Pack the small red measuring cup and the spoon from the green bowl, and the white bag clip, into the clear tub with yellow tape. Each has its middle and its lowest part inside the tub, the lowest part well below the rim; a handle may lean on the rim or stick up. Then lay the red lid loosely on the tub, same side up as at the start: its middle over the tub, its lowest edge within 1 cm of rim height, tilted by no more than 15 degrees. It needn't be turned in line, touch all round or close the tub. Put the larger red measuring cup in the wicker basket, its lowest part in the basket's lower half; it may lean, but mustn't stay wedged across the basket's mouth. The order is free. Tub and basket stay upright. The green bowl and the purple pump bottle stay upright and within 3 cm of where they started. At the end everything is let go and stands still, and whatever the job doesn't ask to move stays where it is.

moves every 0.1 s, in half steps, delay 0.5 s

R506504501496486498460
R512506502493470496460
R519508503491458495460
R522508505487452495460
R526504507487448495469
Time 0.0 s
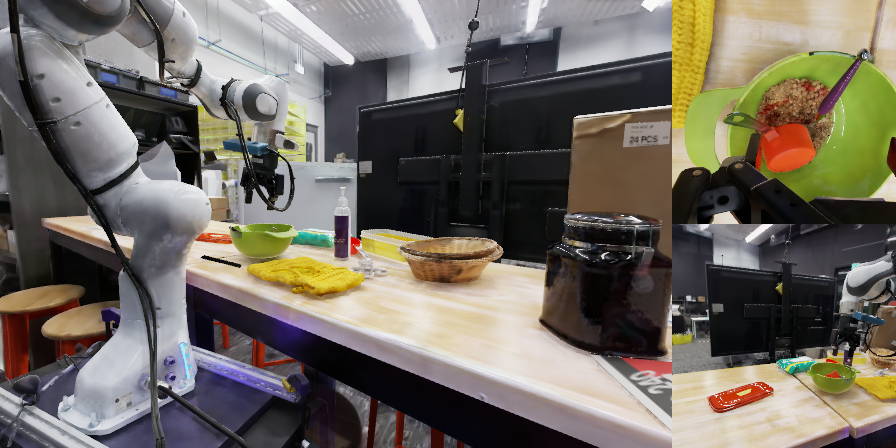C507 R443515483483598505419484556089e400432374

R527502508484448496479
R529502509485448494489
R529500509485448494500
R529500509486446492500
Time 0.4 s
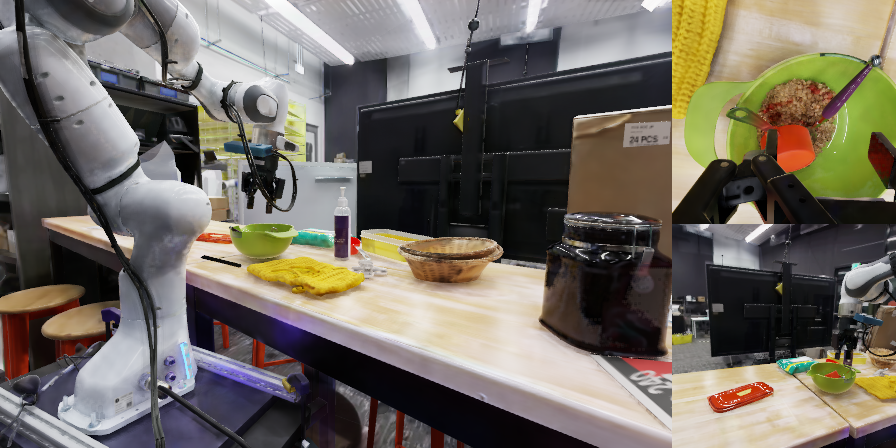C507 R443517483485599501412486546063e401431376

R529500509488446493500
R530500507489448492500
R528498506489450492500
R524496506489462494500
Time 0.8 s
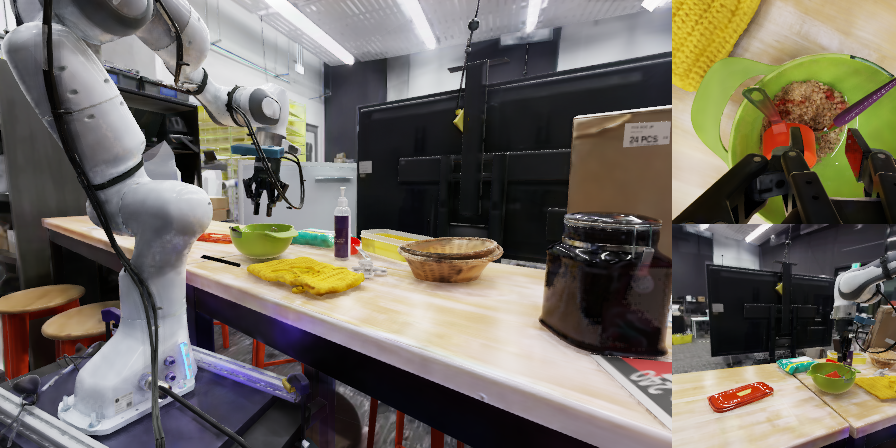C507 R446519484489599493403491524036e405429381

R524496506491462495500
R526496507490460493500
R522494505492466493500
R518494505495478497500
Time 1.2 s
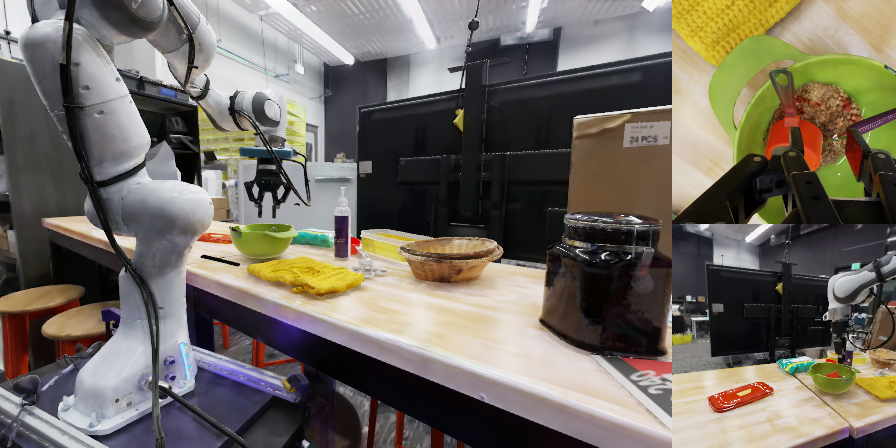C507 R449520485497599486400496499036e407428385

R512492507496486498500
R512490507498492499500
R512490507498494499500
R511490506
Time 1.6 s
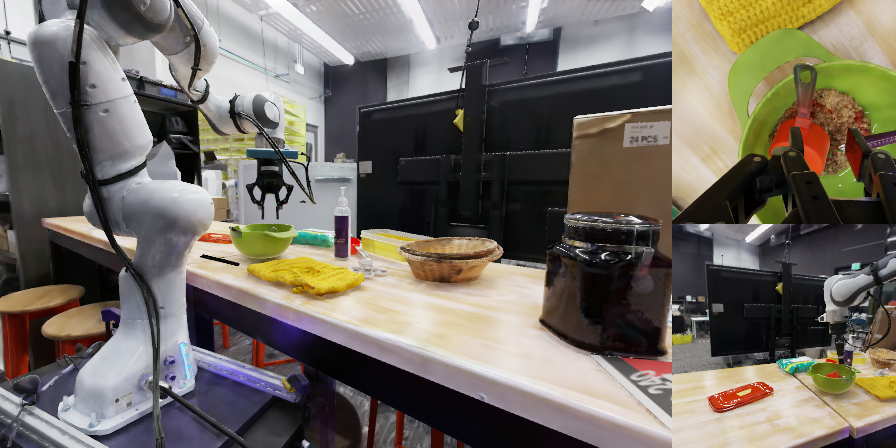C507 R451521485503598482402499481036e408427387

R509492505
R506494501
R503496499
hold
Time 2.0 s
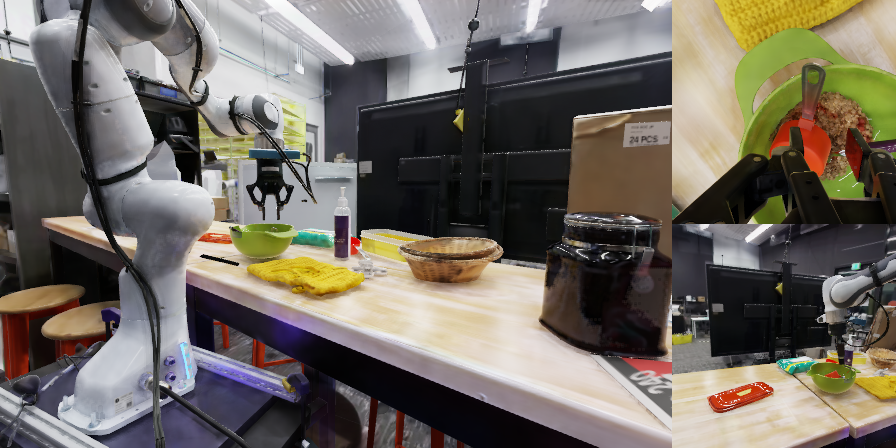C507 R452521485505598482403500475036e409427388

hold
hold
hold
hold
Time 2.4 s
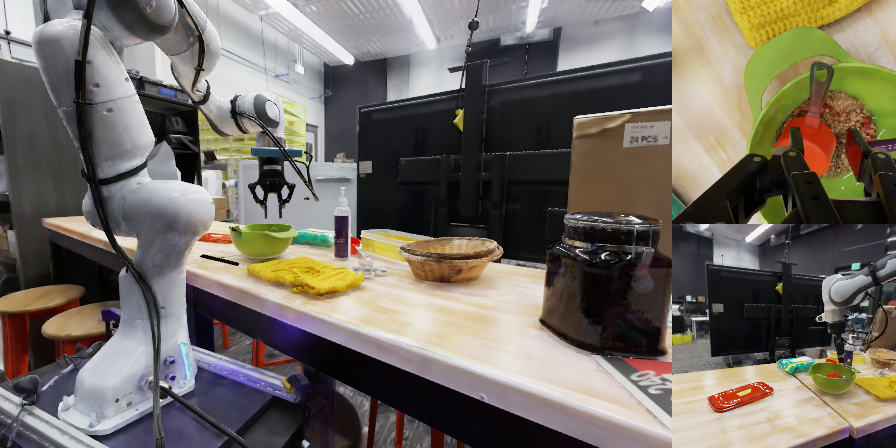C507 R453520486505598481404500473036e409427388

R501516482
R502530467500502500500
R502530467
R501540464
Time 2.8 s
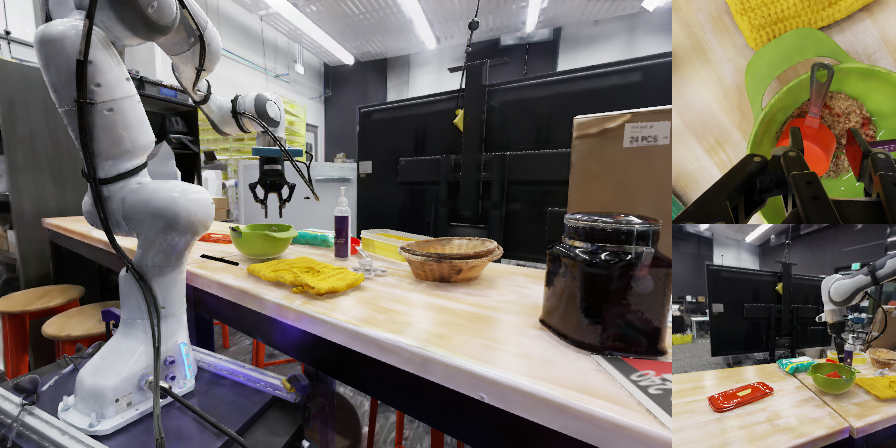C507 R454520486505598481404500473036e410427389

R501542469
R501540473506502497500
R503540479506502497500
R502536483508502498500
R502532488508502498500
R502528488508502498500
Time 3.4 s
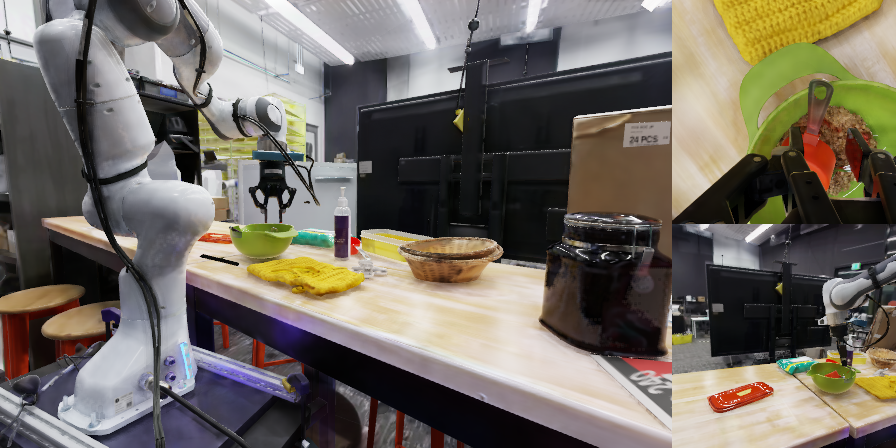C507 R454524482504597478404498474036e410427388

R503526490506502497500
R503526490506502497500
R504528493506502497500
R504522493506502497500
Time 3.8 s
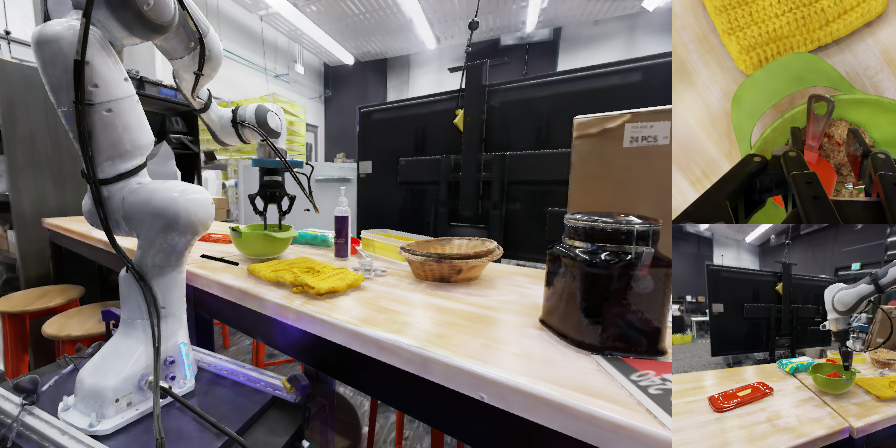C507 R454529480504597478404498474036e410427388

R505518496506502497500
R505514496506504497464
R504510497506504497464
R505510496506504497466
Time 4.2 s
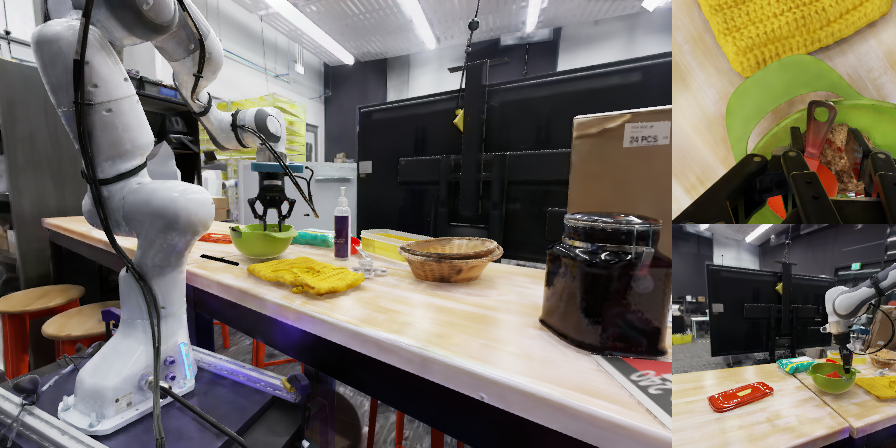C507 R454531479504597478404498473036e410427388

R504510497506504497476
R503508495505502498482
R501508494504502497482
R498506495503502499482
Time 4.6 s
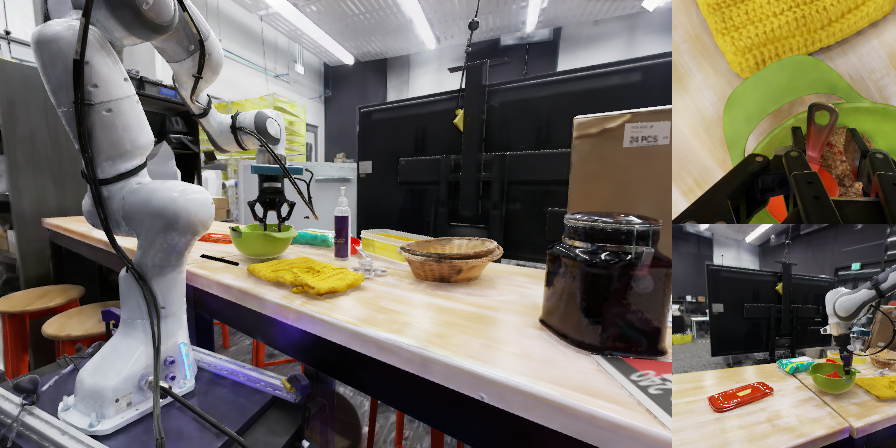C507 R454533479504597478404498473029e410427388

R497504496
R496504498
hold
hold
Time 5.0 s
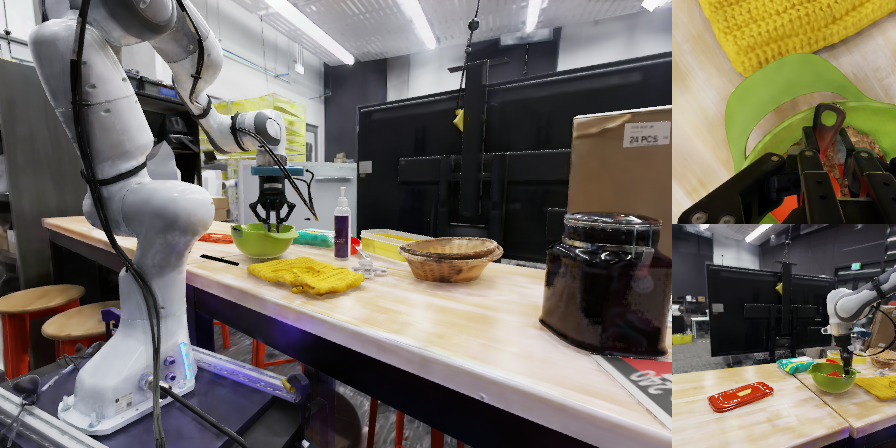C507 R455533479505598480404499474018e409427387

hold
hold
hold
hold
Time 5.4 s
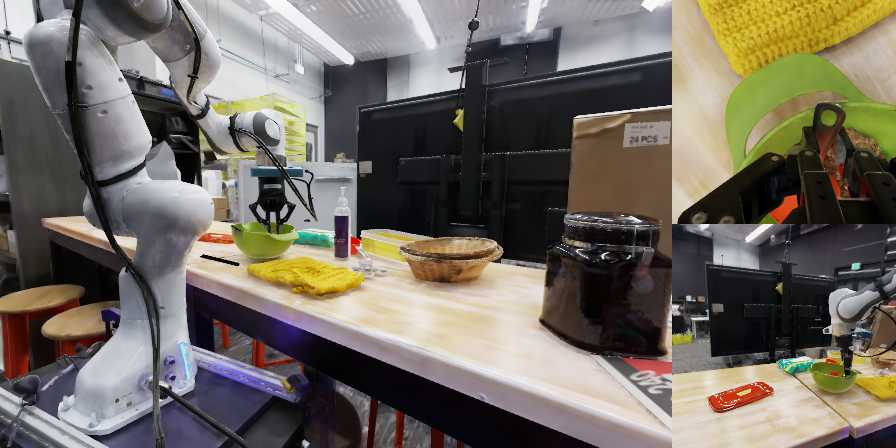C507 R455534478505598482403500474018e409428385

R497470501
R499440502
R508400502500506500490
R515368506503512499490
R527358510505528498490
R533364511508540498490
R536382513510548499490
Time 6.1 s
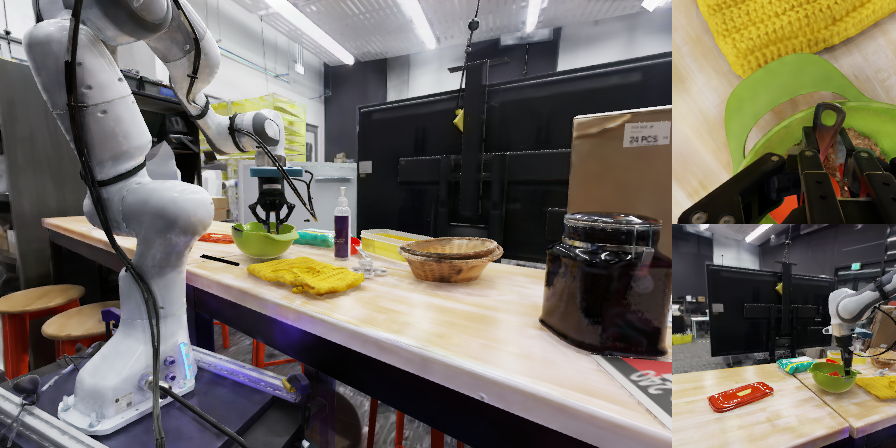C507 R454533478506598481403500474018e408428385

R539396517509552500490
R542412523509554500490
R545424531509556500490
R550438546509556500490
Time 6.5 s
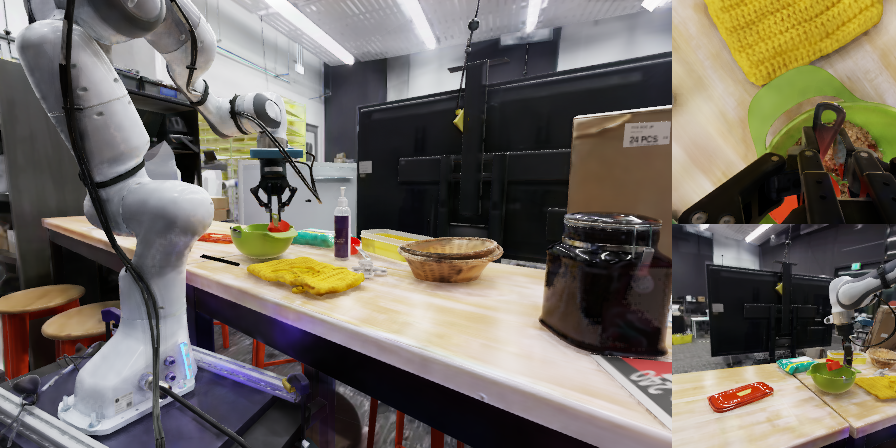C507 R457520478506598481402502482018e407428383

R556448556509554500490
R562462566508554502490
R568470576508552502490
R572480585509552500490
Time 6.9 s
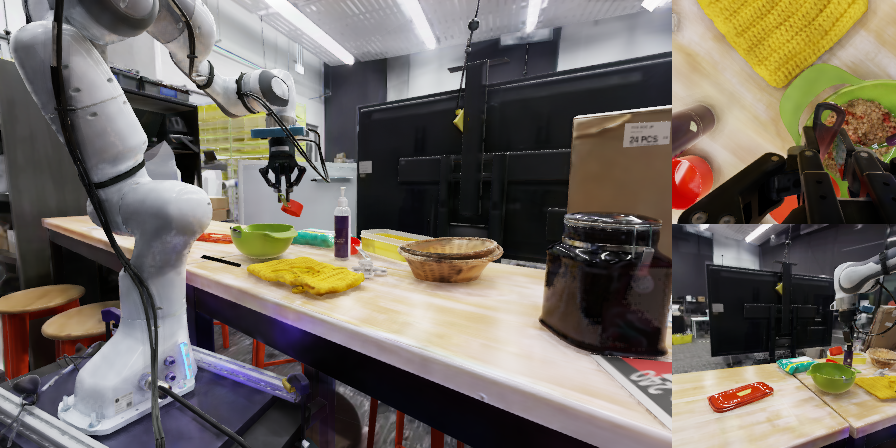C507 R463507479504599485400505508018e406428383

R574486590510550499490
R576490591512552500490
R576490591512552500490
R577490585512554500490
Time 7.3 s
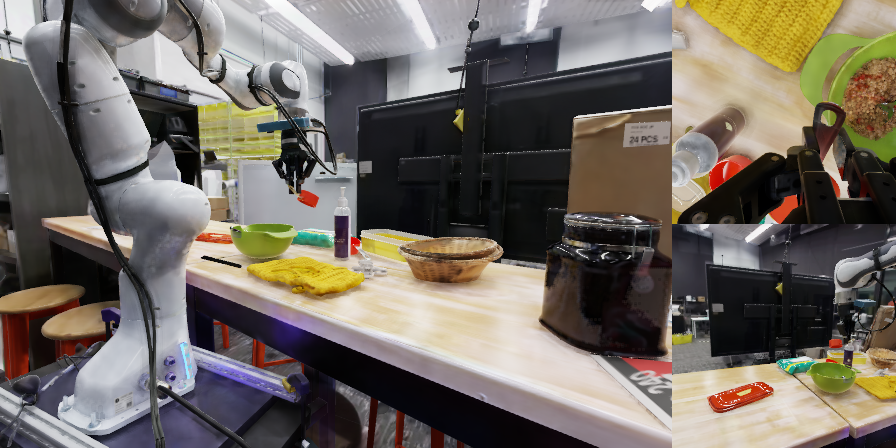C507 R471502484502599488407506535018e408427389

R580488580513554498490
R580488571513554498490
R582488563513554498490
R581488551513554498490
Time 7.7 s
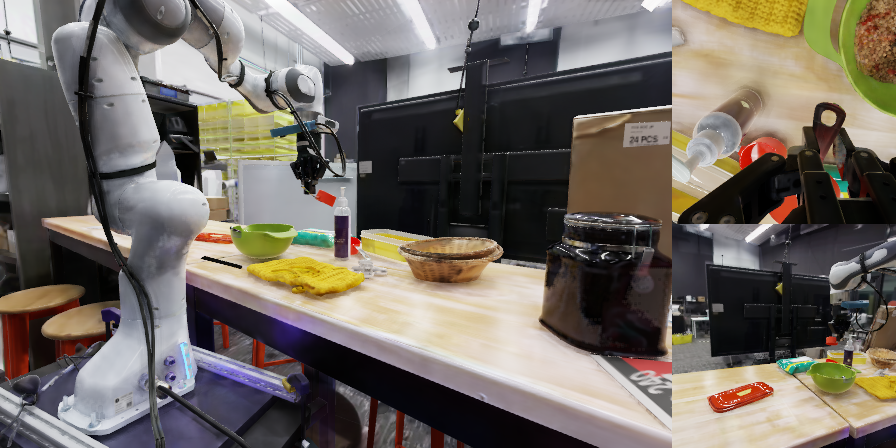C507 R480503494501600491419506558018e413426400

R582488542511556497490
R577486530507556495490
R571484525506554494490
R568484517505554491490
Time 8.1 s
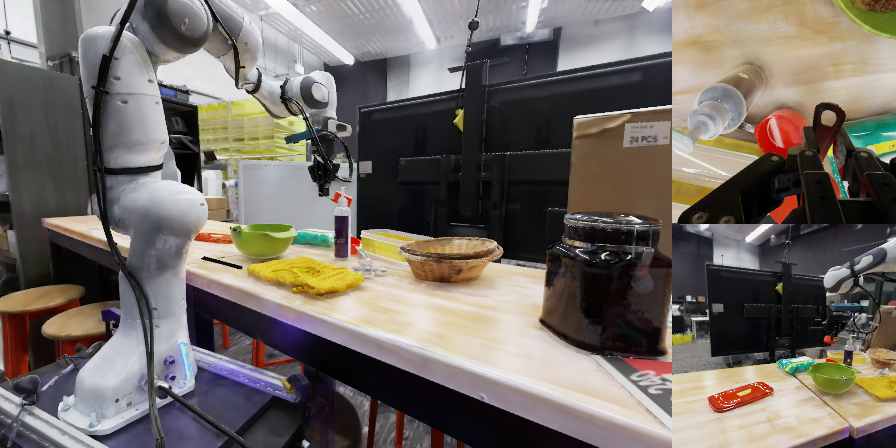C507 R490505503502600495438505578018e419426409

R569484511501554489490
R572484503500554488490
R573484496498554487490
R575484493499554486490
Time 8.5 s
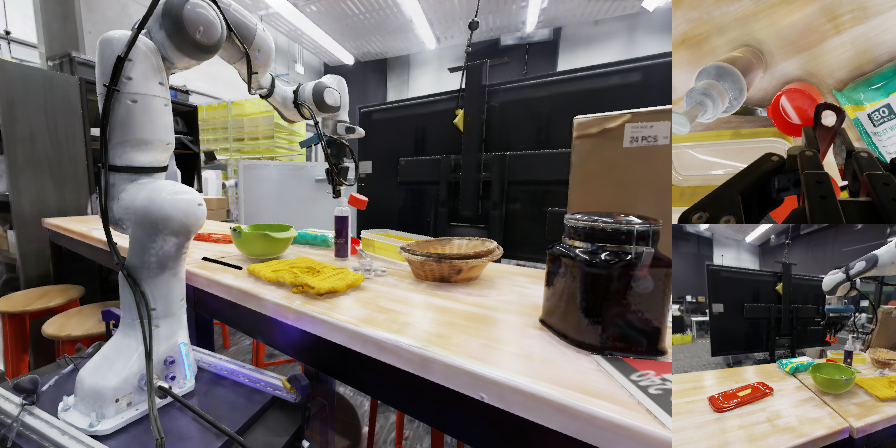C507 R500507507503600498463503593018e423428414

R576484487499554486490
R576484482499554486490
R576484478498554487490
R577484476498554487490
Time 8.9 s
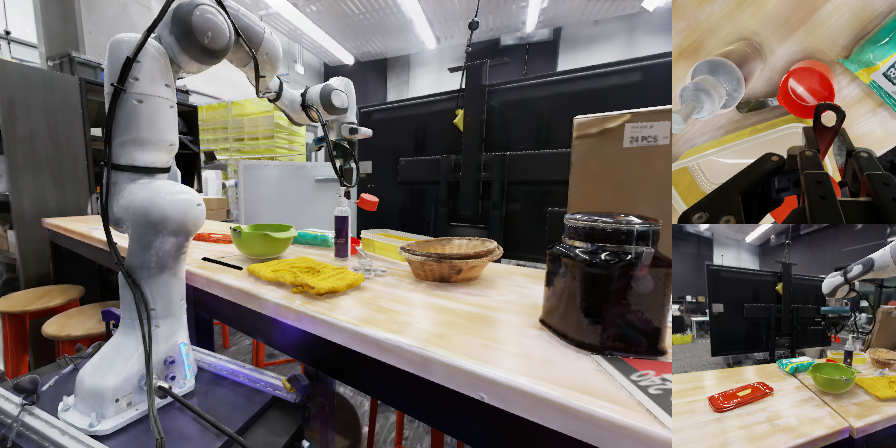C507 R508508507506600497490504599018e426429418

R576484473498554487490
R574486472496554486490
R574486469496554486490
R568488471495554488490
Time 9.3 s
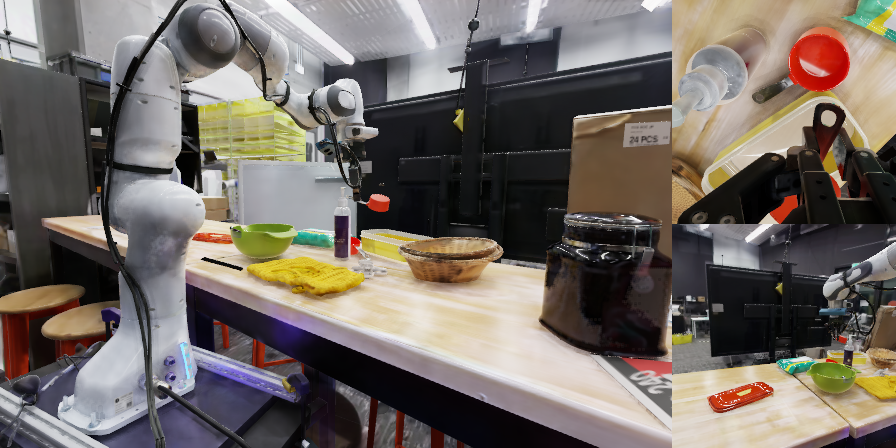C507 R516509503509599493518505598018e429430420

R565490472495554488490
R560494473494554490490
R557496474494554490490
R554504477494552490490
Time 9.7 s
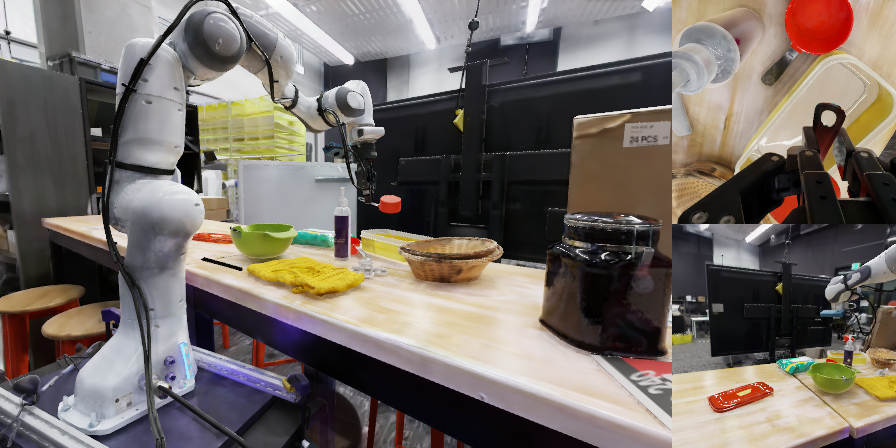C507 R525510499512599489544505589018e431431422

R552510476494548490490
R548528478495534493490
R548544478496518495490
R542556486497508496490
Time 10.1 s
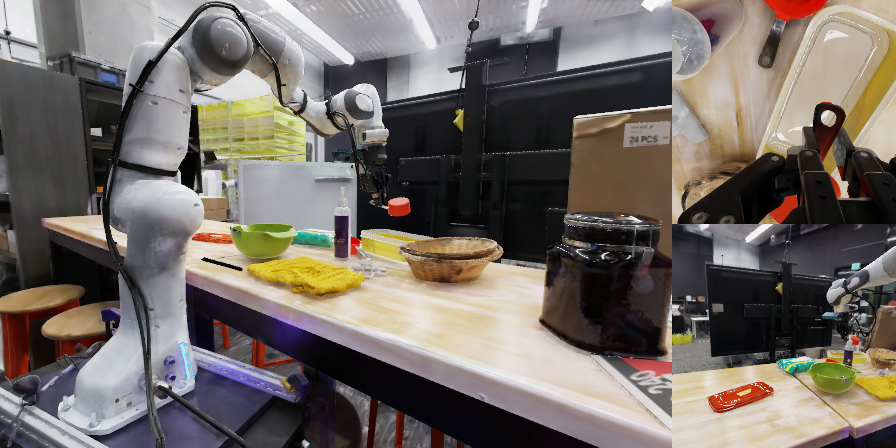C507 R532513494513598484567503574018e435432424

R534564491498504495490
R523544496
R514538499
R512530500
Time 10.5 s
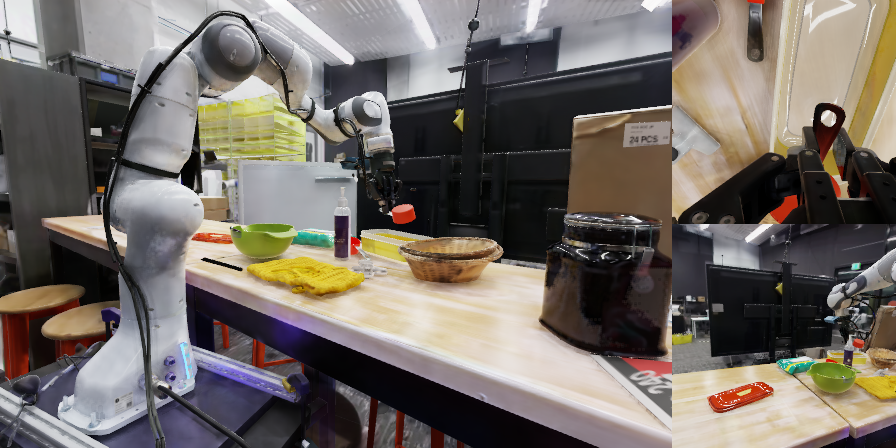C507 R538518490512597480582502557018e438435428

R512522500
R513520498
R513516498
R514512496
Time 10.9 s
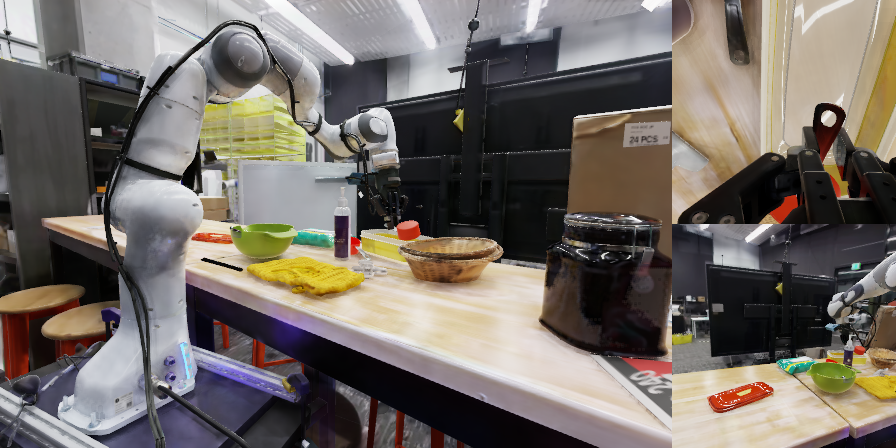C507 R541530489511597478584503555018e441437430

R514508496
R515498497
R514496499
R514496499
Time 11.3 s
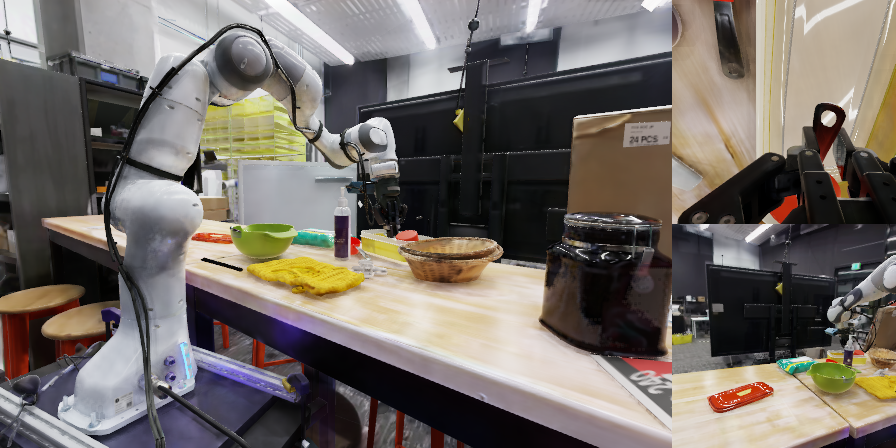C507 R541536489511597478584503555018e442438432

R514500499
R514500499
R514496499
R514490499
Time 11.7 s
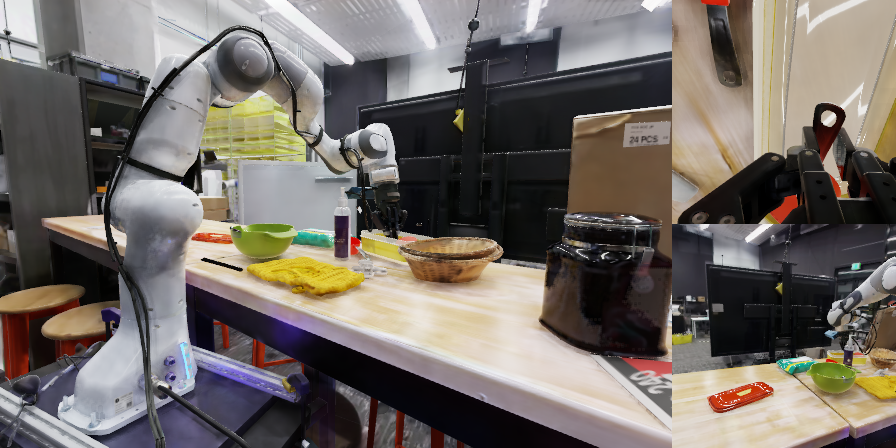C507 R541540489511597478584503555018e443438432

R515484497500498496514
R515482497500498496512
R513482498500498496512
R508484502501498498505
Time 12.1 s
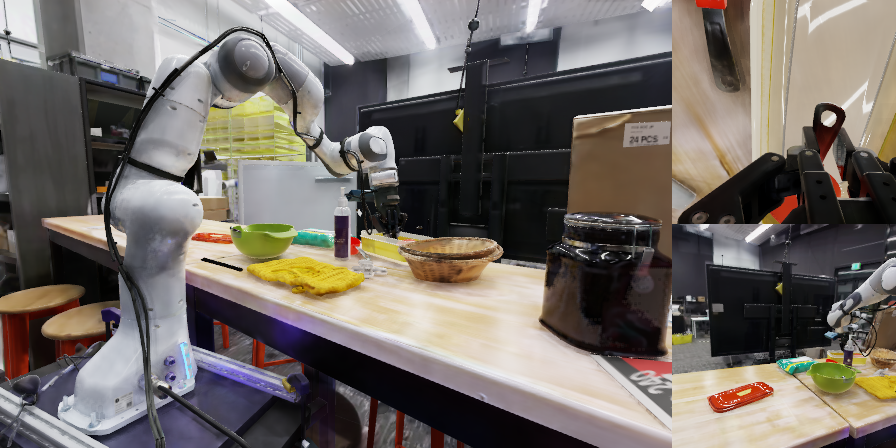C507 R540542489511597478584503555018e443439433

R503486504
R500490504
R496496503
hold
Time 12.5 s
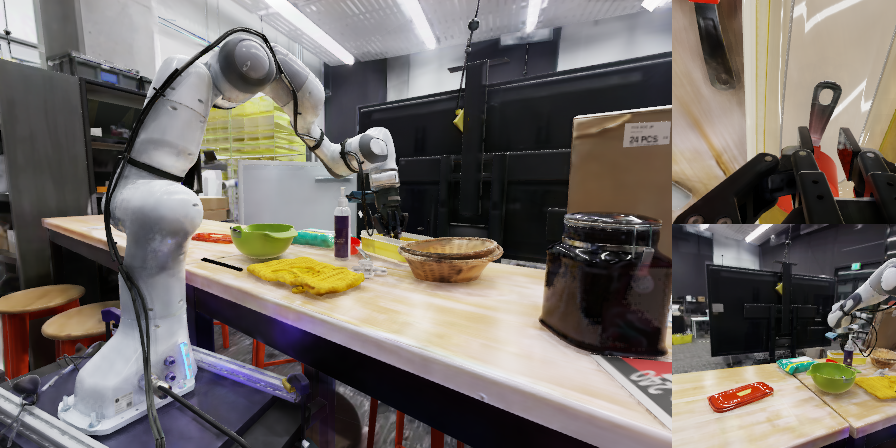C507 R542542488512597478584502555028e444439433

hold
R497502496
R497502496
R497502496
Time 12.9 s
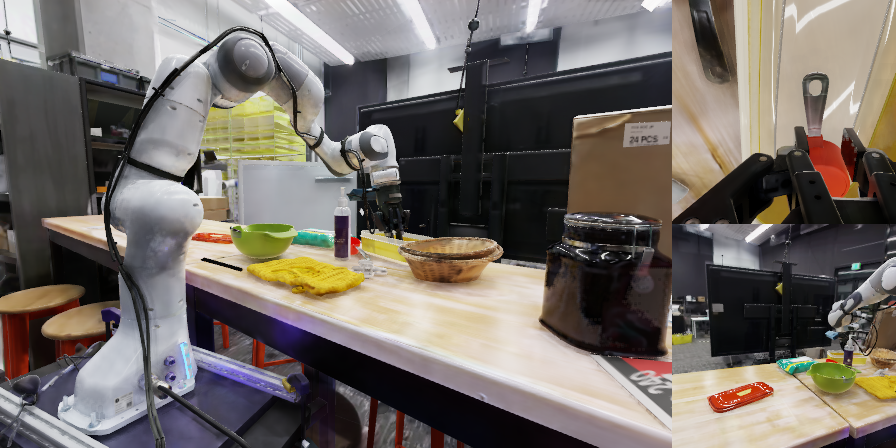C507 R543540489514597479584500555030e443439433

hold
hold
hold
hold
hold
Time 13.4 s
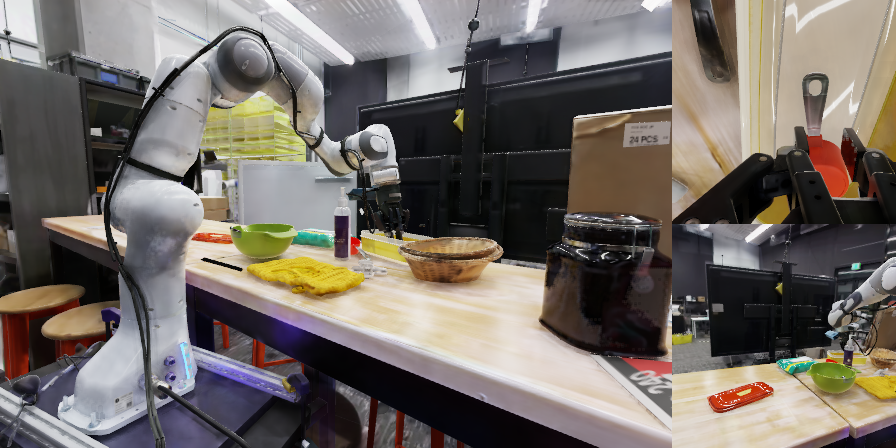C507 R543540489514597479583500555030e443438433

R496474503
R494448503
R477432508498504508508
R462428511496508516508
R442444519494512524507
R430464523492514527500
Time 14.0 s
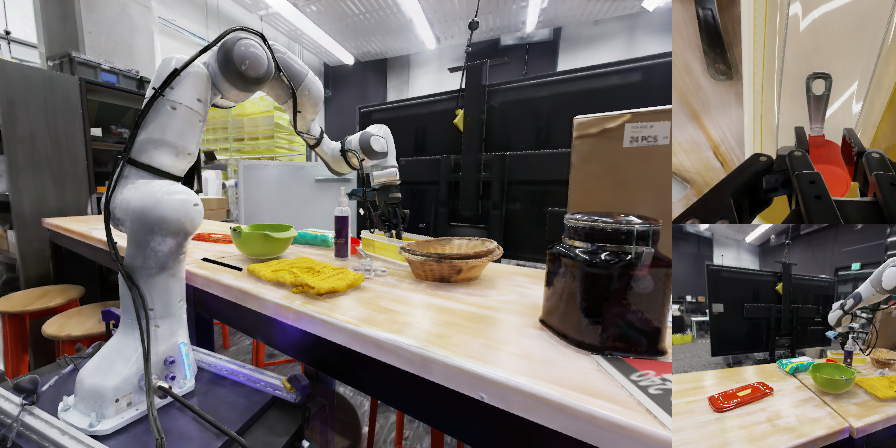C507 R542540488513597478583501556030e443438432

R427484526492514527500
R431496526492514523500
R453506524494512515500
R463514521494512511500
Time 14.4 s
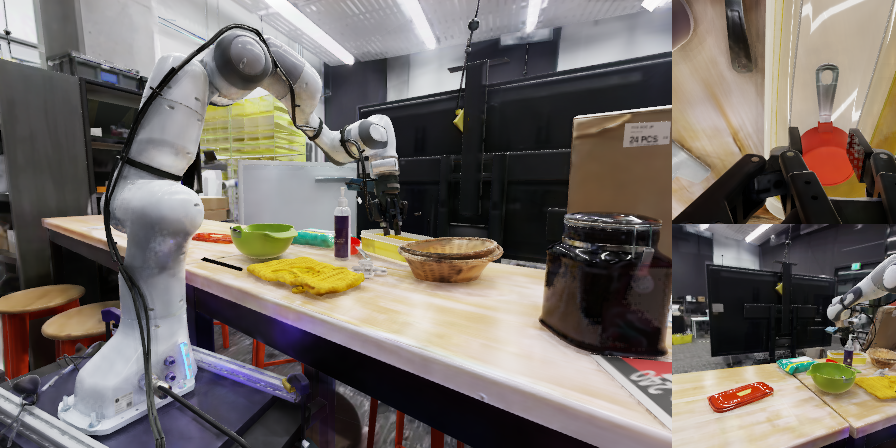C507 R539532488508597476584506553038e442438432

R469518519493512508500
R473518517494512506500
R477516517495512504500
R482514515496512503500
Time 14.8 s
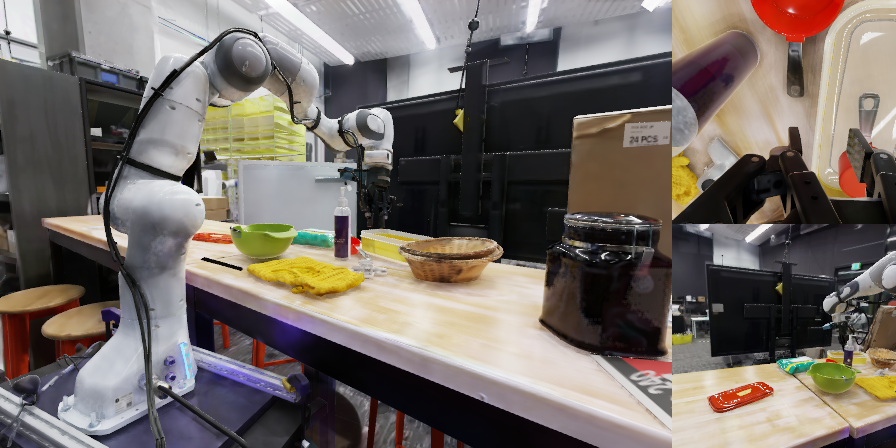C507 R527528491493596473585520549039e441438433

R485512515497512501500
R486512513497510501500
R486514513497510501500
R484516512497510501500
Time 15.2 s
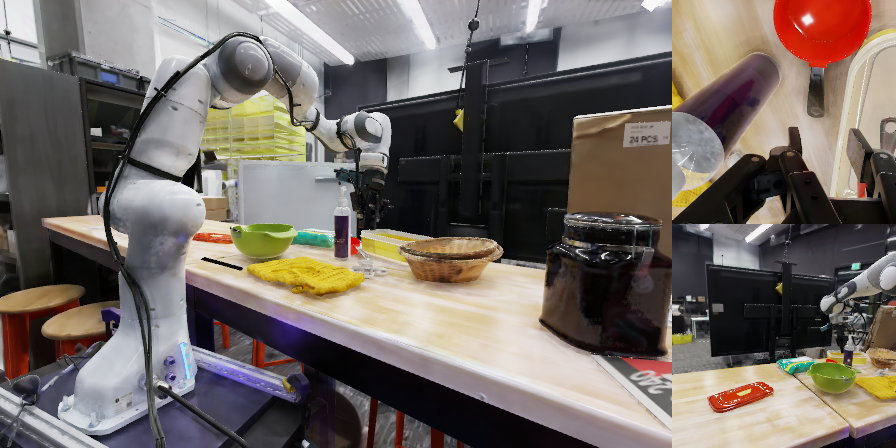C507 R521529492487595471584526547039e442439435

R487516511497510501500
R491512509498510499500
R496510507498510499500
R498510508498508499500
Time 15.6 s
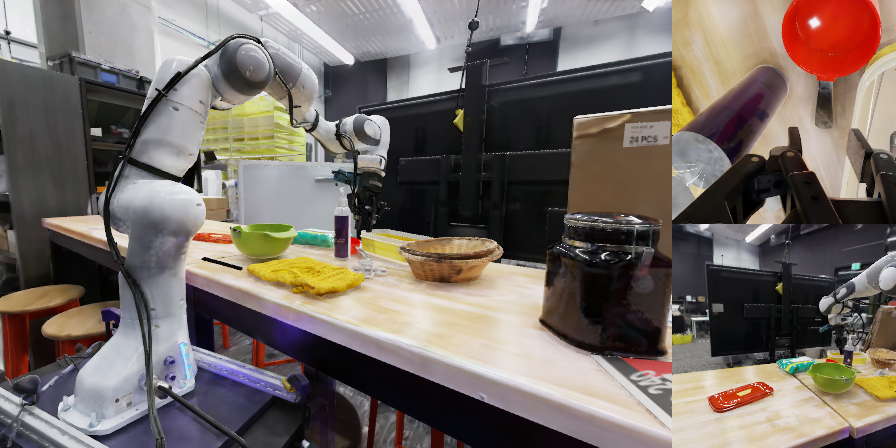C507 R518531493484594470584529546039e442439435

R499510506498508499500
R499508506499508497500
R501508507499508497500
R502508505
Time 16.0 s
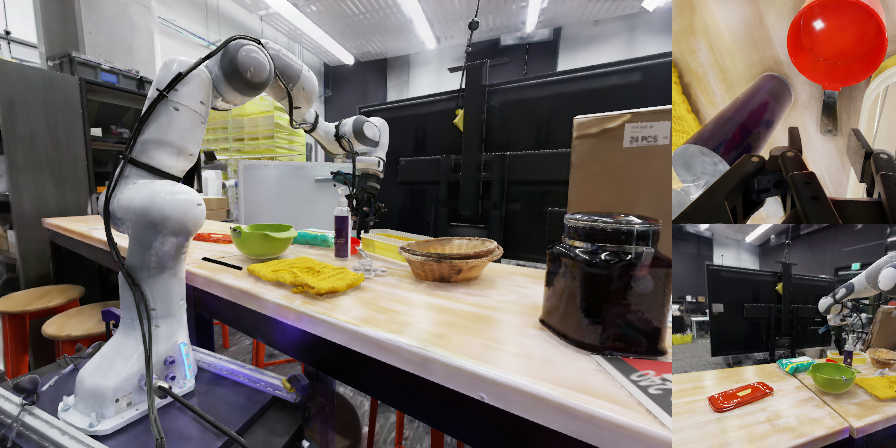C507 R517531494482594470584530545039e442439436

R503508504
R504506502
R506506501
R506506501
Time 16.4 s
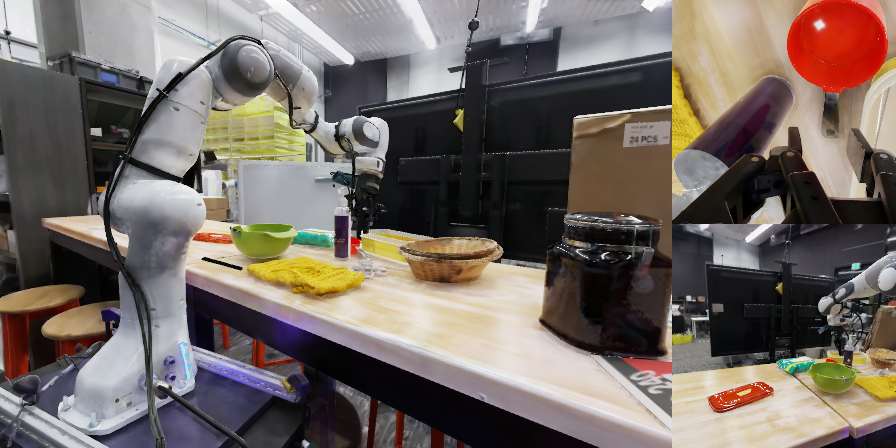C507 R516532494482594470585530543039e442439436

R488504514502506488500
R472502526505516478500
R455502537508522468500
R440498535509524462500
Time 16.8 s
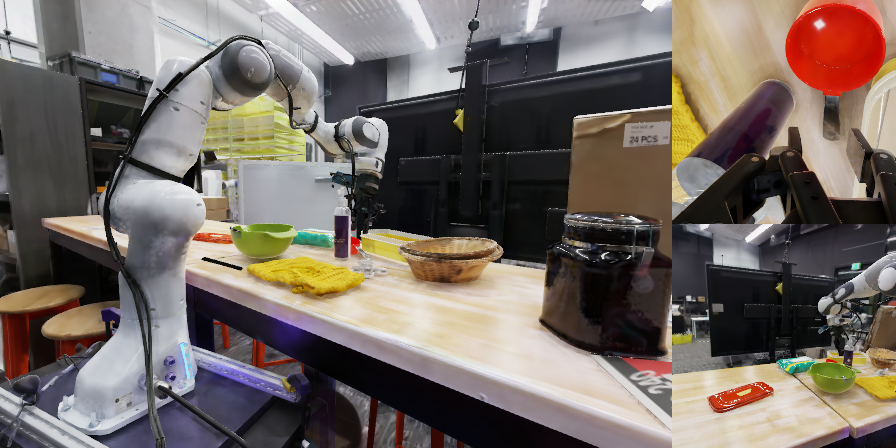C507 R516532494482594470586530541039e442439436

R433494527510524457500
R432486520508524456500
R441494509509522459500
R449502502508520464500
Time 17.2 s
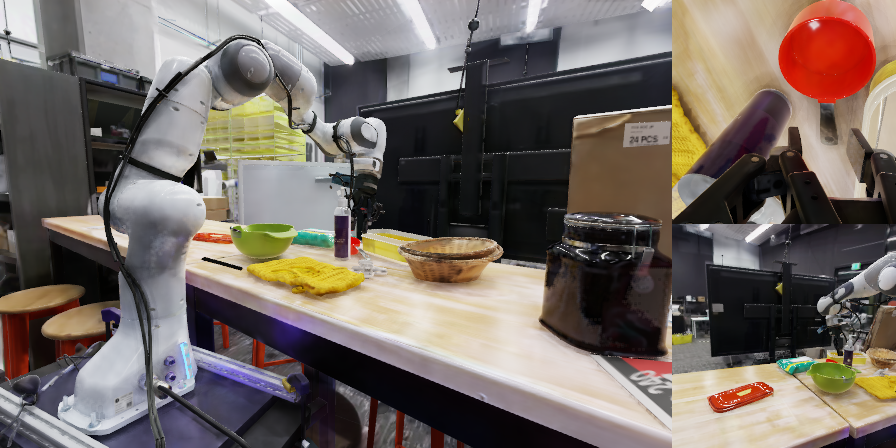C507 R515532498484595472590525536039e441439436

R465520490507512474500
R480530482504504484500
R491528479503500490500
R500524479502498492500
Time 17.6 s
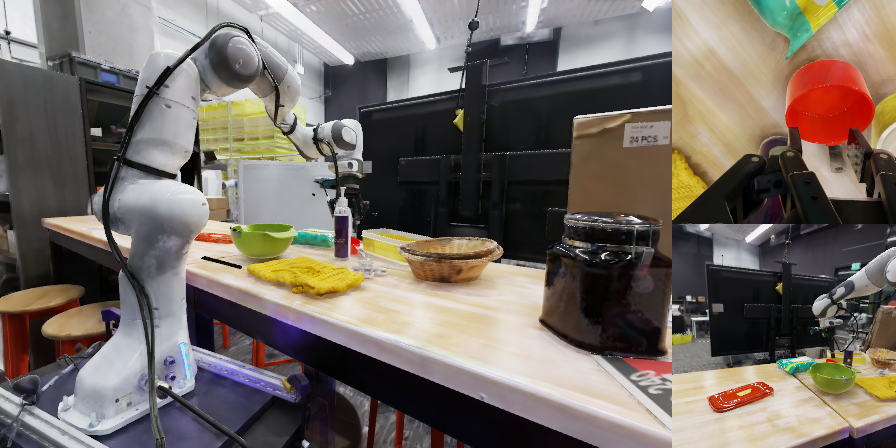C507 R506534506499597477597507523039e434435432

R502518483502496492500
R504514484501496494500
R506512485501496494500
R508512486501496494500
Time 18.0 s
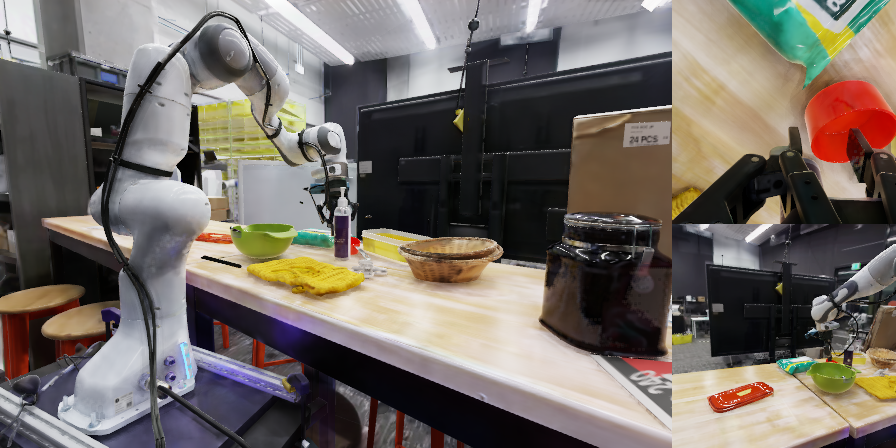C507 R501537508507597479599496515039e430433429

R509512487501496494500
R509514487501496494500
R509508487501494494500
R508504489501494494500
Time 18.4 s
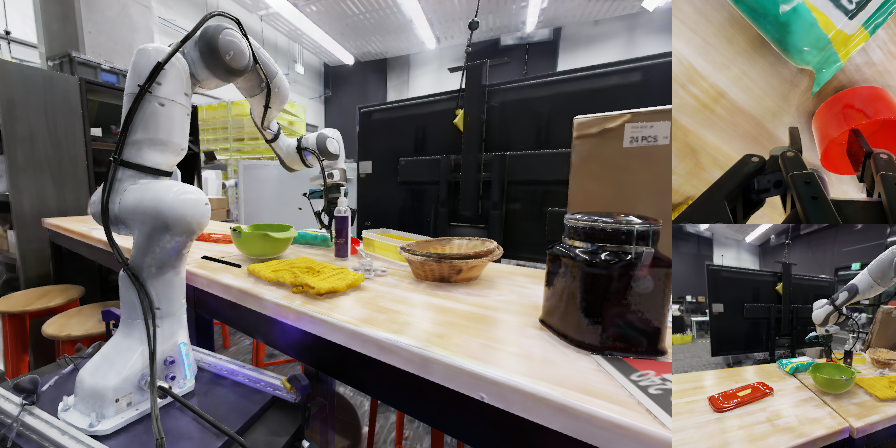C507 R500541507507597479599496514039e430433429

R510498490501494494462
R510496490501496494462
R510496490501496494464
R510496490501496494474
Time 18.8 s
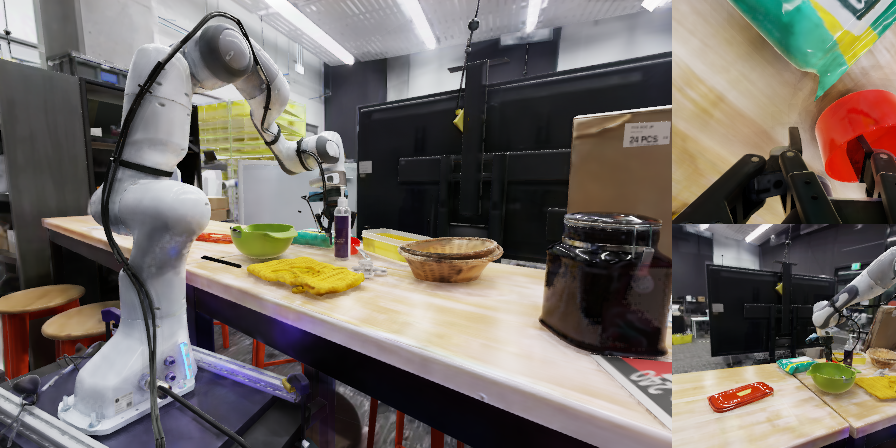C507 R500544506507598479599496514039e430433429

R506496489500496496484
R500494491501496498493
R497492494501498498495
R496492495500498500495
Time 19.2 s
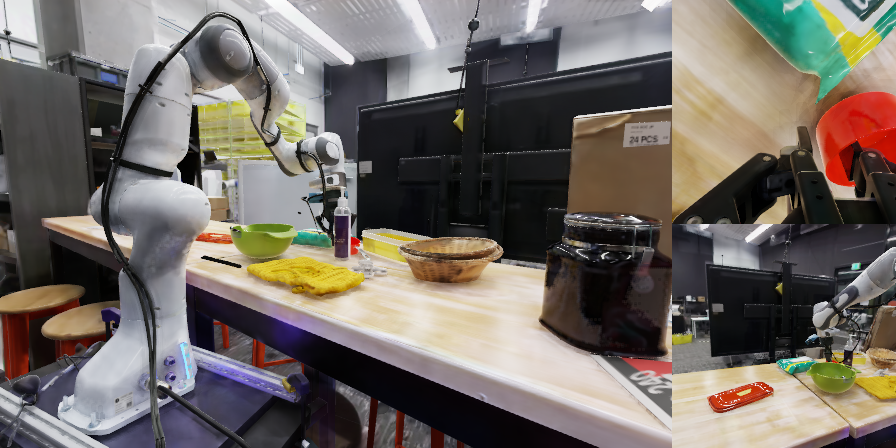C507 R500545506508598479599495515022e430433430

R496494498500498500495
R497496501
hold
hold
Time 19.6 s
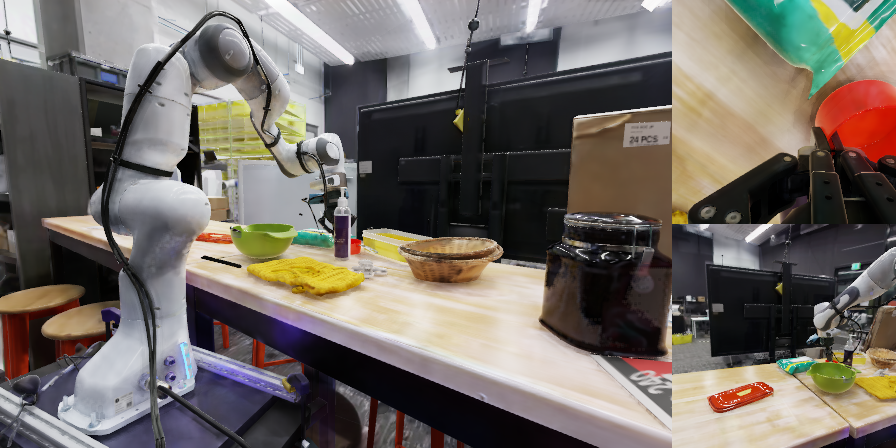C507 R502545505510597480599493516005e430433429

hold
hold
hold
hold
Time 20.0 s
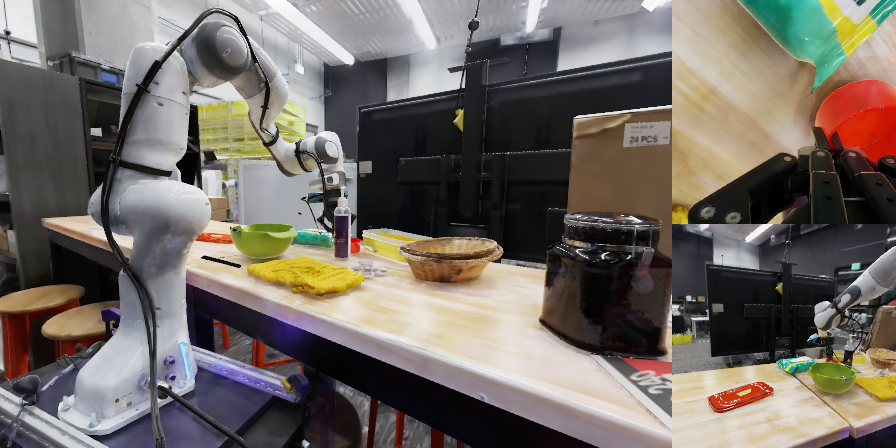C507 R501544505511597480598493516005e429432428

hold
R491488500499508502496
R482476499499516502495
R478444502500516500496
R477414505500514500496
R495382518502510501496
R513364526502508501496
R539382524501504503496
R557408520499498506496
R571438511498492508496
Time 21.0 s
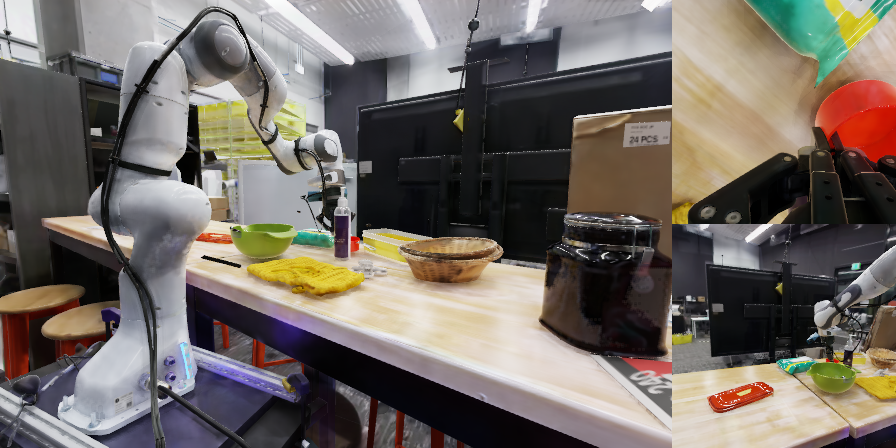C507 R500541504510597479599493514005e429432427

R583458507497490510496
R588472505496488511496
R589476503496488511496
R589478496496486511496
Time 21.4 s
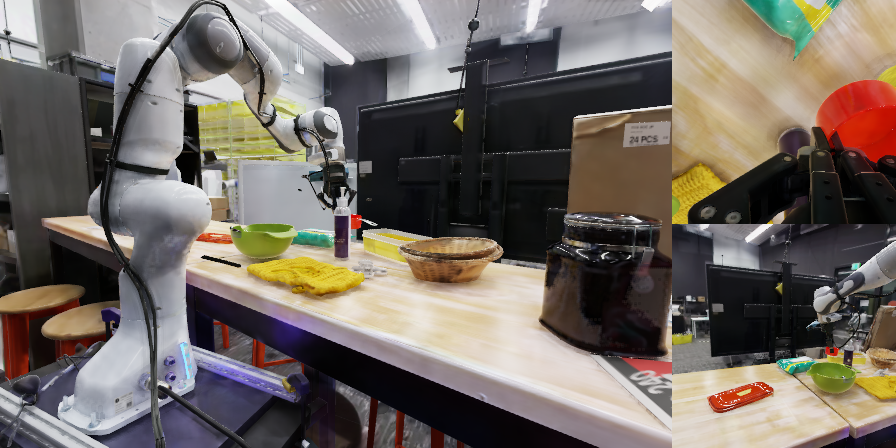C507 R502523506512597480599491512005e427430424

R585480490496484511496
R579482477498482512496
R573484467497482514496
R566488454498482512496
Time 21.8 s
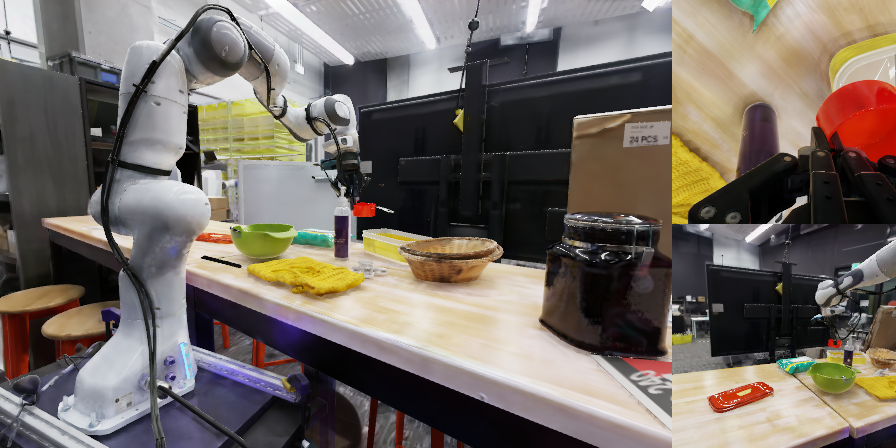C507 R514515504512597479598492518005e430432426

R559490446498482512496
R550494441498484512496
R546496436499484511496
R539498432499486511496
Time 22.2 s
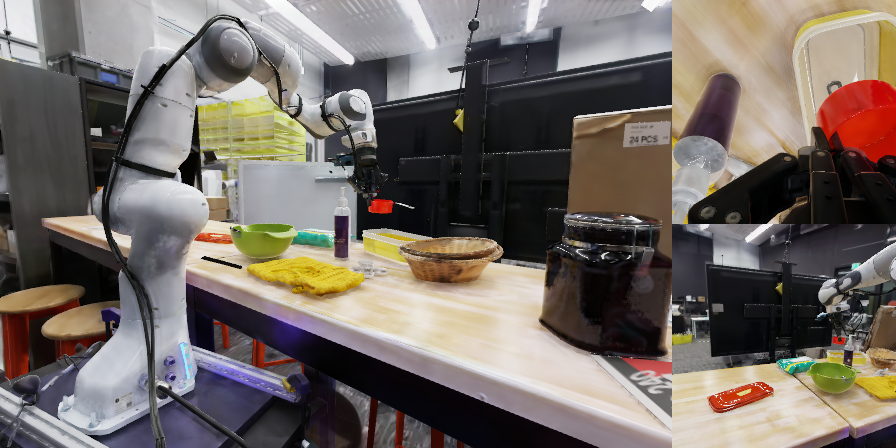C507 R527512499511597477596495527005e435434429

R535498428500486509496
R529498422500486509496
R523500419502486508496
R521502416502484508496
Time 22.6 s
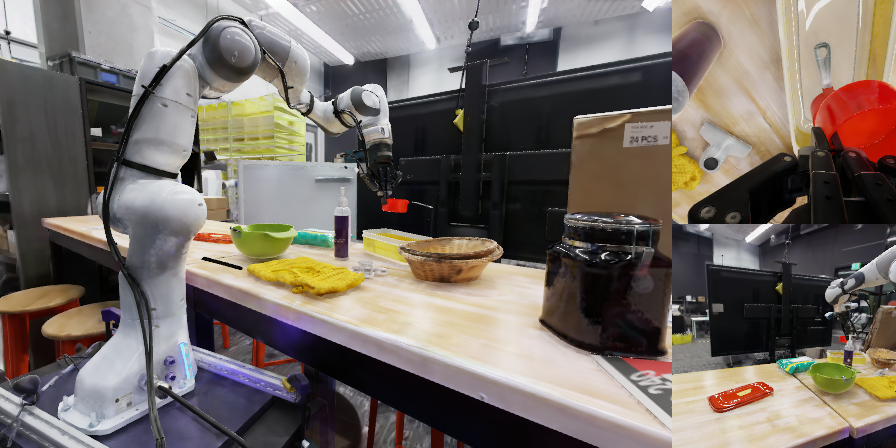C507 R536510489510597476594499535005e437435428

R519504415502484505496
R519504415502484505496
R522506414500484504496
R522510414501484503496
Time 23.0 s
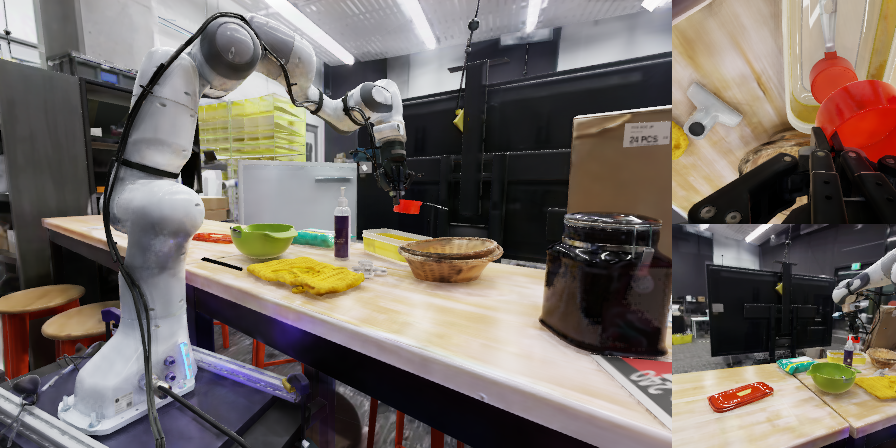C507 R542510478508596475591504542005e439434426

R524512415501484503496
R521522416501482503496
R520528417500482504496
R514548432501486503496
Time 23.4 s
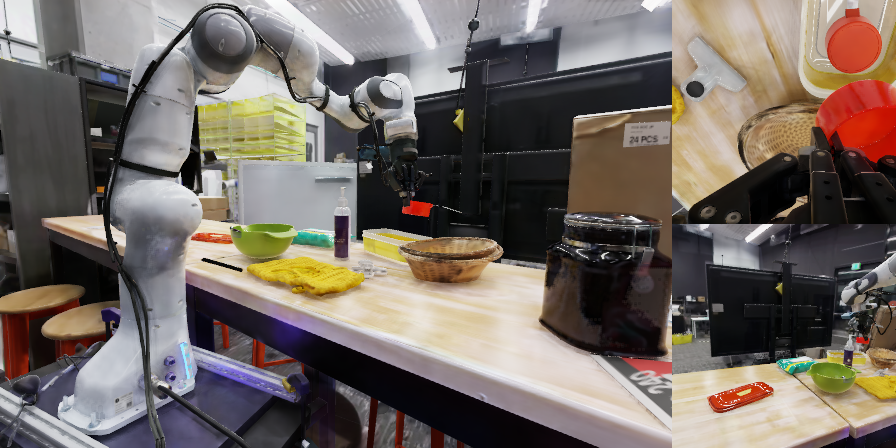C507 R546510464506597474588507548005e439433422

R510562448500490500496
R503552470501494498496
R500552484
R499548490
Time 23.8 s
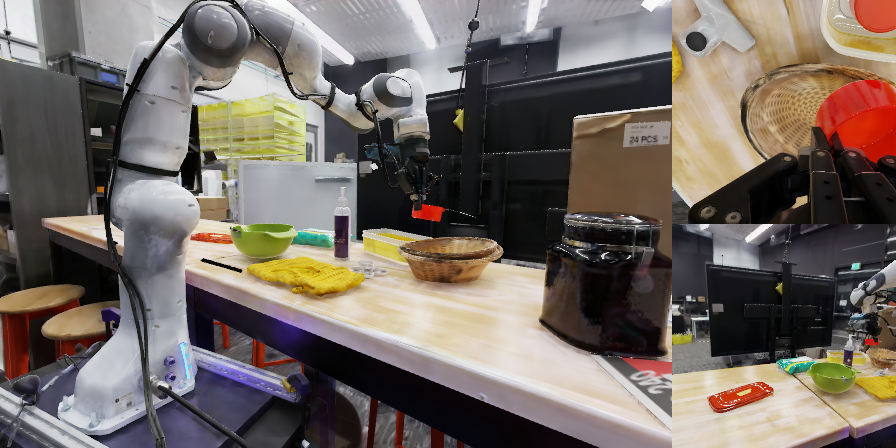C507 R550512451506596474584510554005e438432418

R502542492
R502540492
R504536493
R507532495
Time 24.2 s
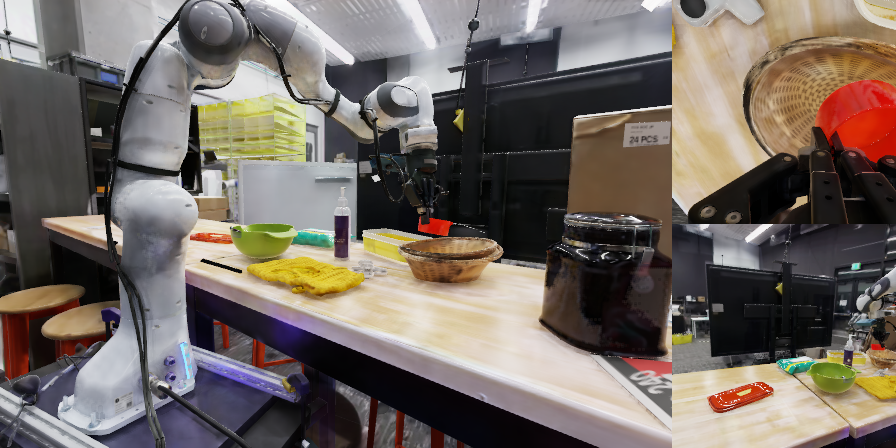C507 R552520443506596474581511557005e439432416

R509530496
R509522496
R511520497
R510522499
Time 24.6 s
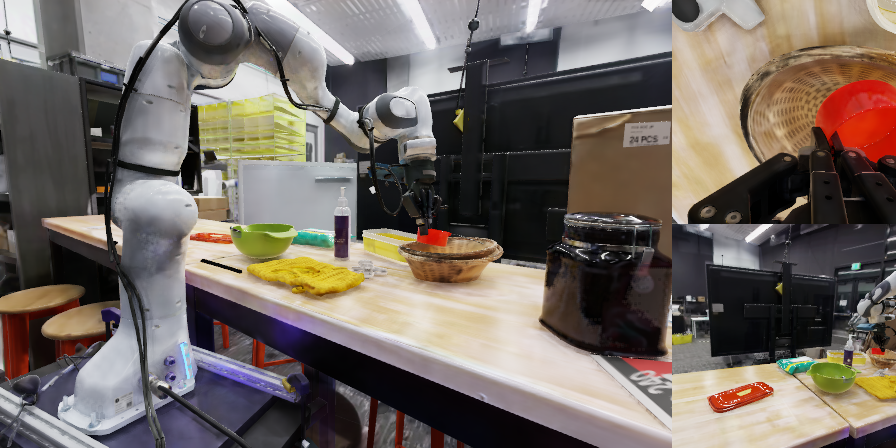C507 R551526442506597475581510558005e439432416

R510524499
R510524499
R510518499
R510514499
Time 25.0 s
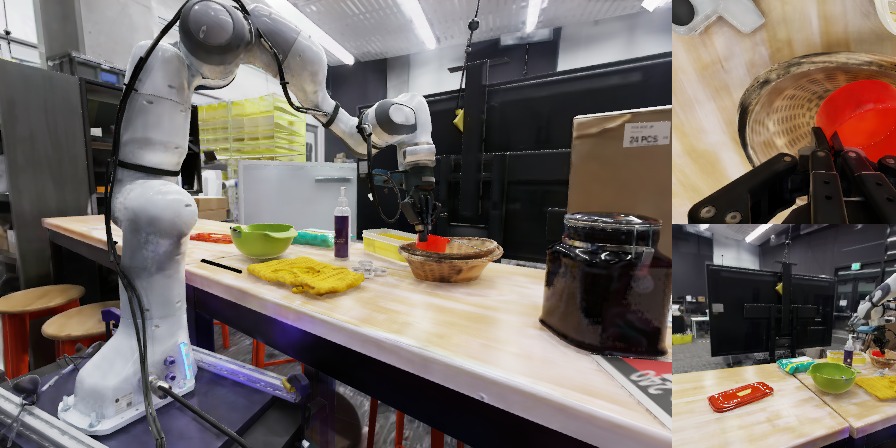C507 R551530441506597475581510558005e439432416

R510510499500502500522
R509508500500502500522
R509508500500502500521
R509508500500502500511
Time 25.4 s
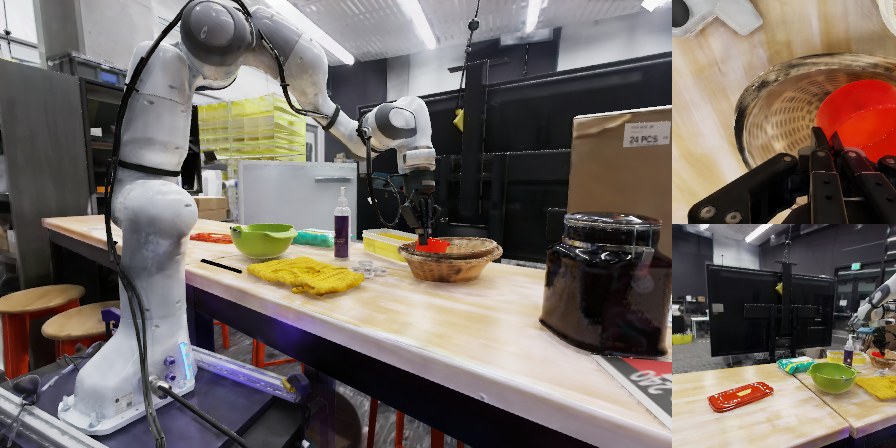C507 R551532441506597475580510559005e439432417

R509508500
R508504502
R504502505
R503498506
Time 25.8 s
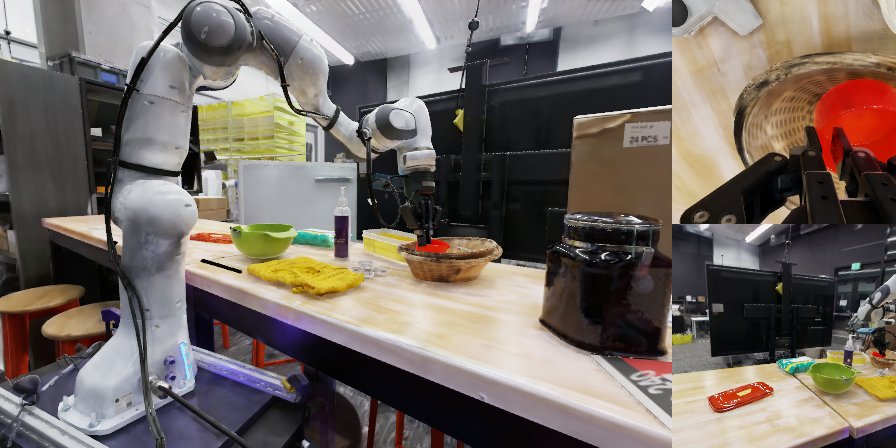C507 R551532441506597475580510559020e440432417

R503496506
R502496505
hold
hold
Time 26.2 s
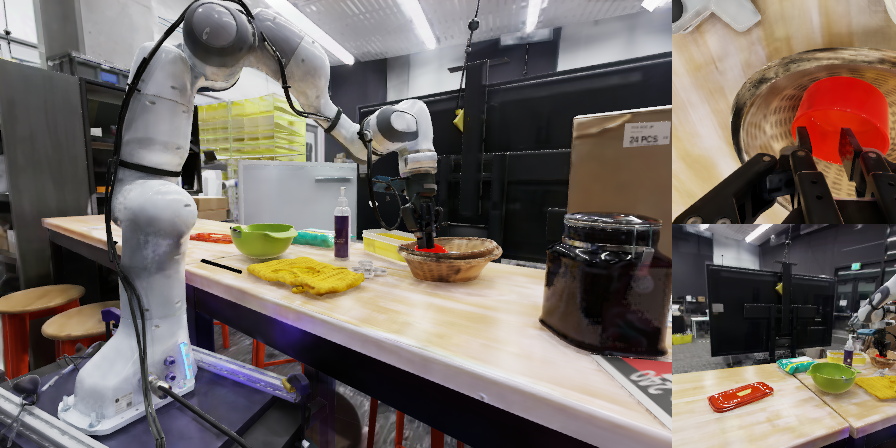C507 R552533440506596474581511558027e440433417

R496502500
R496502500
R496500500
hold
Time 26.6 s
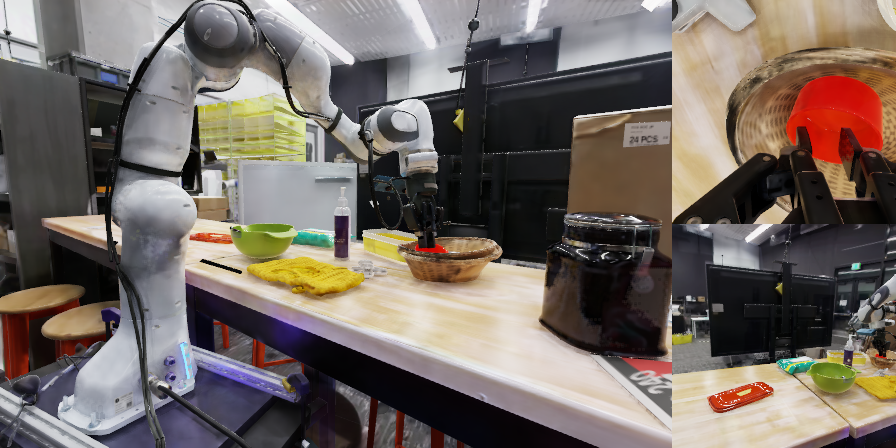C507 R552533441506596474581510558027e441433417

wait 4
R496468500
R493438501
R481420501501494498530
R469412503503486499530
R463434500504470502527
R466456495503454504518
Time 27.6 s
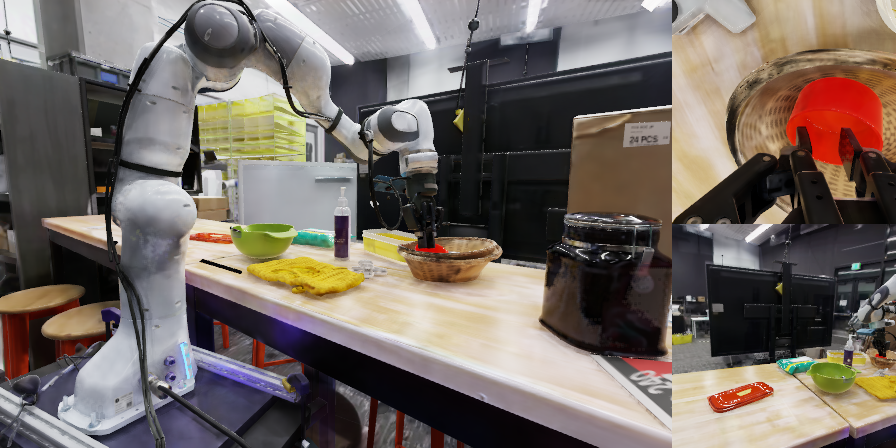C507 R552533441506597475581510558027e440433417

R470478493503444504509
R469494490503440504500
R470502493504438502500
R471504495504436502500
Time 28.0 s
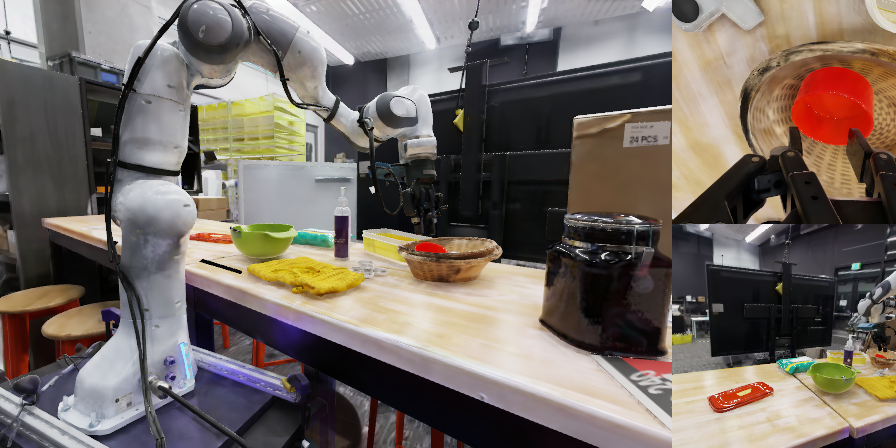C507 R551524442506597476580510559043e438431415

R470506497504436500500
R467506498506436501500
R464506499506436501500
R462508500508436502500
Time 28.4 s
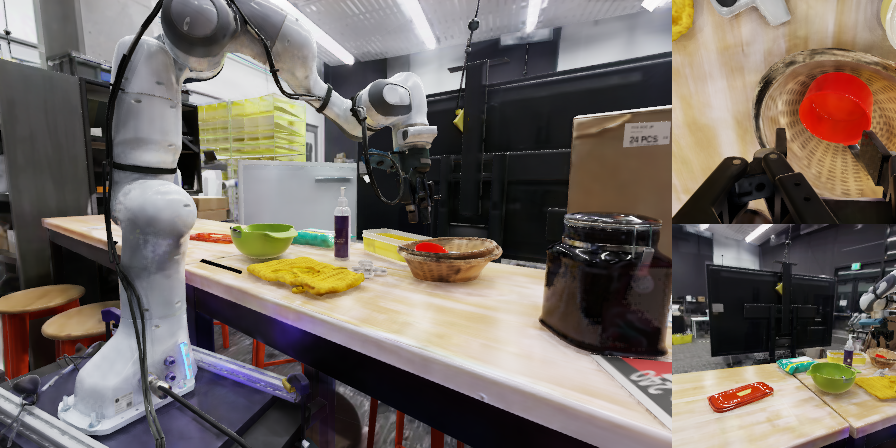C507 R548519442508598479565511575056e433429411

R461508501509436500500
R460510503511436501500
R458510502511438501500
R458510502510438503500
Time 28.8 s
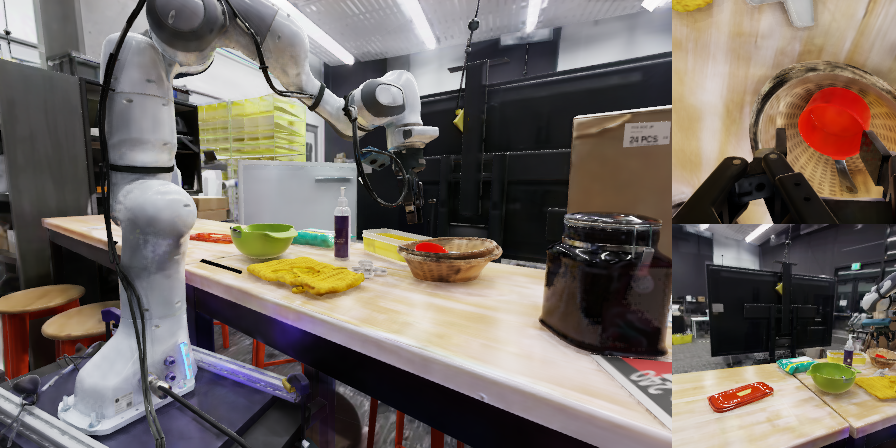C507 R545519442510598483541511590056e430428407

R455512503510438503500
R451512505510436503500
R449514506507436504500
R445514504507436504500
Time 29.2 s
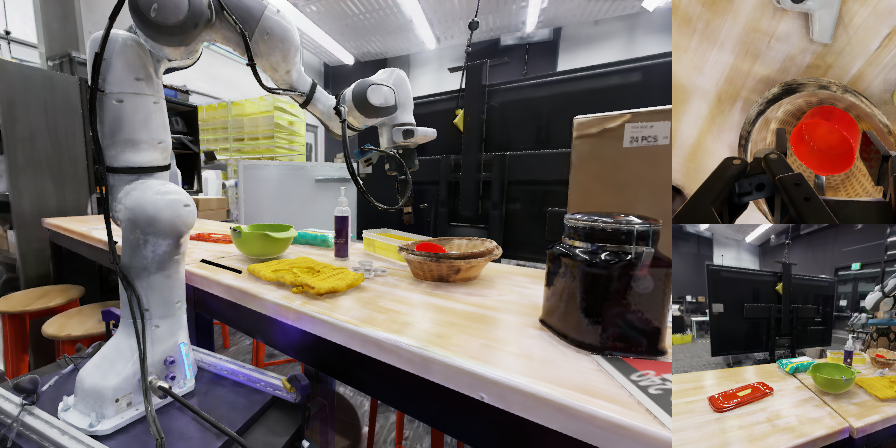C507 R541520442512599488514510598056e425427403

R444514506505438503500
R443514505504438505500
R445516504504438505500
R446518503504438505500
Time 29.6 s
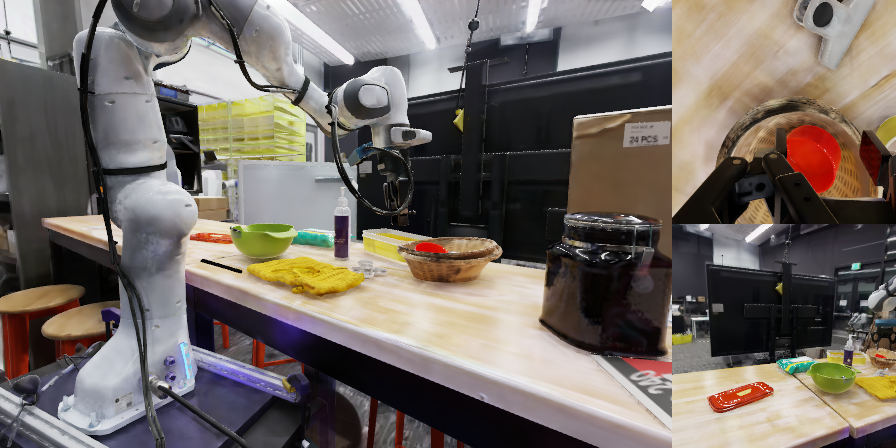C507 R535520442510599493486508599056e421427399

R450522500503438506500
R453524499503436506500
R457528499503436506500
R461532501502438508500
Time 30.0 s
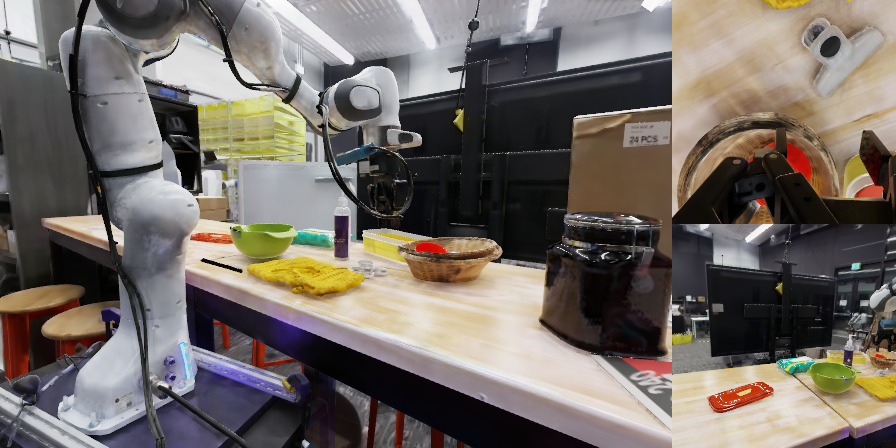C507 R529522443508600496459507591056e418426395

R465536501502440508500
R471536503503444506500
R478534502503452504500
R483530502503460504500
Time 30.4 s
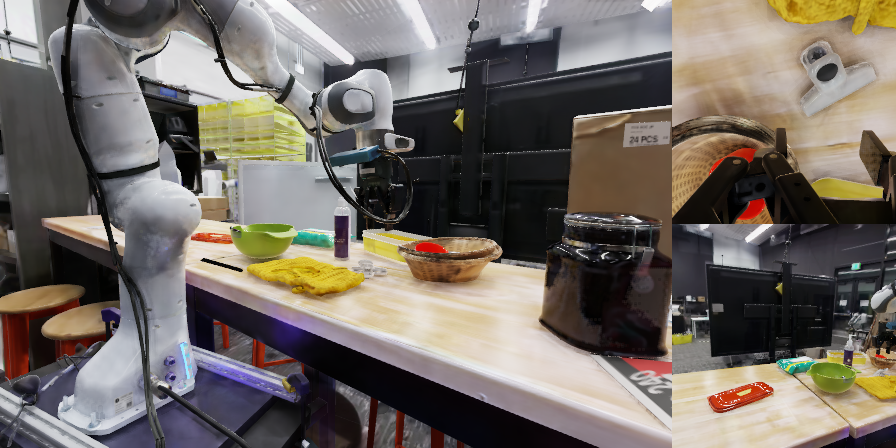C507 R524524443506600498436505576056e416427392

R489530503504466502500
R492530502504468502500
R494532503504468502500
R497530505504470502500
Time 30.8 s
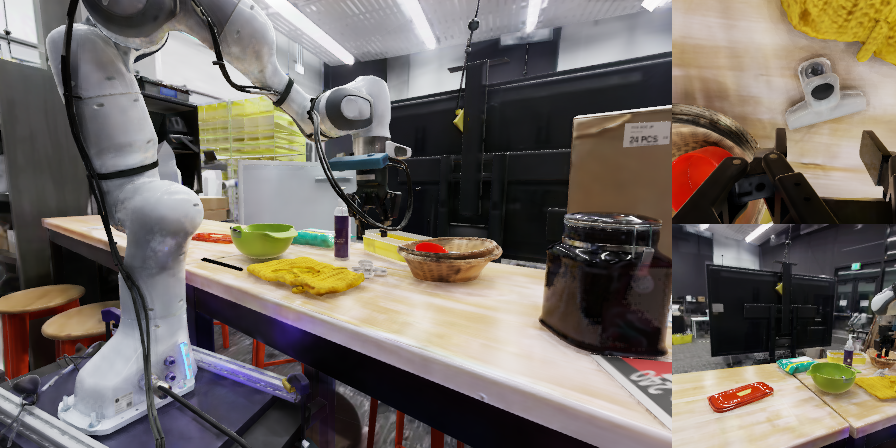C507 R520528443502600498418503557056e416427391

R499526506504478500500
R501520507504484500500
R502516508505490498500
R503514506505490498500
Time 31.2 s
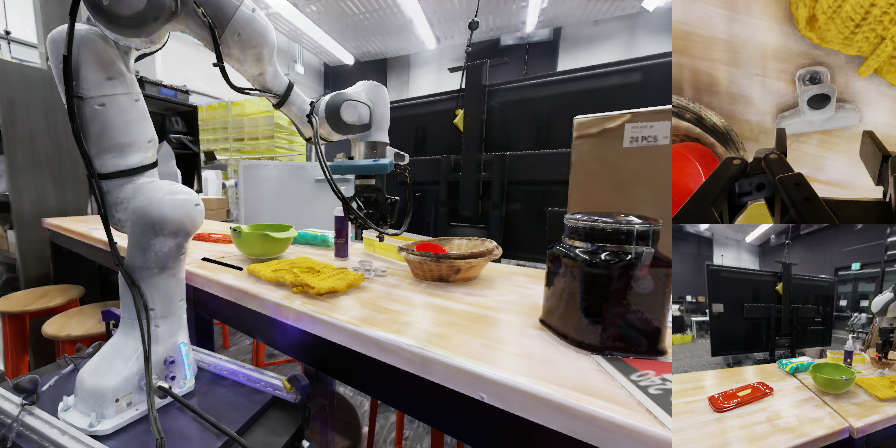C507 R518530442500600498411501545056e417427390

R503514506504492497500
R502512505504494497500
R500510504
R499506502
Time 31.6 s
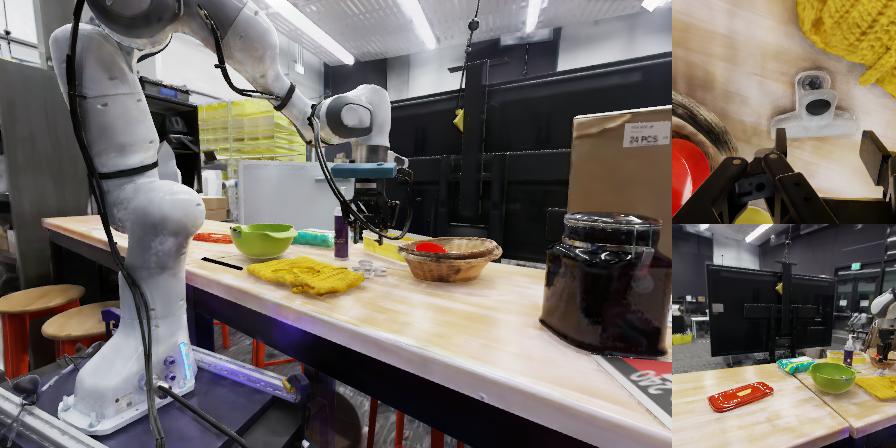C507 R518532442499600498407500538056e418427391

hold
hold
hold
hold
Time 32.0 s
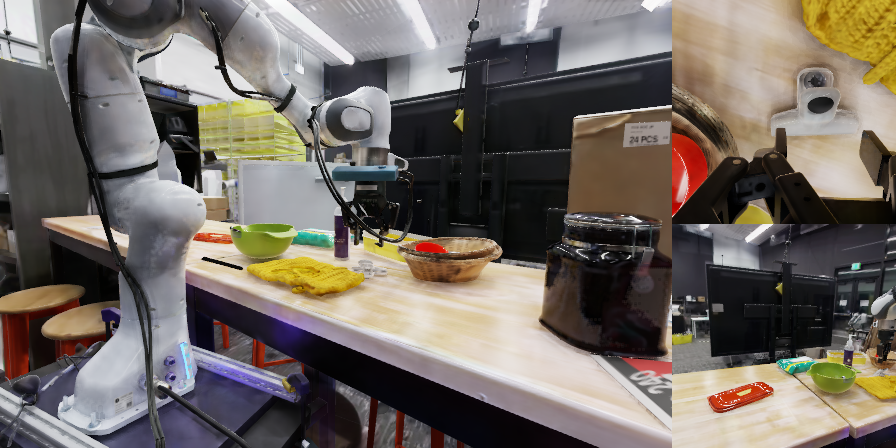C507 R518533443499600499406500535056e418427391

hold
hold
hold
hold
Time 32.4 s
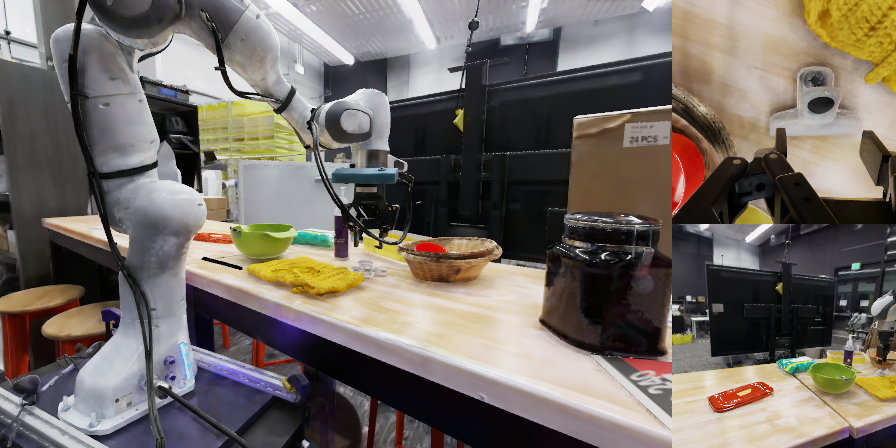C507 R518534443500600500406500534056e419427390

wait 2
R492514489500496500500
R487532477500490500500
R489532478500492500500
R490540476498492499500
R493538480498492499500
R494536481498494499500
R498534483
R501532485
R502530488
R504528489
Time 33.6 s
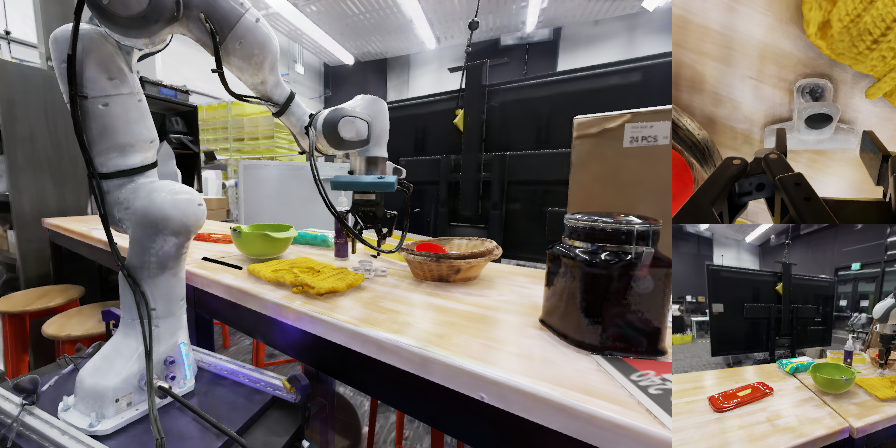C507 R517539441499600501405499531056e418427390

R506528489
R507528490
R507528490
R507522490
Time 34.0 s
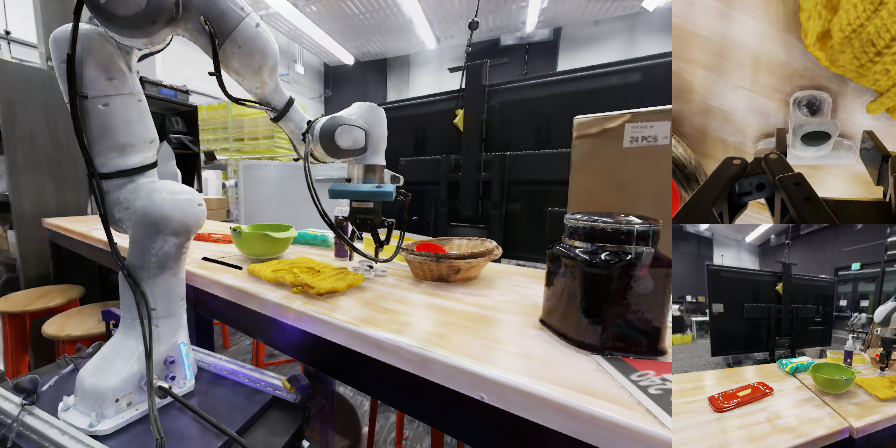C507 R515543440499600501405499530056e419427390

R508516493
R508512493496498498460
R507510495496498498460
R506508494496498498460
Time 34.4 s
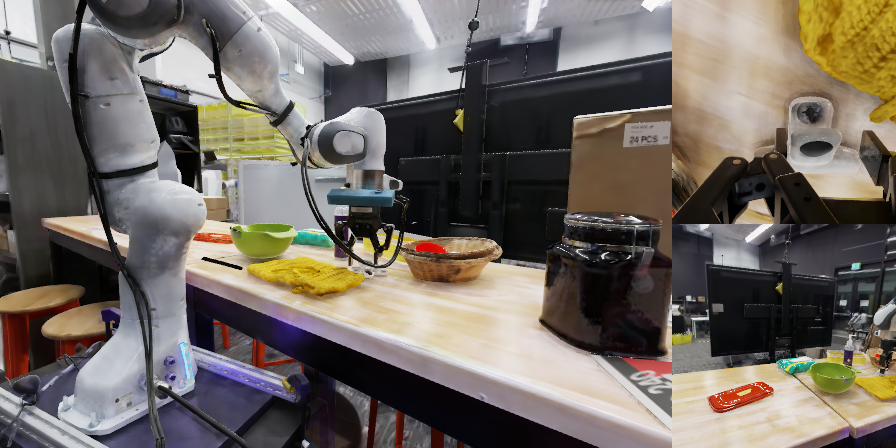C507 R515545440499600501405499530056e419427390

R506508494496498498460
R506508494496498500466
R504508493497498501466
R504508493497500501466
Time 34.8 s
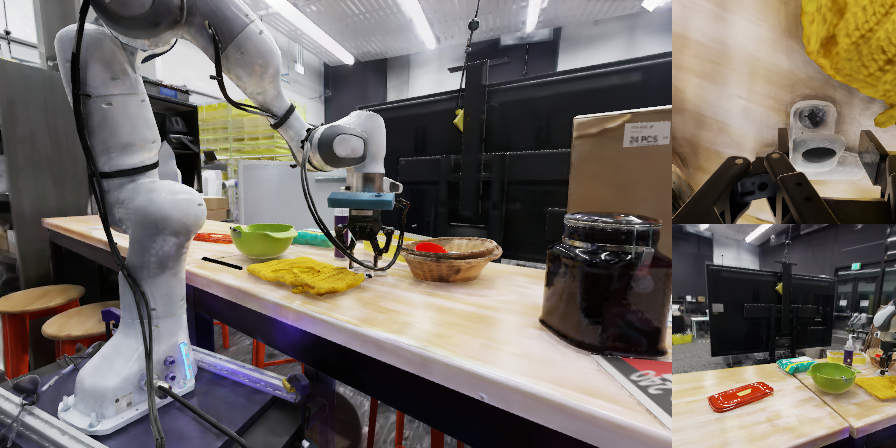C507 R515547439500600501405499530049e420427391

R504508493
R504508493
R504508493
R504508493
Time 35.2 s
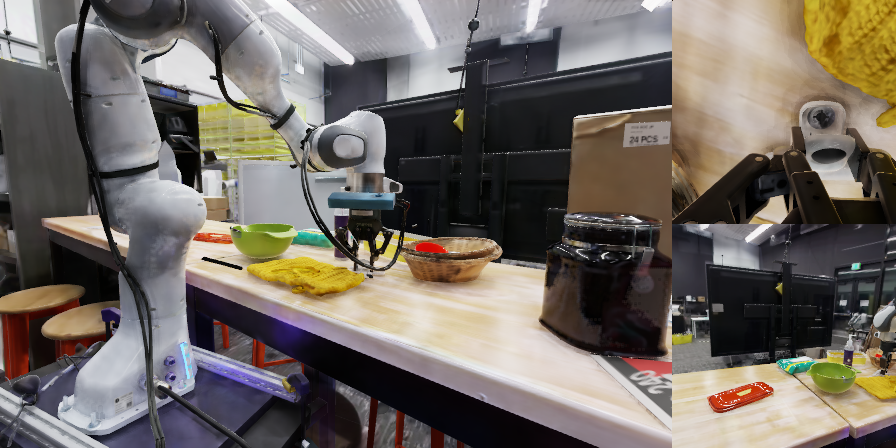C507 R515547440500600501404500529035e420427391

R504508493
R504508493
R504508493
R504508493
R504508493
R504508493
R504508493
R504508493
R505478496
R504448497
R508404507497508501490
R508364518497516501490
R511338531498526499490
R510330540500532500490
R517356548499534502490
R524386556499534502490
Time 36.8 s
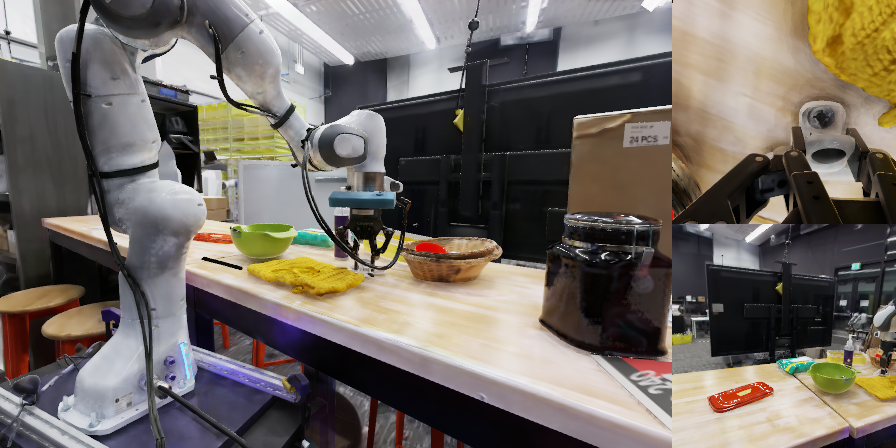C507 R516545439500600500404500528034e420427391

R531428569500534504490
R539458578499532506490
R545486584498530508490
R551502587496528507490
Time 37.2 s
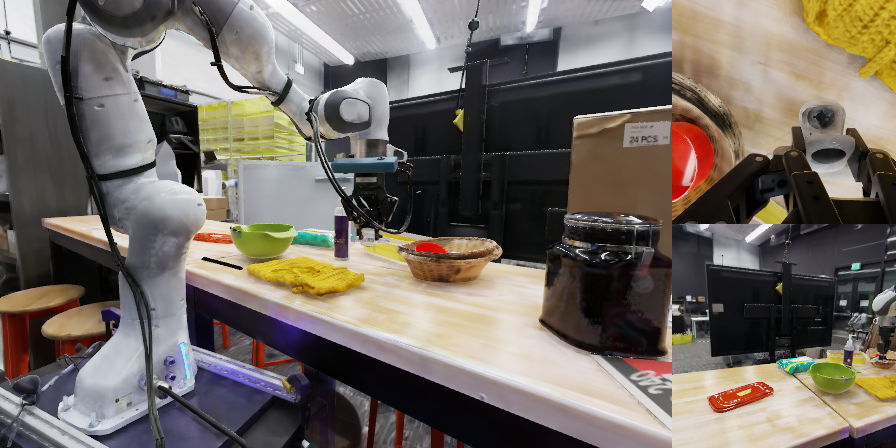C507 R519526444502600500407501537034e417427389

R550510591496526507490
R549512595497526505490
R544512599500528504490
R541512600500530504490
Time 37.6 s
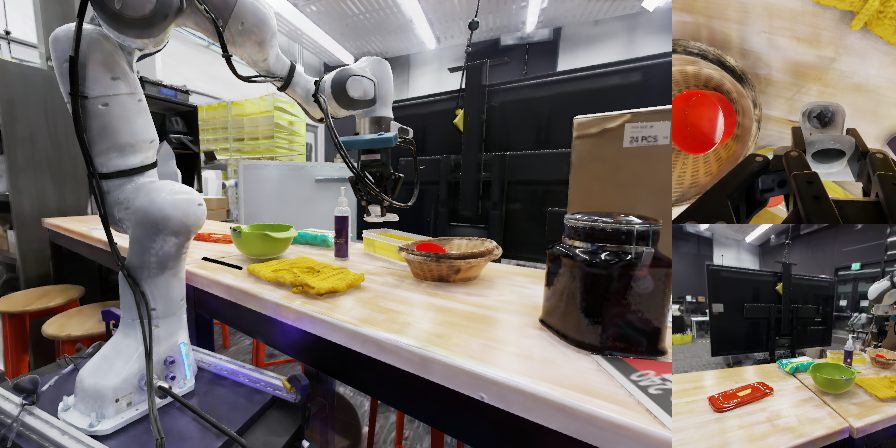C507 R524515451503600502413502548034e419427393

R535512603501534503490
R528510607501538503490
R520510609502540501490
R514510612502542501490
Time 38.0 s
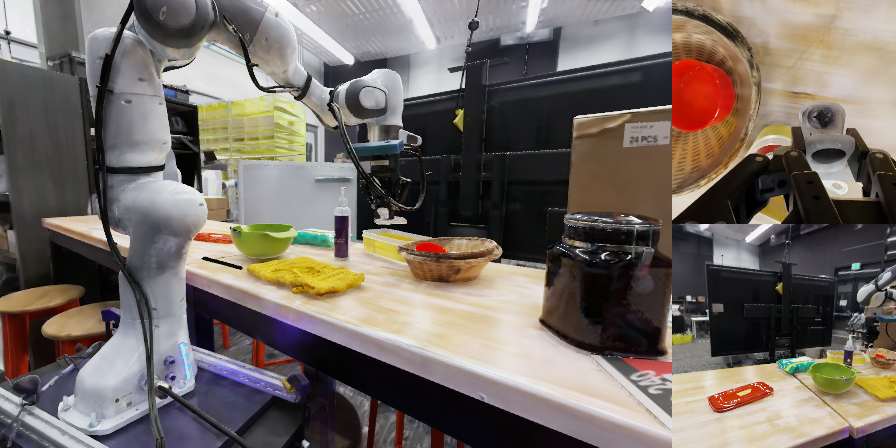C507 R531519462501600500418501557034e427427405

R508514611502544501490
R504518609504544502490
R502528601504544502490
R500536591504544502490
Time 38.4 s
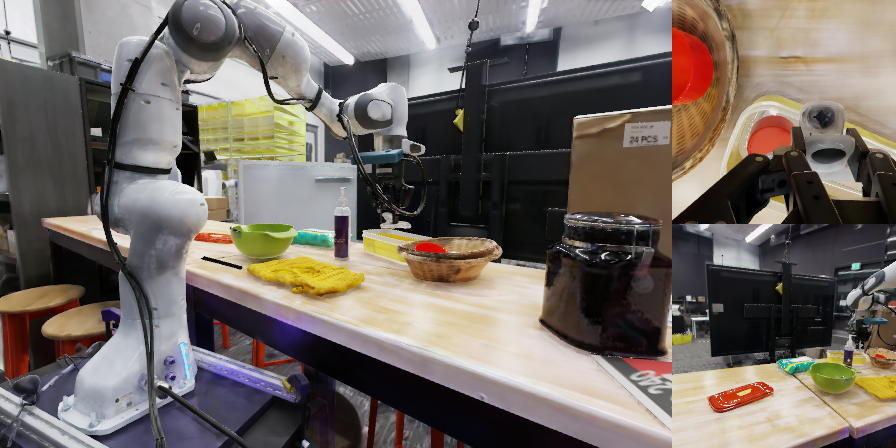C507 R535523474501600499426501568034e433430416

R501524569504534502490
R499526556504524502490
R499524547504516502490
R498520542504510502490
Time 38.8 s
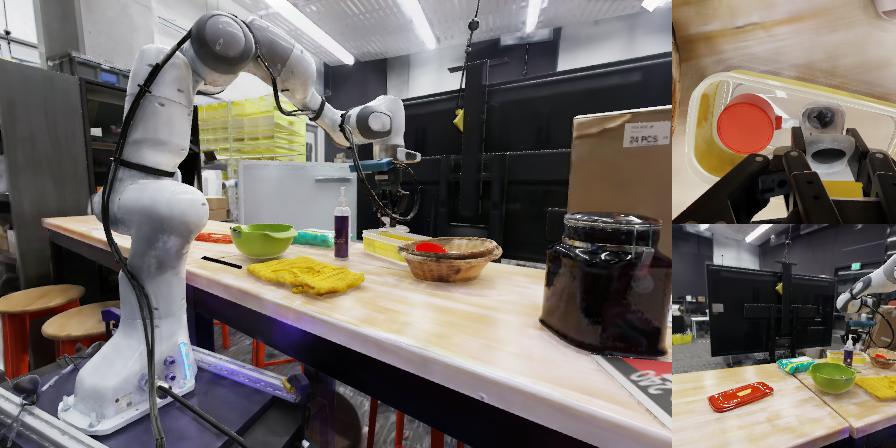C507 R536527487501600498440502580034e437433425

R495520538504508502490
R494516536504508502490
R493512533505508503490
R493508530505508503490
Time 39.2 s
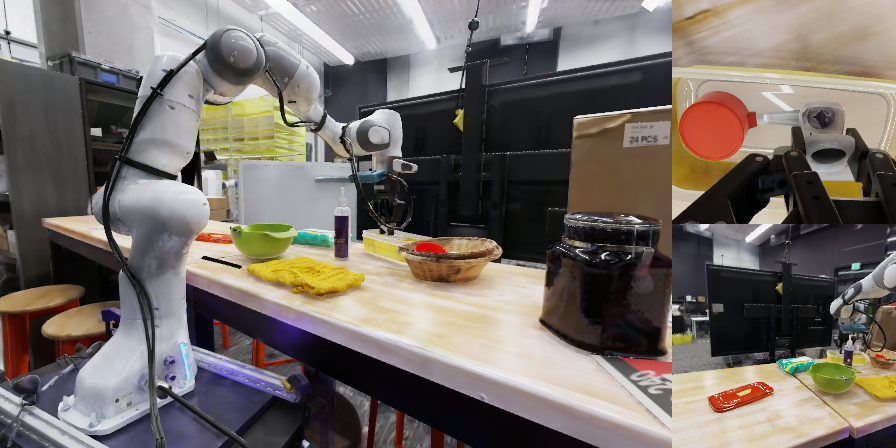C507 R537534495501600498451502587034e439437432

R492500527505508503490
R491500525505508503490
R489502524505508503490
R489504524505508503490
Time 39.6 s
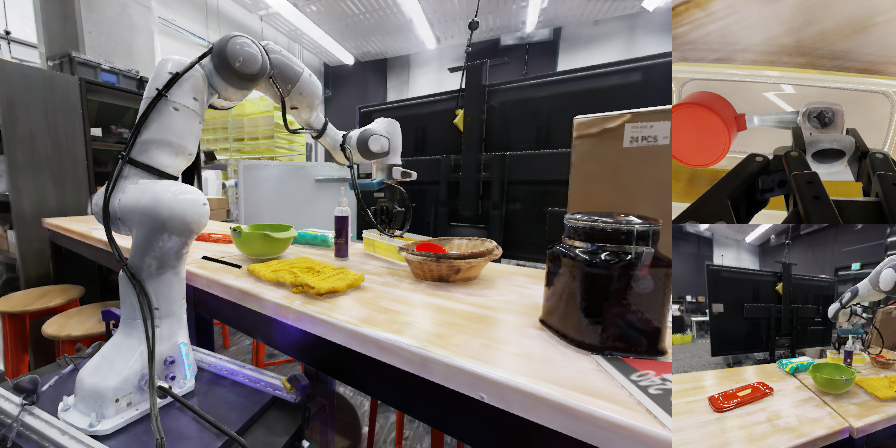C507 R537539497502600497451503587034e441438434

R489506524504508505490
R489502521504508505490
R489496521505508503490
R490490522505508503514
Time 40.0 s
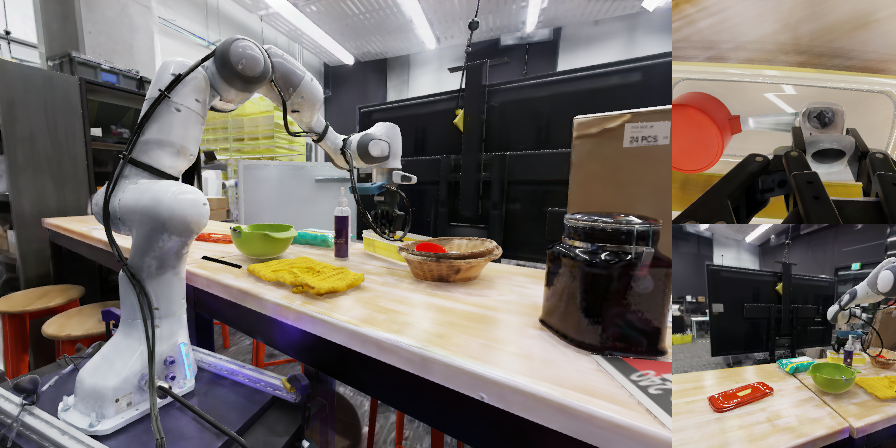C507 R538542498502600497452503587034e441439436

R489488521505508503512
R489488521505508503512
R489488521505508503506
R490488518505506503500
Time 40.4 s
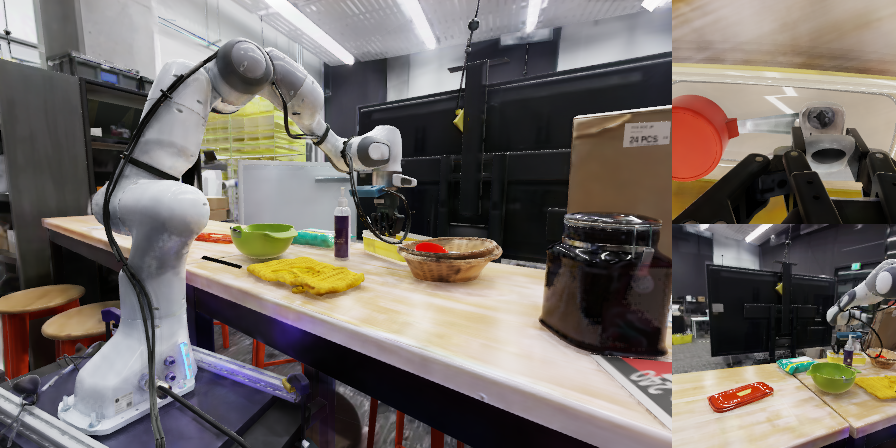C507 R538544498501600497452503588034e442440437

R493488512
R495490504
R496494500
R496496495
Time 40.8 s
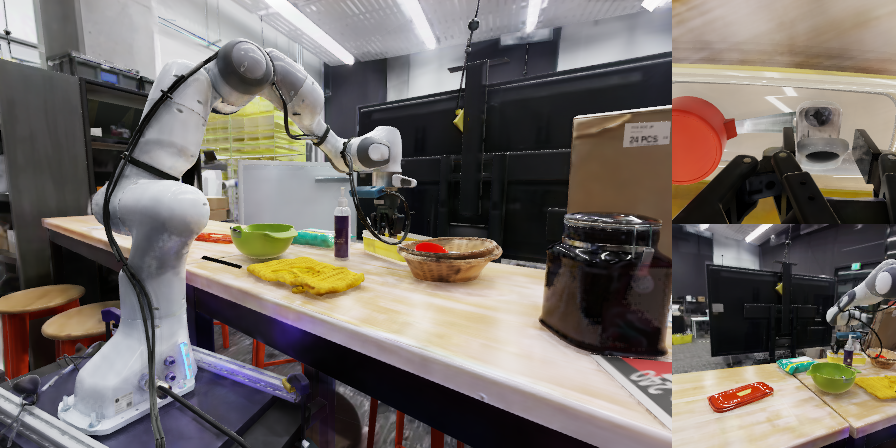C507 R537544499501600498453503588046e442440437

R496498495
R496498495
R496500495
R496500498
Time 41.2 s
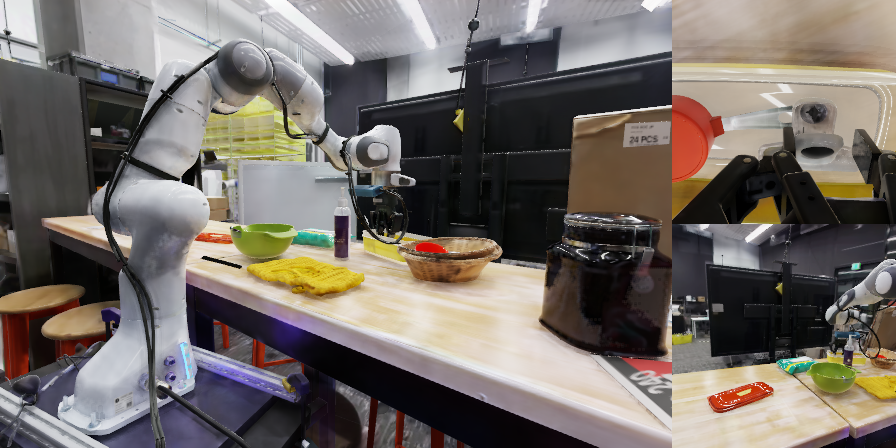C507 R537543501501600500455501589046e442440437

hold
hold
hold
hold
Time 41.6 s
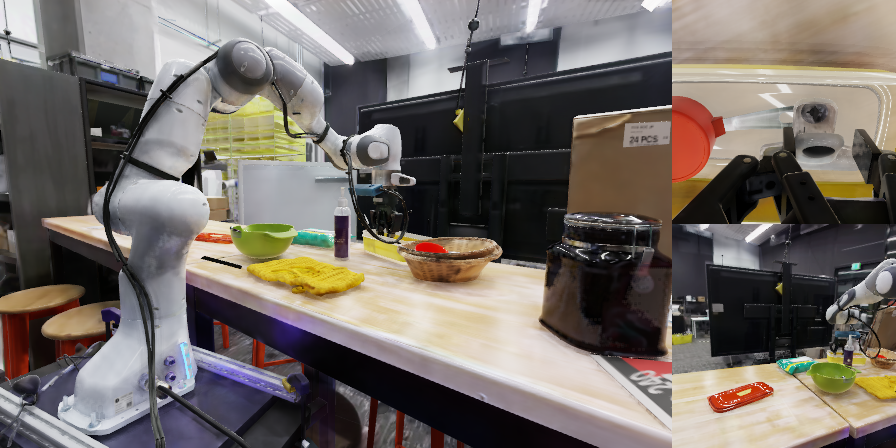C507 R537543501500600500455500589046e442440436

hold
R495470502
R489438503
R469416515500498500485
R450406525497496501485
R433422532496496500487
R424444536493496501500
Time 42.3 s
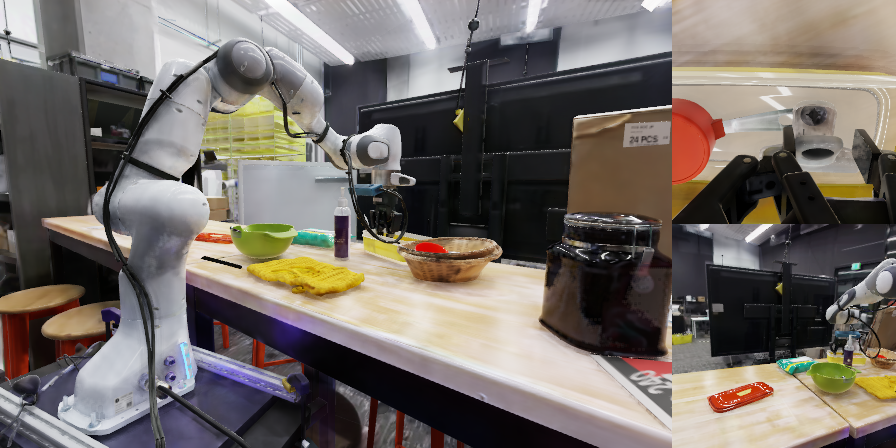C507 R536543501500600500455500589046e442439436

R421470537493496501500
R422486535491496500500
R420496534491496500500
R419500531492496498500
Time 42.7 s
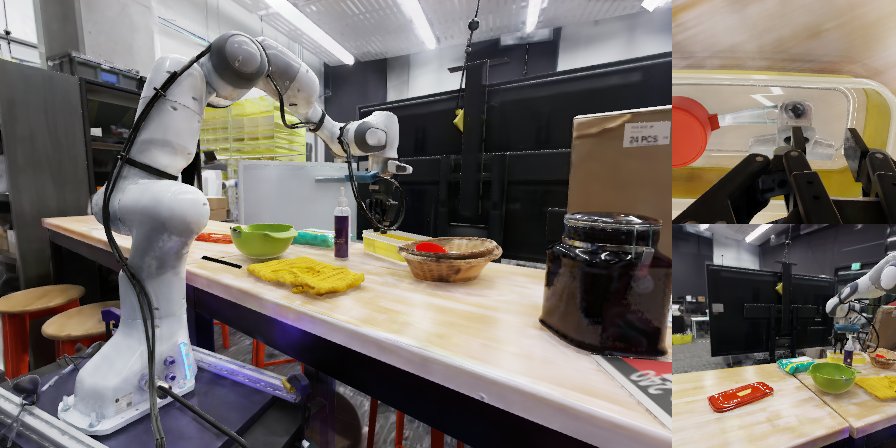C507 R531532504497600501454498589033e439437433

R416500529494496499500
R413498526494496499500
R410496519493496501500
R408494514493496501500
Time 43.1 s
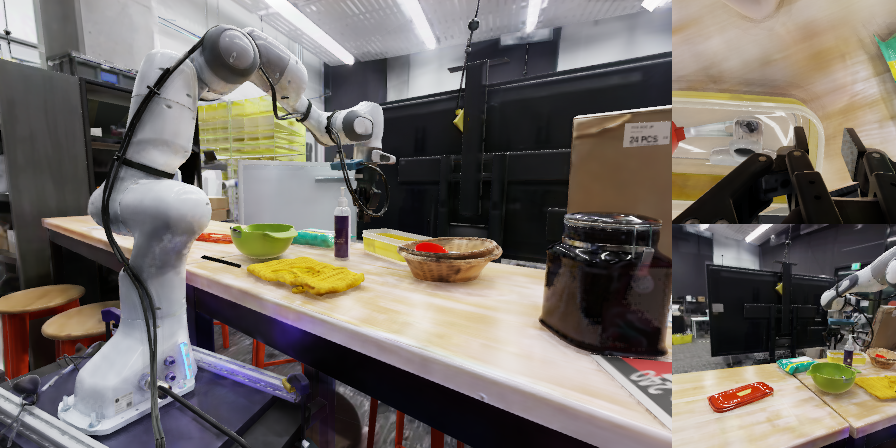C507 R519525511495600500451498587031e435435431

R408494507494494499500
R407496499494494499500
R406496490496494500500
R405496482496496500500
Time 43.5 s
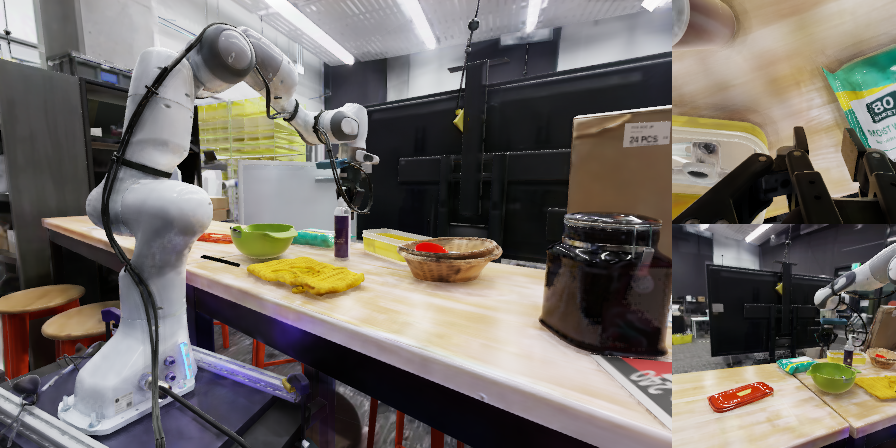C507 R506524518493600498449498586031e432434431

R407496470496496500500
R407496461494496499500
R409496453494496499500
R411496447494496499500
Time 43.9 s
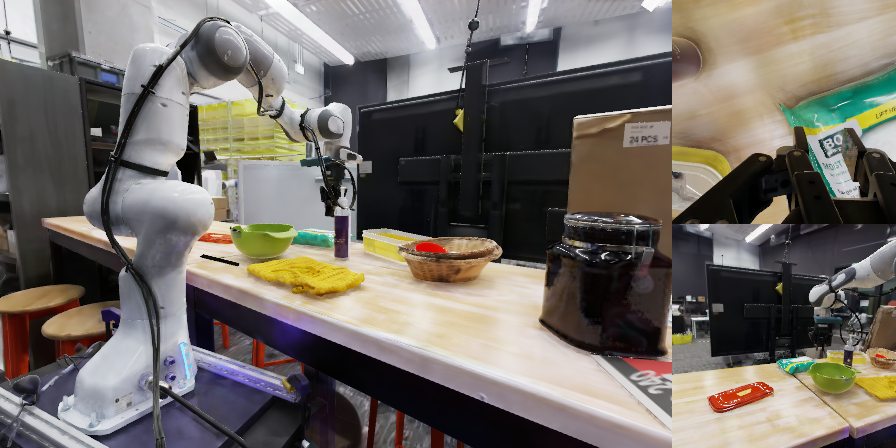C507 R492523521491600496446498584031e428432428

R414496440496496500500
R418498433496496498500
R421498427496496498500
R424498422496496498500
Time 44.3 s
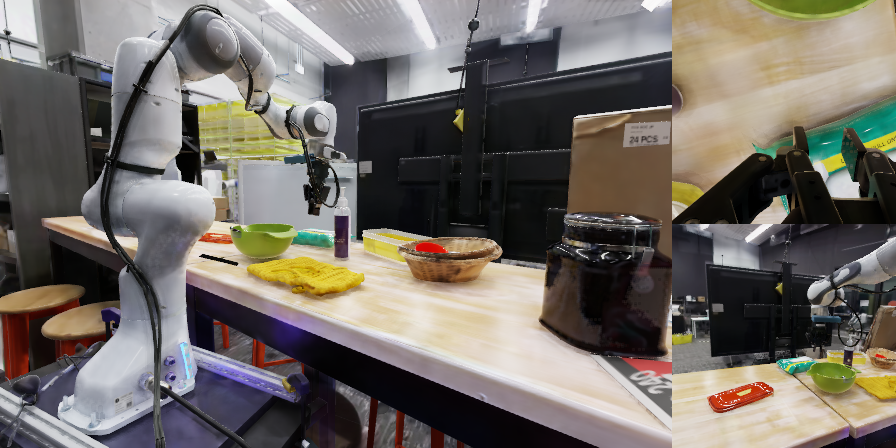C507 R478521520489599494443498582031e424430423

R424498422496496498500
R425500420496496498500
R425502420
R431504426497498496500
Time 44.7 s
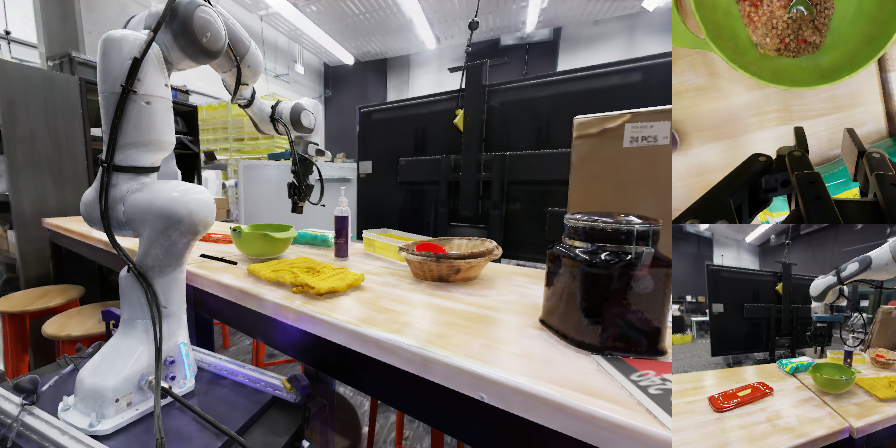C507 R465519513487599492441499581031e421427414

R447506442
R457510449499498497500
R465512456
R469516460
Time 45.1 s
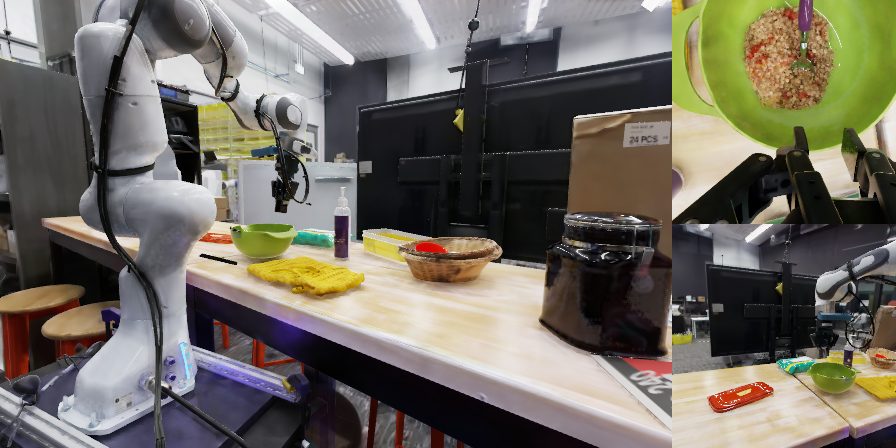C507 R453518504485598490439499579031e417426403

R473514467498498499500
R476518473
R481520481
R484522484498498499500
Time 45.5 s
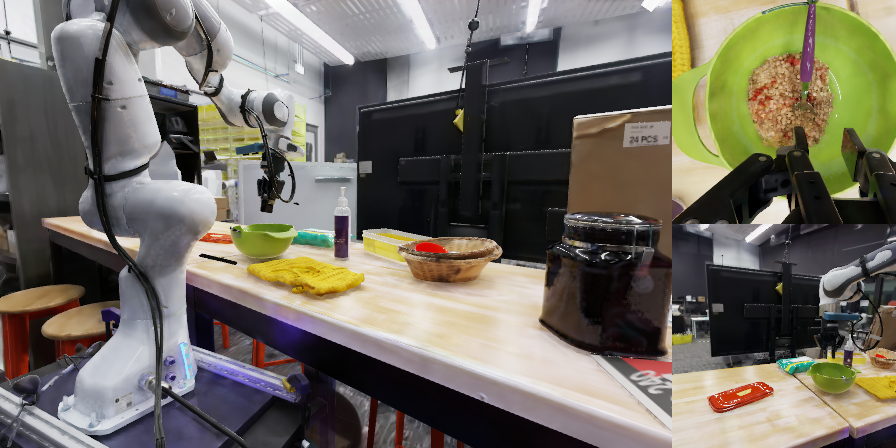C507 R445517496485598489438499578031e414426393

R486522488
R488524489
R487522491
R491518495
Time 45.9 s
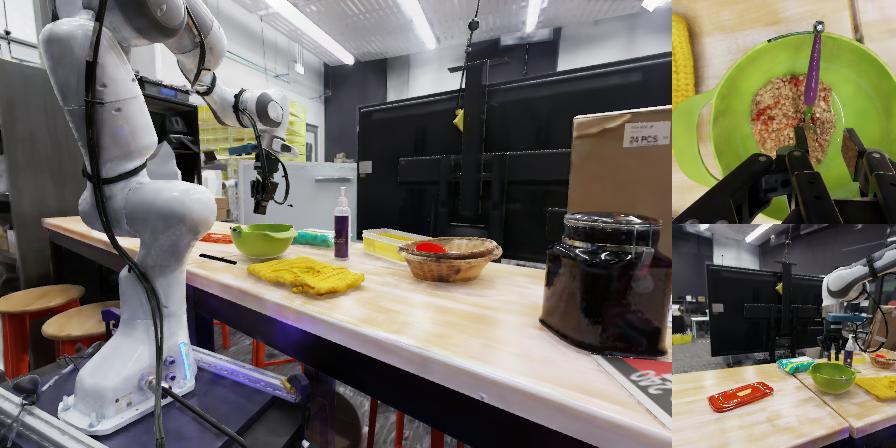C507 R441518492485598488437499577031e412427389

R494514499
R496512503
R497510505
R497510505
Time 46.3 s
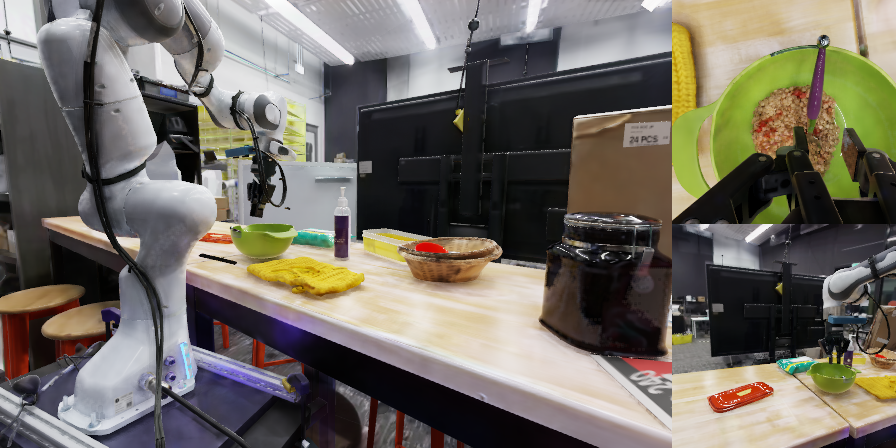C507 R439520489484598486436500577031e412427387

R499510506
R500510504
R501508503
R504504500
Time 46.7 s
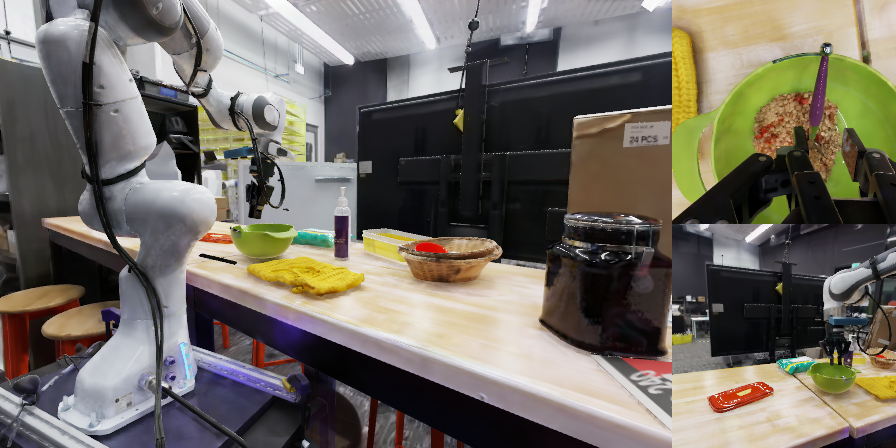C507 R438521488484598486436500577031e412427387

R505502498
R505500498
R505498498
R503498499
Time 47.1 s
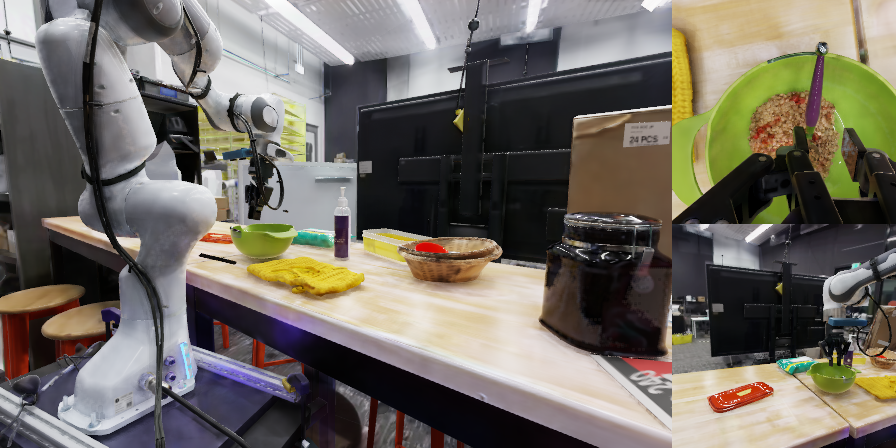C507 R438522489485598487436500577031e412427386

hold
hold
hold
R490516493
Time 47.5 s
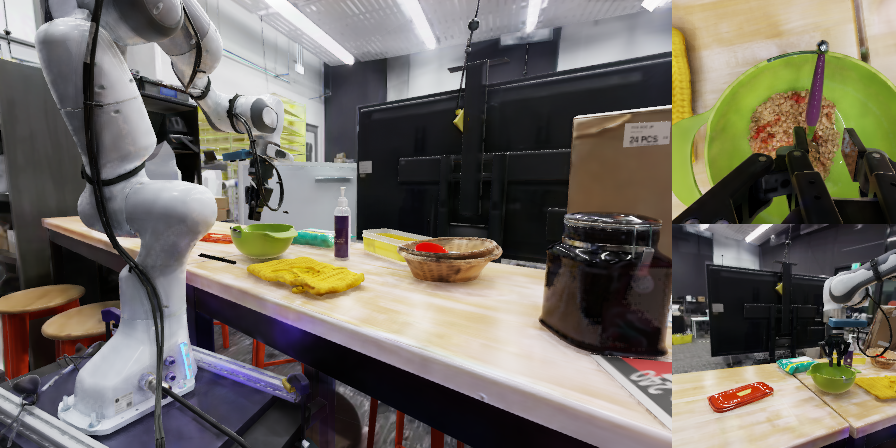C507 R438522489485598488436500577031e412428386

R481532485
R480532487
R480538487
R483536489
R485532490
R488530493
R489526496
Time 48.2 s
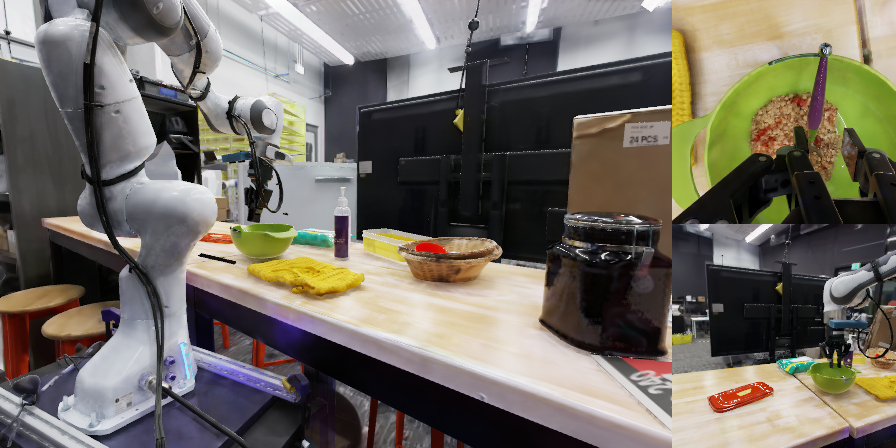C507 R437524488485598487436500577031e412428386

R490524497
R492520498
R491520500
R493520501
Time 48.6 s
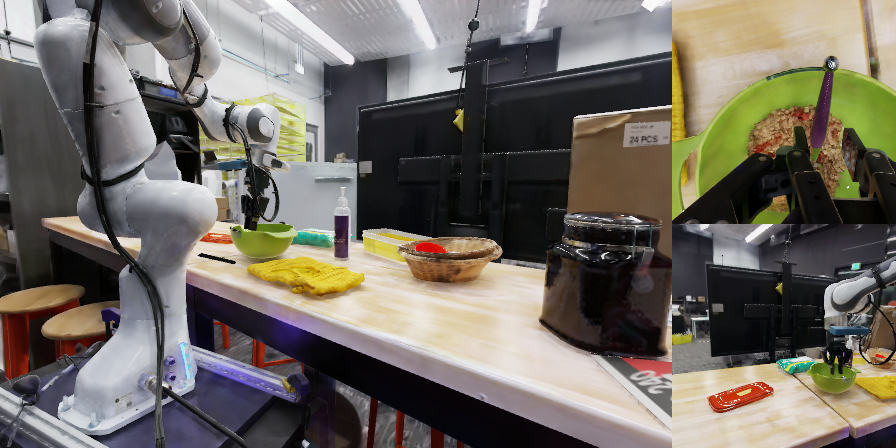C507 R435529486485598487436501577031e412428385

R493520501
R495514502
R494510503
R495504504499500502469
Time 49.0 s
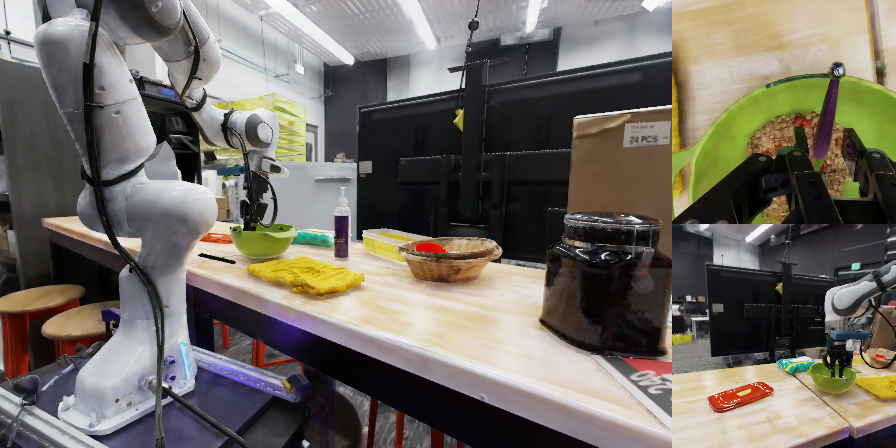C507 R435533486485598487436500577031e412428385

R495504504499500502469
R495502504499500502472
R495502504499500502482
R495502504499500502487
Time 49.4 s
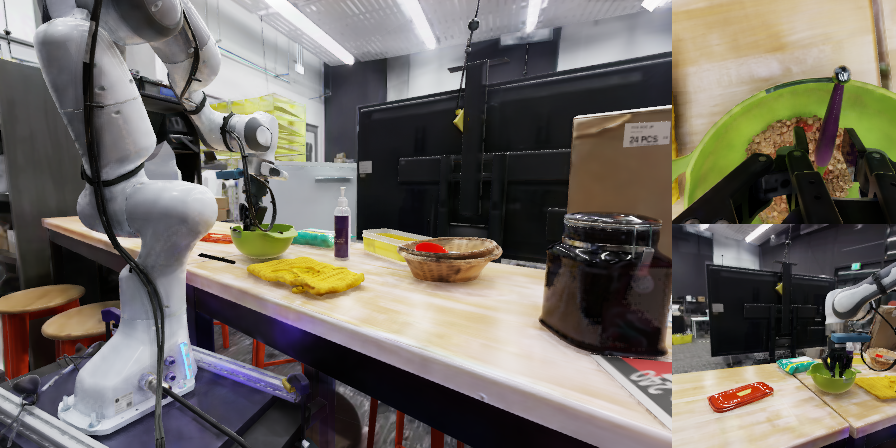C507 R434535485485598487436500577031e412428385

R495502504499500502487
R497502505499500502487
R498502504
R500502504
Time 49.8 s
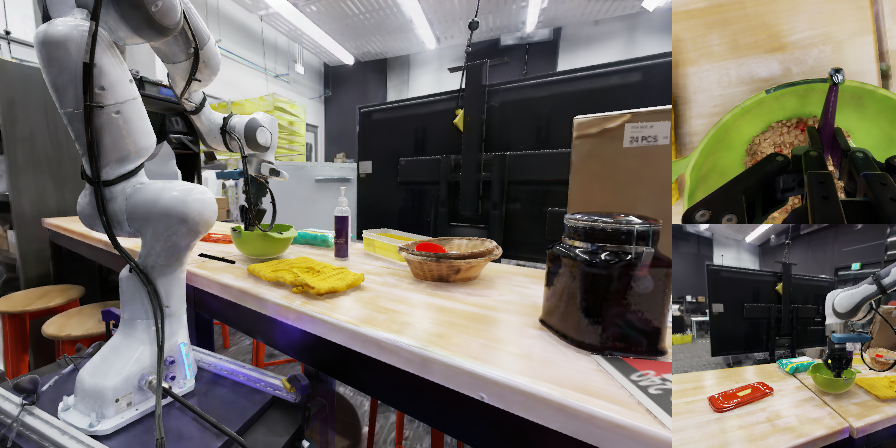C507 R434535485485598487436500577013e412428385

hold
hold
hold
hold
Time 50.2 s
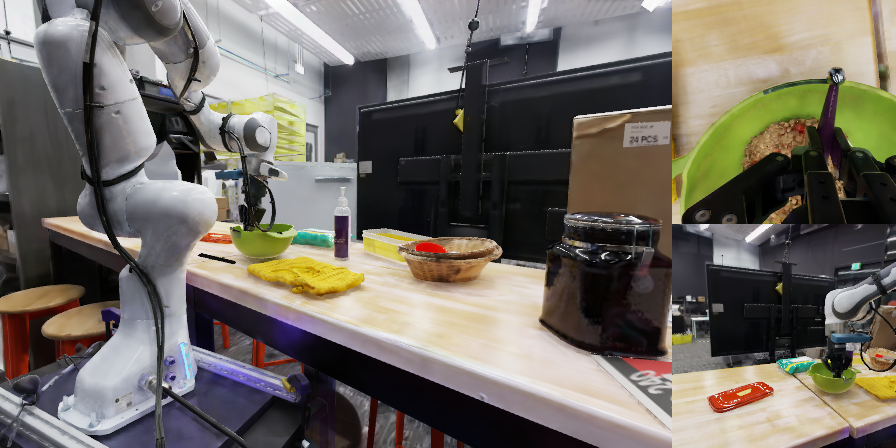C507 R434535485486598487436500576013e412428385

hold
hold
hold
hold
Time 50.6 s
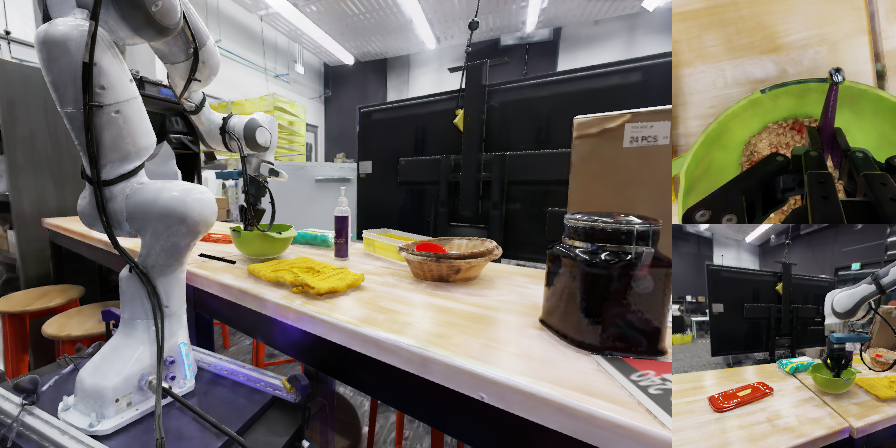C507 R433535486485598487436500577013e412428386

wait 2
R501470498
R503438499
R519394499500496500490
R536358497503492499490
R565344494506482497490
R590344490507474495490
R610354487508470493490
R620362485507468492490
R620374485507468492490
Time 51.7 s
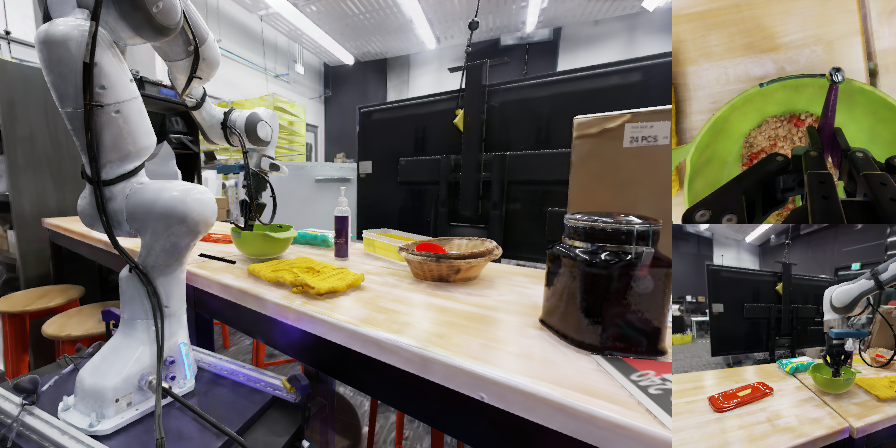C507 R434529487485598487436500577013e412428385

R618382489505468491490
R610402494502470492490
R607420497502472492490
R606438501501474494490
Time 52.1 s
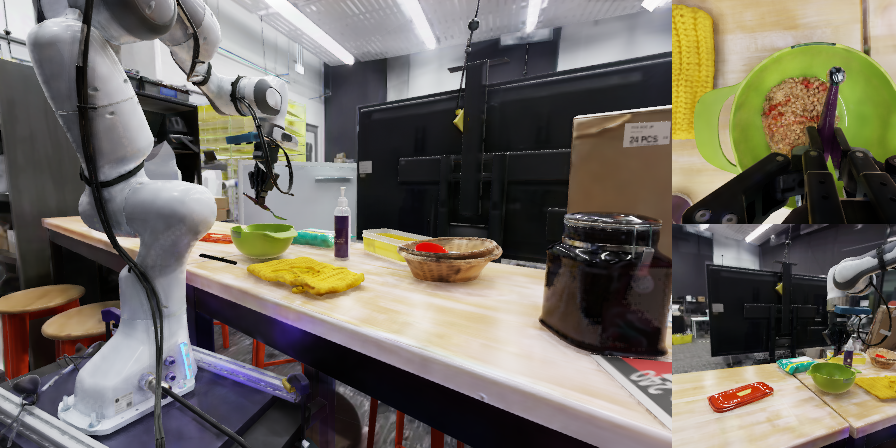C507 R444508488487599490428498570013e411428383

R608450502499476493490
R612460504499476493490
R613468505499476493490
R615478506500478491490
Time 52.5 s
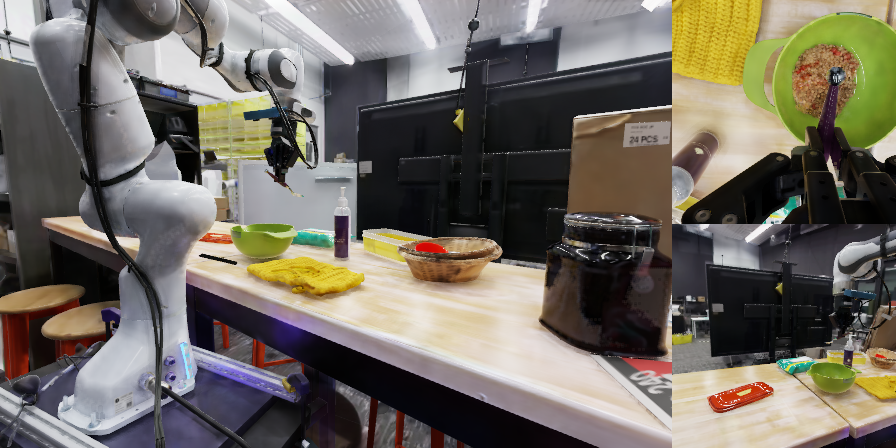C507 R459493489491599494419496559013e413428385

R616486509502478492490
R617490511502478492490
R619492512503478490490
R620492510505478491490
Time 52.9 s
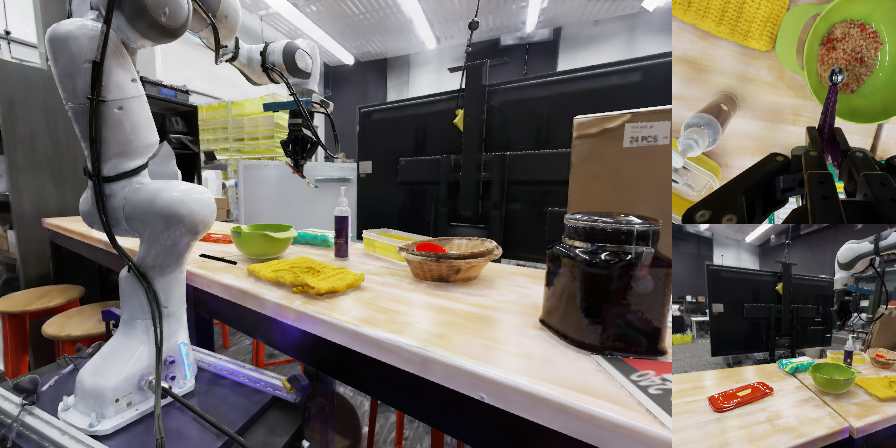C507 R472488491493600496413496549013e416427391

R618492510505478491490
R616492504508476493490
R614490503509474496490
R613490498513466498490
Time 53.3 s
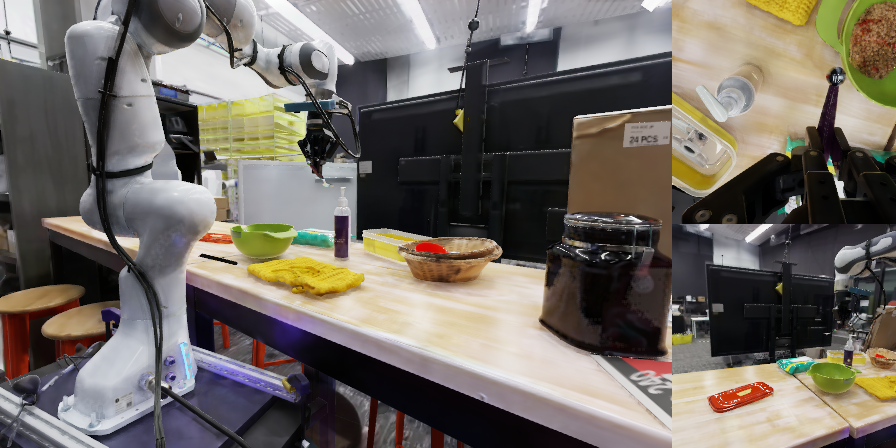C507 R486488494495600497408497540013e420426399

R613488493515462497490
R613488489515458497490
R612488486515456497490
R613488482515456497490
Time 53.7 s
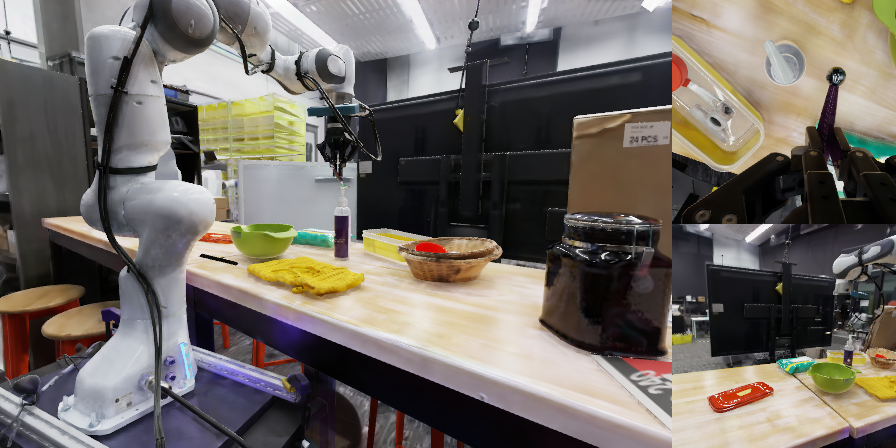C507 R502490496498600498405499530013e424427407

R612488479516456495490
R610494478516454495490
R608500477516452495490
R603514479516454495490
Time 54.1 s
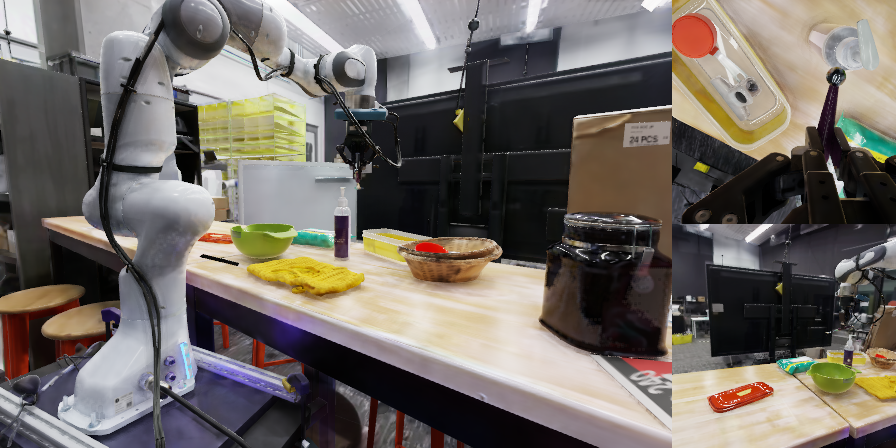C507 R516492495497600505401497512013e428428413

R596526479515456494490
R579542481510470494490
R565552485506482494490
R544560490503490495490
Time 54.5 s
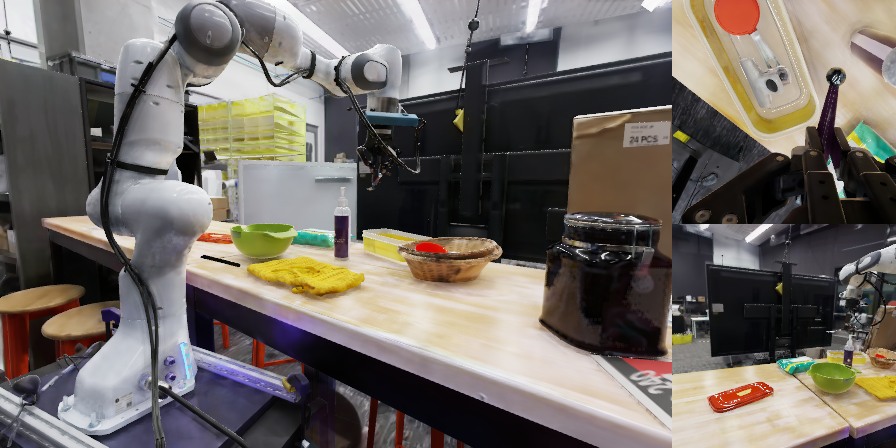C507 R530494493495599512401496490013e433431420

R529564493503494495490
R517568493503496495490
R509570491503496495490
R503570490505496496490
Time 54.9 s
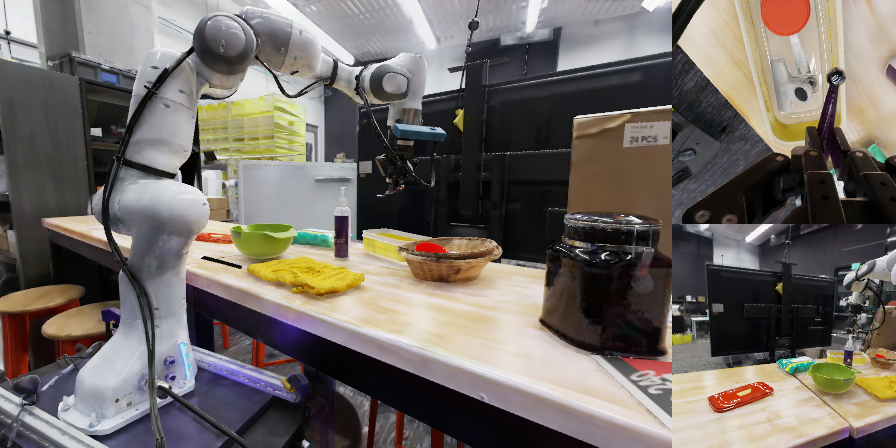C507 R542503491492598518404497472013e440435426

R500568491505498496490
R500540491505498496490
R499534493505498496490
R501524494507496495490
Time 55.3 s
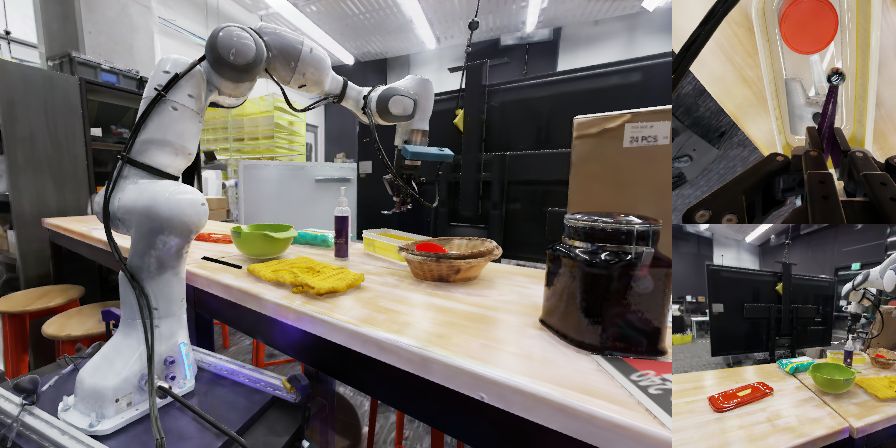C507 R546516491492598516405497469013e443438430

R501520494507496495490
R501518494506498497490
R501512494505498496490
R503506495505498496490
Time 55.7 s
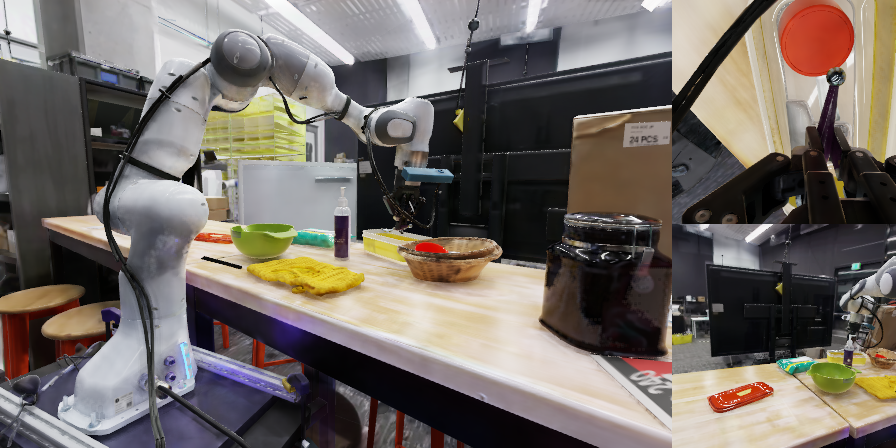C507 R547529490492598516405497469013e444439432

R503502495505496496490
R502492496506496494490
R503492495506496494490
R503492495505498496490
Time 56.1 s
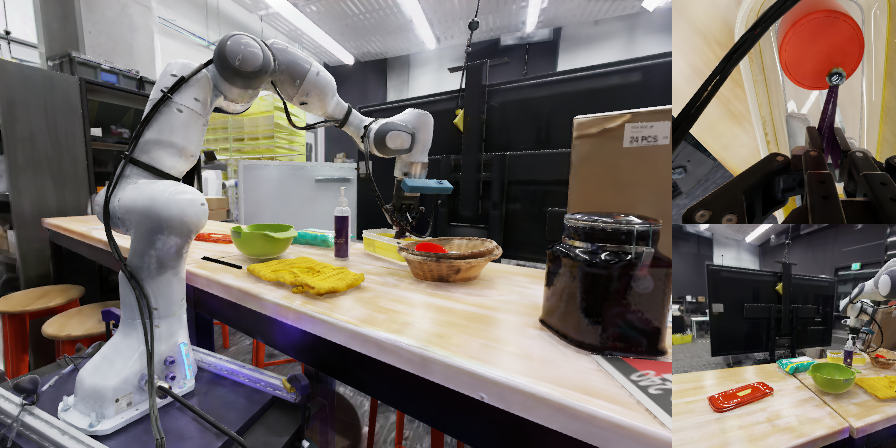C507 R546536490492598516405497469013e445440433

R501496494505498496490
R499500493505496496490
R499498493504496497490
R500496491
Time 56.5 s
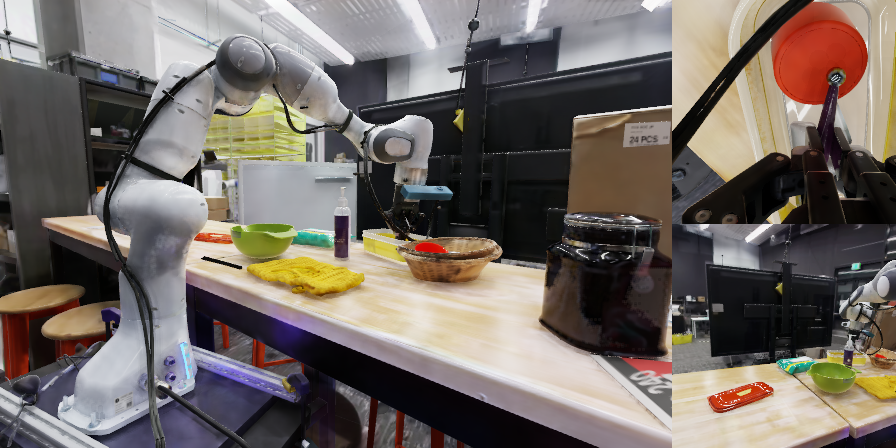C507 R546540490492598516405497469013e446440434

R500492491502496496514
R500492491502496496513
R500492491502496496513
R502488492502496496506
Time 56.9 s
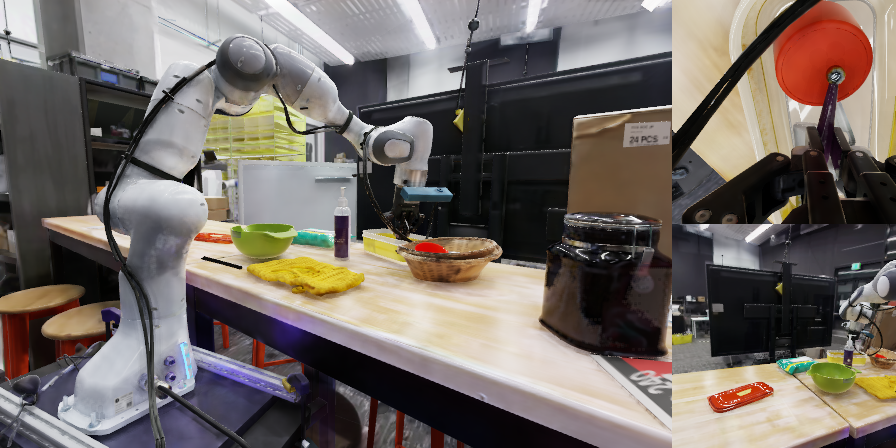C507 R547541490493598517405498470013e446440434

R501484494
R500482496
R497482496
R495486497
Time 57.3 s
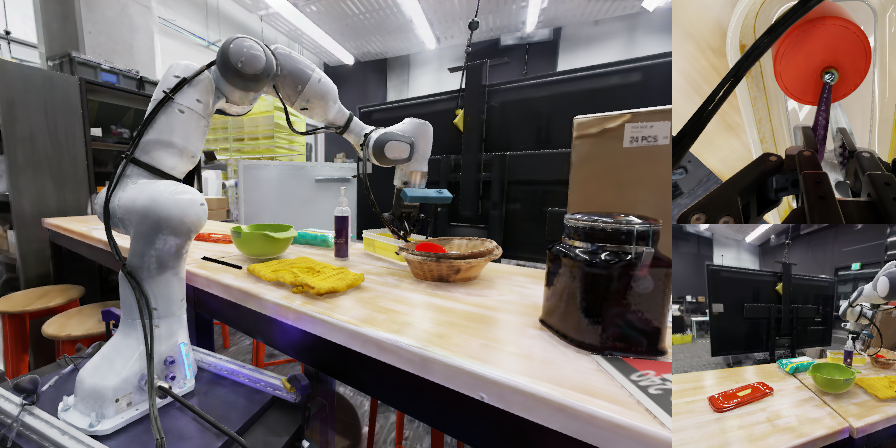C507 R546542490492598517405498469023e446441434

R495492497
R496498495
R497502496
R499504497
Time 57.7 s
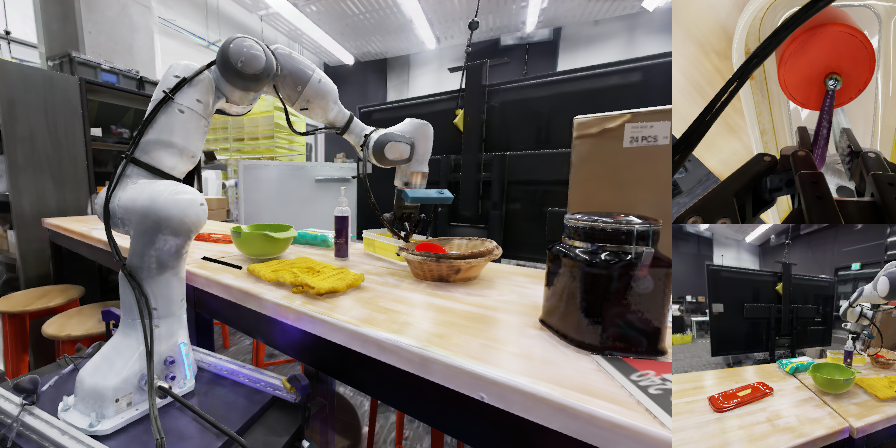C507 R547542490493598518405499468026e446440434

hold
hold
hold
hold
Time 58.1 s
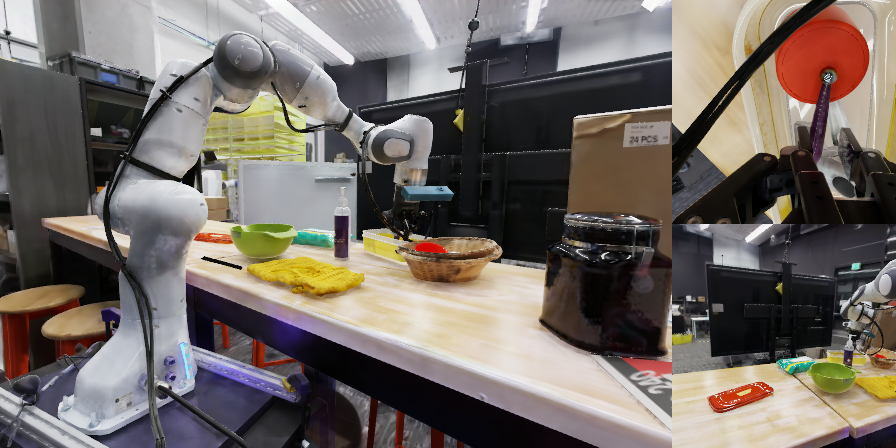C507 R547540490493598519405500468026e445440433

hold
R497470505500502500540
R492440507500502500540
R474400518498506499540
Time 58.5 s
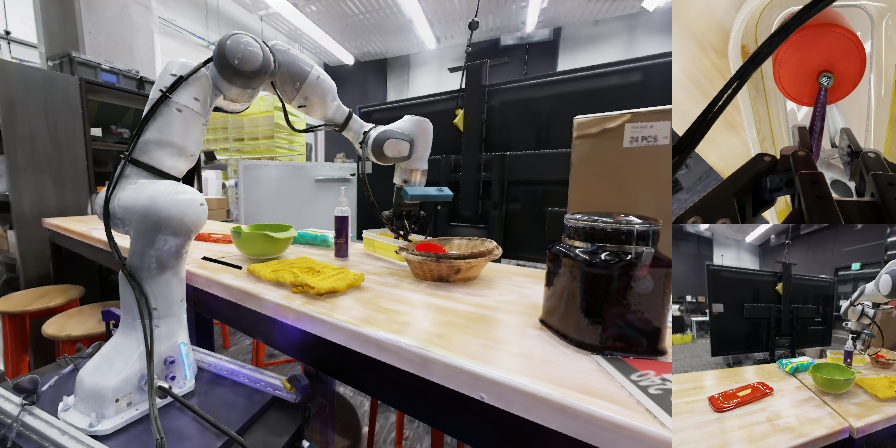C507 R546540489493598519405500468026e445439433

R455368528497512501538
R437352536496516503529
R426350539495518504519
R421360537495520504511
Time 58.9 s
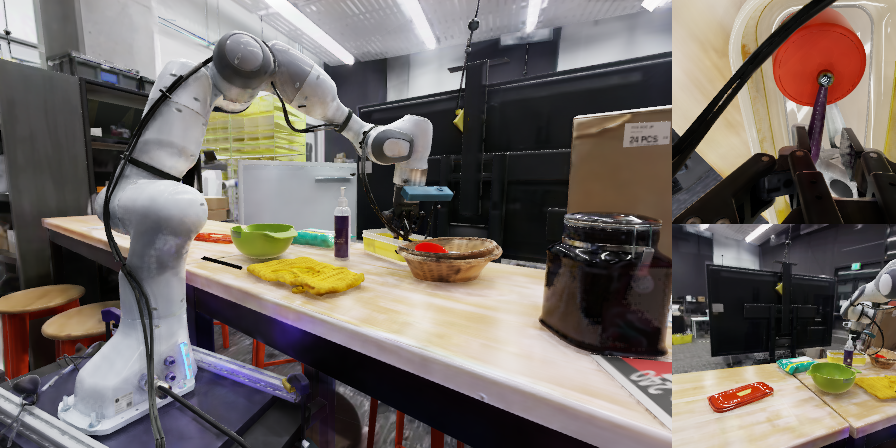C507 R546539489494598518406500467033e444439432

R421372537495520504500
R422398535494520503500
R424420536494518503500
R423446538494518503500
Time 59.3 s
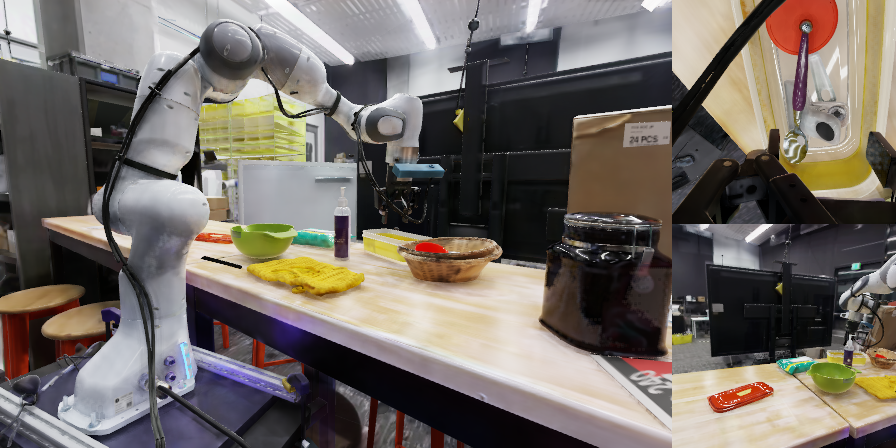C507 R541523494496598518405502470069e439435427

R422462539494518503500
R419482540494516503500
R414494540493516505500
R411508538494516506500
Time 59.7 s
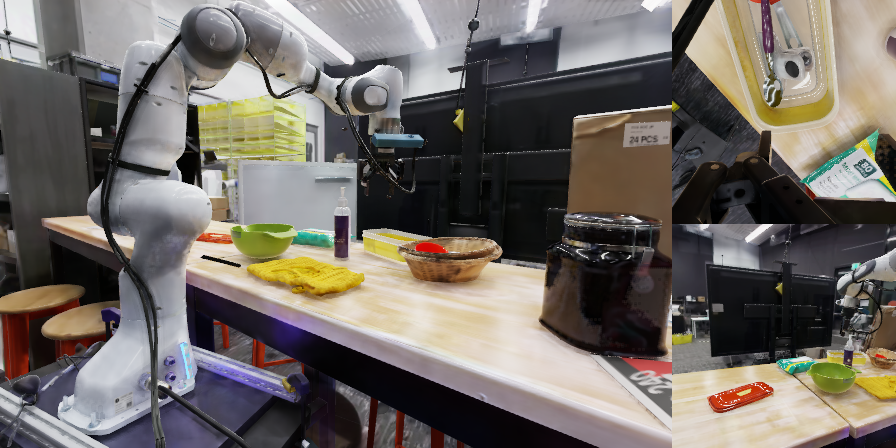C507 R530504500497598517403502476076e433431421

R412514536495516504500
R415518535496516503500
R416518536497516501500
R417518539497516501500
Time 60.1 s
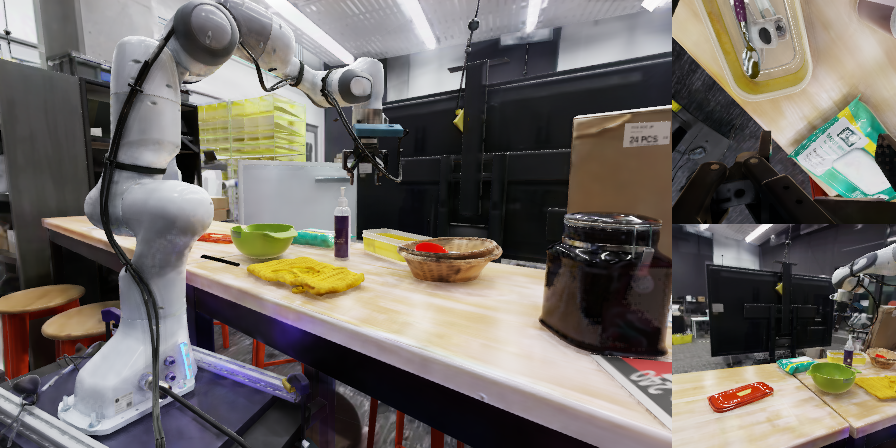C507 R519498508499599516402502482076e429429418

R417518539497514501500
R419520540497514501500
R419520540498516499500
R422520539498516499500
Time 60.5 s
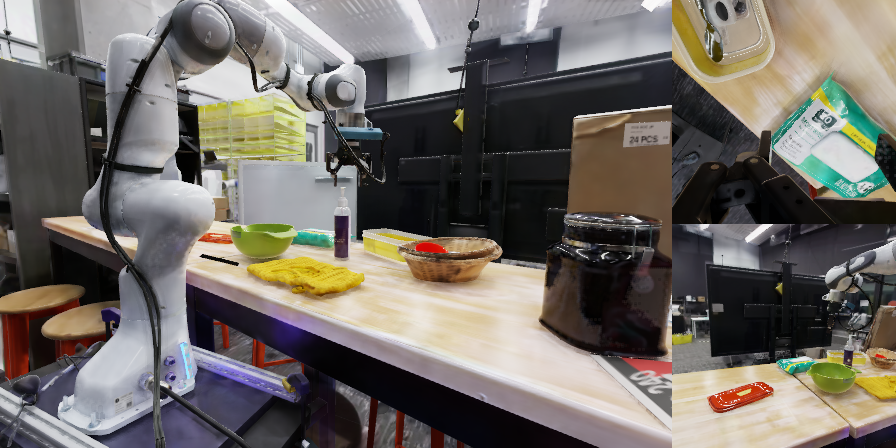C507 R506500515498599514401500486076e427429417

R420520538498516499500
R422518539497516501500
R422518539497516501500
R423518540496516500500
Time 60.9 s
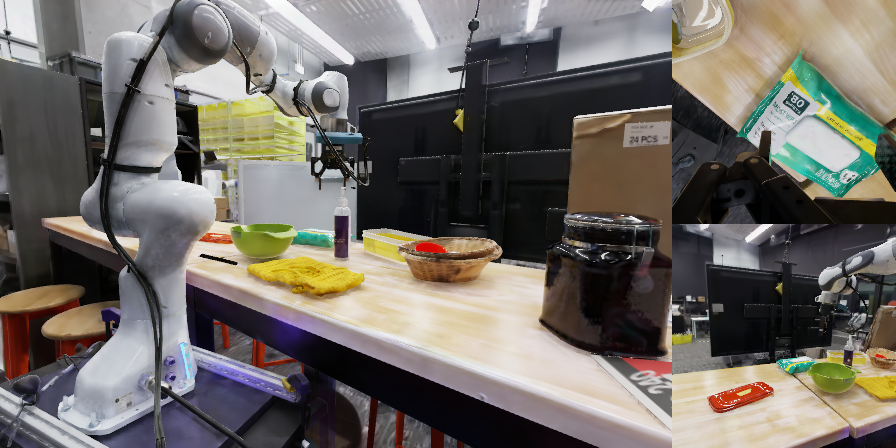C507 R494503522498599512400499490076e424428416

R425520541496516498500
R426522544496516498500
R427524547496516500500
R428526549496518500500
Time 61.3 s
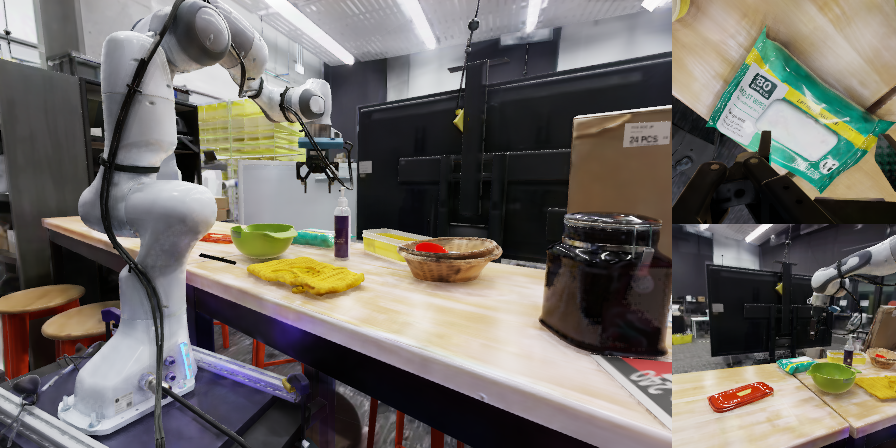C507 R481506528499599511400500495076e422428417

R429528550496518500500
R430528553496518500500
R432526554496518500500
R433524557496518500500
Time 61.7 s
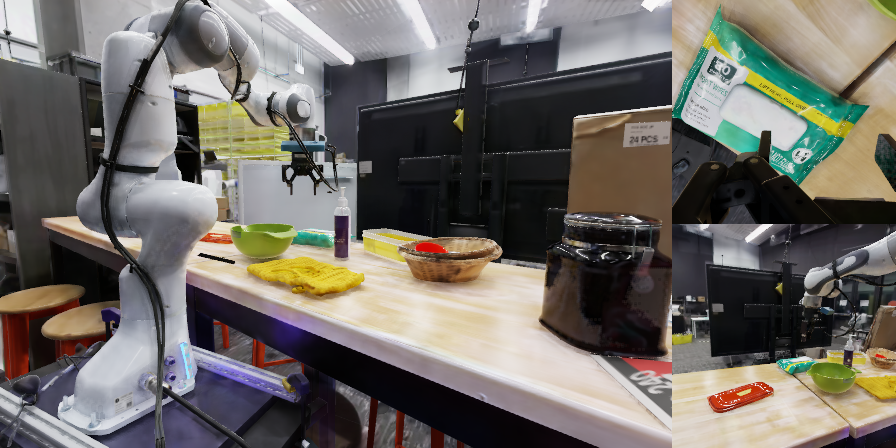C507 R469507535500599511400500499076e421428418

R433522559496518500500
R433520561496518500500
R433520561494516499500
R433522564494516499500
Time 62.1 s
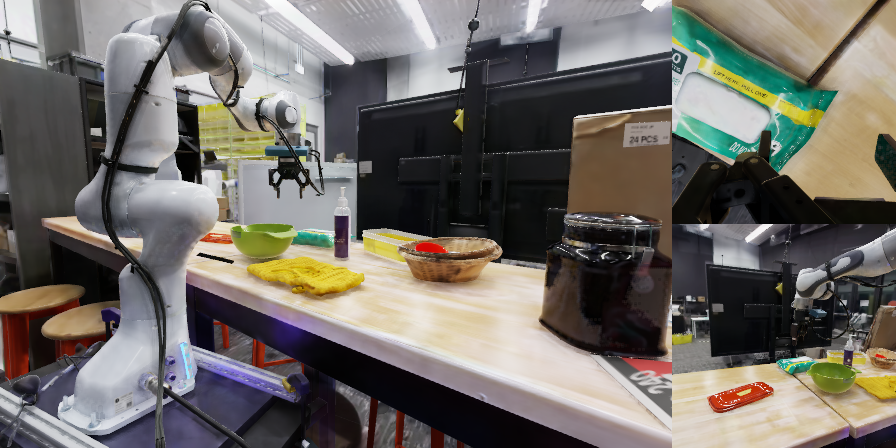C507 R456511541500600509400499504076e419428421

R433522564494518499500
R432522563494518499500
R432522563493518501500
R430522562493518501500
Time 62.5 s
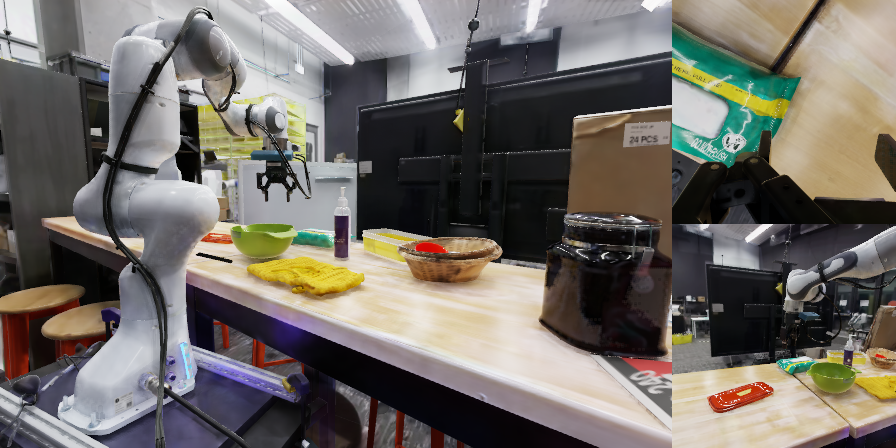C507 R444514547500600508400499509076e418429426

R430522562493518501500
R431526560493518501500
R429528559491518500500
R430532557491518500500
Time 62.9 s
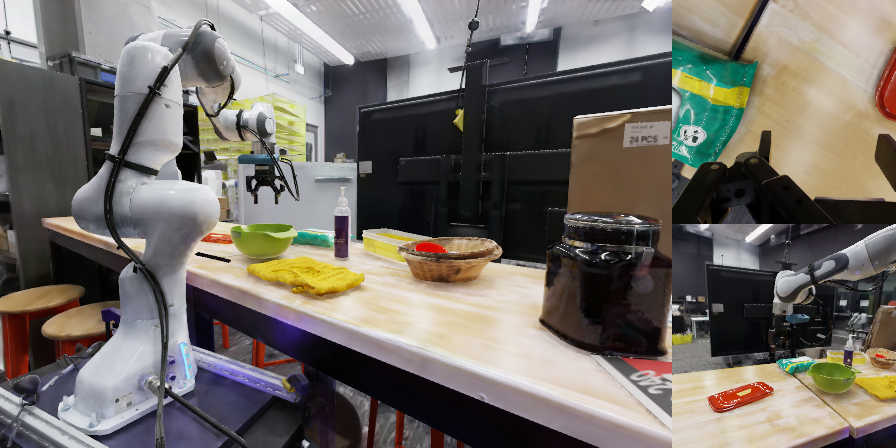C507 R432517554500600507401499514076e416431432

R431536556491518500500
R434542555491518500500
R436546554489516499500
R437552552489516499500
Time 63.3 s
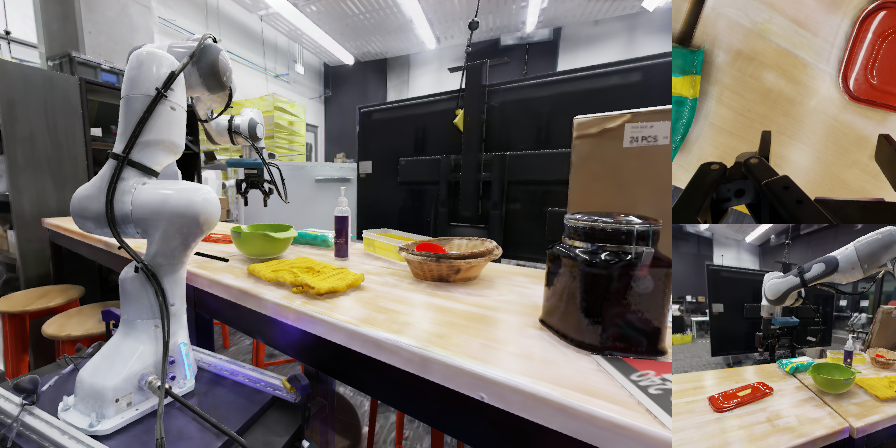C507 R420520562500600507402499519076e414434438

R439556553489518499500
R440562552491518500500
R446562548491518500500
R462548536491514500500
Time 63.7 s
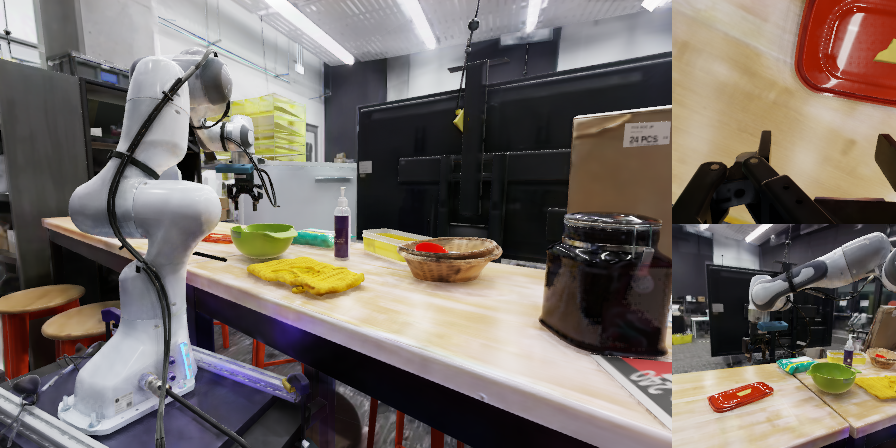C507 R409524569500600506403498524076e411438446

R470542534494514499500
R475534530494512499500
R476532528494512499500
R478528524494512499500
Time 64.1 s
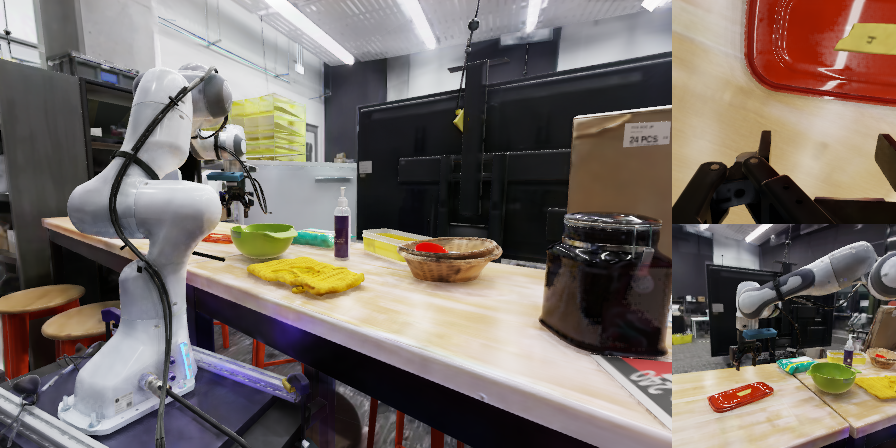C507 R399532575500600504404499529076e408444454

R481526522494510499500
R486524517494510499500
R488520514494510499500
R489520512494510499500
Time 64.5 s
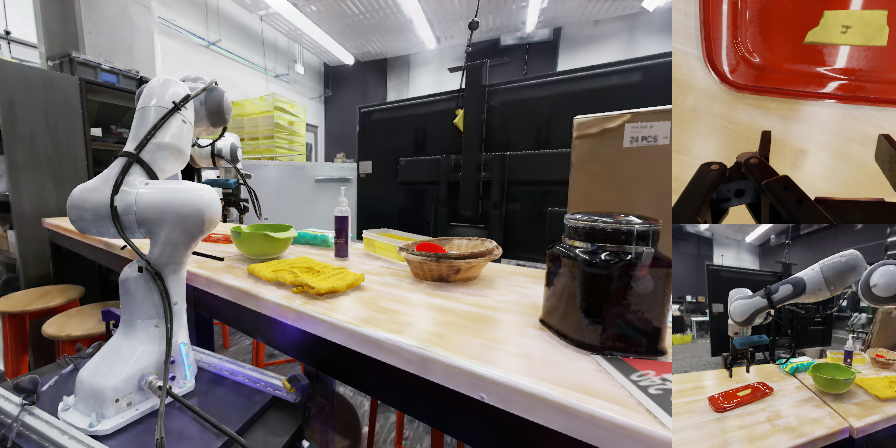C507 R394538578500600502405499532076e406449459

R489518512493510501500
R487520511493510501500
R491516509494508499500
R493514508494508499500
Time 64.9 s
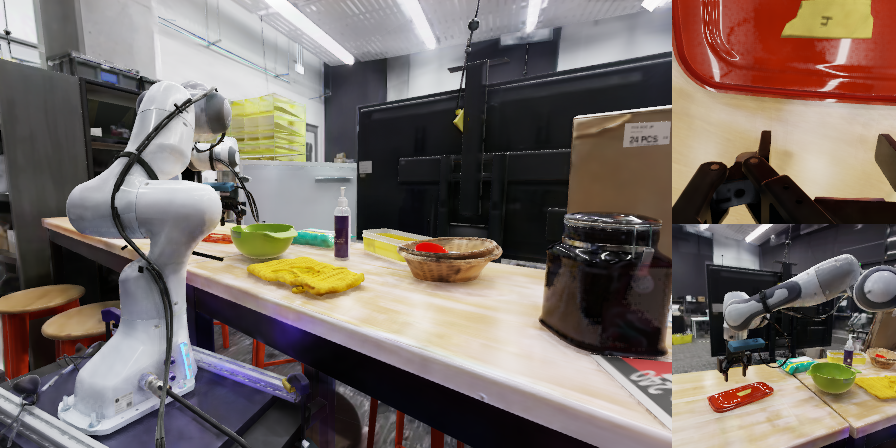C507 R391541581500600502406499534076e404452462

R497510505494508499500
R500506504494508499500
R501506503494508499500
R501506503494508499500
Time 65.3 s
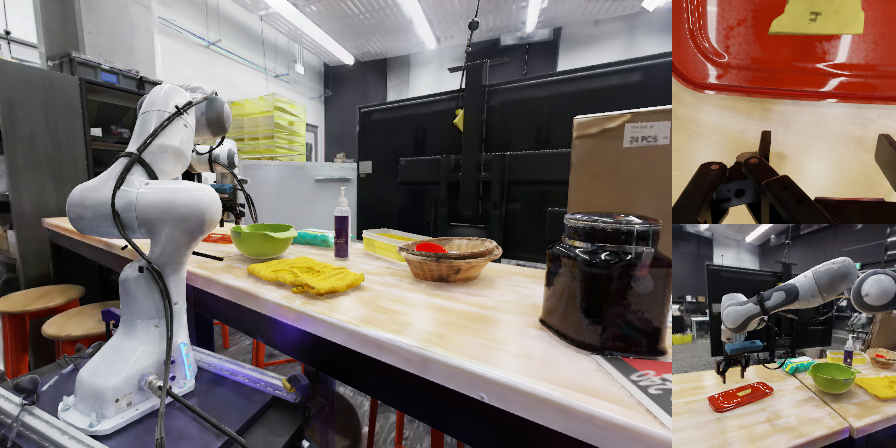C507 R389543582500600502406499535076e404453463

R501506503496506500500
R500506504
R501504503
hold
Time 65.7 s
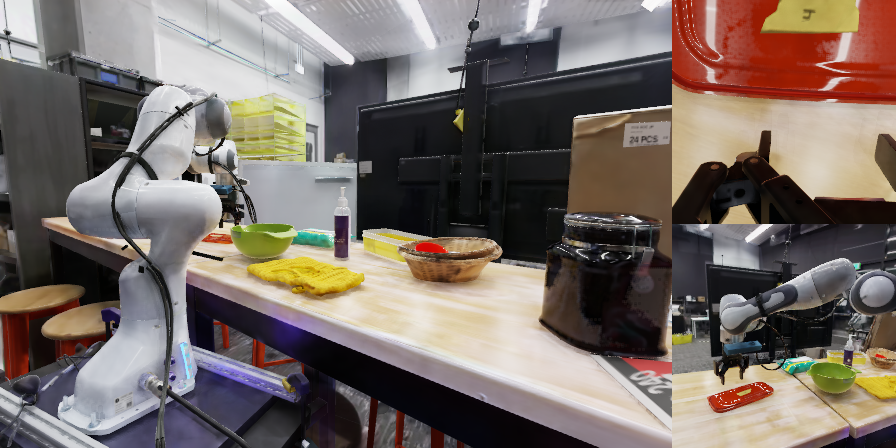C507 R388543582500600502407499536076e404454464

hold
R503496499
R501496498
R502498496
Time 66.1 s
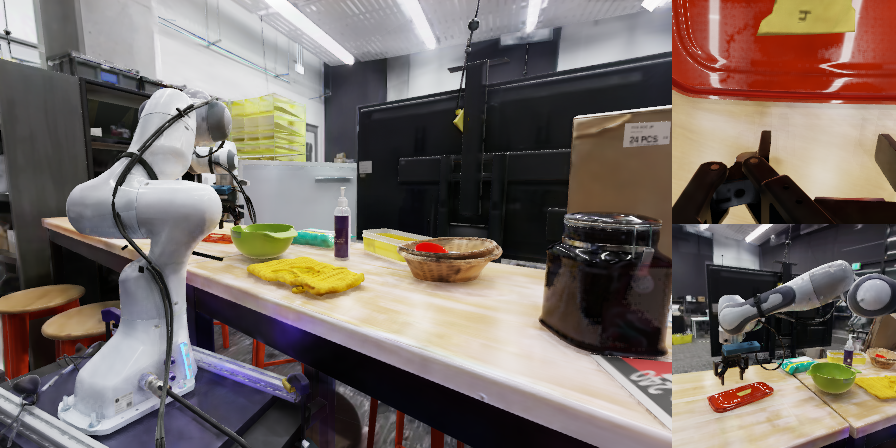C507 R388544583500600499408500538076e403456465

hold
hold
hold
hold
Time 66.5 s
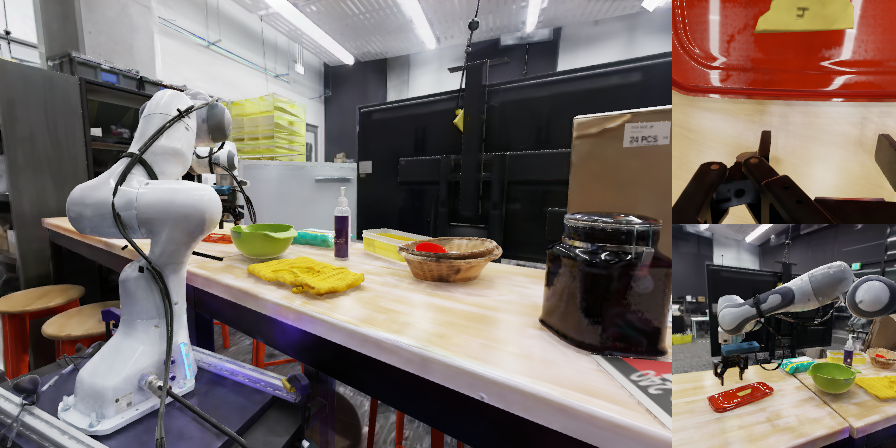C507 R388544583500600499408500538076e403457466

hold
hold
hold
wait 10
R500502504
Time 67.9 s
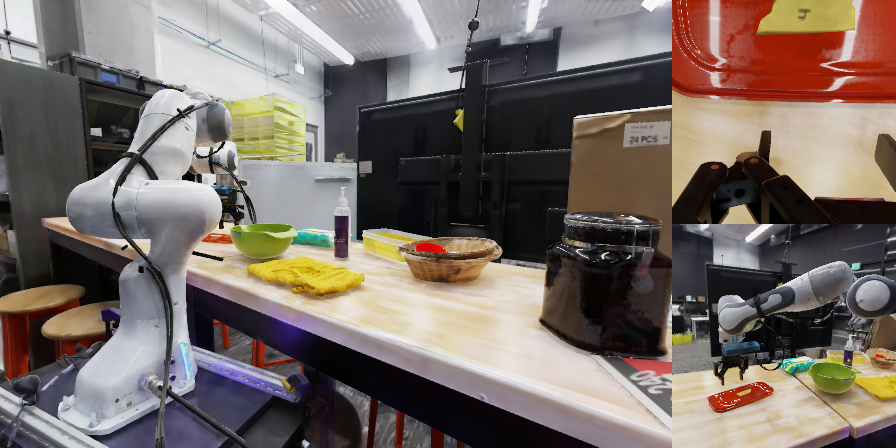C507 R388544583500600499408501539076e403456466

R497506505
R494512506
R494514506
R493518508
R494520511
R494520511
R493522512
R492526514
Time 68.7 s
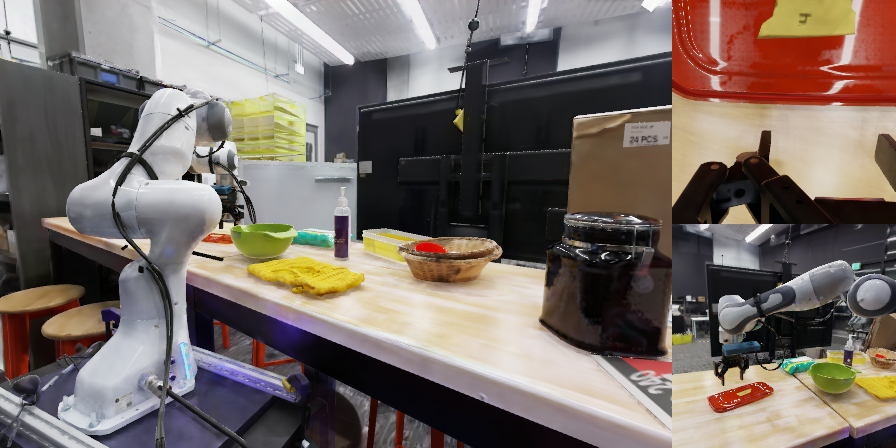C507 R388544582500600499408501538076e403456465

R491524516
R494524515
R494524515
R497526514
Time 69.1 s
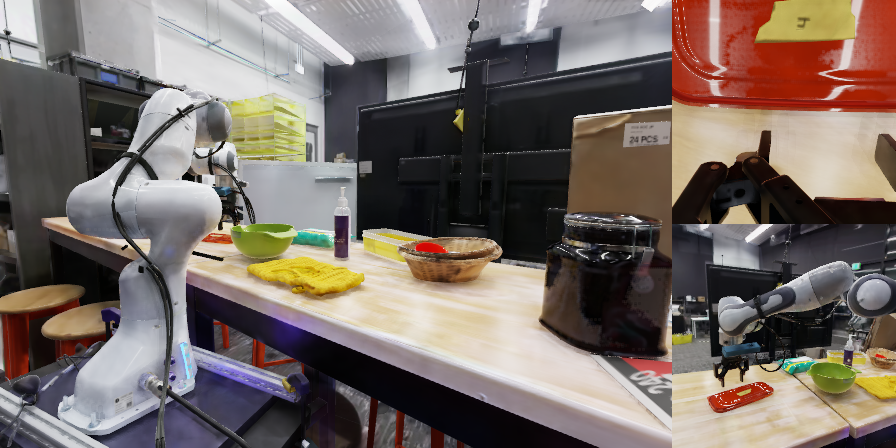C507 R388546582500600499408500538076e403456465

R497526514
R497528514
R497528514
R497528514
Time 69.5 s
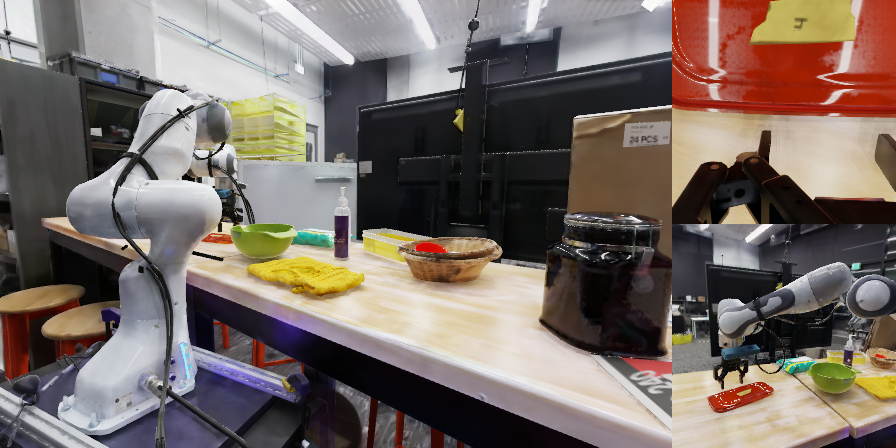C507 R387548582500600499407500538076e403457466

R498526512
R498528512
R496532511
R496538511
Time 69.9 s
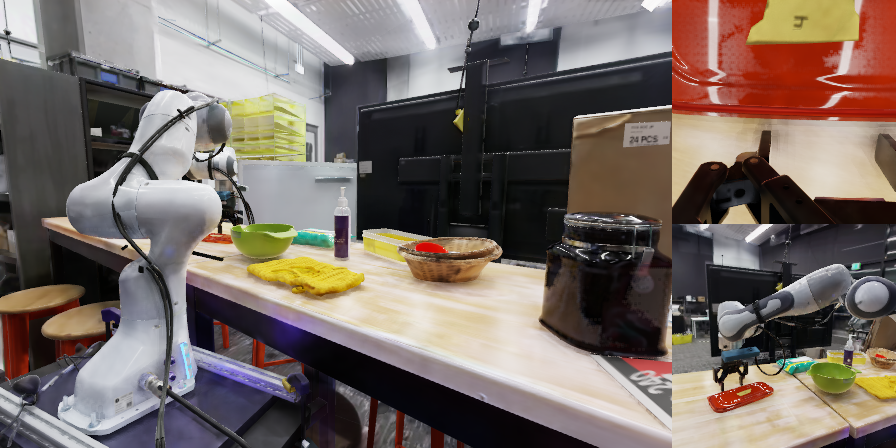C507 R387550582500600499407500538076e403457466

R500500500
hold
hold
hold
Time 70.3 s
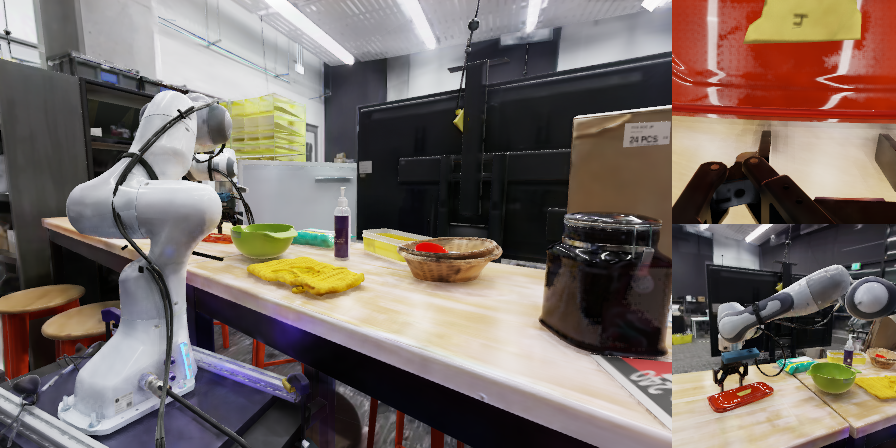C507 R387551582500600499407500538076e403457466

R499496502
R499494502
R498494487
R497496471
R489498453
R481500439501498498500
R473498428
R470498422501496498500
R469496419501496498500
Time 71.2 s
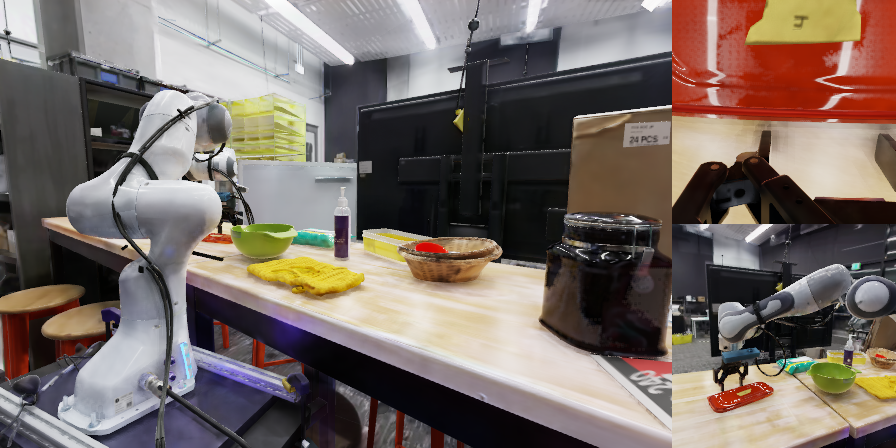C507 R387551581500600499407500538076e403456465

R472496418
R474496418501498498500
R476496419503498499500
R476496419504498497500
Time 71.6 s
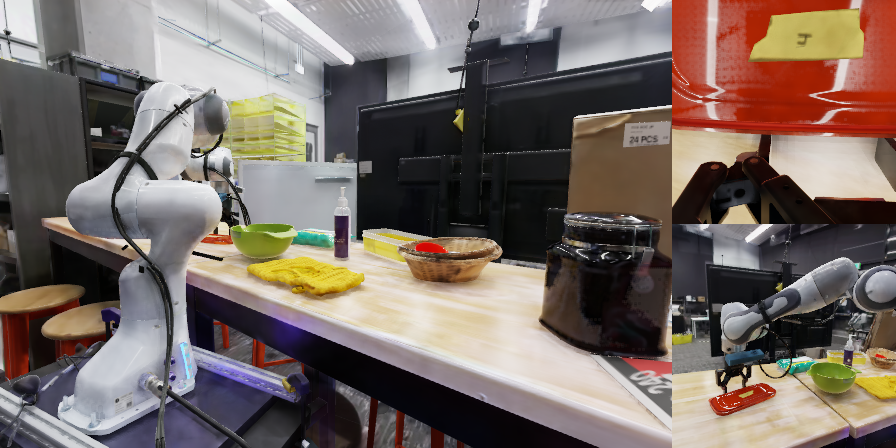C507 R384551574499600499407500536076e403451461

R475496420504498497500
R475496420501498498500
R475498420501498498500
R478496424
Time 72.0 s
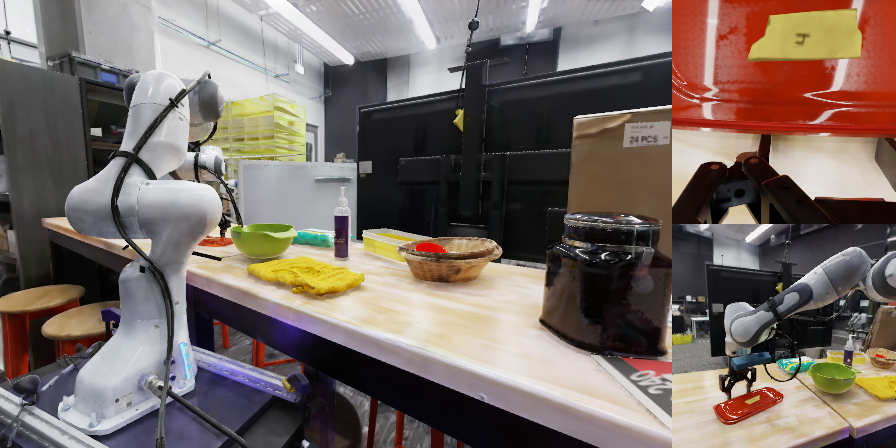C507 R379551563499600499405500532076e403444453

R479496425503500499500
R480496423503498499500
R480496423
R481496426503498499500
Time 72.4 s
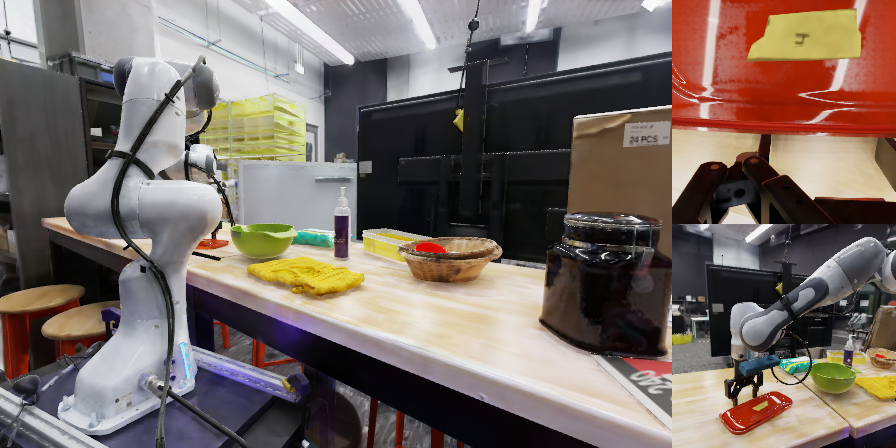C507 R375551552499600499404500529076e403439445

R482496433
R487496449
R488496459503502499500
R489496469
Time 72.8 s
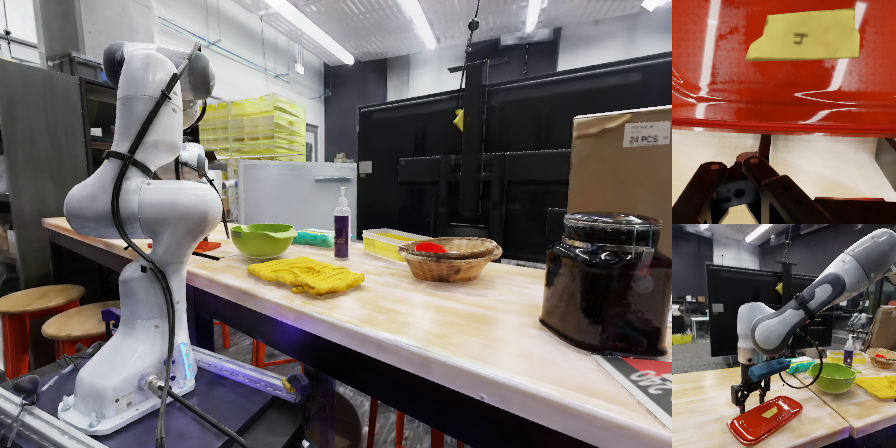C507 R371551540499600499403500526076e403434438

R491496475
R490496481503502499500
R492496489
R493496492
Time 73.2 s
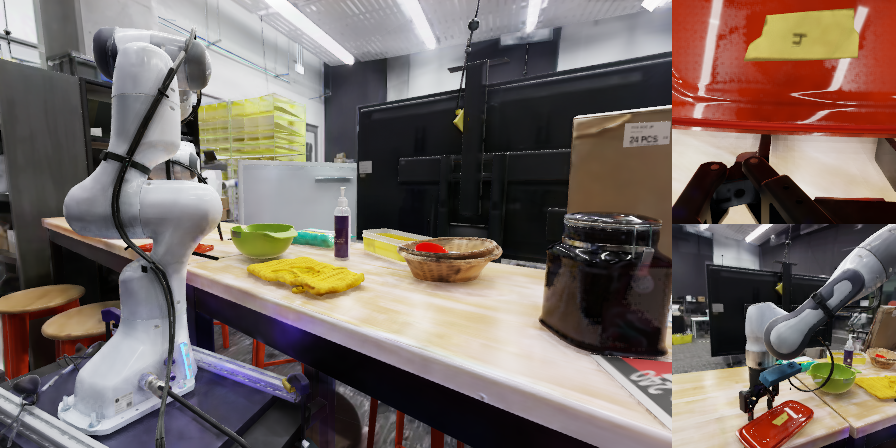C507 R368551530500600499403500523076e404431431

R492496493
R493496492
R491496491
R492496493
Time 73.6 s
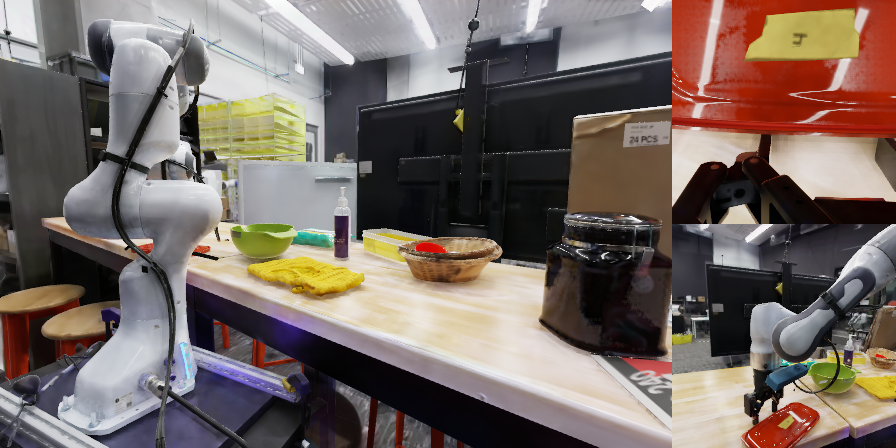C507 R367551525500600499402500522076e404430427

R494496499
R494496503
R494496506
R495496509
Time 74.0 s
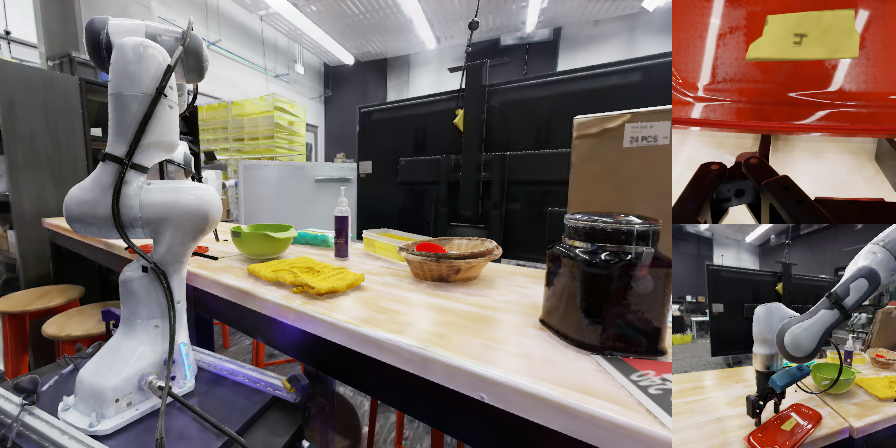C507 R367551523500600499402500521076e405429425

R495496509
R498496508
R498496508
R501496507
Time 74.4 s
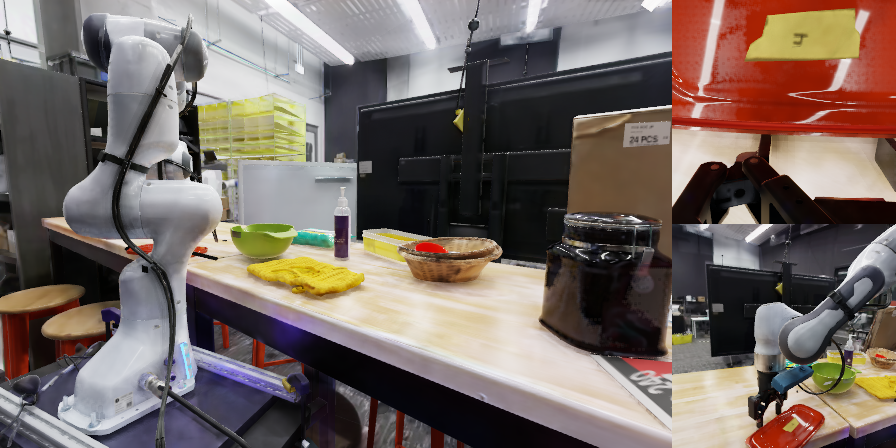C507 R366551521500600499402500521076e405429424

R501498507
R502498505
R500500504
hold
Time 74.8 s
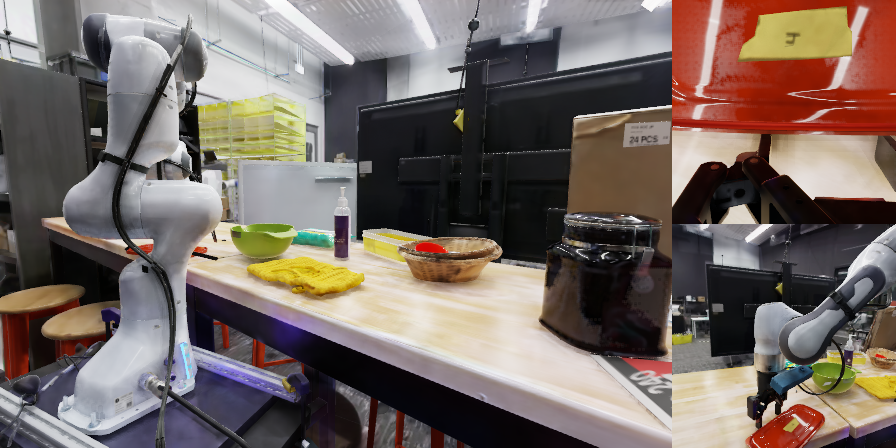C507 R366551522500600500403500523076e405429424

hold
hold
hold
R501478503499496497500
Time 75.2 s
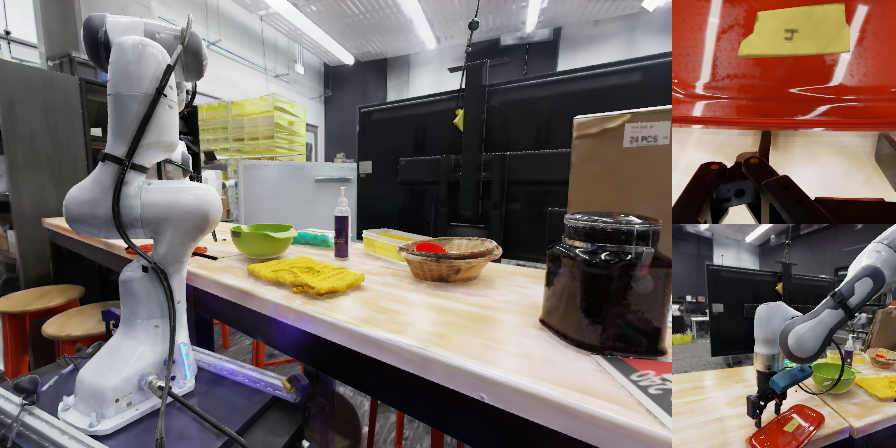C507 R366551522500600500403500523076e405429424

R499454506501494494500
R496440500507486483500
R491434491514478474500
R487440477518472467500
R482448465519470465500
R482458458520470463465
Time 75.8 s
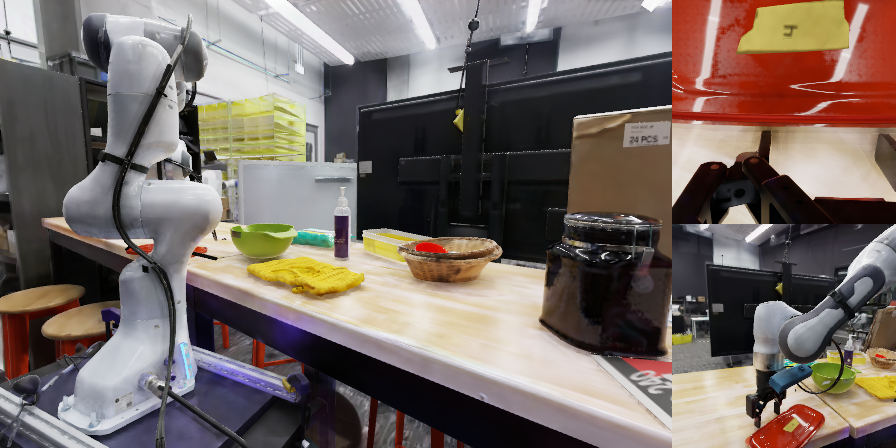C507 R366550523501600501403500523076e405429423

R483466452520470463465
R482476445521468461467
R482482440521468461477
R481488435523468462487
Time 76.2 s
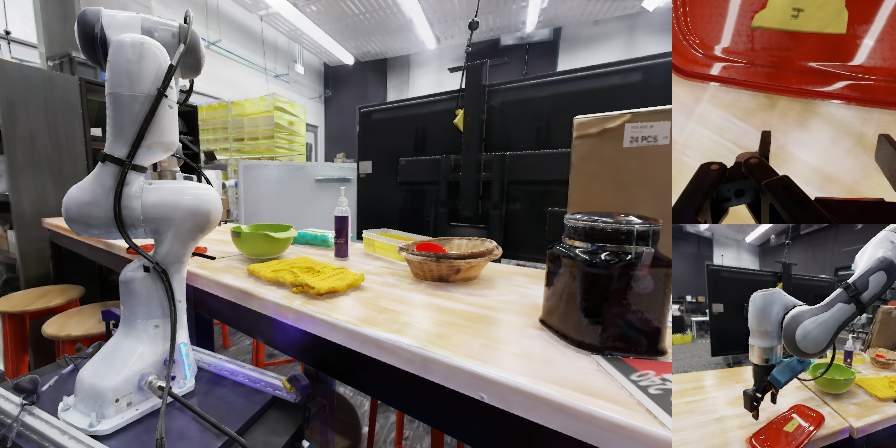C507 R364542524513599509401512512076e404428420

R478490431523468462500
R480494432523468462500
R482494433521470461500
R484496437521470461500
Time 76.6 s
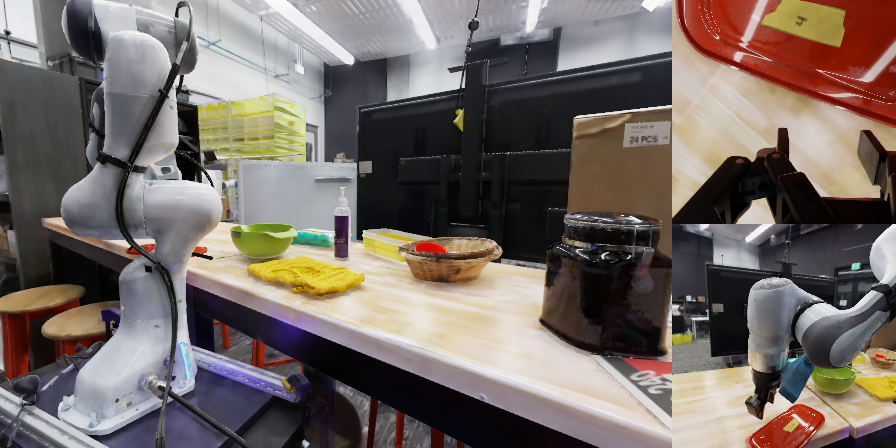C507 R360536521529593524405531498049e404427415

R484496441521470461500
R488498448522468460500
R491498454522468460500
R493502458522468460500
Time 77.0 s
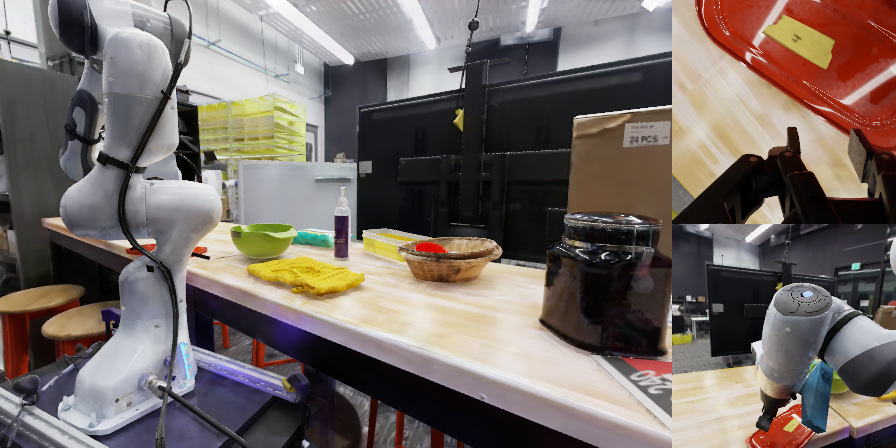C507 R354535513541582540414549487040e402427410

R492504461522468460500
R492508461520468459500
R491510463520470459500
R491510463520470459500
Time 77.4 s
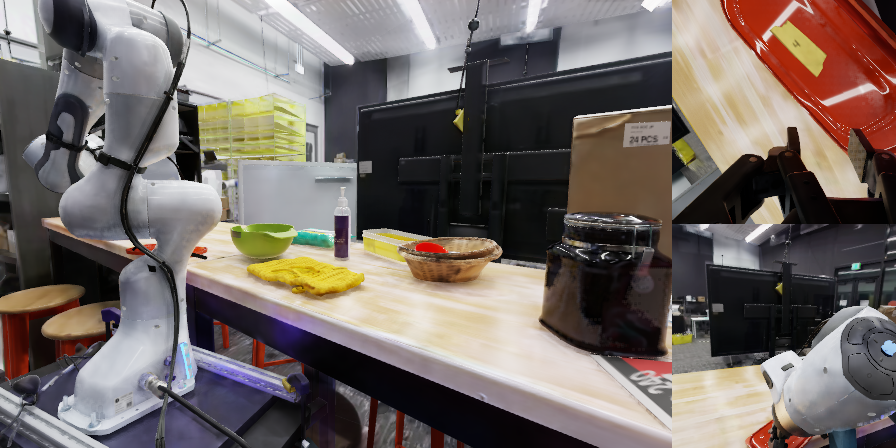C507 R350534506547568556428567481040e401427408

R489510462520470459500
R488512464520468459500
R488514464520468459500
R491516466520468459500
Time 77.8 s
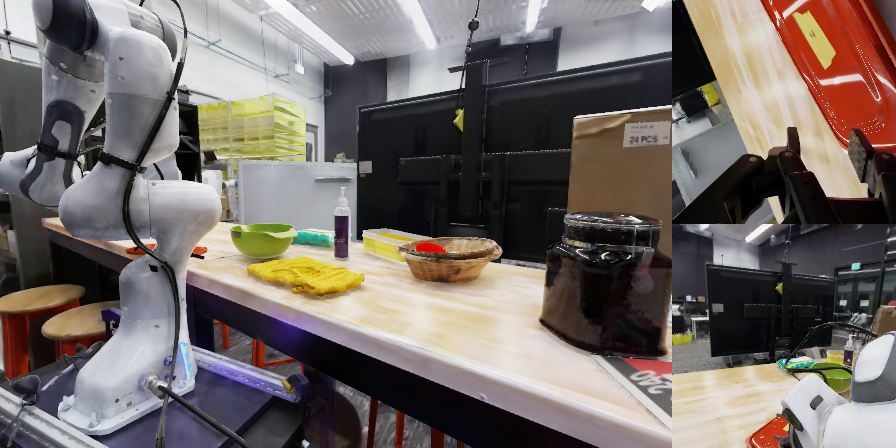C507 R347532502548550572446582480040e398427407

R493518467520470459500
R495522468520470459500
R495524468520470459500
R492544461513478468500
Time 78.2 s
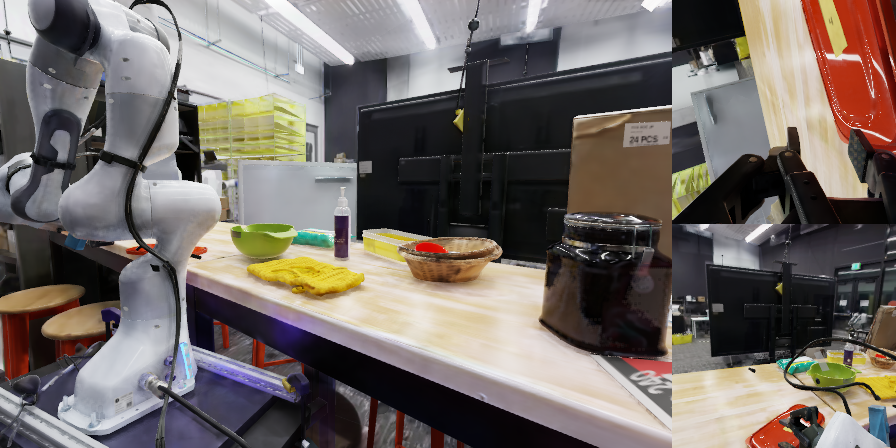C507 R343531498543531585466593483040e395428409

R489556458506488481500
R491554463501496489500
R492556473499500493500
R493552483
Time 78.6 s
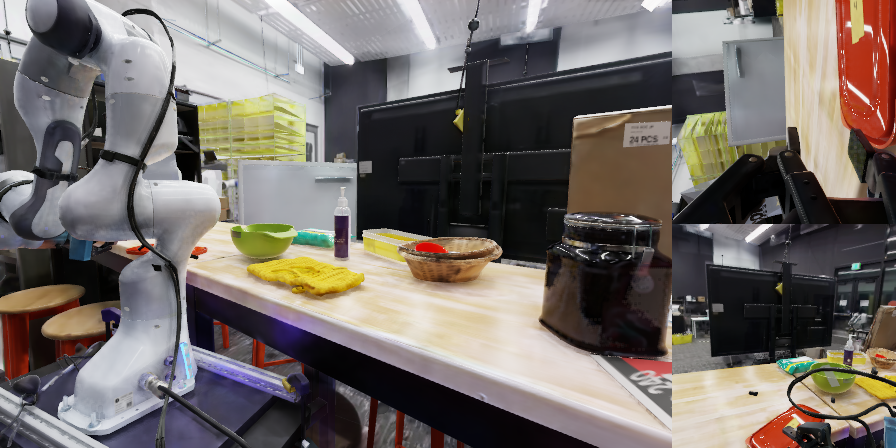C507 R340532494533513594487599491040e390430412

R497550489
R500546491
R504536493
R507528499
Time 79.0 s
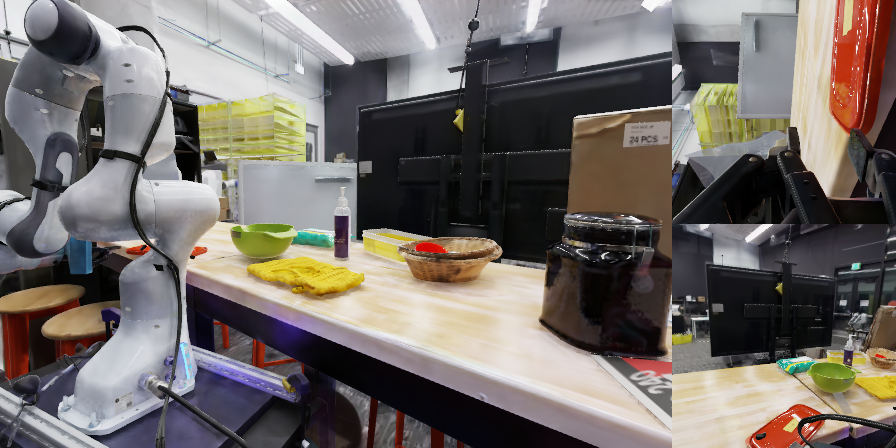C507 R337537489526505596497600496040e383433418

R509524505
R512520511
R513522514
R515522515
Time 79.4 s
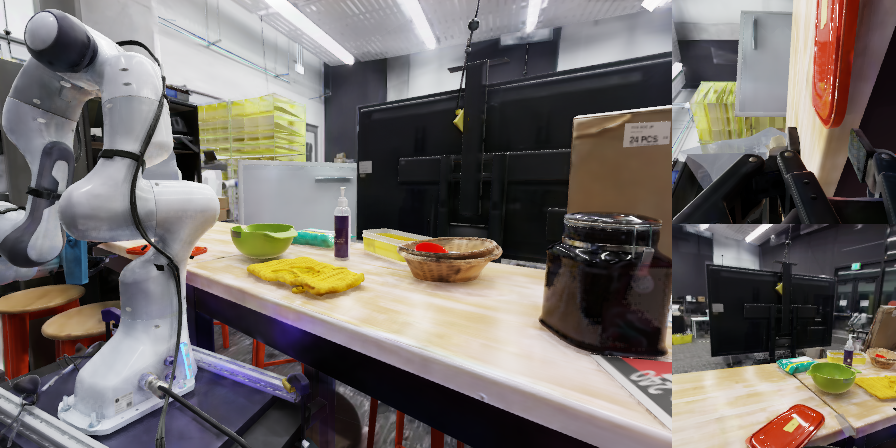C507 R335543488526505596497600496040e378436423

R515520510
R514516508
R512512502
R513510500
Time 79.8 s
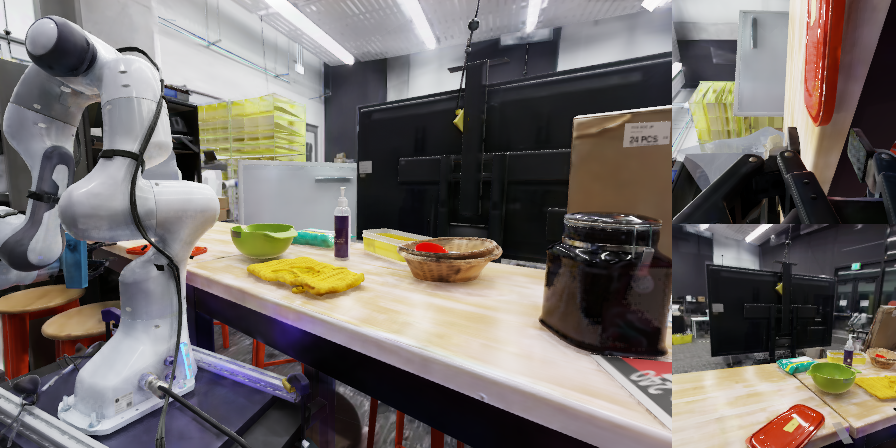C507 R335545488526505597497600496040e376438425

R513510500
R513510500
R513510500
R512508500
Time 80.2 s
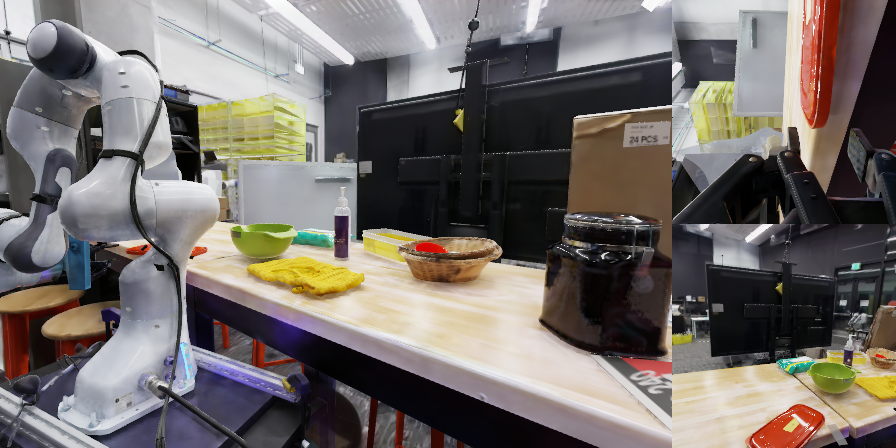C507 R335546490526505597497600496040e375438426

R509504500
R505500498
R502498496
R500496496
R500496496
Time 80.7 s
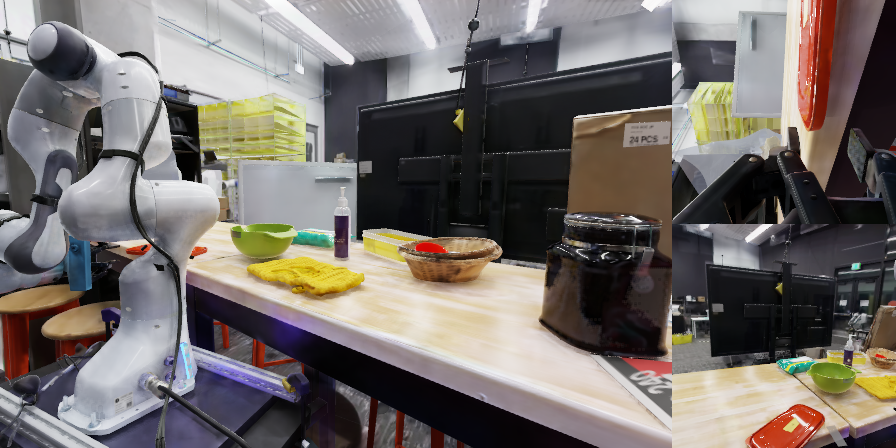C507 R336547490526505596498600495040e375439427

R500496496
R502496496
R502496496
R503498499
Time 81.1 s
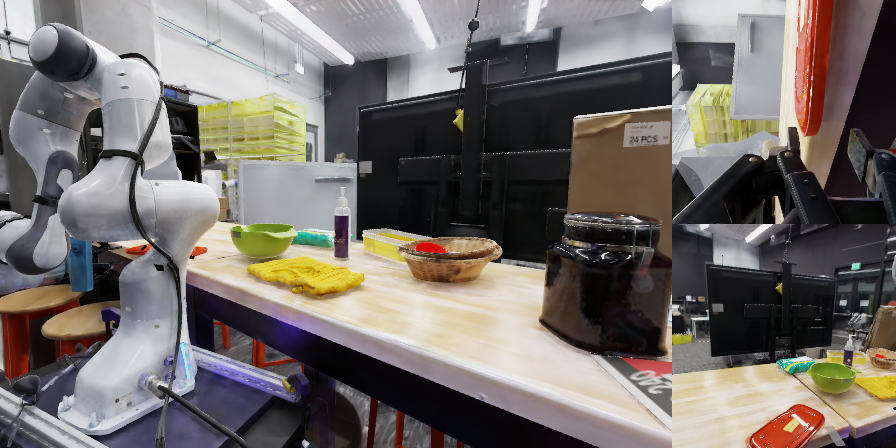C507 R337548490527505596498600495040e375439428

hold
hold
hold
hold
hold
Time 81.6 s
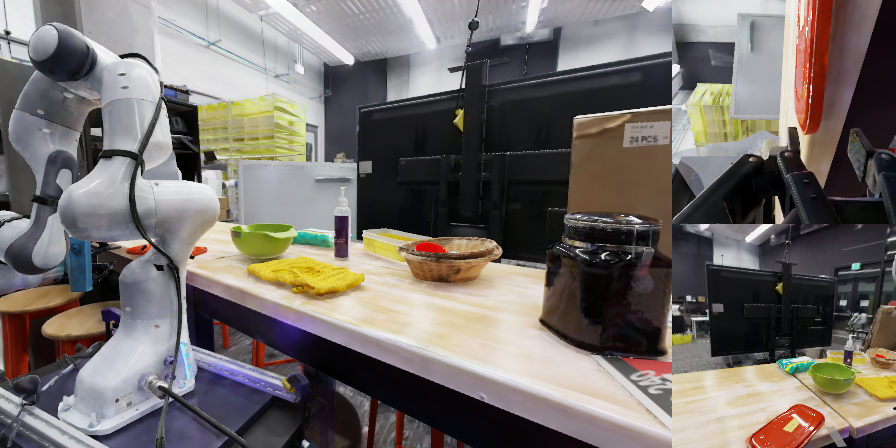C507 R337548490527505596498600495040e375439428

hold
R505498516
R509498530
R510500535
R508502541
R501504539
R500506537499494502500
R498508533497494501500
R495508527497492501500
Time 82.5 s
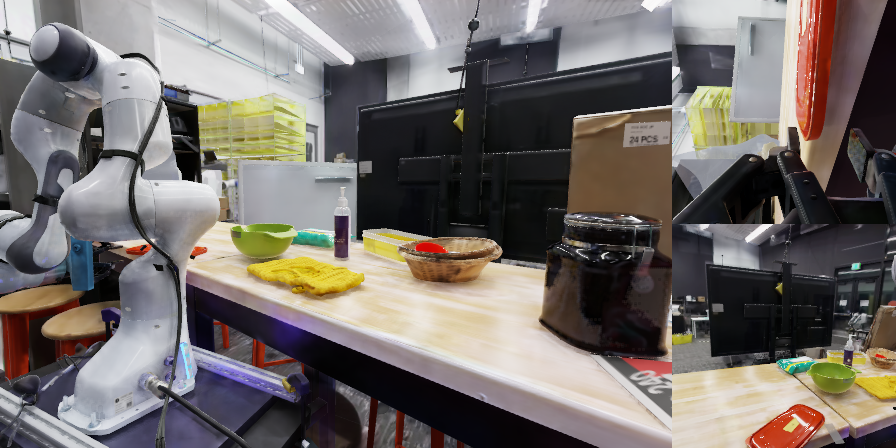C507 R338548491529505596499600495040e375439428

R496508525497492501500
R496508525497492501500
R496508528497494501500
R496508525499494502500
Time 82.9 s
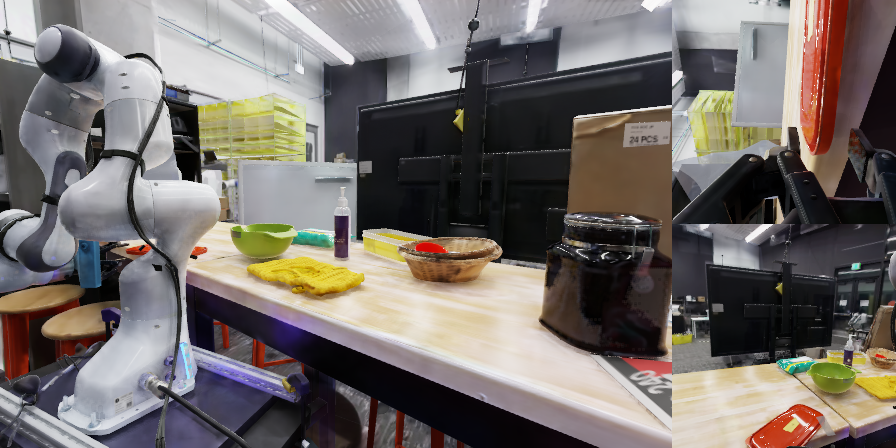C507 R340547496530504595499600496040e377439429

R494508519499494502500
R492508514497494501500
R492508511497494501460
R492508511497494501460
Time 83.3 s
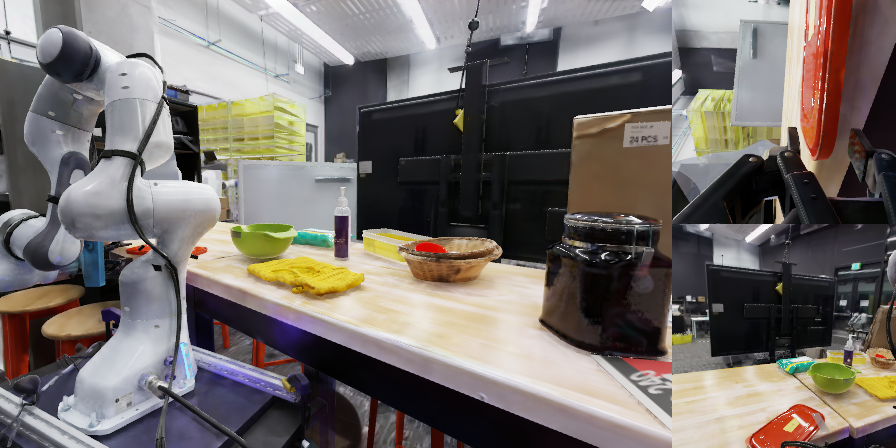C507 R340547498529504595499600496040e377439430

R494506511499494502462
R496504507500496500472
R497502501500498500482
R499506497497498501486
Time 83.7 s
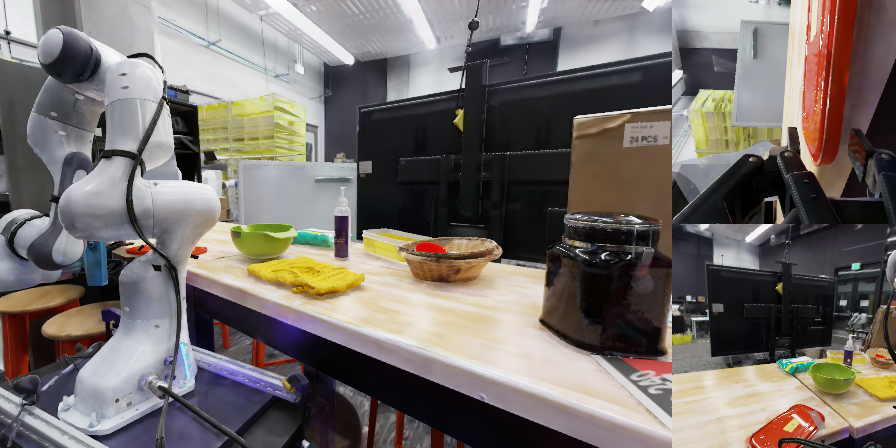C507 R341547499529504595499600496039e377439430

R498508495497500501486
R498508495497500501486
R498508495
R497508496
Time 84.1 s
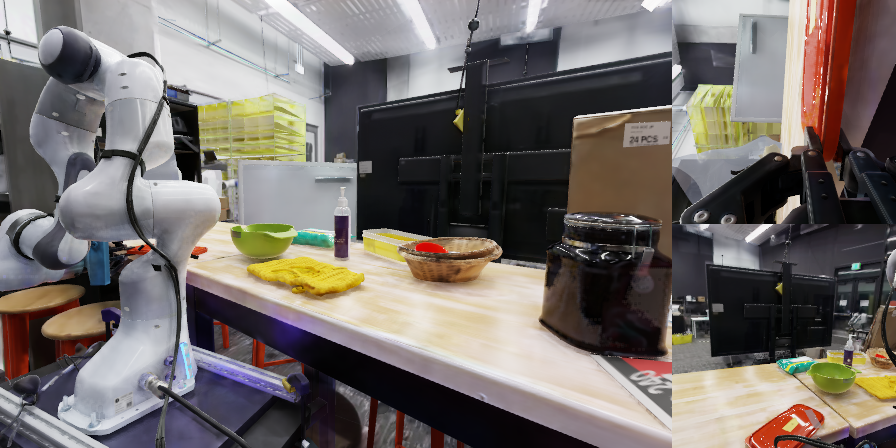C507 R340547501527504596499600496014e378439430

R497508496
R497508496
R499508497
R499508497
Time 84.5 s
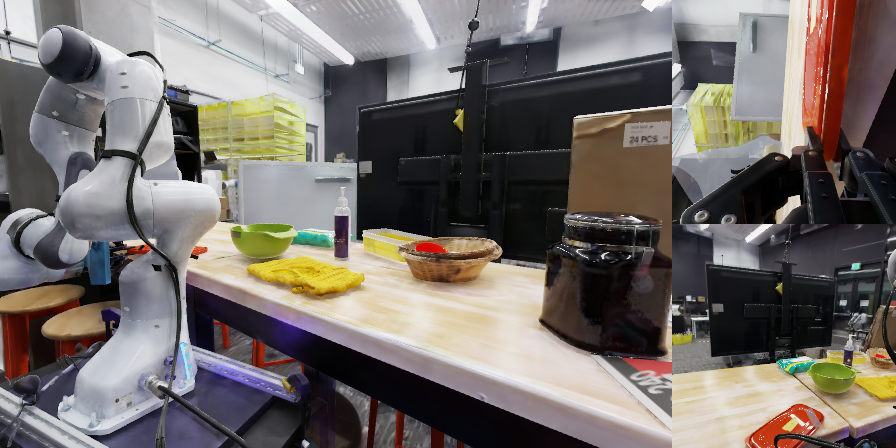C507 R340547501527505596499600496014e378438430

R499508497
R499508497
R499508497
R499508497
R499508497
R499508497
R504480497
R510450499
R535410503498512504490
R561374508500520504490
R585348515502528505490
R573372512505522503490
R583370511506524501490
R593370510504526500490
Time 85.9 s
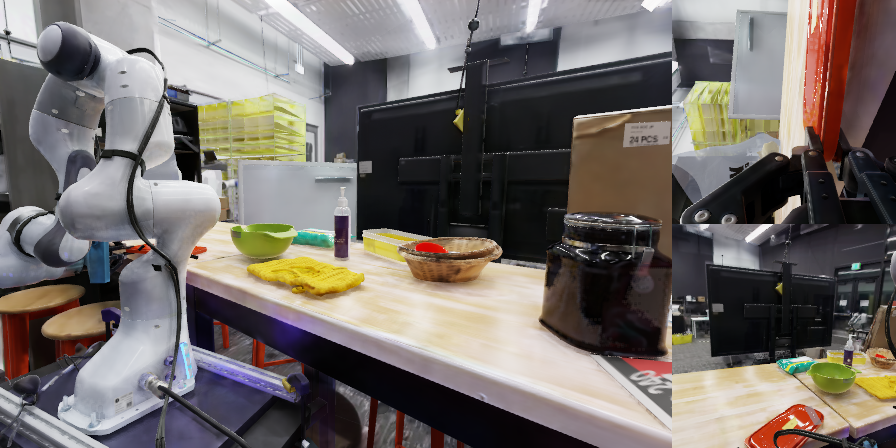C507 R339546501526506596499600494014e380437427

R607362513504532502490
R585388512504524500490
R593388510504526500490
R603390508503528499490
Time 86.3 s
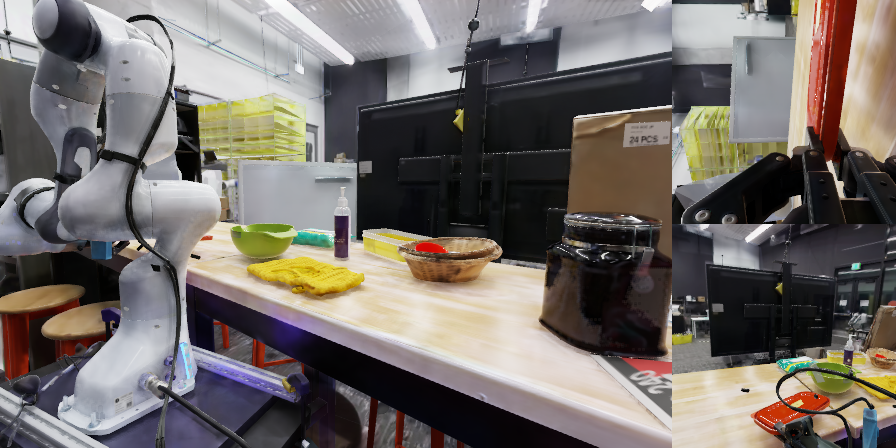C507 R347531503535510593494600492013e391430414

R612398508502530501490
R613404507502528501490
R610418503502526501490
R610428499500526500490
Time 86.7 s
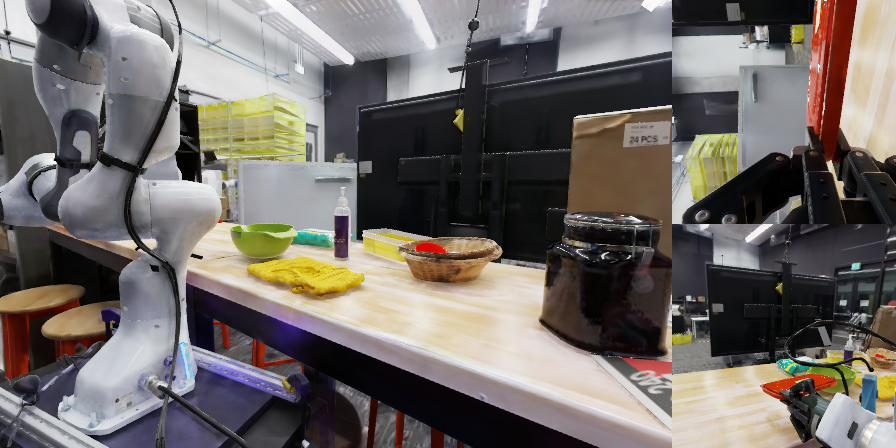C507 R357516505545510589491599493013e401427400

R611438497500526500490
R614442496500526500490
R617448495500526500490
R617452493500526500490
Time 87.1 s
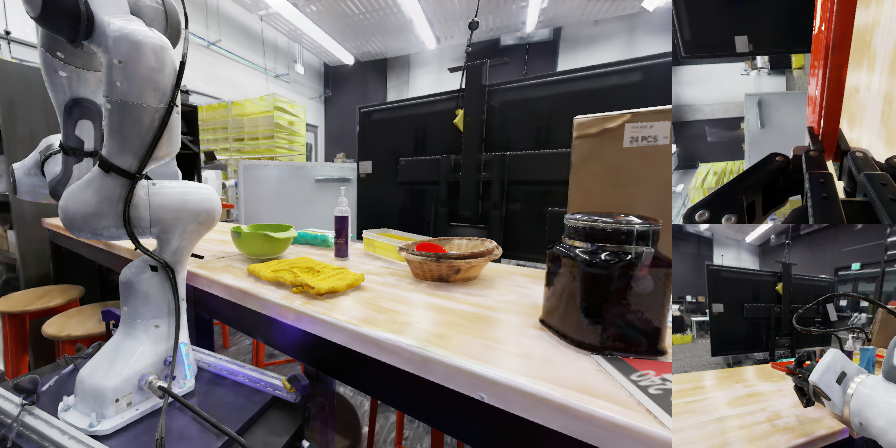C507 R369504507554512583488599494013e409427390

R617454493498526499490
R618456492498526499490
R618456492498526499490
R617456491498526499490
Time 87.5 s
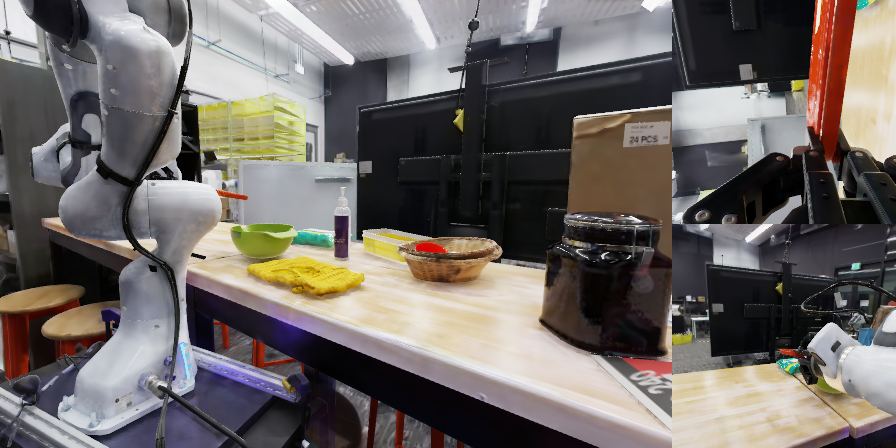C507 R382496508562513578485599495013e415429382

R617456491498526499490
R615456490498526499490
R616454492501526498490
R616454492499526497490
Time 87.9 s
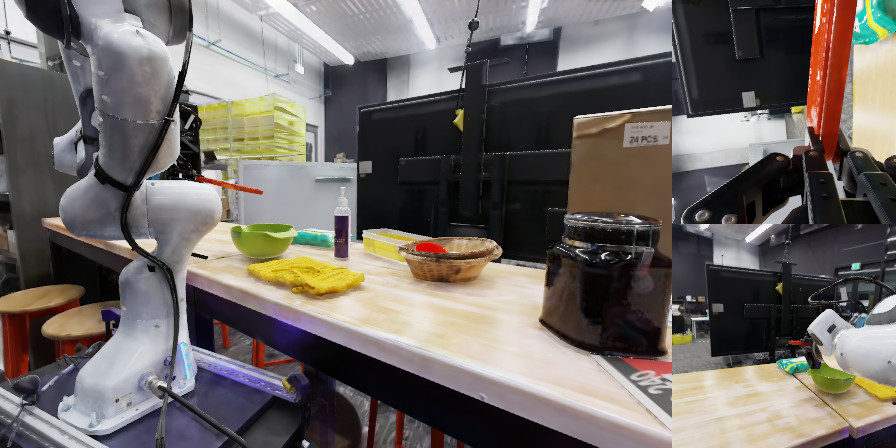C507 R396491509568515571483598495013e418431376

R616452492499526497490
R615450494500524496490
R614446496500524496490
R613446498500524496490
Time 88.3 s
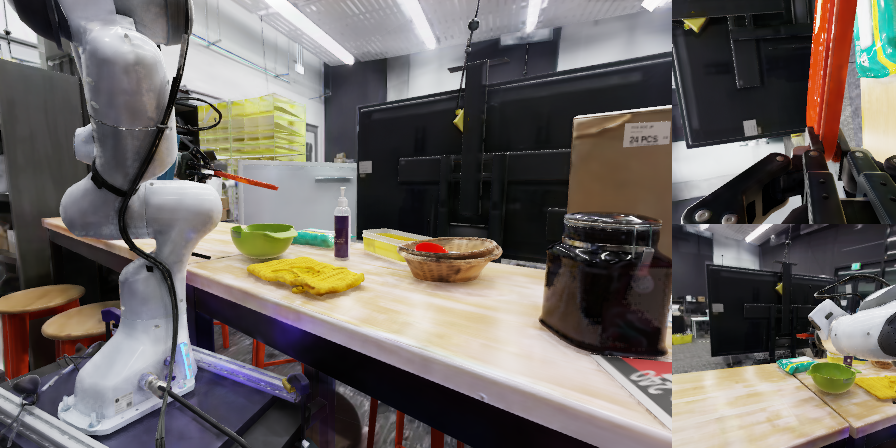C507 R410487509575518564480598496013e420433371

R613446498499524497490
R612444499499526497490
R614446500497526496490
R614448500497526496490
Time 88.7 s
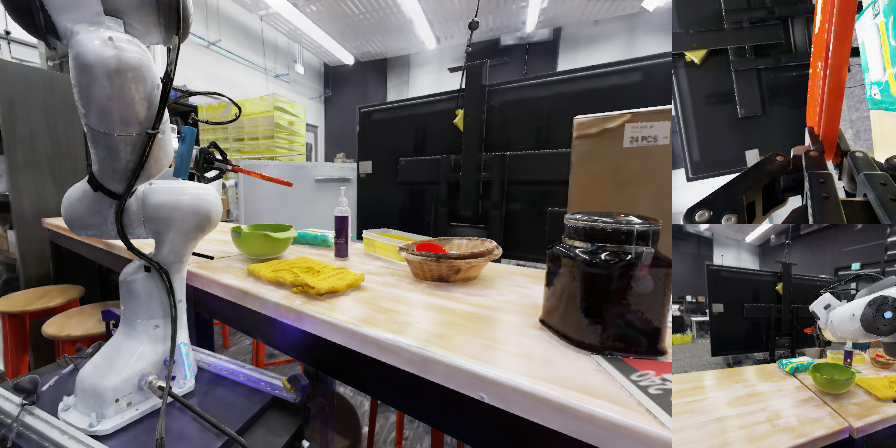C507 R424484508580520556477597497013e421434368

R616452500497526496490
R616456500497526496490
R615460501496526495490
R615464501496526495490
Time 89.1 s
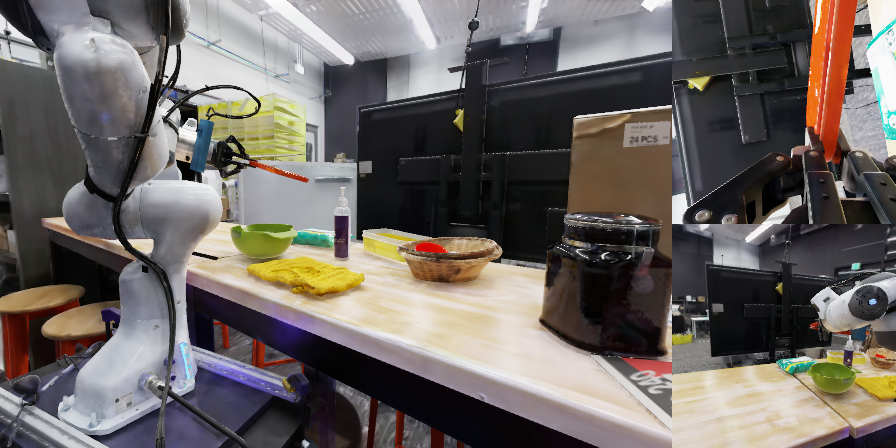C507 R438480508584522549475597499013e421435366

R616470504496528495490
R618472505496530495490
R618476505495532497490
R618478505495534497490
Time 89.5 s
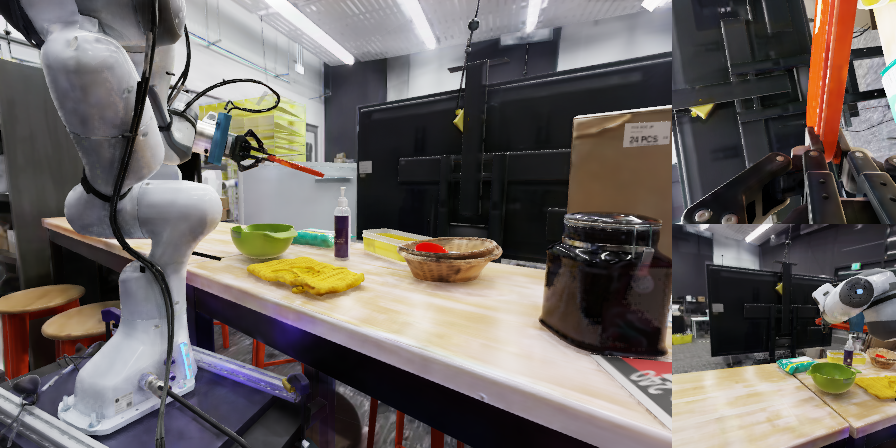C507 R452476508588524541473596501013e419435366

R618482505494536499490
R618484505494536499490
R619490503494538499490
R618494501494538499490
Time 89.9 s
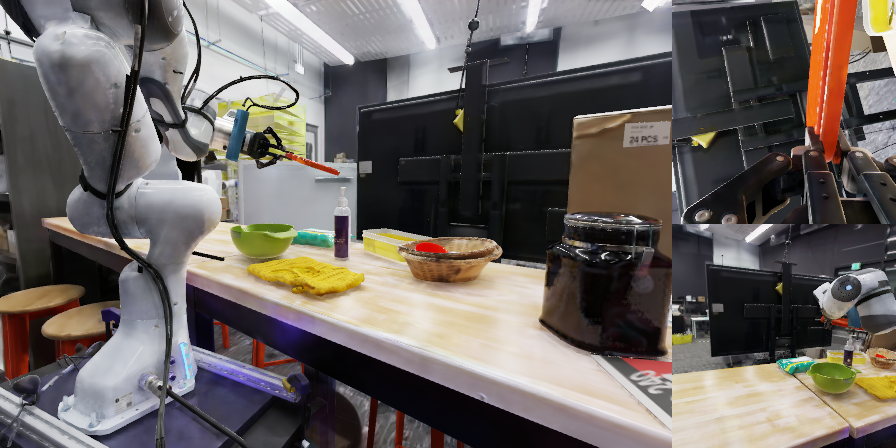C507 R467474507591526532471596504013e418433369

R615500499494538499490
R613502498494540499490
R611508497496540500490
R612510495497542501490
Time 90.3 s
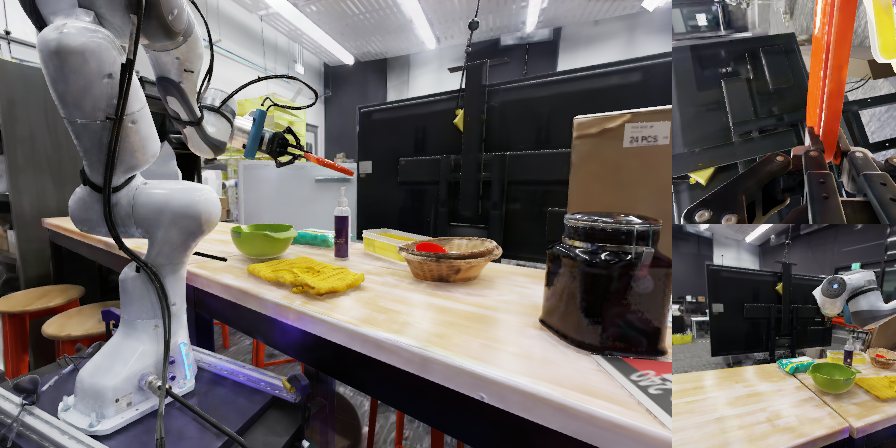C507 R481474507594529520469595506013e417430377

R610512494497542501490
R610514494497542501490
R609516493497542501490
R608516495497542501490
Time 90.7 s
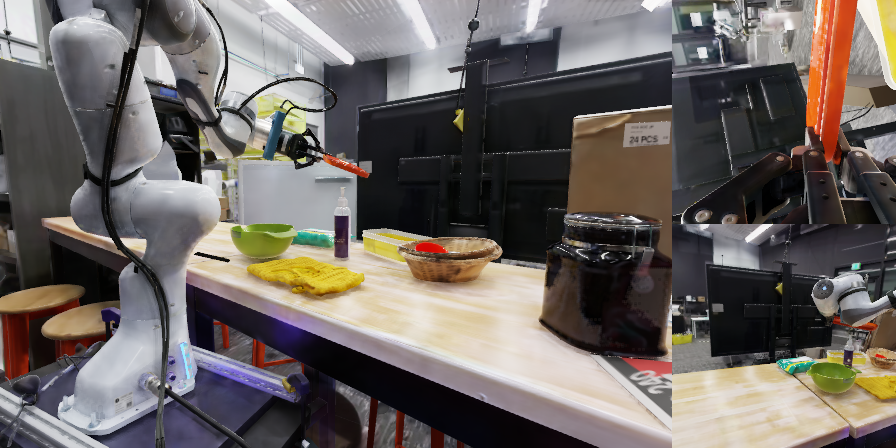C507 R496476507595531507468595508013e417428387

R607520497497542501490
R605522500497540501490
R603530504496540500490
R600536509496542500490
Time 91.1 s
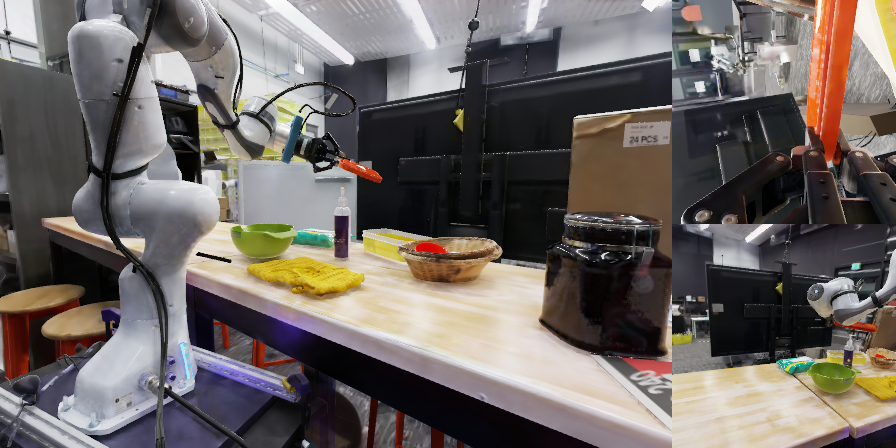C507 R510480507594534494467594511013e418426399

R595542513496542500490
R592548518495542502490
R585554524495544502490
R579558527493544501490
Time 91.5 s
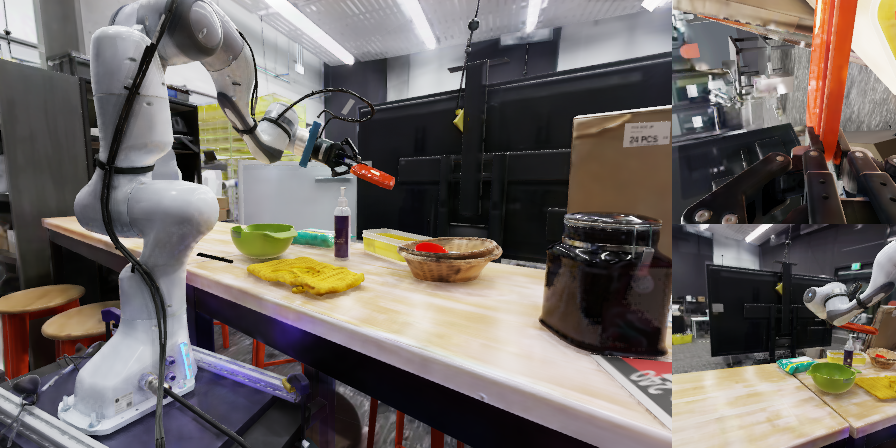C507 R524484506591537480466593515013e420427412

R571564529492544502490
R564568533490542501490
R560572533489540503490
R555572532489538503490
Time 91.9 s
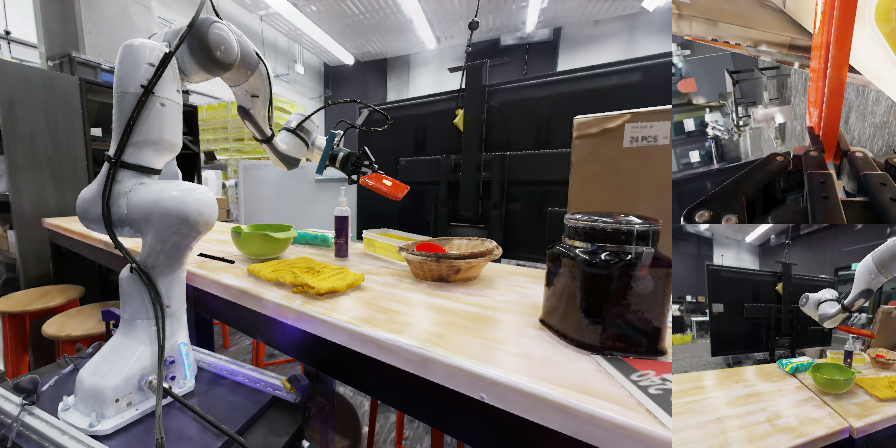C507 R536491508586539468465592520013e424431428

R541552520489532503490
R533548515491528504490
R525546509491526504490
R518542501493526505490
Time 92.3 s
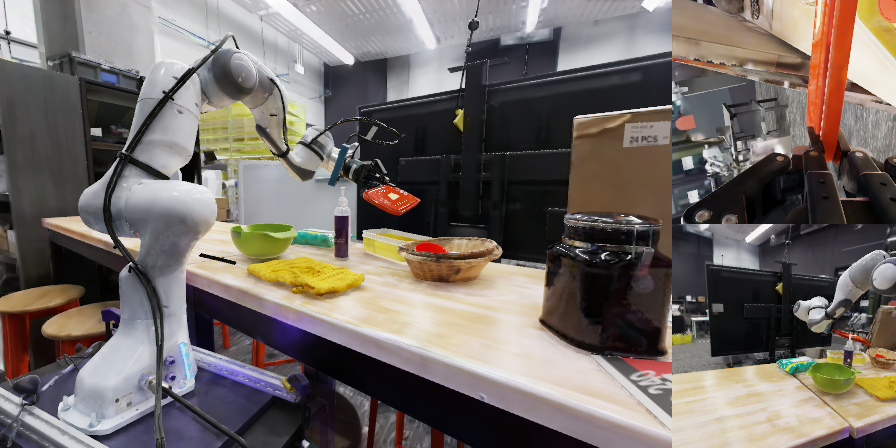C507 R545501513579541455467591525013e430441445

R514540496493522505490
R510538494494518503490
R506536489494514503490
R503532486494514503490
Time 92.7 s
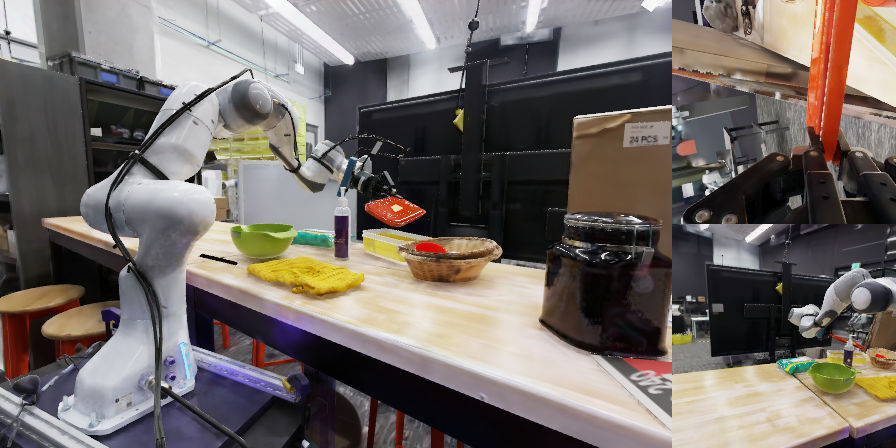C507 R551510518574541447469591527013e435452458

R500524484495514504490
R498522483495514504490
R497522480495514504490
R497526480495514504490
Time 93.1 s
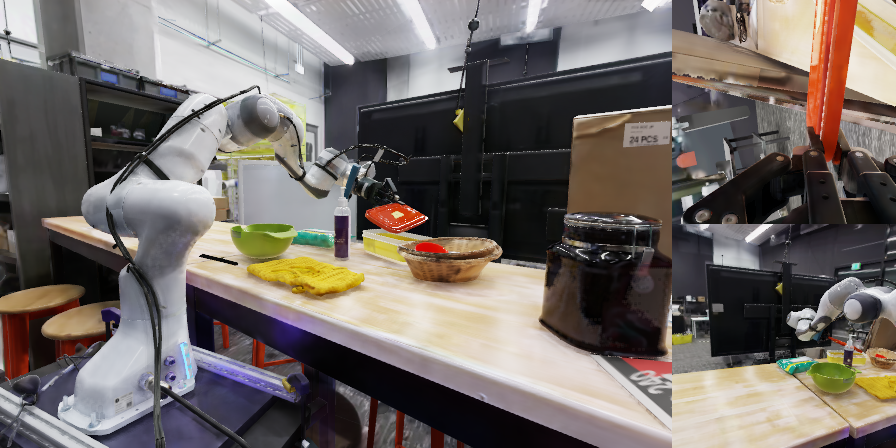C507 R554515520572540443470591527013e438459463

R497526480495514504490
R497522480496512503490
R497518480496512503490
R497514480498512504490
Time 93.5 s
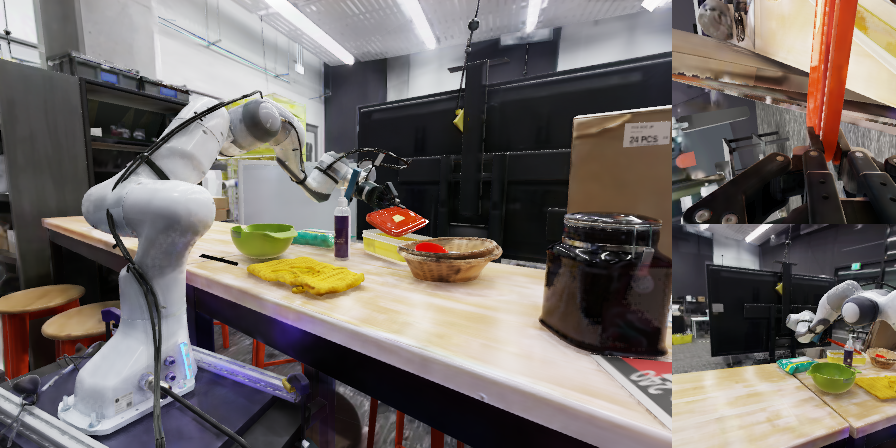C507 R554518521572540443470592527013e439462464

R497514480498512504490
R497514480498512504490
R497514480498512504490
R496514482498512504490
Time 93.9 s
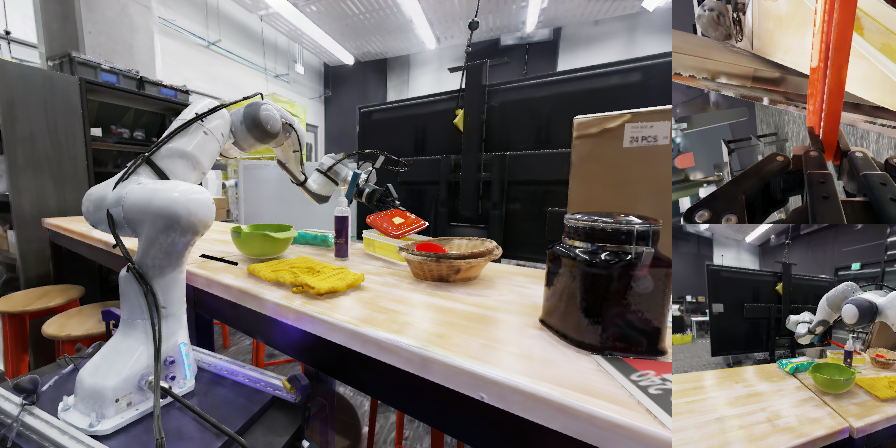C507 R554519521571540443470592526013e439462465

R496512486498510504490
R495510493499506502490
R495508497
R494506499
R494504499
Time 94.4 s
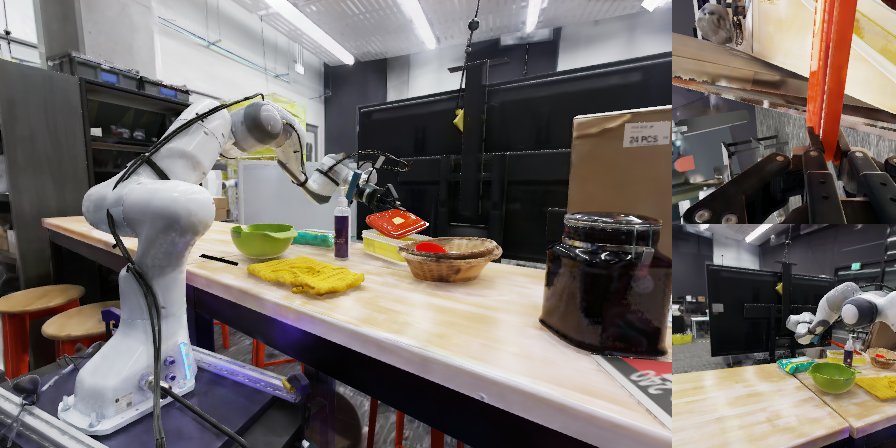C507 R555520520570540441470592526013e439463465

R496504500
R496504500
R497504501
R496504498
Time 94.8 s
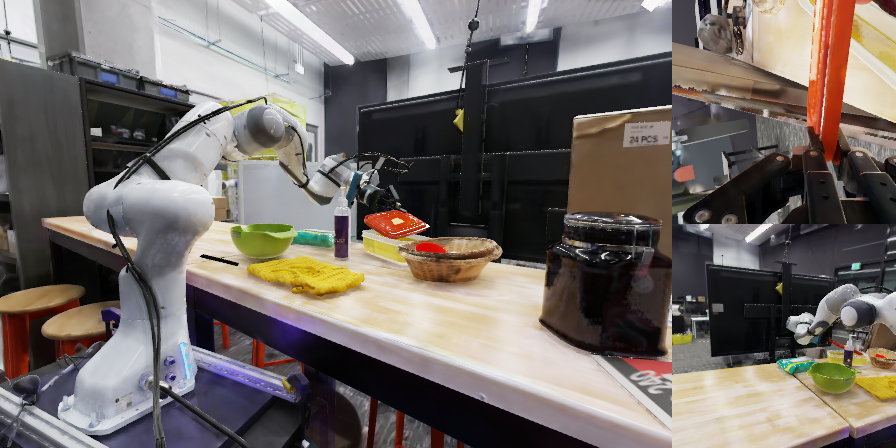C507 R555521518568540438470592526013e441465466

R495504497
R494516499502502501529
R494528499502500501530
R491540500502500501530
R499534502499498497520
R507518499498498495511
R511510501498498495500
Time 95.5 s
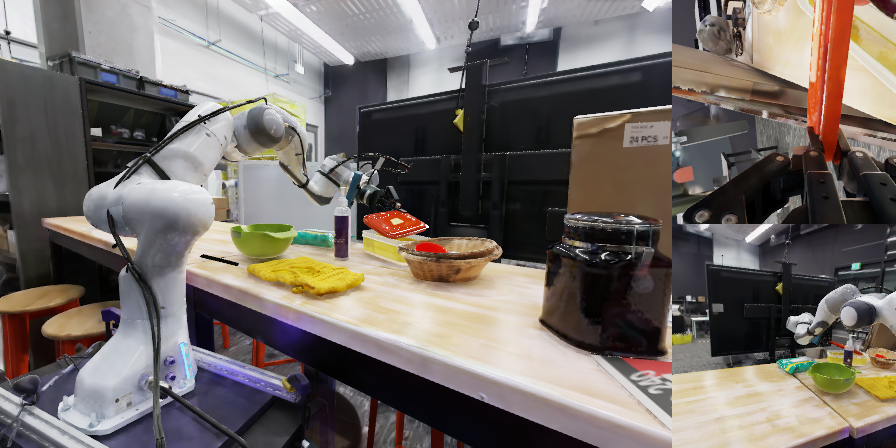C507 R554521518568540438470592526013e441465466

R512506502499496493500
R512504502499496493500
R512502502499496493500
R512502502498494495500
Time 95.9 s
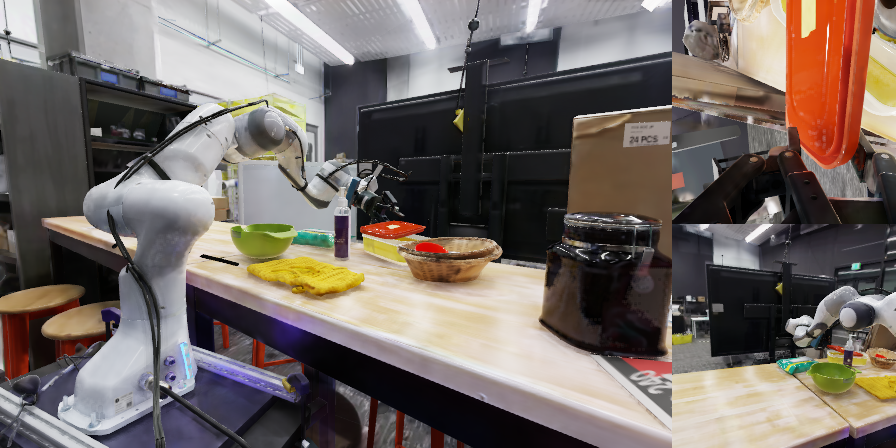C507 R552528519565543438468590528041e441466467

R513504505498494495500
R513504505498494495500
R514500503498496495500
R514494503498496495500
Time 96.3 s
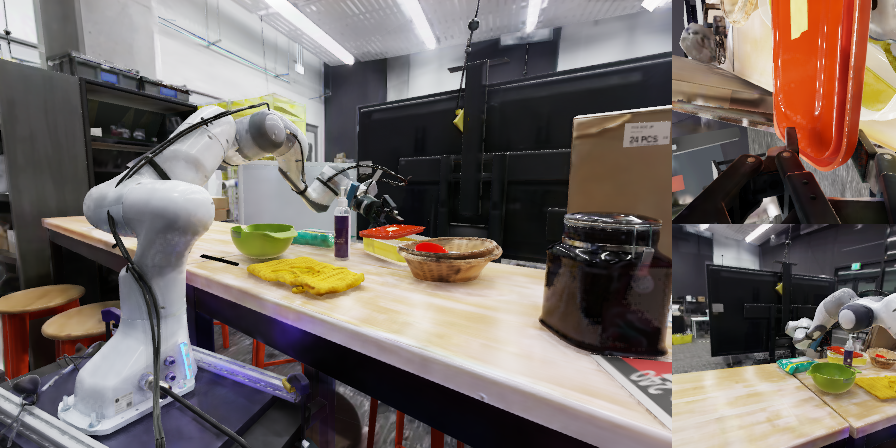C507 R551531519565543437468590528042e441468467

R514490503498494495500
R514486503499494493500
R514486503499494493500
R514486503499494493500
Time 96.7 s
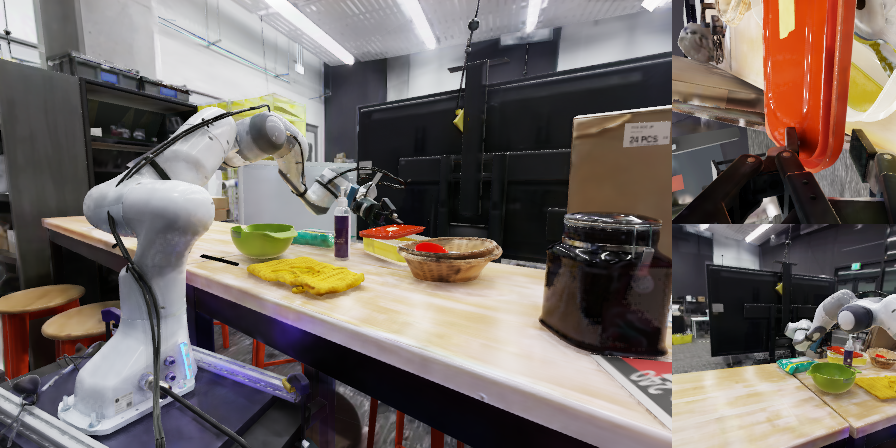C507 R551534519565542437468591528042e441468468

R515486501498496495500
R514486499498496495500
R511488497
R506490497
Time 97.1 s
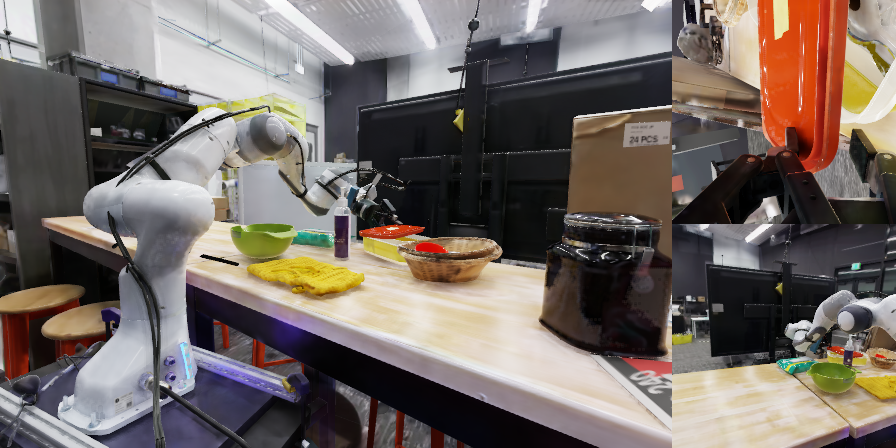C507 R551534519565542437468591528042e441469468

R500494496
R496496498
R496496498
R496496500
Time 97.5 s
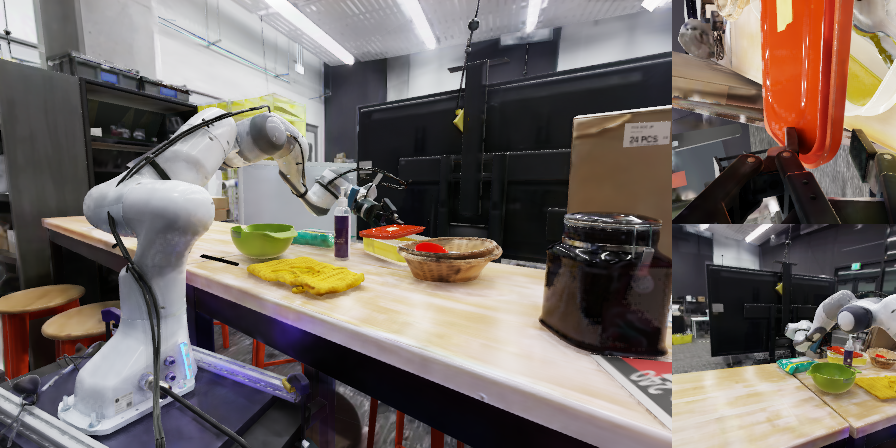C507 R552534520567542438469591528042e441469468

R496496500
R496498500
hold
hold
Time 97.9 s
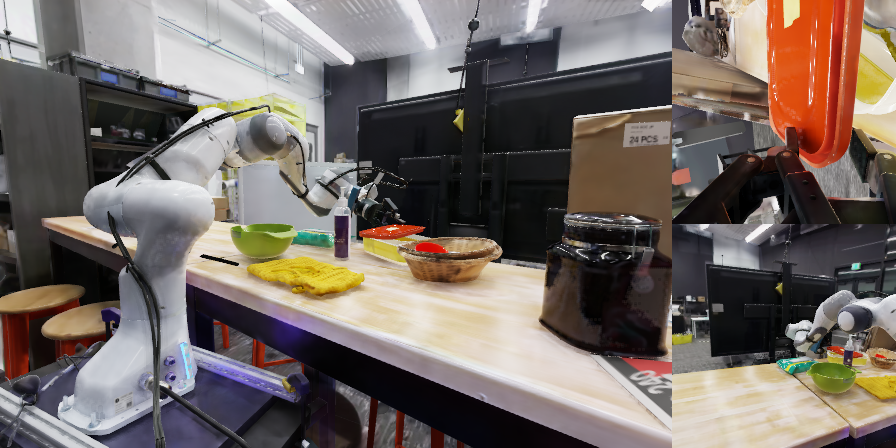C507 R553533519567541438470591527042e441469468

hold
hold
R486490513
R471482528
R458470539
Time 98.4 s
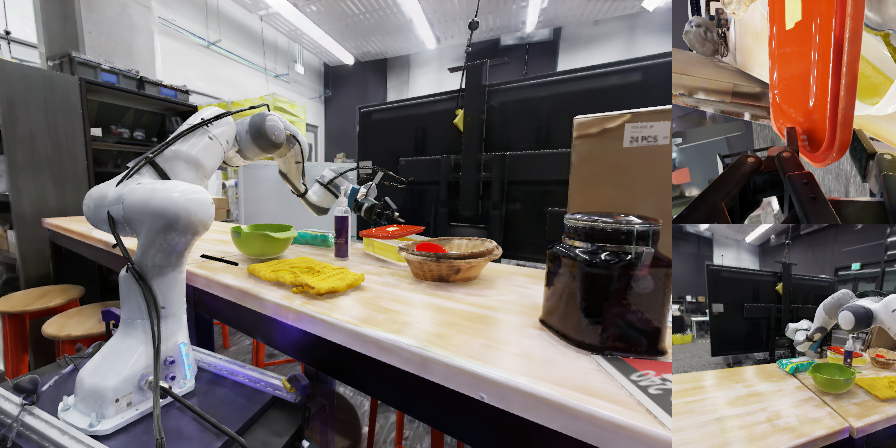C507 R552532519567541438470591527042e441468468

R449460543
R453432540
R460412535
R469398528498504504500
R474394522496504507500
R483426514496502507500
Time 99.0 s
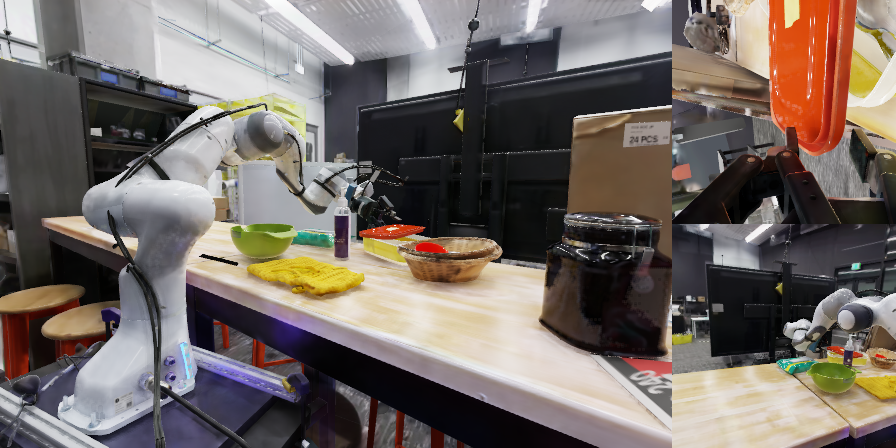C507 R549530523569540440470591527042e439467468

R491460509496502507500
R495490504495502509500
R497504501495504509500
R497506501495504509500
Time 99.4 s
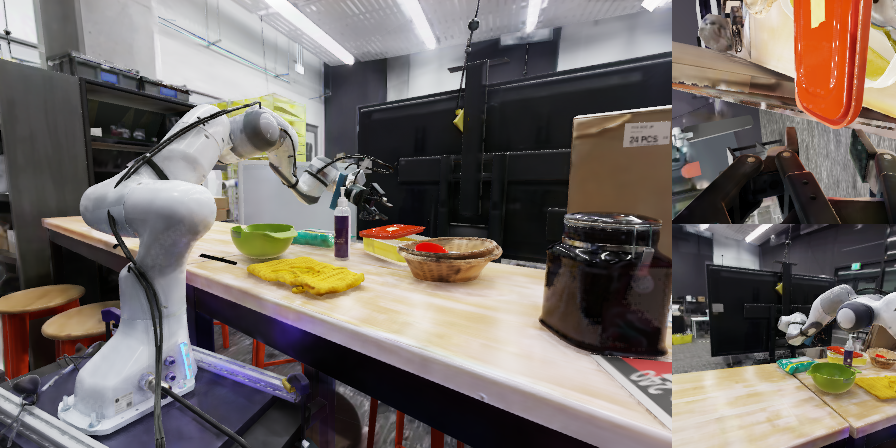C507 R543518528570539440473592528042e436466468

R496506503496504507500
R499506506497502505500
R502502508
R504498509
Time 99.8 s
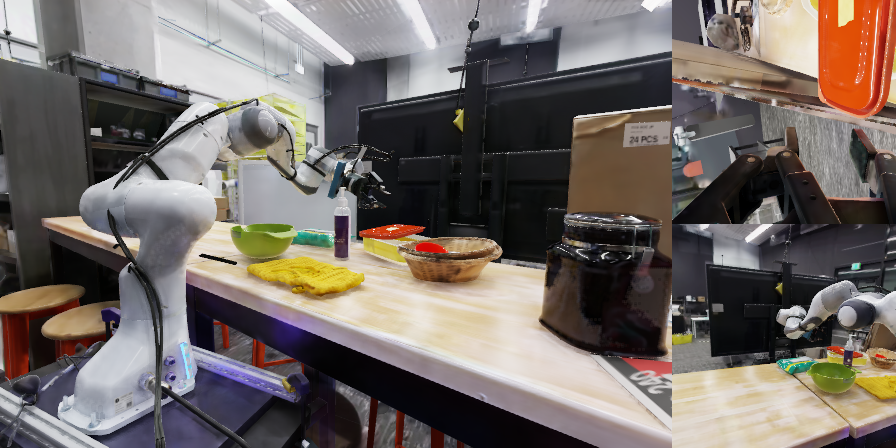C507 R542510529570539440473592529042e435465468

R503494506
R503494504
R499496502
hold
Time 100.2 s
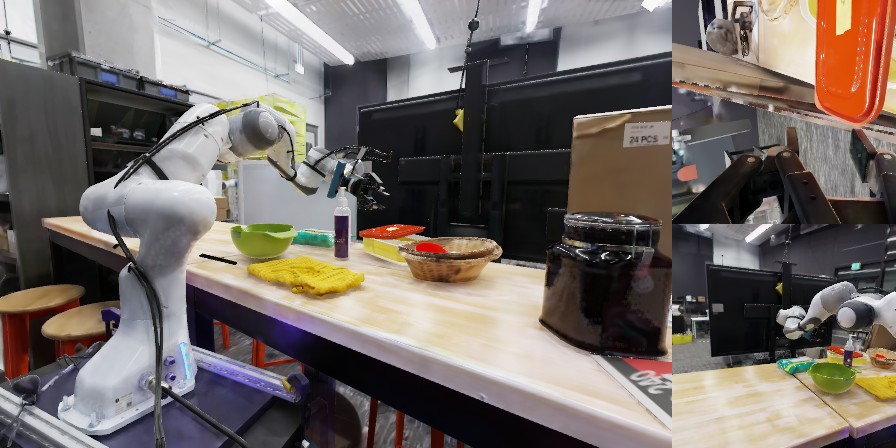C507 R541511528568540438470592526042e435466469

hold
hold
hold
hold
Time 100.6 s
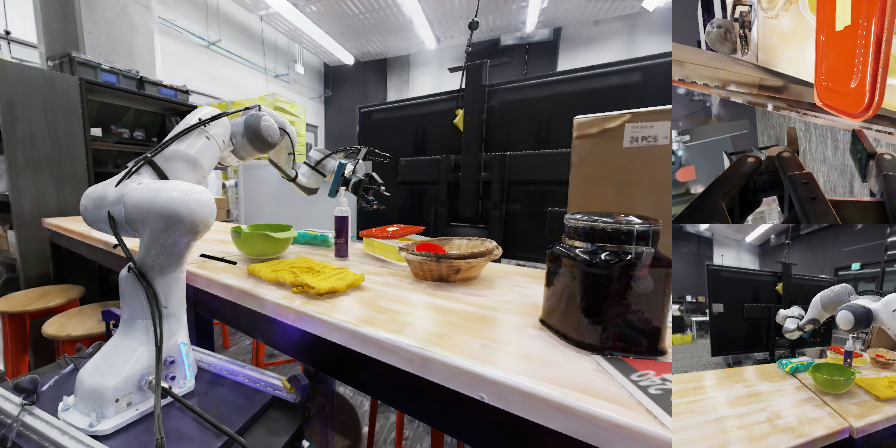C507 R542511529567540438470592527042e436468469

hold
hold
hold
hold
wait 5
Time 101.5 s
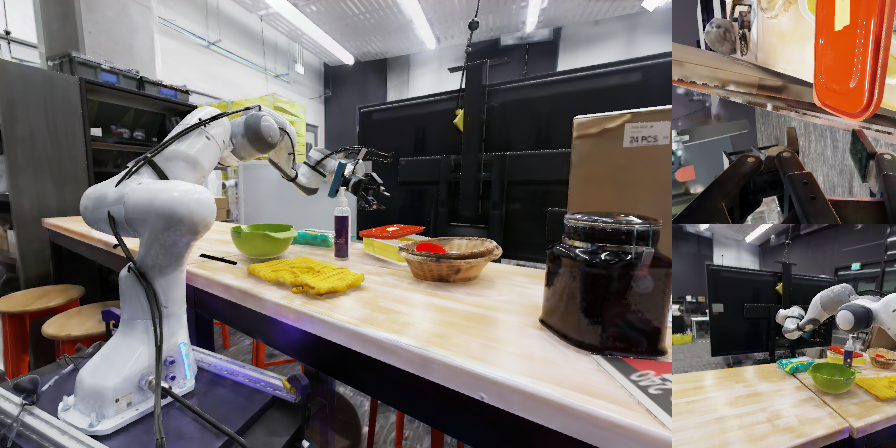C507 R542511529567540438470592527042e436468469

done
